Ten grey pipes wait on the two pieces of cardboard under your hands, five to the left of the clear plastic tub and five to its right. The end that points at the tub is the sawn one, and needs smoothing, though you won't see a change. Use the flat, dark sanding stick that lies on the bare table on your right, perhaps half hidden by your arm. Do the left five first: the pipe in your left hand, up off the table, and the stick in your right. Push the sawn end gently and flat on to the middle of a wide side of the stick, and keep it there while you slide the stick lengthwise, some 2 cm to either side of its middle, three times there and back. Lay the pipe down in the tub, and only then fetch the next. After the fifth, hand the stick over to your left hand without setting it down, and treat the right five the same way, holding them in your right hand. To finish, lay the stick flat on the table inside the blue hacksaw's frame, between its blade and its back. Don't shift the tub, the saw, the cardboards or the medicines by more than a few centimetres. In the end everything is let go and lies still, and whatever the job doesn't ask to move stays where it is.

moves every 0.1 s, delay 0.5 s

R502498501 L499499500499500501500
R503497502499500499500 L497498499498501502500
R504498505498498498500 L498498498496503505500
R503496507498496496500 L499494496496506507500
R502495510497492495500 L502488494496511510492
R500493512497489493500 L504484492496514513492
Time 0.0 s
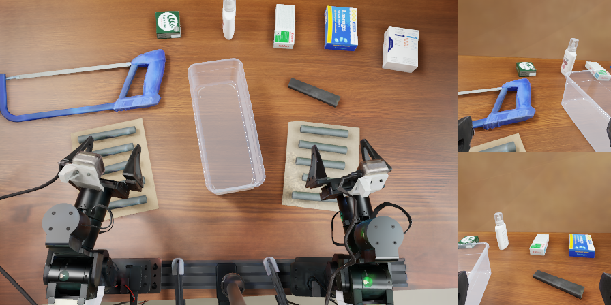C573 R555677311486500599599509514095 L447683313518511598598487483095

R499490515496486492494 L507484491494518515492
R497489517496483491494 L509483491495521516495
R497489518495481490494 L508482492495522517493
R498489519496480489500 L508483492496523518495
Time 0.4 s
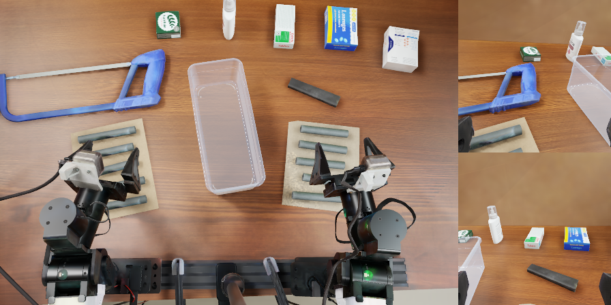C573 R558681313487507599599509513095 L445688312518523596598490484091

R499488520497480488495 L506482493497523519493
R500489520497481487500 L504483494498522520495
R502488521498481487495 L502484495498522520493
R505488523499481486500 L501486496498522520495
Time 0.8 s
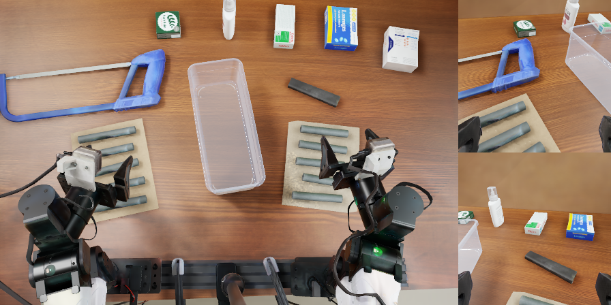C573 R561684319477520595597506522088 L444690308527542587596496472081

R506487524500482486495 L500487497497522520493
R507488524501482486500 L499488498497521521495
R506489525501481486500 L496490498497520521493
R505490526500481486500 L494492497496519521495
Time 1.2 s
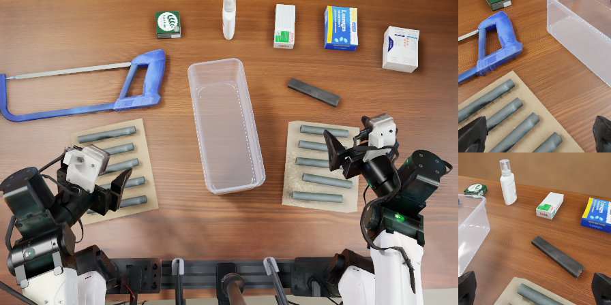C573 R561687325463536585592505538082 L446691304536558573588504453072

R504491527501481486494 L493493497494518520493
R504491528501481486494 L493493498494518520495
R504494528500481487494 L492494498494517520492
R506496528500482486500 L492494498493516520494
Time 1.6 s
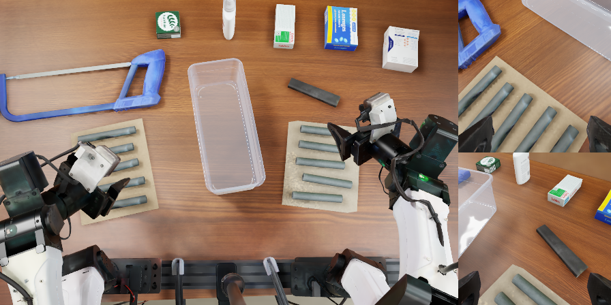C573 R563689330453550573585503553078 L447691300539572557575510435063

R508497529500482486495 L491494498493516520493
R509498528499482486500 L490495498493516519495
R509500529499483486500 L490495497493515519493
R509501528499484487500 L491495498493515518495
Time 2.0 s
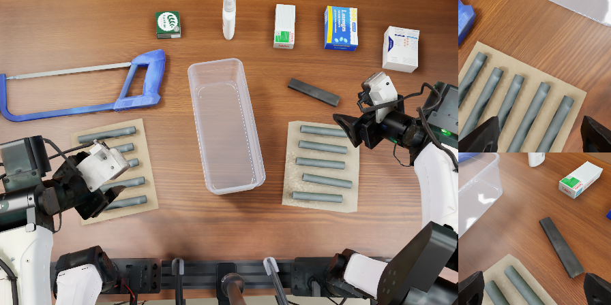C573 R565690337445561558574503567071 L446692296535585539560512421054

R506500521500487490500 L492493502496511513500
R506500519501489491495 L493493503497509512495
R505500517500490492495 L494494502497509511495
R504500517500491493500 L495494502497509511500
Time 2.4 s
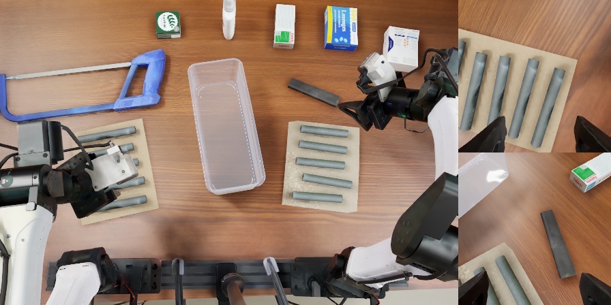C573 R567691343443571542562503578066 L445694293524595521543509410045

R502500513501493495500 L496493504499507508500
R503499512501494496500 L496493504499506507500
R503499512500494496500 L497493503499506506500
R504500513499494496500 L498494503498507507500
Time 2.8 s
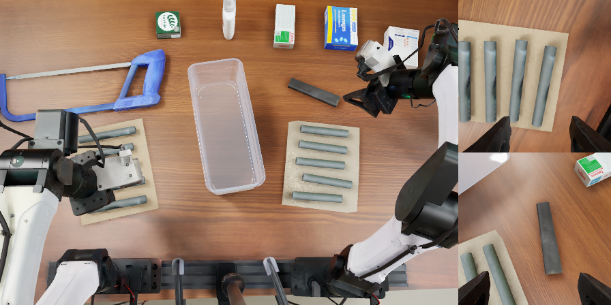C573 R569692348445577533553502585062 L443694291514599510532505405038

R502500511500495497500 L498493504500505505500
R502499509501496497500 L497493505501504505495
R501497508501496497500 L497493504501503504495
R500497508501497498500 L498493505501503503500
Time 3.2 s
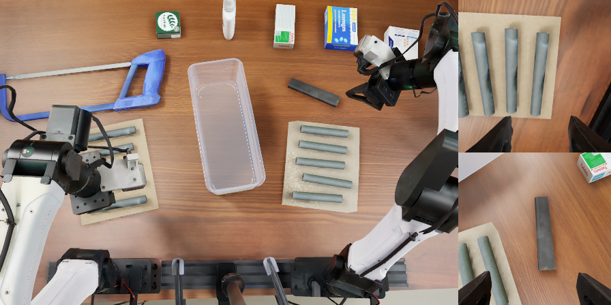C573 R571693350447580528549502587062 L442695289506600504525502403038

R499498507501497499500 L499492506502502502500
R498499506 L500492506502502501500
R498499506 L501492506503502500500
R498499506 L501492507503501500500
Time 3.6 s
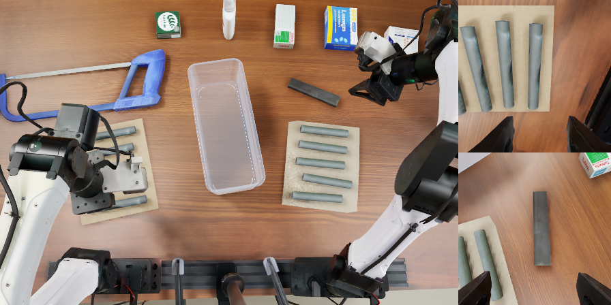C573 R572693351448582524546503589062 L441695288502600500521500402034

R498499504 L501494505
R499499503 L501496503
hold
hold
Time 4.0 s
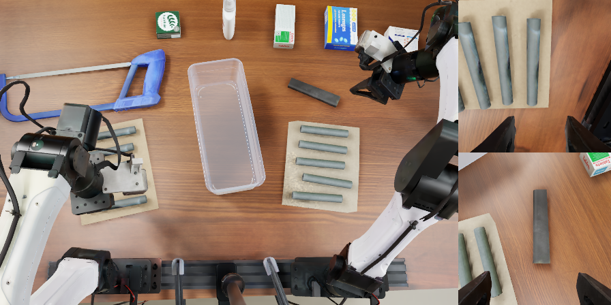C573 R573693352449583523545503589062 L441695288500600500521500402034

hold
hold
R498506499 L500506497
R496513498498501501500 L501512495499500500500
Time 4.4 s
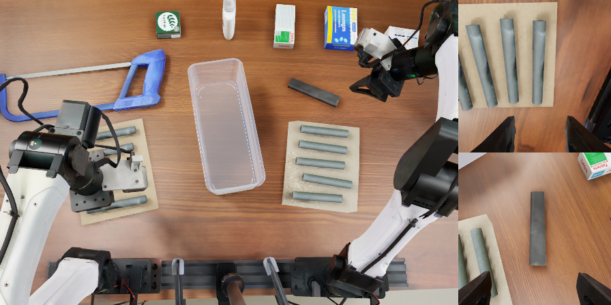C573 R572693353449583523544502590062 L441694290500600502520502402034

R493523498497500501500 L502523493
R490533498496500501500 L503532492500501500500
R489539499496501502500 L503538490498501500500
R490539497495501502500 L502538489497500501500
R491533495495502502500 L502533489496499501500
R492528495495502502500 L500530490496499501500
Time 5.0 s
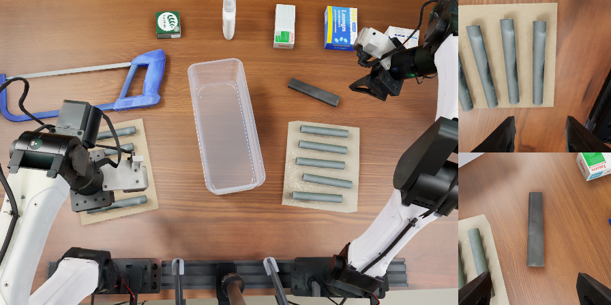C573 R572694354449583524543500590062 L442695290500600502519502402034

R492524495496502501500 L499527491497498500500
R493522495496502501500 L499524491497498500500
R494521494495502501500 L499521491497499500500
R495519494495502501500 L499519491497499500500
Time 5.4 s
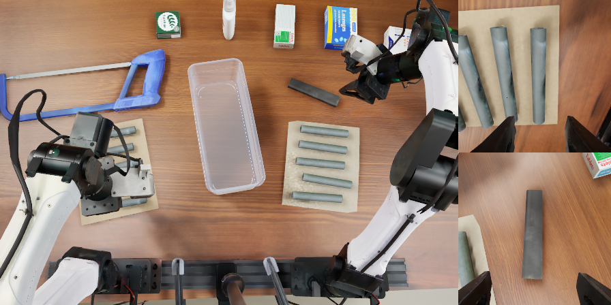C573 R569704356449582523542500591062 L443706289500600502516502401034

R496518493496502501500 L499516491497499500500
R496516495497502501500 L499515493
R496515497497502501500 L500515496499499500500
R496514498498501501500 L500515497
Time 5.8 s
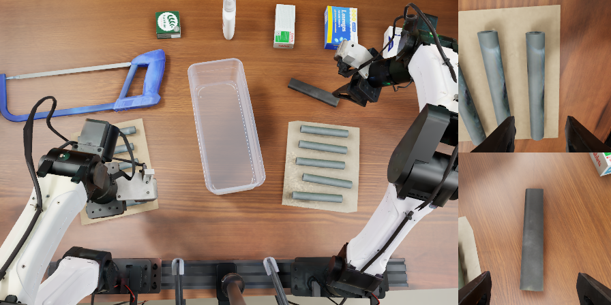C573 R567709357448582523541500591062 L443712289500600502516502401034

R496513497 L499512495
R497510495497502501500 L499510493
R498508494497502501500 L499509492
R498508494497502501500 L499509493
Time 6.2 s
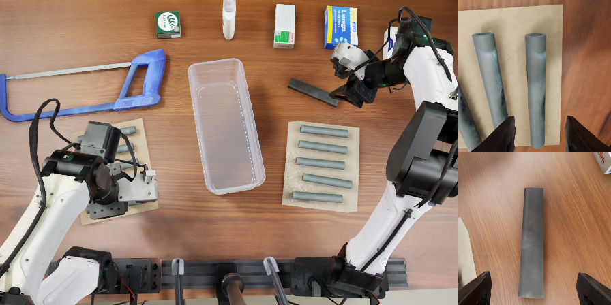C573 R566711358448582524542500591062 L443714289500600502516502401034

R498508493497502501500 L499509492
R499508493497502501500 L499509492
R499506494 L499506494
R499502497 L500503497
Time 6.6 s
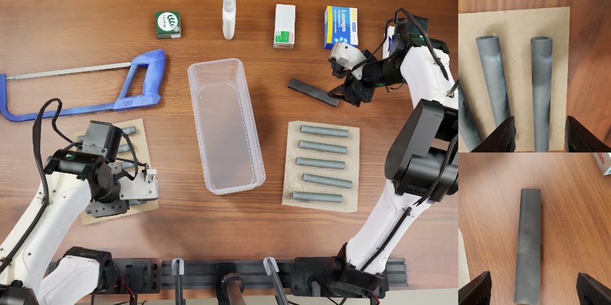C573 R566713359448582524541500591062 L443715290500600502516502401034

L500502499
hold
hold
R500498501
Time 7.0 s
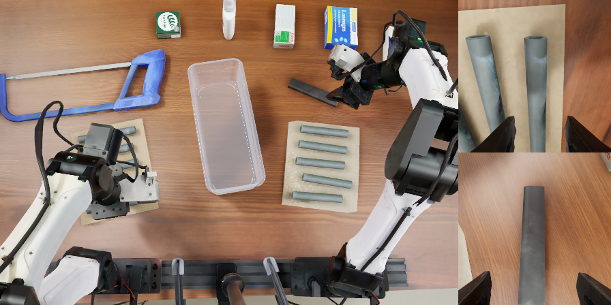C573 R565714357448582523543502590062 L443717288500600501516501401034

R500498501
R500498501
R500498501
R500498501
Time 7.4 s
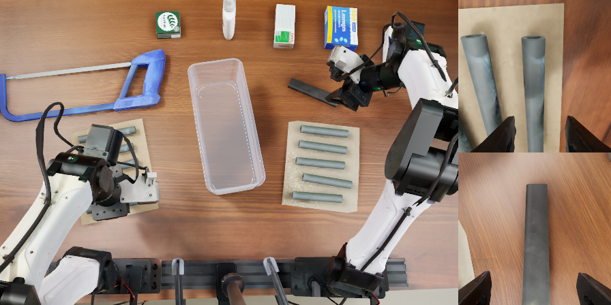C573 R565715357448582522543503590062 L443717288500600501517501401034

R501498501
R501498501
R499503502 L499504500
R497507503 L499507500501499500500
R494515503 L499512499
R491522501 L499514499
R493521498497500500500 L499510498
R494524496495500501500 L499508498
R496524497495501500500 L499508500
R496525498496501500500 L499509500
R496522496496501500500 L499506499
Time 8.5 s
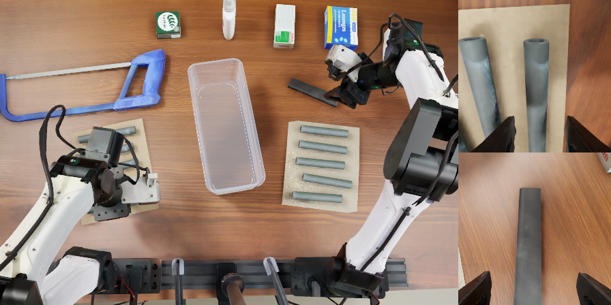C573 R564716360449582526542498591062 L443721288500600502517502402034

R497520495496501500500 L499505499
R497519496496501500500 L499505500
R497520496495501500500 L499505499
R497520496495500500500 L499504499
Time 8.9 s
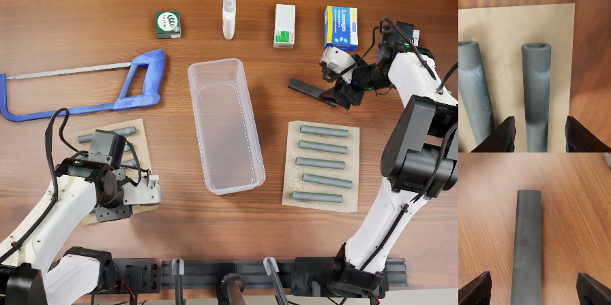C573 R562720360449582525542498591062 L443724288500600502517502402034

R498519496496500500500 L499504499
R499518497497501500500 L499504500
R500515496497501500500 L499502500
R499514494496501500500
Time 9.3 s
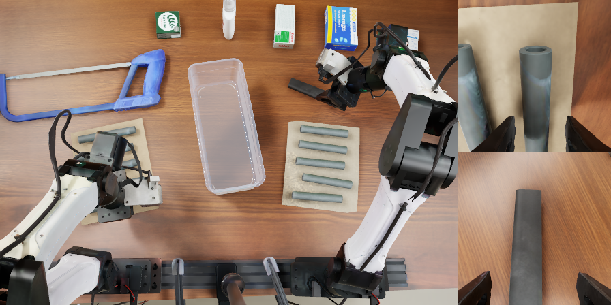C573 R561723361449582525542498591062 L443726288500600502517502402034

R500513495496500500500
R500512495496500500500
R500512496496500500500
R500511496496500500500
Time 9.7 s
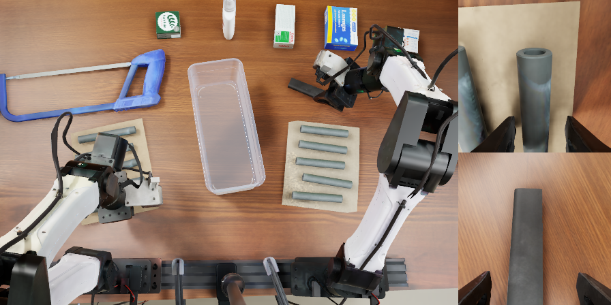C573 R560725361449582525543499591062 L443727288500600501517501402034

R500509497
R501503499
hold
hold
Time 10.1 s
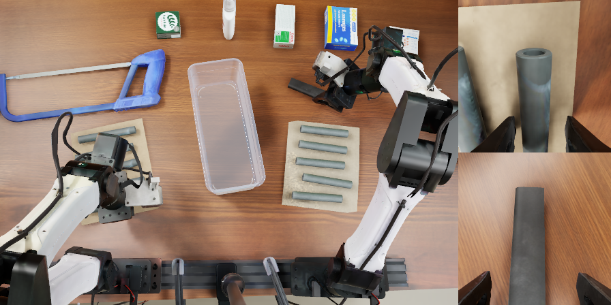C573 R560726361448582525543500590062 L443727288500600501517501402034

R500499502
R500498502
R500498502
R500498502
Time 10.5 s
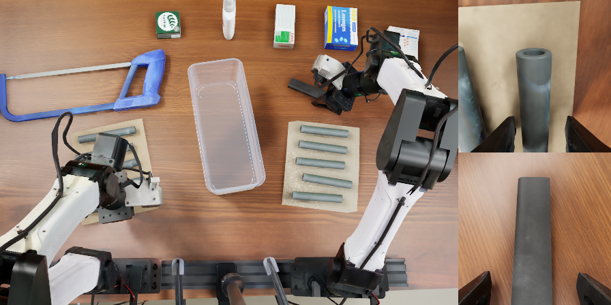C573 R560728360449583522543502590062 L443727288500600501517501402034

R500498502
R500499502
R500499502
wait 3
R500500500500500500460 L500500500500500500466
R500500500500500500460 L500500500500500500466
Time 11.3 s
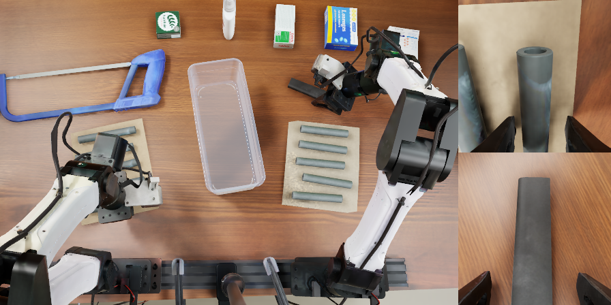C573 R560728360449583523543502590062 L443727288500600501518501402034

R500500500500500500461 L500500500500500500483
R500500500500500500474 L500500500500500500482
R500501500500500500475 L500500500500500500482
R500501500500500500475
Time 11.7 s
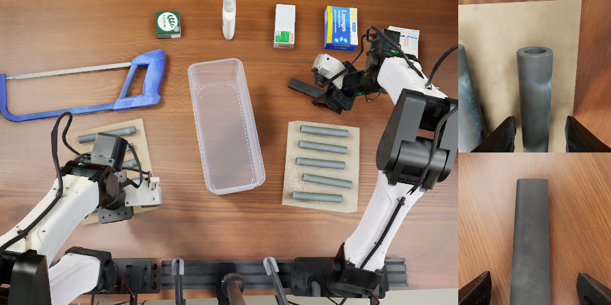C573 R560728360449583523543501590040 L443727288500600502518502402018

R504492503501502501490 L500491505502500499490
R507484507503503502490 L500483511505499498490
R509474508502506504490 L501471512506500497490
R510466507500508507490 L502461514507502496490
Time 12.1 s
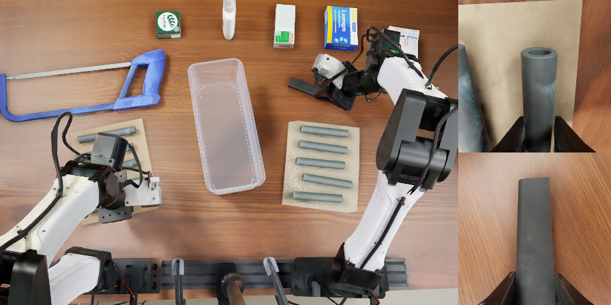C573 R560728360449583523543501590026 L443727288500600502518502402018

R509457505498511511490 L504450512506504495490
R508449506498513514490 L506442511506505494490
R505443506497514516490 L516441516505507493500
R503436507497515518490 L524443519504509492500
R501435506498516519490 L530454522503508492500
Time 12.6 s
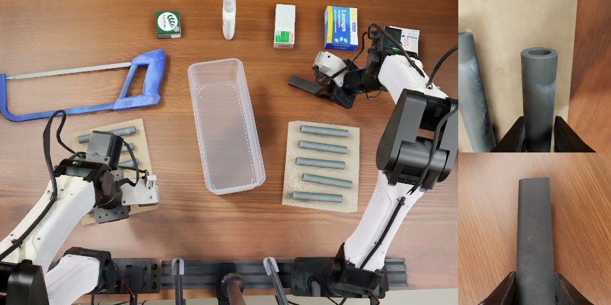C573 R560725360448582522544505590026 L442721288500600501519501402018

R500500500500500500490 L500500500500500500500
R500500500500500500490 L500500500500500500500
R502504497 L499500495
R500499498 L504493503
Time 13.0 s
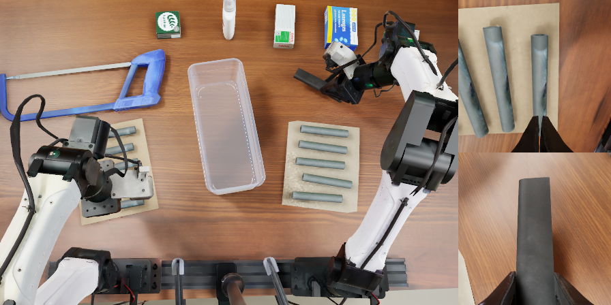C573 R561716360440577519553521582026 L443703290503600502515502401000

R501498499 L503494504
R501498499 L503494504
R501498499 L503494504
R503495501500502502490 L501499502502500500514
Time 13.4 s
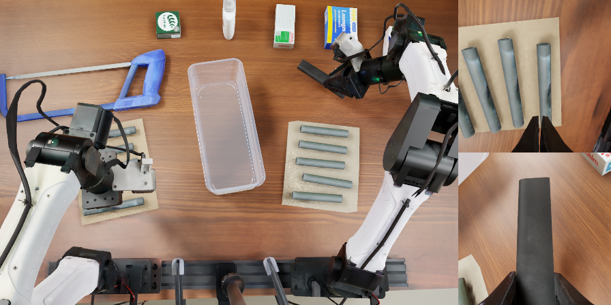C573 R562713360438576521556524579026 L445701291504600501513500401000

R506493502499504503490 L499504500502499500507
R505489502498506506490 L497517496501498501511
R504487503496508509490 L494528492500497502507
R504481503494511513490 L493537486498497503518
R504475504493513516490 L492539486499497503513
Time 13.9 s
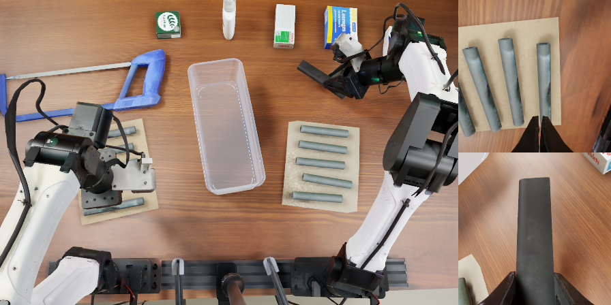C573 R562713360438576520556525579026 L445700292504600502513501401003

R501471500492515518490 L493532489499497503513
R497470497491516520490 L494524491499497502507
R493472494490517521490 L495515493500497502500
R489472491490517522490 L496510493499498501500
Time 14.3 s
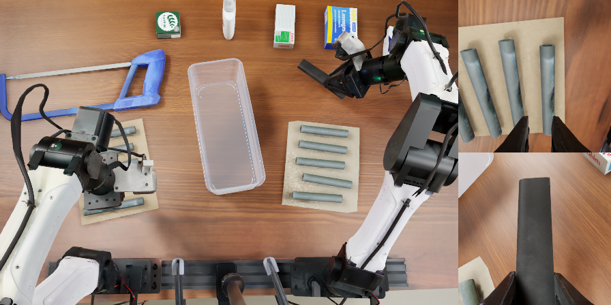C573 R561710359435573520558532575026 L444707291503600503513502401021

R479473486490516522490 L497507494
R471472485491515522490 L497505495
R468474480489516523490 L498505495
R467478477487516523490 L498505495
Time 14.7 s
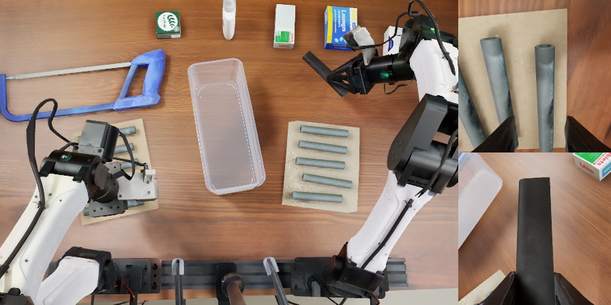C573 R561705359426564522561549562026 L443714290502600504514503401033

R466482474484515524490 L498504497
R467484472482515525490 L499502499
R468486471481515526490
R468487469479515526490
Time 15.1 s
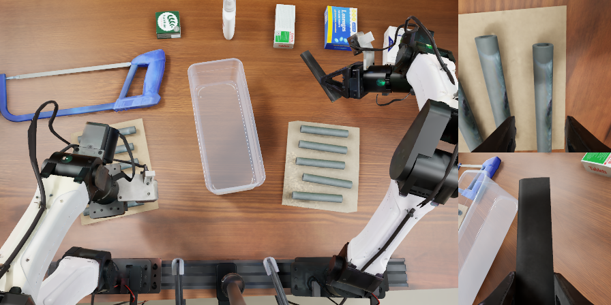C573 R555703356420552531560563548026 L443715289501600503515503401033

R468489468476515527490
R469492468474515527490
R472496469472514526490
R476500473472514524490
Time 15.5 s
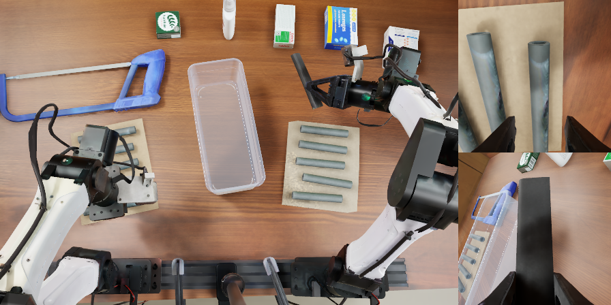C573 R545701351418539541554576536026 L443716288501600503516503401033

R485501481476512518490
R492500484480511514490
R497499485487510510490
R497497485491509508490
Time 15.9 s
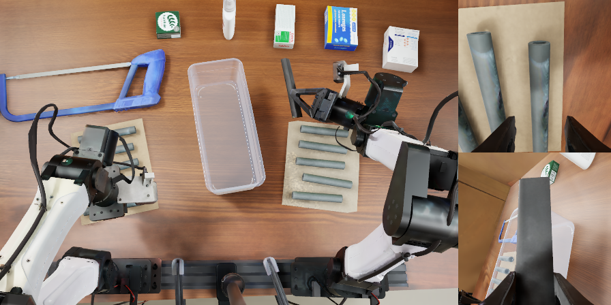C573 R535698343416523549538589523026 L443716288501600503516503401033

R498497487493507506490
R499496490495506505490
R500495490498505503490
R500495489499505502490
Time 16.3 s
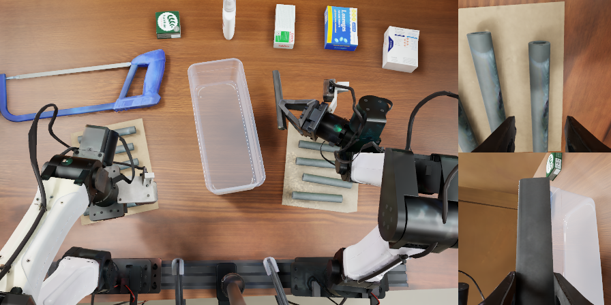C573 R530699338418519553525597503026 L443716288501600503516503401033

R501495488500504502490
R501495490501503501490
R501495493
R501495495
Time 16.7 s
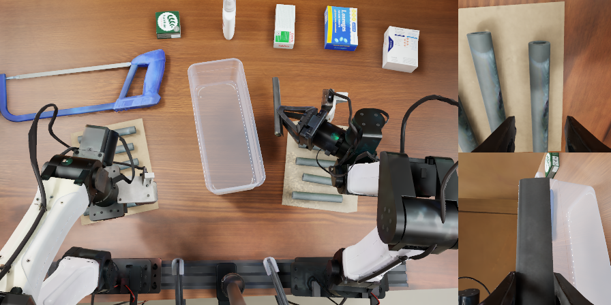C573 R529700335419518556519598496026 L443716288501600503516503401033

R501494496502502500490
R501494496502502500490
R501494496502502499490
R501495496502502499490
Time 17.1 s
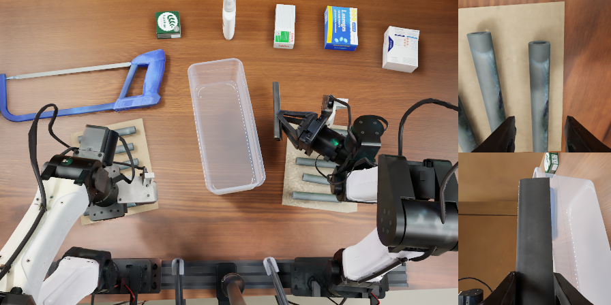C573 R529700333420518557517598494026 L443716288501600503516503401033

R501496498
hold
hold
hold
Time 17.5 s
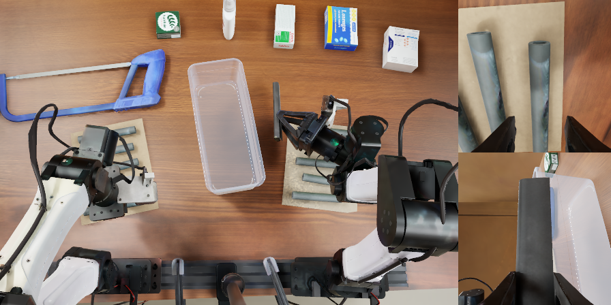C573 R529700332420517557517598494026 L443716288501600503516503401033

hold
hold
hold
L499507498498499501500
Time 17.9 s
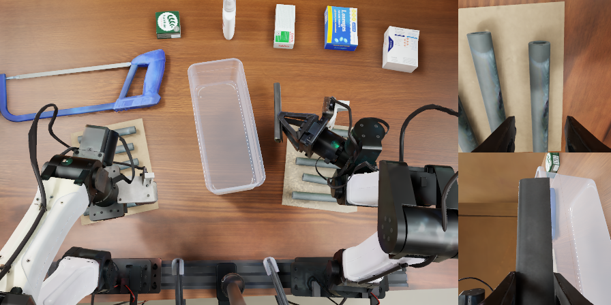C573 R529699332420517558517598494026 L443716288501600503516503401033

L498513496497499501500
L496521493496498501500
L496524492496498501500
L496523493496498501500
L497521494497499501500
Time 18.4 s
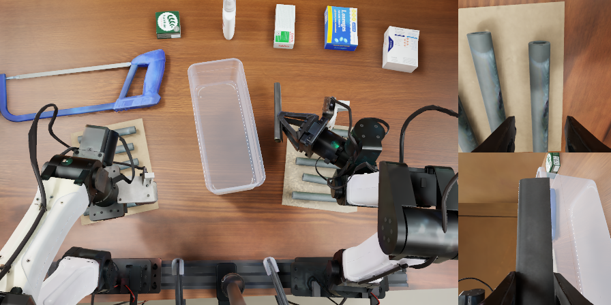C573 R529699332421517558517598494026 L443716289501600504516503401033

L497515496
L497511496
L498506497
L498504497
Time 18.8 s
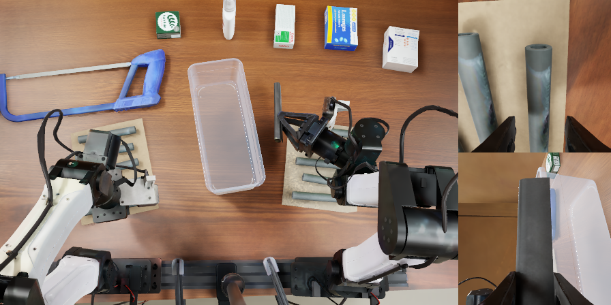C573 R529699332421517558517598495026 L442723287500600502517502401033

L498502498
L498502498
L498502498
L498502498
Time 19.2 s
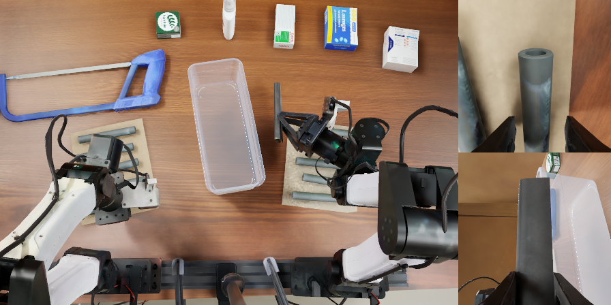C573 R529699332421517558517598495026 L442727287500600501517501402033

L499502498499500500466
L500501499499500500466
L500501499499500500482
L500501499499500500482
L500500499499500500482
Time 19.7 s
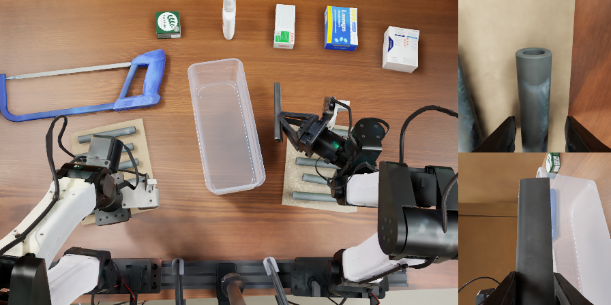C573 R529699332421517558517598495026 L441728286500600500518500402033

L501492504502501499490
L502483509504501499490
L502470511505502498490
L503459515507502497490
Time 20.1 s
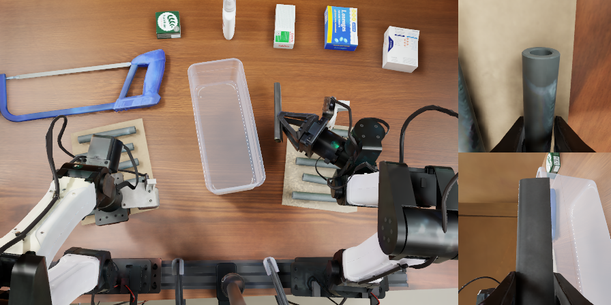C573 R529699332421517558517598495026 L441728287500600500518500402018

L505445518508504495490
L507437517508505493490
L516436522507507492490
L525440525506508492490
L531452528505508492490
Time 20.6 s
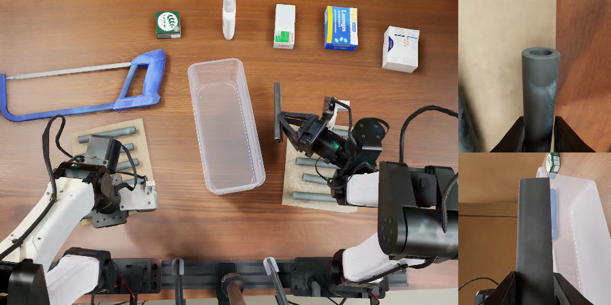C573 R529699332421517558517598495026 L441722285499600498517498402018

L535462527504506492490
L537472527504503493490
L539477528504502493490
L540483528503501494490
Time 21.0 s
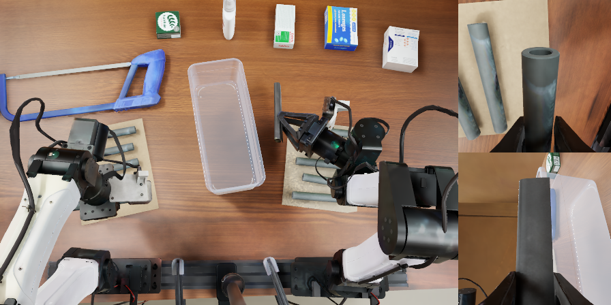C573 R529699332421517558517598495026 L443704288503600499512498401018

L540486528502500494490
L541488529503500494490
L542489531504500493490
L543489530503500493490
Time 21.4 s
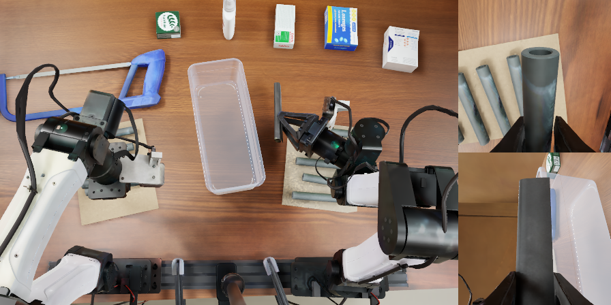C573 R529699332421517558517598495026 L453696296508600500504499400018

L543490529503500494490
L543490529503500494490
L543489529503500493490
L543489529503501493490
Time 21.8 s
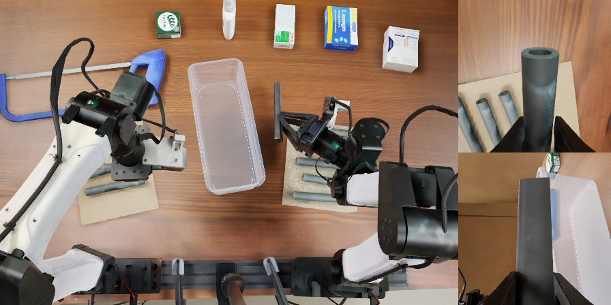C573 R529699332421517558517598495026 L463695304510600499502499400018

L544489529503501493490
L544490527503501493490
L544490526502501494490
L544490526502502494490
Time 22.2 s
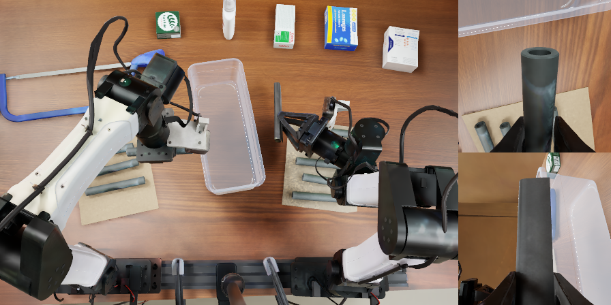C573 R529699332421517558517598495026 L474696313512599499501498400018

L544489526502502494490
L542489521501502494490
L539489517501501494490
L534489511501501495490
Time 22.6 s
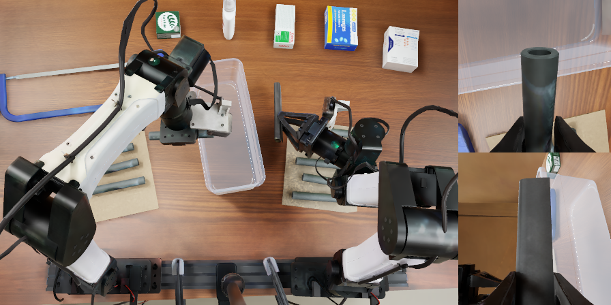C573 R529699332421517558517598495026 L485696322514599499499499400018

L531488506501500495490
L528488503501500496490
L526488502501500496490
L524489501501500496490
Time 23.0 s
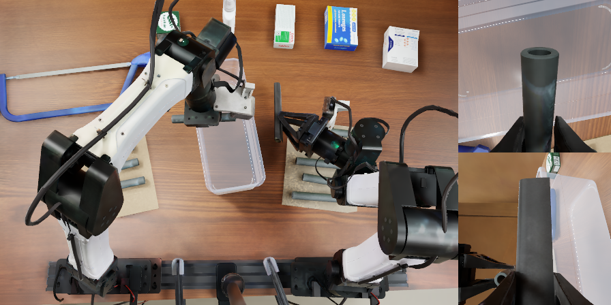C573 R529699332421517558517598495026 L496696330517599500497501400018

L521489501501500496490
L520489500500501496490
L519489500500501496490
L518489501501499497490
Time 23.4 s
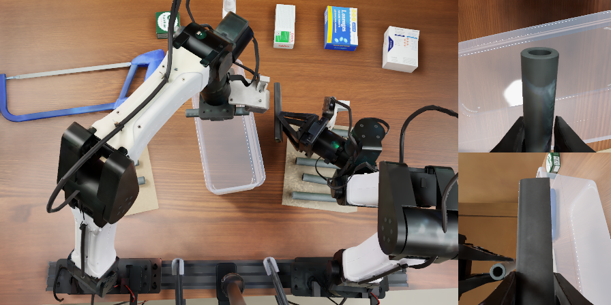C573 R529699332421517558517598495026 L502695332518598500497501400018

L516488502501498497490
L514488501501498497490
L512489501501499497490
L511491499
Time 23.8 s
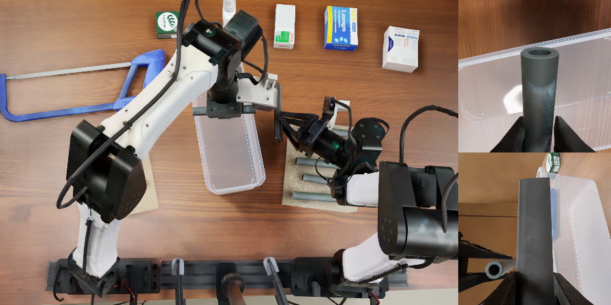C573 R529699332421517558517598495026 L505695333518598500497501400018

L511491499
L510491499
L510491499
L509493498
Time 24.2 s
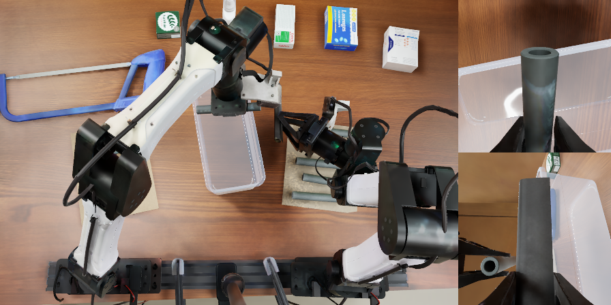C573 R529699332421517558517598495026 L507694334518598500499501400018

L506496498
L503498499
hold
hold
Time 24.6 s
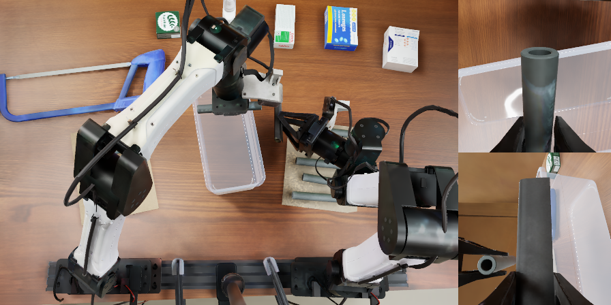C573 R529699332421517558517598495026 L508693334519598501499502400018

hold
hold
R499496501500500500507
R499492502
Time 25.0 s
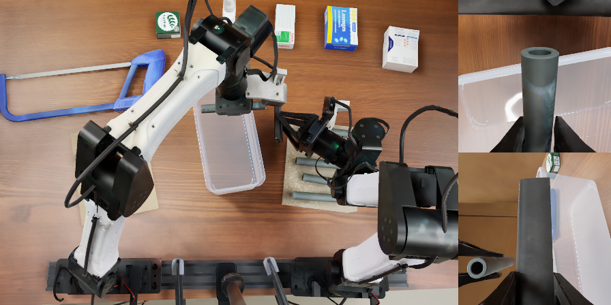C573 R529699332421517558517598495026 L510692334520598501499502400018

R497482503501500500500
R496474505503500500500
R495468504503500500500
R495467504
R495472503
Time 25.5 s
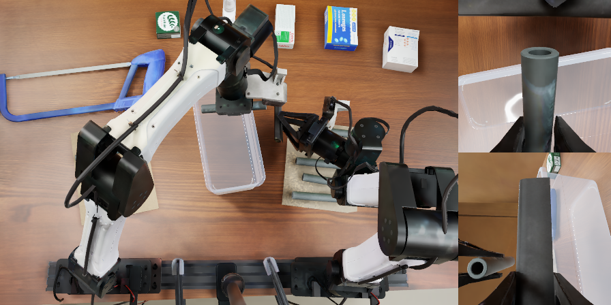C573 R529698331420517558517598495026 L510692334521598501499501400018

R496478503501501500500
R499487505
R500489507
R501491509
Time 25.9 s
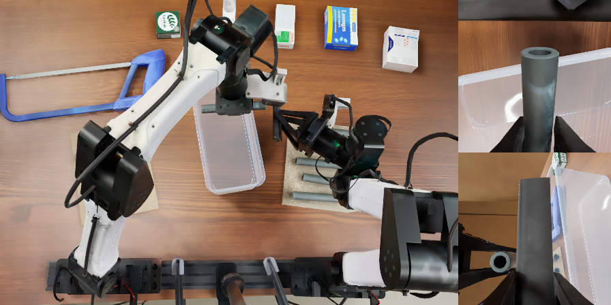C573 R527691330420518557518598494026 L510692334521598501499501400018

R500492508
R500492508
R500492508
R500494506
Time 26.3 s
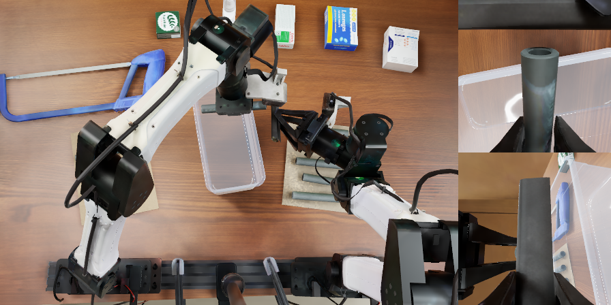C573 R526688329420518558518598494026 L510692334521598501499501400018

R500498503
hold
hold
hold
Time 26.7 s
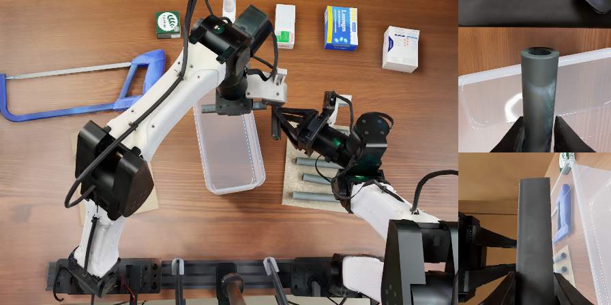C573 R526686330421518558518598495026 L510692334521598501499501400018

R500501500500500500490 L504499500
L508497500
L511497499
L513498498
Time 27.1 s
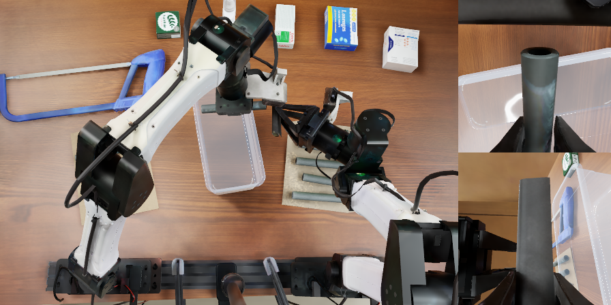C573 R526685331421517558518598496026 L510692334520598501499501400018

L510499497
L507500498
R500505506499500500490 L504500498
R500508513498500500490 L504500498
R500506517 L504500498
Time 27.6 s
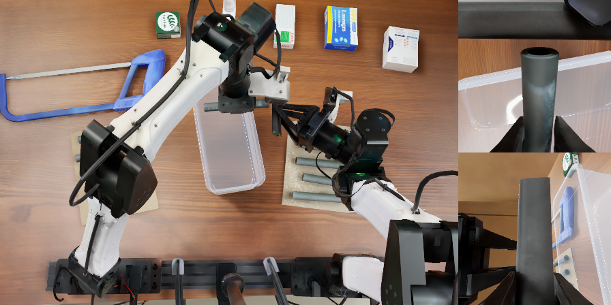C573 R526685331421517558518598496026 L512691334521598501498502400018

R500502518 L505499497
R499499502 L505499497
R499499486 L505499497
R499500470 L505499497
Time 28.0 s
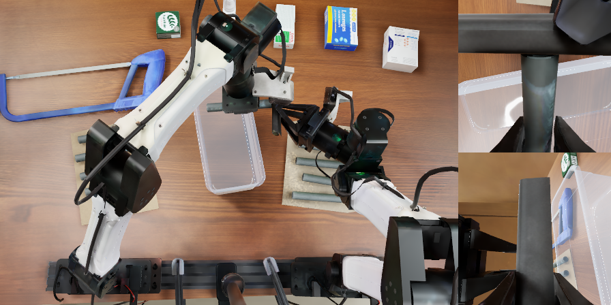C573 R526687333421518558518598494026 L512691334520598501499501400018

R498500457 L504499498
R497501458499497501490 L503499500
R496503463498497501490 L501499502
R496505484498496501490 L500500503
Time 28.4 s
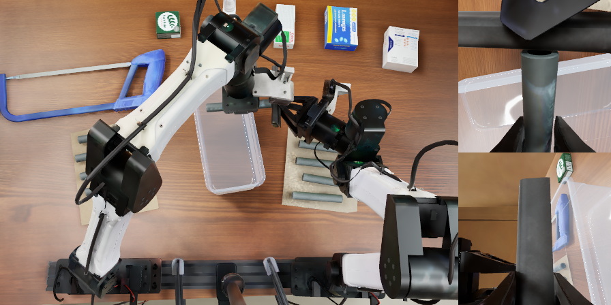C573 R527688336422519559518598493026 L512691334519598501499501400018

R496505501498496501490 L499500502
R496506517498496501490 L499500502
R497503528499496501490
R497500526500496501490
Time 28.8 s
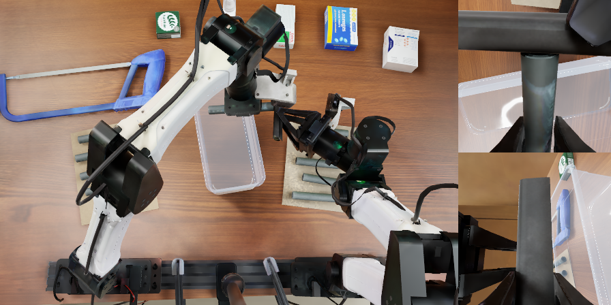C573 R527686327423518561519598495026 L514691333520598500498500400018

R496498520500497501490 L501499498
R496498499501497501490 L502499498
R496498482500497501490 L502499497
R495499467500497501490 L502499497
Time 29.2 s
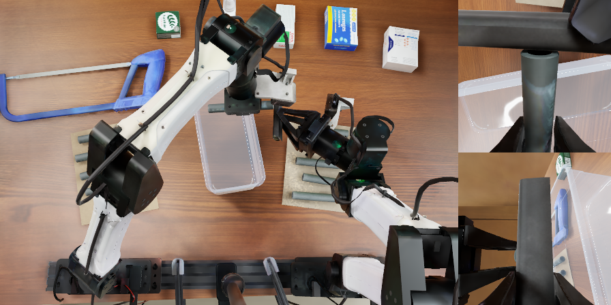C573 R527688332423519561518598492026 L513691334519598502499502400018

R495500454500496501490 L501499498
R494503456499495501490
R494505462498495501490 L499500502
R495505483498495501490 L498500502
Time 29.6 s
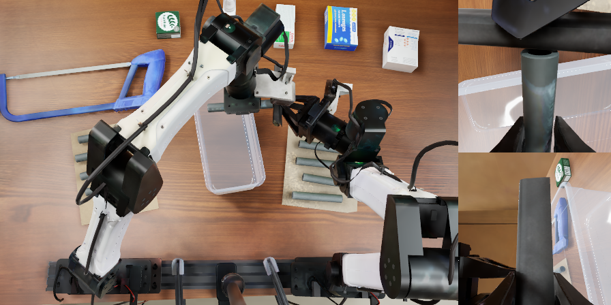C573 R528688337423519561518598492026 L513691334519598501499502400018

R495504499498496501490 L498500502
R495505515498496501490 L498500502
R496502527499496501490
R496500527500496501490
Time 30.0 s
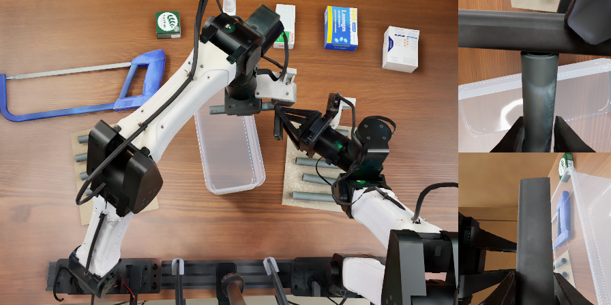C573 R527686327423518562518598494026 L514691333521598499499499400018

R496498521501496501490
R496498499501496500490 L502499498
R496498481500496500490 L502499498
R495498466501497500490 L502499498
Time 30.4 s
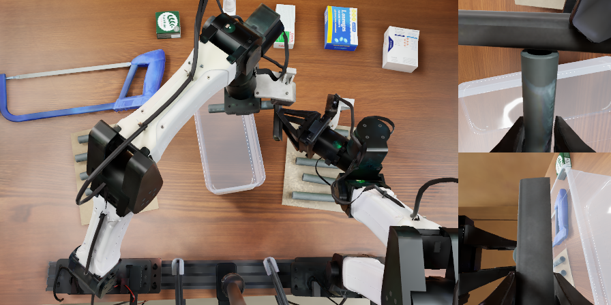C573 R527688332423519561518598492026 L513691334519598501499501400018

R495499454501496500490 L501499499
R495503456500496501490
R495505462499496501490 L499500502
R495505483499496501490 L498500502
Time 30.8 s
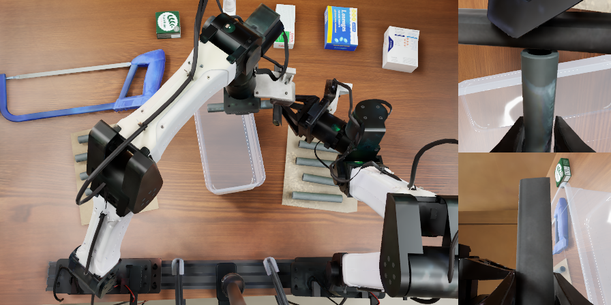C573 R528688337423520561518598491026 L513691334519598501499501400018

R495504501499496501490 L498500502
R495505517498496501490 L498500502
R496503528498496501490
R496499526500496501490
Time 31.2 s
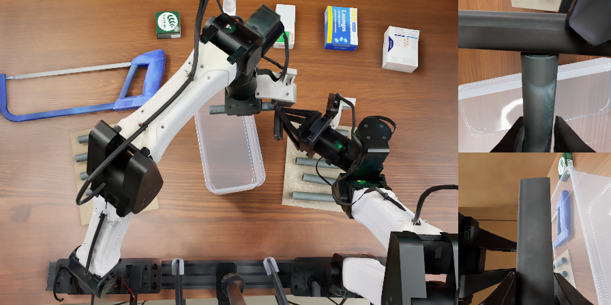C573 R527686327423518562518598494026 L514691333521598500498500400018

R496497520501496501490 L501499498
R501497510501497500490 L489499500499496499490
R507497504501498500490 L476499502500492499490
R510496499 L474500498499487501490
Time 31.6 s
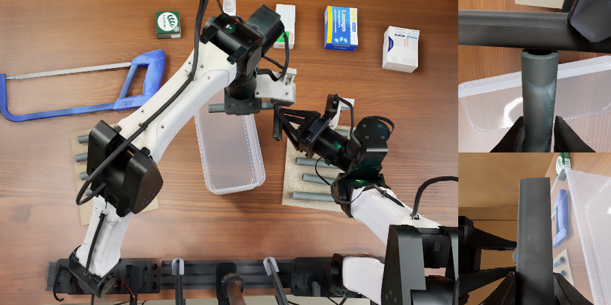C573 R527688332423519561518598492026 L513691334519598502499502400018

R513495498503498500490 L474498497499484504490
R517494498504499500490 L482498495500480505490
R520493498504498500490 L487501493500477507490
R521494497503498500490 L485502494501474509490
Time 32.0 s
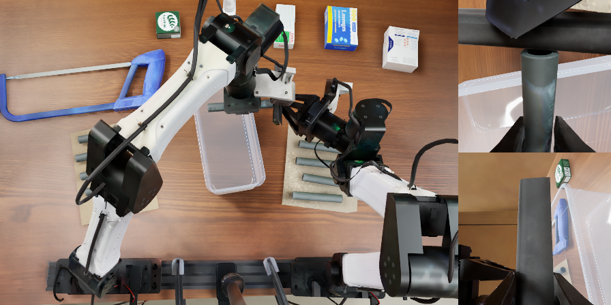C573 R527688338423519560518598492026 L513692334521598502500502400018

R521494497503497500490 L485502495501472510490
R517494496504497500490 L482502497501471510490
R514495496504497499490 L480502498502470511490
R504494495504496499490 L479504498501470512490
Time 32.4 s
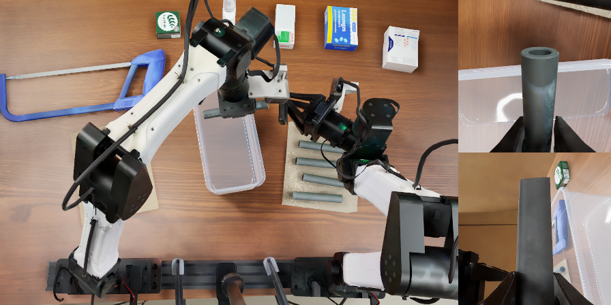C573 R532688338423519561517598491026 L510692332520598502515499401018

R497492495504495499490 L481506498501470512490
R496491496504496500490 L481505500502470512490
R498491497504497500490 L482504501502470512490
R499492497504498500490 L482505501502470512490
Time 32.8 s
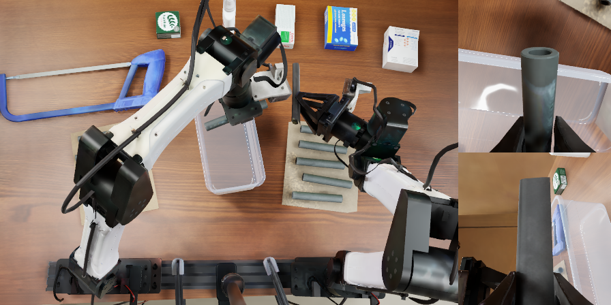C573 R538688338423519561517598491026 L510693330514599505539499408018

R499492497504498500490 L483505503502470512490
R499493496503498500490 L484506504502470512490
R499494496502498500490 L484509504502470512490
R499494496502498500490 L484510503502470512490
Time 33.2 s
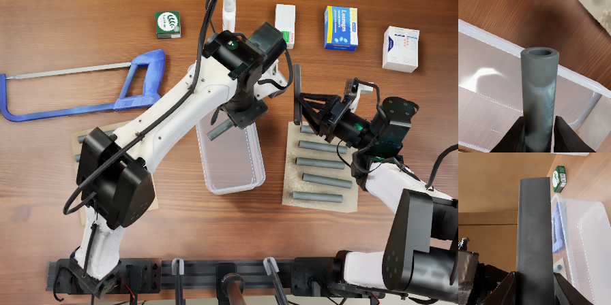C573 R538688337422519560517598491026 L509693329507600506562500422018

R500496497 L483510502502470513490
R500498498 L483509503502471513490
L484510503502471512490
L482519501502471513490
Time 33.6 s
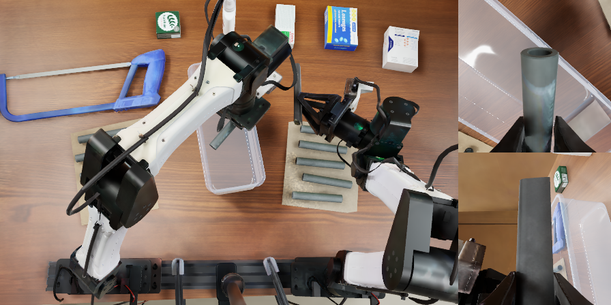C573 R538687337422518559517598493026 L508693328500600506581503441018

L480527497501471514490
L478536493500471515490
L476544490499471516490
L476549490500473515490
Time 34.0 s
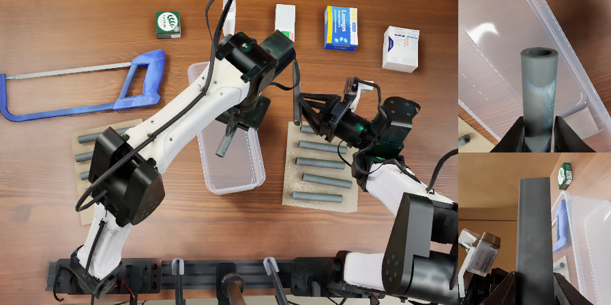C573 R537686337420517558517598495026 L507694327493600503593508465018

L476547490500476515490
L476538491500481514490
L477533492501487512490
L478530493502492509490
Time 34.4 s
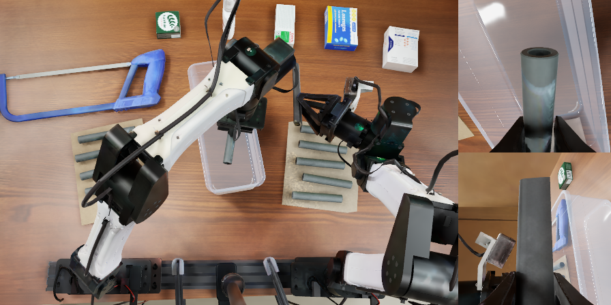C573 R537686336420517558517598495026 L505701324487599499599513492018

L478526493502495509490
L479516494502497508490
L481511497503499508490
L482509498503499507490
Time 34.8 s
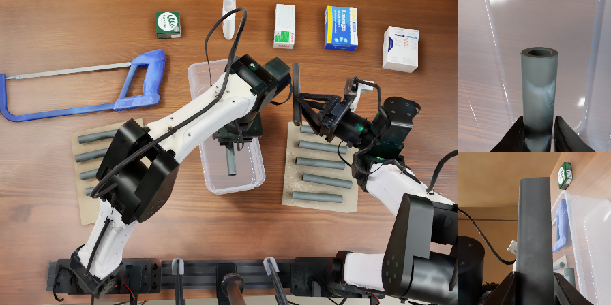C573 R537686336420517558517598495026 L503712321483598494598517511018

L482507498503500507490
L482507498503500507490
L482504499503500507490
L484503501503500507490
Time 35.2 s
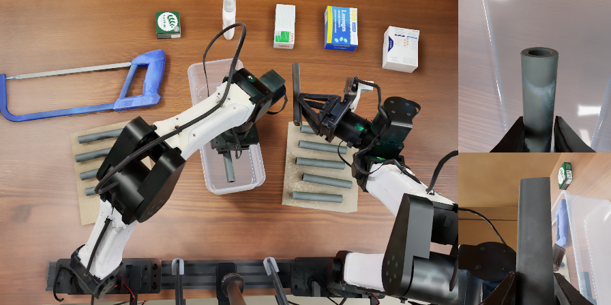C573 R537686336420517558517598495026 L502719319482598493597519515018

L486502504503500508490
L486502504503500508490
L486502504503500507490
L487502505504500507490
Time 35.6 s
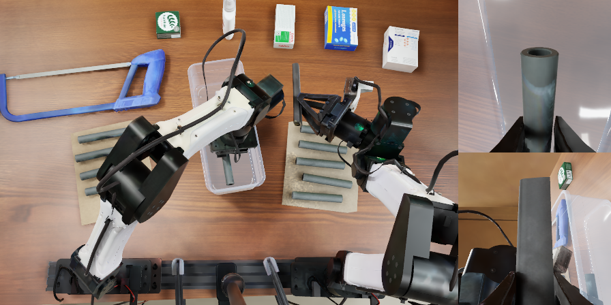C573 R537686336420517558517598495026 L501722318482598493597519515018

L486502505503500507490
L485502504503500507490
L486502505503500507490
L487502504503500507490
L489502503502500505490
L491503501501499504490
L493503499
L495503498
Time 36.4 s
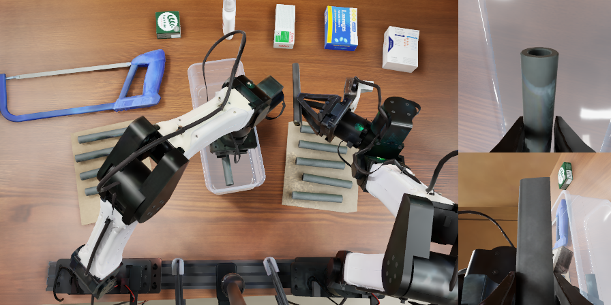C573 R537686336420517558517598495026 L501722319480598494597520515018

L497502497
L499502498
L499501498
hold
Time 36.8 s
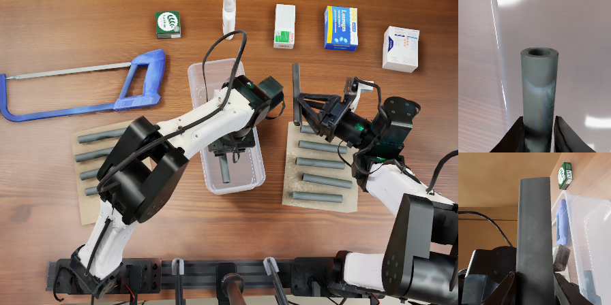C573 R537686336420517558517598495026 L499722320477597497596524516018

hold
hold
hold
R500500500500500500507 L502492500500502499514
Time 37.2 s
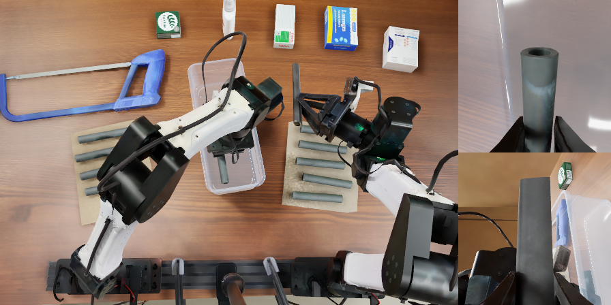C573 R537686336420517558517598495026 L498722320476597497596525516018

L503484501501503498509
L505472503501507496507
L508460506502510495500
L512447510504514492500
L515439513505516490500
L515441511505516490500
L508444511504517491500
L500446509503518491500
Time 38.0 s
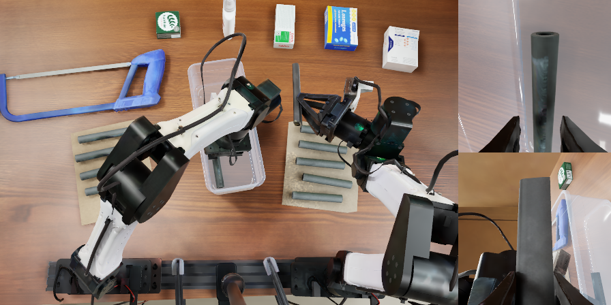C573 R537686336420517558517598495026 L495720317471595492595530511027

L498452509503517491500
L488465504503519491500
L477478497501521492500
L480487494500517494500
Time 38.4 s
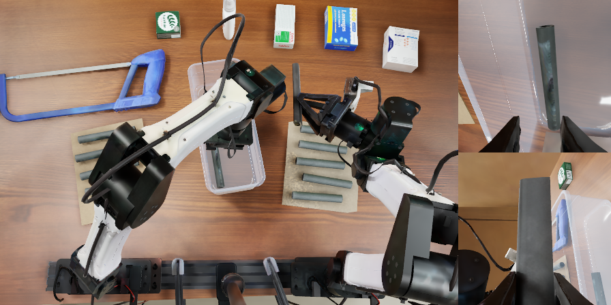C573 R537686336420517558517598495026 L497705318474596495597526498027

L478491493500518494500
L476495492501520494500
R499503498 L468494489500523493500
R498506495499500500500 L466493489500524493500
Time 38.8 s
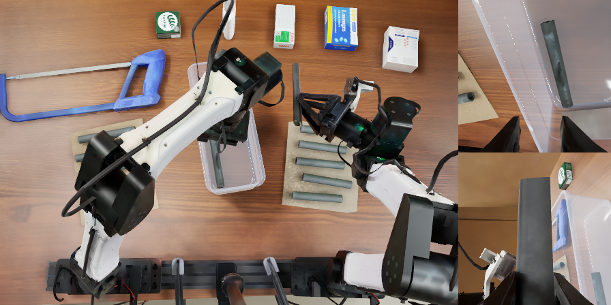C573 R537686336420517558517598495026 L492696317477597498596522482027

R495507493 L467494489500525493504
R493508492 L468496489500526493500
R488508490497500501500 L469496489500527493500
R485507488497499501500 L468496489500527493500
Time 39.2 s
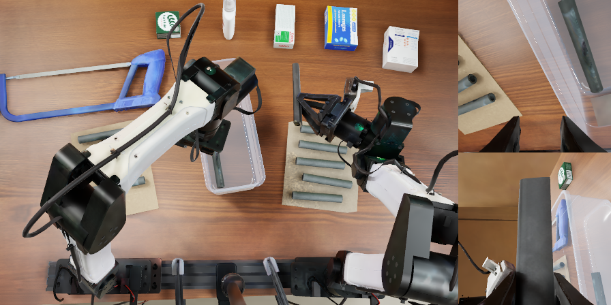C573 R537686336420517558517598495026 L482697314480598499592519466027

R482507487497500501500 L469497489500527493500
R481507487497500501500 L469498489500528493500
R482506488497500501500 L471502490500529492500
R485504491497501501500 L472505490500529492500
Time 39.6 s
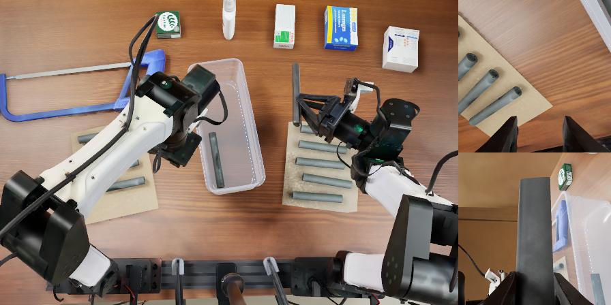C573 R536686336421517559518598496026 L468697309483599501583515447030

R488502493 L475511491500530493500
R489502495498501501500 L477516491501531493500
R493504496 L482522493501530493500
R496507496 L486522495501528493500
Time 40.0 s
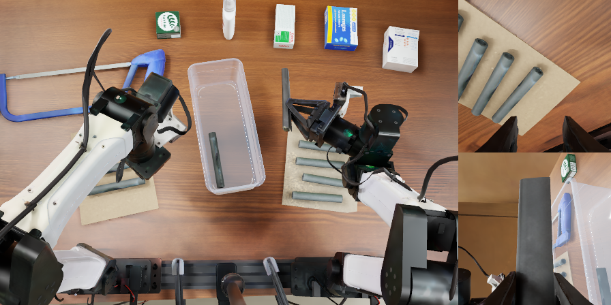C573 R530686333420517557518598496026 L455698304487599501570510430030

R498507495 L493516498501523494500
R498507495 L497513499501519494500
R497507495 L500512501501515495500
R497507494 L501512501501512495500
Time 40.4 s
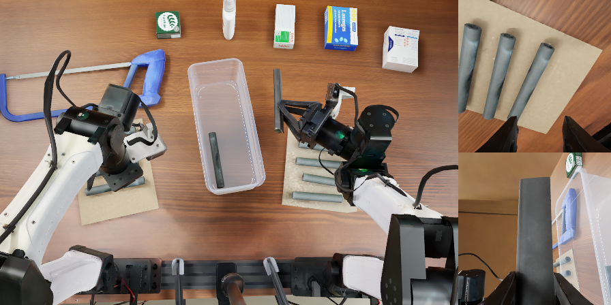C573 R527684332420516557517598497026 L445705300492600501552505415030

R498506495 L501511502501510495500
R499504498 L501510501500508496500
L502509501500507496500
L503506502500505496500
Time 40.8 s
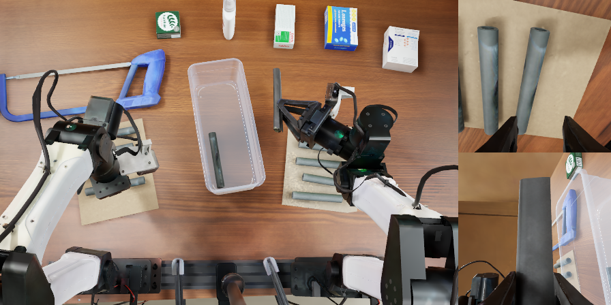C573 R527684332420516558517598496026 L442711298495600499536501407030

L504506505501506496500
L505506508503508496500
L505506508503508496500
L504503506502506496500
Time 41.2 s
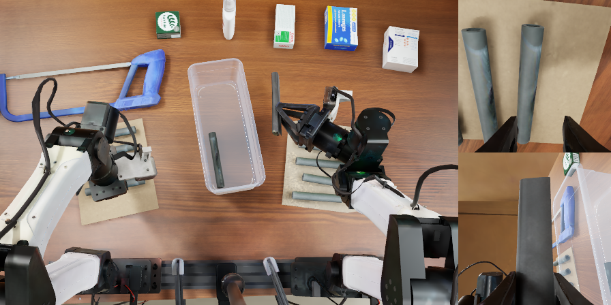C573 R526685331420516558517598495026 L441715297496600499529500404030

L504502504501504496500
L504501504502503496500
L504501504502502497500
L504500504502502497500
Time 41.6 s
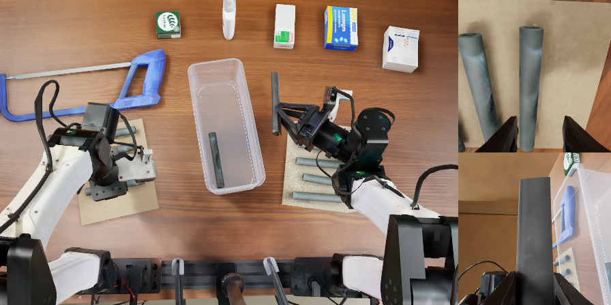C573 R526685331420516558517598495026 L441717298497600500524500403030

L504499505502501497500
L504499504501501497500
L503499503
L502499503
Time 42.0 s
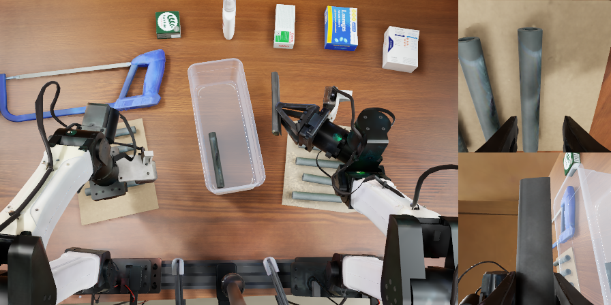C573 R526685331420516558517598495026 L440717298497600499522500402030

L501499502
L500499502
L500499502
L500499502
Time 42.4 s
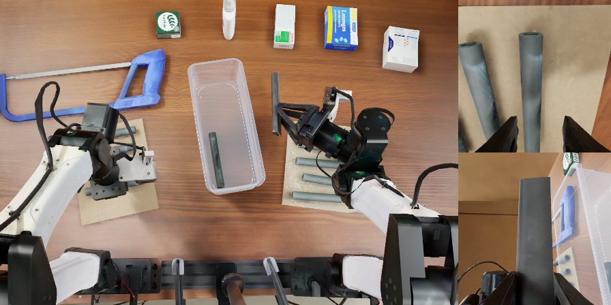C573 R526686331420517557517598495026 L441717298499600500521500402030

L500499502
L500499502
L500499502
L500499502
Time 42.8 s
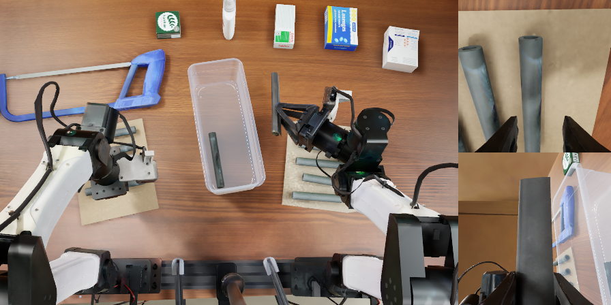C573 R526686331420517557517598495026 L442718298500600500521500402030

L500499502
L500499502
L500504502
L499509503
L499516500
L498521495
L498523489497500501500
L498523486496501501500
L498518486496501501500
L498515486496501501500
L498515486495501501500
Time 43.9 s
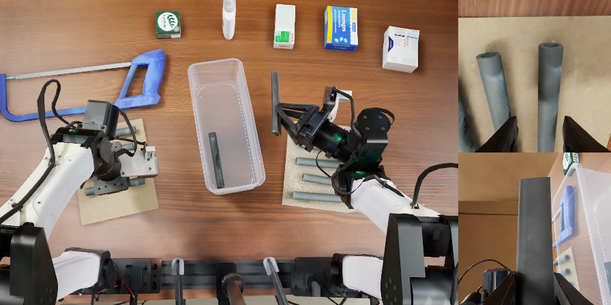C573 R526686331420517557517598495026 L442720303500600505521505402030

L498514486495501501500
L498514486495501501500
L498514486495501501500
L498514486495501501500
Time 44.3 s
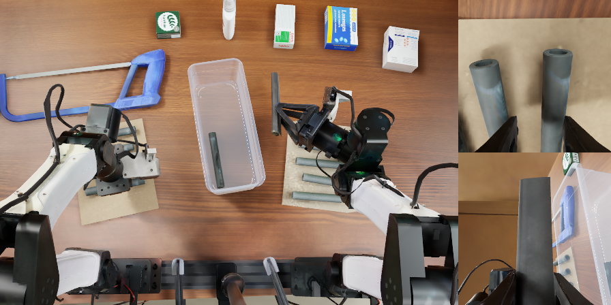C573 R526686331420517557517598495026 L442724302500600505521505402031

L498514485495501501500
L498514486495501501469
L498514486495501501469
L497512493499500502489
L495511484495500503500
L496507485496500502500
L496506487496500502500
L497497492499501501500
L497487498502501501500
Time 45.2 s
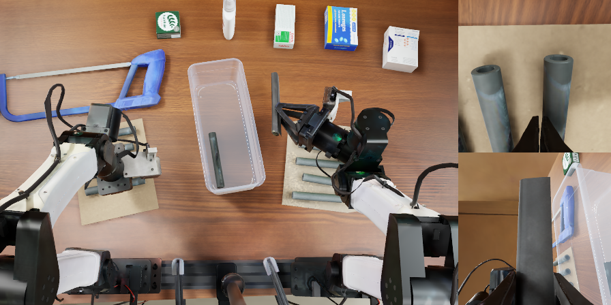C573 R526686331420517557517598495026 L443725302502600505521504402000

L497474499502502500500
L498464501503503499500
L500451504504504498500
L503442503504506496500
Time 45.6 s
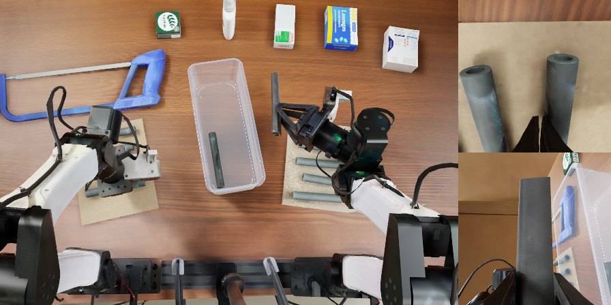C573 R526686331420517557517598495026 L442725302501600504521504402000

L514442507503508495500
L524446511502509494500
L531459513501508494500
L534470514500507494500
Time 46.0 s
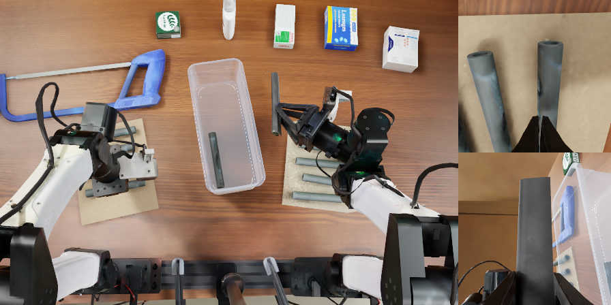C573 R526686331420517557517598495026 L442716300502600502519502402000

L536482514499504495500
L537487514499503495500
L539491514499502496500
L539494515498501496500
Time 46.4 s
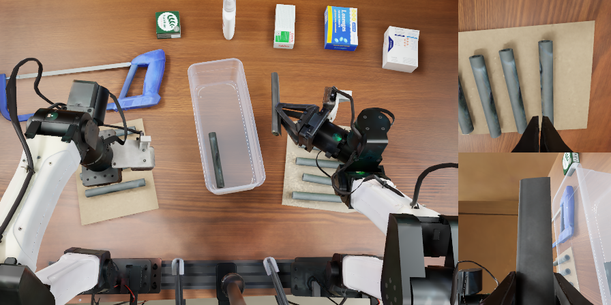C573 R526686331420517557517598495026 L447697304507600505511504401000

L540497515498500496500
L539499515498500497500
L539499515499500497500
L539499516499500497500
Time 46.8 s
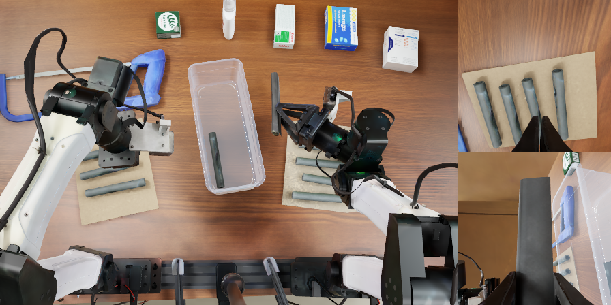C573 R526686331420517557517598495026 L458692311511599505505505400000

L540498517499501496500
L540498517499501496500
L540499515499501497500
L539499514499501497500
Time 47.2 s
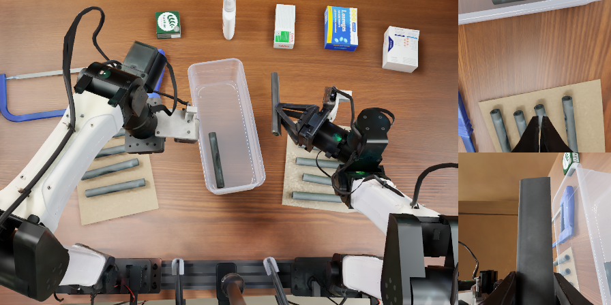C573 R526686331420517557517598495026 L470692317514599504502503400000

L539500514498501497500
L539500514498501497500
L538500511498501498500
L534499506498501498500
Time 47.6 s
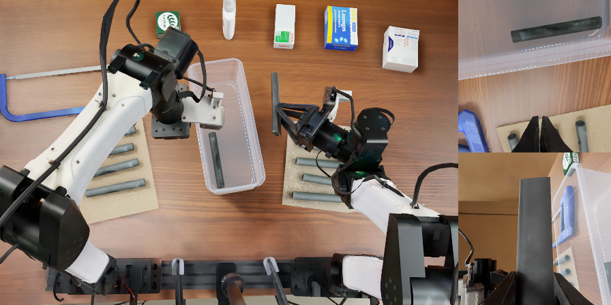C573 R526686331420517557517598495026 L483691324517598504500504400000

L528499503
L523498499
L521499497
L519499495497501500500
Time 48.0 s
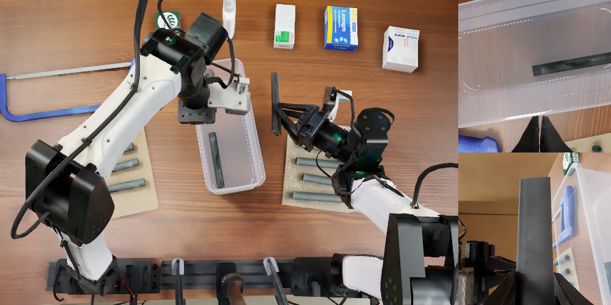C573 R526686331420517557517598495026 L495691331520598504498505400000

L516500495
L513501495
L513501495
L511501495
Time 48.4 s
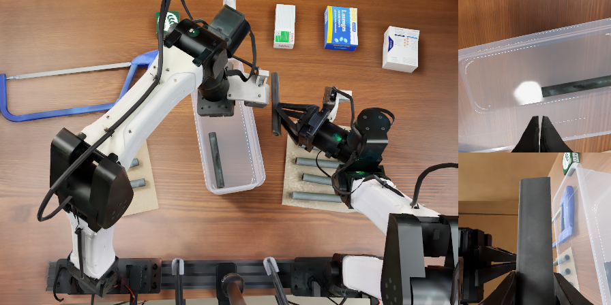C573 R526686331420517557517598495026 L503690334522597505497505400000

L510503496497499501500
L508505497496498502500
L507505496497498502500
L505505495497499501500
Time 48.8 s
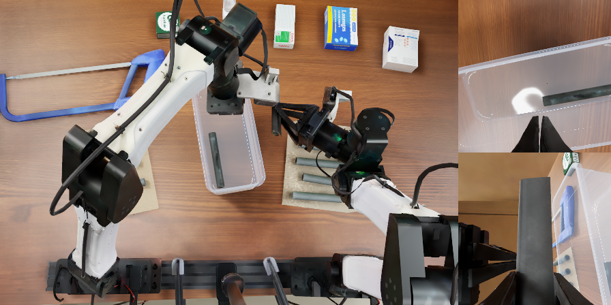C573 R526686331420517557517598495026 L507690334522597504497505400000

L504502494
L503502494
L503502494
L503503494
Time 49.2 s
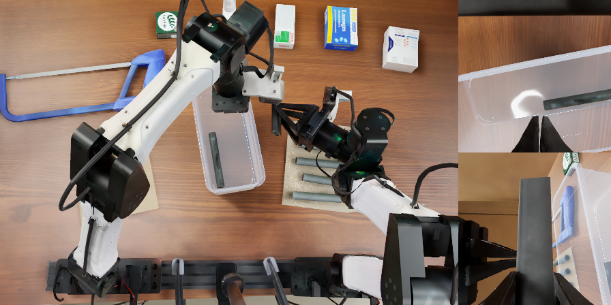C573 R526686331420517557517598495026 L509690335521598503498503400000

L504502495
L503501496
L501500498
hold
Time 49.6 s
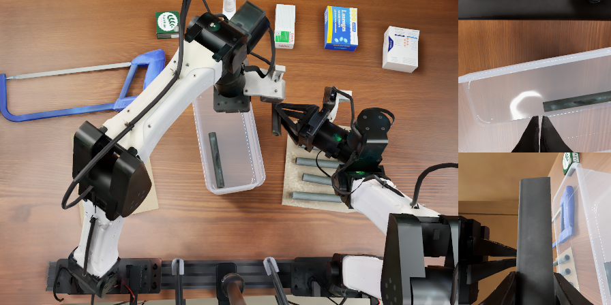C573 R526686331420517557517598495026 L509690335521598503499503400000

hold
hold
L491498500501498500514
L482497499501497500505
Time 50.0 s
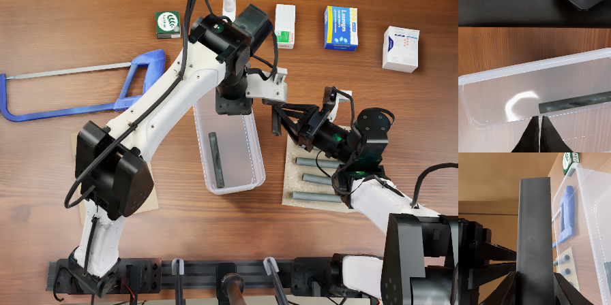C573 R526686331420517557517598495026 L510691333521598501499501400000

L472498492500496502500
L466494489502496501500
L461490487504496501508
L458491485504496502508
L457494484504496503506
L456497484503497504500
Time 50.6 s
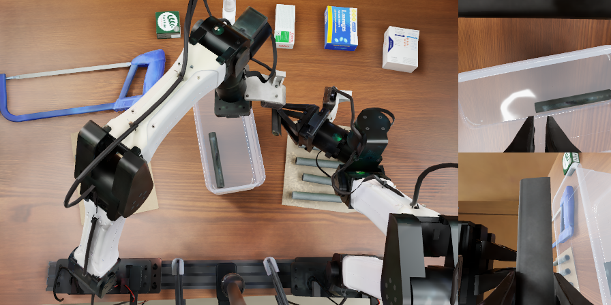C573 R526686331420517557517598495026 L507694331518598498500498400000

L456498484503498504505
L456499485504498504505
L456499484504498504506
L456499483504498504500
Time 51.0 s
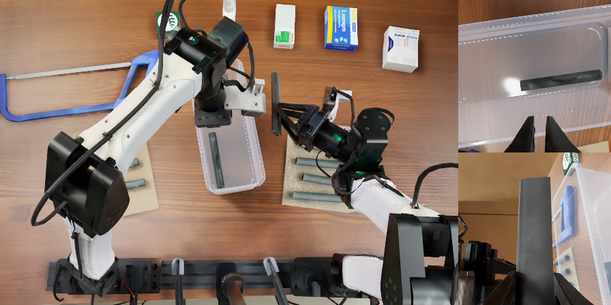C573 R526686331420517557517598495026 L496693326518598499505498400007

L457500483504498504505
L457501483503498504500
L457502482503498505505
L456502481503499505500
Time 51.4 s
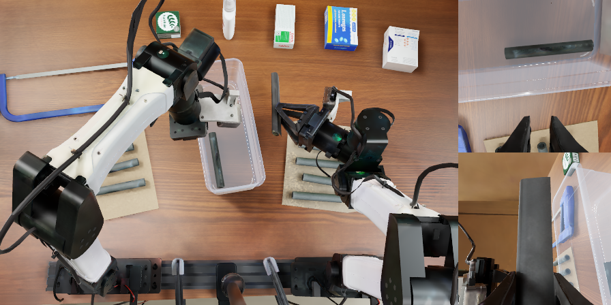C573 R526686331420517557517598495026 L484693319514599499509497400014

L457502480503499505505
L457503480502499505500
L457504479501499506505
L457505478501499506500
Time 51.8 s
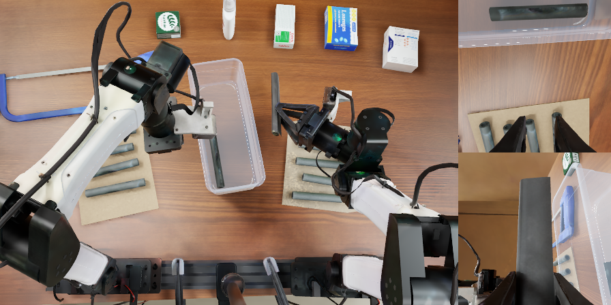C573 R526686331420517557517598495026 L472693314512599499513498401020

L457508478501499506505
L458510478502500506500
L462519480501500506500
L465525481500500506500
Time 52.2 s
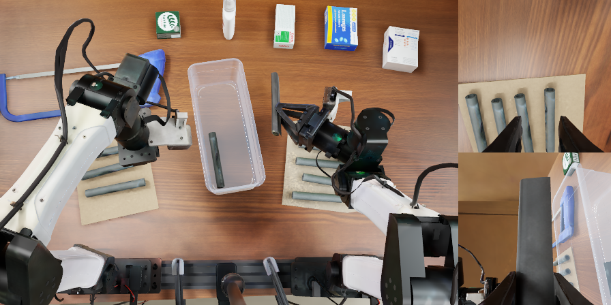C573 R526686331420517557517598495026 L460694308509600501517500401026

L474533485500502505500
L482534487499503505500
L488528489499503504500
L491524491499502504500
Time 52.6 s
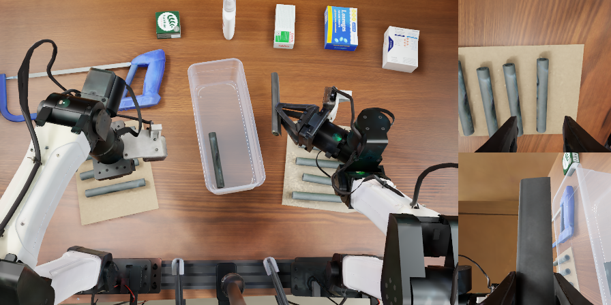C573 R526686331420517557517598495026 L448696302506600501521500402030

L492523492499501504500
L492522492498500504500
L493521491497500503500
L493518492498500503500
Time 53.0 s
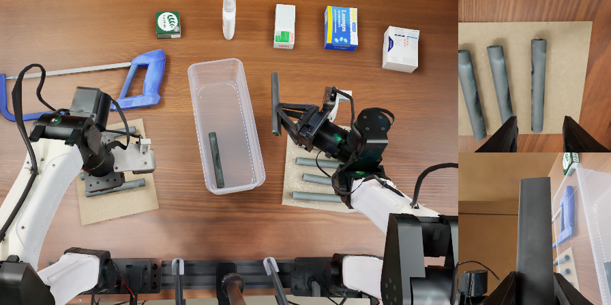C573 R526686331420517557517598495026 L443706299504600501521500402030

L493515492498500503500
L494514495499500503500
L494513497500500503500
L494513498500500503500
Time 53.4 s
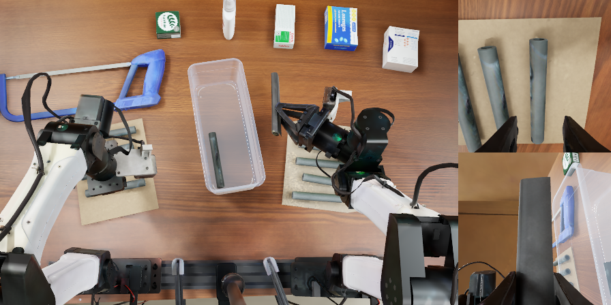C573 R526686331420517557517598495026 L443711299503600501520501402030

L494512496499500503500
L494510494499500503500
L494508493499500503500
L494507493499500503500
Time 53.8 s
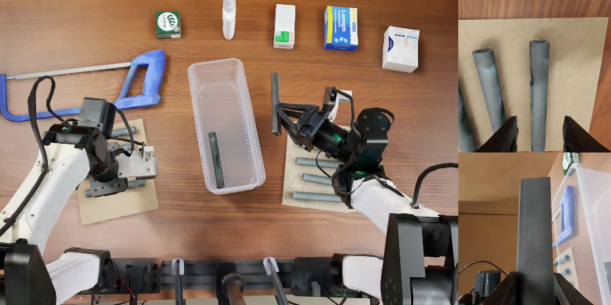C573 R526686331420517557517598495026 L443714300502600502520501402030

L494506494499500503500
L494506494499500503500
L495504495
L497502497
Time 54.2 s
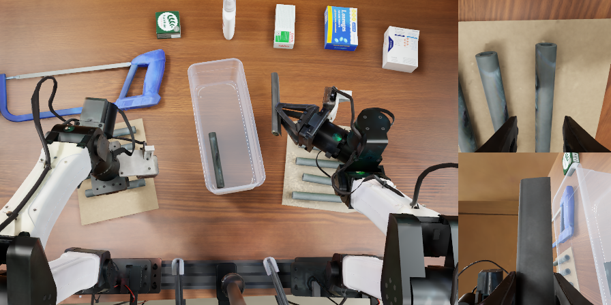C573 R526686331420517557517598495026 L443715300502600502520501402030

L498501499
hold
hold
hold
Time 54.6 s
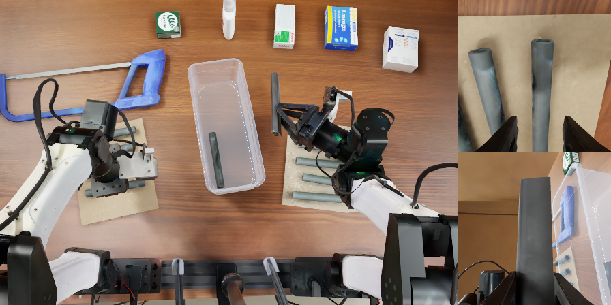C573 R526686331420517557517598495026 L442717299500600501520501402030

L501504499
L501509498
L501513497
L501514497
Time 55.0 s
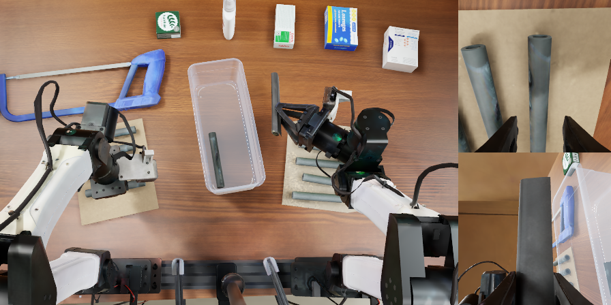C573 R526686331420517557517598495026 L441717299499600501520501402030

L501514496
L500511495
L500510496
L501510498
L501511497
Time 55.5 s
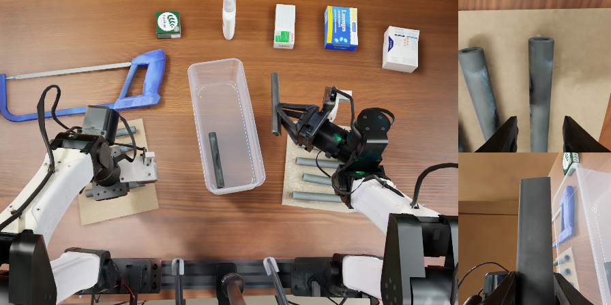C573 R526686331420517557517598495026 L441720299500600503520503402030

L500510496
L500509497
L501509497
L500507497
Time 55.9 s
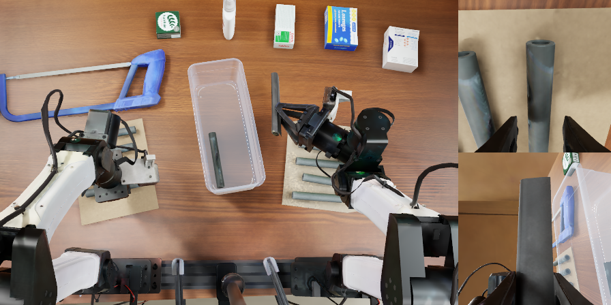C573 R526686331420517557517598495026 L441723299500600503520503402030

L500505496
L501503498
L501503498
L500503498
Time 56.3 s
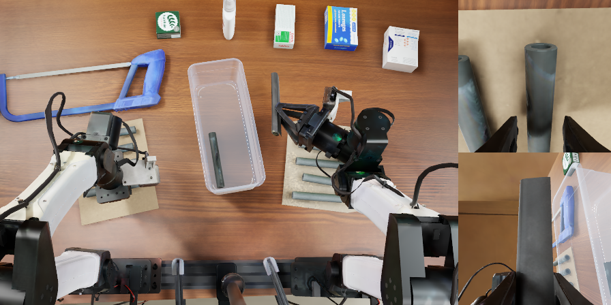C573 R526686331420517557517598495026 L441726299500600503520503402030

L500503498
L501502499
hold
hold
hold
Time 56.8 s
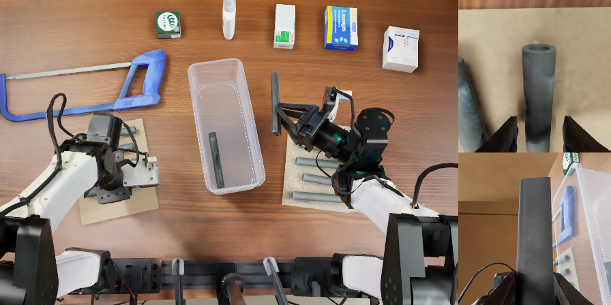C573 R526686331420517557517598495026 L441726298500600502520502402030

hold
L500501502
L499502503
L500502503
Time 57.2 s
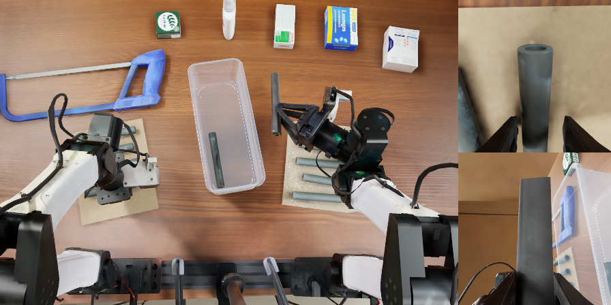C573 R526686331420517557517598495026 L441727298499600501520501402030

hold
L500499502
L500499502
L500499502500501499469
L500499502501501499469
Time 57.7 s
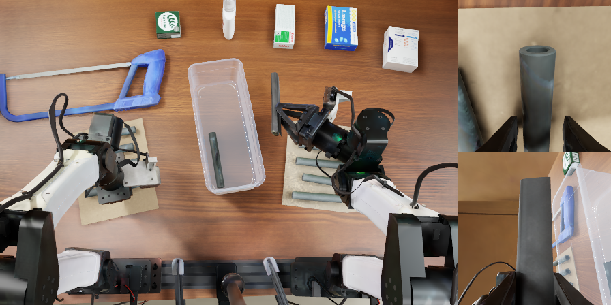C573 R526686331420517557517598495026 L441728298499600501520501402030

L500499502500500499483
L500499502500500499482
L500499502500500500482
L500499502
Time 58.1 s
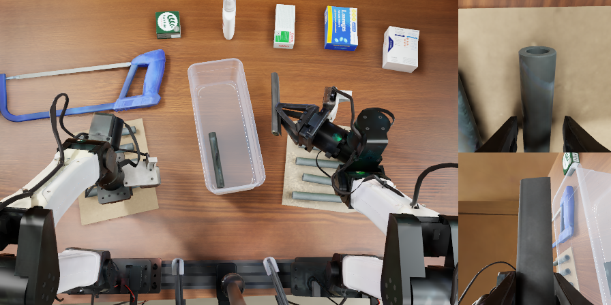C573 R526686331420517557517598495026 L441728298499600501520501402018

L500499502
L500499502
L500498502
L500498502
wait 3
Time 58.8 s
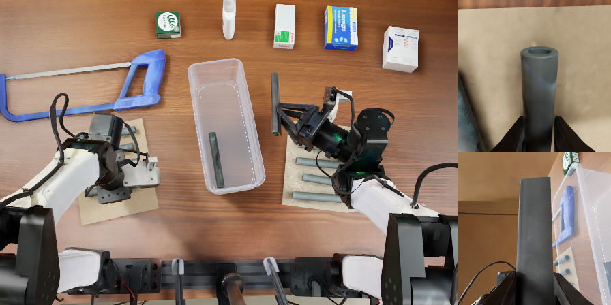C573 R526686331420517557517598495026 L441728298500600500520500402018

hold
L500491505503499499490
L499482509505499498490
L499470508505500498490
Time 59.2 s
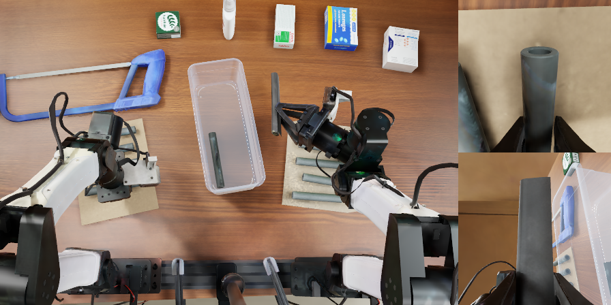C573 R526686331420517557517598495026 L441728299500600501519501402018

L501462506505502497490
L504451504505504496490
L505443503505505494490
L515443508504507493490
L525447512503508493490
L532459515502508493490
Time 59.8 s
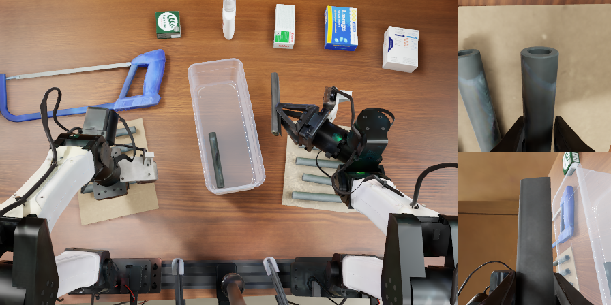C573 R526686331420517557517598495026 L441720300500600502520502402018

L535469516501506493490
L537482516499504494490
L538487516499502495490
L540492517499501495490
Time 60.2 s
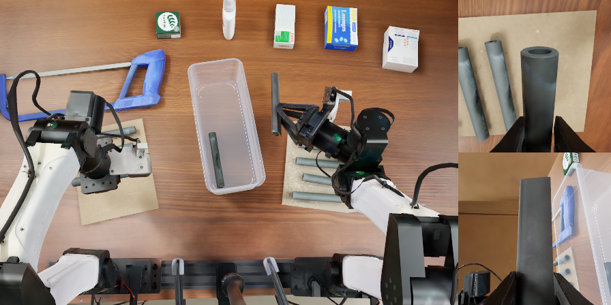C573 R526686331420517557517598495026 L443701301505600503515502401018

L540495518499500496490
L540498518499500496490
L540499518499500496490
L541499519500500496490
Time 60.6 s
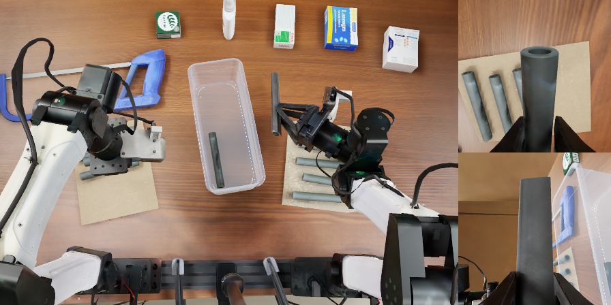C573 R526686331420517557517598495026 L454693308510599504506504400018

L542499520500500496490
L541499519500500496490
L541500519500500496490
L541499518500500496490
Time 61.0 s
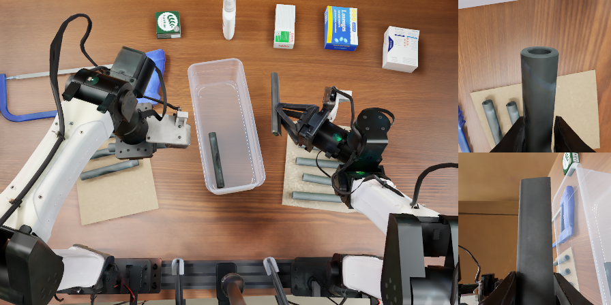C573 R526686331420517557517598495026 L466692314513599503503502400018

L541500518499501496490
L541500517499501496490
L540500516498501496490
L540500513498501496490
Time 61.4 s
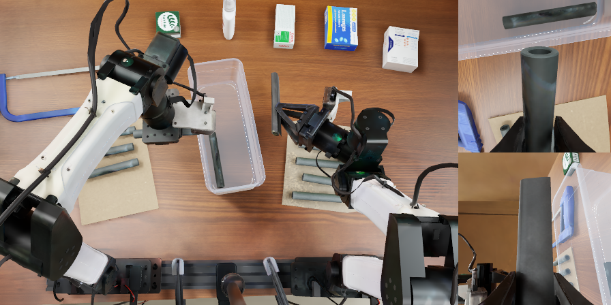C573 R526686331420517557517598495026 L478692321515599503501503400018

L537499510498501497490
L530499505498500498490
L526499501
L523499498
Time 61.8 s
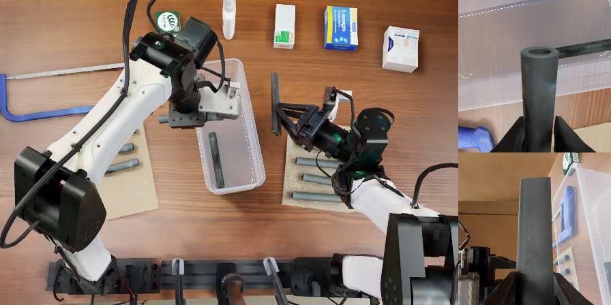C573 R526686331420517557517598495026 L491691329519598504499504400018

L522499497498500498490
L519500496
L516500497
L515501496
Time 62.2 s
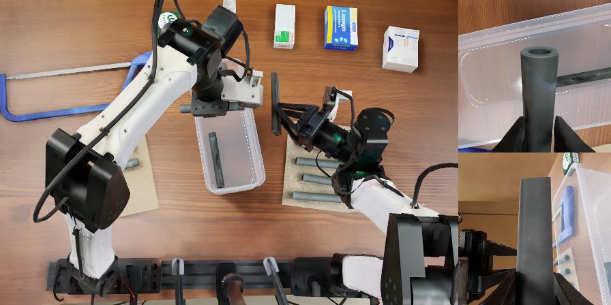C573 R526686331420517557517598495026 L500691333521598504498504400018

L512501496
L512503495
L513504495498499501490
L513505495497499501490
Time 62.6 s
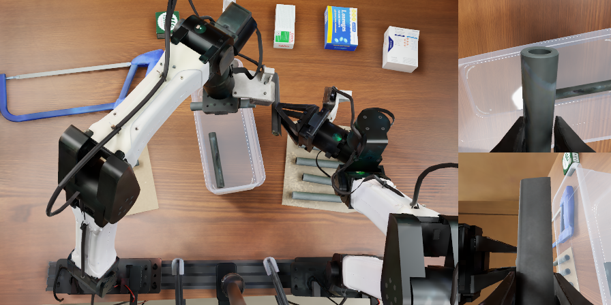C573 R526686331420517557517598495026 L505690334522598504498504400018

L511505495
L507504496
L505502496
L505502495
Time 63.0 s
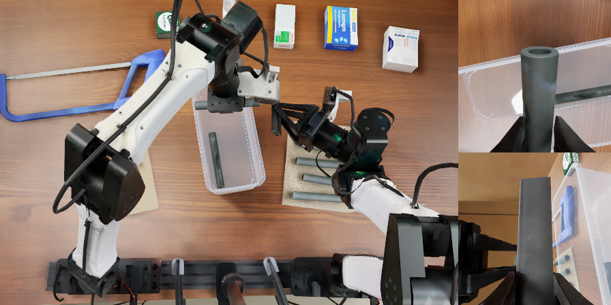C573 R526686331420517557517598495026 L507690335522598503498504400018

L505502495
L504503496
L502502497
hold
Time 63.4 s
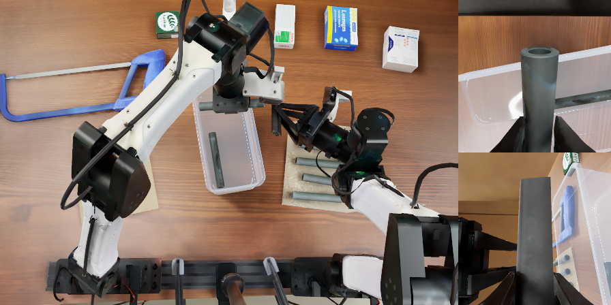C573 R526686331420517557517598495026 L508690334521598502499503400018

hold
hold
R500500500500500500490 L505499499
L509499499
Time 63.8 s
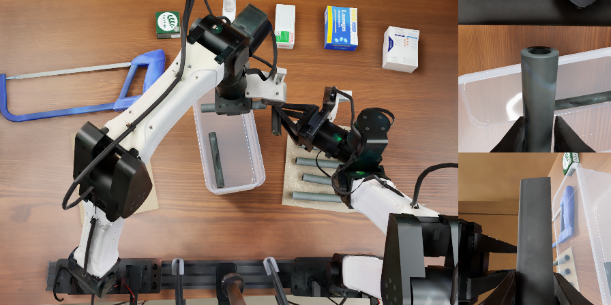C573 R526686331420517557517598495026 L509691333521598502499502400018

L511498500
L511498501
L507498501
L505498502
L504499501
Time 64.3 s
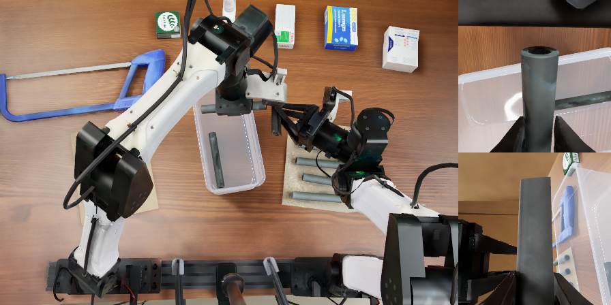C573 R526686331420517557517598495025 L510691333520598501499501400018

L504499501
R500499508 L504498500
R500499517 L504498501
R500498523 L504498500
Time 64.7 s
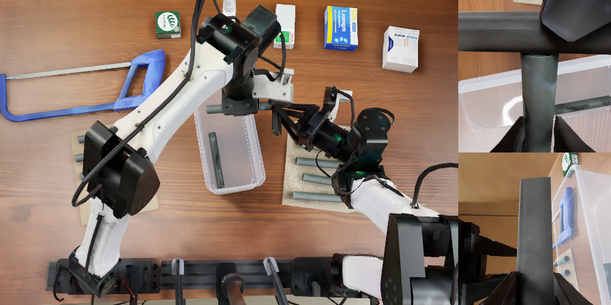C573 R526686331420517558517598495025 L512691333520598500499500400018

R500494524 L505497499
R499493507 L505497498
R499493491 L505498498
R499493475 L504498498
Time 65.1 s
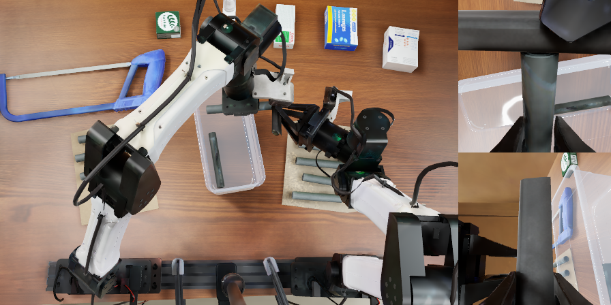C573 R526687333421518558517598493025 L512691333519598501499501400018

R498494462 L504498499
R496495463501497501490 L502498501
R495497468500496501490 L500498502
R495498488500496501490 L499499503
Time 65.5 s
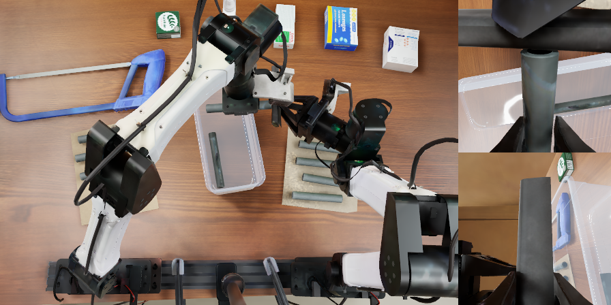C573 R527688336421518559517598492025 L512691333519598501499501400018

R495497505500496501490 L498499503
R495499521500496501490 L498499502
R495497533500496501490 L498499501
R495494531501496501490
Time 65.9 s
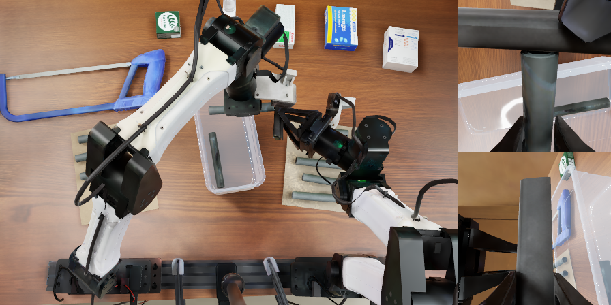C573 R527686327423518561518598494025 L514691332520598500498500400018

R495491526503496501490 L501499498
R495491505503496501490 L501499497
R495492488502496501490 L501499497
R495492472502497501490 L501499497
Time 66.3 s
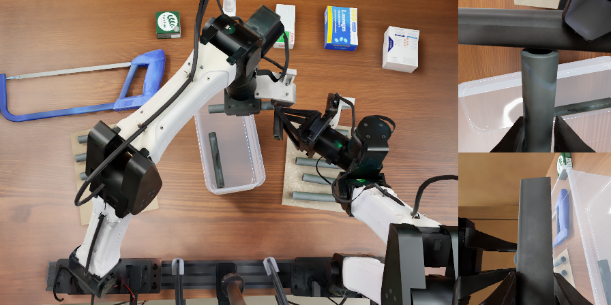C573 R528688332423519560518598492025 L513691333519598502499502400018

R494492459502496501490 L501499498
R494495461501496501490
R494497467500495501490 L499499502
R494498488500495501490 L498499503
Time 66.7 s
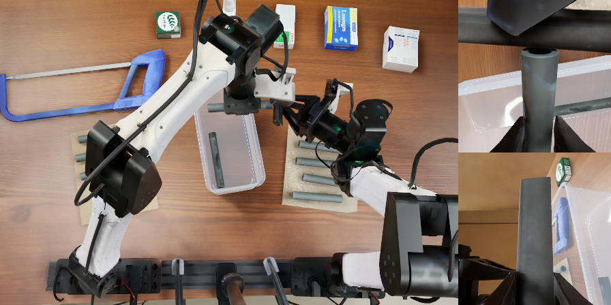C573 R528688337423519560518598492025 L513691334520598502499502400018

R494497505500495501490 L497500503
R495498522500496501490 L498500503
R495496533501496501490 L498499501
R495493532502496501490 L500499499
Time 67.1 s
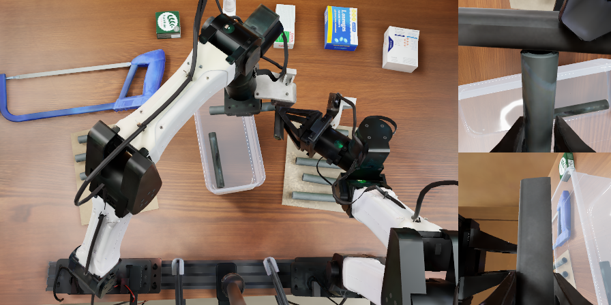C573 R528686327423518561518598494025 L514690332522598499498499400018

R496491527503497501490 L501499498
R495491506503497501490 L501499498
R495491488503497501490 L502499498
R495492472502497501490 L502499498
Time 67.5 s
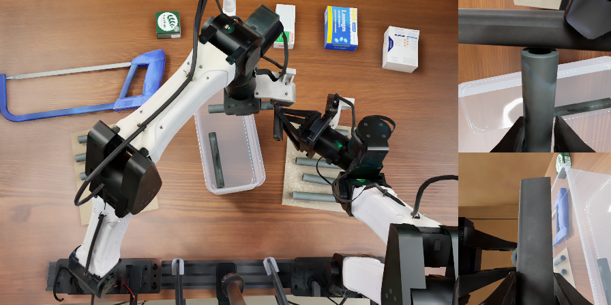C573 R527688332422519560518598492025 L513691333520598501499502400018

R495492460502497501490 L501499498
R494494462501496501490
R494497468500496501490
R495498489500496501490 L498500502
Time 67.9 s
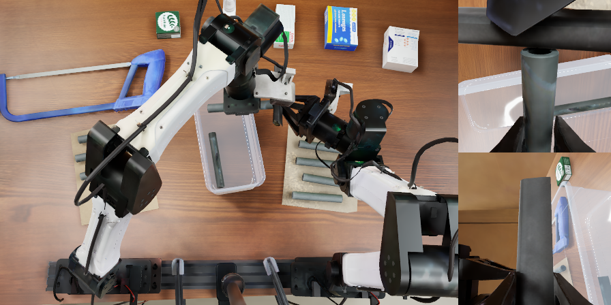C573 R528688337422519560518598492025 L513691333520598501499502400018

R495498506500496501490 L498500502
R495499522500496501490 L498500501
R496496534501496501490
R496493532502496501490
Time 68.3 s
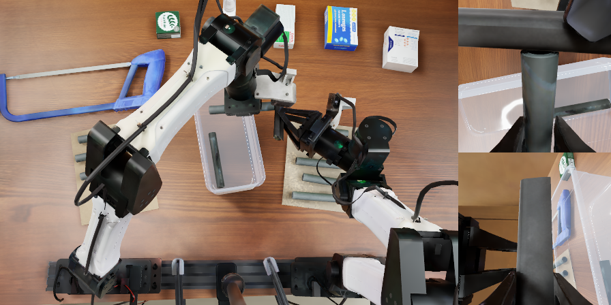C573 R527686327423517561518598495025 L514691333521598500498500400018

R495491526503497501490 L501499498
R500490516503498501490 L489499499499497499490
R506490511503499501490 L476499501498493499490
R509489506503499501490 L474500499497487499490
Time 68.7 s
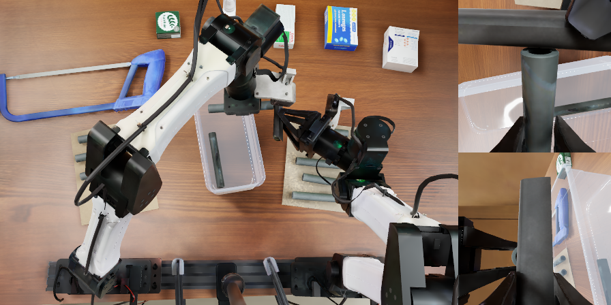C573 R527688332422519560518598492025 L513691334519598502499502400018

R511489505503499500490 L474503501497482501490
R513489505503499500490 L478508501496477503490
R512487505504499500490 L482511498494474504490
R504488501504498500490 L484511498494472505490
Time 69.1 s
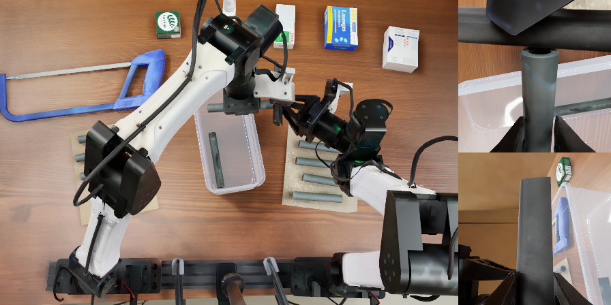C573 R527688338422518560517598493025 L513690333522598501500501400018

R497491497503497500490 L484510498494470505490
R496491497503497500490 L485508498494470505490
R498491498503498500490 L485508498494469505490
R499491498503498500490 L485509498495469505490
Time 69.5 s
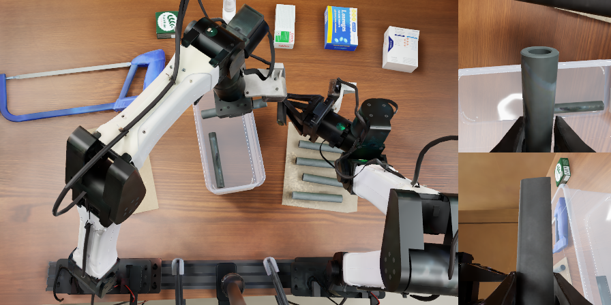C573 R530688338422519559517598492025 L509690332524597502517498401018

R499491498503498501490 L485510497495469505490
R499491498503498501490 L485510496495469506490
R499492498503499500490 L486510496495470506490
R499493499 L486510497495470506490
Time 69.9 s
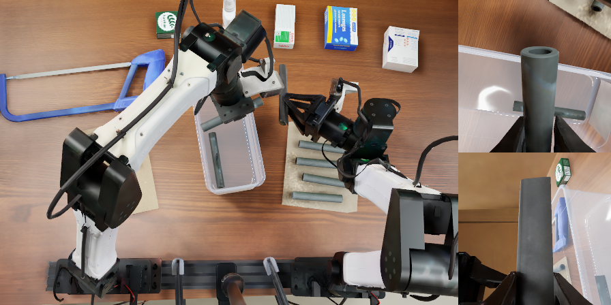C573 R530688337421518559517598492025 L508690330523597502542492410018

R500495499 L485510497495470507490
L484510498495470507490
L484510499496469507490
L483510499496469507490
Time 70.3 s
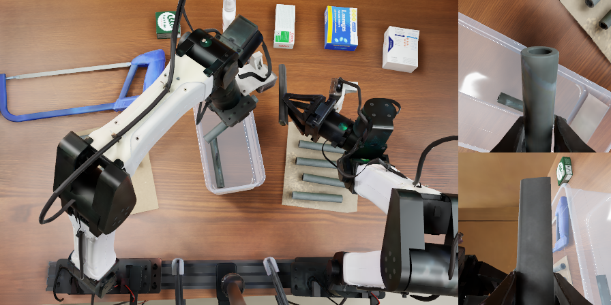C573 R530687337421518558517598493025 L508691328523597502566486426018

L483510498496469507490
L484515498495469507490
L486520498495469507490
L488533496495470508490
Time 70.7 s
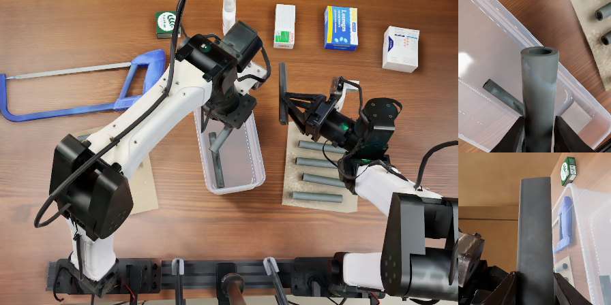C573 R530686337421517558517598495025 L507692327522597502583482447018

L490543494494470509490
L488535495495477510490
L488538495495478510490
L490546496496477510490
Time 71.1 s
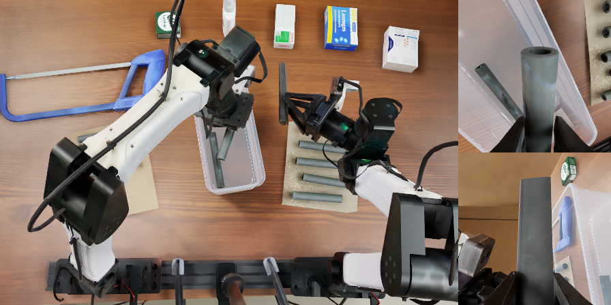C573 R530686337421517558517598495025 L506694325522598502594479474018

L488546494495480511490
L487546493495485511490
L487546495497490511490
L485547494497493511490
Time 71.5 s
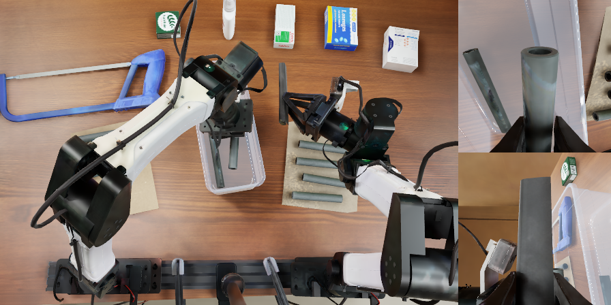C573 R530686337421517558517598495025 L508701324522598502598478497018

L484544493497495512490
L484539495497496511490
L484536496498497511490
L484534497498497511490
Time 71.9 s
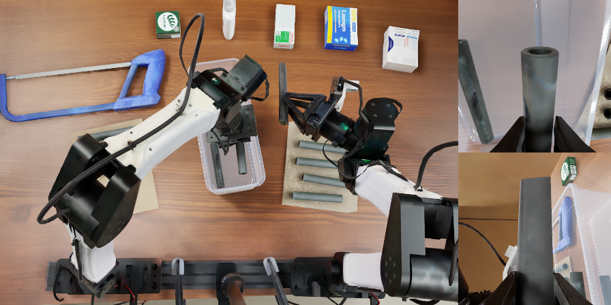C573 R530686337421517558517598495025 L510709322522598502597478511018

L483533496498497511490
L484528499499498510490
L484523501500498510490
L486519504501498509490
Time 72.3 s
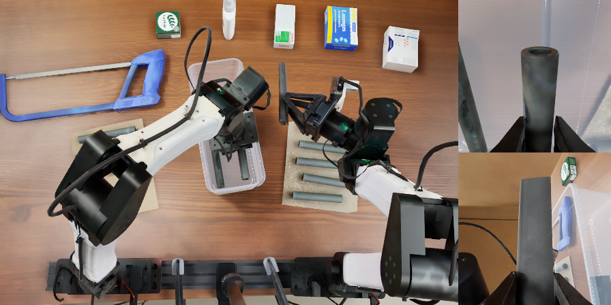C573 R530686337421517558517598495025 L511715320521598501597479514018

L486519503500498509490
L485519503500498509490
L485519503500498510490
L485519503500498510490
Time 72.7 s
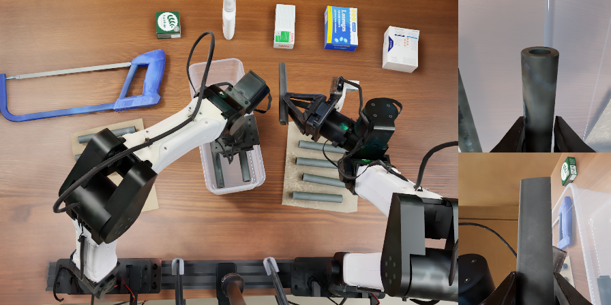C573 R530686337421517558517598495025 L512717320521598501597479514018

L485519503500498509490
L485519503500498509490
L487516503500498508490
L490510502501498506490
L492505502501499504490
L495503500
L497502499
L498502498
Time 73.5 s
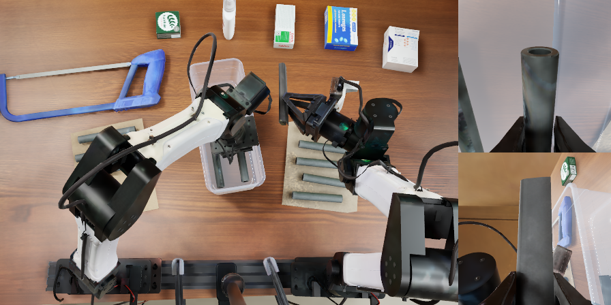C573 R530686337421517558517598495025 L510721320517599501597483515018

L498502498
L499502498
L499502498
hold
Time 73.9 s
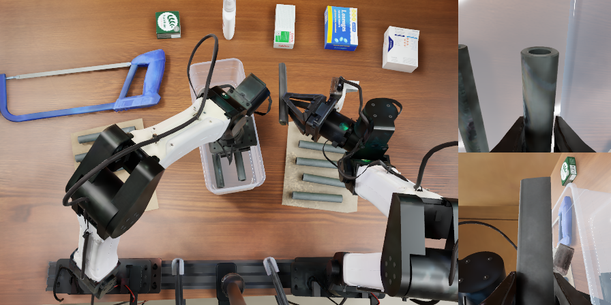C573 R530686337421517558517598495025 L509722321514599503598486516018

hold
hold
hold
R500500501500500500507 L500491501501501499514
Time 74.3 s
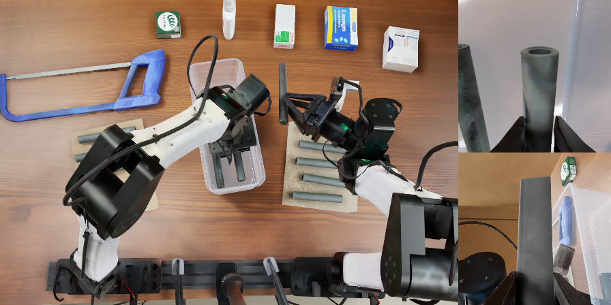C573 R530686337421517558517598495025 L509722321513599503598487516018

L500483502502503498509
L498470505503505498507
L498458508504508497500
L501443514506510495500
L504433519509512493500
L505435518510513493500
L501438514509515494500
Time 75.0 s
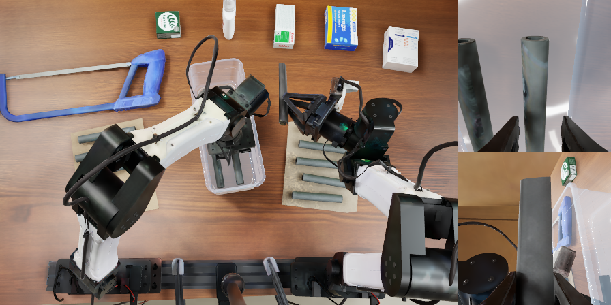C573 R530686337421517558517598495025 L506722318510600499598491514027

L496440510508518495500
L495445510509516495500
L485459507508518495500
L474472501507519496500
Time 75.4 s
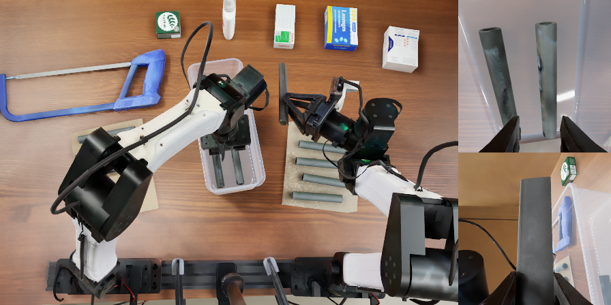C573 R530686337421517558517598495025 L504710319508600497600492505027

L478480501505515497500
L474486498505516498500
L472490497505518498500
R499500499 L463490496505520498500
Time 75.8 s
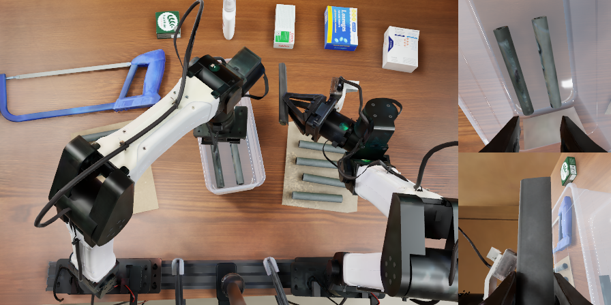C573 R530686337421517558517598495025 L500699319507600497599493489027

R498499498500499501500 L462489497506521498500
R497499495 L463489497507523498500
R495500492499499502500 L463491497507523498500
R492501487498499503500 L463492498507523499504
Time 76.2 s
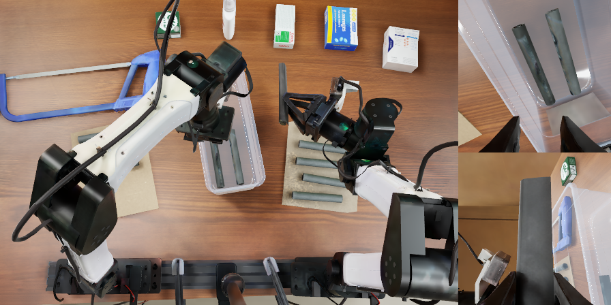C573 R530686337421517558517598495025 L491698317506600496597493475027

R489502482497499504500 L462492499507523499500
R489502482497499504500 L462493499507524499500
R490501484497499504500 L461493498507524500500
R494501489497500503500 L462494498507524500500
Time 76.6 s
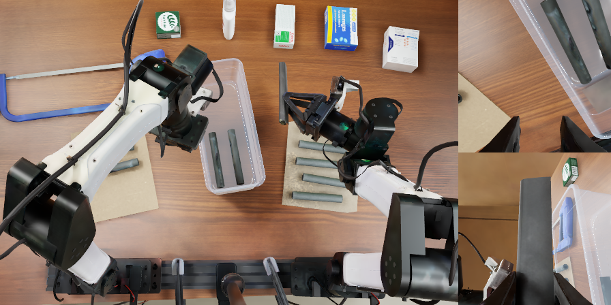C573 R530685337421516559517598497025 L478698314505600494590493458027

R496501493497500502500 L462495498507524500500
R497500495 L463499498507525500500
R497500495 L463503499507526501500
R497500495 L466509499507526501500
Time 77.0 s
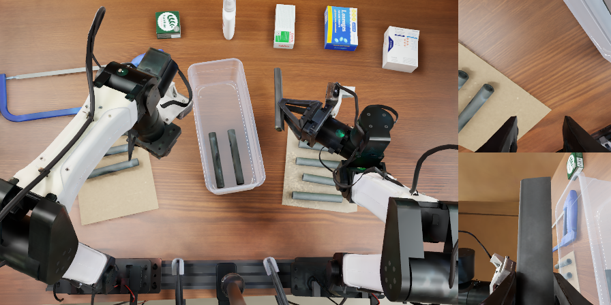C573 R527686333419513557514599498025 L464698312505600494581493441030

R497500495 L468514499507526501500
R498500496 L472519499505525501500
R499500497 L477519499504523502500
L483515500504519501500
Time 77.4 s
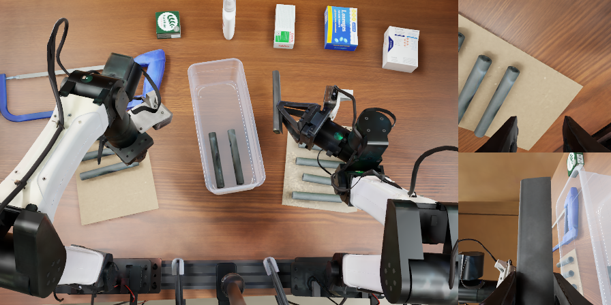C573 R527686332419513557513599496025 L452700310503600495567494426030

L488514500503516501500
L491513502503513501500
L493512502502511501500
L494510502502509500500
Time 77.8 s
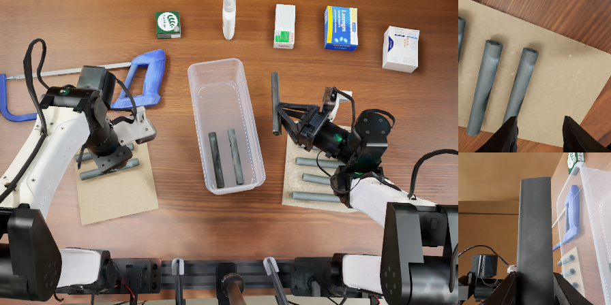C573 R526686331419513557513599496025 L442708309502600497550496414030

L494509501502507500500
L495507502502506500500
L496506505502506500500
L497505508503506500500
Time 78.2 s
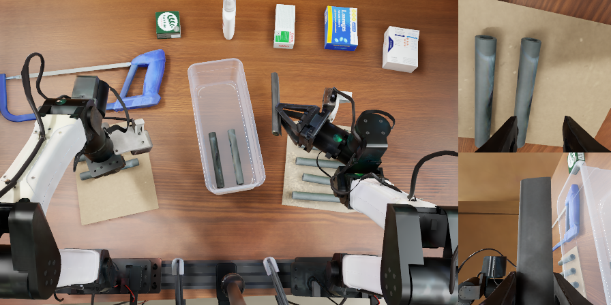C573 R526686331419513557513599495025 L439713308500600498538498408030

L497505509504507500500
L498503507503505500500
L498501504502503500500
L498500504
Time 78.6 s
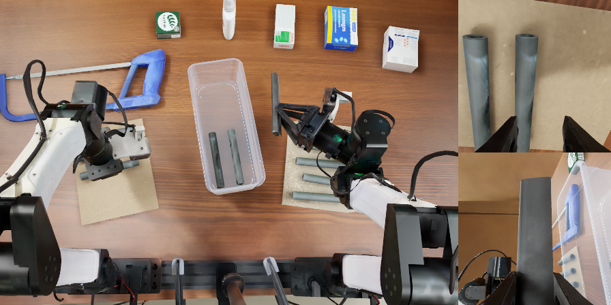C573 R526686331419513557513599495025 L438717307500600497532498405030

L498499504
L498499504
L498499504
L499499503
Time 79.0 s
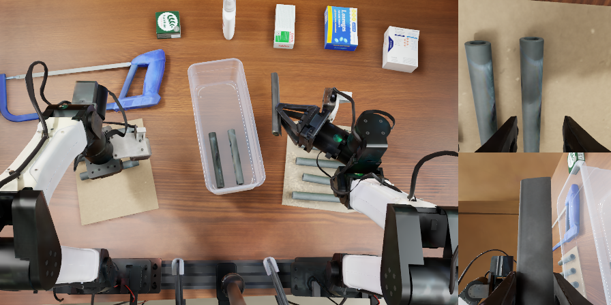C573 R526686331419513557513599495025 L438718309500600499528499404030

L500499502
hold
hold
hold
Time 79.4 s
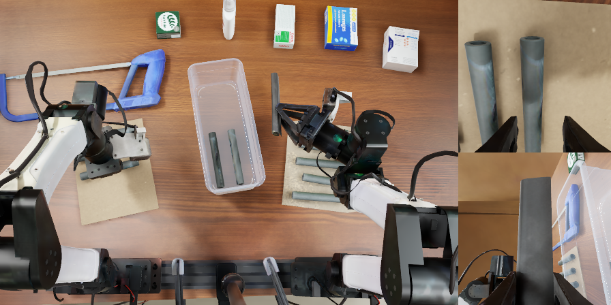C573 R526686331419513557513599495025 L437718309500600499527499404030

L500504501
L500509501
L499515499500501500500
L499520498
L500521497
L500519496
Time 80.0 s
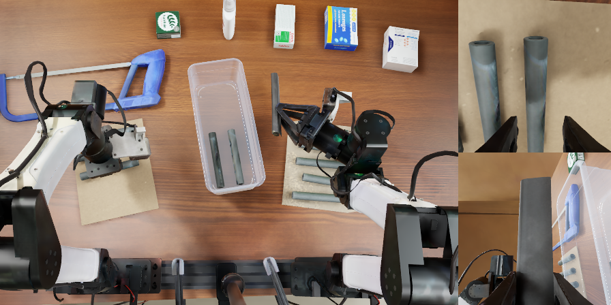C573 R526686331419513557513599495025 L437718310500600501527501404030

L500514497
L500510497
L500506498
L500504498
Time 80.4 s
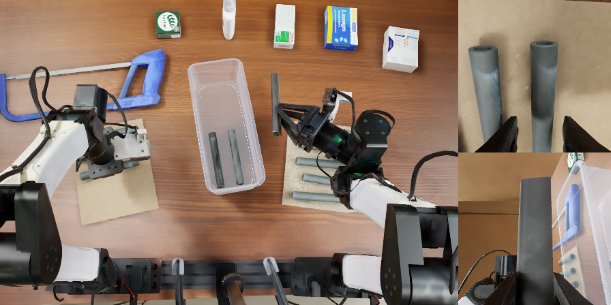C573 R526686331419513557513599495025 L437724311500600503526502404030

L500503498
L500503498
L500502499
L500502499
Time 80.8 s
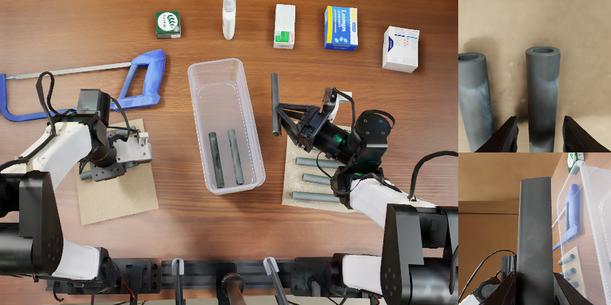C573 R526686331419513557513599495025 L437727310500600502526502403030

L500502499499500500469
L500501500500500500469
L500500500500500500483
L500500500500500500483
L500500500500500500483
L500490505503500500490
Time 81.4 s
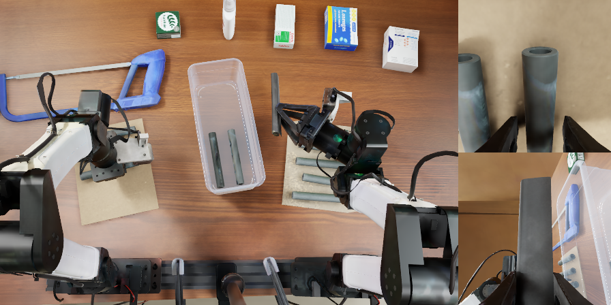C573 R526686331419513557513599495025 L437728310500600501526501403018

L500480511505501500490
L500468511505502499490
L501456513507503498490
L502442516509504496490
L504433514508506495490
L517431517508508493490
L528432520509511492490
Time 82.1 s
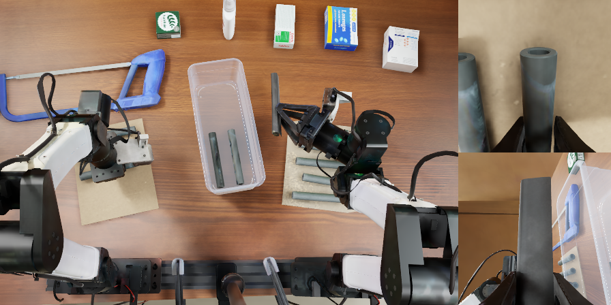C573 R526686331419513557513599495025 L437726308500600499525499403018

L537447520507510492490
L541461519505508492490
L543472517503506493490
L544479517502504493490
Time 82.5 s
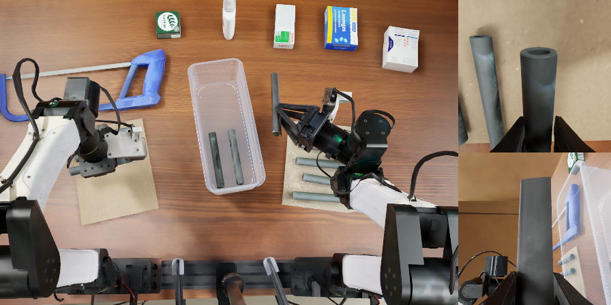C573 R526686331419513557513599495025 L437708309503600500521499402018

L546484517502502494490
L547487517502501494490
L547489516501501494490
L547490515501500494490
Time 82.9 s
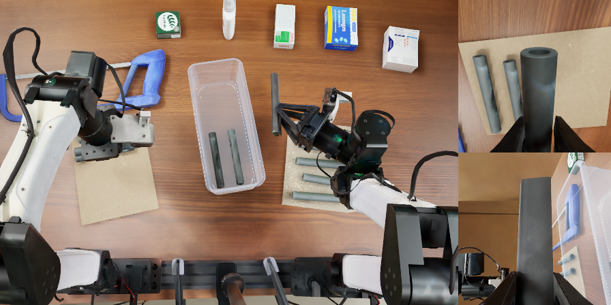C573 R526686331419513557513599495025 L447696314508600502510502401018

L547490515502500494490
L548490515502500494490
L548490516501501494490
L549491516501501494490
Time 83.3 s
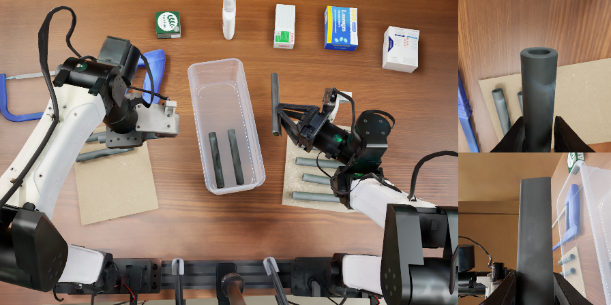C573 R526686331419513557513599495025 L460694319511599502505502400018

L548491515501501494490
L548491512501501494490
L548490512501501494490
L548490512500501494490
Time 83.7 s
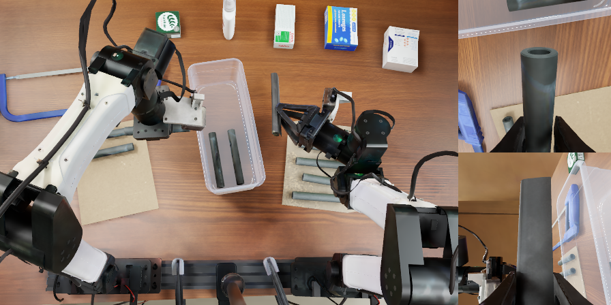C573 R526686331419513557513599495025 L473694323513599502502502400018

L547490510500501494490
L543490507500501495490
L536490504500500495490
L531489502500500495490
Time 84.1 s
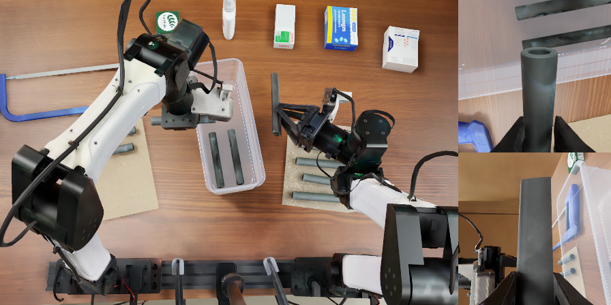C573 R526686331419513557513599495025 L487694328516599502498503400018

L527489500499499496490
L525489499499500497490
L524490499500500497490
L521491498500500496490
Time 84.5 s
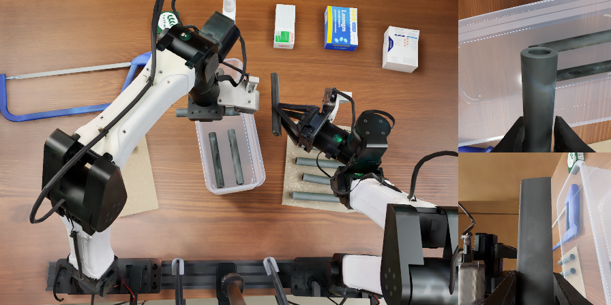C573 R526686331419513557513599495025 L499693332519598503496503400018

L519491498500500497490
L517491498500500497490
L516493500499498498490
L514496501499497499490
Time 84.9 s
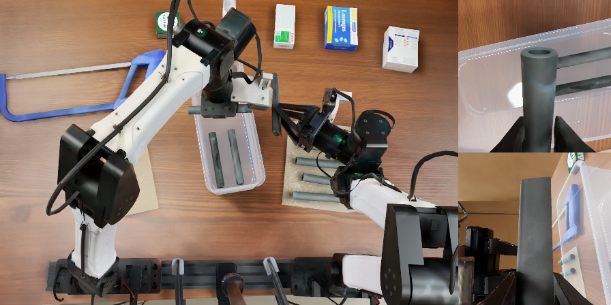C573 R526686331419513557513599495025 L504693333519598502496503400018

L513496501499498498490
L511495499
L510493498
L510492498
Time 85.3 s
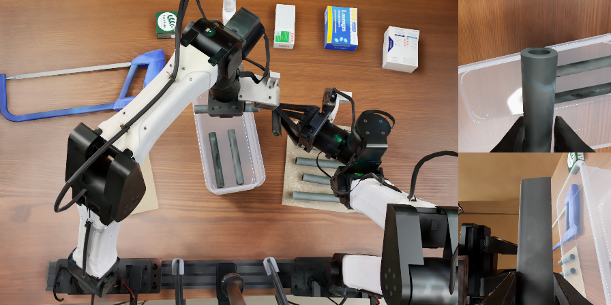C573 R526686331419513557513599495025 L506692333519598502496503400018

L510492497
L508494497
L505497498
L502498499
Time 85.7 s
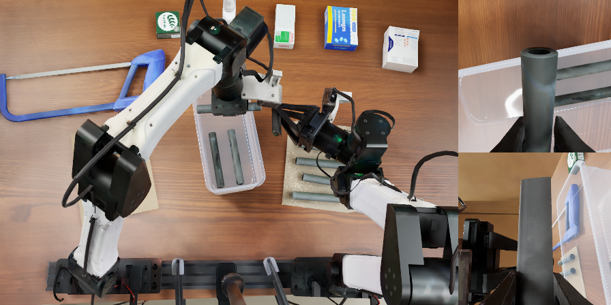C573 R526686331419513557513599495025 L507693334519598501498501400018

hold
hold
hold
hold
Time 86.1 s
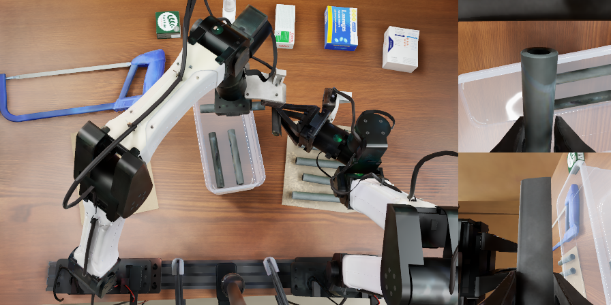C573 R526686331419513557513599495025 L509692333520598501498502400018

R500500500500500500490 L504499500
L509498500
L512498500
L511499500
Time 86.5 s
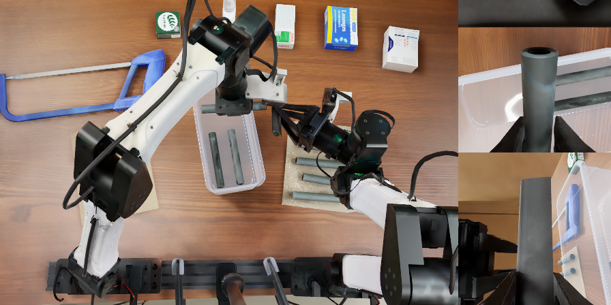C573 R526686331419513557513599495025 L510691333521598501498502400018

L507500500
L505500500
L505500500
L504499500
R500500508 L504499499
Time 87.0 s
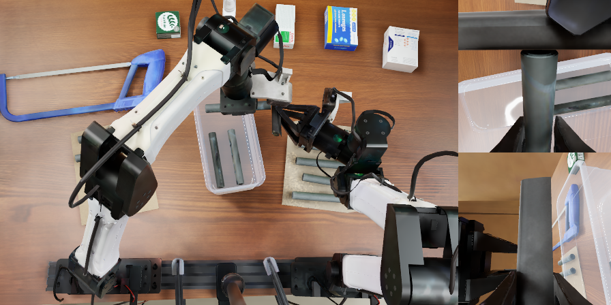C573 R526686331419513557513599495025 L512690333521598501498501400018

R500500517 L504500499
R500500523 L504500499
R500498526 L504499499
R499496509 L505499499
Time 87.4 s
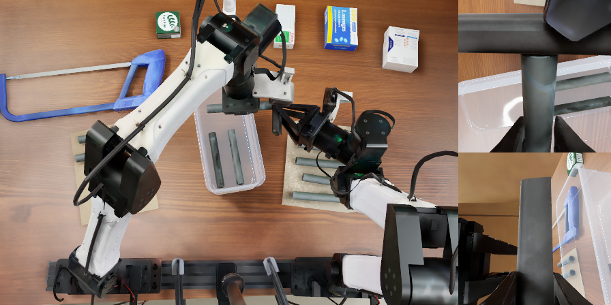C573 R526686331420513558513599495025 L513690333520598500499501400018

R499496492 L504499499
R498497476 L504499499
R498498464 L503499500
R497499466 L502499501
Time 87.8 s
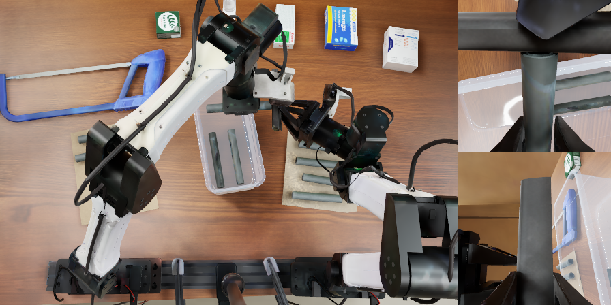C573 R527687336420514558513599494025 L513691333519598501499501400018

R496500471499497501490
R496500492499496501490
R496500509499496501490 L499500502
R496501525499496501490 L499500502
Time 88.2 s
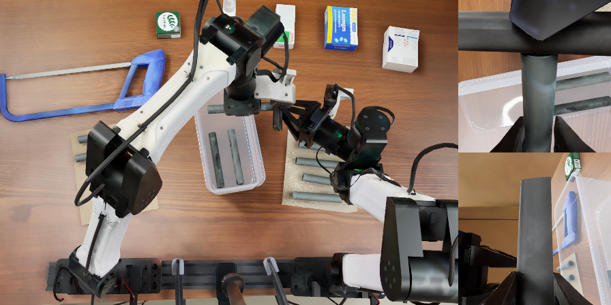C573 R527686331421514560513599495025 L513690333519598500498501400018

R497499536500497501490
R497496534501497501490 L501498499
R497495529502497500490 L501498498
R496495508502497500490 L501498497
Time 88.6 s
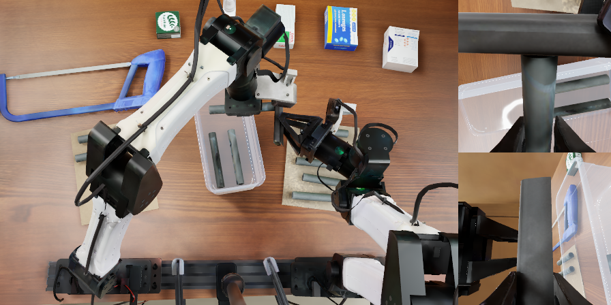C573 R527686326421514560513599495025 L514691333520598501498501400018

R496496491501497500490 L501498497
R496497474 L501498498
R495498462501497501490 L501499498
R494499463500496501490 L500499501
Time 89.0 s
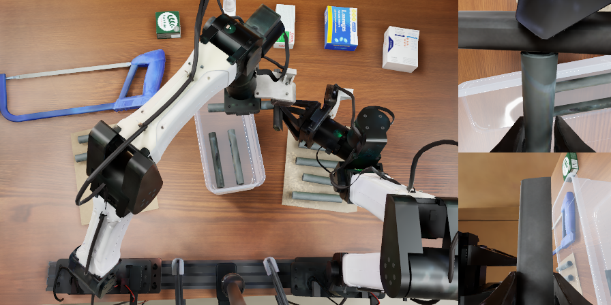C573 R527687336421514559513599493025 L513691334519598502498502400018

R494501470499496501490 L499499502
R494500491499496501490 L498499502
R495500508499496501490 L498499502
R495501524499496501490 L498499502
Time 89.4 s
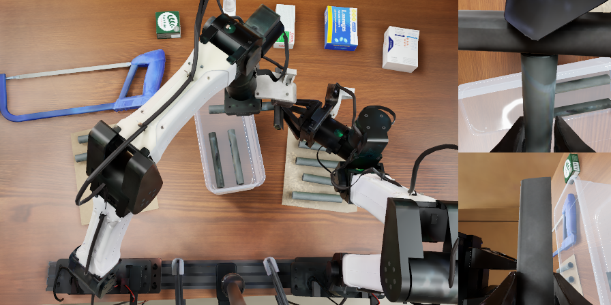C573 R528686331422514561513599495025 L514691332521598499498500400018

R496499536500496501490
R496496534501496501490
R496494529502497501490 L501499498
R496494508502497501490 L502499498
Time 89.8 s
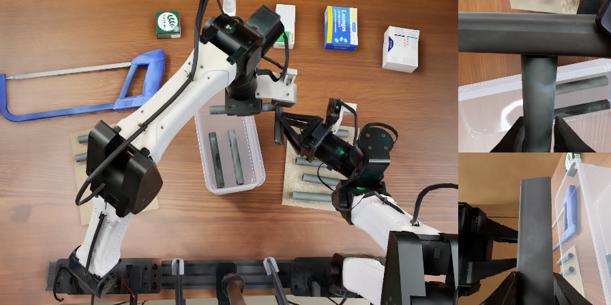C573 R527686326422514560513599495025 L514691333521598500498500400018

R496495491502497501490 L502499498
R496495475502497501490 L501499498
R495496462501497501490 L501499498
R495497464500496501490
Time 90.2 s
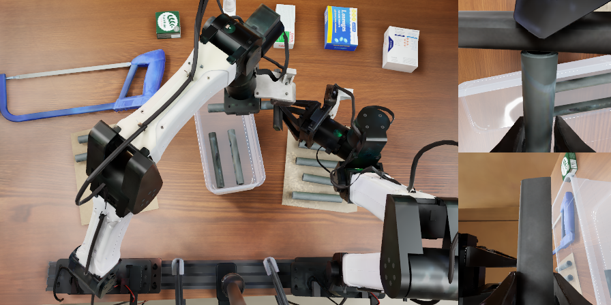C573 R527687336421515559513599493025 L513691334519598502498502400018

R495499470499496501490
R495500491499496501490 L498499502
R495500508500496501490 L498499502
R495501524499496501490 L498499502
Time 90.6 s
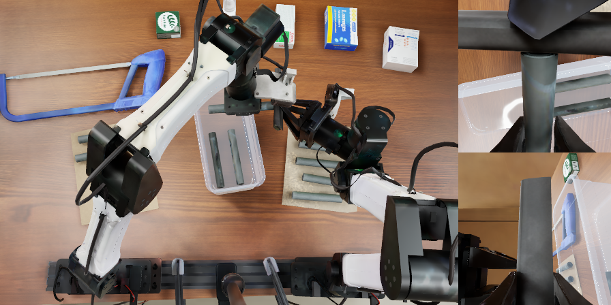C573 R527686331422514560513599494025 L514691333521598500498500400018

R496500535499496501490
R496497534501497501490
R496495529502497501490 L501499499
R502495519 L488499500499496499490
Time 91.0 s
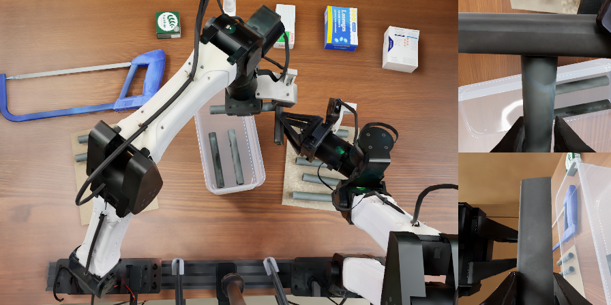C573 R527686326421514560513599495025 L514691333521598500498501400018

R508494513502499501490 L475499502499492499490
R511494508 L473500499498486500490
R515493507503500500490 L473502498497482503490
R518493507 L481506495497478505490
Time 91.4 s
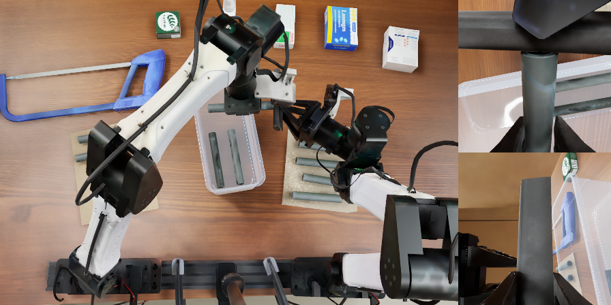C573 R527687336421515559513599493025 L513691333519598502498502400018

R520491507504500499490 L487510492496476507490
R519490507504500499490 L486510493496472508490
R517488507505499500490 L485509494497471508490
R507490503505498500490 L483508496498469509490
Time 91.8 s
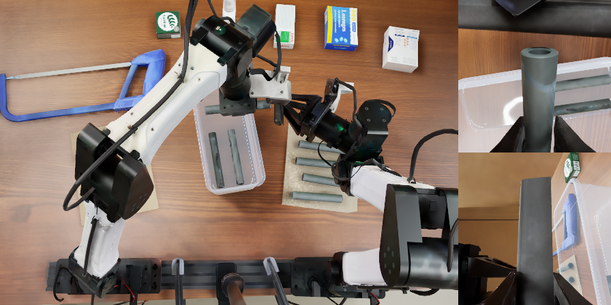C573 R529687337420514558512599493025 L511689333523597503506502400018

R498493499503497500490 L480508498498469509490
R497494500503497500490 L480508499498468509490
R499494501503498500490 L480509499498468509490
R500494501 L480509498498468510490
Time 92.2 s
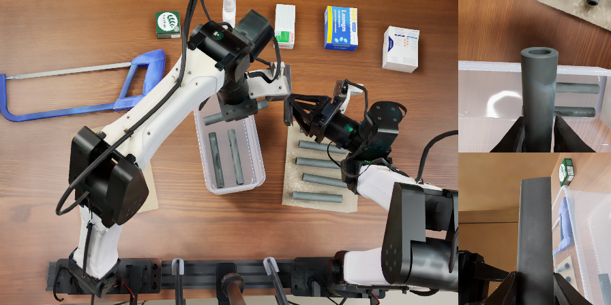C573 R534688337421515559512599492025 L511691330521598503529496404018

R500494501 L480509497498469510490
R500494502 L479508497498469510490
R500494502 L478508497498468510490
R501495502 L477510496498468511490
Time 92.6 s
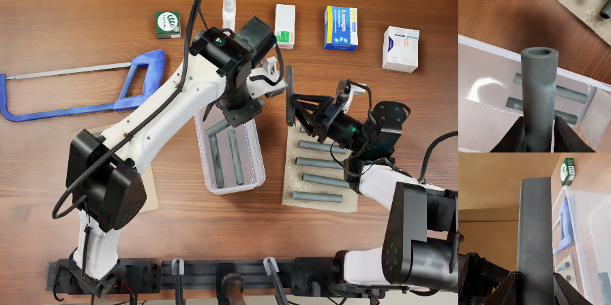C573 R534687337420514558512599493025 L509691329517598504555494416018

R501495502 L477511495497468512490
R501496503 L477514495496469512490
R501496503 L477517496496469513490
R501497503 L478521496496469513490
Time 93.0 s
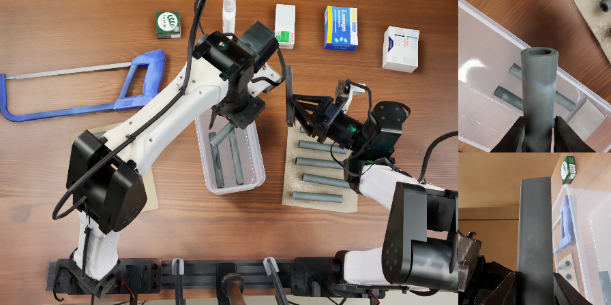C573 R534687336419514557512599493025 L509692328513599504576493435018

R501498502 L479526496497469513490
L480538493496469513490
L481546492496469513490
L481552490496469513490
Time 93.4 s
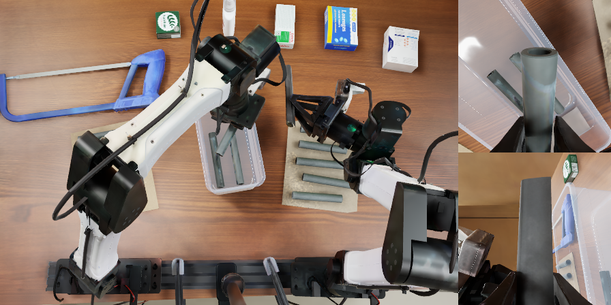C573 R533686336419513557512599495025 L508693327509600504591493460018

L480554489496470513490
L479544491496477513490
L479542492497485513490
L480542494498490512490
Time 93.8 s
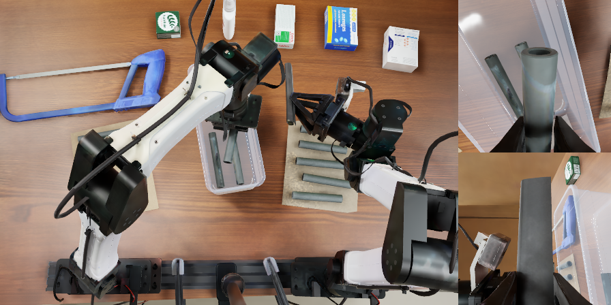C573 R534686337419513557512599495025 L507699325505600501599495487018

L479543492498494512490
L478541491498495512490
L478537492498497512490
L479533494499497512490
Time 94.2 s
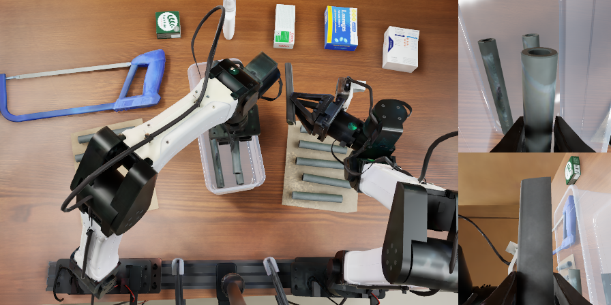C573 R534686337419513557512599495025 L507708322503600499599497510018

L478531495499498512490
L478530495499498511490
L479524497499499511490
L480520499499499511490
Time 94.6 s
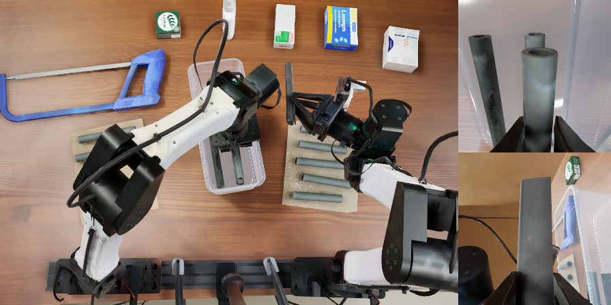C573 R534686337419513557512599495025 L507715320503600499599497514018

L482516501500499510490
L482516501500499510490
L482516502500499510490
L482516502500499510490
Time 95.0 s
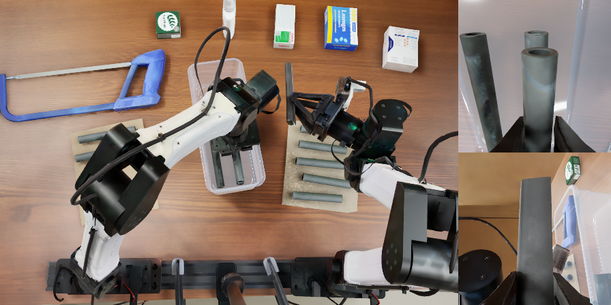C573 R534686337419513557512599495025 L507718320503600499599497515018

L482516501500499510490
L482515501500499510490
L482515502500499510490
L485513502500499508490
L488508501501499506490
L491504501501499504490
L493503499
L495503498
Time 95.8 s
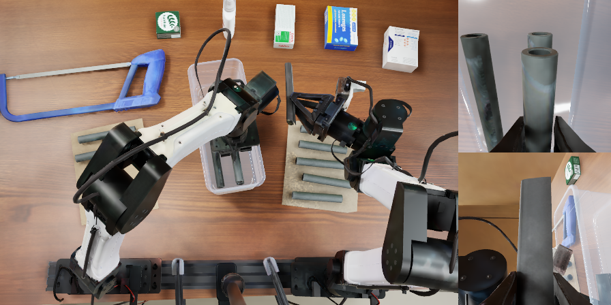C573 R534686337419513557512599495025 L506720320500600499599500515018

L497502497
L499501498
hold
hold
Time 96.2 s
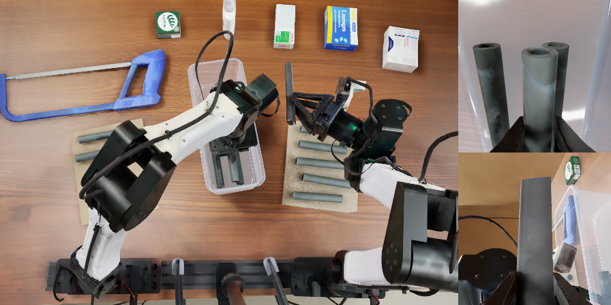C573 R534686337419513557512599495025 L504722321495600501599505515018

hold
R500501500499501500507 L501491500500502499514
L502482501501503498509
L503470503502507497507
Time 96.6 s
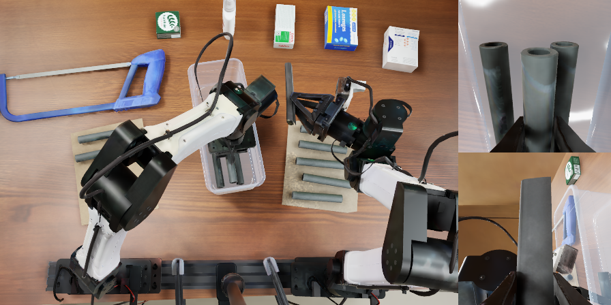C573 R534686337419513557512599495025 L503723320494600500599506516018

L506458507504510495500
L510445512506513493500
L511436514507515492500
L510439513507515492500
L503443514506516492500
L496445514506517493500
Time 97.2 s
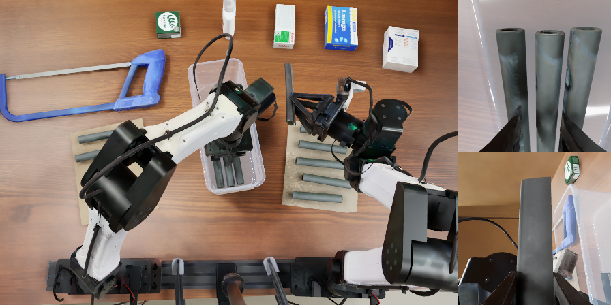C573 R534686337419513557512599495025 L500720317489599495599511512027

L493449515505516493500
L483462511505518493500
L474475507504521494500
L465484502503523495500
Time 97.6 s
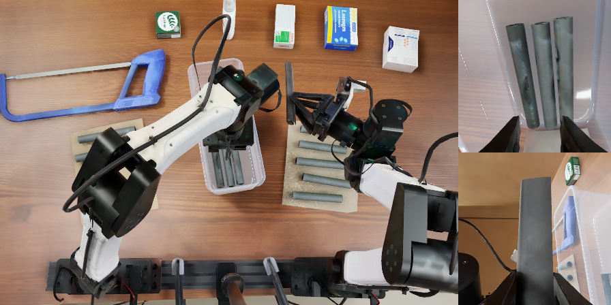C573 R534686337419513557513599495025 L501706318491600497600509499027

L463491501502524496500
R499501498 L464493502503524496500
R498501498 L464493502503525496500
R495501496 L464492502503525496500
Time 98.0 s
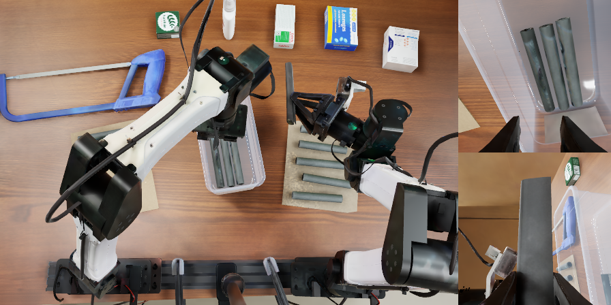C573 R534686337419513557512599495025 L494697320492600498598507484027

R493502493 L464492503504525495500
R489503490500499501500 L465493503504525495504
R486504488 L465493503504525496500
R485505487 L465494503503526496500
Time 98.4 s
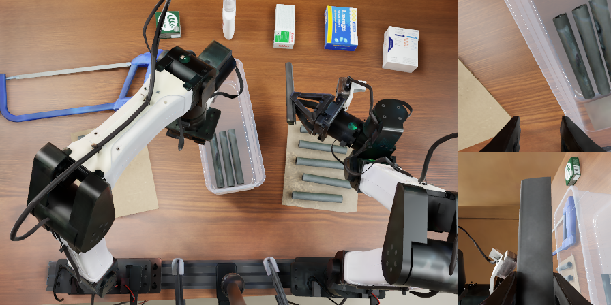C573 R534685337419513557512599495025 L480697319493600497594506465027

R485504487498500502500 L465494503504526496500
R487503489 L465495503504526496500
R489504490 L465495503504526496500
R493504493 L466499503504527496500
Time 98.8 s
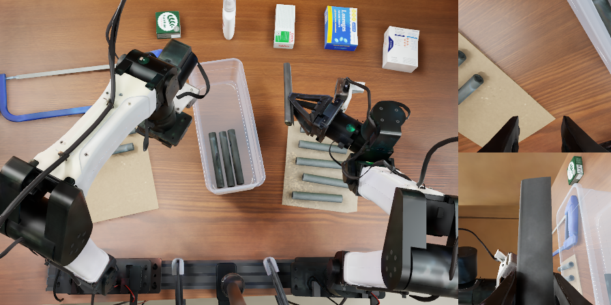C573 R531685335419512557512599497025 L467698319494600498585504448030

R496503496 L467503503504527497500
R498503497 L469511503503528497500
R498504497 L471517503503528497500
R497503497 L475521502502527497500
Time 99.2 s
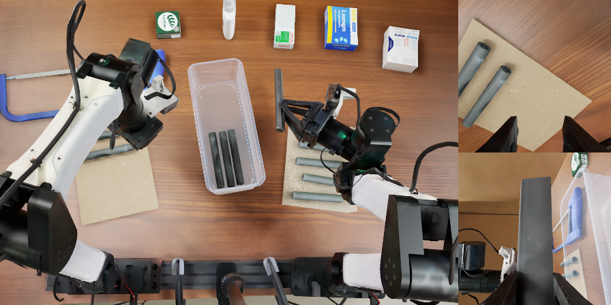C573 R527685332419511557511599496025 L453698318495600497573502432030

R497504497 L481521501501525497500
R498504497 L487519501501521497500
R499503498 L492519502500518497500
R499502499 L495517502500515497500
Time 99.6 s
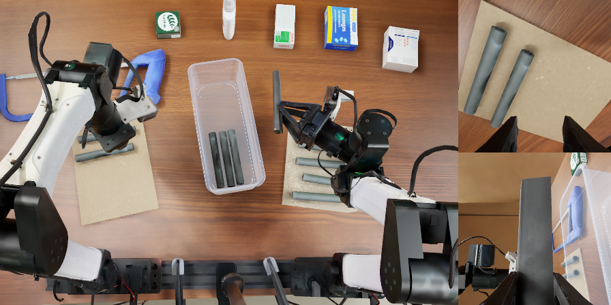C573 R527685332419511558510599495025 L441704318497600498557500418030

L497515502501513497500
L497512502501510497500
L498510503501509497500
L499508503501507498500
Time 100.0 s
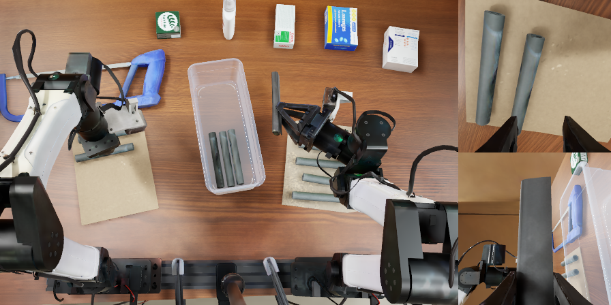C573 R526685331419511557511599495025 L435711318498600498540499408030

L501507506502507498500
L501506508503507498500
L501507509503507498500
L501505507502506498500
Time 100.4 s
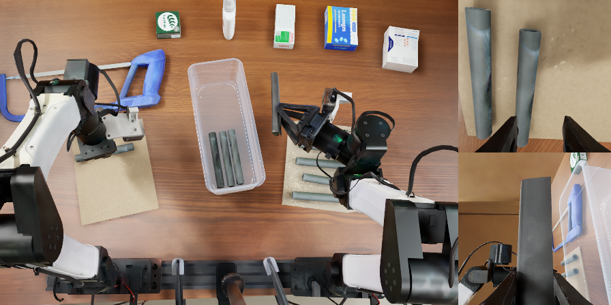C573 R526685331419511557511599495025 L433715317498600498531499405030

L501503505502504498500
L501502504502503498500
L501501504502502498500
L501500504502502498500
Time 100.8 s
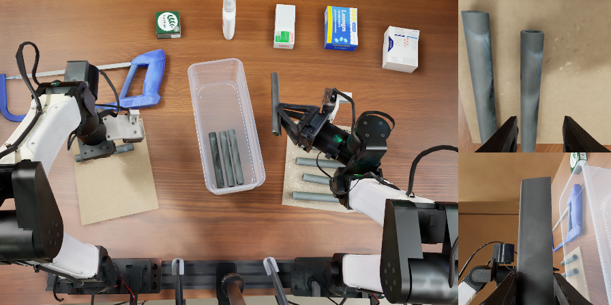C573 R526685331419511557511599495025 L433717319498600499525500403030

L501500504502501498500
L502500503
L502500502
L502500501
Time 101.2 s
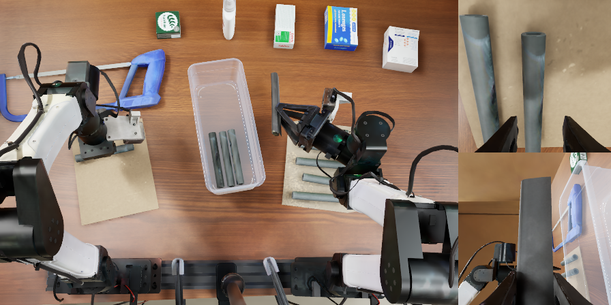C573 R526685331419511557511599495025 L433718319498600499523500403030

hold
hold
hold
hold
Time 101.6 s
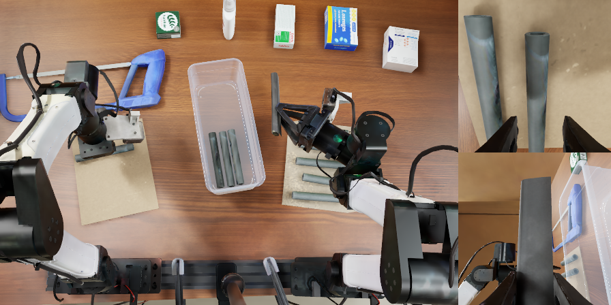C573 R526685331419511557511599495025 L433718320499600501522501402030

hold
L500505500
L500510500
L500517499
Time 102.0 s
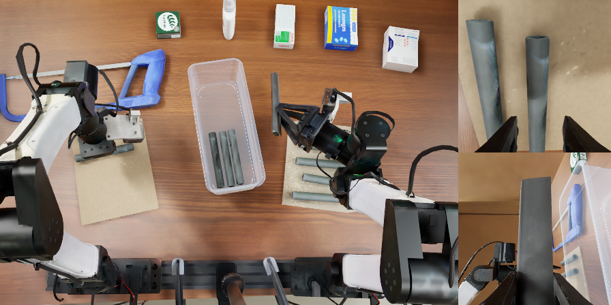C573 R526685331419511557511599495025 L433718320500600501522501402030

L500521498
L500521497
L500518497
L500513498
L500510498
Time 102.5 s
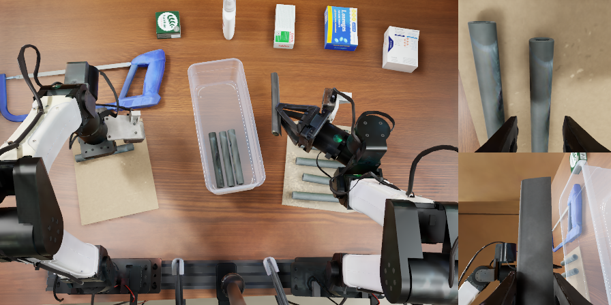C573 R526686331419511557511599495025 L433720321500600503522503403030

L500505498
L500503498
hold
hold
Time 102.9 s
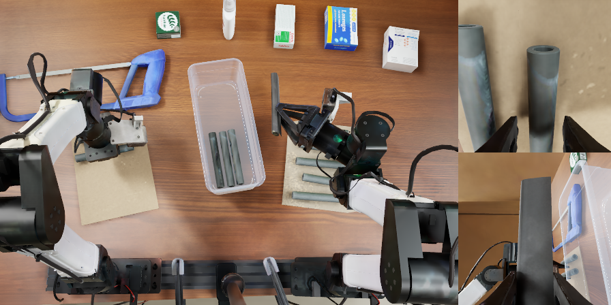C573 R526686331419511557511599495025 L433727320500600502522502402030

hold
hold
L499501500499500500469
L499501500499501500469
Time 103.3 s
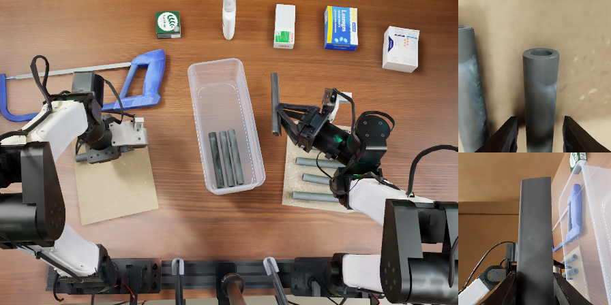C573 R526686331419511557511599495025 L434728320500600502522502402030

L499500501500500500483
L500500501500501500483
L500500501500501500483
L499490506502501500490
L499479511505501500490
L499466512506502499490
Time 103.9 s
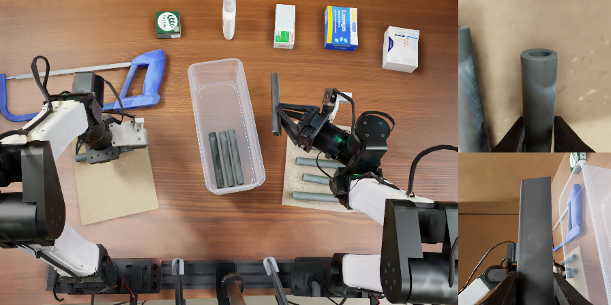C573 R526686331419511557511599495025 L434728320500600501522501402018

L499455513507503498490
L501438515508504497490
L503428515509505496490
L516427516510507495490
L528429516510509494490
L536446515507508494490
L541460514505507494490
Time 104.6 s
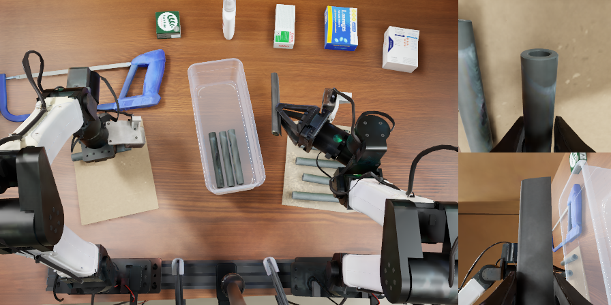C573 R526686331419511557511599495025 L433719318502600498520497402018

L543471512504504495490
L544477511503502496490
L546484511503501496490
L546488510502500496490
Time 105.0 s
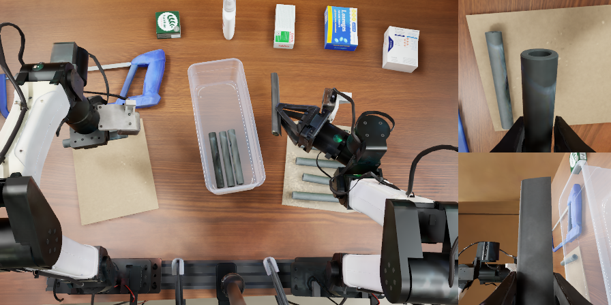C573 R526686331419511557511599495025 L439700321507600500512499401018

L547490510502500496490
L547490510502499496490
L547490510502499496490
L547490510502499495490
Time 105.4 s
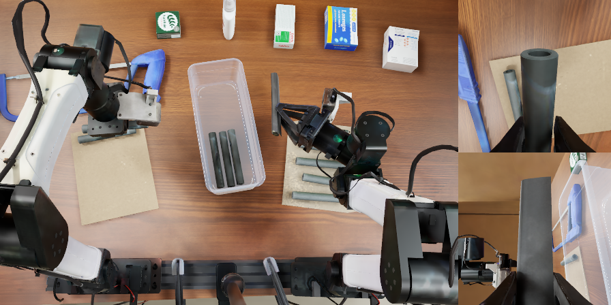C573 R526686331419511557511599495025 L452694324511599502505501400018

L547490509502499495490
L548490509502499495490
L549490509502500496490
L549490508502500496490
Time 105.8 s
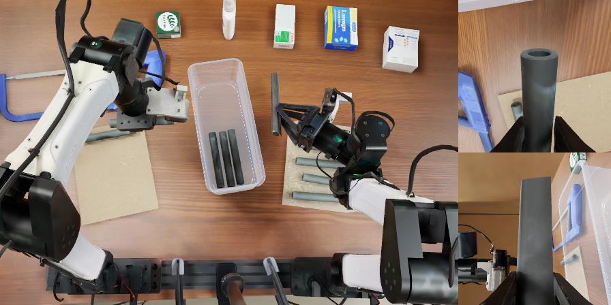C573 R526686331419511557511599495025 L466694327513599501501501400018

L548490507502500496490
L547490506501500495490
L545489505501499496490
L541489503501499496490
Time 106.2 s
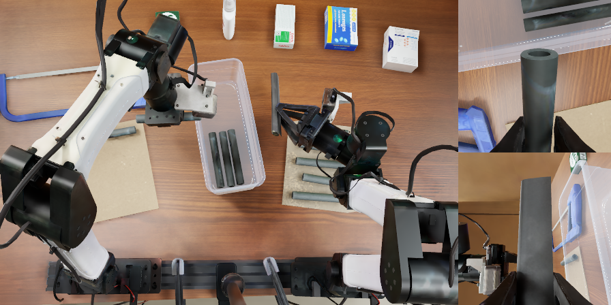C573 R526686331419511557511599495025 L479694329516599501499501400018

L534489501501499497490
L529488500501499497490
L525488500501498498490
L523489499
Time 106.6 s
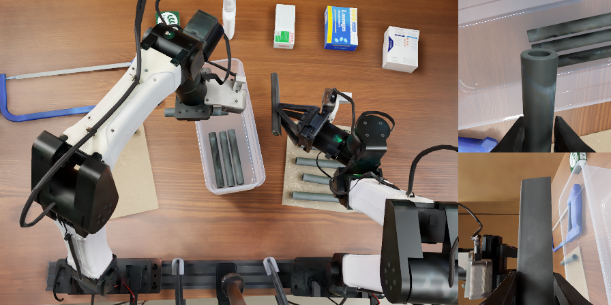C573 R526686331419511557511599495025 L493694332519598501496502400018

L521489498
L518490498
L516490499
L514490499
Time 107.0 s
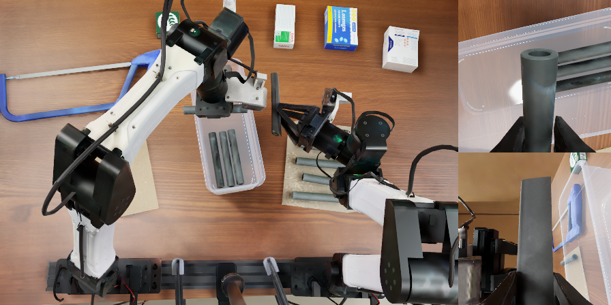C573 R526686331419511557511599495025 L502693333520598501496502400018

L513492500
L513494501500498499490
L511494500
L510494499
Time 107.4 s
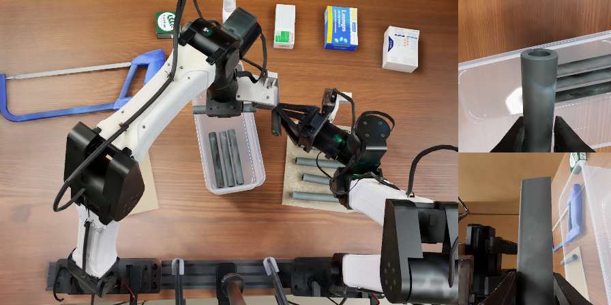C573 R526686331419511557511599495025 L506693333520598501496502400018

L508492498
L508490498
L508490498
L508490498
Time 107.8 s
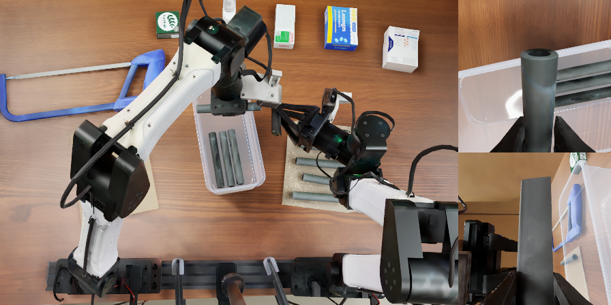C573 R526686331419511557511599495025 L507693334520598500498501400018

L507493498
L504496498
L502497499
L501497500
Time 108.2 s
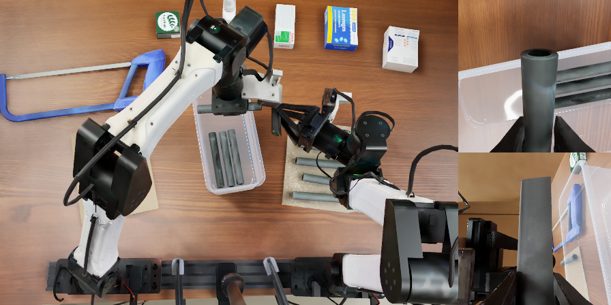C573 R526686331419511557511599495025 L508693334520598500498501400018

L501498500
hold
hold
hold
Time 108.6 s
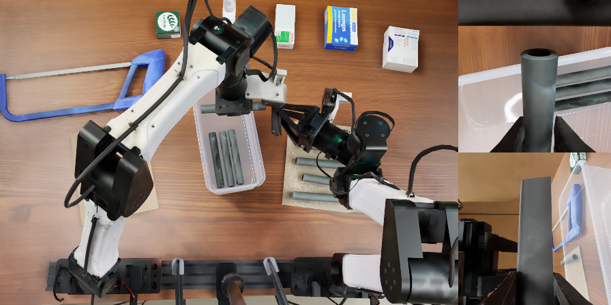C573 R526686331419511557511599495025 L509692333520598501498501400018

R500500500500500500490 L504498499
L508497499
L511497501
L511501501
L508504501
L506504501
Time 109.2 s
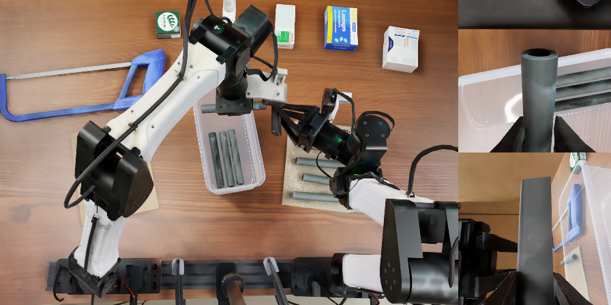C573 R526686331419511557511599495025 L510691333521598501498501400018

R500500509 L506504500
R500500517 L505504500
R500498523 L505502500
R500492525 L506501500
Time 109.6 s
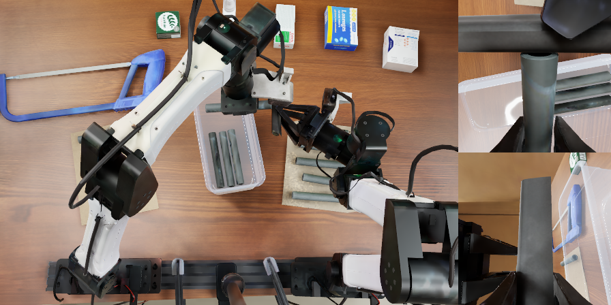C573 R526686331419512558511599495025 L512689333521598501498501400018

R500490508503500500490 L506501499
R499490491503500500490 L506502499
R499491475 L506502499
R498492463 L505502499
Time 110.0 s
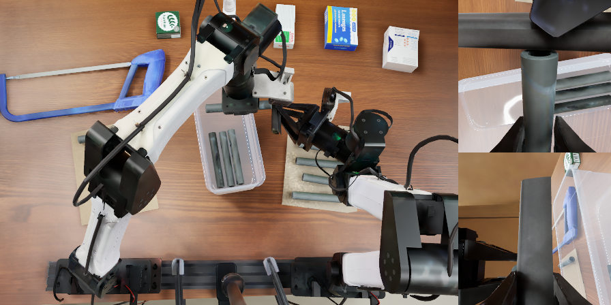C573 R526688334420513558511599492025 L512690333519598501499501400018

R496493464502497501490 L503500501
R495494470501496501490 L501499502
R495495490501496501490 L500498503
R495494506501495501490 L499498502
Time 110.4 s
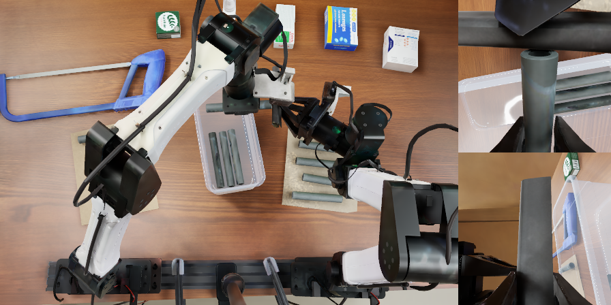C573 R527688334421513560511599492025 L513690333519598501499501400018

R496496522501495501490 L499498502
R496494534502495501490 L500498501
R496492532503496500490 L501498500
R496490526504496500490 L502498498
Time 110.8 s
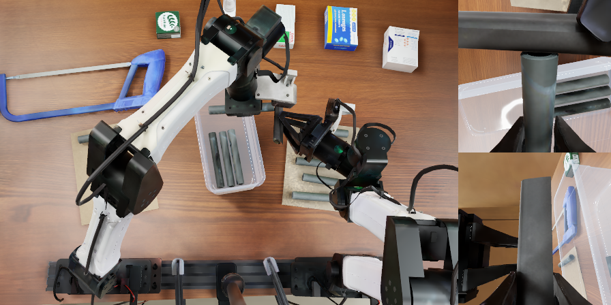C573 R527687327422513561511599494025 L514691332520598500498500400018

R496489505504497500490 L502498498
R495490489503497500490 L502499497
R495491473503497500490 L502499497
R494492460502496500490 L501499498
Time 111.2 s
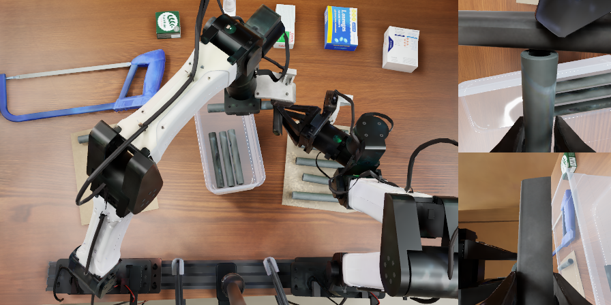C573 R527689335421514560510599491025 L513691334519598502499502400018

R493494461502495501490
R493495467502495501490 L499500502
R493495488501494501490 L498500503
R494494505502494501490 L498500502
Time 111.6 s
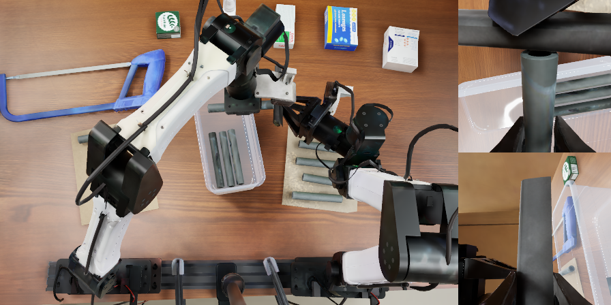C573 R528688335422513561511599492025 L514691333520598500499501400018

R494494521502494501490 L498500502
R495494533502495500490
R496491532503496500490
R496490526504496500490 L501499497
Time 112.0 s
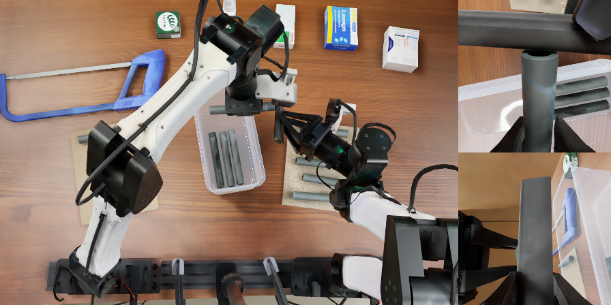C573 R528687327423513562511599493025 L514690333522598499498500400018

R495491505503496500490 L501499497
R495491488503496500490 L501499497
R495492472503497500490 L501499497
R495492460503496500490 L501499498
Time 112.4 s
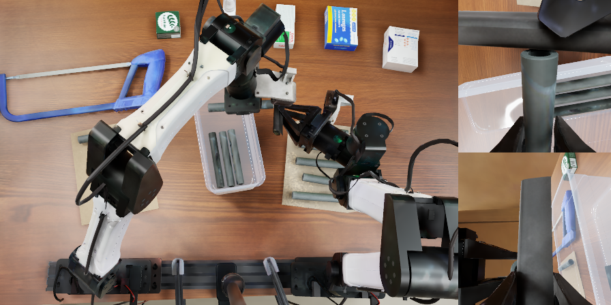C573 R528688335421513560510599492025 L513691334520598502499502400018

R494493462502496500490
R494494469502495500490 L499500502
R494495489502495500490 L499500503
R494495506502495500490 L498500503
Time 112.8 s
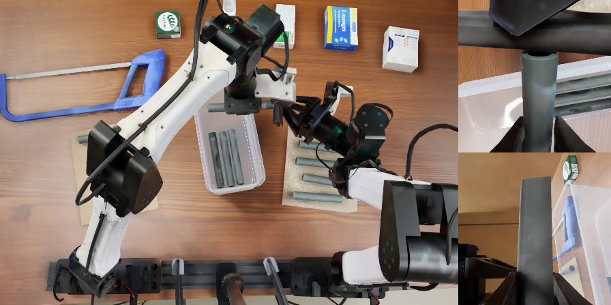C573 R528688335422513561510599492025 L514691333520598500498501400018

R495496521502495500490 L498500502
R495495533503495500490
R496492532504496500490
R496490527505496500490 L501499498
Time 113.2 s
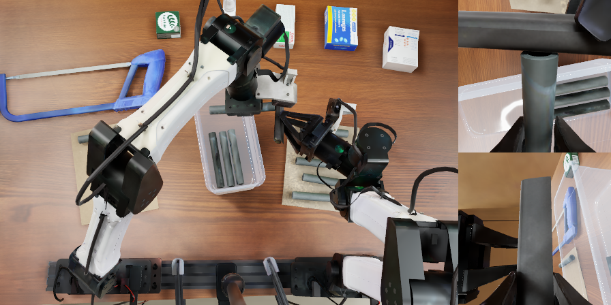C573 R528686327422513562511599493025 L514691332521598499498500400018

R501488516505497500490 L489499499499496499490
R507488511505498500490 L476499501499493499490
R512487506505498500490 L473500499498488501490
R516487505506499499490 L473500499499484503490
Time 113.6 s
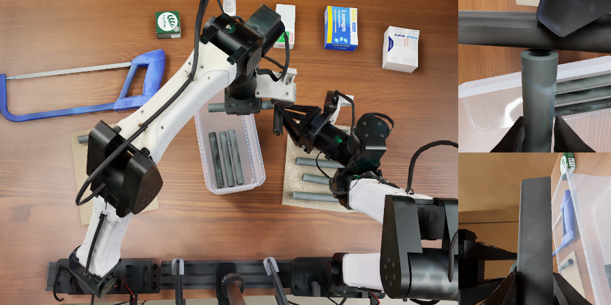C573 R528689335422514560510599490025 L513691334519598502499502400018

R521487505506499499490 L480502498499480506490
R523486504506499499490 L485504494499477507490
R521486504506498499490 L485505496499474509490
R518486503506498499490 L483505497500472510490
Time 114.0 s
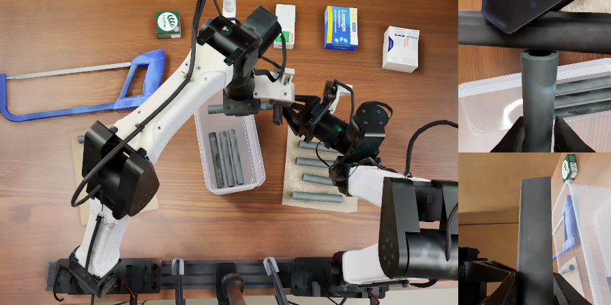C573 R528688338420513559510599491025 L512691332522597501502500400018

R507487499506497499490 L481504498500471510490
R498490496505496499490 L479504500501470510490
R497490497504497499490 L478504501501470511490
R499491498504498499490 L478504500501470511490
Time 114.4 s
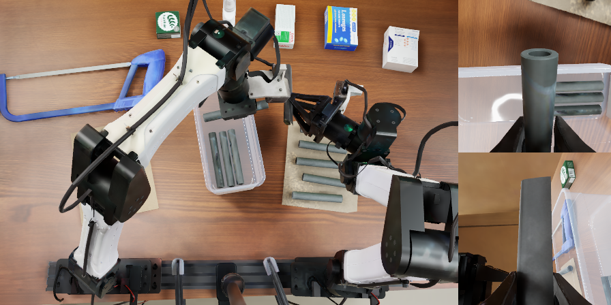C573 R535688338421513560509599490025 L511691331521598502520497402018

R499490499504498499490 L478506499500470512490
R499490499505498499490 L477509499500470513490
R499490499505498499490 L478509500500470513490
R499490499505498499490 L479510502500470513490
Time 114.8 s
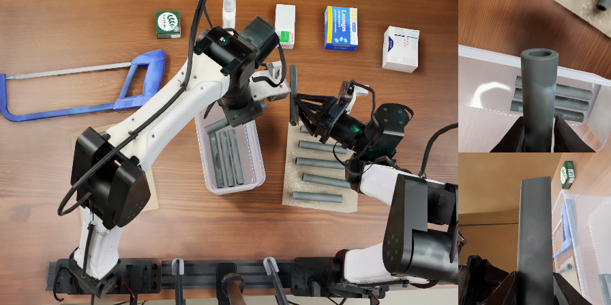C573 R536688337420513559509599491025 L511692329516599504545496411018

R500490499504498499490 L480509503500470512490
R500492500503499499490 L481508504501470512490
R501495501 L482509505501470512490
R501497503 L482510505501470512490
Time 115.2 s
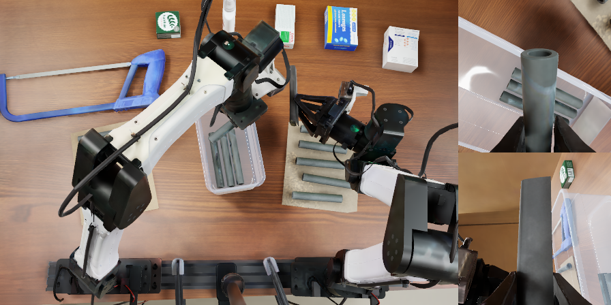C573 R536688337420513559509599491025 L510693328511599505567496426018

R501498503 L482512505501470513490
R501498503 L481513504500470513490
R501499502 L480522502500471514490
L479530499499471514490
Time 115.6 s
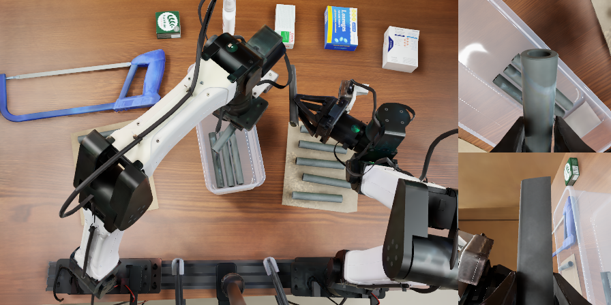C573 R535686336419512558510599494025 L508693327505600504584498446018

L478540496499471515490
L477548494498471516490
L477553492498472516490
L476553491498474515490
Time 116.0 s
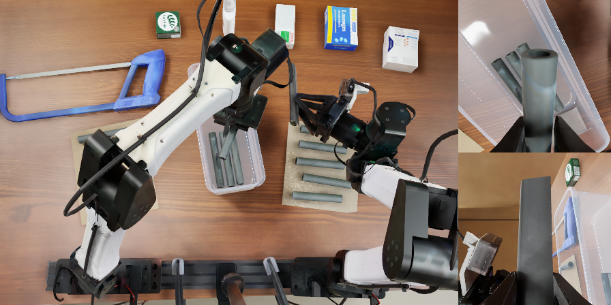C573 R535686337419512558510599495025 L507694326500600502596500471018

L476542493499481514490
L476538494500487513490
L478535496501492511490
L477534494501495511490
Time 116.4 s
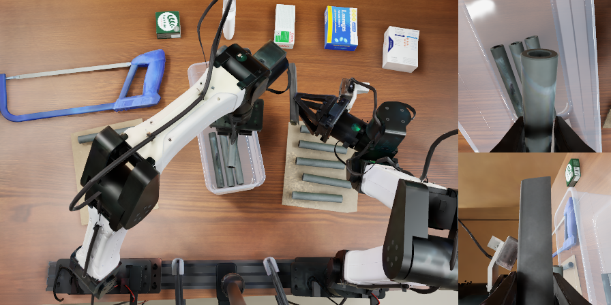C573 R535686337419512558510599495025 L506703323495600498600505498018

L477528495500497511490
L478525496500498511490
L479523498501499511490
L478523497500499511490
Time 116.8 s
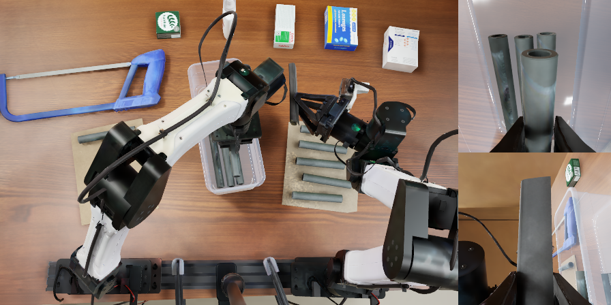C573 R535686337419512558510599495025 L505713321493600496599507513018

L478523497500499511490
L478521498500499511490
L480517500501499511490
L482513503502499510490
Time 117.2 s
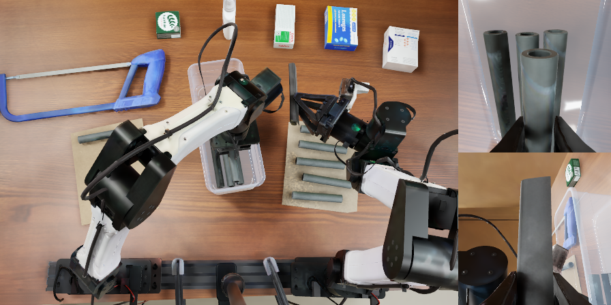C573 R535686337419512558510599495025 L505718319493600495599508515018

L483511505502500510490
L482511505502500510490
L482511505502500510490
L482511505502500510490
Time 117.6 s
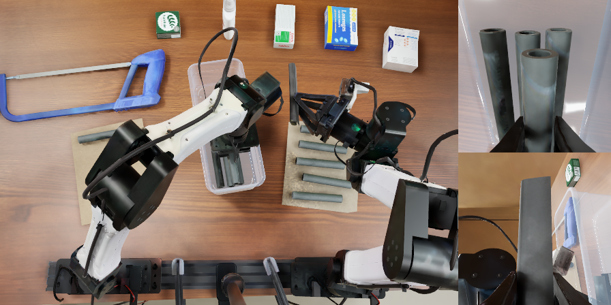C573 R535686337419512558510599495025 L505719319493600495599508515018

L482511505502500510490
L482511505502500510490
L484509505502500508490
L487505505502499506490
L490503503502499504490
L493503500
L495503499
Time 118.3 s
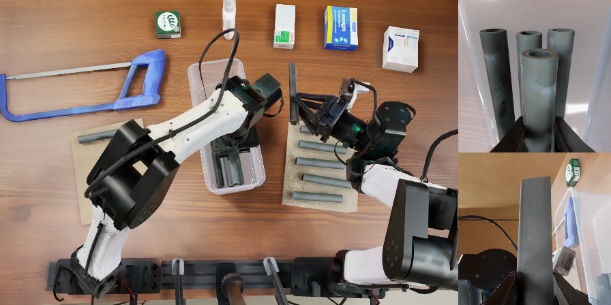C573 R535686337419512558510599495025 L504721319490599496598511515018

L497502498
hold
hold
hold
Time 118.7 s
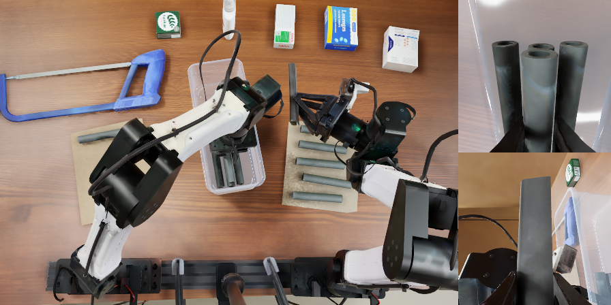C573 R535686337419512558510599495025 L502722320485599498598515515018

hold
hold
R500500500500500500507 L501491501500502498514
L502482502501503497509
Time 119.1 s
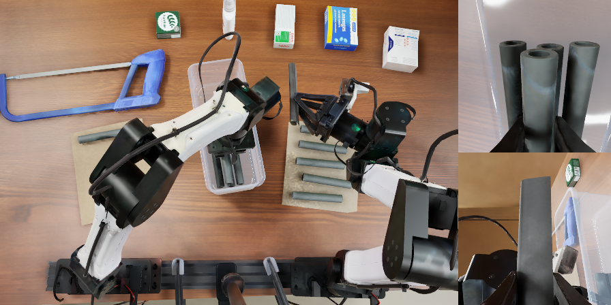C573 R535686337419512558510599495025 L501722320484599498598516515018

L503470503501507497507
L505458504502511496500
L510445509504514493500
L512438511505516492500
L512440510505516492500
L505444511505517492500
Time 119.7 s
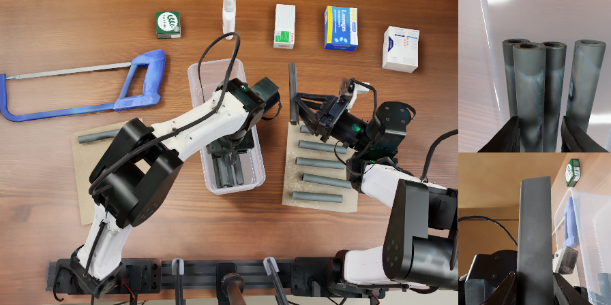C573 R535686337419512558510599495025 L499722318482598495597519514027

L497445512504518493500
L493448513504516493500
L483462512503519493500
L474475508502522494500
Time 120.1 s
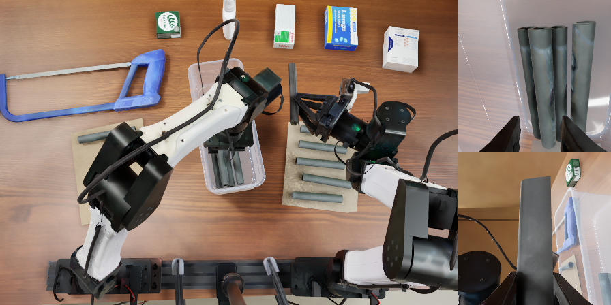C573 R535686337419512558510599495025 L499709319482598496598518502027

L466484505501524495500
L463490504501525495500
R500500499 L464492505501525495500
R499500499 L465492505501526495500
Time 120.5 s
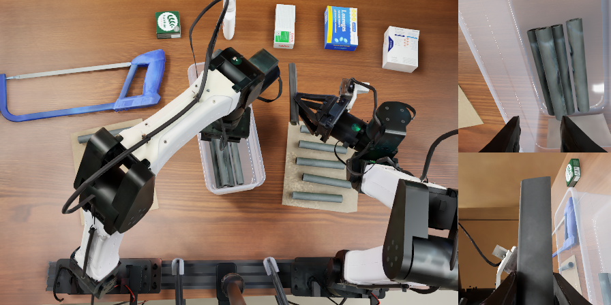C573 R535686337419512558510599495025 L496698321485599498598515488027

R496500498 L466492505501526495500
R494500496500500501500 L466492505501527495500
R491500493 L466492505501527495504
R488502490 L466492506502527495500
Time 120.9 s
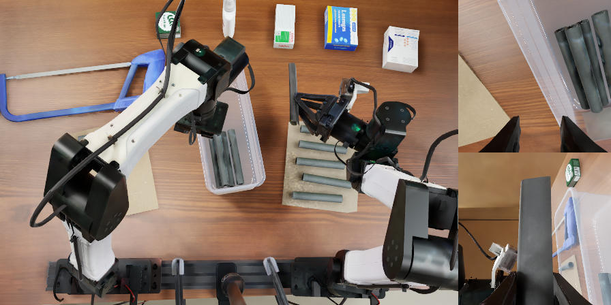C573 R535686337419512558510599495025 L482697323487599498595512470027

R485504486498499502500 L467493506502527495500
R483504485498499502500 L467493505502527495500
R484505485497500502500 L468494505502527495500
R485506486497500502500 L468494506502527495500
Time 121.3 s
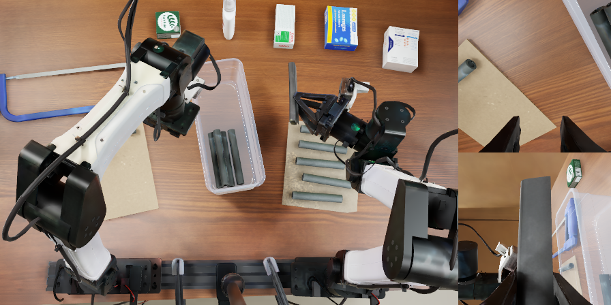C573 R535685337419510558510599497025 L469698325488599499587510451028

R488505488497500502500 L469499506501528495500
R490506489497500502500 L470505506501529495500
R493505490497501501500 L473513505500529494500
R496505491497501501500 L476519504499530494500
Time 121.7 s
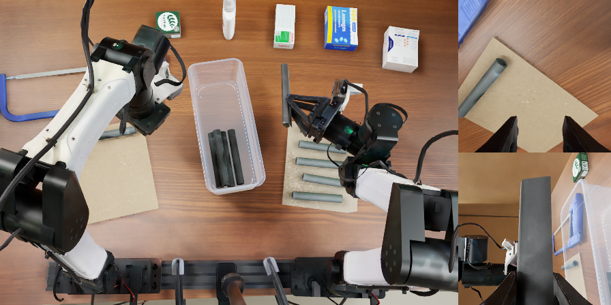C573 R530684334418509557509600497025 L455699326490600499575507435030

R497505493 L481523503499528494500
R498507493 L486525502498526495500
R498507493 L492522500498522495500
R497507492 L497519501499519495500
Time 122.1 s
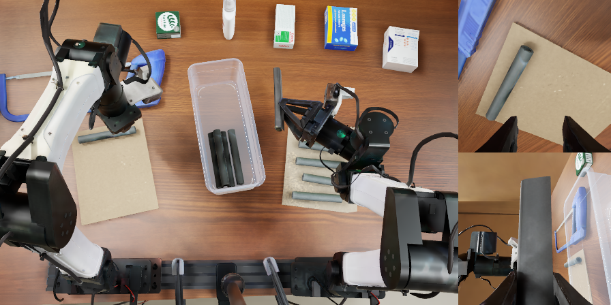C573 R527684333418508557508600497025 L442702328493600500560504420030

R498504494 L500516502500516496500
R499501497 L502515502500513496500
L502513501499511496500
L502511501500509496500
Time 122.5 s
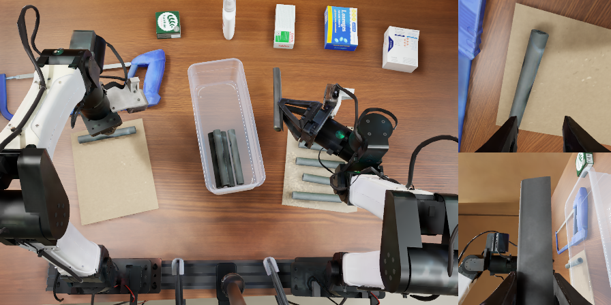C573 R527684332419509557508600496025 L435710329495600499541501409030

L503508502500507496500
L504507503501507496500
L505507506501508496500
L505507507501508496500
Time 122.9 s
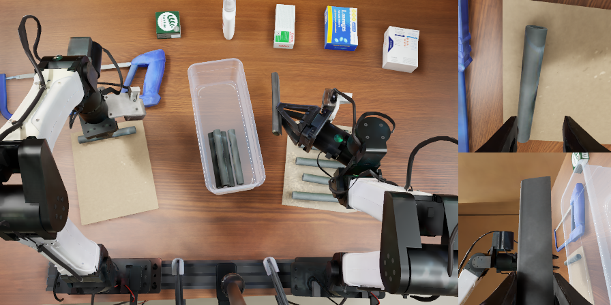C573 R526686331418509557507600495025 L433714329497600499530500405030

L505506506501507497500
L505503505502505497500
L504501504501503497500
L505500502501503497500
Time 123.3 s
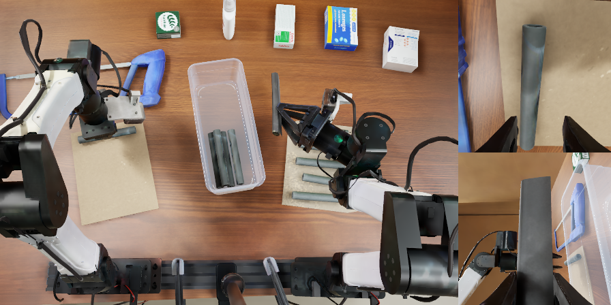C573 R526686331418509557507600495025 L433717330497600500525500403030

L505500502501502497500
L505500502501502497500
L504500502501502497500
L503500501
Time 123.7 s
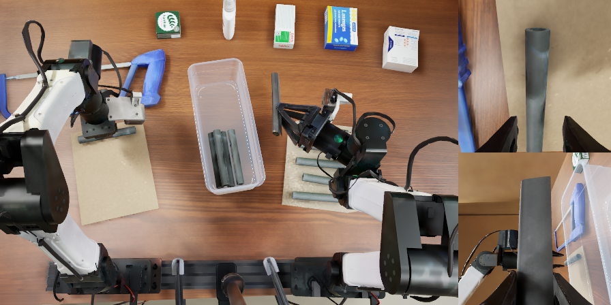C573 R526686331418509557507600495025 L433718330497600500521501402030

L502500501
hold
hold
hold
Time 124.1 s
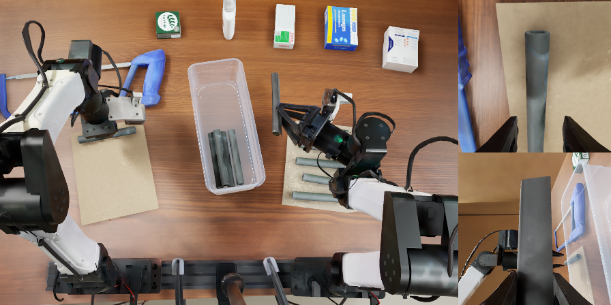C573 R526686331418509557507600495025 L433718331499600501520501402030

hold
L499505500
L499510500
L499517499
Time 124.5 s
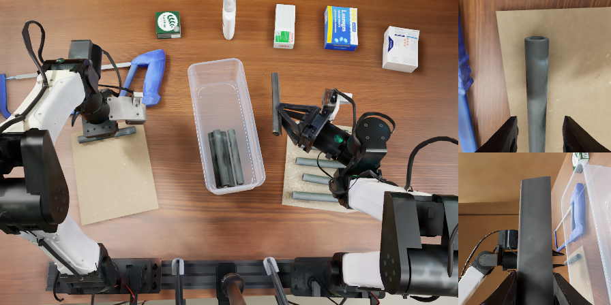C573 R526686331418509557507600495025 L434718331500600501519501402030

L499521498
L499521497
L500518497
L500513497
L500509498
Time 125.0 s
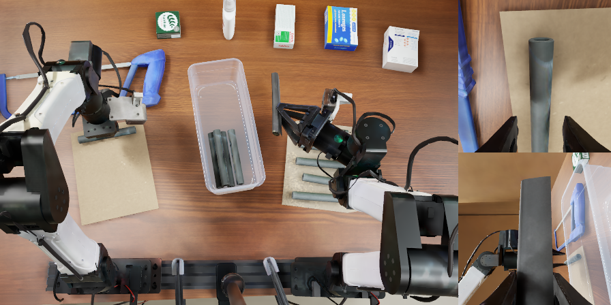C573 R526686331418509557507600495025 L434721332500600503519503402030

L500505498
L500503499
L500502499
L500502499
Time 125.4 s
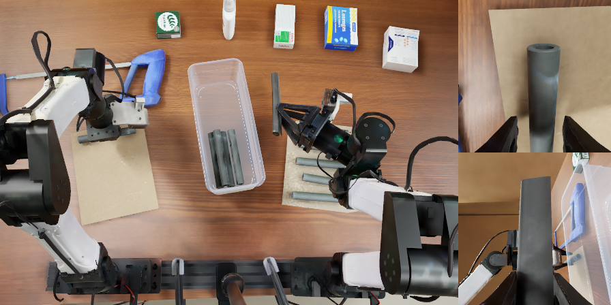C573 R526686331418509557507600495025 L434727331500600502519502402030

L500502499
L500502499
L500502499499500500469
L500501500499500500469
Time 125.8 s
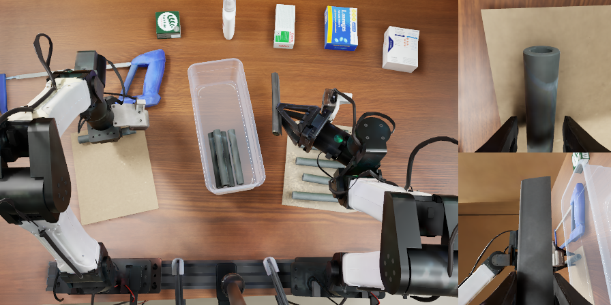C573 R526686331418509557507600495025 L434728331500600502519501402030

L500500500500500500482
L500500501500500500483
L500500500500500500483
L499489506502500500490
L499479511505501500490
L499466512505502499490
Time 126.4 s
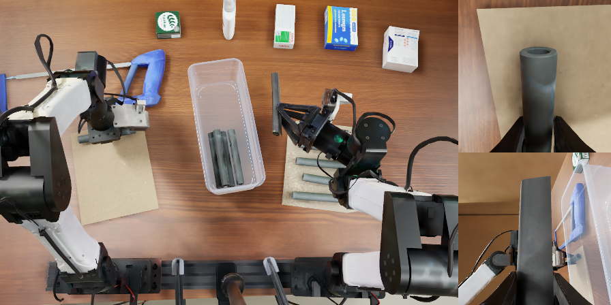C573 R526686331418509557507600495025 L434728331500600501519501402018

L499454513506502498490
L501438514508503497490
L503426515510504496490
L516423515511506495490
L527425514511508495490
L535438511509508495490
L541449510508507494490
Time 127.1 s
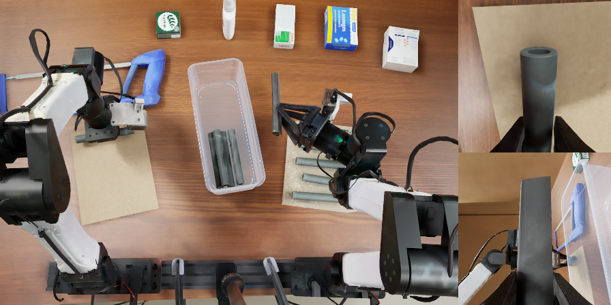C573 R526686331418509557507600495025 L434721329502600496517496402018

L542464508506504494490
L543472506505502495490
L545479505504501495490
L546484505503501496490
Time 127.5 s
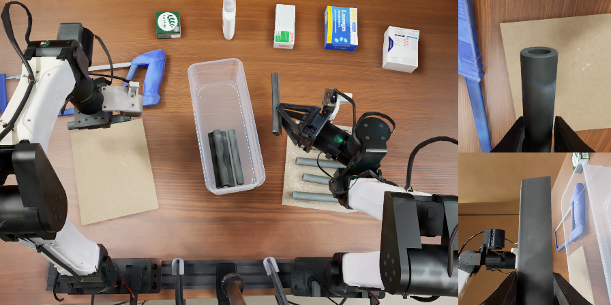C573 R526686331418509557507600495025 L439701331506600499511499401018

L547487505503500496490
L547490504502500496490
L547490503502499496490
L546490504503499496490
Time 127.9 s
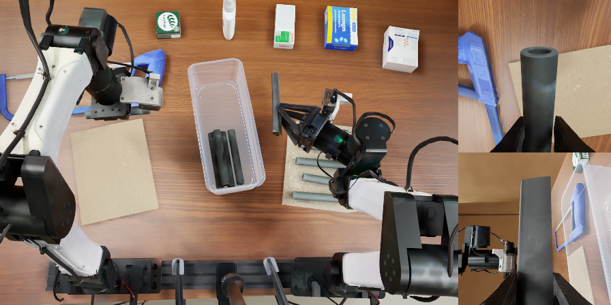C573 R526686331418509557507600495025 L452695332511599501504500400018

L547489504503499495490
L547489504503499495490
L548489505503499495490
L548489505503499495490
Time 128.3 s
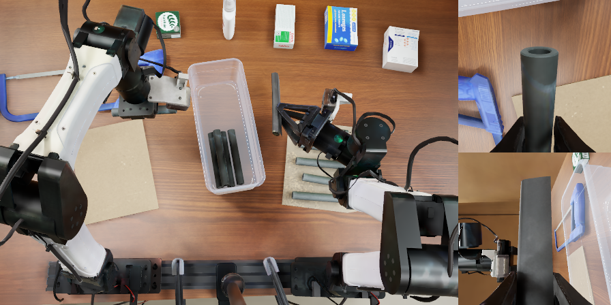C573 R526686331418509557507600495025 L466694332513599500500500400018

L549489505503500495490
L548489504502500495490
L546489503502499495490
L541488501502499496490
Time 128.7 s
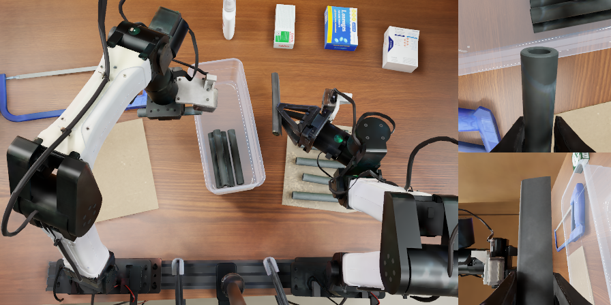C573 R526686331418509557507600495025 L479694332515599500498500400018

L534488500501499497490
L529487500501499497490
L524488500501498497490
L522488499502498497490
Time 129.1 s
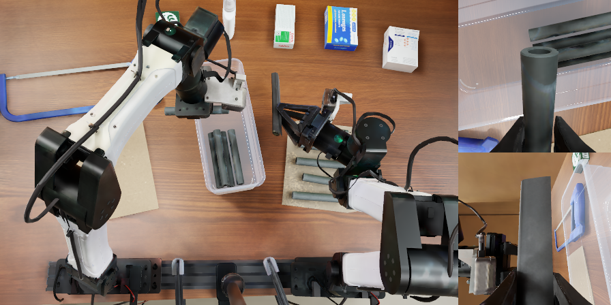C573 R526686331418509557507600495025 L494694333518598500496501400018

L520488499502499498490
L518488499
L516489499
L513489499
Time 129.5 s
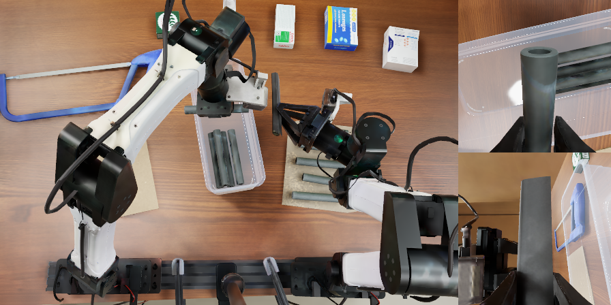C573 R526686331418509557507600495025 L502694333520598500496501400018

L512491501501498499490
L511494503500497499490
L510494502
L508493500
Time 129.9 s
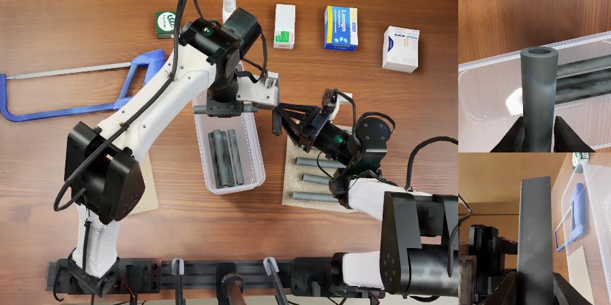C573 R526686331418509557507600495025 L506693333520598501496502400018

L508490499
L508489500
L507489499
L507490499
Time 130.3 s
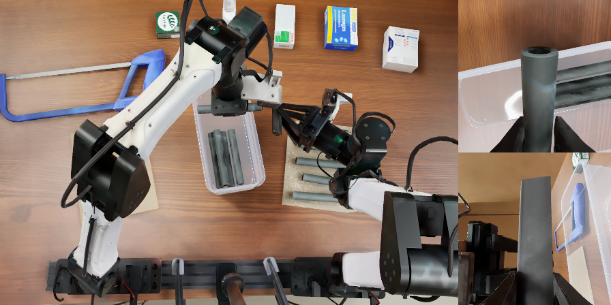C573 R526686331418509557507600495025 L508694334520598500498500400018

L506492499
L504494499
L502496500
L500497500
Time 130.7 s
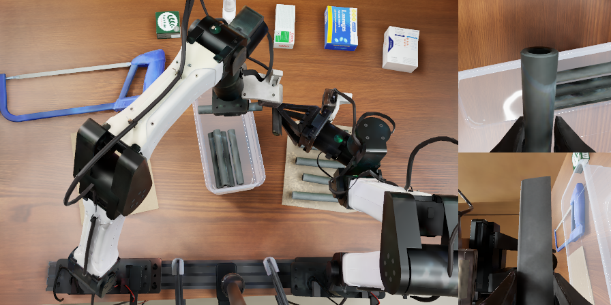C573 R526686331418509557507600495025 L508693334520598500498500400018

L500498500
hold
hold
hold
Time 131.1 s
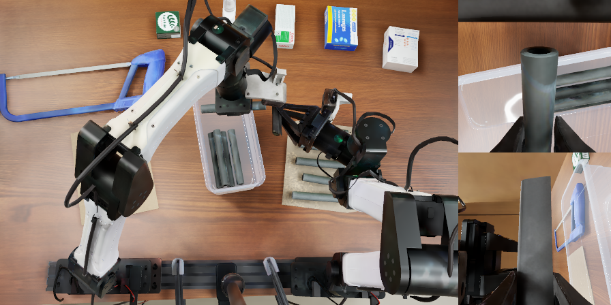C573 R526686331418509557507600495025 L509692334521598501499501400018

hold
R500500500500500500490 L504498500
L508497499
L512497500
L512501500
L508506501
L506507501
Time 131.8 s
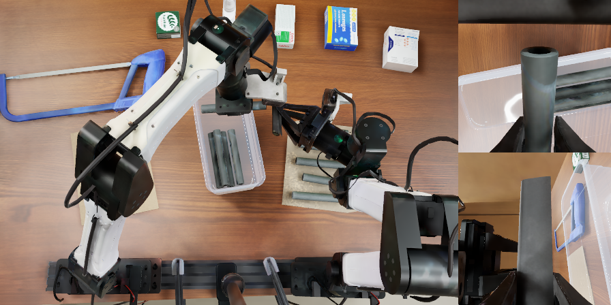C573 R526686331418509557507600495025 L510692333521598501499501400018

L506506500
L505506500
R499500508 L505506500
R499501517 L505506500
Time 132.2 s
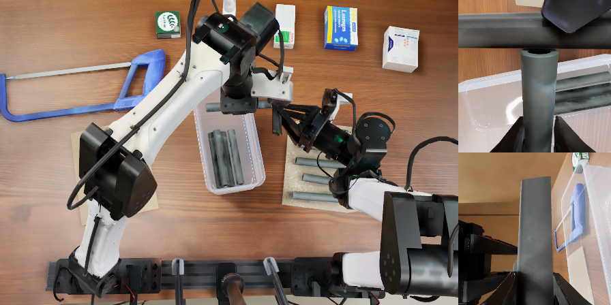C573 R526686331419509558507600495024 L512689333521598502499502400018

R500501523 L505506500
R500499526 L505504499
R499497509 L504502498
R498497492 L504500499
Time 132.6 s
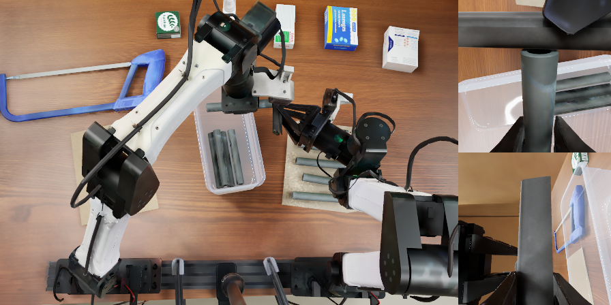C573 R526686331419509558508600495024 L512689333521598501499502400018

R498498476 L503500499
R497499464 L503500499
R496500465
R495501471499497500490
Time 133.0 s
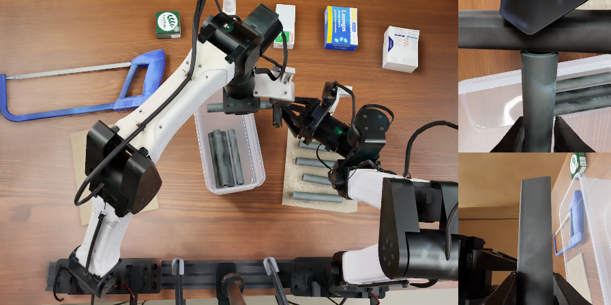C573 R527686336419509558507600494024 L513690333519598501499501400018

R495501492499496500490
R495501509499496500490 L499500502
R496502524499496500490 L498501501
R496501536500496501490
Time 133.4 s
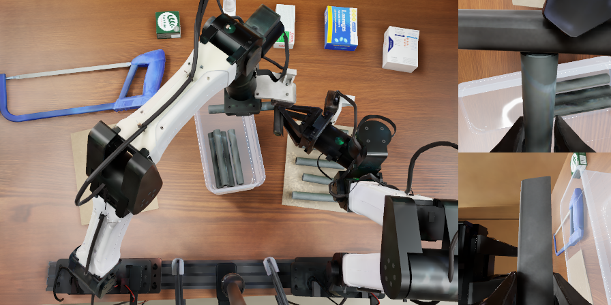C573 R527685328421509560508600495024 L514690333520598500498501400018

R496499534501496500490
R496499528500496500490 L499499498
R495498506500497500490 L500499498
R495499489 L500499498
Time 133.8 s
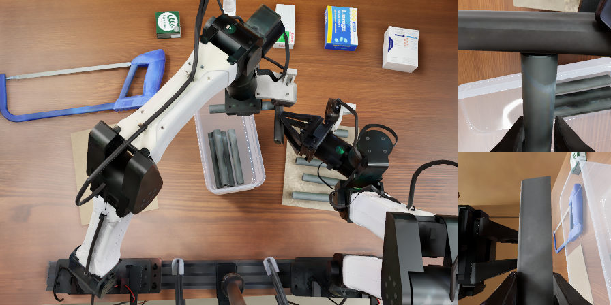C573 R527686329421510560508600494024 L514691333520598501499501400018

R494500473 L499499499
R494501461499497501490 L499499499
R494501464499496501490
R494501470499496501490 L499499502
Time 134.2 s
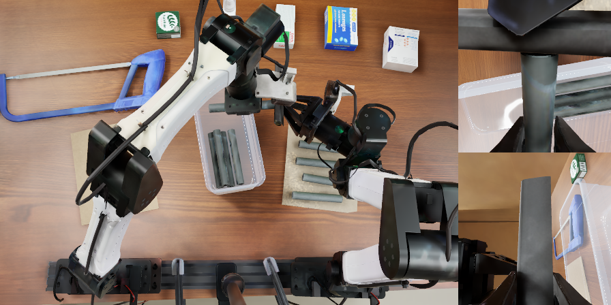C573 R528686337420509559508600495024 L514691334520598501499501400018

R494500491499496501490 L498499502
R495500508499496501490 L498499502
R495501525499496501490 L498499502
R496500537499496501490
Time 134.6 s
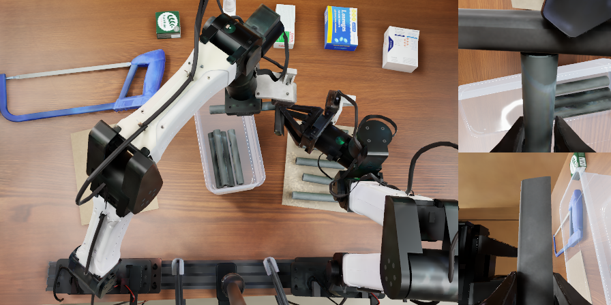C573 R528685328421509560508600495024 L514691333521598500499500400018

R496499534500497500490
R496498528
R496499507
R495499490
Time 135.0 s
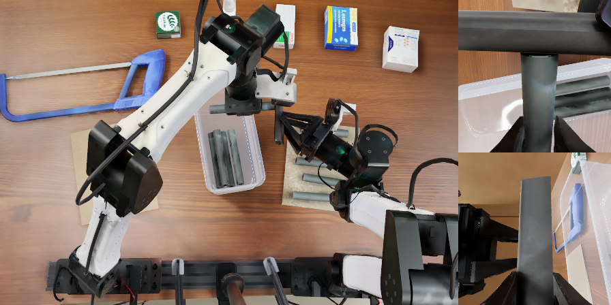C573 R527686329420509560508600495024 L514691333520598501499501400018

R495500474
R495501462499498500490
R495501466499497500490
R495502472499497501490
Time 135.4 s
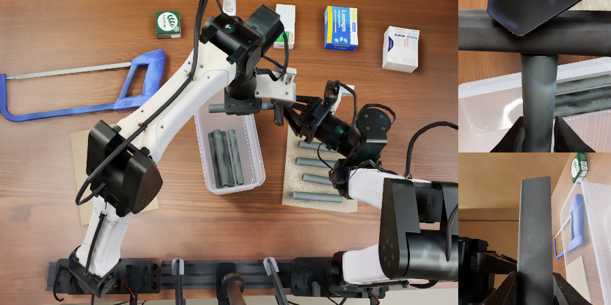C573 R528686337420509559508600495024 L514691333520598501499501400018

R496502493499497501490
R496502510498497501490
R497501526498497501490
R497500537
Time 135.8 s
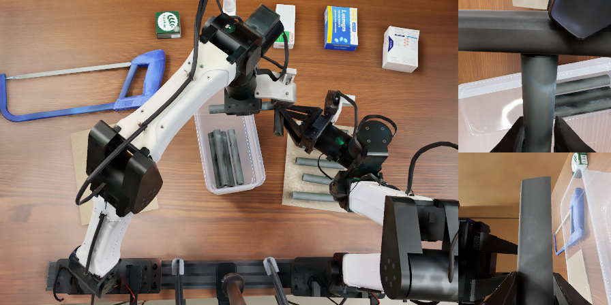C573 R527685328420509559508600496024 L514691333521598500499500400018

R497499535
R497499529
R502499518499499500490 L488499501500496500490
R507500512499500500490 L475499503500492500490
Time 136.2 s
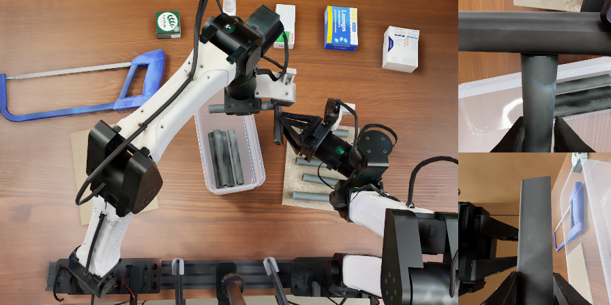C573 R527686329420509559508600495024 L513691333520598501499501400018

R510499508 L473500500498487501490
R511497507 L474500499497482502490
R512496507502500500490 L483504496496478502490
R512495506 L489507492495475503490
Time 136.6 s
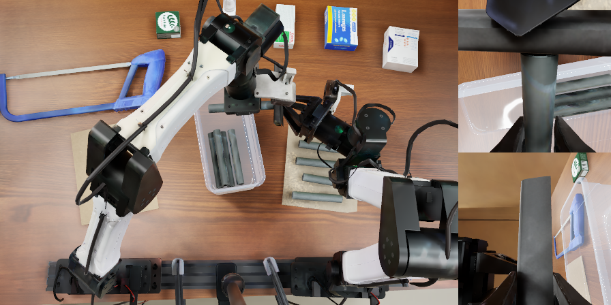C573 R527686338420509559508600495024 L514691334520598501499501400018

R505496502502498500490 L490507491495473504490
R497498498501497500490 L491506492495471504490
R496498499 L490505492495471504490
R498498500 L489505493496470505490
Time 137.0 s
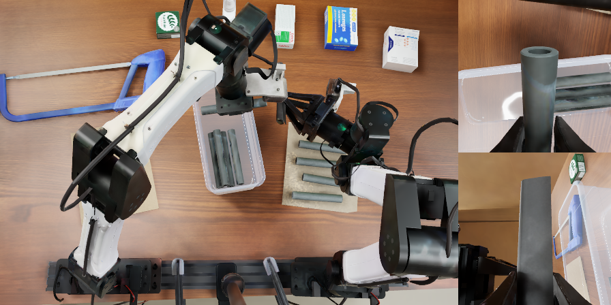C573 R530686338420510559508600494024 L509690333522598503511500401018

R498498500 L487505495496469505490
R498498501 L487506496496469505490
R498498501 L487506495496469506490
R499498501 L486507495496469506490
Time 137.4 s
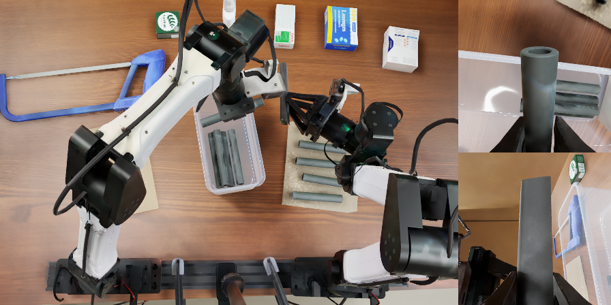C573 R531686337419509558507600494024 L509691331521598503536495407018

R499498501 L487506495496469506490
R499498501 L486506496496469506490
R499498502 L486506496497469506490
R500498502 L486506495497469506490
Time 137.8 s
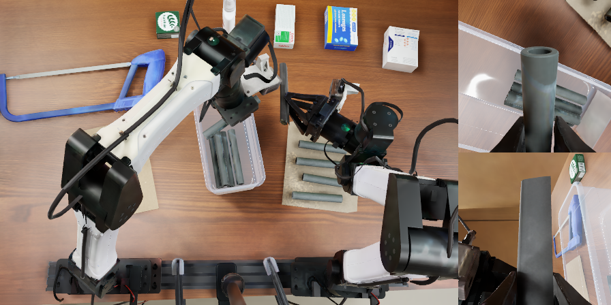C573 R531686337419509558507600494024 L508692330518598503560491421018

R500498502 L486506495497469506490
L486506495497469506490
L487511495497469506490
L488515495497469506490
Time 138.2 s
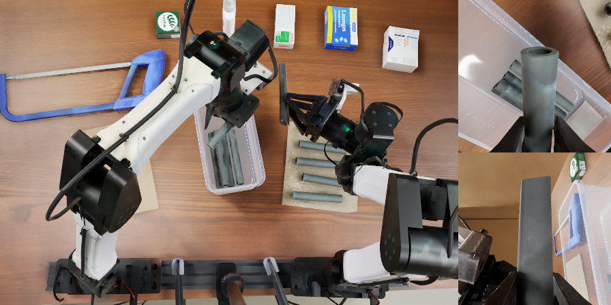C573 R530686337419509557508600495024 L507693328516599503580489441018

L489528492496469507490
L490538491495470508490
L489531492495477508490
L490535491496478508490
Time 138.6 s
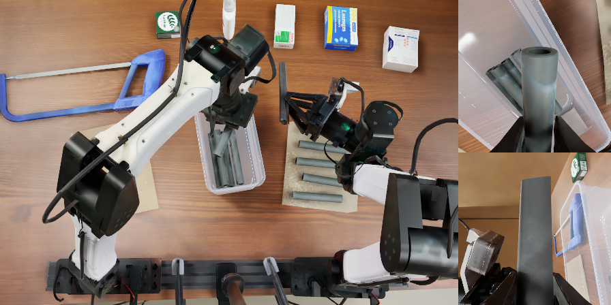C573 R530686337419509557508600495024 L506694327513599502594488467018

L491543492496477508490
L489541489495481509490
L488541489495486509490
L488542491497490509490
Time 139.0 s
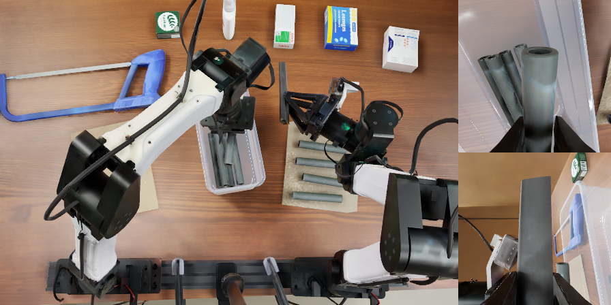C573 R530686337419509557508600495024 L506701324511599501599489493018

L487543490496493509490
L486540489496495509490
L486535491497496509490
L487532491497497509490
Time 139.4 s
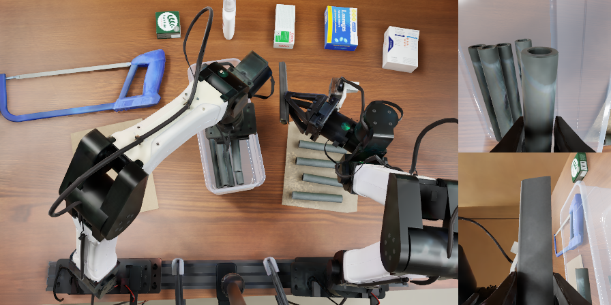C573 R530686337419509557508600495024 L508708323512599502599488510018

L486530492497498509490
L485529493497498509490
L486524496498498508490
L488519498499498507490
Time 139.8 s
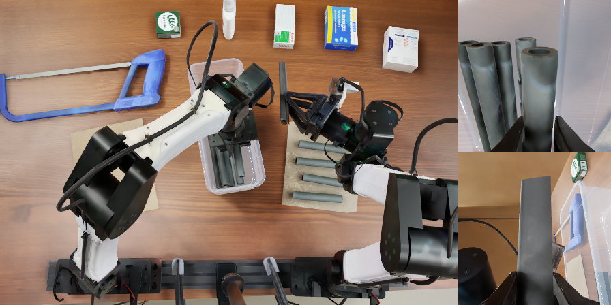C573 R530686337419509557508600495024 L508716321511599501598489514018

L489515499499499507490
L488515498499499507490
L488516498499499507490
L488516498499499508490
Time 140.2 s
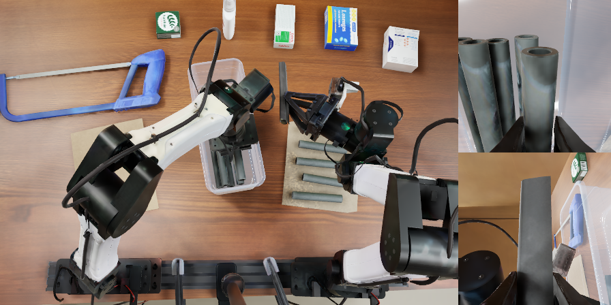C573 R530686337419509557508600495024 L509718321511599501598489515018

L488516498499499508490
L488516498499499507490
L488515499499499507490
L489514498499499507490
L491510498499499505490
L493506498499499503490
L496503498
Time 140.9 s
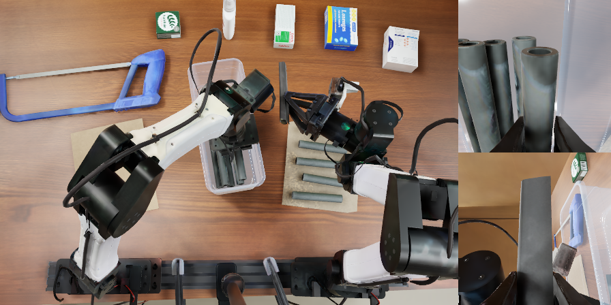C573 R530686337419509557508600495024 L509719321511599501598489515018

L497501498
L499501499
hold
hold
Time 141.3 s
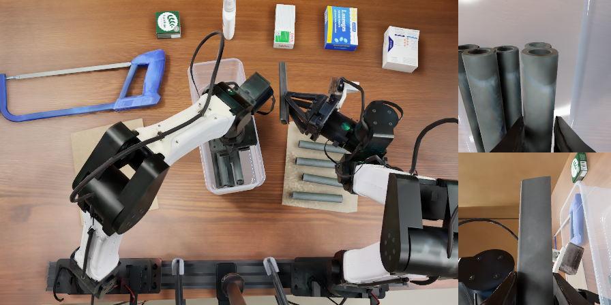C573 R530686337419509557508600495024 L507722321506600501599494516018

hold
L500491502501499499514
L499483503502499497509
L497471506502498496507
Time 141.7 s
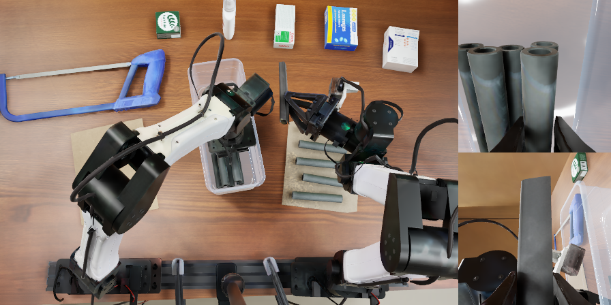C573 R530686337419509557508600495024 L506722321505600501599495516018

L496460508503497495500
L499446511505497492500
L505436514508498490500
L508437513508499489500
L506438511508499488500
L503439510508498487500
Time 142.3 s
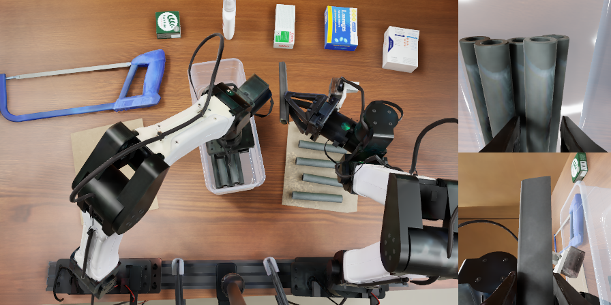C573 R530686337419509557508600495024 L503721319502600497599499517027

L502438510508498486500
L498448509509497481500
L494460508510496477500
L489470505510496475506
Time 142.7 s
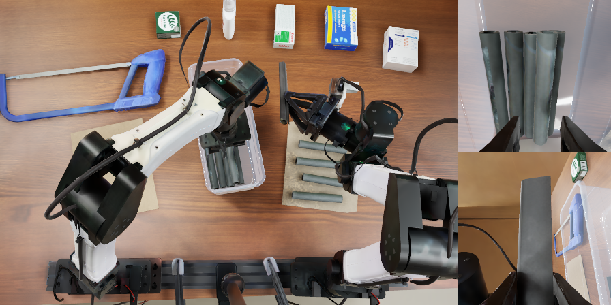C573 R530686337419509557508600495024 L502707320506600500598494519027

L488476501509497476506
L490476500509498475506
L491475500509499475500
L492474501509499475500
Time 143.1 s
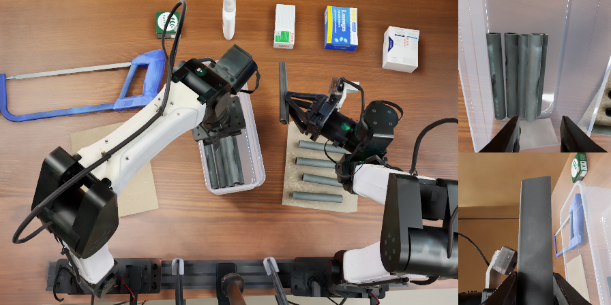C573 R530686337419509557508600495024 L500695323520598509595479523027

L492474500509499474500
R498500500 L492474500510499474506
R496499500 L492474499510499474506
R490497499500500502490 L493473498509499474505
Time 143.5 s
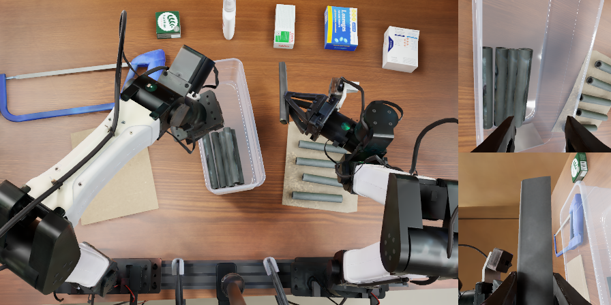C573 R530686337419509557508600495024 L495691325540589520585455527035

R486494499500501503490 L492474497509499474500
R480494499499502504490 L492474497509499474500
R478496500497503505490 L492474496508499474500
R477498500495504506490 L494474496508499474505
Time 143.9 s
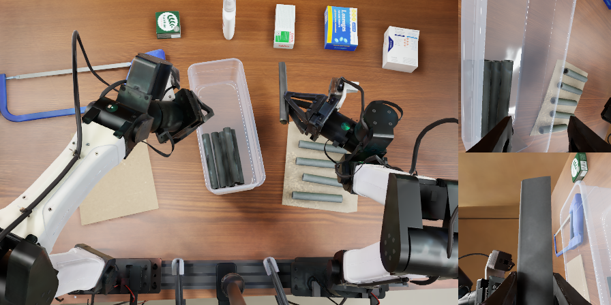C573 R530686337418509557508600495024 L490687328559574533570433525040

R478501500494504506490 L495476496507500474505
R478500503494505506490 L505484494505501475500
R477498506495505506490 L514492493502502476500
R487499507496505505490 L514499492497503483500
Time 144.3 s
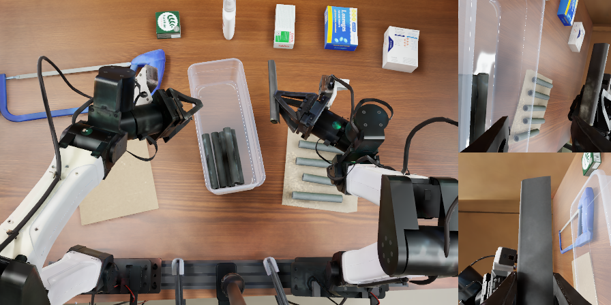C573 R522682337416505554505600499024 L486683330572553544550416520042

R489495507497505505490 L513504494494502485500
R489493506498505504490 L512496497499500485500
R486492504499504504490 L511496498500500486500
R488492504500504504490 L509498499499499488500
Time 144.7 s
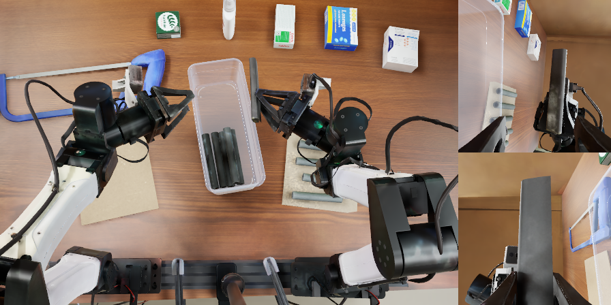C573 R512680336416501554500600498024 L485676333581525554525404507047

R492493503500504504490 L507497502499499490500
R494495503499504504490 L506495502500499492500
R495498503498504503490 L505494502501499493500
R496499503498503503490 L504494501502499494500
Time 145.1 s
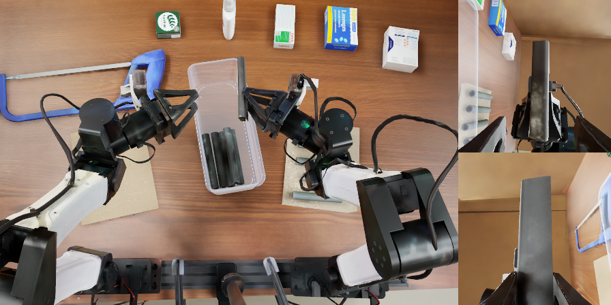C573 R507678336416500555497600496024 L488677332584512553510401506047

R495498502499503502490 L504495502502499495500
R495498502499503502490 L504495502502499495500
R495498502499502502490 L504494501502500496500
R499498503499503502490 L503495500
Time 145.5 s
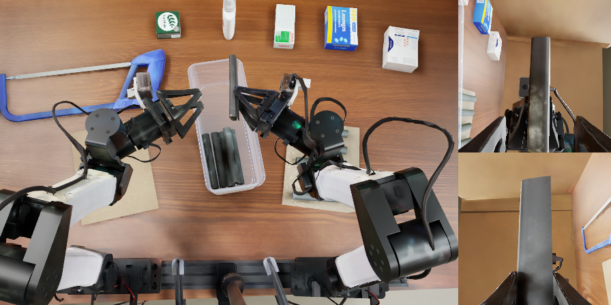C573 R503676336417497556494600497024 L490676333583503555500400506047

R501499503499503502490 L503495499
R501499503 L503494498
R501499503 L503494498
R501500502 L503494498503501499500
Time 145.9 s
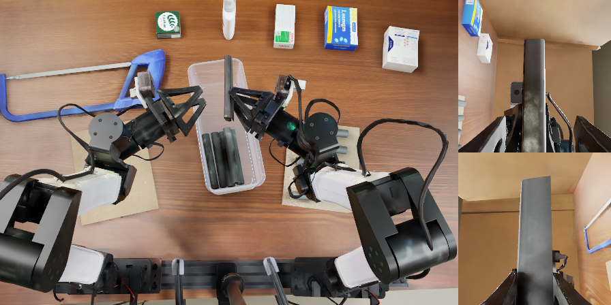C573 R501676335417497556493600496024 L491675335583499556495400505047

R501500502 L502495499
R501501502 L501497499
R501502501
hold
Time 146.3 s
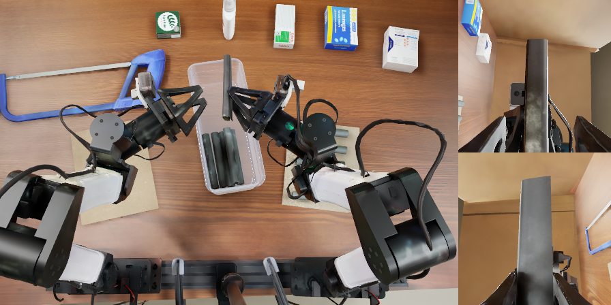C573 R501676335418496557493600496024 L491675335583498556494400505047

hold
hold
L505495506502500500500
L509491511503500500500
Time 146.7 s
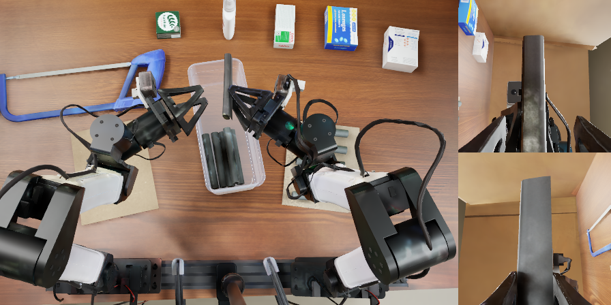C573 R501675336419496558492600496024 L491675334583497556494400504047

L514492518503499500500
L516494522503499500500
L512498518
L510498516
L510495515
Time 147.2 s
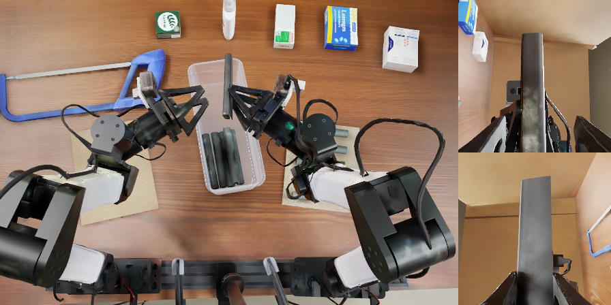C573 R501675336419496558491600496024 L493674334583497555494400504047

L511495515
L508497513
L507498512
L507499511501498501500
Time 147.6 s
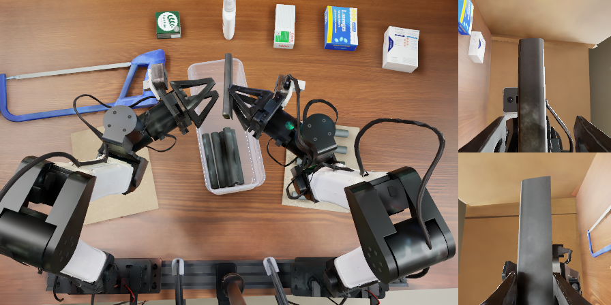C573 R501675336419496558491600496024 L497674339584496555493400503047

L508498511
L506497510
L504499509501499501500
L504501507
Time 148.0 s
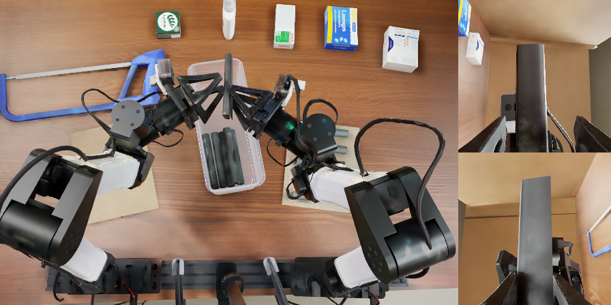C573 R501675336419496558491600496024 L500674341583496555493400503047

L503500506
L503498506
L501496506
L501496506
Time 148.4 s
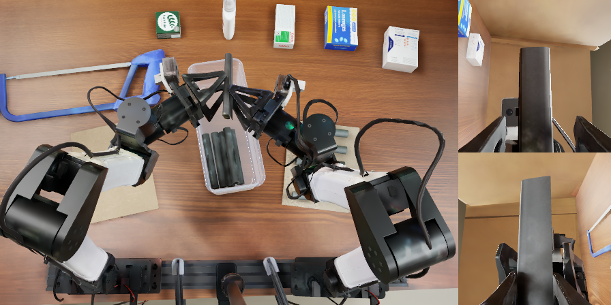C573 R501675336419496558491600496024 L502675342583496555493400504047

L501496506
L501496506
L501498505
L500499503
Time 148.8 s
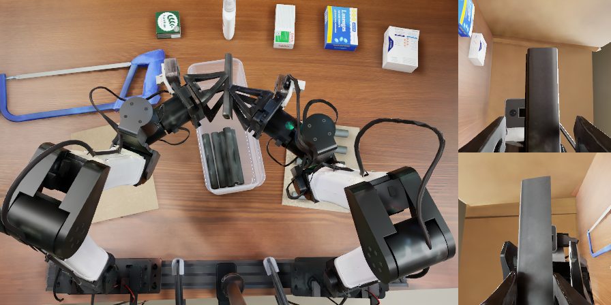C573 R501675336419496558491600496024 L503676342583497555494400505047

L500500502500499500460
L500500501500499500460
L500500500499500500475
L500499500500500500476
L500499500500500500476
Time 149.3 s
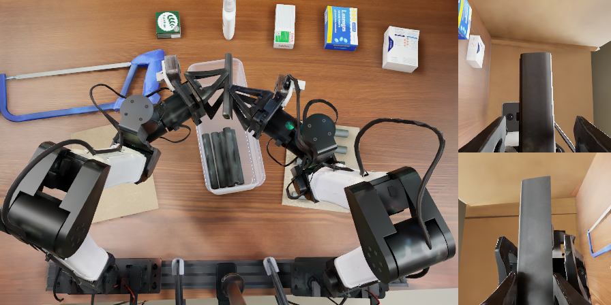C573 R501675336419496558491600496024 L503675344583497556494400503047

hold
hold
hold
hold
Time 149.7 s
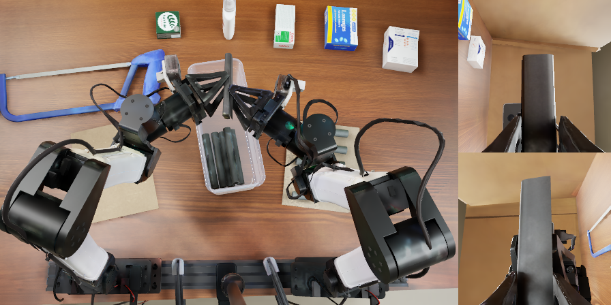C573 R501675336419495558491600496024 L503675344583497556494400503024

R500500500500500500525 L500499500500500500507
R500500500500500500525
R500500500500500500515 L500498500
L500497499
L500497499
L500497499
R508501497501500499500 L500498499
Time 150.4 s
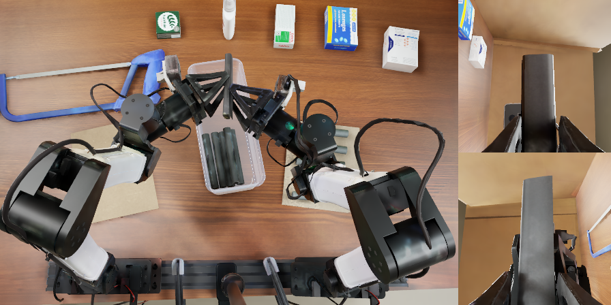C573 R501675336419496559491600496048 L503676344583498556494400504025

R517501494501501498500 L500498499
R524500487502500497500 L500498499
R530495483504498497500 L500498500
R531494478505496495500 L500498499
R530497475505493492500 L500498500
R522493479508491487500 L493499499501499500500
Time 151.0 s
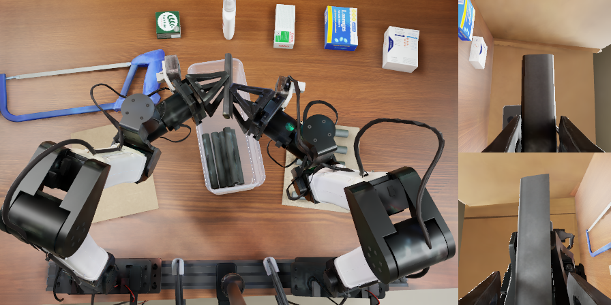C573 R502678335419498558493600494048 L503676344583498556494400504025

R515487484512489483500 L485500499500498501500
R511485486515488480500 L481504496500498503500
R511479491520487479500 L478510494500498505500
R511476493523486478500 L476521490498500508500
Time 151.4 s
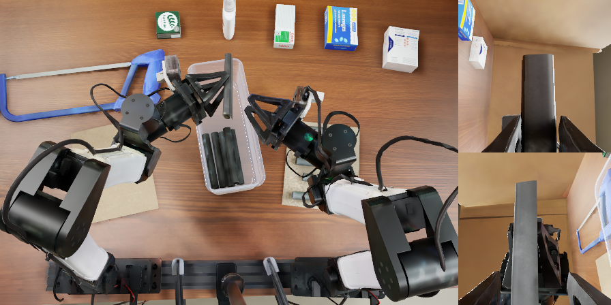C573 R513679329419502559498600493048 L503676344583498556494400504025

R512477494525485478500 L474526488497501509500
R513481495525483478500 L473525487498501510500
R514485497525482479500 L474524486499502510500
R515486499526481480500 L474524485499502510500
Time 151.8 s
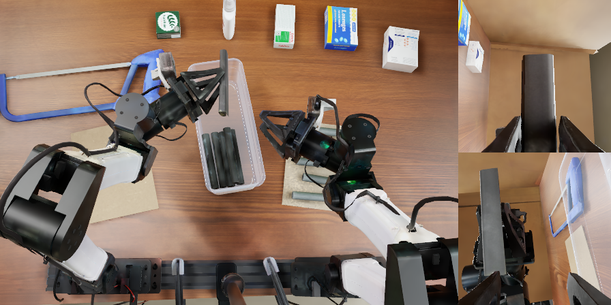C573 R519684323416522549518598487048 L499673344581496558495400501025

R516487500526480480500 L474525484499503510500
R516489499525478481500 L474524484499503510500
R517489500526477482500 L475524483500503510500
R519493501525477483500 L475523483500503510500
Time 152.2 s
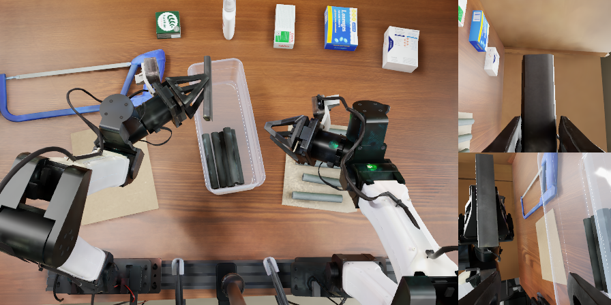C573 R523685317415539536540591494048 L491679343581505559504400503025

R520495501524476484500 L476524483500503510500
R520497501523476484500 L479525480500504509500
R520498500522476484500 L483528476500504508500
R521499499520476483500 L491529472499505506500
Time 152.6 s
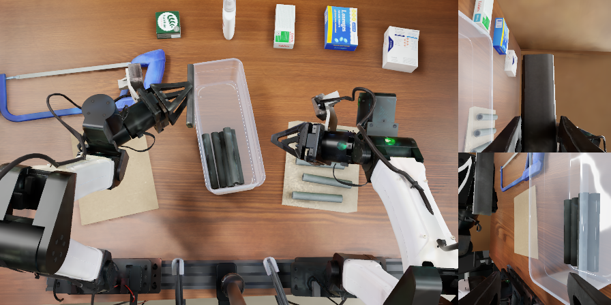C573 R527686312417552521555583512048 L482685342580513559513401504025

R522500498518477483500 L498528469499505504500
R522502497517477483500 L500521476499504502500
R522502495515477483500 L500516483
R522502495514477483500 L499513489
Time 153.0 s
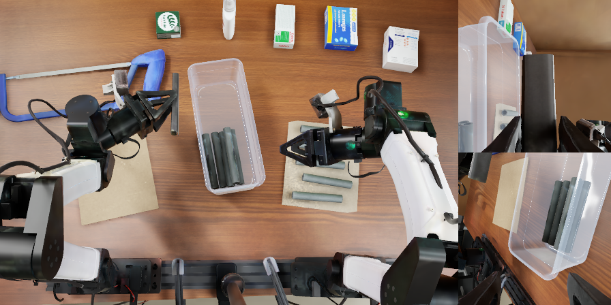C573 R532686308421561508560572536048 L474691339578520559523403504025

R522502495513477483500 L498514489496501500500
R521502494512477483500 L498515489496501500500
R521502493512478483500 L498515490495501500500
R519502490511477482500 L499512492496501500500
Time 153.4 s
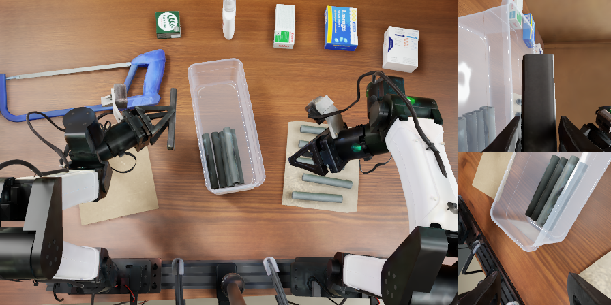C573 R537688304431573498559557558048 L474695334580521557526404499025

R518501486511477482500 L500506495
R518501487512478482500 L500505497
R518502487511479481500 L500503499
R517506487510480481495 L500502499
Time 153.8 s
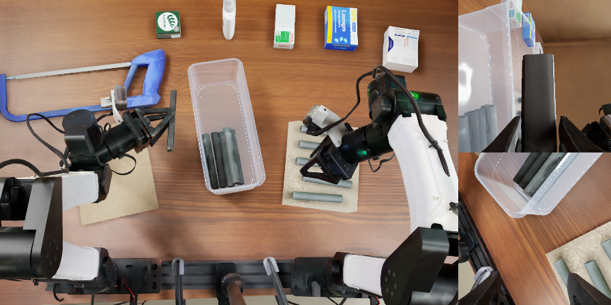C573 R543691301445583491552542574048 L474696332580522556527404500025

R517508489509482481495
R514505493507488486500
R512503494506490487495
R511503495507490487495
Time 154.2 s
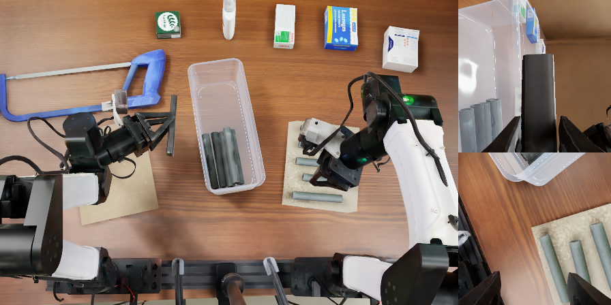C573 R547692297463592489538526589048 L474698331580523555527404501025

R510503494507490487500
R509501496505493491500
R509501497505493490500
R509502498506492489500
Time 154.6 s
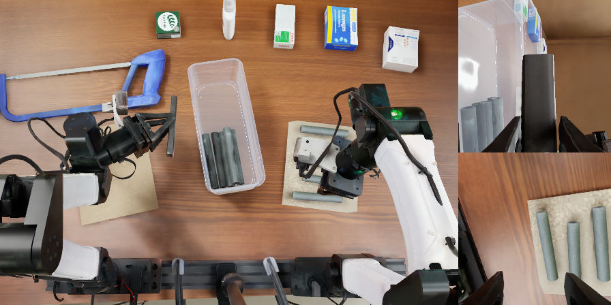C573 R551695294480597491527515595041 L474698331580523555527404502025

R508501499506493490495
R508499502505495491495
R506498502504497494500
R504497501503498496500
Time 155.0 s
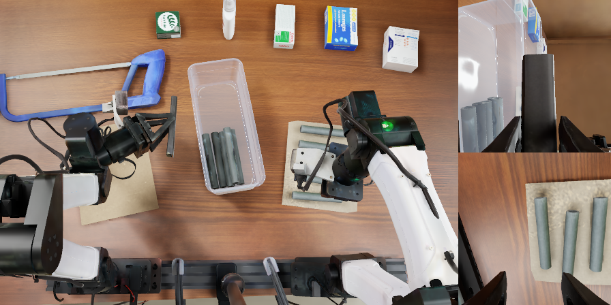C573 R553696293491599494518508598039 L474698331580523555527404502025

R503497500502500498500
R502497499
R501497500
R501497499
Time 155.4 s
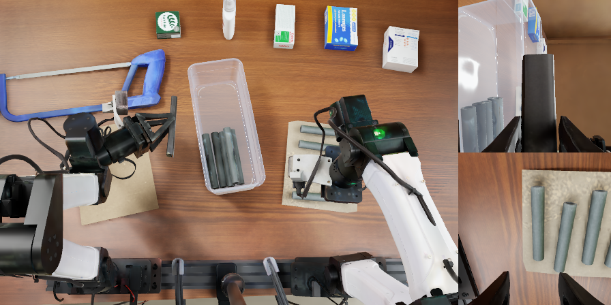C573 R554697293499600498511502599035 L474698331580523555527404502025

R501498499
hold
hold
hold
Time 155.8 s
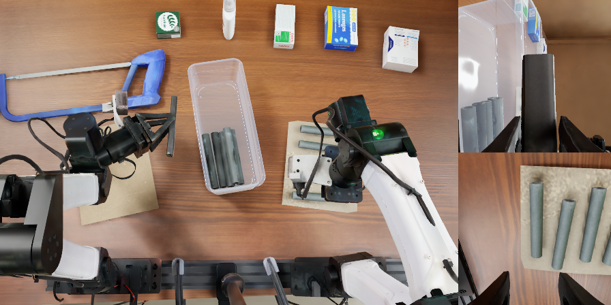C573 R555697293500600498511502599035 L474698331580523555527404502025

hold
R501504500
R503507500
R503518500499500500500
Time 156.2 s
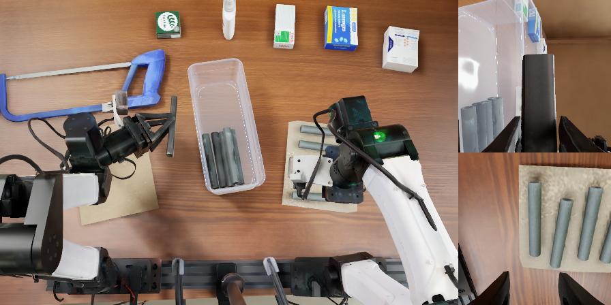C573 R555696293500600500511500599035 L474698331580523555527404502025

R504527501497500499500
R503532499497499499500
R503532498497498499500
R503525498497498500500
R503520499
R502518500
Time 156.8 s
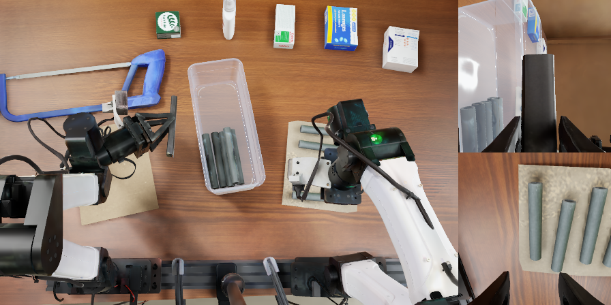C573 R555701293500600500511500599035 L474698331580523555527404502025

R503516499
R503514499
R503512499499500500500
R503510500
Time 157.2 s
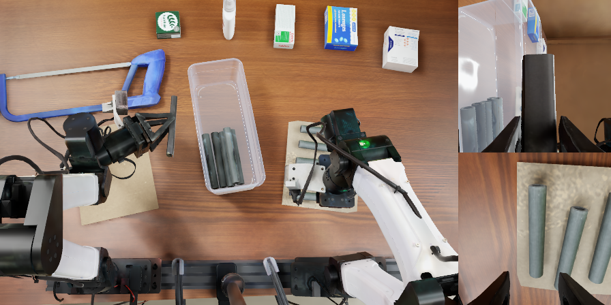C573 R555710292501600499509501600035 L474698331580523555527404502025

R503510500
R502510502500500500500
R502510501
R503508500
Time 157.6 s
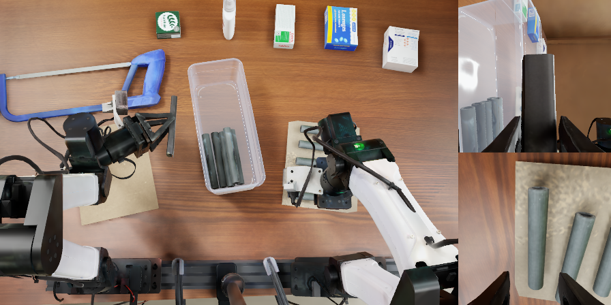C573 R555714292501600499508501600035 L474698331580523555527404502025

R503505500
R502504500
R502503500
R502503500
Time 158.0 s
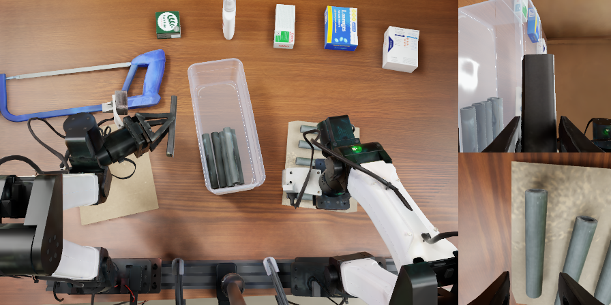C573 R555716293501600500508500600035 L474698331580523555527404502025

R502503500
R502502500
R502501500
hold
hold
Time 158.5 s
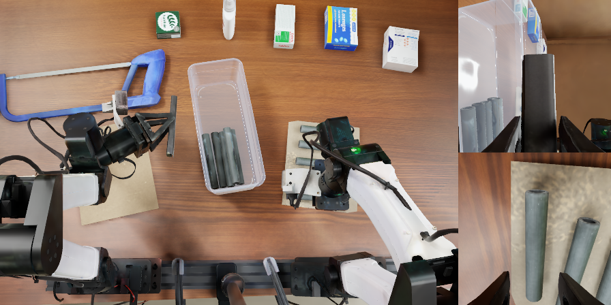C573 R555717292501600500508500600035 L474698331580523555527404502025

hold
hold
R500506501
R500511501
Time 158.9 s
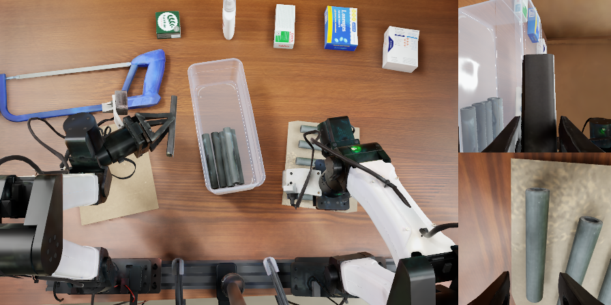C573 R556718292501600499508501600035 L474698331580523555527404502025

R500517498500500500500
R500520497
R500520497
R500518497
R500513497
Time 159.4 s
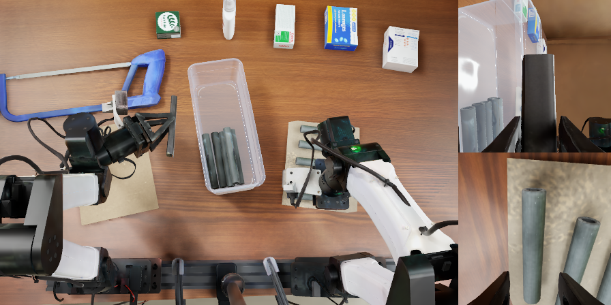C573 R556719293501600500508500600035 L474698331580523555527404502025

R500509498
R500504499
hold
hold
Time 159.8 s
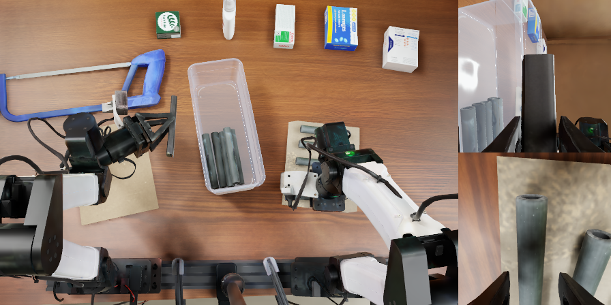C573 R556726293501600500508500600035 L474698331580523555527404502025

hold
hold
hold
R500501499500500500466
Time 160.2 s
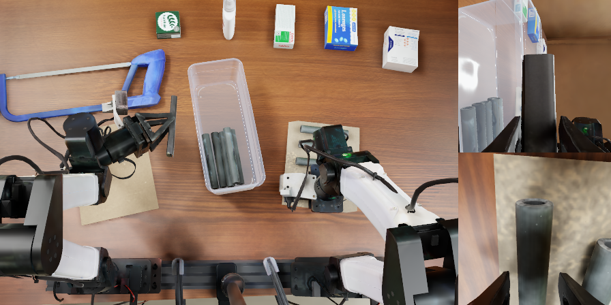C573 R556728293501600500508500600035 L474698331580523555527404502025

R500501499500500500466
R501501496499500500483
R501501496499501500483
R500501497499501500483
R499492502501501501490
R498483507503500502490
R498470509504500503490
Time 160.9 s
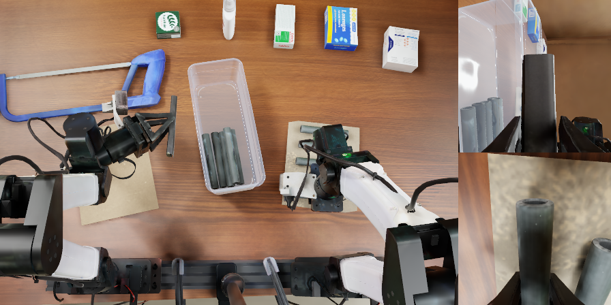C573 R556728293501600501508499600018 L474698331580523555527404502025

R497458514507500504490
R493441521510499506490
R491431523510499507490
R481431526509498508490
R472435528508497509490
R465446528507497509490
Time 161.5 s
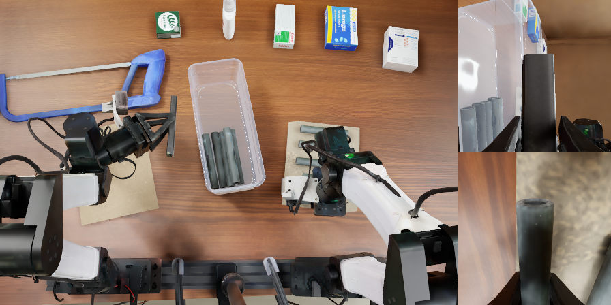C573 R557724289502600496509504600018 L474698331580523555527404502025

R460456528506498509490
R458467528504500509490
R457473527504501508490
R455478528504502508490
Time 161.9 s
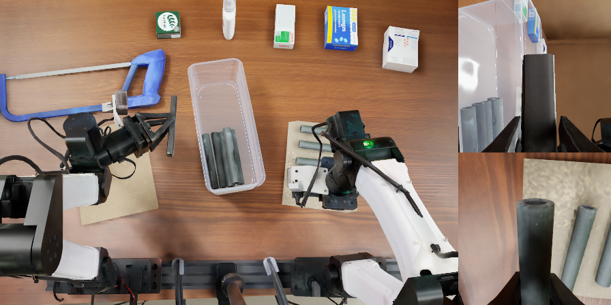C573 R555705293498600497507503600018 L474698331580523555527404502025

R454481528504502508490
R453484528504502508490
R453485527504502508490
R452485528504502508490
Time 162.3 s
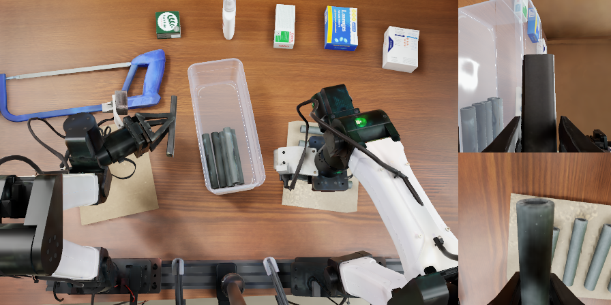C573 R544697300493600499503501600018 L474698331580523555527404502025

R451484529504502508490
R450484529504502508490
R450484528505501508490
R451484527504501508490
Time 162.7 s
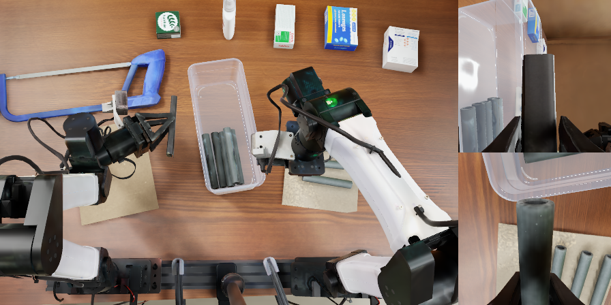C573 R533696307490600498503503600018 L474698331580523555527404502025

R451484526504501508490
R452484523503501508490
R454484518503501507490
R461483514502501507490
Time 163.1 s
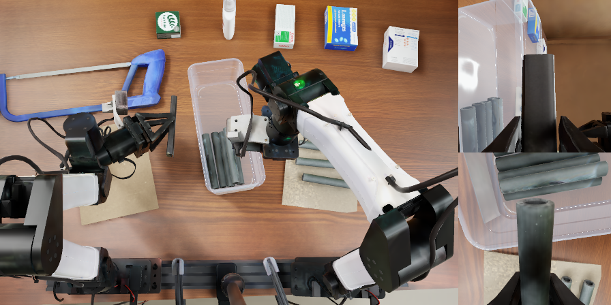C573 R521696314488599498503502600018 L474698331580523555527404502025

R465483510502501506490
R469483507502501506490
R471483505503500506490
R474483503502500505490
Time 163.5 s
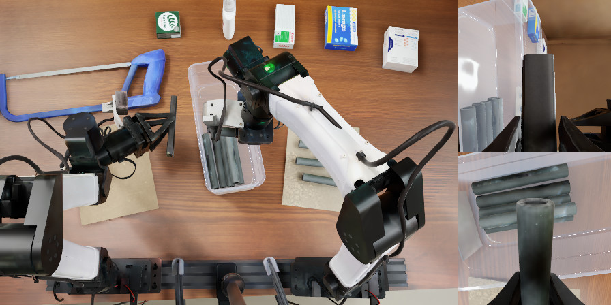C573 R509696322485599500503501600018 L474698331580523555527404502025

R476483503502500505490
R476484504502500505490
R479485503502500505490
R480487504502501504490
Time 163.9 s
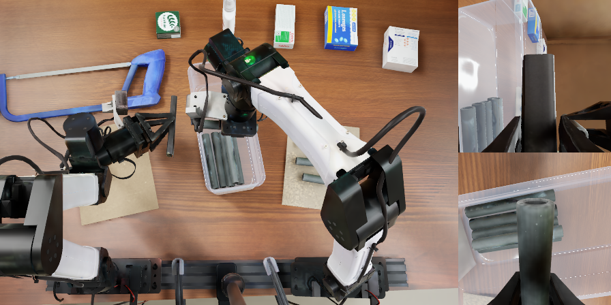C573 R502695324484599500504500600018 L474698331580523555527404502025

R481489505501502504490
R483489505501502504490
R485488504502501504490
R486486503502500504490
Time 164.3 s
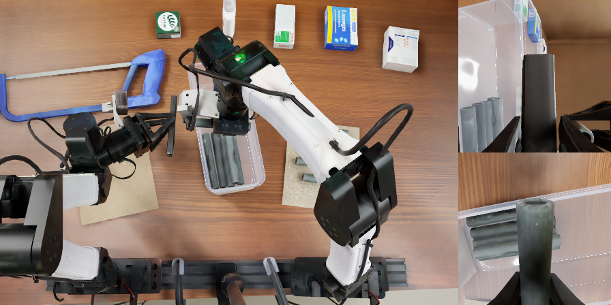C573 R499695325484599500504501600018 L474698331580523555527404502025

R486485503503500504490
R486486503503500504490
R486486502503500504490
R489489501502499504490
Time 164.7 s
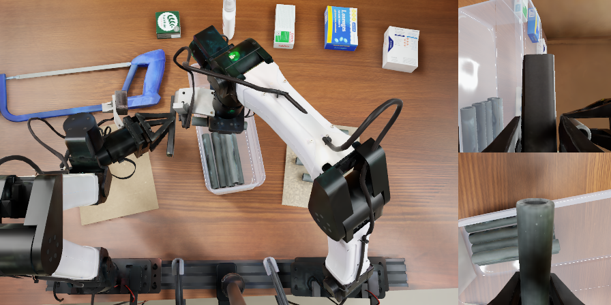C573 R498696325484599499506502600018 L474698331580523555527404502025

R493493500
R497496500
R498497500
hold
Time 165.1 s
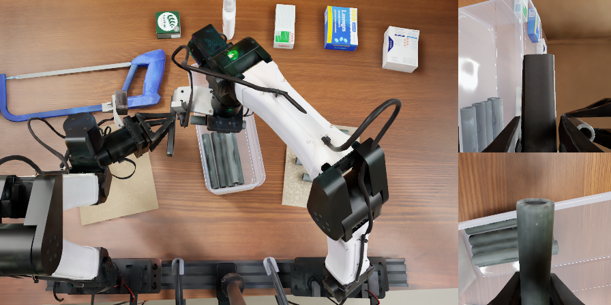C573 R496694326483599501506500600018 L474698331580523555527404502025

hold
hold
hold
L504491502502500500500
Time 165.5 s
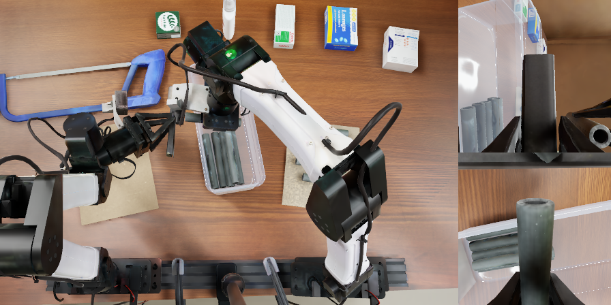C573 R494692326481598501506500600018 L474698331580523555527404502025

L507481504504501500500
L508472504504501499500
L509467505504501499500
L507462507504499500500
L505459509505498500500
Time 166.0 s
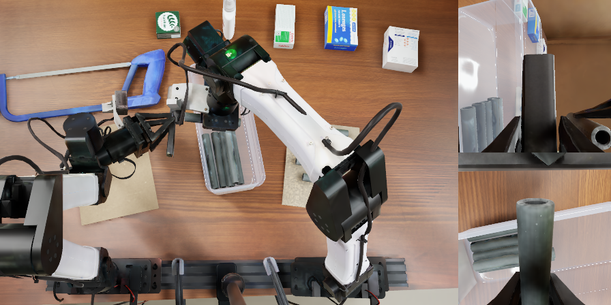C573 R494692326481598501506500600018 L474698331580523555527404502025

L502470508503497500500
L501483507501498500500
L501492506
L501492506
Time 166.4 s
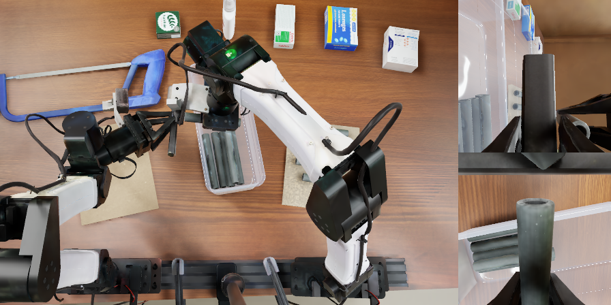C573 R494692326481598501506500600018 L476691330581523554526403503025

L502490507
L502490506
L502490506
L502490506
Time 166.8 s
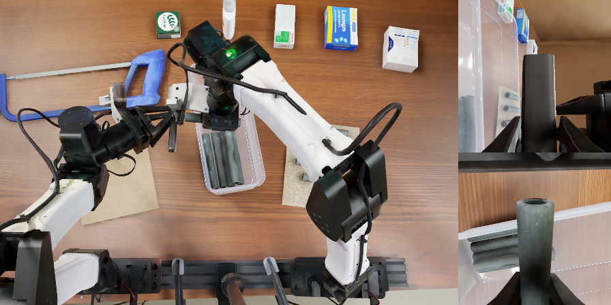C573 R494692326481598501506500600018 L476687330579524556526404504025

L502491505
L501494503
L500497502
hold
hold
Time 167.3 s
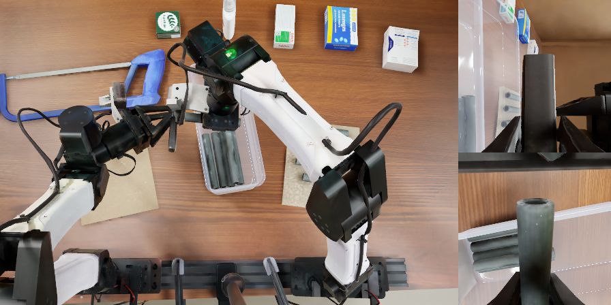C573 R494692326481598501506500600018 L476686331579523556526404503025

hold
hold
R496499500 L500500500500500500490
R491498500
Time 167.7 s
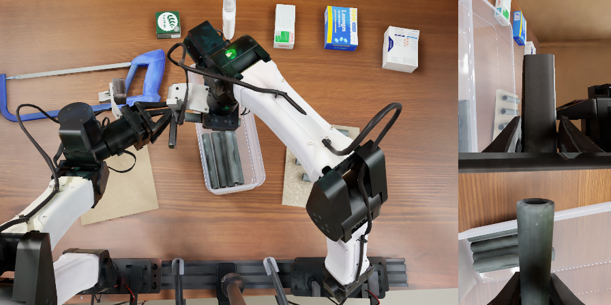C573 R494692326481598501506500600018 L476684331579523557526403502025

R488499500
R488502500
R493505500
R495505501
R496505500
R496505500
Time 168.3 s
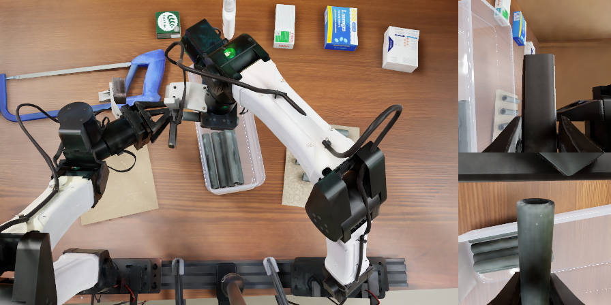C573 R492690326479598502504499600018 L476684331579523557526403502024

R496505500 L501504506499500500490
R496505500 L501507512497500500490
R496505500 L501507517
R496504499 L502506518
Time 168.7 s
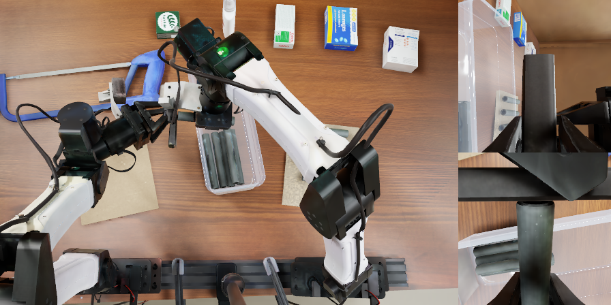C573 R491690326480598501505500600018 L476684332579523557526404502024

R496501498 L501505502
R496499498 L501506486
R496499498 L500505471
R497499499 L501506459
R498499501 L502507460498502499490
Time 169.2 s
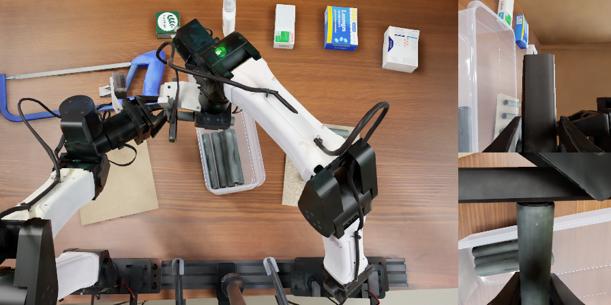C573 R491691326482598501506500600018 L476685336579524557526404504024

R500499502 L503511465496503499490
R501499503 L504511485496503499490
R502499502 L504510502496503499490
R502500502 L505511518496503499490
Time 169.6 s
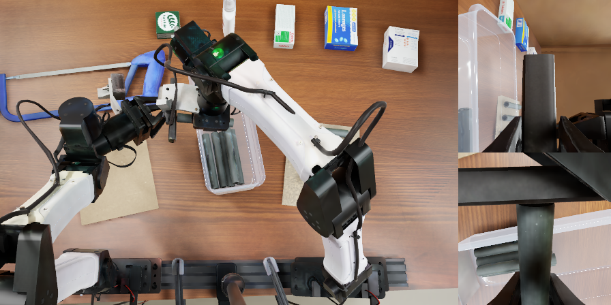C573 R490691325482598500505501600018 L475684331577523559527404502024

R501499502 L505509529497503499490
L505505528498503499490
L505503522499503499490
R499499498 L504502501
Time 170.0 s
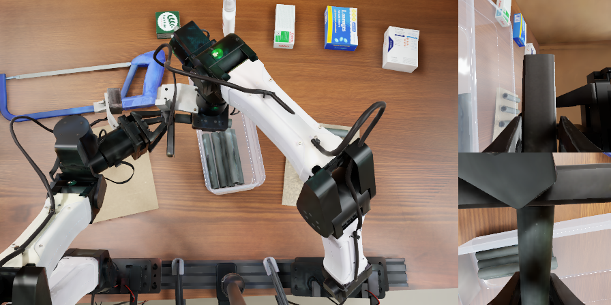C573 R490691325481598500505501600018 L475684327577523559527404502024

R498499498 L504503484
R498499498 L503504468
R499499498 L503504456499503499490
L504507457497504499490
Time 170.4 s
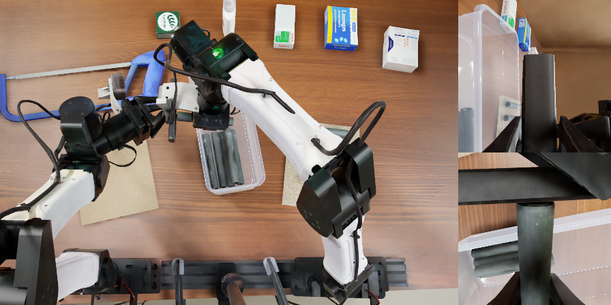C573 R491691326483598502506500600018 L475686337577524558527404505024

R501500502 L505510463496504499490
R503500503 L505510485497504499490
R503500502 L506510502497504499490
R503500502 L506511518496504499490
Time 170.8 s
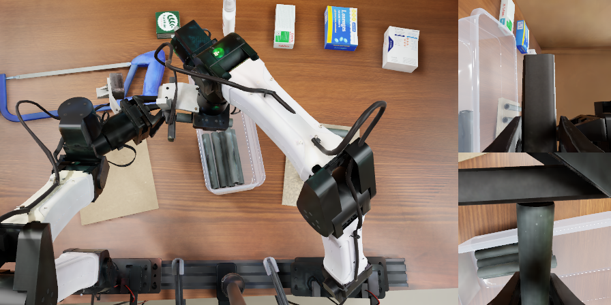C573 R490691325480598499505502600018 L475684332577523560527404502024

L506508528497503499490
L505504527499503499490
R499499498 L505503522
R498499498 L504503501
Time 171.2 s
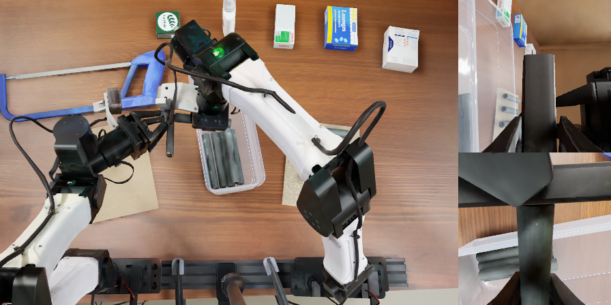C573 R490691326480598500505501600018 L475684327577523559527404502024

R498499497 L503504484
R498499497 L503504468
R498499498 L503504456
L503507458497503499490
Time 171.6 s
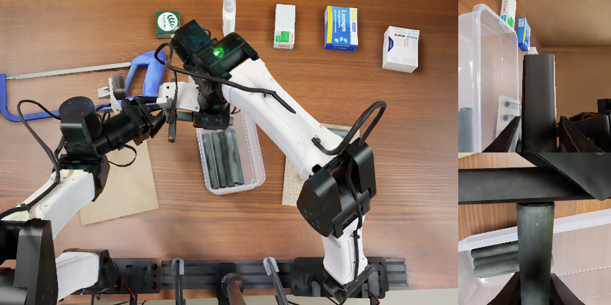C573 R491691327482598502506499600018 L475685337578524558527404505024

L503510464496503499490
R501500502 L504510486496503499490
R502500502 L505510503497503499490
R502500502 L505511519496503499490
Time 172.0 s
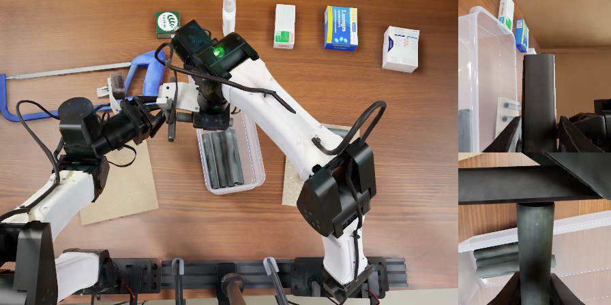C573 R490691326481598500505501600018 L475684332577523559527404502024

L505508529497503499490
L505504528499503500490
L505502522
R511500499499504501490 L499501513500501500490
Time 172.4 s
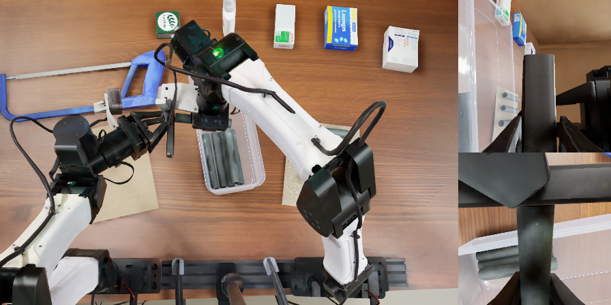C573 R490691326481598500505501600018 L475684327577523559527404502024

R524500501500507501490 L494502507
R527502503500512499490 L491502502
R527502506500517497490 L489502501
R522506516502522495490 L488504500500500500490
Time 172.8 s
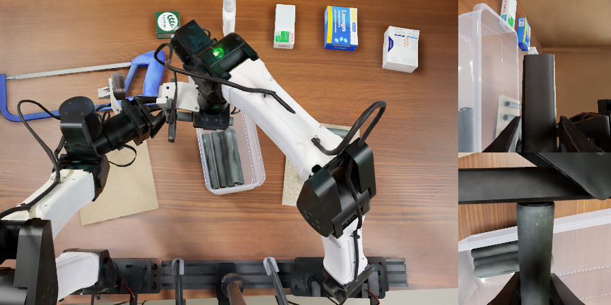C573 R491691326482598502506499600018 L475685337578524558527404505024

R519510520502526493490 L489502500
R520511522502529491490 L496500498502502500490
R522513524502531489490 L502498497502503500490
R521513527502532489490 L503499497502502500490
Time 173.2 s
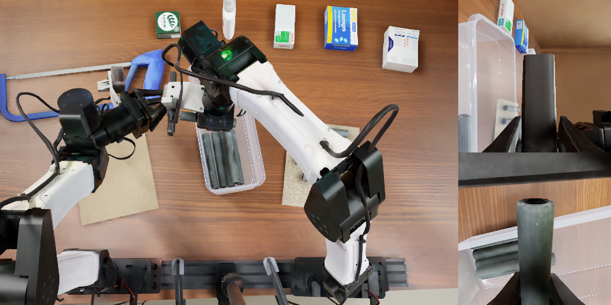C573 R492691327479598503512499599018 L474685338578524558526404505024

R521514527502533489490 L501499498
R522514527503533489490
R523514526503533488490
R524514526503533488490
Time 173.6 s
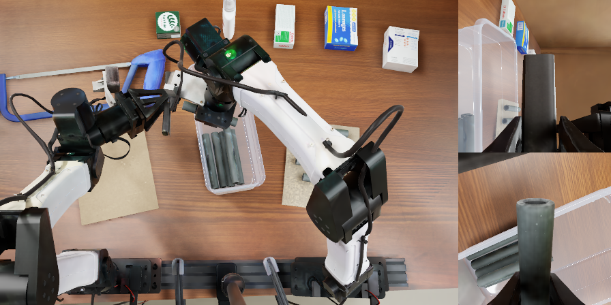C573 R493691330481598509534498594018 L473684338578523557526403504024

R524513526503533488490
R524513526503533488490 L500500498
R524512527504533489490 L500501498
R524516526504532489490 L500501498
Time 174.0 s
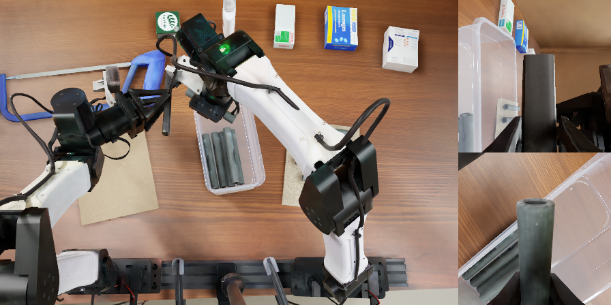C573 R494692336488598514558496581018 L473684338579523557526403504024

R526520525504532488490 L500502498
R529533521503531487490 L500502498
R532543518502530487490 L500502499
R530538514502524488490 L500503498
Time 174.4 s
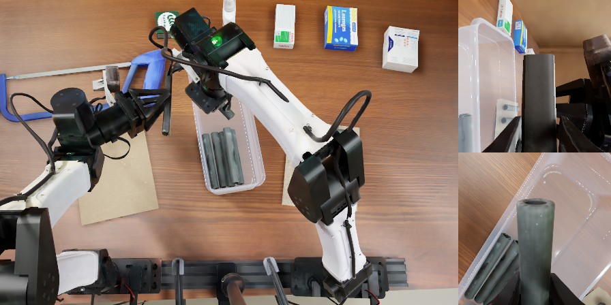C573 R495694341497599517578492562018 L473684338579523557526403503024

R532542511501522487490 L500502498
R533546510501521487490 L500502498
R533550510500518488490
R535549508499514488490
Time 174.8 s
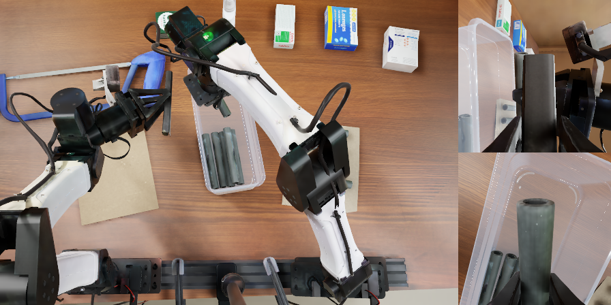C573 R496700345505598518591488539018 L473683338579522557526403502024

R534543507499510488490
R531531505499507489490
R529528504499505489490
R528527504499504489490
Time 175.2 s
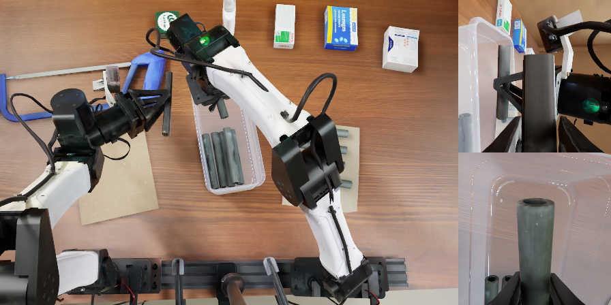C573 R498709348510598518596486522018 L473684338579522557526403502024

R529529504499504489490
R527525502499503489490
R524519501499502489490
R520514501500502490490
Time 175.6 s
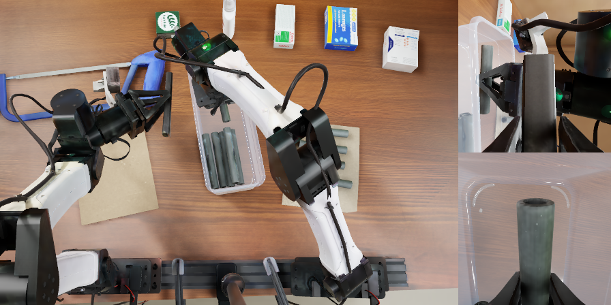C573 R500716349512598517597485517018 L473684337579522557526403502024

R517513501500501490490
R516512501501501491490
R517512502501502491490
R518512502501502490490
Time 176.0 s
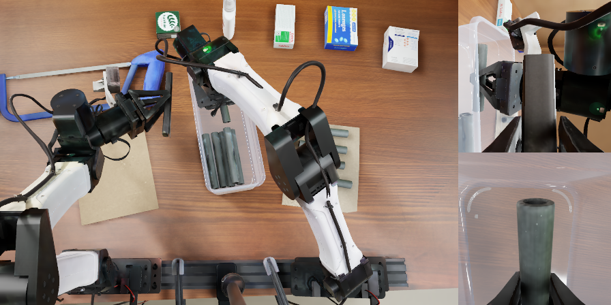C573 R500718349512598517597485517018 L473684337579522557526403502024

R518512501500502490490
R518512501500502490490
R518512501500502490490
R518512502500502491490
R515510502501501492490
R513506502501501494490
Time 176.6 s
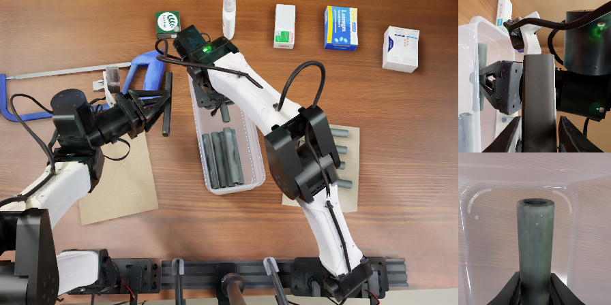C573 R500718350512598518597485517018 L473684337579522557526403502024

R511503500500501495490
R508504498499501497490
R504504498
R502503498
R501502499
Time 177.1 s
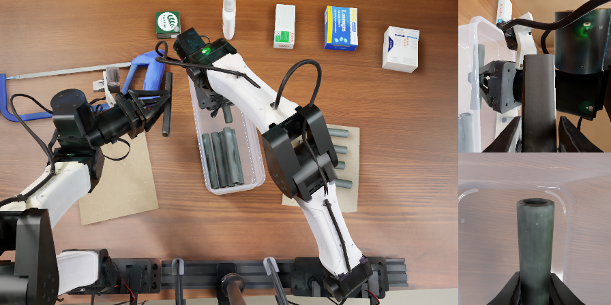C573 R502720351518597519597479516018 L473684337579522557526403502024

hold
hold
hold
R499491501500498501514 L500500501500500500507
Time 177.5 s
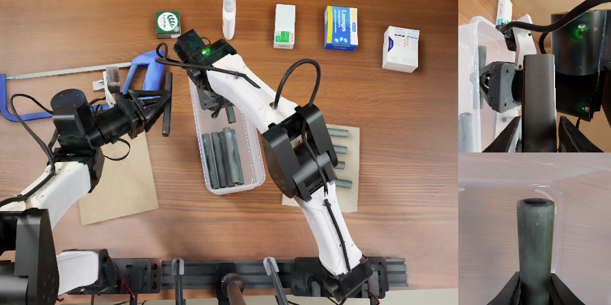C573 R504721350520596518596477516018 L473684337579522557526403502024

R497481501501497502509
R495468502501494503507
R492454504501490504500
R487441508501486505500
R485434510501483506500
R485447510502486507500
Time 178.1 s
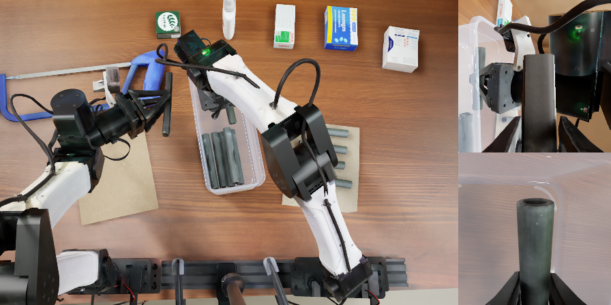C573 R505721349521596517596476516029 L473684337579522557526403502024

R497459504501486506500
R510466496499486505500
R517463493498486505500
R523463487500485506500
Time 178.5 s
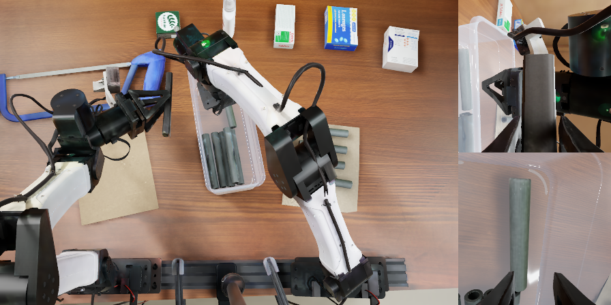C573 R505709348522597513593475526028 L473684337579522557526403502025

R525468481501484507500
R526477476501482507500
R527483474499482506500
R528486474499481505500 L500504497499500501500
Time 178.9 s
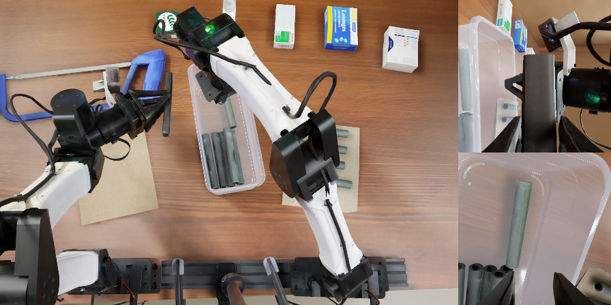C573 R507703347520597512590477538028 L473684337579522557526403502025

R527487475499481505500 L501507494498501501500
R526486475500481506500 L503507491
R526486476500481506500 L505506488
R525487476500481506505 L507503485500502501500
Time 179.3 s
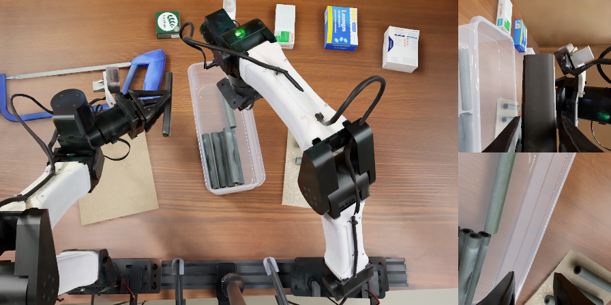C573 R518699339516598511584480550028 L473684337579522557526403502025

R525489476500481506505 L507497486
R525490476500481506500 L507493489502502501500
R525491476500480506500 L506493490502501501500
R524492477501480506500 L504496493
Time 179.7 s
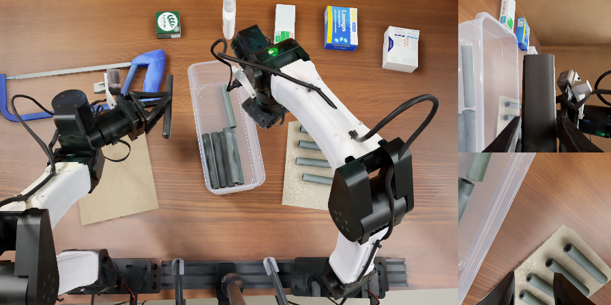C573 R530699330514599509576484563028 L473686336579525556526404505025

R523494477501479506500 L502498495
R523498478500479506500 L500502496
R523501479500479506500 L500502496
R521507480500478506500 L500502496
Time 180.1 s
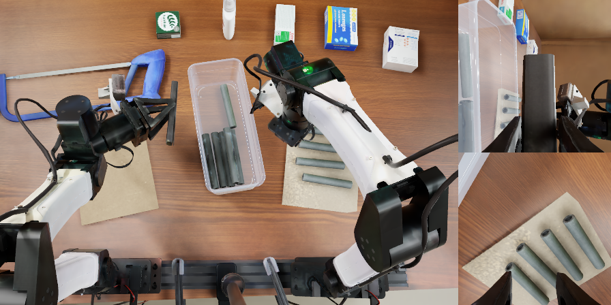C573 R541699321511599506567488574032 L476684333580524554527404504025

R519511481501477506500 L500501498
R516516483500477505500
R513517486500478505500
R506512491501482505500
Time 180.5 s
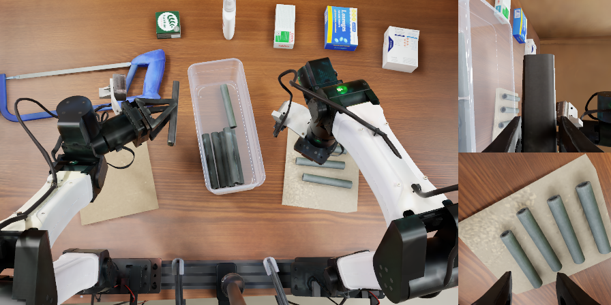C573 R552701312508600503555493583032 L476684332580524555527404503025

R502510495502485505500
R500509498503488505500
R499509498502490505500
R499507498501491504500
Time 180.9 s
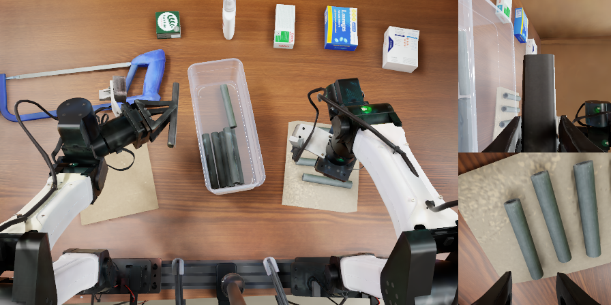C573 R560709305506600499540498592032 L476684332580524555527404503025

R498506500501492504500
R498506500501493504500
R497506500501494504500
R496505502501494504500
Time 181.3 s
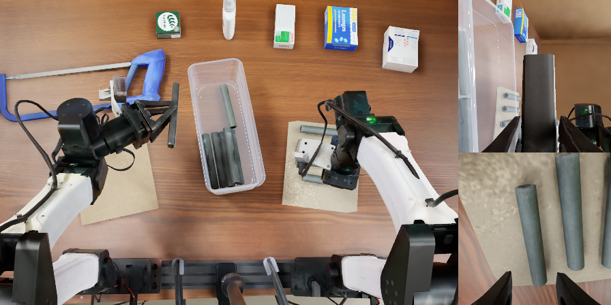C573 R562714302505600498530501595032 L476684331580524555527404503025

R495505505502493504500
R495505506503493504500
R495503504502494504500
R495501502502496504500
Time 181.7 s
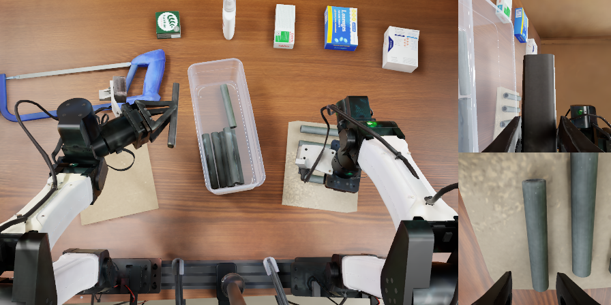C573 R563717301504600497524502597032 L476684331580524555527404503025

R495500503502497504500
R495499503502498504500
R495498503502498504500
R495498503502498504500
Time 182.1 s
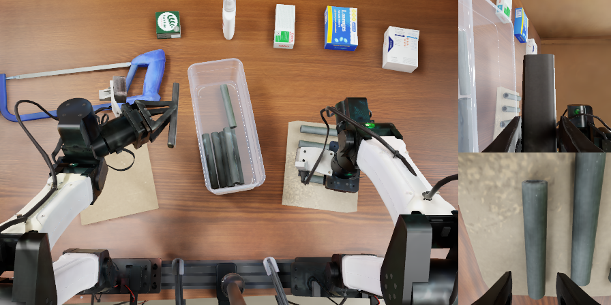C573 R563719302504600498520501598032 L476684331580524555527404503025

R496498503502498503500
R497498502
R498498502
R499498501
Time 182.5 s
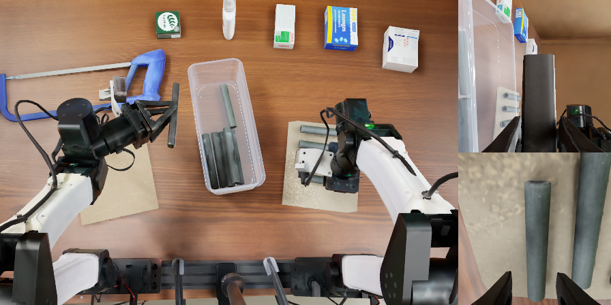C573 R563719302504600498519501598032 L476684331580524555527404503025

R500498501
R500498501
hold
hold
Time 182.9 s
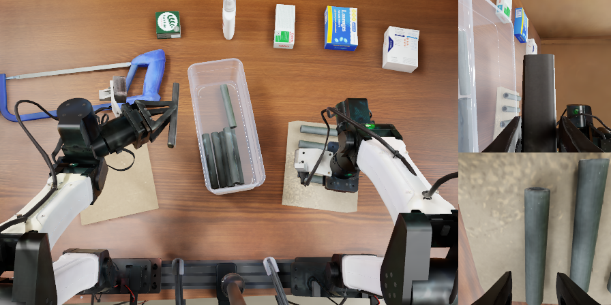C573 R562719302501600499517501599032 L476684331580524555527404503025

hold
hold
hold
R501505500
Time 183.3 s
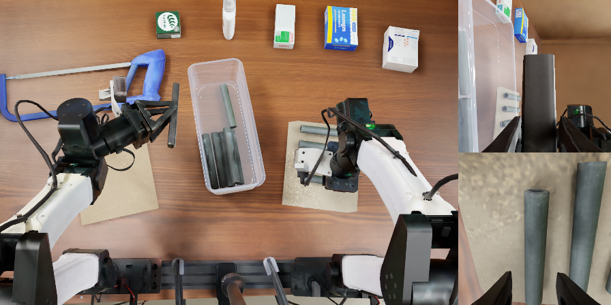C573 R562719302501600499517501599032 L476684331580524555527404503025

R501510500
R501517498
R501521497
R501523495496501500500
R501522494495501500500
R501517494496501500500
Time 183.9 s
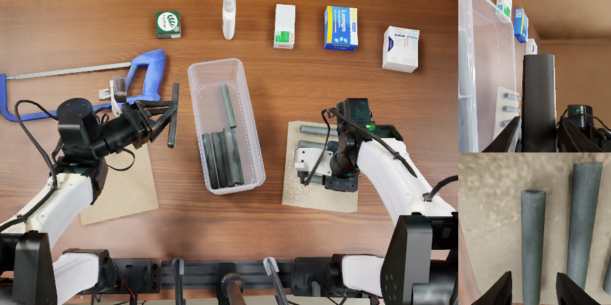C573 R562719303501600502517498599032 L476684331580524555527404503025

R501513495496501500500
R501509496497501500500
R501507496497501500500
R501506496497501500500
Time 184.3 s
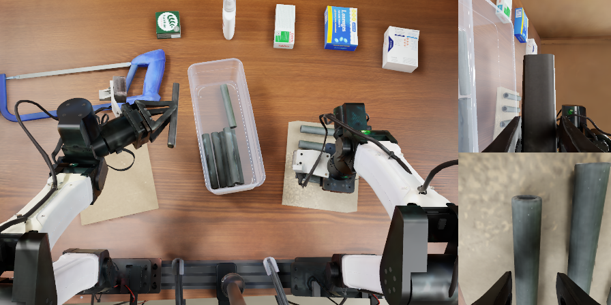C573 R562725303501600502517497599032 L476684331580524555527404503025

R501505496
R501505496
R501505496
R500504497498500500468
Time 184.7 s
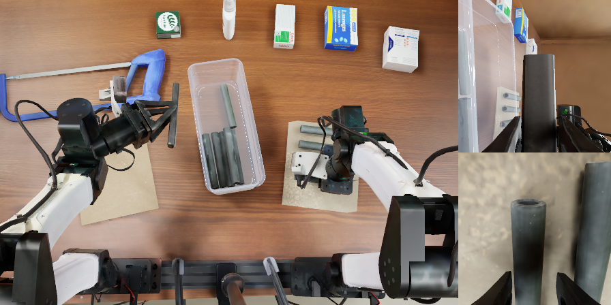C573 R562727303501600502517498599032 L476684331580524555527404503025

R500503498499500500468
R500501500499500500483
R500501499499500500483
R500501500499500500483
R500492505502500500490
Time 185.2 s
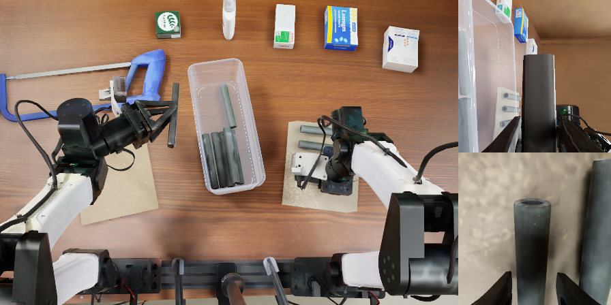C573 R562728302501600500517500599018 L476684331580524555527404503025

R500483511504500500490
R500471512505499501490
R500460512506499502490
R499445516509498503490
R497436517509497504490
R487431518509495505490
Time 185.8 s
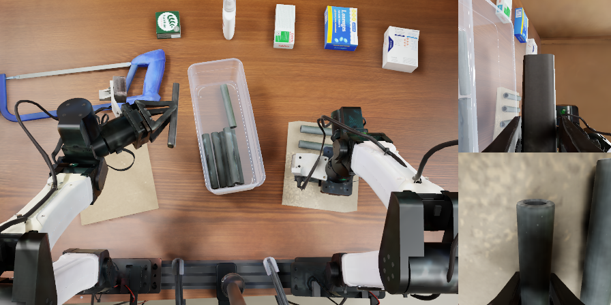C573 R562728302501600499517500599018 L476684331580524555527404503025

R478430520509493506490
R470444520508493506490
R465456520506494506490
R462468517505496506490
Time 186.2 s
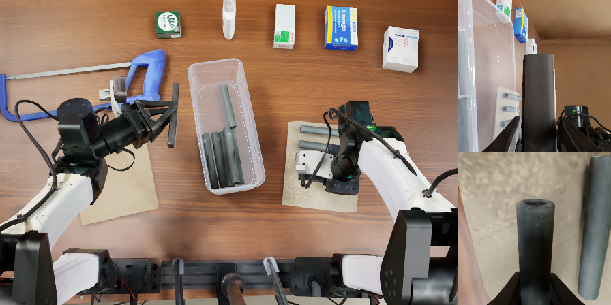C573 R562716301499600497517504598018 L476684331580524555527404503025

R460474518504498506490
R458480517503499505490
R457483518503500505490
R456486517503500505490
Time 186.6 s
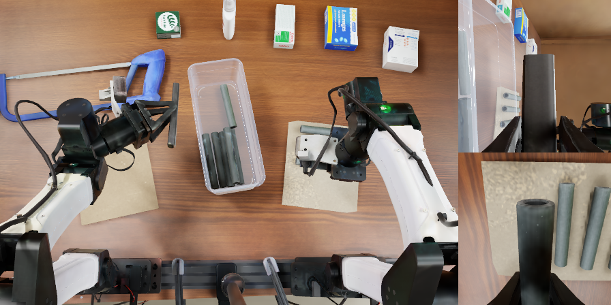C573 R556699305494600499511501599018 L476684331580524555527404503025

R456487516503501505490
R456488516503501505490
R455487517503501505490
R454488518504500505490
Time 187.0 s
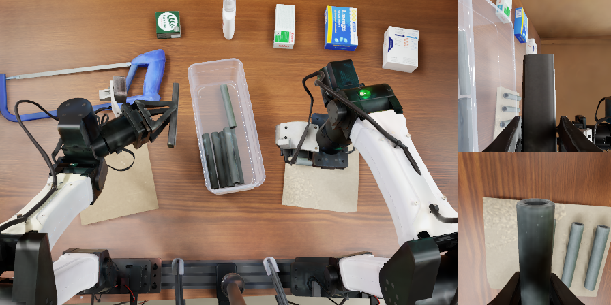C573 R544695310490600500507501600018 L476684331580524555527404503025

R454488518504500505490
R454487517504500506490
R454487517504500506490
R454487517504500506490
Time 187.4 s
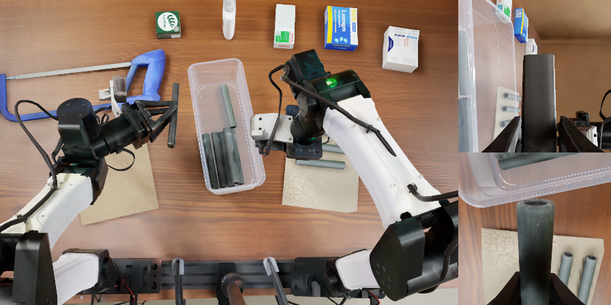C573 R532695314488599498506502600018 L476684331580524555527404503025

R453487516503499506490
R455487514503499505490
R458486510503499505490
R466486506502500504490
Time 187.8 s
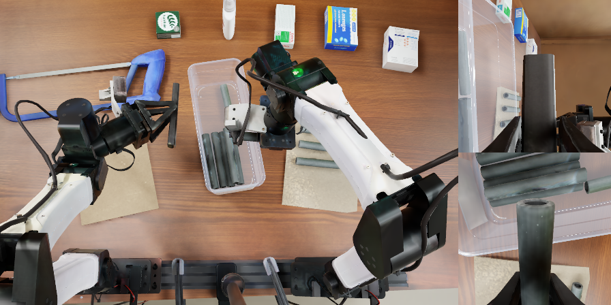C573 R519695319486599499505502600018 L476684331580524555527404503025

R471485504502500504490
R474485503502500503490
R476486501502500503490
R478487500502499503490
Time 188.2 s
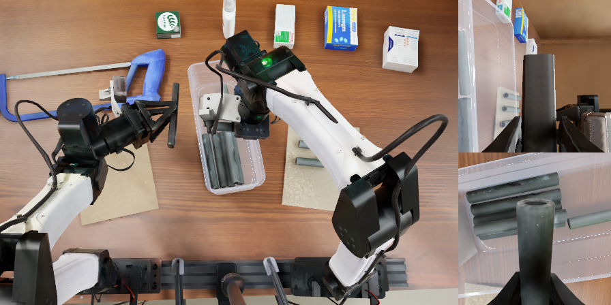C573 R507695324483599500504500600018 L476684331580524555527404503025

R481487500502499502490
R482487500502499502490
R484487500502499502490
R487490501502500502490
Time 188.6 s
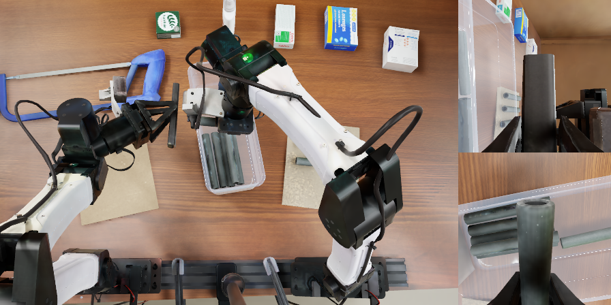C573 R500694325482598501505500600018 L476684331580524555527404503025

R488492503501501501490
R489492503
R489491502
R491489500502500502490
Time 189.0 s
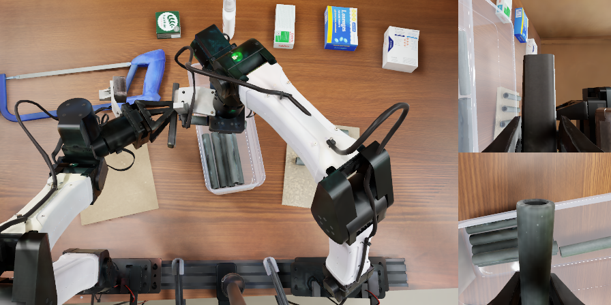C573 R497694325482598500504501600018 L476684331580524555527404503025

R491487500503499502490
R491487500503499502490
R491488500503499502490
R493490500502499502490
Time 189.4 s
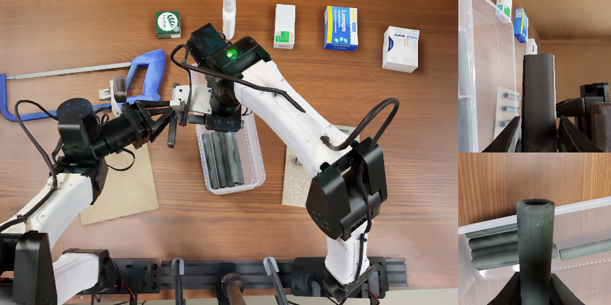C573 R496695326483598499506502600018 L476684331580524555527404503025

R497493499
R499495500
R499497500
R499497500
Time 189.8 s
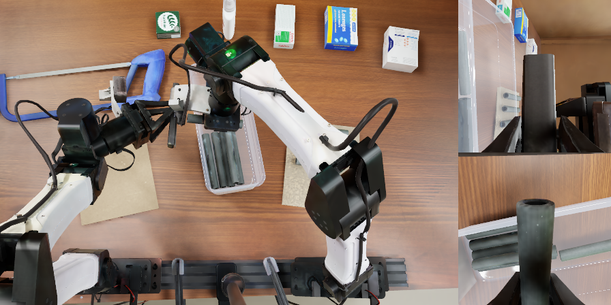C573 R495694326482598500506501600018 L476684331580524555527404503025

R499498500
R499498499
hold
hold
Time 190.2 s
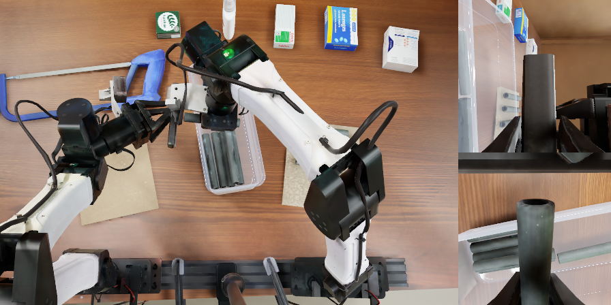C573 R494692326481598501506500600018 L476684331580524555527404503025

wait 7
R496498500 L500500500500500500490
R492497500
R489497501
R489500501
R493506501
R495510502
R495512502
R495512502
R495512502 L501499508
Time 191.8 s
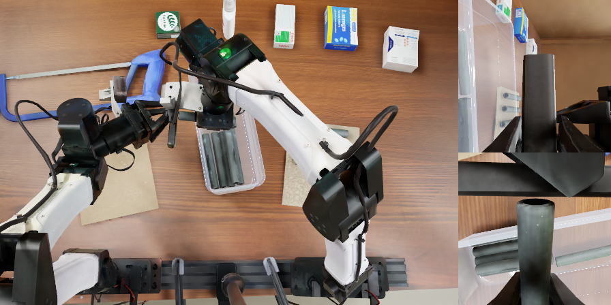C573 R491689326480598502505499600018 L476684331580524555527404503024

R495512502 L501498517501501500490
R496511501 L502497523
R496506499 L502493526503501500490
R496501499 L502491509503501500490
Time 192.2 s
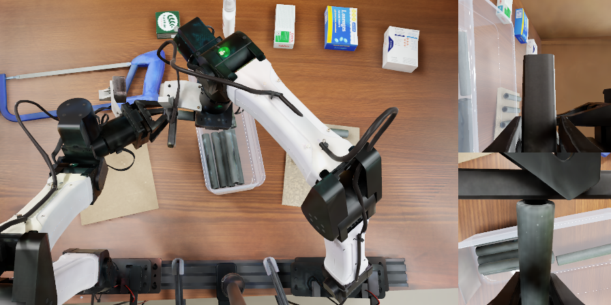C573 R491688326480598502506499600018 L476684332580524555527404503024

R496499498 L501493492
R497499498 L501494476
R497500499 L501496464
L502499465
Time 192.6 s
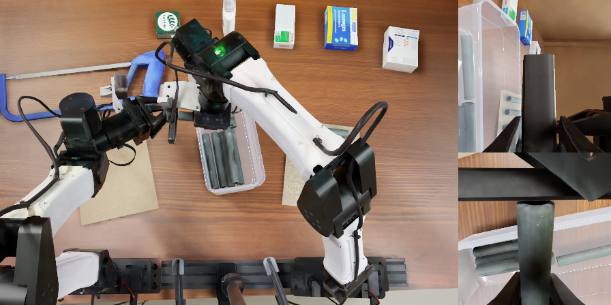C573 R491691326483598501507500600018 L476686336580526555528404505024

L503501470499503499490
R501500502 L504501491499504499490
R502500502 L505501508499504499490
R502500502 L505501524499504499490
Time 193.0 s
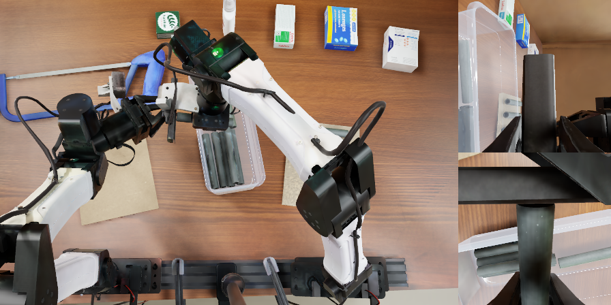C573 R490691325482598500506501600018 L475684331578524557528404502024

R501498501 L505499535500503499490
R500498499 L505495534
R499498497 L505494528502502500490
R499498497 L504494508
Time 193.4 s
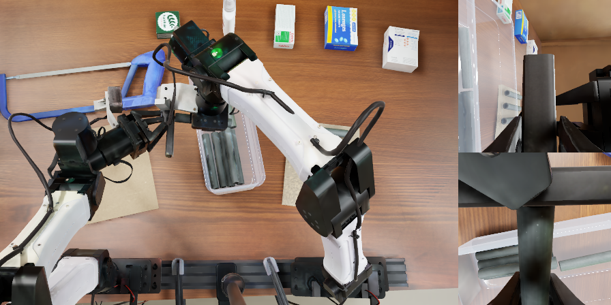C573 R490692326482598500505501600018 L475684327579525557528404502024

R499498497 L504494491502502500490
R499498497 L503494476
R499498498 L503495463501503499490
L504498464500504499490
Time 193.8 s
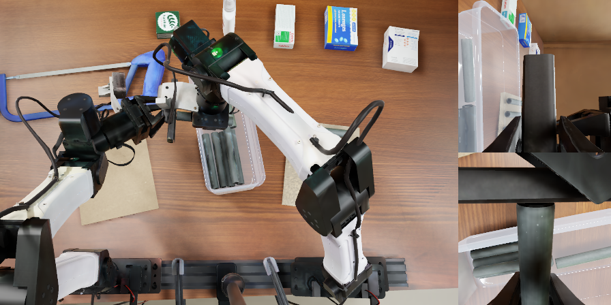C573 R490692327483598502506499600018 L475686336579526556528404504024

R501499503 L505501469499504499490
R502499503 L505501490499504499490
R502499503 L505500507499504499490
R502499503 L506501523499504499490
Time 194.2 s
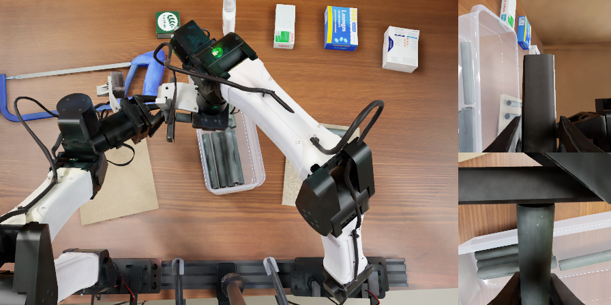C573 R490691325481598499506502600018 L475684332578525558529404502024

R501499501 L505499535500503499490
L505496534
R499498498 L505494529502502499490
R499498497 L504493508
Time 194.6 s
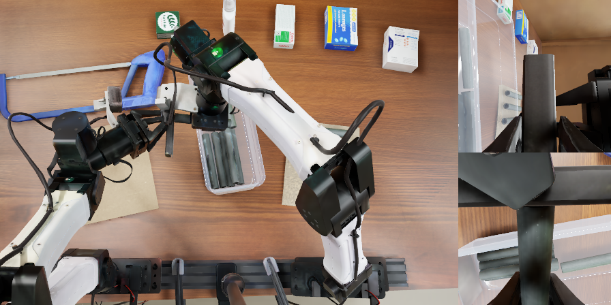C573 R490692326481598499505502600018 L475684327578525557529404503024

R499498497 L503494491
R499498498 L503494475
R499498498 L503495463
L503498465499503499490
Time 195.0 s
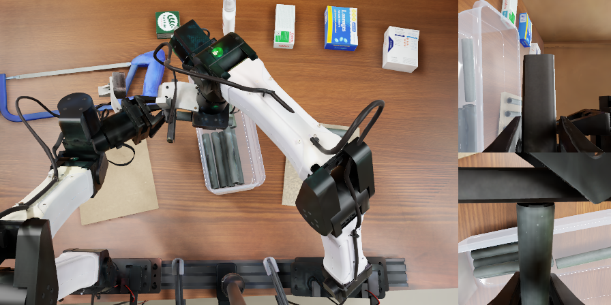C573 R490692327482598501506500600018 L475686336579526556528404504024

R501499502 L503501471498503499490
R501499503 L504501491498503499490
R501499503 L505500508499503499490
R502499502 L505501524498503499490
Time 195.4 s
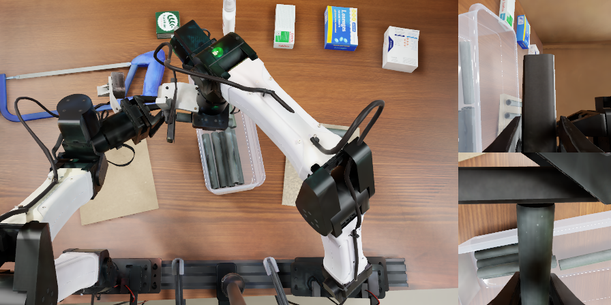C573 R490692325481598499506502600018 L475684331578524557529404501024

L505499536499503499490
L504495534
R499499498 L504493529502502499490
R511499499499503501490 L504493515502502499490
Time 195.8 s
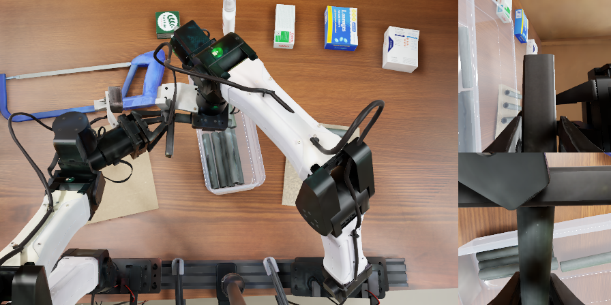C573 R490692326481598500506502600018 L475684327579525557529404502024

R524499501499507502490 L503494505
R526502503498512502490 L503495501
R526506507496516500490 L503495502
R521515514495522497490 L502496502
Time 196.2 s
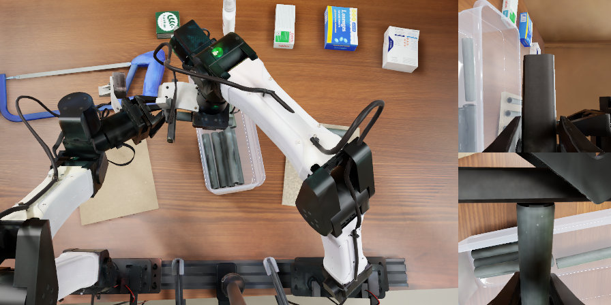C573 R490692326482598501506500600018 L475686336579526555528404505024

R517521518493526496490 L501496503
R517523520492529495490 L501496503
R517524522492530495490 L501496503
R516524524492531496490 L501496503
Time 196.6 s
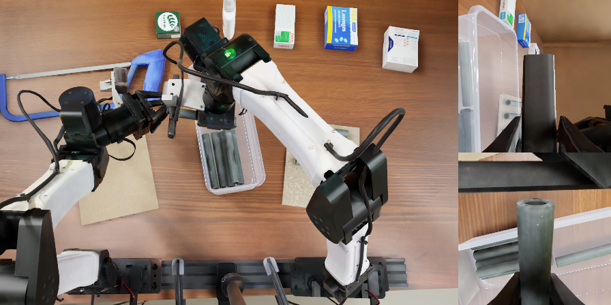C573 R492688327476597504512499599018 L476685337580525555528404504024

R516523525493531496490 L500497503
R516522525493532496490 L500497503
R516522525493532496490 L500498503
R517523525493532496490 L500499502
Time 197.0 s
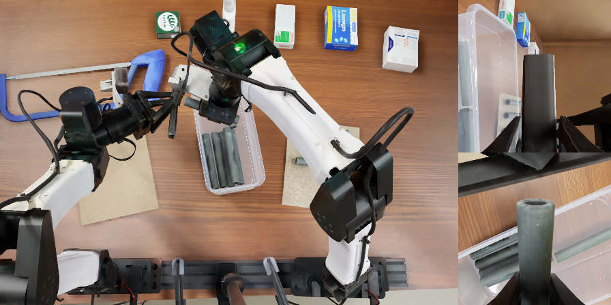C573 R494689331475597505534504594018 L476685337580525554528404503024

R518523525493532495490
R519523525493532495490
R519524526493532495490
R519528525493532494490
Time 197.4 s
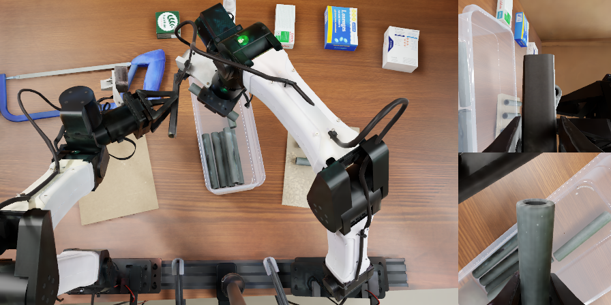C573 R495690336475596508558509581018 L476684337580524554528404502024

R518532524493532494490
R513544516493530493490
R509553508492527492490
R511555500491521491490
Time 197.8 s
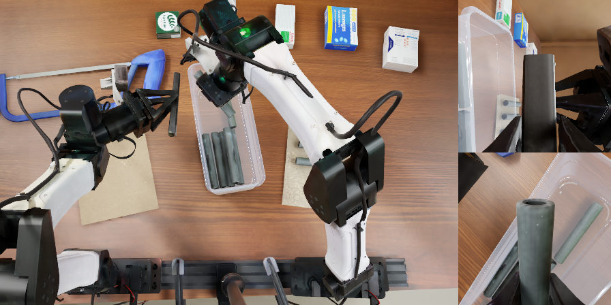C573 R495691341474596509577515562018 L476684337580524554527404502024

R513563497490520490490
R512565498491520490490
R514556497492516489490
R516554497492512489490
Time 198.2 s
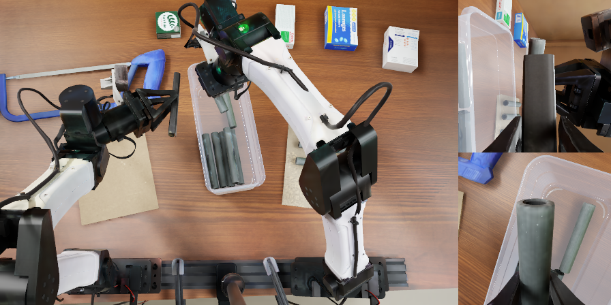C573 R493695347473595514590520539018 L476684337580524554527404502024

R515552499494509489490
R515552499495507490490
R517550495494506489490
R518547494494505489490
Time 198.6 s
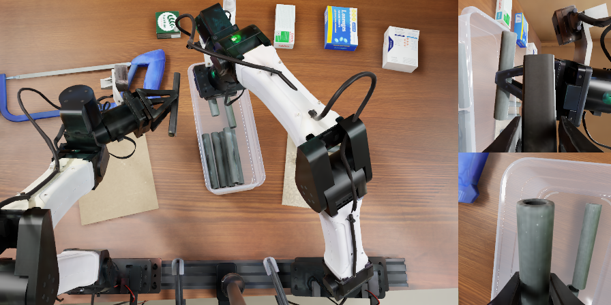C573 R492705347474596513595522524018 L476684337580524554527404502024

R517544496495504489490
R517543496495503489490
R518542495495503489490
R517536496496503490490
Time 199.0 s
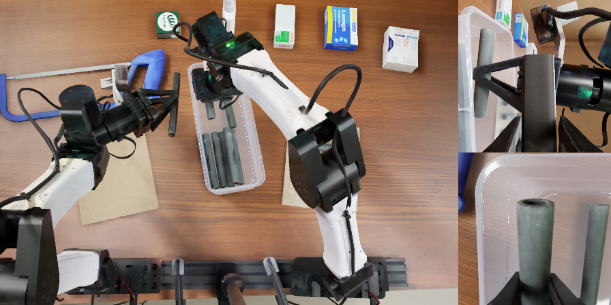C573 R491711348475596513596523518018 L476684337580524554527404502024

R517531498497503490490
R516528499497503490490
R516528498497503490490
R516528499497503490490
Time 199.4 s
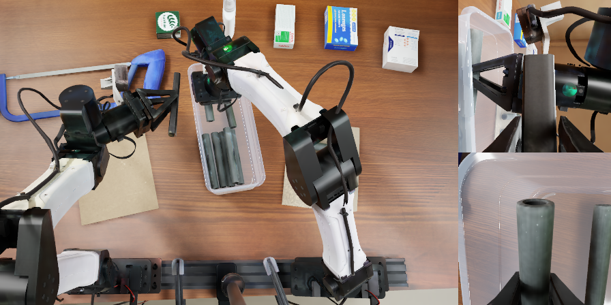C573 R490715348475596513596523517018 L476684337580524554527404502024

R517527499497503490490
R517527499497503490490
R517527499497503490490
R517527499497503490490
R515523499498502492490
R511514499499502494490
R508507499499501497490
R506505499
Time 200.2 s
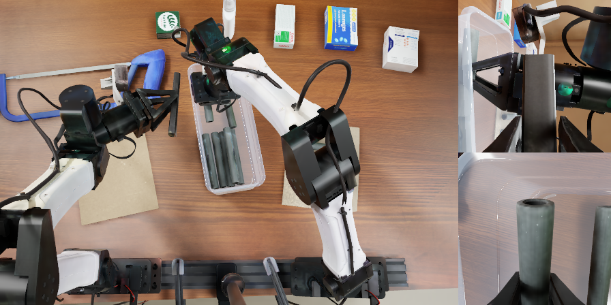C573 R490716349476596513596522517018 L476684337580524554527404502024

R505505498
R503505497
R501503498
hold
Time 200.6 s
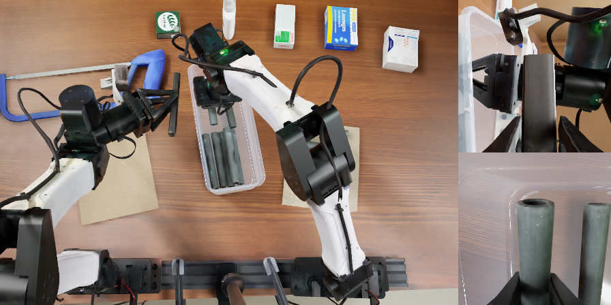C573 R493720349482598512598516515018 L476684337580524554527404502024

hold
hold
hold
R501491501501499500514 L500500500500500500507
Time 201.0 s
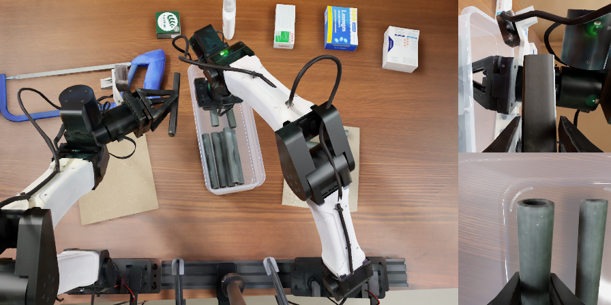C573 R493722348483598511598515515018 L476684337580524554527404502024

R502483503502498501509
R505469507503495501507
R507455511505493501500
R505441515505488502500
R502433518506485502500
R497447518508487504500
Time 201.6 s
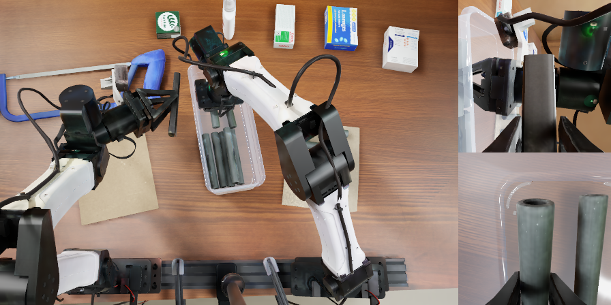C573 R494722347484598509598514515029 L476684337580524554527404502024

R500457512508486503500
R508461502506485501500
R510452503507485502500
R518461499508483503500
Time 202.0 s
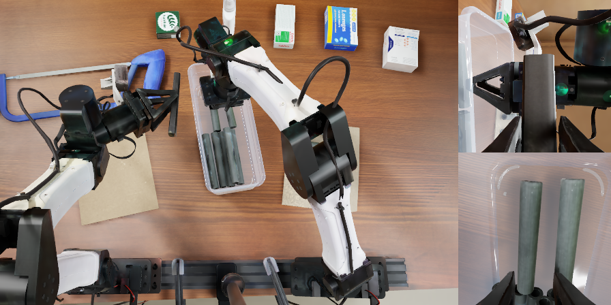C573 R499710346488599503597511523027 L476684337580524554527404502024

R525469492507482502500
R520475490506486502500
R520480490506485502500
R524484487506484502500
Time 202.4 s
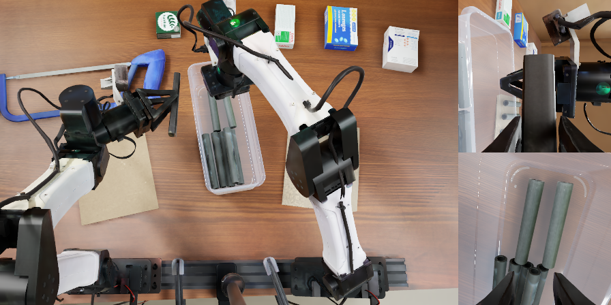C573 R501703346489599502593509535027 L476684337580524554527404502024

R531485483505483501500 L500500499
R533483484506482501500 L500500498
R533483484507481501500 L500500495
R533485484507480501500 L500500492500500501500
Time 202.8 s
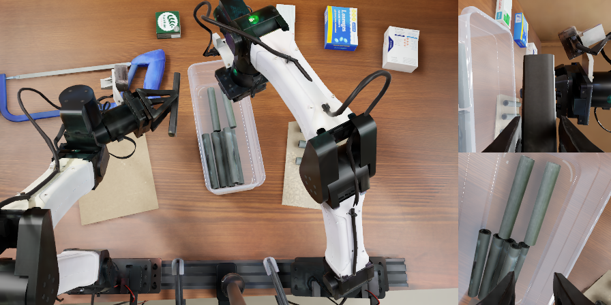C573 R509699343490599501587508548027 L476684337580524554527404502024

R533486484506480500505 L500500487
R533488484506480500505 L499499483501500502500
R533489484506480500500 L499501482501500503500
R534489484507480499500 L499505482501499503500
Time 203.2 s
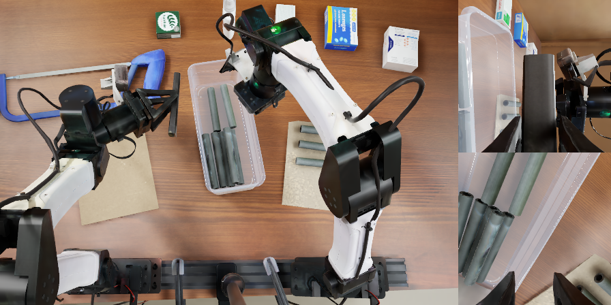C573 R520700335492600499579508561027 L476684337580524554527404502024

R533490485507479499500 L499506486
R533492484507479499500 L499507489
R533497485506478499500 L499506492
R533501485506478498500 L499506492
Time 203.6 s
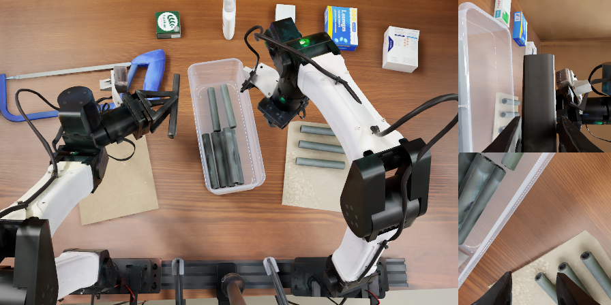C573 R532700328493600496568508573032 L476683335580525554528404503024

R531507486506478498500 L500505492
R530511486506477497500 L500505492
R526516488505478497500 L500504495
R522517490504480497500 L499503497
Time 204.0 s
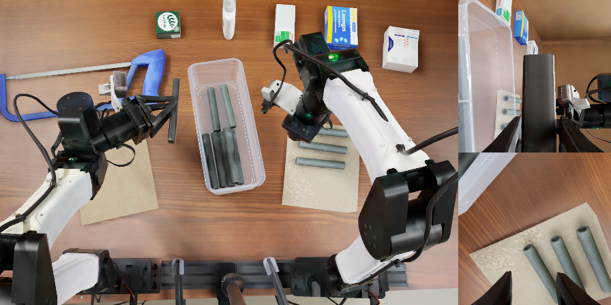C573 R543701321494600496554507584032 L476683333580525555529404502024

R516512494503484498500 L499501498
R511509496503486499500 L500500499
R507508499504488499500
R506508499503490499500
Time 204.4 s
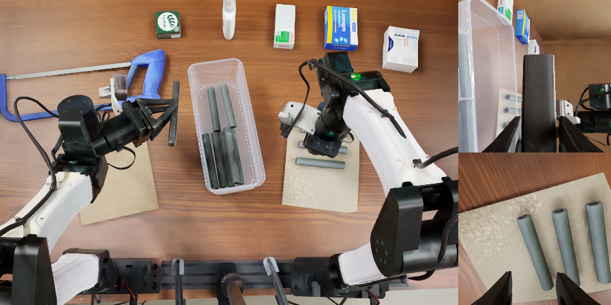C573 R553707315497600496537504593032 L476684332579526555530405502024

R505506499503492499500
R505505500503493499500
R504505500503494499500
R504502501503496500500
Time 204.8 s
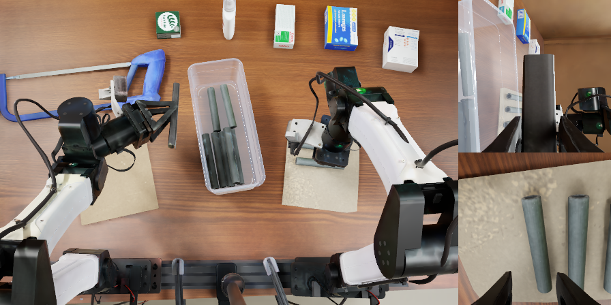C573 R557714313499600495524505597032 L476684331579526555530405502024

R503502503503496500500
R503503506504495500500
R502504507504494499500
R502503504502495499500
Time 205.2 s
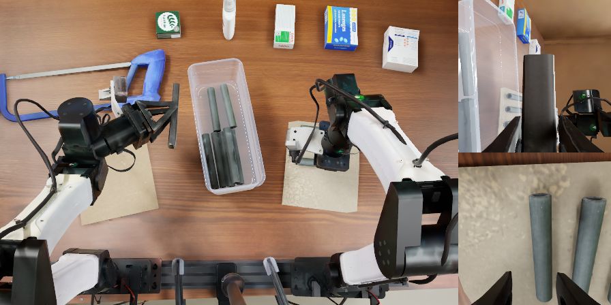C573 R557717312500600496517504598032 L476684331579526555530405502024

R502501502501497499500
R501500502
R501500502
hold
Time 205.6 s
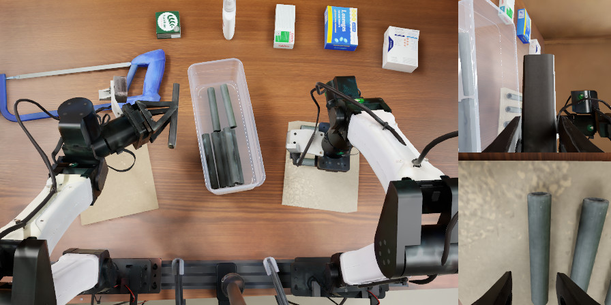C573 R558718313500600498513502599032 L476684331579526555530405502024

hold
hold
hold
hold
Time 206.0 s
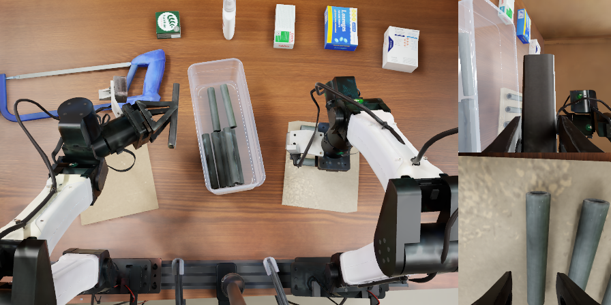C573 R558719313500600498511502599032 L476684331579526555530405502024

R501504501
R501508501
R502515499
R502520498
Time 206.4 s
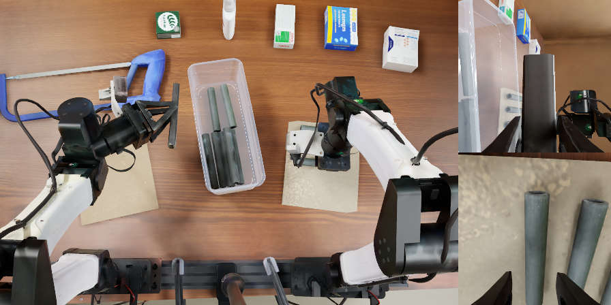C573 R558719313501600498510501599032 L476684331579526555530405502024

R502520497
R501517497
R501512498
R501509498
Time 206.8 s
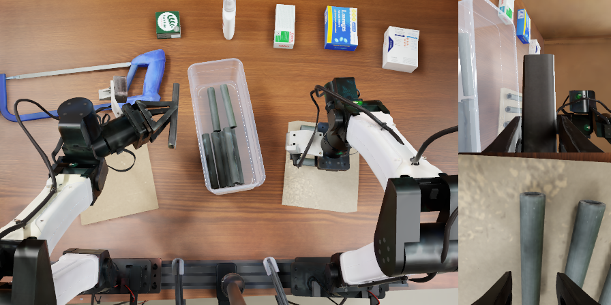C573 R558721314500600501510499600032 L476684331579526555530405502024

R501505499
R501503499
hold
hold
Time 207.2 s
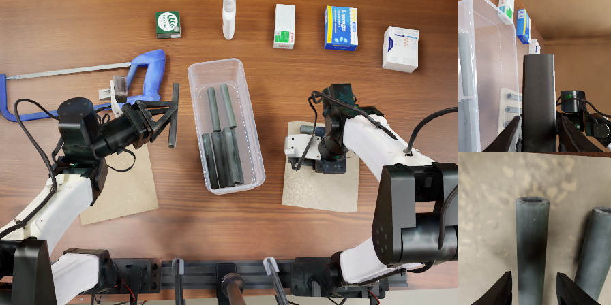C573 R559727313501600500510500600032 L476684331579526555530405502024

hold
hold
R500501500500500500469
R500501500500500500469
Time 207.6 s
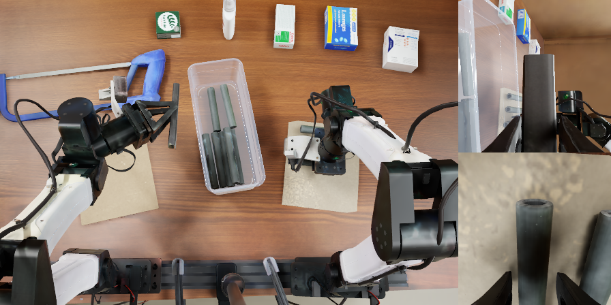C573 R559728313501600500510500600032 L476684331579526555530405502024

R500500498500500500483
R500500498499500500483
R500500498499500500483
R500490504502500501490
R499481511505500502490
R499469510505500502490
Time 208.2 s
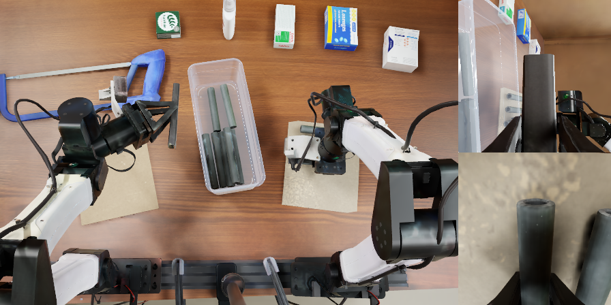C573 R559728314501600500510500599018 L476684331579526555530405502024

R498457513507500503490
R496441518509499505490
R494432519510499506490
R482429519510497508490
R471429518510496509490
R463443518508496509490
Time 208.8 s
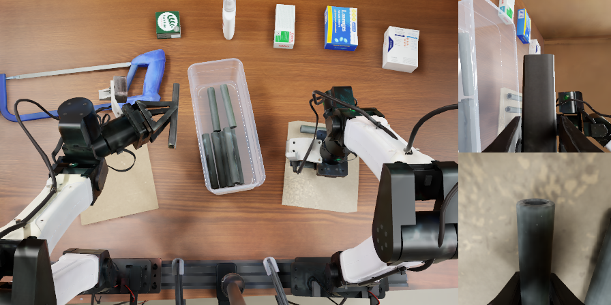C573 R560724311501600496510504599018 L476684331579526555530405502024

R457456517506497508490
R455467515504499508490
R454474513503501508490
R452481513503501507490
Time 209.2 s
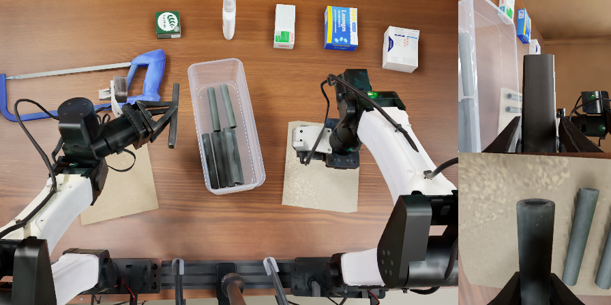C573 R558706312497600497509503600018 L476684331579526555530405502024

R451484512503502507490
R450486512503502507490
R450487512502502507490
R450488512502502507490
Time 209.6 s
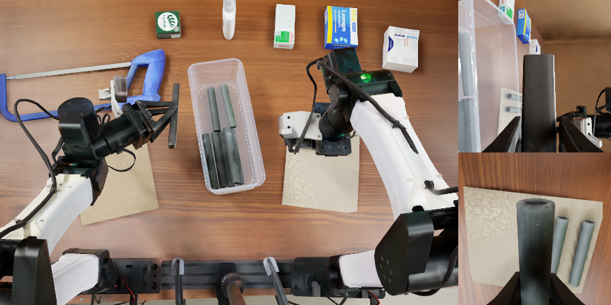C573 R547696316492600500504500600018 L476684331579526555530405502024

R449488511502502507490
R449488510502502508490
R448487511503502508490
R448487511503502508490
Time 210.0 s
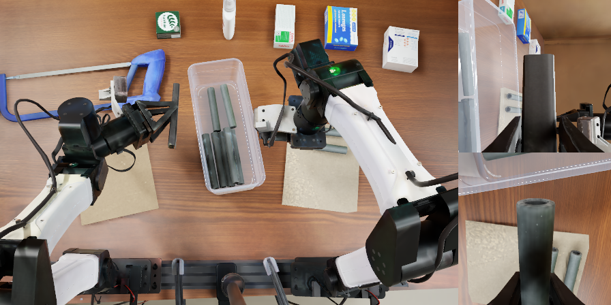C573 R533695319490599500503500600018 L476684331579526555530405502024

R447487511502502508490
R449487509502502507490
R453487507501502507490
R461486504501502506490
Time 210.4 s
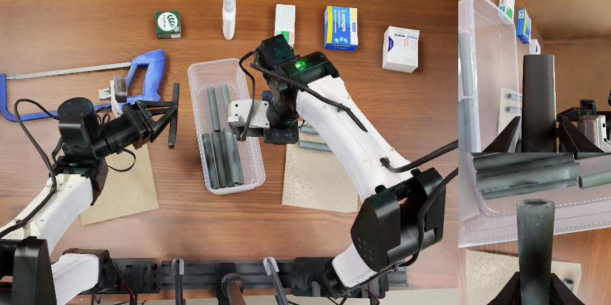C573 R521695321487599500502501600018 L476684331579526555530405502024

R467485502501502506490
R470485502501501505490
R472486500501501505490
R475487500501501505490
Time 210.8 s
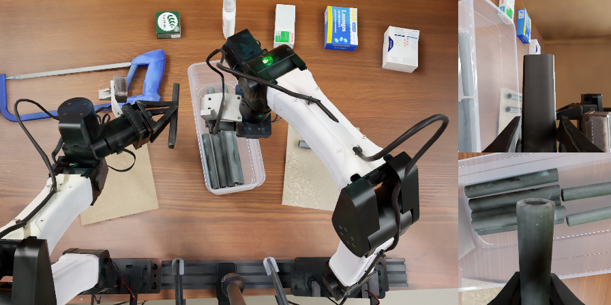C573 R507695324485599500502500600018 L476684331579526555530405502024

R477487500501501505490
R478487500501500504490
R480487499501500504490
R482490501500501503490
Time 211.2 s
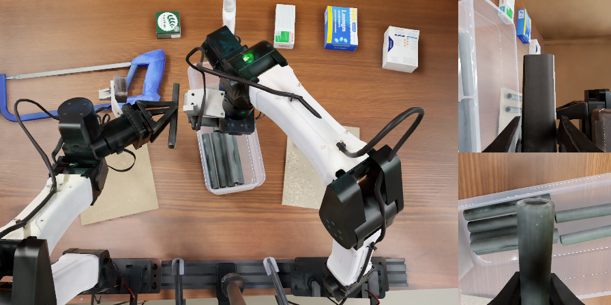C573 R501694325483599501503499600018 L476684331579526555530405502024

R483492503500502503490
R485493503500502503490
R486492501501501503490
R487489500501500503490
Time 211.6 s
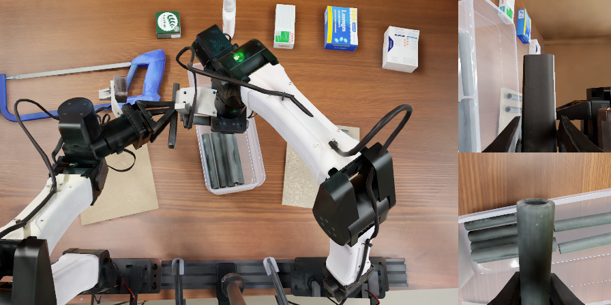C573 R498694325483599501504499600018 L476684331579526555530405502024

R487488500502500504490
R487488500502500504490
R488489499502500503490
R490490499501500503490
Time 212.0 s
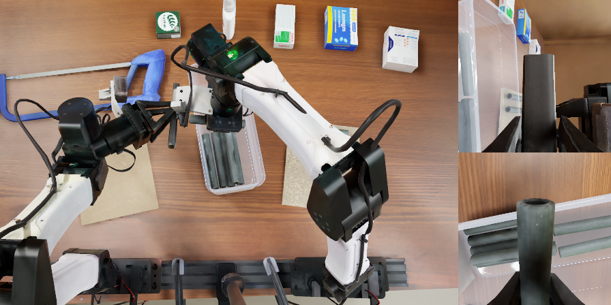C573 R497695326484599500506501600018 L476684331579526555530405502024

R494494499
R497497499
R499498499
R499499500
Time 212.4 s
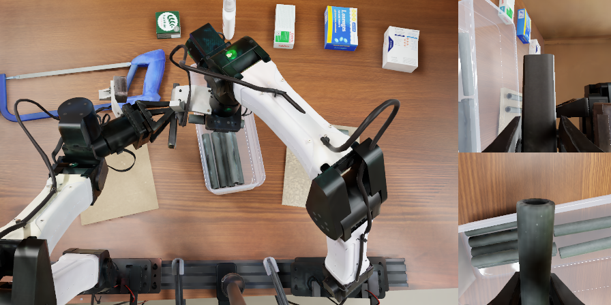C573 R495693326483599501506500600018 L476684331579526555530405502024

hold
hold
hold
hold
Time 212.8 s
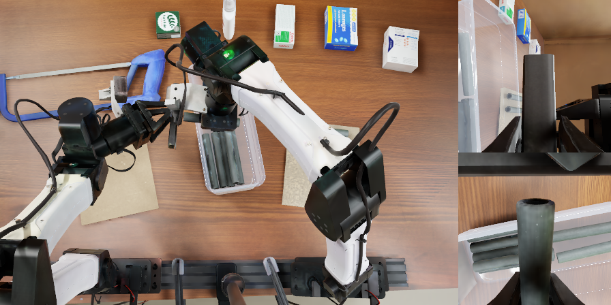C573 R494692326481598501506500600018 L476684331579526555530405502024

R496499500 L500500500500500500490
R492498500 L500500500
R490499500
R490500500
R494501500
R495501500
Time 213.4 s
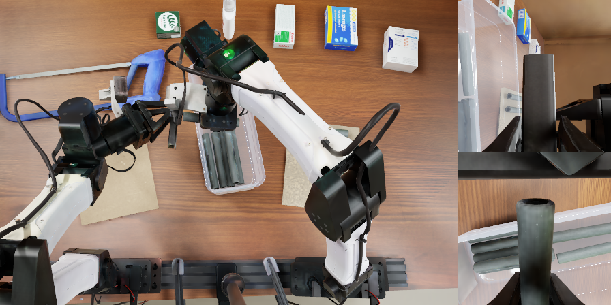C573 R493691326481598501506500600018 L476684331579526555530405502024

R495501500
R495501499
R495501499 L501498509
R496501499 L501497518
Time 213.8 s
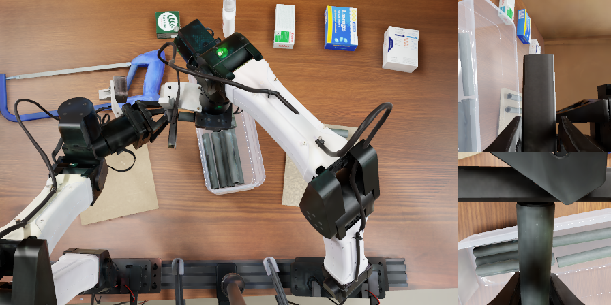C573 R491691326481598501506501600018 L476684331579526556530405502024

R495500499 L501495523
R495500499 L502489524504501500490
R495499499 L501488508504501500490
R495500499 L501489492504501500490
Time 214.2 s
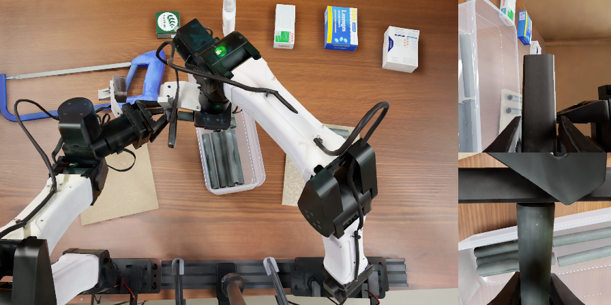C573 R491691326482598501507501600018 L476685332579527556531405503024

R495500499 L500488476504501500490
R496500499 L500489464503502499490
R497500501 L502491464503503499490
R499500502 L503495469502504499490
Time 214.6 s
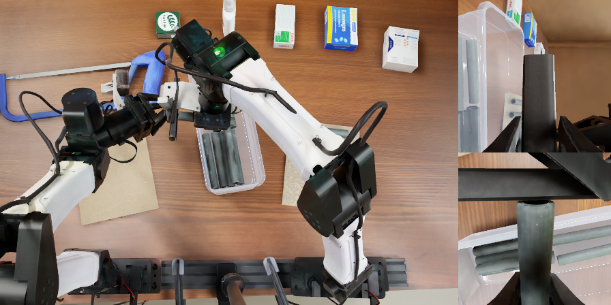C573 R491691326483599501507500600018 L476687337579529555531405506024

R500500502 L505496489501504499490
R501500502 L506495506501504499490
R501500502 L506496522501504499490
R501498501 L506493534502504499490
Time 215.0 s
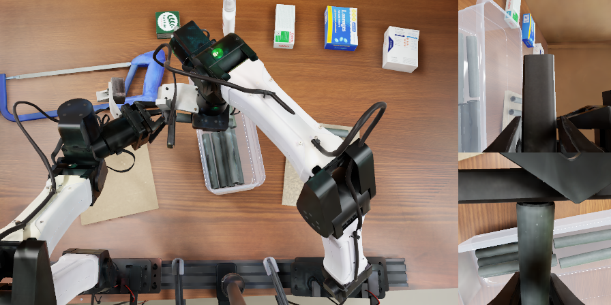C573 R490691325482598500506501600018 L475685329577528558531405504024

R500498499 L506489533503504499490
R499498497 L505487528504503499490
R498498497 L505486507504503499490
R498498497 L504487490504503499490
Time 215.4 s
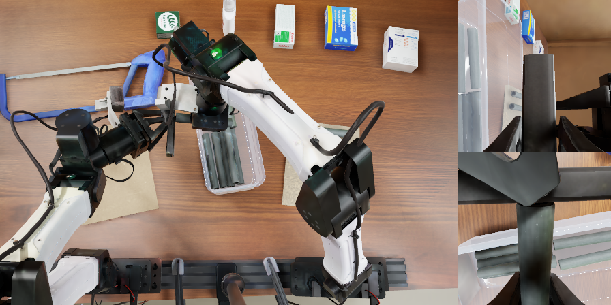C573 R490692326483598501506500600018 L475686329577529557531405505024

R499498497 L504487474504503499490
R499498498 L504488462504503499490
R500498501 L505490462503504499490
R501498503 L506494467501505498490
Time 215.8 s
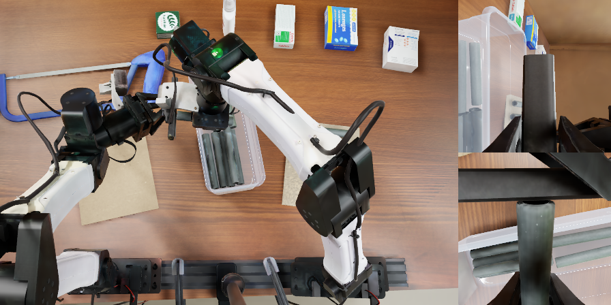C573 R490692327483599502507499600018 L475687337578529556531405507024

R503499504503500499490 L506495488501505498490
R503499504503500499490 L507495505500505498490
R503499503 L507496521500505498490
R502499500 L507494532501505498490
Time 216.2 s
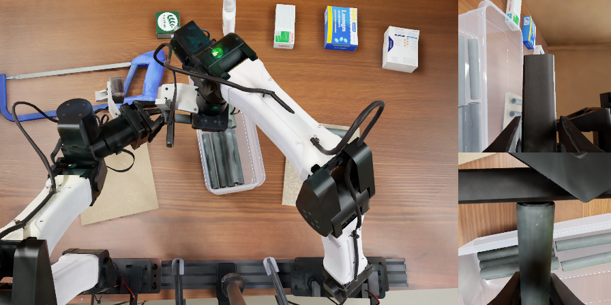C573 R489691325480598498506503600018 L474685329576528559532405504024

R501499497 L507491532502504499490
R500498495 L506488527503503499490
R499499494 L505487507504503499490
R499499494 L505487490504503499490
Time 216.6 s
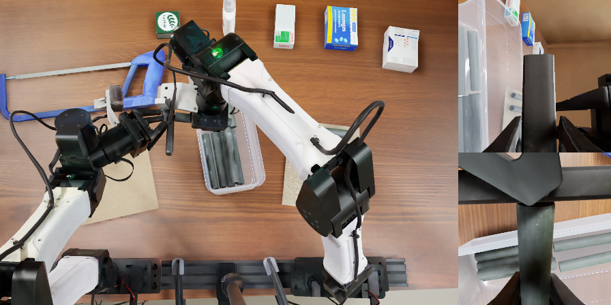C573 R490692327482598502506499600018 L475686330577528557531405505024

R499499494 L504488474504503499490
R499500496 L504489462503503499490
L505493462502504499490
R501503503 L505495467501505499490
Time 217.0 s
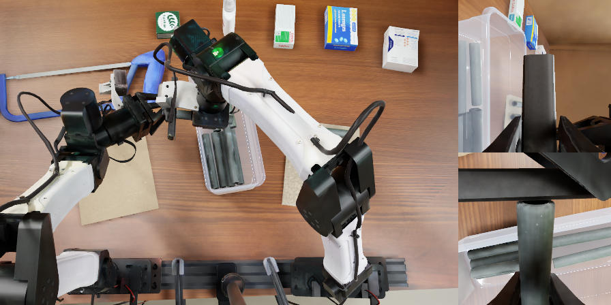C573 R490691327483598503506498600018 L475687337578529556531405506024

R502503504501501497490 L506495488501505498490
R502503503501501497490 L507494505501505498490
R502503503501501497490 L508495521501505498490
R501502502 L507493533501504499490
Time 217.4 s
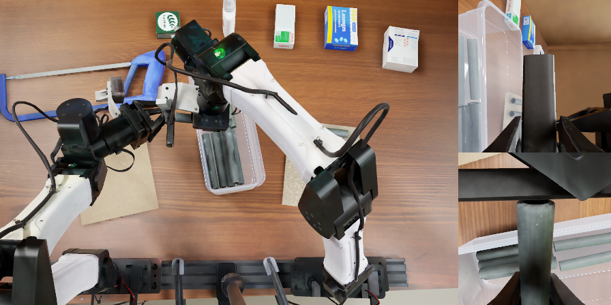C573 R489690325479598499505502600018 L474685330576528558532405504024

R500502501 L506490533503503499490
R498502500 L505487528504503499490
R510502501499503501490 L499486519504502499490
R523502503499507501490 L494486513504500499490
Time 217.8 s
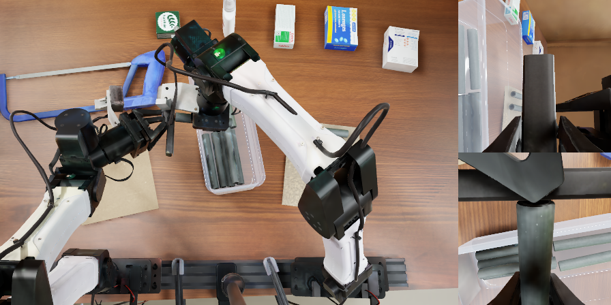C573 R490691326481598501505500600018 L475686329577528557531405505024

R525503505499512501490 L491485508504500499490
R526501508499517499490 L489485507504500499490
R522501518500522498490 L486486507505500500490
R518504522500526497490 L487486507505500500490
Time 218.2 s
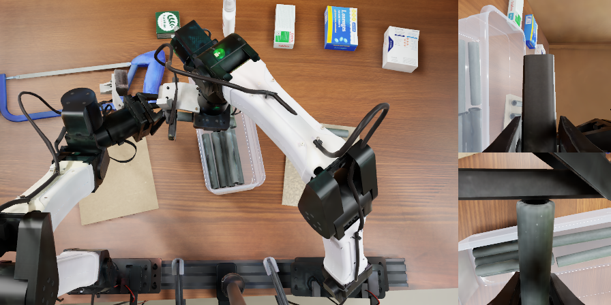C573 R491691326482598502506499600018 L475687338578529555531405506024

R518505524500529496490 L494488502505502501490
R519506526500531495490 L502490498504503501490
R519508529501532494490 L502489499505502501490
R520510531501533493490 L500488501505501501490
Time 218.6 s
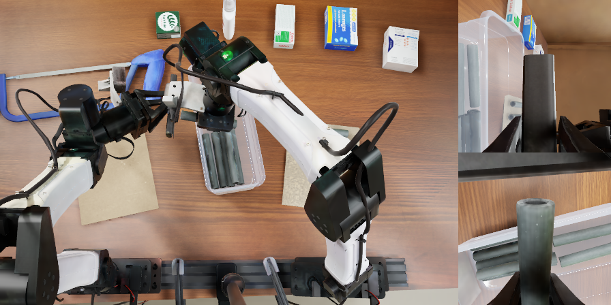C573 R493692327479598502516501599018 L474687338578528555530405506024

R521510530500533493490 L500488501505501501490
R522509530500533493490 L500488501504501501490
R523509530500533493490 L500488501504501500490
R524509529500533492490 L500487502505501500490
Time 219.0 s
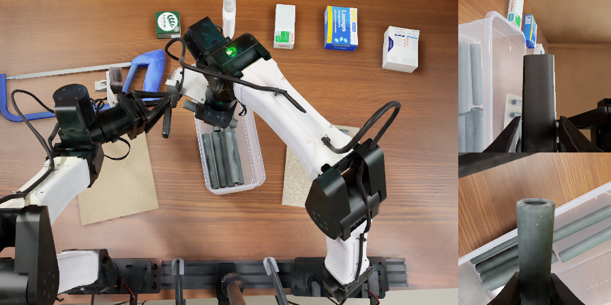C573 R493692331479598506540503592018 L473687337579528554530405506024

R524509528500534492490 L500488502505501500490
R524510528500534492490 L499491503504500500490
R524513528501534492490 L499493503503500500490
R524517527501533492490 L499495503
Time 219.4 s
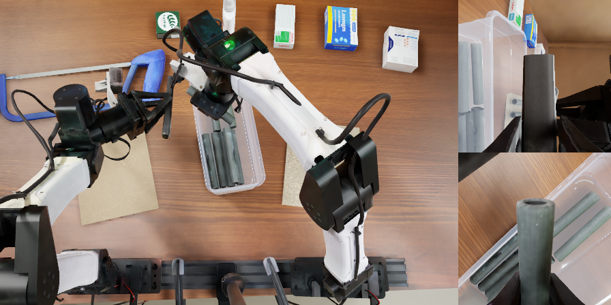C573 R493694336482598510563504578018 L473687337579529554530405506024

R525530521500532491490 L499497502
R524540517499530491490 L499499501
R524537513499524491490
R526543508497522490490
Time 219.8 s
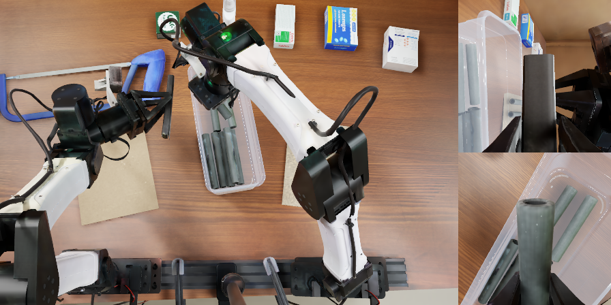C573 R494695341487598512582504557018 L473685337580527554530405503024

R525546509498522490490
R526548510498519490490
R528546508498515490490
R528541508498511491490
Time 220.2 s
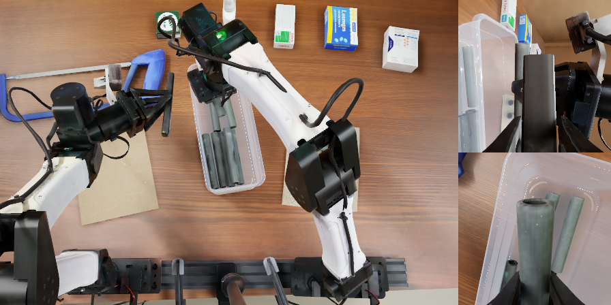C573 R494702345491599514594503535018 L473684337580526554530405502024

R528529507499508491490
R528526507499507491490
R527526507499506491490
R527527506499505491490
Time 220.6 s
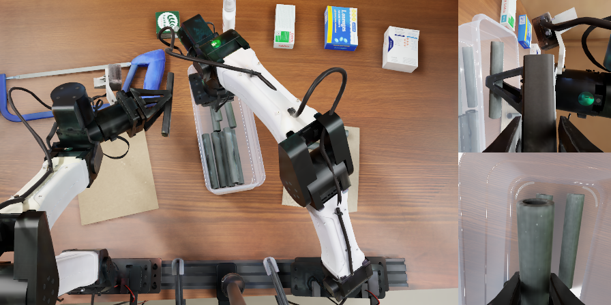C573 R494713347494599514598503521018 L473684337580526554530405502024

R525523504499504491490
R523517504500504491490
R520513505501503492490
R517511504501503492490
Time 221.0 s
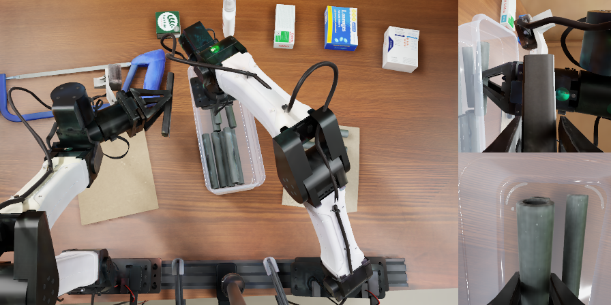C573 R494717348494599514598503518018 L473684337580526554530405502024

R516510503501502492490
R518510504501503492490
R518510504500503492490
R518510504500503492490
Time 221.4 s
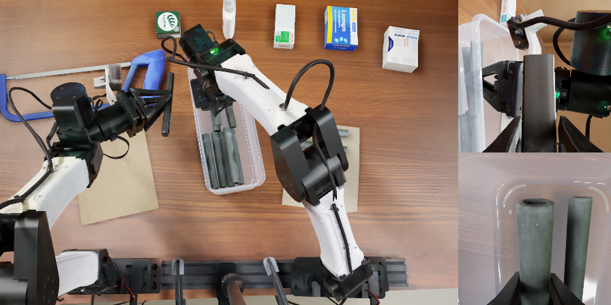C573 R495719348495599514598503518018 L473684337580526554530405502024

R518510504501503492490
R518510504501503492490
R518510504500503492490
R516510503500502493490
R513508502500502494490
R509503502500501497490
R506501501
R504501500
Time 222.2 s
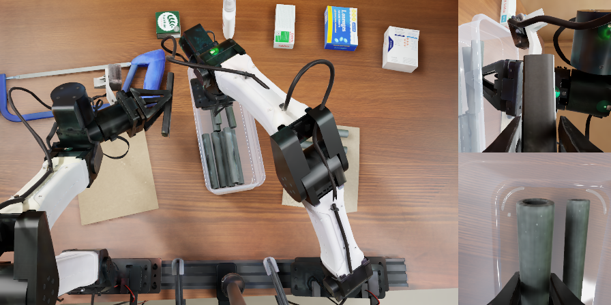C573 R495719348497599515599501517018 L473684337580526554530405502024

R503501500
R502501500
hold
hold
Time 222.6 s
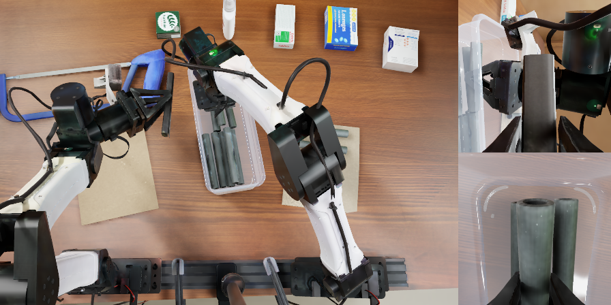C573 R497721349501599515599496517018 L473684337580526554530405502024

hold
hold
R500492500501499500514 L500500500500500500507
R500484501501498501509
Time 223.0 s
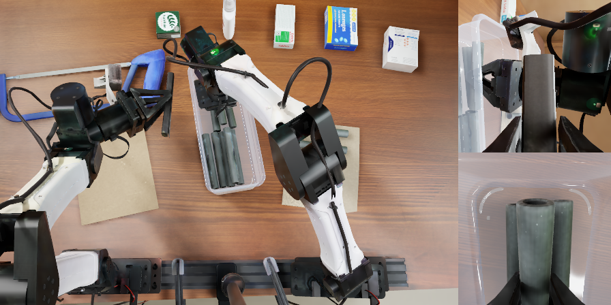C573 R498721349501599515599496516018 L473684337580526554530405502024

R501470503501495501507
R499455507503492502500
R497442513504488504500
R497436515504485504500
R495449513504487504500
R498455510505486505500
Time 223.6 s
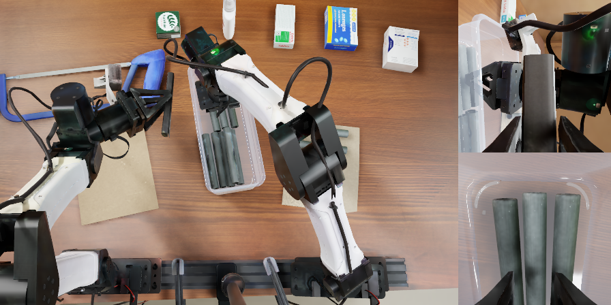C573 R500721346504599511598494517028 L473684337580526554530405502024

R505460501503484504500
R509457499503484504500
R516461496504483505500
R522466492505482506500
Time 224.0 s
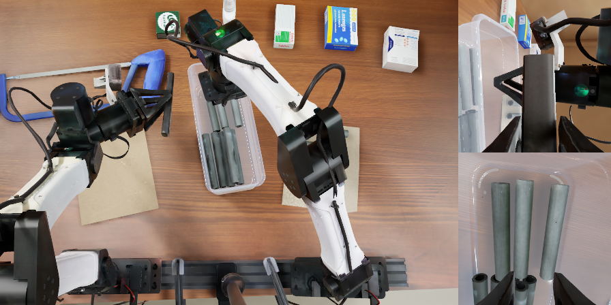C573 R502705349504599511596493527028 L473684337580526554530405502024

R518473490504485505500
R520481489503484504500
R522488487502482503500
R529488484502481503500 L501500499
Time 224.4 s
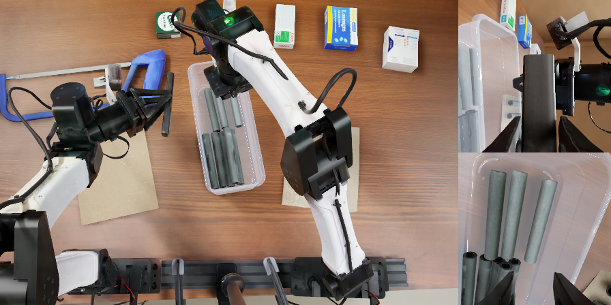C573 R508702347505600506591492540028 L473684337580526554530405502024

R532485485503480504500 L501500498
R531484486503479504504 L502500495500500501500
R530485485503479504500 L504501492
R529488485503478504500 L507503488499499502500
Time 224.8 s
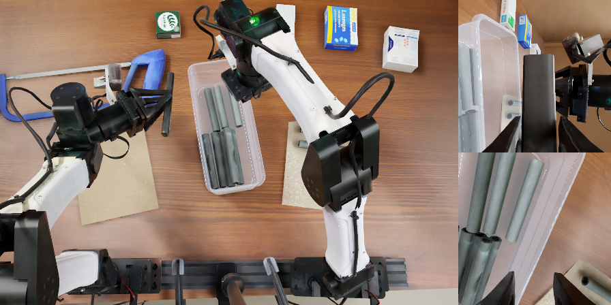C573 R517700343504600506585494552028 L473684337580526554530405502024

R530489485503478503500 L509508484497499502500
R530489486503478503500 L508512483496499502500
R529490486503478503500 L506513485495498502500
R529494487503477503500 L503514490495498502500
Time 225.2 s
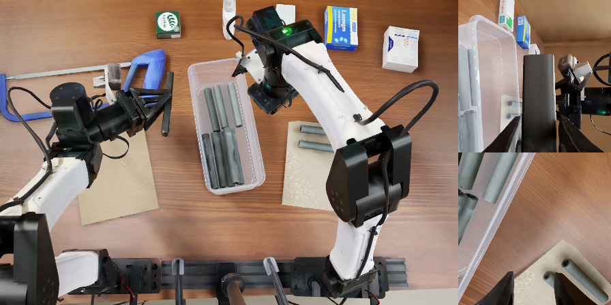C573 R530700337503600504575495565031 L473682337580525555530405500024

R528498487503476503500 L501513493495498501500
R527504488502476503500 L500514495495498501500
R525508488502476503500 L501514495495499501500
R521514490503476502500 L501513495495499501500
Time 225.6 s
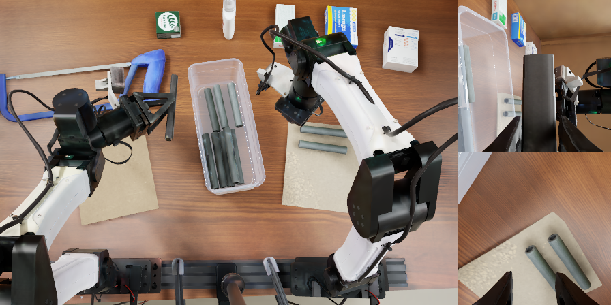C573 R543700331503600501563497578031 L476681333580525555531405497024

R517515491503477502500 L501513495495499501500
R510508495503482502500 L500510496496499501500
R505506497503485502500 L500506498
R502507500503487502500 L500502499
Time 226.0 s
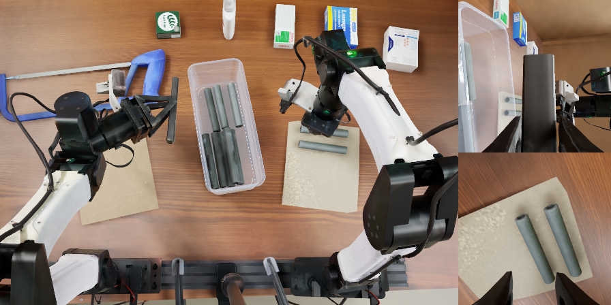C573 R555705326502600499547500588031 L476681333579525556532405498024

R501508499502489502500
R501507500502491502500
R500507500501493502500
R499507499500494502500
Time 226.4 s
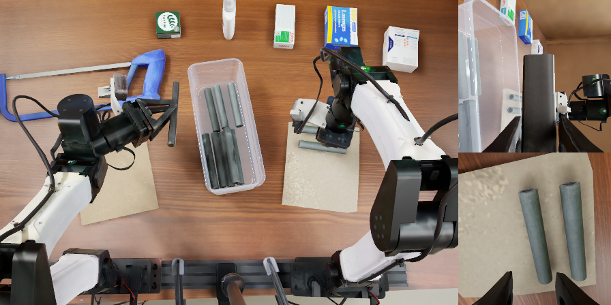C573 R560712323502600497531502595031 L476684332578528555533406502024

R499506500500495502500
R498507502501494501500
R498507505502494501500
R497507505502493501500
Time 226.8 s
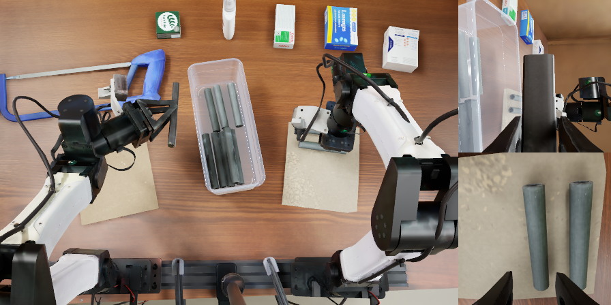C573 R561715322502600498523502597031 L476684332578529555533406502024

R497505503502494501500
R497503502501496501500
R497501501501497501500
R497500502
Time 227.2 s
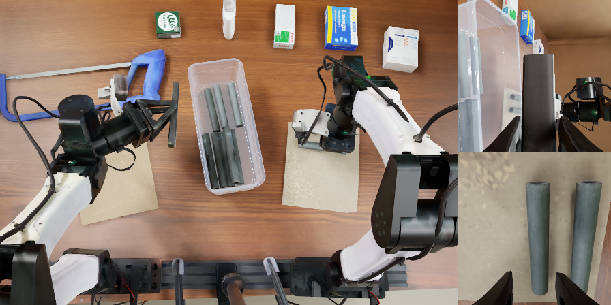C573 R562717323502600498519502598031 L476684332578529555533406502024

R497500502
R497500502
R498500501
R498499500
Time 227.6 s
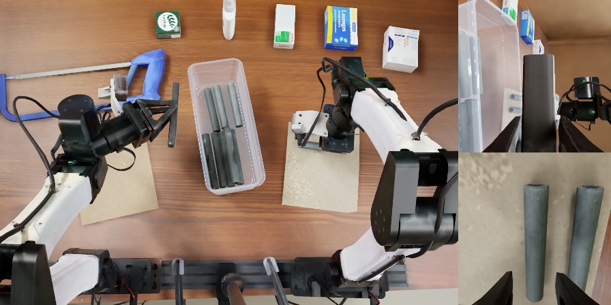C573 R562718323502600498516501599031 L476684332578529555533406502024

R498499500
R498499501
R498499501
R498499501
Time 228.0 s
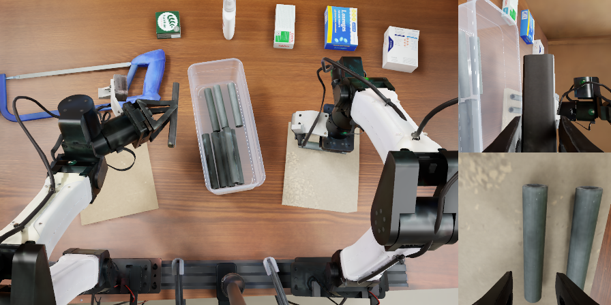C573 R562718323502600499515501599031 L476684332578529555533406502024

R498499501
hold
hold
hold
R498504500
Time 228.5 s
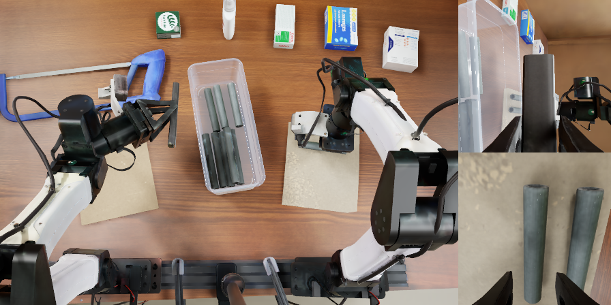C573 R562719323502600499514501599031 L476684332578529555533406502024

R497509500
R496516498
R494521496
R495523495
R496522494497501500500
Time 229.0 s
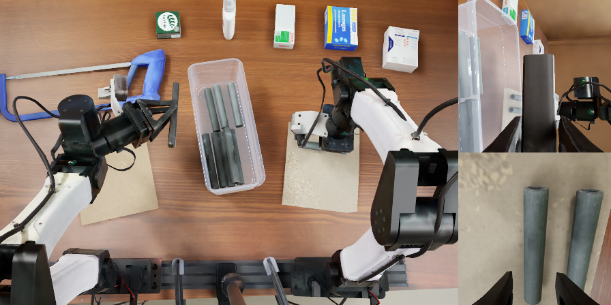C573 R561719324501600500514500599031 L476684332578529555533406502024

R498517496
R498513496
R498508496
R498506496
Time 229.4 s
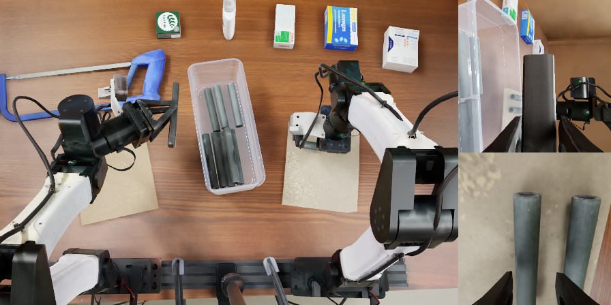C573 R561724324501600502514498599031 L476684332578529555533406502024

R498505497
R498505497
R498505497
R498505497
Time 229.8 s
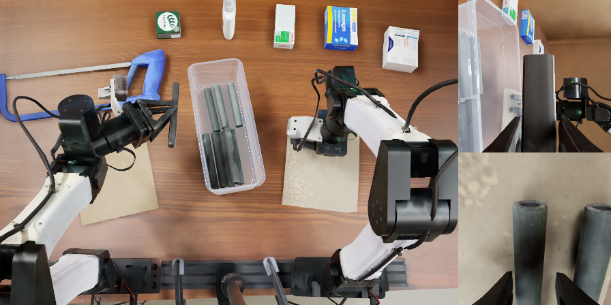C573 R561727324501600501514498599031 L476684332578529555533406502024

R498504497498500500469
R499502498499500500469
R499501500500500500483
R499500500500500500483
R499500500500500500483
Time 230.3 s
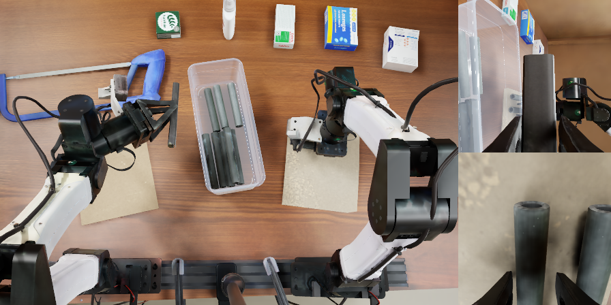C573 R560728324501600501514499599031 L476684332578529555533406502024

R500490505502500501490
R501480510504500501490
R502468511505499502490
R503456512506499503490
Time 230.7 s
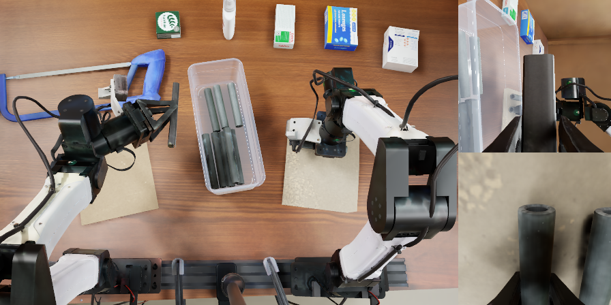C573 R560728323501600500515500599018 L476684332578529555533406502024

R502439516509499504490
R501428517510498505490
R490424516510497506490
R480426515510495506490
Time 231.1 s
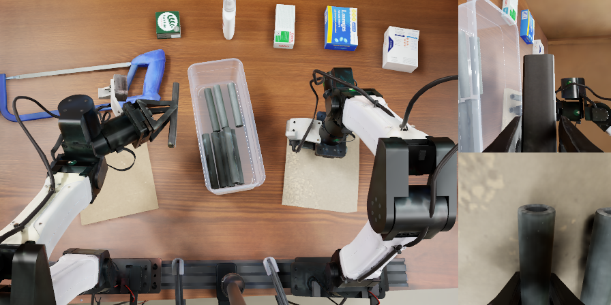C573 R560727322500600497515503599018 L476684332578529555533406502024

R472438512509496506490
R466448510509496506490
R464463508506499506490
R463473507504500505490
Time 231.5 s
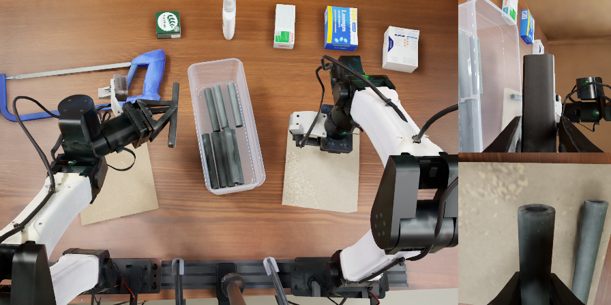C573 R558711322496600497513504599018 L476684332578529555533406502024

R461478507504501505490
R460483507504501505490
R460487506503502505490
R460488506503502505490
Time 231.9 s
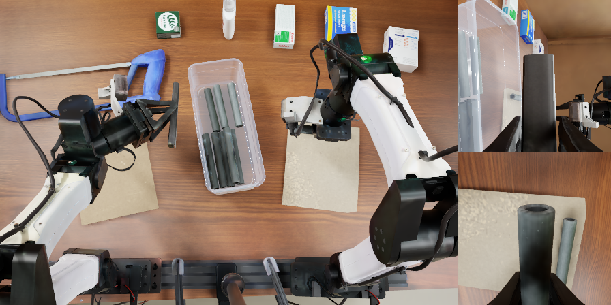C573 R548698323492600499507502600018 L476684332578529555533406502024

R459488507503502505490
R458488508503502505490
R458488508503503505490
R458488508503503505490
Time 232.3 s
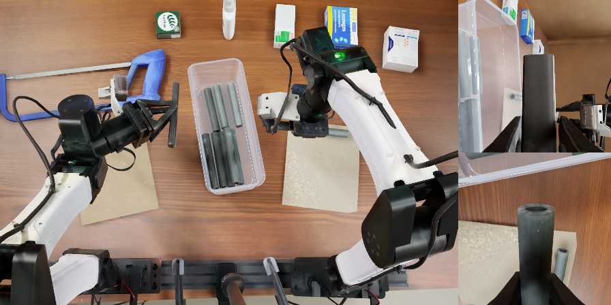C573 R535695323488599500504501600018 L476684332578529555533406502024

R458487508504503505490
R457487509504502506490
R459487507503502505490
R464487507502502505490
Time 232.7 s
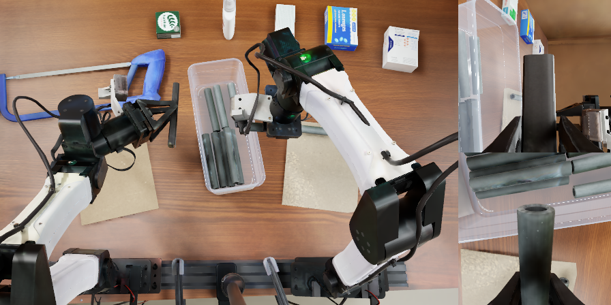C573 R521695323486599499503502600018 L476684332578529555533406502024

R471487507502502504490
R477486507502503503490
R481485506503502503490
R483486506503502503490
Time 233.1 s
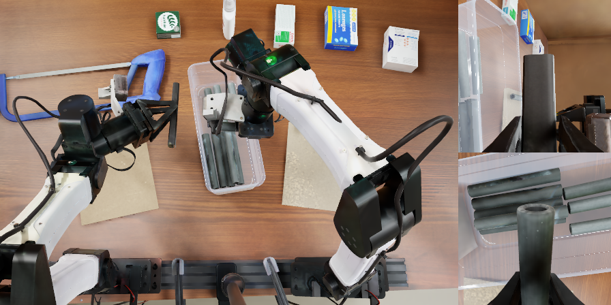C573 R508695323483599499502501600018 L476684332578529555533406502024

R486486505503502502490
R488487506502502502490
R489487506502501502490
R492488506503501502490
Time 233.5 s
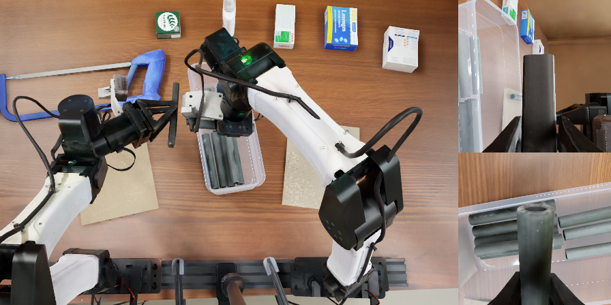C573 R499694324481598500503501600018 L476684332578529555533406502024

R493490507502502501490
R494492509501503500490
R495493510502503500490
R497492508
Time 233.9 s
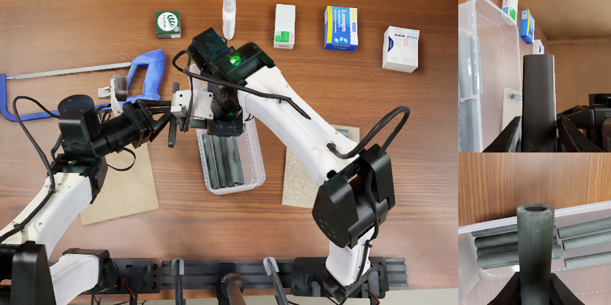C573 R495693324481598500503501600018 L476684332578529555533406502024

R498489507503501501490
R499488507503501501490
R499488507503500501490
R499489507503500501490
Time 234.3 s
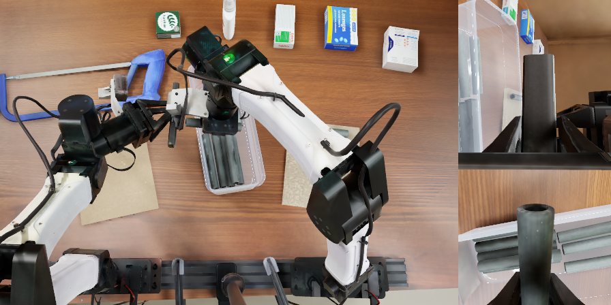C573 R494694324481598499505502600018 L476684332578529555533406502024

R500492506503500501490
R501496504
R502498502
R502497502
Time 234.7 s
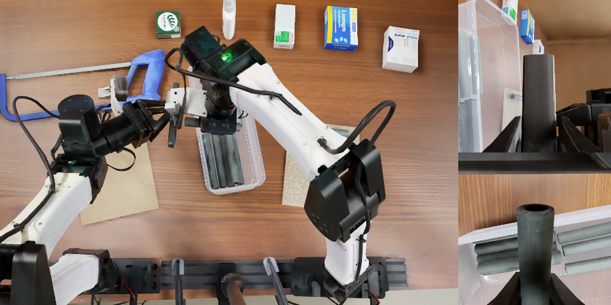C573 R493694325481598499505502600018 L476684332578529555533406502024

R501498502
R501498502
hold
hold
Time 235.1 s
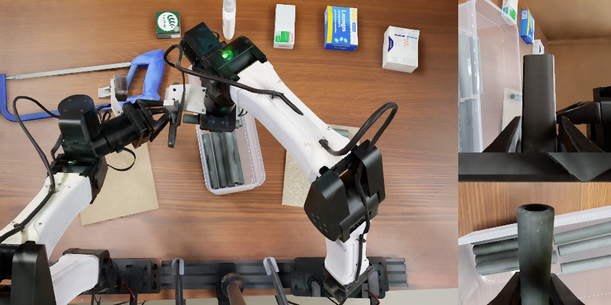C573 R493692325481598500505501600018 L476684332578529555533406502024

R496498500 L500500500500500500490
R491497500
R489497501
R487501499
R489505497
R492505497
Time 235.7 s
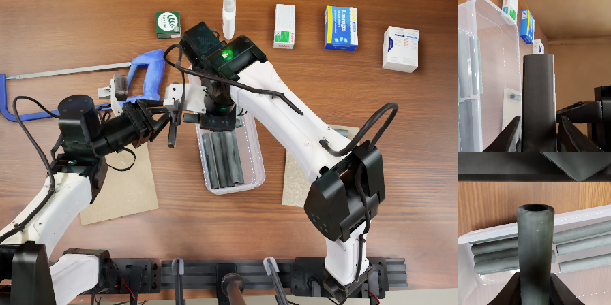C573 R493692326481598501505500600018 L476684332578529555533406502024

R494504497
R495504497
R495504497 L501499509
R495504497 L501498518
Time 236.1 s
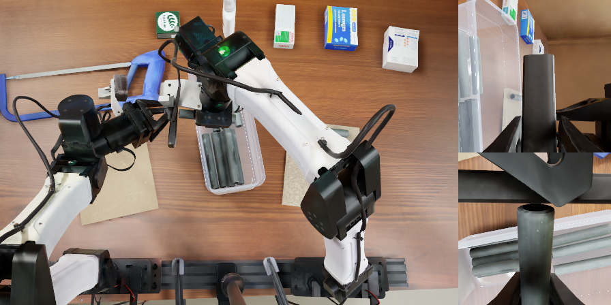C573 R490690327480598503505498600018 L476684332578529555533406502024

R495504497 L501498524
R495503496 L501495527
R495502496 L501495510
R495501497 L500495494503500499490
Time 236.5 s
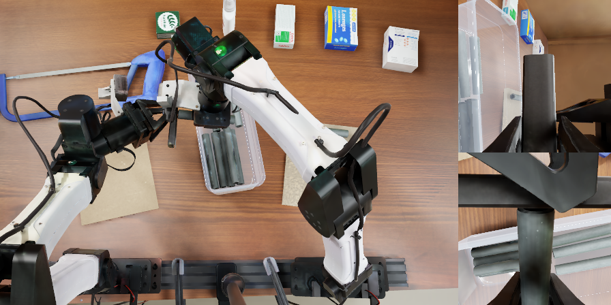C573 R490690327481598502505499600018 L476684332578529555533406502024

R495501497 L500495478
R496501497 L500496466
R497500499 L500498467
L501501472
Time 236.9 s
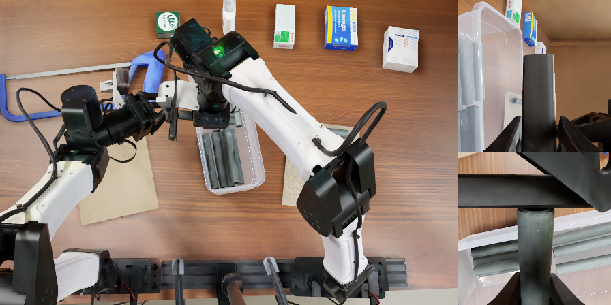C573 R491691327483598502506499600018 L476685336578530555533406505024

L503502492498502499490
L504501509498503499490
L504502525498503499490
L505499537
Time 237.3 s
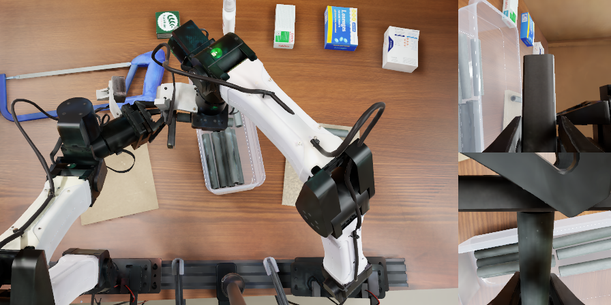C573 R489691326482598501505500600018 L475683329577528557534406501024

R499499498 L504495535
R499499497 L505493530502502499490
R498499497 L504493509502502499490
R498499497 L503494492
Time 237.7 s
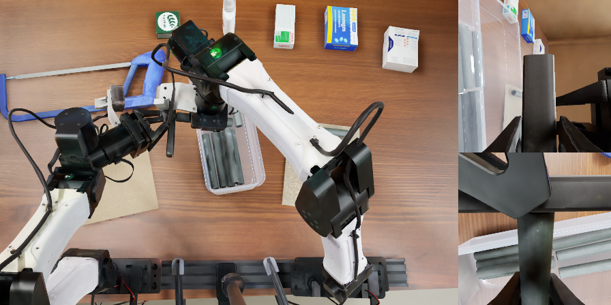C573 R490691326482598502506499600018 L475685329577530556534406503024

R498499497 L503494476
R499499498 L503495463
L504498464500503498490
R501500503 L504501470499503498490
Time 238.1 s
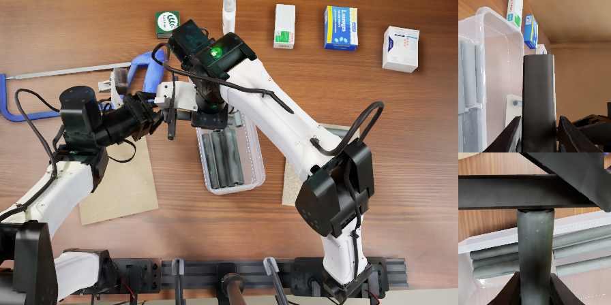C573 R490691327482598502506499600018 L475686337577530556534406504024

R502500503502501498490 L505502490498504498490
R503500504502501498490 L506501507497504498490
R503500504503501498490 L507502523497504498490
R502500502 L507499535499503498490
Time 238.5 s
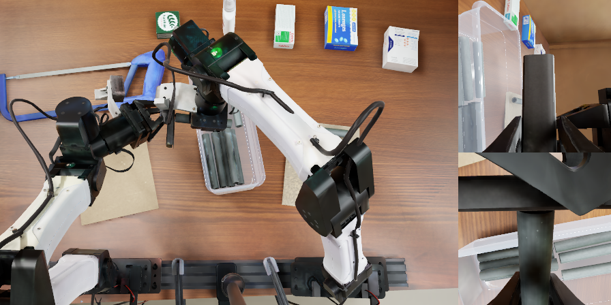C573 R489691325480598499505502600018 L475683329576528558534406501024

L506496534
R500499497 L506494529
R499499496 L505494508
R499499495 L504494491
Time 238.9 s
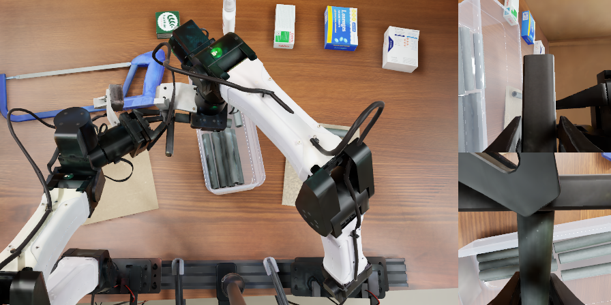C573 R489691326481598501505500600018 L475685329577529557534406503024

R499499496 L503494476
R499499496 L503494464
R500498500 L504497465499503498490
R502498503 L505500470498504498490
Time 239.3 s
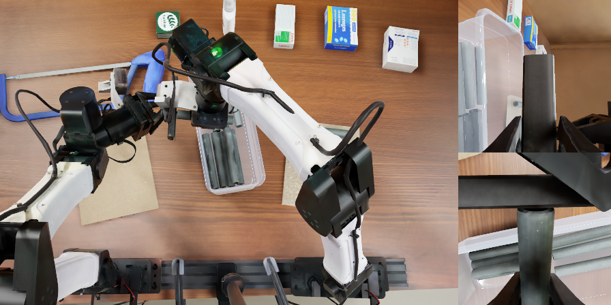C573 R490691327482598503506498600018 L475686337577530556534406504024

R503497505 L506501490498504498490
R503497505 L506500507498504498490
R503497504 L507501523497504498490
R502497503 L506499535498503498490
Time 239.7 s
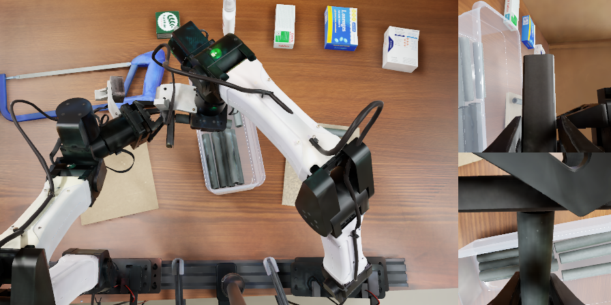C573 R489692325480598499505502600018 L475683329576528558534406501024

R500497500 L506496534
R499497499 L505494529
R512498500499503501490 L499493520502501499490
R524499501499507501490 L494493514502500499490
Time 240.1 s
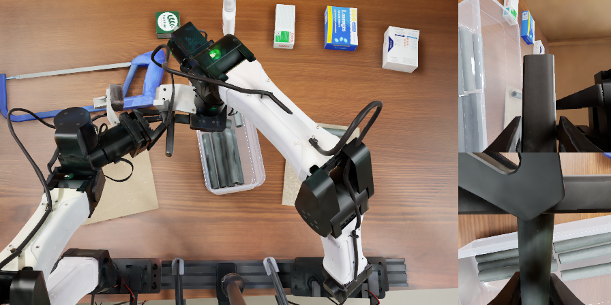C573 R489692326482598501505500600018 L475685329577529557534406503024

R526502505499512500490 L491493510
R525506512500517497490 L488494509
R520512520500522494490 L486494510
R516517523499526492490 L486495509
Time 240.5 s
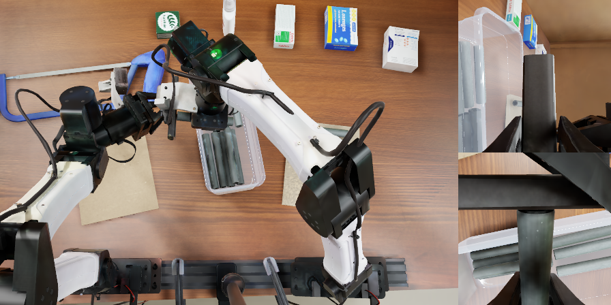C573 R490691326482598502506499600018 L476685337578530556534406504024

R517518527500529491490 L494496504
R518519531500531491490 L501498500501501500490
R519519533501532490490 L502498500
R520519533501533490490
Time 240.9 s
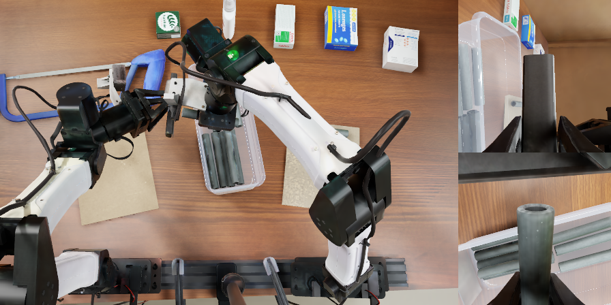C573 R493689327477597505517499599018 L474685337578529555533406503024

R519518533501533489490
R520518533501533489490
R521519532501533489490
R523520530501533489490
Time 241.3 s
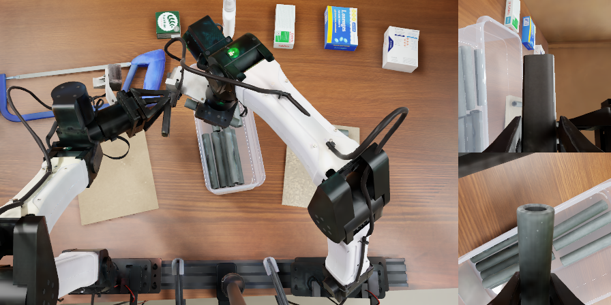C573 R494690331480598508540501591018 L473685337578529555533406503024

R523520530501533489490
R524519530500533488490
R524523530501533488490
R523527530502533489490
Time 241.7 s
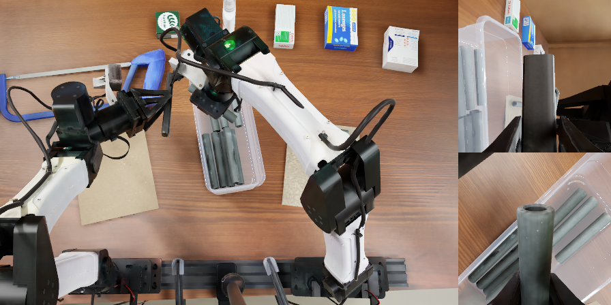C573 R494691336485598513564500577018 L473685337578529555533405503024

R525539525501532488490
R526549521500530487490
R525545517500524488490
R527549513499522487490
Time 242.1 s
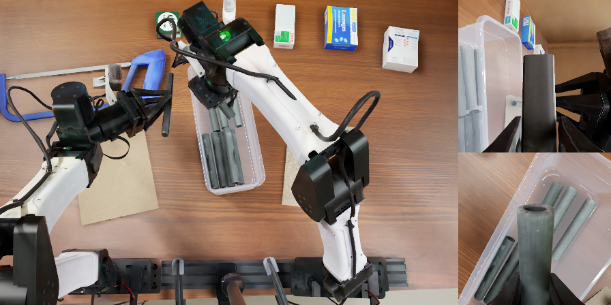C573 R496693342492599515583498556018 L473685337578529555533405503024

R528554512499521487490
R528558513498518487490
R530557510497514487490
R529551509498511488490
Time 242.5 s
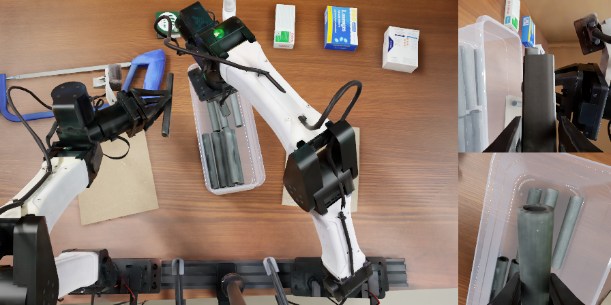C573 R497700346498599517594496534018 L473685337579529555533405503024

R528539507498508488490
R527536506498506488490
R526536506499504488490
R526537506499504488490
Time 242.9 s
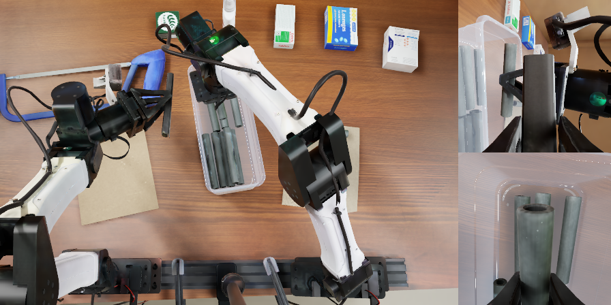C573 R497710348502599516598495520018 L473685337579529555533405503024

R525532504498503488490
R522527504498503489490
R519522504499502489490
R516521504500502490490
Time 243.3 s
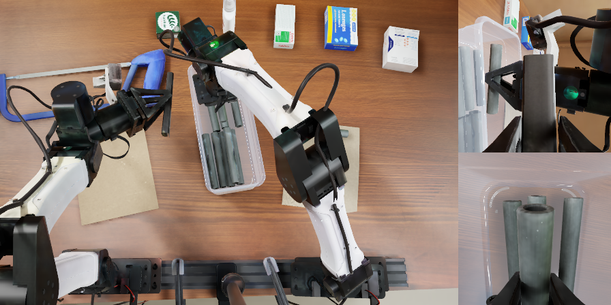C573 R498714349502599517598495517018 L473684338579528555533405502024

R514520504500502490490
R516520504500502490490
R516520505500502490490
R516520505500502490490
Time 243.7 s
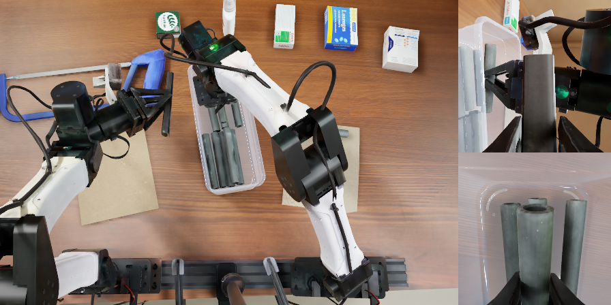C573 R498716349502599516598495517018 L473684338579528555533405502024

R516520505500502490490
R516520505500502490490
R516520505500502490490
R515516505500502491490
R512508505501502493490
R507500504502501496490
R503497504
R502497503
R500497501
R500498501
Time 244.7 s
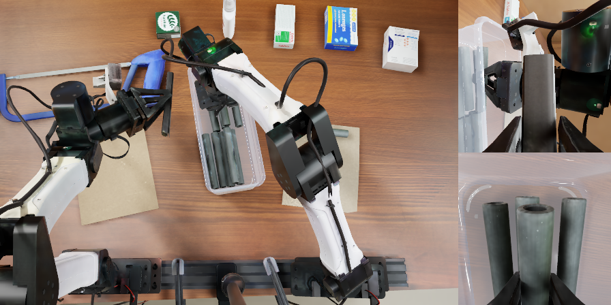C573 R501722349509598515598488516018 L473684338579528555533405502024

hold
hold
R499491500500499501514 L500500500500500500507
R498483501501498502509
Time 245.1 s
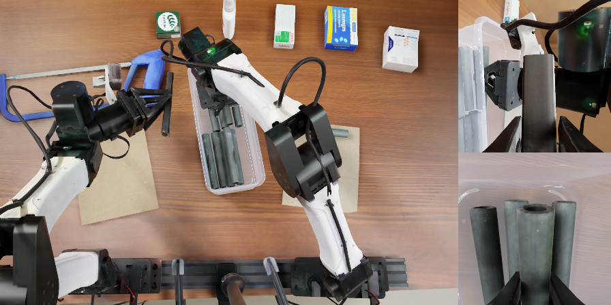C573 R502722350512598517598486516018 L473684338579528555533405502024

R497470502501494502507
R496460501501491502500
R495450502500487502500
R494446501498483502500
R500447503500482504500
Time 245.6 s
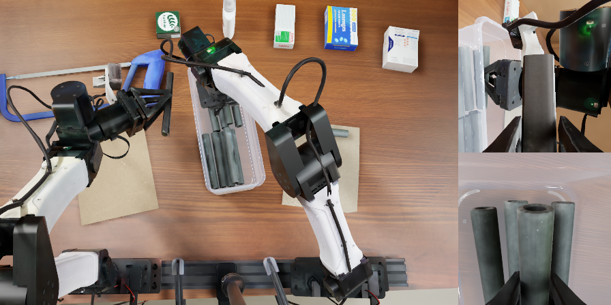C573 R502720350512598516598486516029 L473684338579528555533405502024

R507457504500483504500
R517463499498484503500
R513467502500488504500
R518477496500485504500
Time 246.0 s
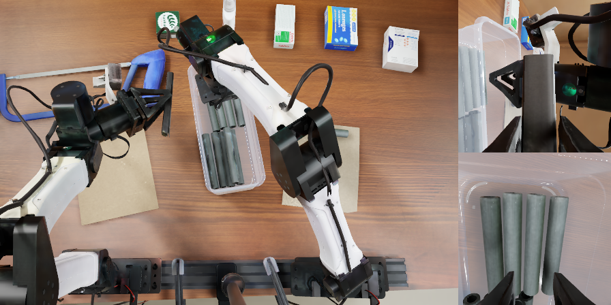C573 R502707350513598514595484525028 L473684338579528555533405502024

R526486488498482503500
R522491486497485502500
R525494487497484502500
R527499486497483502500
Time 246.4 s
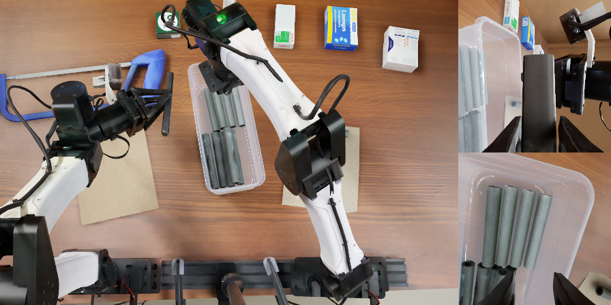C573 R506698351510599514591485538028 L473684338579528555533405502024

R535500482496480502500 L500500499
R538497483497479503500 L501501498
R537496483497478503504 L503501495
R534498482497477503500 L505502492500500501500
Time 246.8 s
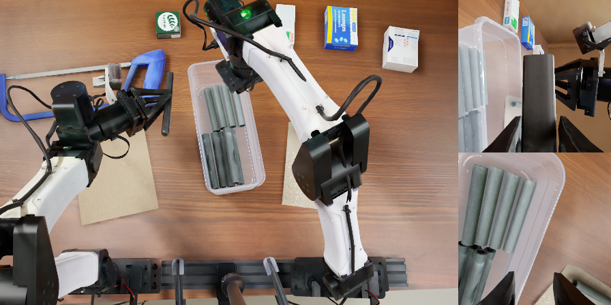C573 R514695349509599514586486549028 L473684338579528555533405502024

R533500482496477502500 L506503488
R533501481496477502500 L505507485498498502500
R534501482497477503500 L504513484496497502500
R534502482497476503500 L503516485495497502500
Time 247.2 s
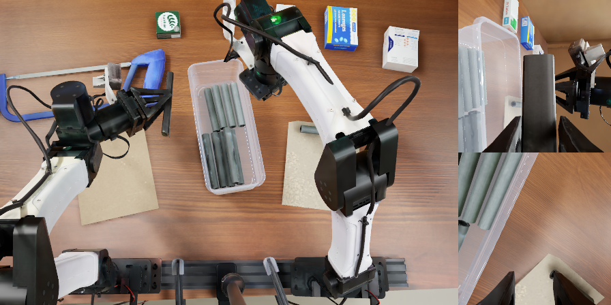C573 R528696346507599511577487562029 L473683337579528555533405501024

R532505483497476503500 L500517490494497502500
R530509483497475503500 L498517494494497501500
R528516483497475503500 L497517496495497501500
R527520483496475503500 L497516496495497501500
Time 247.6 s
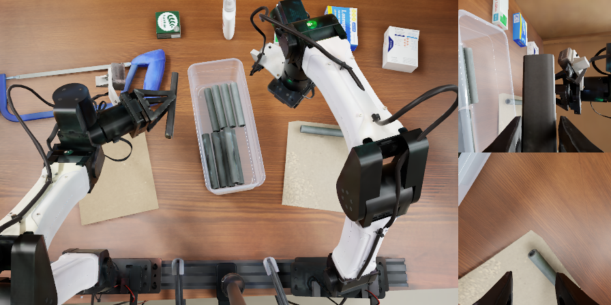C573 R540697342506600508565490576031 L476680334580526554533406496024

R521525483495476503500 L497516496495497501500
R515527484495478504500 L497516496495497501500
R509526485495481504500 L498512497496498501500
R504519487496486504500 L499507498
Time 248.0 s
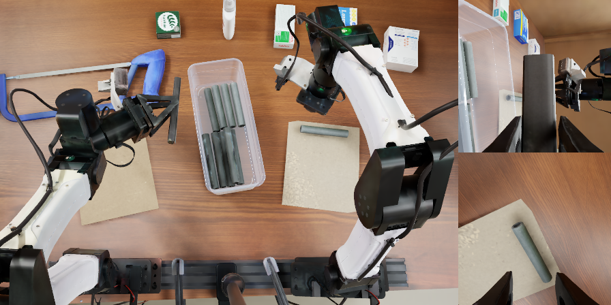C573 R553700338505600505549493587031 L477680333579527554534406497024

R501520488496488504500 L500504499
R499521489496489504500 L500503499
R499523488495490503500
R499523487495491503500
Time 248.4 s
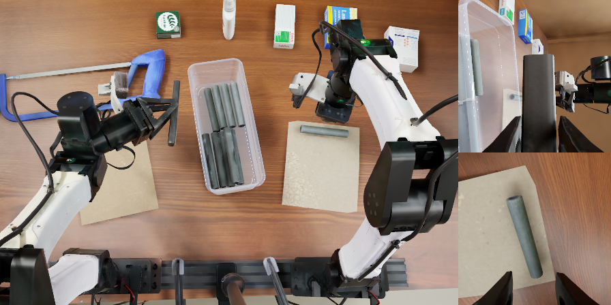C573 R561707336504600502532496595031 L476683332578530555535406500024

R499522487495492503500
R499520487495494503500
R498519490496494503500
R498519492496493503500
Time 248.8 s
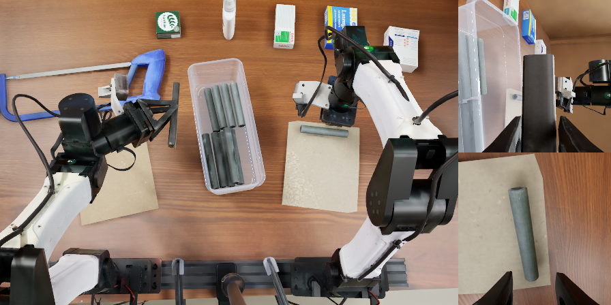C573 R562710336504600503523496597031 L476684332578530555536407501024

R498519493496493503500
R498516491496495503500
R497514490496496503500
R497512489496497503500
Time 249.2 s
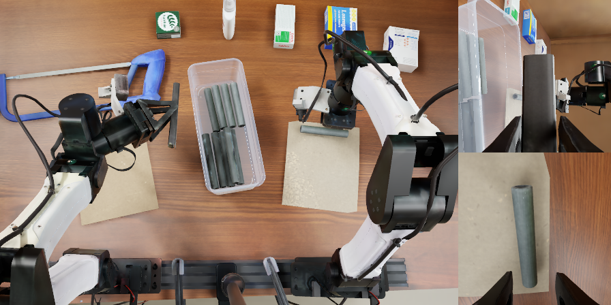C573 R563714335504600503517497598031 L476684332578531555535407502024

R497512489496498503500
R497512489496498503500
R497512489496498503500
R497509491497499503500
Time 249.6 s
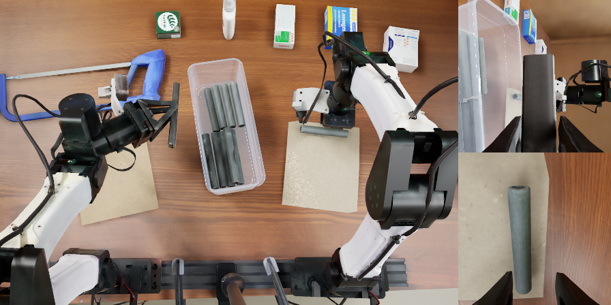C573 R563715336504600503513497599031 L476684332578531555535407502024

R497505495498499503500
R498502498
hold
hold
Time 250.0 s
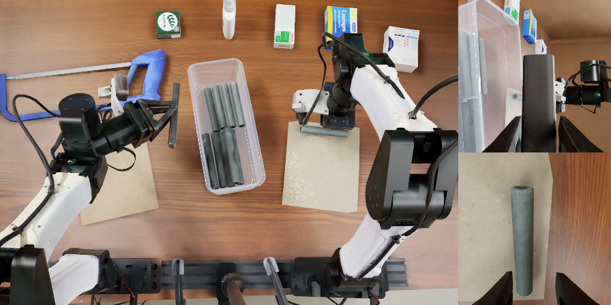C573 R563717335503600501512499599031 L476684332578531555535407502024

hold
hold
hold
R501505499
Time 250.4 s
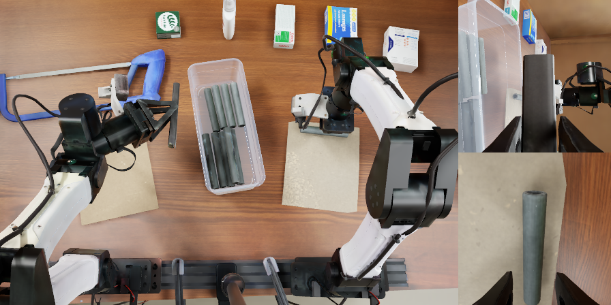C573 R562718334500600500511500599031 L476684332578531555535407502024

R502511499500501499500
R502517499
R502521498
R502520498
R502517498
R501512499
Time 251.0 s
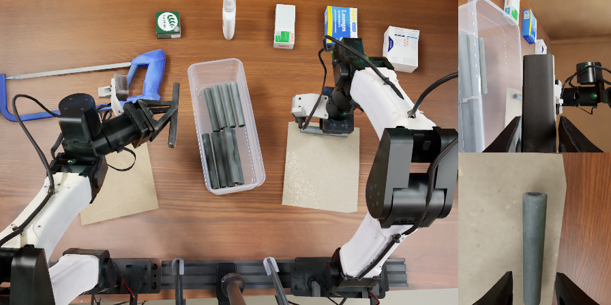C573 R562719334500600500511500599031 L476684332578531555535407502024

R501508500
R501504500
R501502500
R501502500
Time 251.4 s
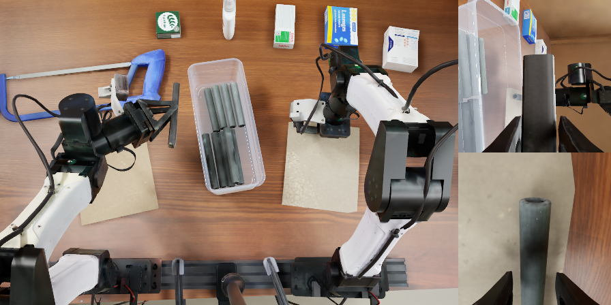C573 R562726333500600499511500599031 L476684332578531555535407502024

hold
hold
R501501500
R501501500500501499470
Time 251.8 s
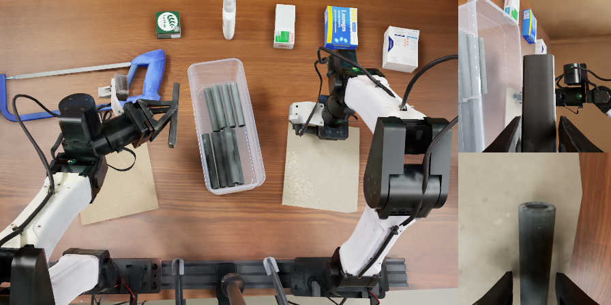C573 R562728333500600499511501599031 L476684331578530555535406502024

R501501500500501499470
R501501497499501500483
R501501497499501500483
R501501497499501500483
R501490502501501500490
R501479508504500500490
R501466508504500501490
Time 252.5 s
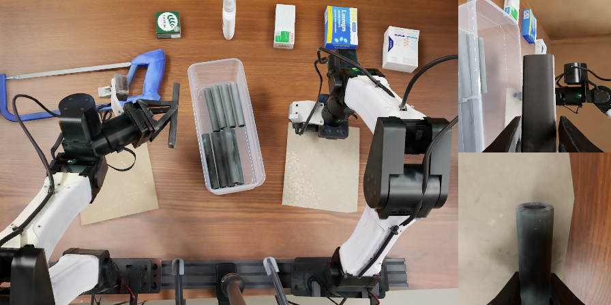C573 R562728334500600501511499599018 L476684331578530555535406502024

R501454509505500502490
R499435518510499504490
R496420523513498505490
R482416521513496507490
R469419517513494508490
R461433512512495508490
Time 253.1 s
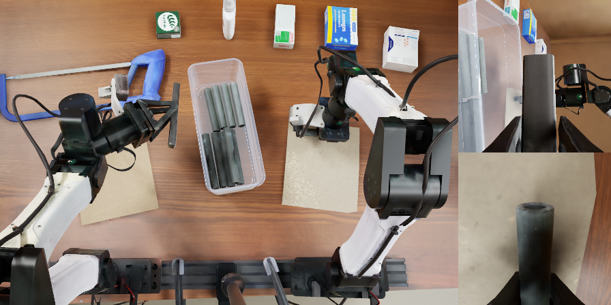C573 R563726330500600493512507599018 L476684331578531555535406502024

R455444509511495508490
R453455506510497508490
R453462504510498508490
R451466503509499508490
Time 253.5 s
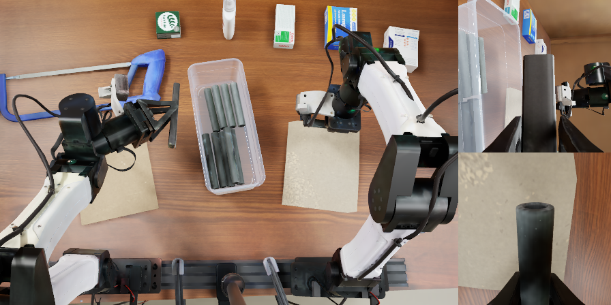C573 R561707331497600495512505599018 L476684331578531555535406502024

R450468503509500508490
R449473502508500507490
R448478501507500507490
R448479502507500508490
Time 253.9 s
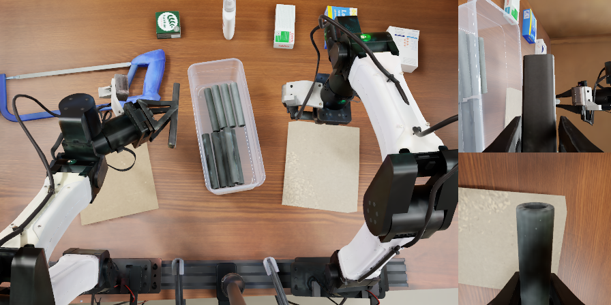C573 R549698331493600497507504600018 L476684331578531555535406502024

R448481502506501508490
R448481503506501508490
R447482502505500508490
R447484501505500508490
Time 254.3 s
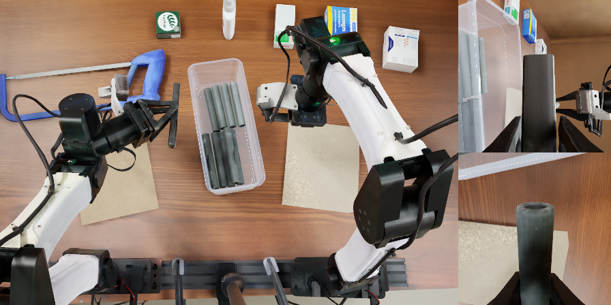C573 R535697328491599496505504600018 L476684331578531555535406502024

R446484500505500508490
R448483500504500508490
R452482502504501508490
R460482503504501507490
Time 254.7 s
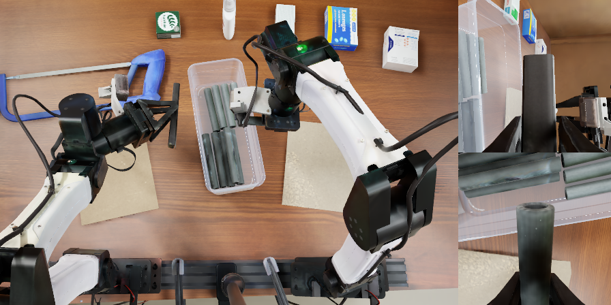C573 R522696326488599498504503600018 L476684331578531555535406502024

R465482504504501507490
R468481504504500506490
R470482503504499506490
R473482502504499506490
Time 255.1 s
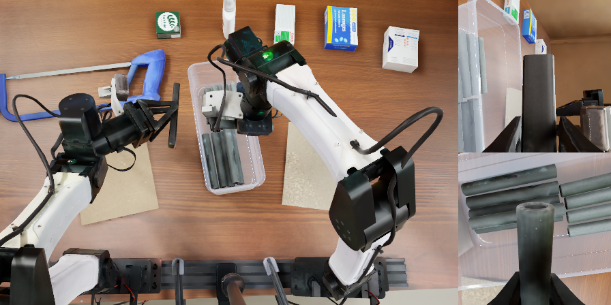C573 R508696324485599498504502600018 L476684331578531555535406502024

R476482502503499505490
R478482502503499505490
R480483503503499505490
R482486503502499504490
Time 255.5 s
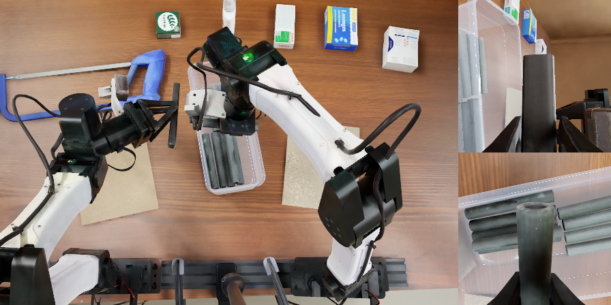C573 R501695325484599500505501600018 L476684331578531555535406502024

R482488505502500504490
R483488505502500504490
R485486503503499504490
R486484502503499505490
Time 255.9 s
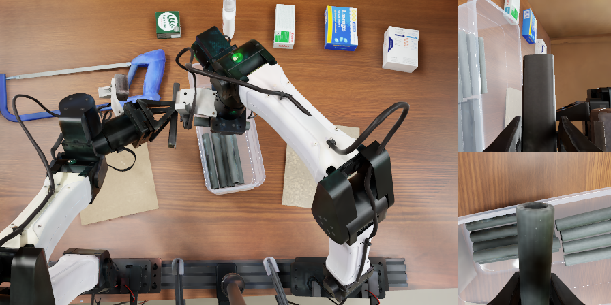C573 R498695325484599500506501600018 L476684331578531555535406502024

R487483502504498505490
R487483502504498505490
R487483502504498505490
R489485501503498504490
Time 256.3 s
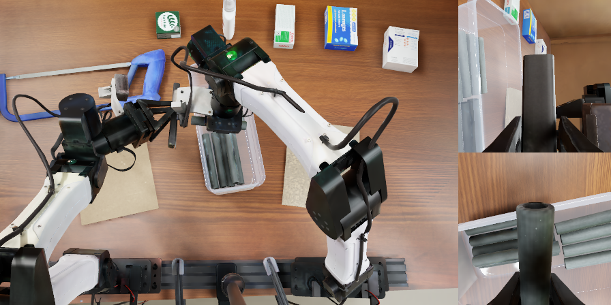C573 R497696326485599499507503600018 L476684331578531555535406502024

R493489500502499503490
R496493500
R499496499
R499496500
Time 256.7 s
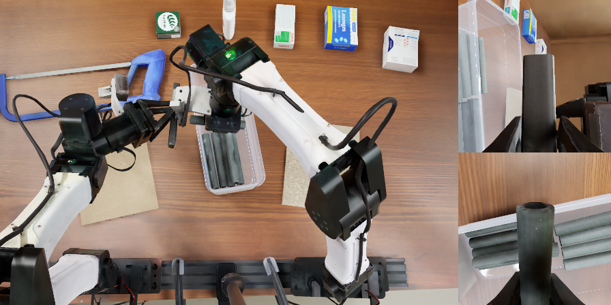C573 R495694326483599500507501600018 L476684331578531555535406502024

R500496500
R500496500
R500497500
R500497500
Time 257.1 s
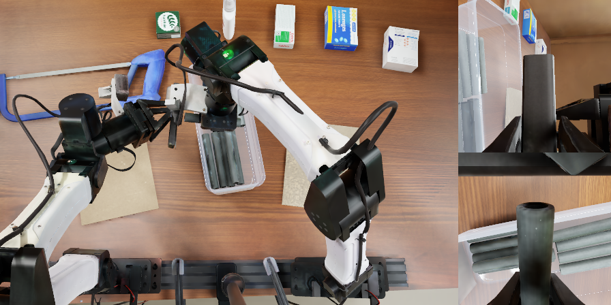C573 R494693326481598501506500600018 L476684331578531555535406502024

R500497500
R501497499
R500497500
R500498500
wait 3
R496500500 L500500500500500500490
R491499500
R488498501
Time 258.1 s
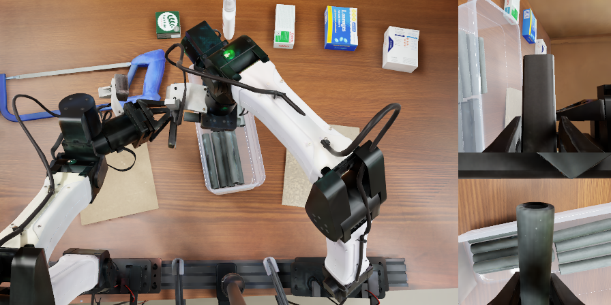C573 R494692326481598502506500600018 L476684331578531555535406502024

R488502501
R492508502498501498490
R493512502497500498490
R493514503497500498490
R493514503
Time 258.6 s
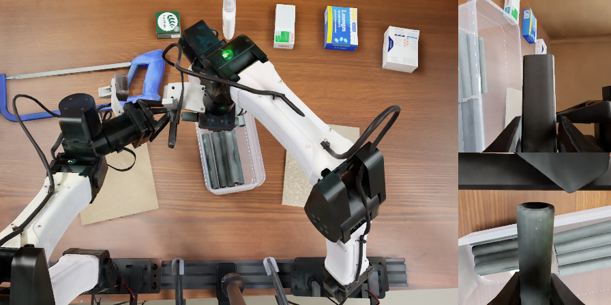C573 R491689326479598503505498600018 L476684331578531555535406502024

R493514502 L501499509
R493514502 L502497518
R493513502 L502495523
R494511501 L502487526505500499490
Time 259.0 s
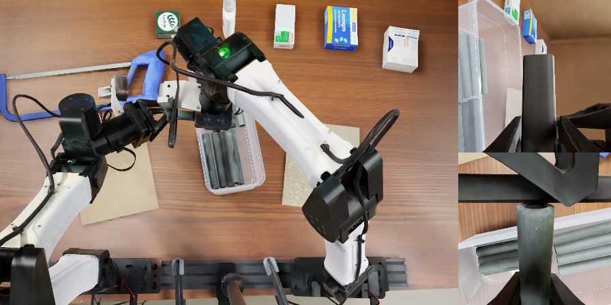C573 R491687325480598503506499600018 L476684332577531555536407502024

R496509499 L502483510507500499490
R498507498 L501481495507501499490
R501507498 L501480479506501499490
R502507499 L501481467506501499490
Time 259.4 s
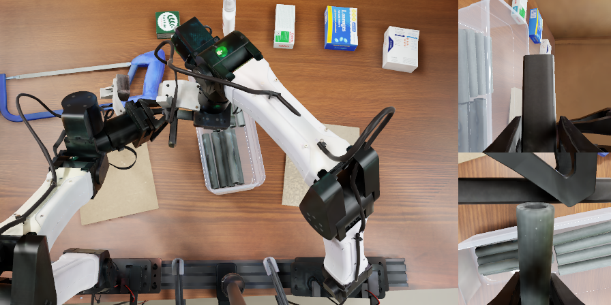C573 R490689326481598503507499600018 L476688334577534554536407507024

R504508503 L503482467506503498490
R506507507501502497490 L507483469505506497490
R506506508502502497490 L511482487505508496490
R505504507502502499490 L514481502505509495490
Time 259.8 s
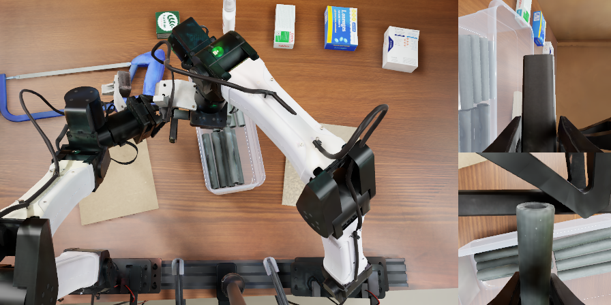C573 R488689325479598501506500600018 L475689334576535556537407508024

R504499505 L513487519503508496490
R503497502 L512487532503507497490
R501497497 L510486532504505498490
R499497495 L508485527505503499490
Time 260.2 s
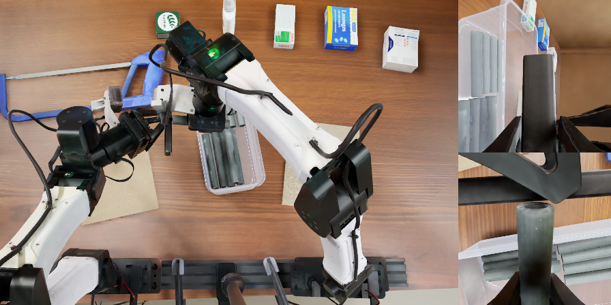C573 R488691325481598499504502600018 L473687327573534560538408507024

R498495494 L506484507505503499490
R497495495 L505485492505502499490
R497494495 L504485477505502499490
R498494496 L504486464505503499490
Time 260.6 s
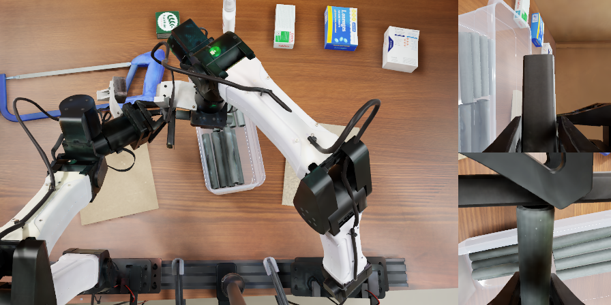C573 R490692327483599502507499600018 L475688335576533556536407507024

R499494499 L505489465503503499490
R500494501 L505492470502503499490
R500496502503500499490 L505493491502503499490
R501498502 L506493509502504498490
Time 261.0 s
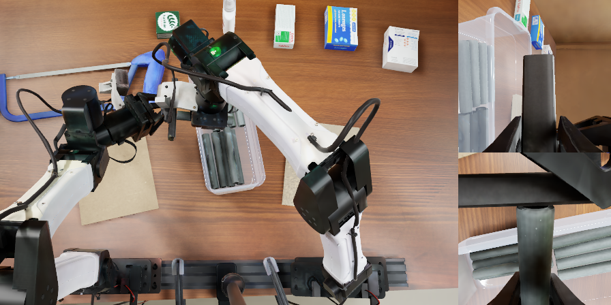C573 R490693326482598499507502600018 L475687335576533557536407506024

R501499502 L507495525501504498490
L507491536502503499490
R497498499 L505489535503501500490
R497498498 L505486530505501500490
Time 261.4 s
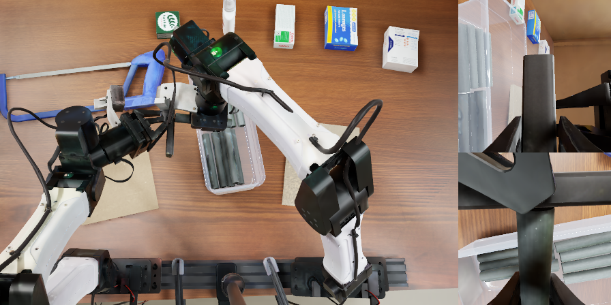C573 R489691325480598499506502600018 L475685326575532557536407504024

R497498498 L504485510506501499490
R496498498 L504486493506501499490
R497498498 L503487477505501499490
R497499499 L503488464504502499490
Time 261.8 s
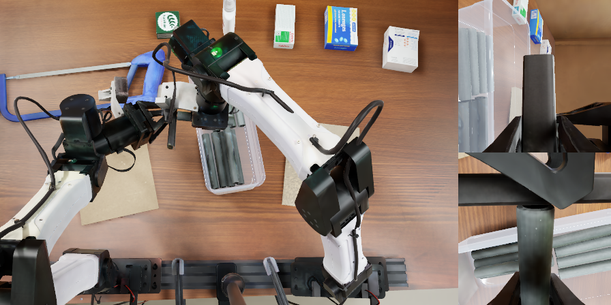C573 R490692327483599501507500600018 L475688334577533555535407507024

R498499502 L504490465503503499490
R500499504 L505492470502504499490
R501500505 L506493490502504498490
R501500505 L507492507502504498490
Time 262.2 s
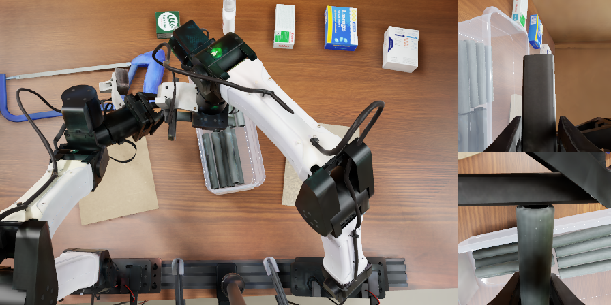C573 R490691325482598500506501600018 L475687335576532557536407505024

R502500504 L508493523502504498490
R501500502 L508492534502503499490
L507490534503503499490
R498499499 L507486529504503499490
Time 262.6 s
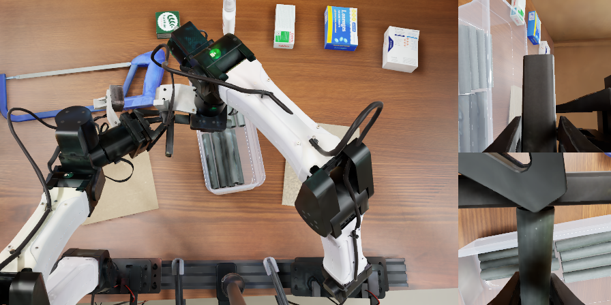C573 R489691325481598499505502600019 L474685327575532558536407504024

R510500500498503502490 L506485516505503499490
R523500501499506502490 L506485505505502499490
R525502503498511501490 L506485501505502499490
R526504505498516499490 L505486501505502499490
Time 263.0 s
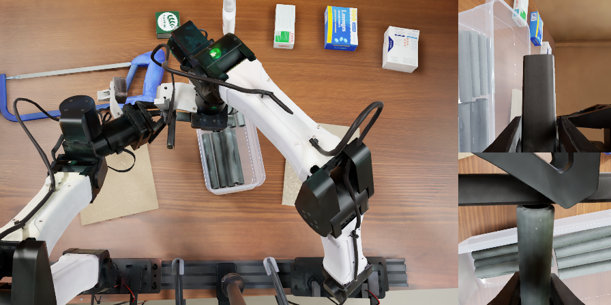C573 R490691326483599502506499600019 L475688334576533556536407507024

R522512514497522496490 L503487502505501499490
R520519518495526494490 L502487503504501500490
R520520520495528493490 L502488502504501500490
R519521523495530493490 L502488503504501500490
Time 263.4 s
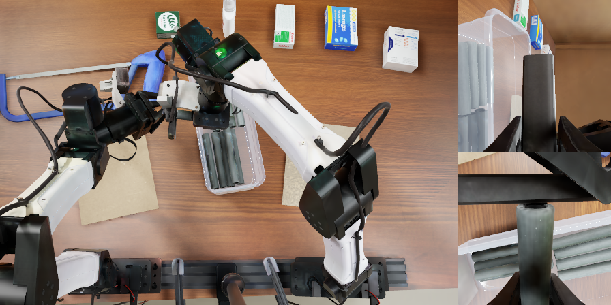C573 R491689327477597502509500600019 L476688337577533555536407506024

R519522525495531493490 L502487503504500500490
R520522526496532492490 L501488503504500500490
R521522526496532492490 L500490504503500500490
R522522526496532491490 L499495503
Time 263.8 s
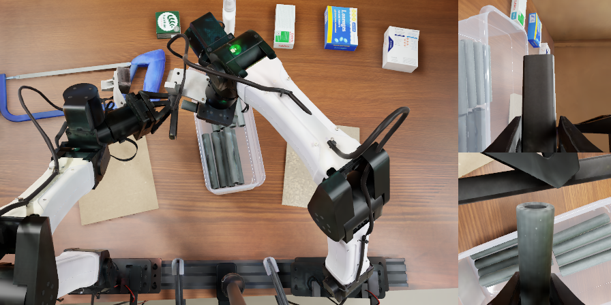C573 R492688330475597505528502596019 L476687337577533554535407506024

R523522527496532491490 L500498502
R524523527496532491490
R525523525496533491490
R525523525496533490490
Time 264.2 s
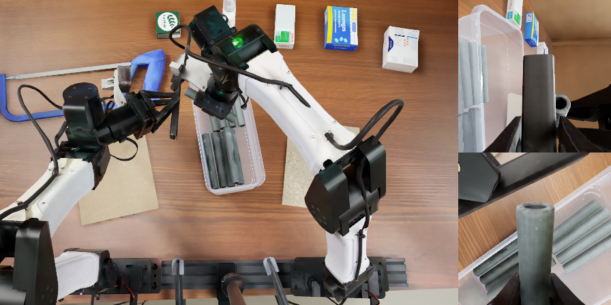C573 R493690335475596507552507585019 L477685337578531555535406503024

R524525525496533490490
R523529525496533491490
R521543516495530490490
R517553510494528489490
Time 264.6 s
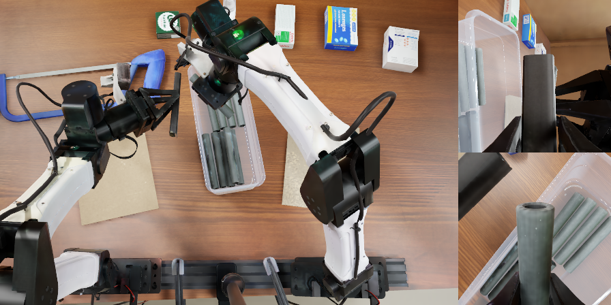C573 R494691340476597509573512567019 L477684337578530555535406502024

R519552503493522488490
R520559499492521487490
R517561500494520487490
R518552498495515487490
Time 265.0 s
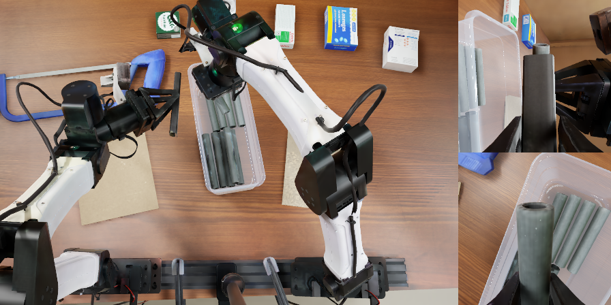C573 R493694346478597513588514545019 L477684337578530555535406502024

R519552496494512487490
R519549498496509487490
R520550499496507487490
R521547496496506487490
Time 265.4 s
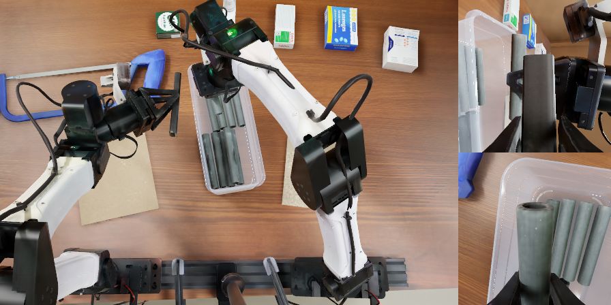C573 R493703348480597514595516527019 L477684337578530555535406502024

R521544496496505487490
R521541496496504487490
R521540496497503487490
R521539495497503488490
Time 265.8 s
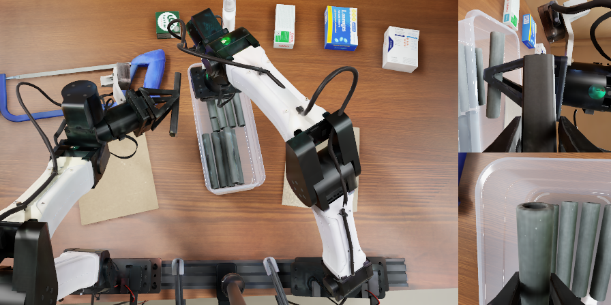C573 R492710349481597514597516519019 L477684337578530555535406502024

R520533496497502488490
R520528497498502488490
R518524499499502489490
R519523499499502489490
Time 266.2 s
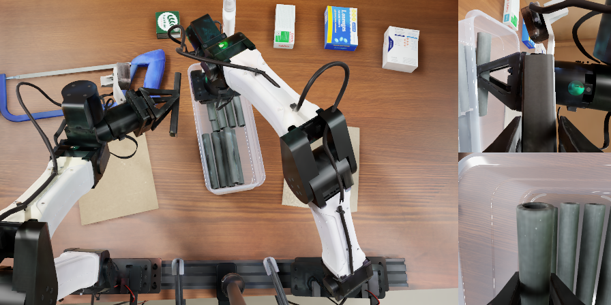C573 R491714349482597513597516517019 L477684337578531555535406502024

R518523499499502489490
R518523499499502489490
R518523499499502489490
R518523499499502489490
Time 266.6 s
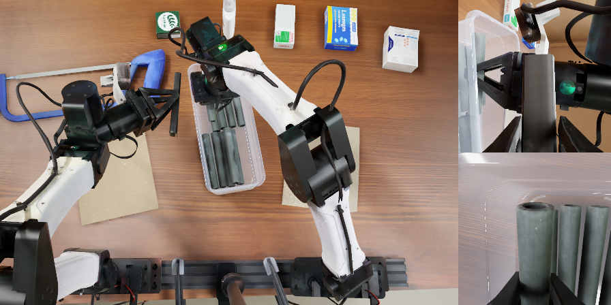C573 R491716349482597513597516517019 L477684338578531555535406502024

R518523499499502489490
R517521499499502490490
R515516498499502491490
R511510498499502494490
R507505499499501496490
R504502498
R502501499
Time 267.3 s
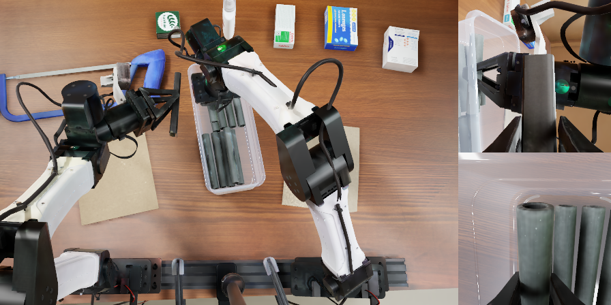C573 R493719349486598513598512516018 L477684338578531555535406502024

hold
hold
hold
hold
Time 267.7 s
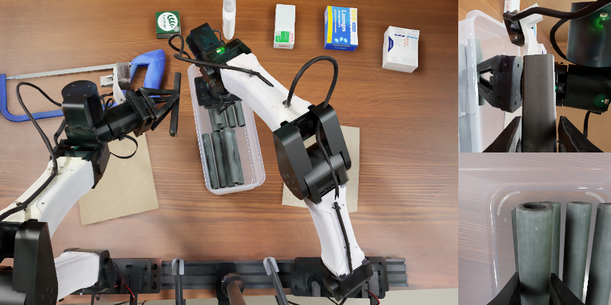C573 R496721349492599513599506515018 L477684338578531555535406502024

hold
R499490502501500502514 L493496505501498501507
R499481503503500503509 L487492510502495501500
R501469505503501503507 L482492511500493503500
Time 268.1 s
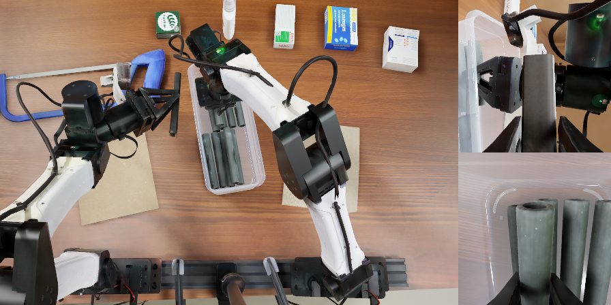C573 R496721349492599512599506515018 L477684338578531555535406502024

R502458506503501503500 L477496510498491505500
R501443510505501504500 L474496510497489507500
R499433516508501506500 L472494511498488509500
R501435516508501506500 L473493511499489509500
R506434513508501506500 L470494512498487510500
R511434508508501506500 L467495512496486511500
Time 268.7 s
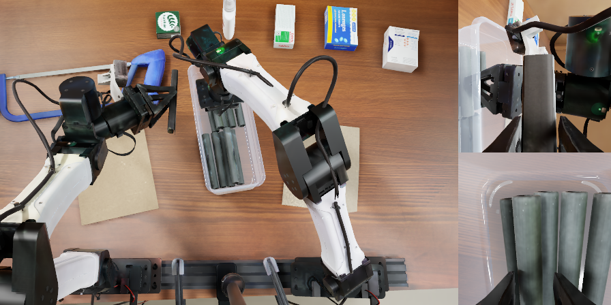C573 R498720346495600507599504515028 L474684339575535556537407509024

R510440507508501506500 L470495511497487510500
R515448499508500506505 L466497513496486511500
R521458490506500505505 L462502513492484512500
R529465480504499504506 L457504515490482513500
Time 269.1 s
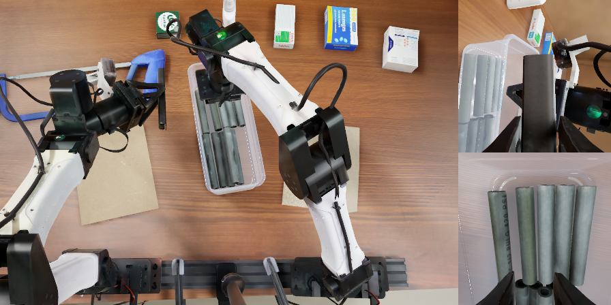C573 R498708347495600507599504514028 L467685341565546560542412521024

R531470479504499504500 L455507516489481514500
R528473478504498503505 L454511515488481514500
R526474477504497503500 L454510514487480514500
R517478483504497503500 L453509514487480514500
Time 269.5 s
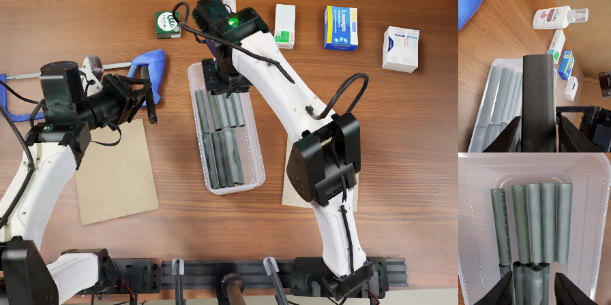C573 R503697345494599509599504512032 L459685343552559562547420537024

R510481490504497503500 L453508514488480514500
R505486496504498503500 L452510513488479515500
R503488499504498503500 L452511511487479515500
R503487500504499504500 L451511510486478515500
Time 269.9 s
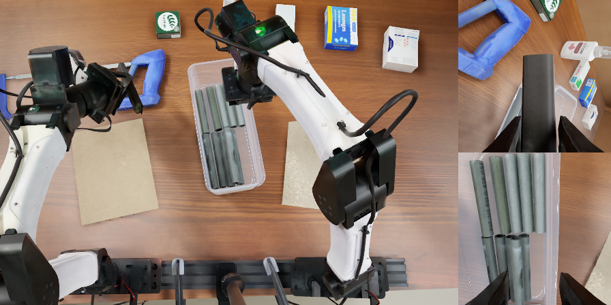C573 R513692337495599509599504512038 L448687347533573560550433555024

R502486501504499504500 L450511510487478515500
R502486501504499504500 L450511510487478515500
R502486501504499504500 L450512508487478515500
R501488501503499503500 L450512508487478515500
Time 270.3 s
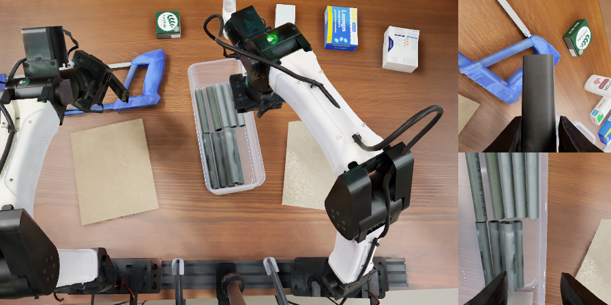C573 R515691334495599509599503514038 L437688351513584552547449572024

R500493500 L450512507487478515500
L450511507487478515500
L450512506487478515500
L450512505487478516500
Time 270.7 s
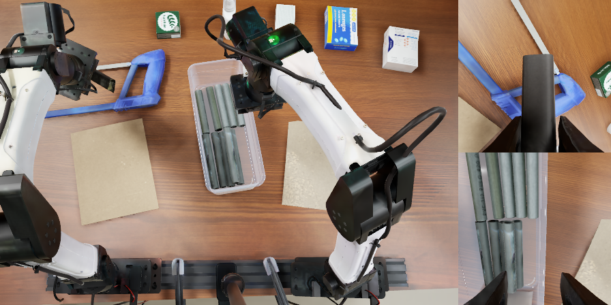C573 R515689334494599511599505514038 L425691355492592539539467586024

L450512505487479516500
L455519504487479516500
L459525503487479517500
L471534501488482515500
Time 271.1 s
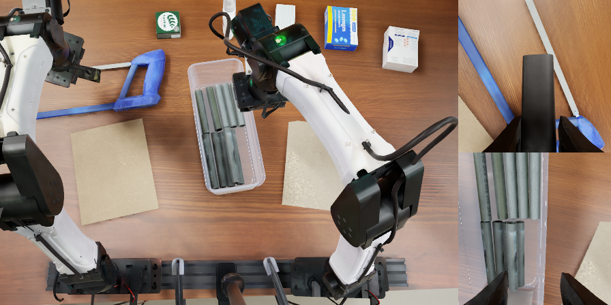C573 R515687334492599512599506515038 L413694358474594521525485596024

L480535501491485514500
L487528499493489512500
L490523498495491510500
L493520498496493508500
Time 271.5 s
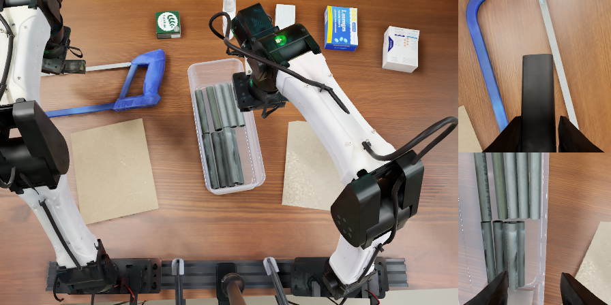C573 R515687334492599512599506515038 L403698361459591501508503600024

L494519497496494507500
L494518496496495506500
L494517496496496505500
L495515496496496505500
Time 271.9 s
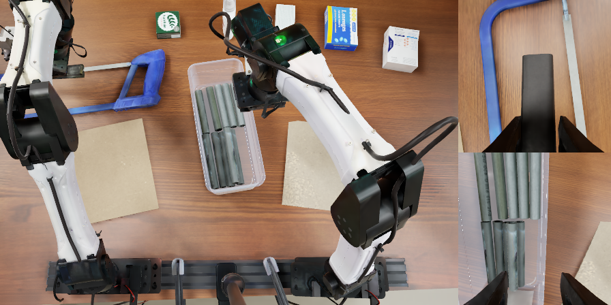C573 R515687334492599512599506515038 L399708362451587488495511599024

L495515495495496505500
L496515494495496505500
L496515493495496505500
L496512494496497505500
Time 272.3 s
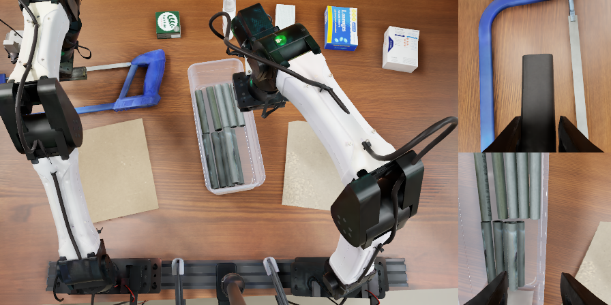C573 R515687334492599512599506515038 L398712362449585484490512599024

L496509495497498504500
L496507496497499504500
L496507496497499503500
L496507496497500503500
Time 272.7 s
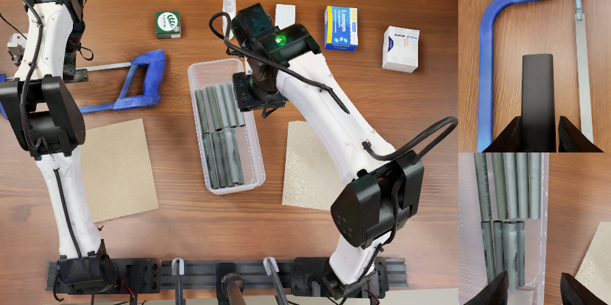C573 R515687334492599512599506515038 L398714361448583480487515598024

L496507496497500503500
L497507495497500502500
L498507496497500501500
L499505496
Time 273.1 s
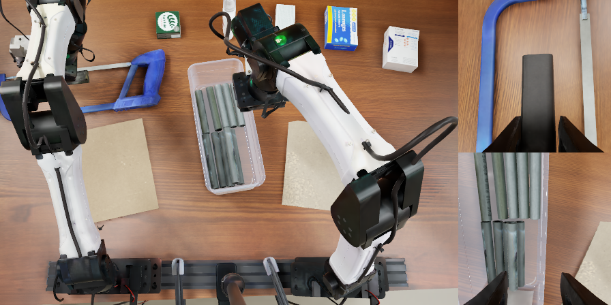C573 R515687334492599512599506515038 L398715361447583480486515598024

L499504497
L500502497
L500502497
L500502498
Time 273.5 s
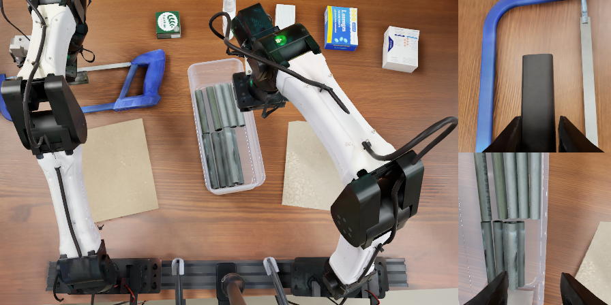C573 R515687334492599512599506515038 L397715361446581479485516598024

hold
hold
hold
L500507498
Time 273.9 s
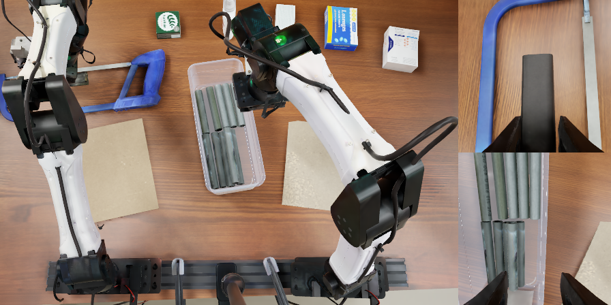C573 R515687334492599512599506515038 L397717360445581478485517597024

L500515495498500500500
L500521495
L500522499
L500523499
L500522498
L500515499
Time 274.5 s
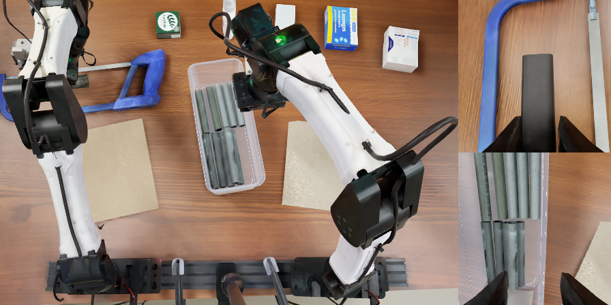C573 R515687334492599512599506515038 L397719359446580476485520597024

L499511500
L499506501
L499504500
L499503500
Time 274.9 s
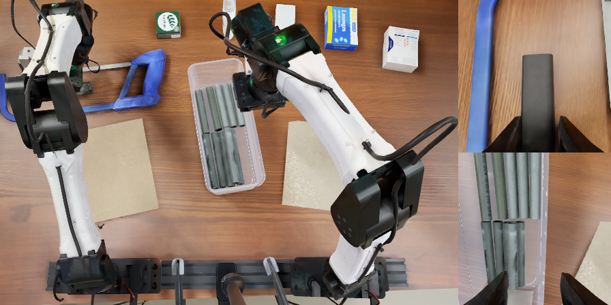C573 R515687334492599512599506515038 L397726358446580475485520597024

L500504500
L500504500501499500518
L500504500501499500518
L501504500501499499510
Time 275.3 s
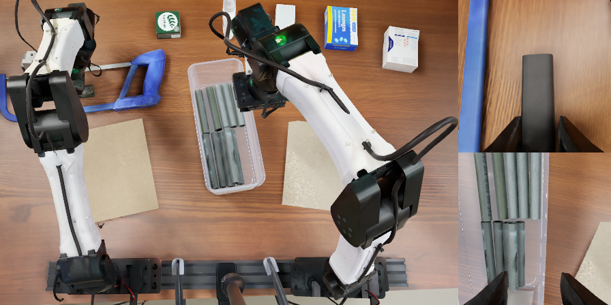C573 R515687334492599512599506515038 L397728358446580475485520597024

L502505500
L502505500
L503505500
L502493504503500498500
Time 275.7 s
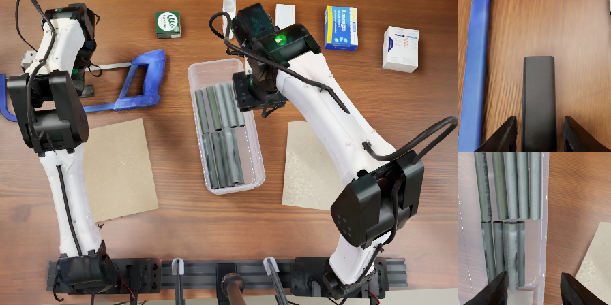C573 R515687334492599512599506515038 L397727358444579475485520597041

L501482508505500498500
L502471508505500498500
L502461508506500498500
L509450509509500498500
L516441509513500499500
L522433513518500501500
L526434514520500501500
L522451510515500501500
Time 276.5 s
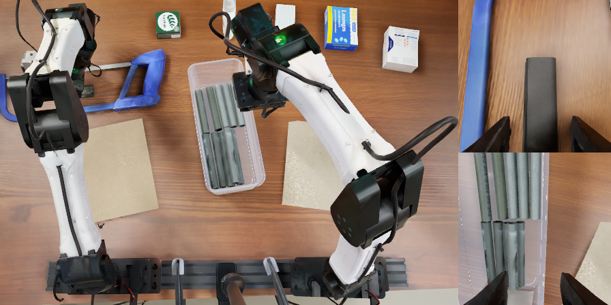C573 R515687334492599512599506515038 L397726357445579474485521597041

L515468506510499500500
L509479503507499500500
L505481502506499500500
L504481502505499500500
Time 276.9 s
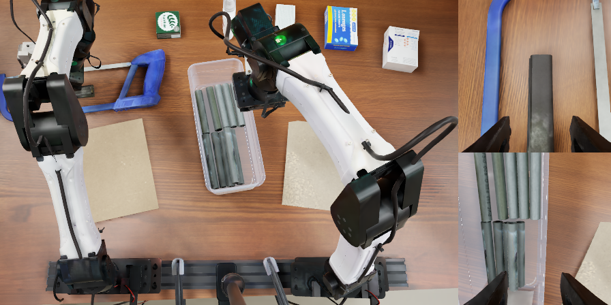C573 R515687334492599512599506515038 L403713360445582483486510598041

L504479503505500500500
L503479504506500500500
L503479504506500500500
L503479504505500500500
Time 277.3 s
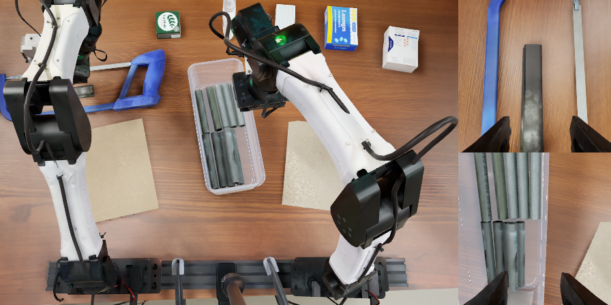C573 R515687334492599512599506515038 L406710361445582487485506599041

L503480504505500500500
L501485503504500500500
L500489503503500500500
L500494502
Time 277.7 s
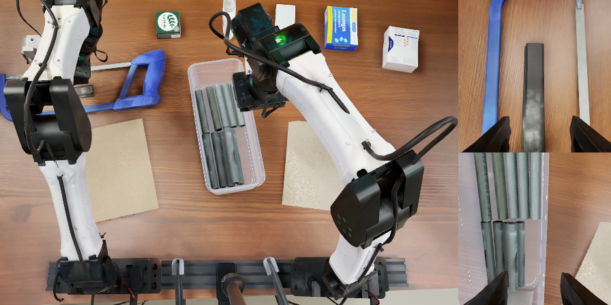C573 R515687334492599512599506515038 L406710361445582487485505599041

L500497502
hold
hold
hold
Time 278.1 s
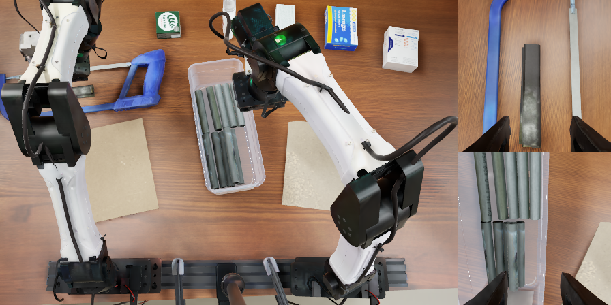C573 R515687334492599512599506515038 L407706361445583490485502599041

hold
hold
hold
hold
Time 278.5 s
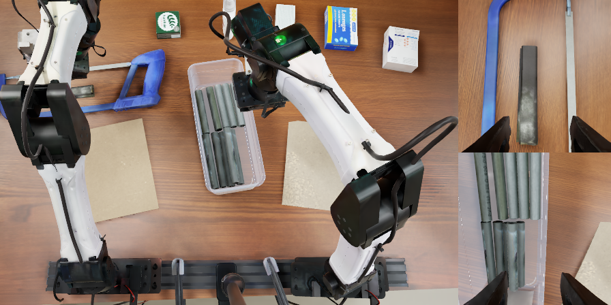C573 R515687334492599512599506515038 L407705362445583491485501599041

hold
hold
hold
hold
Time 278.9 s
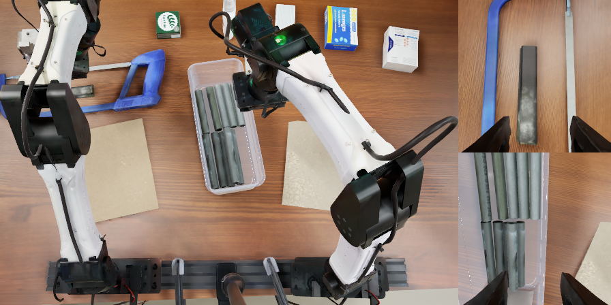C573 R515687334492599512599506515038 L407705362445583491485501599041

hold
hold
hold
hold
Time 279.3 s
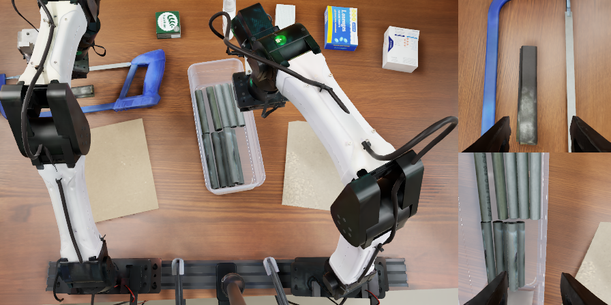C573 R515687334492599512599506515038 L407705362445583491485501599041

done
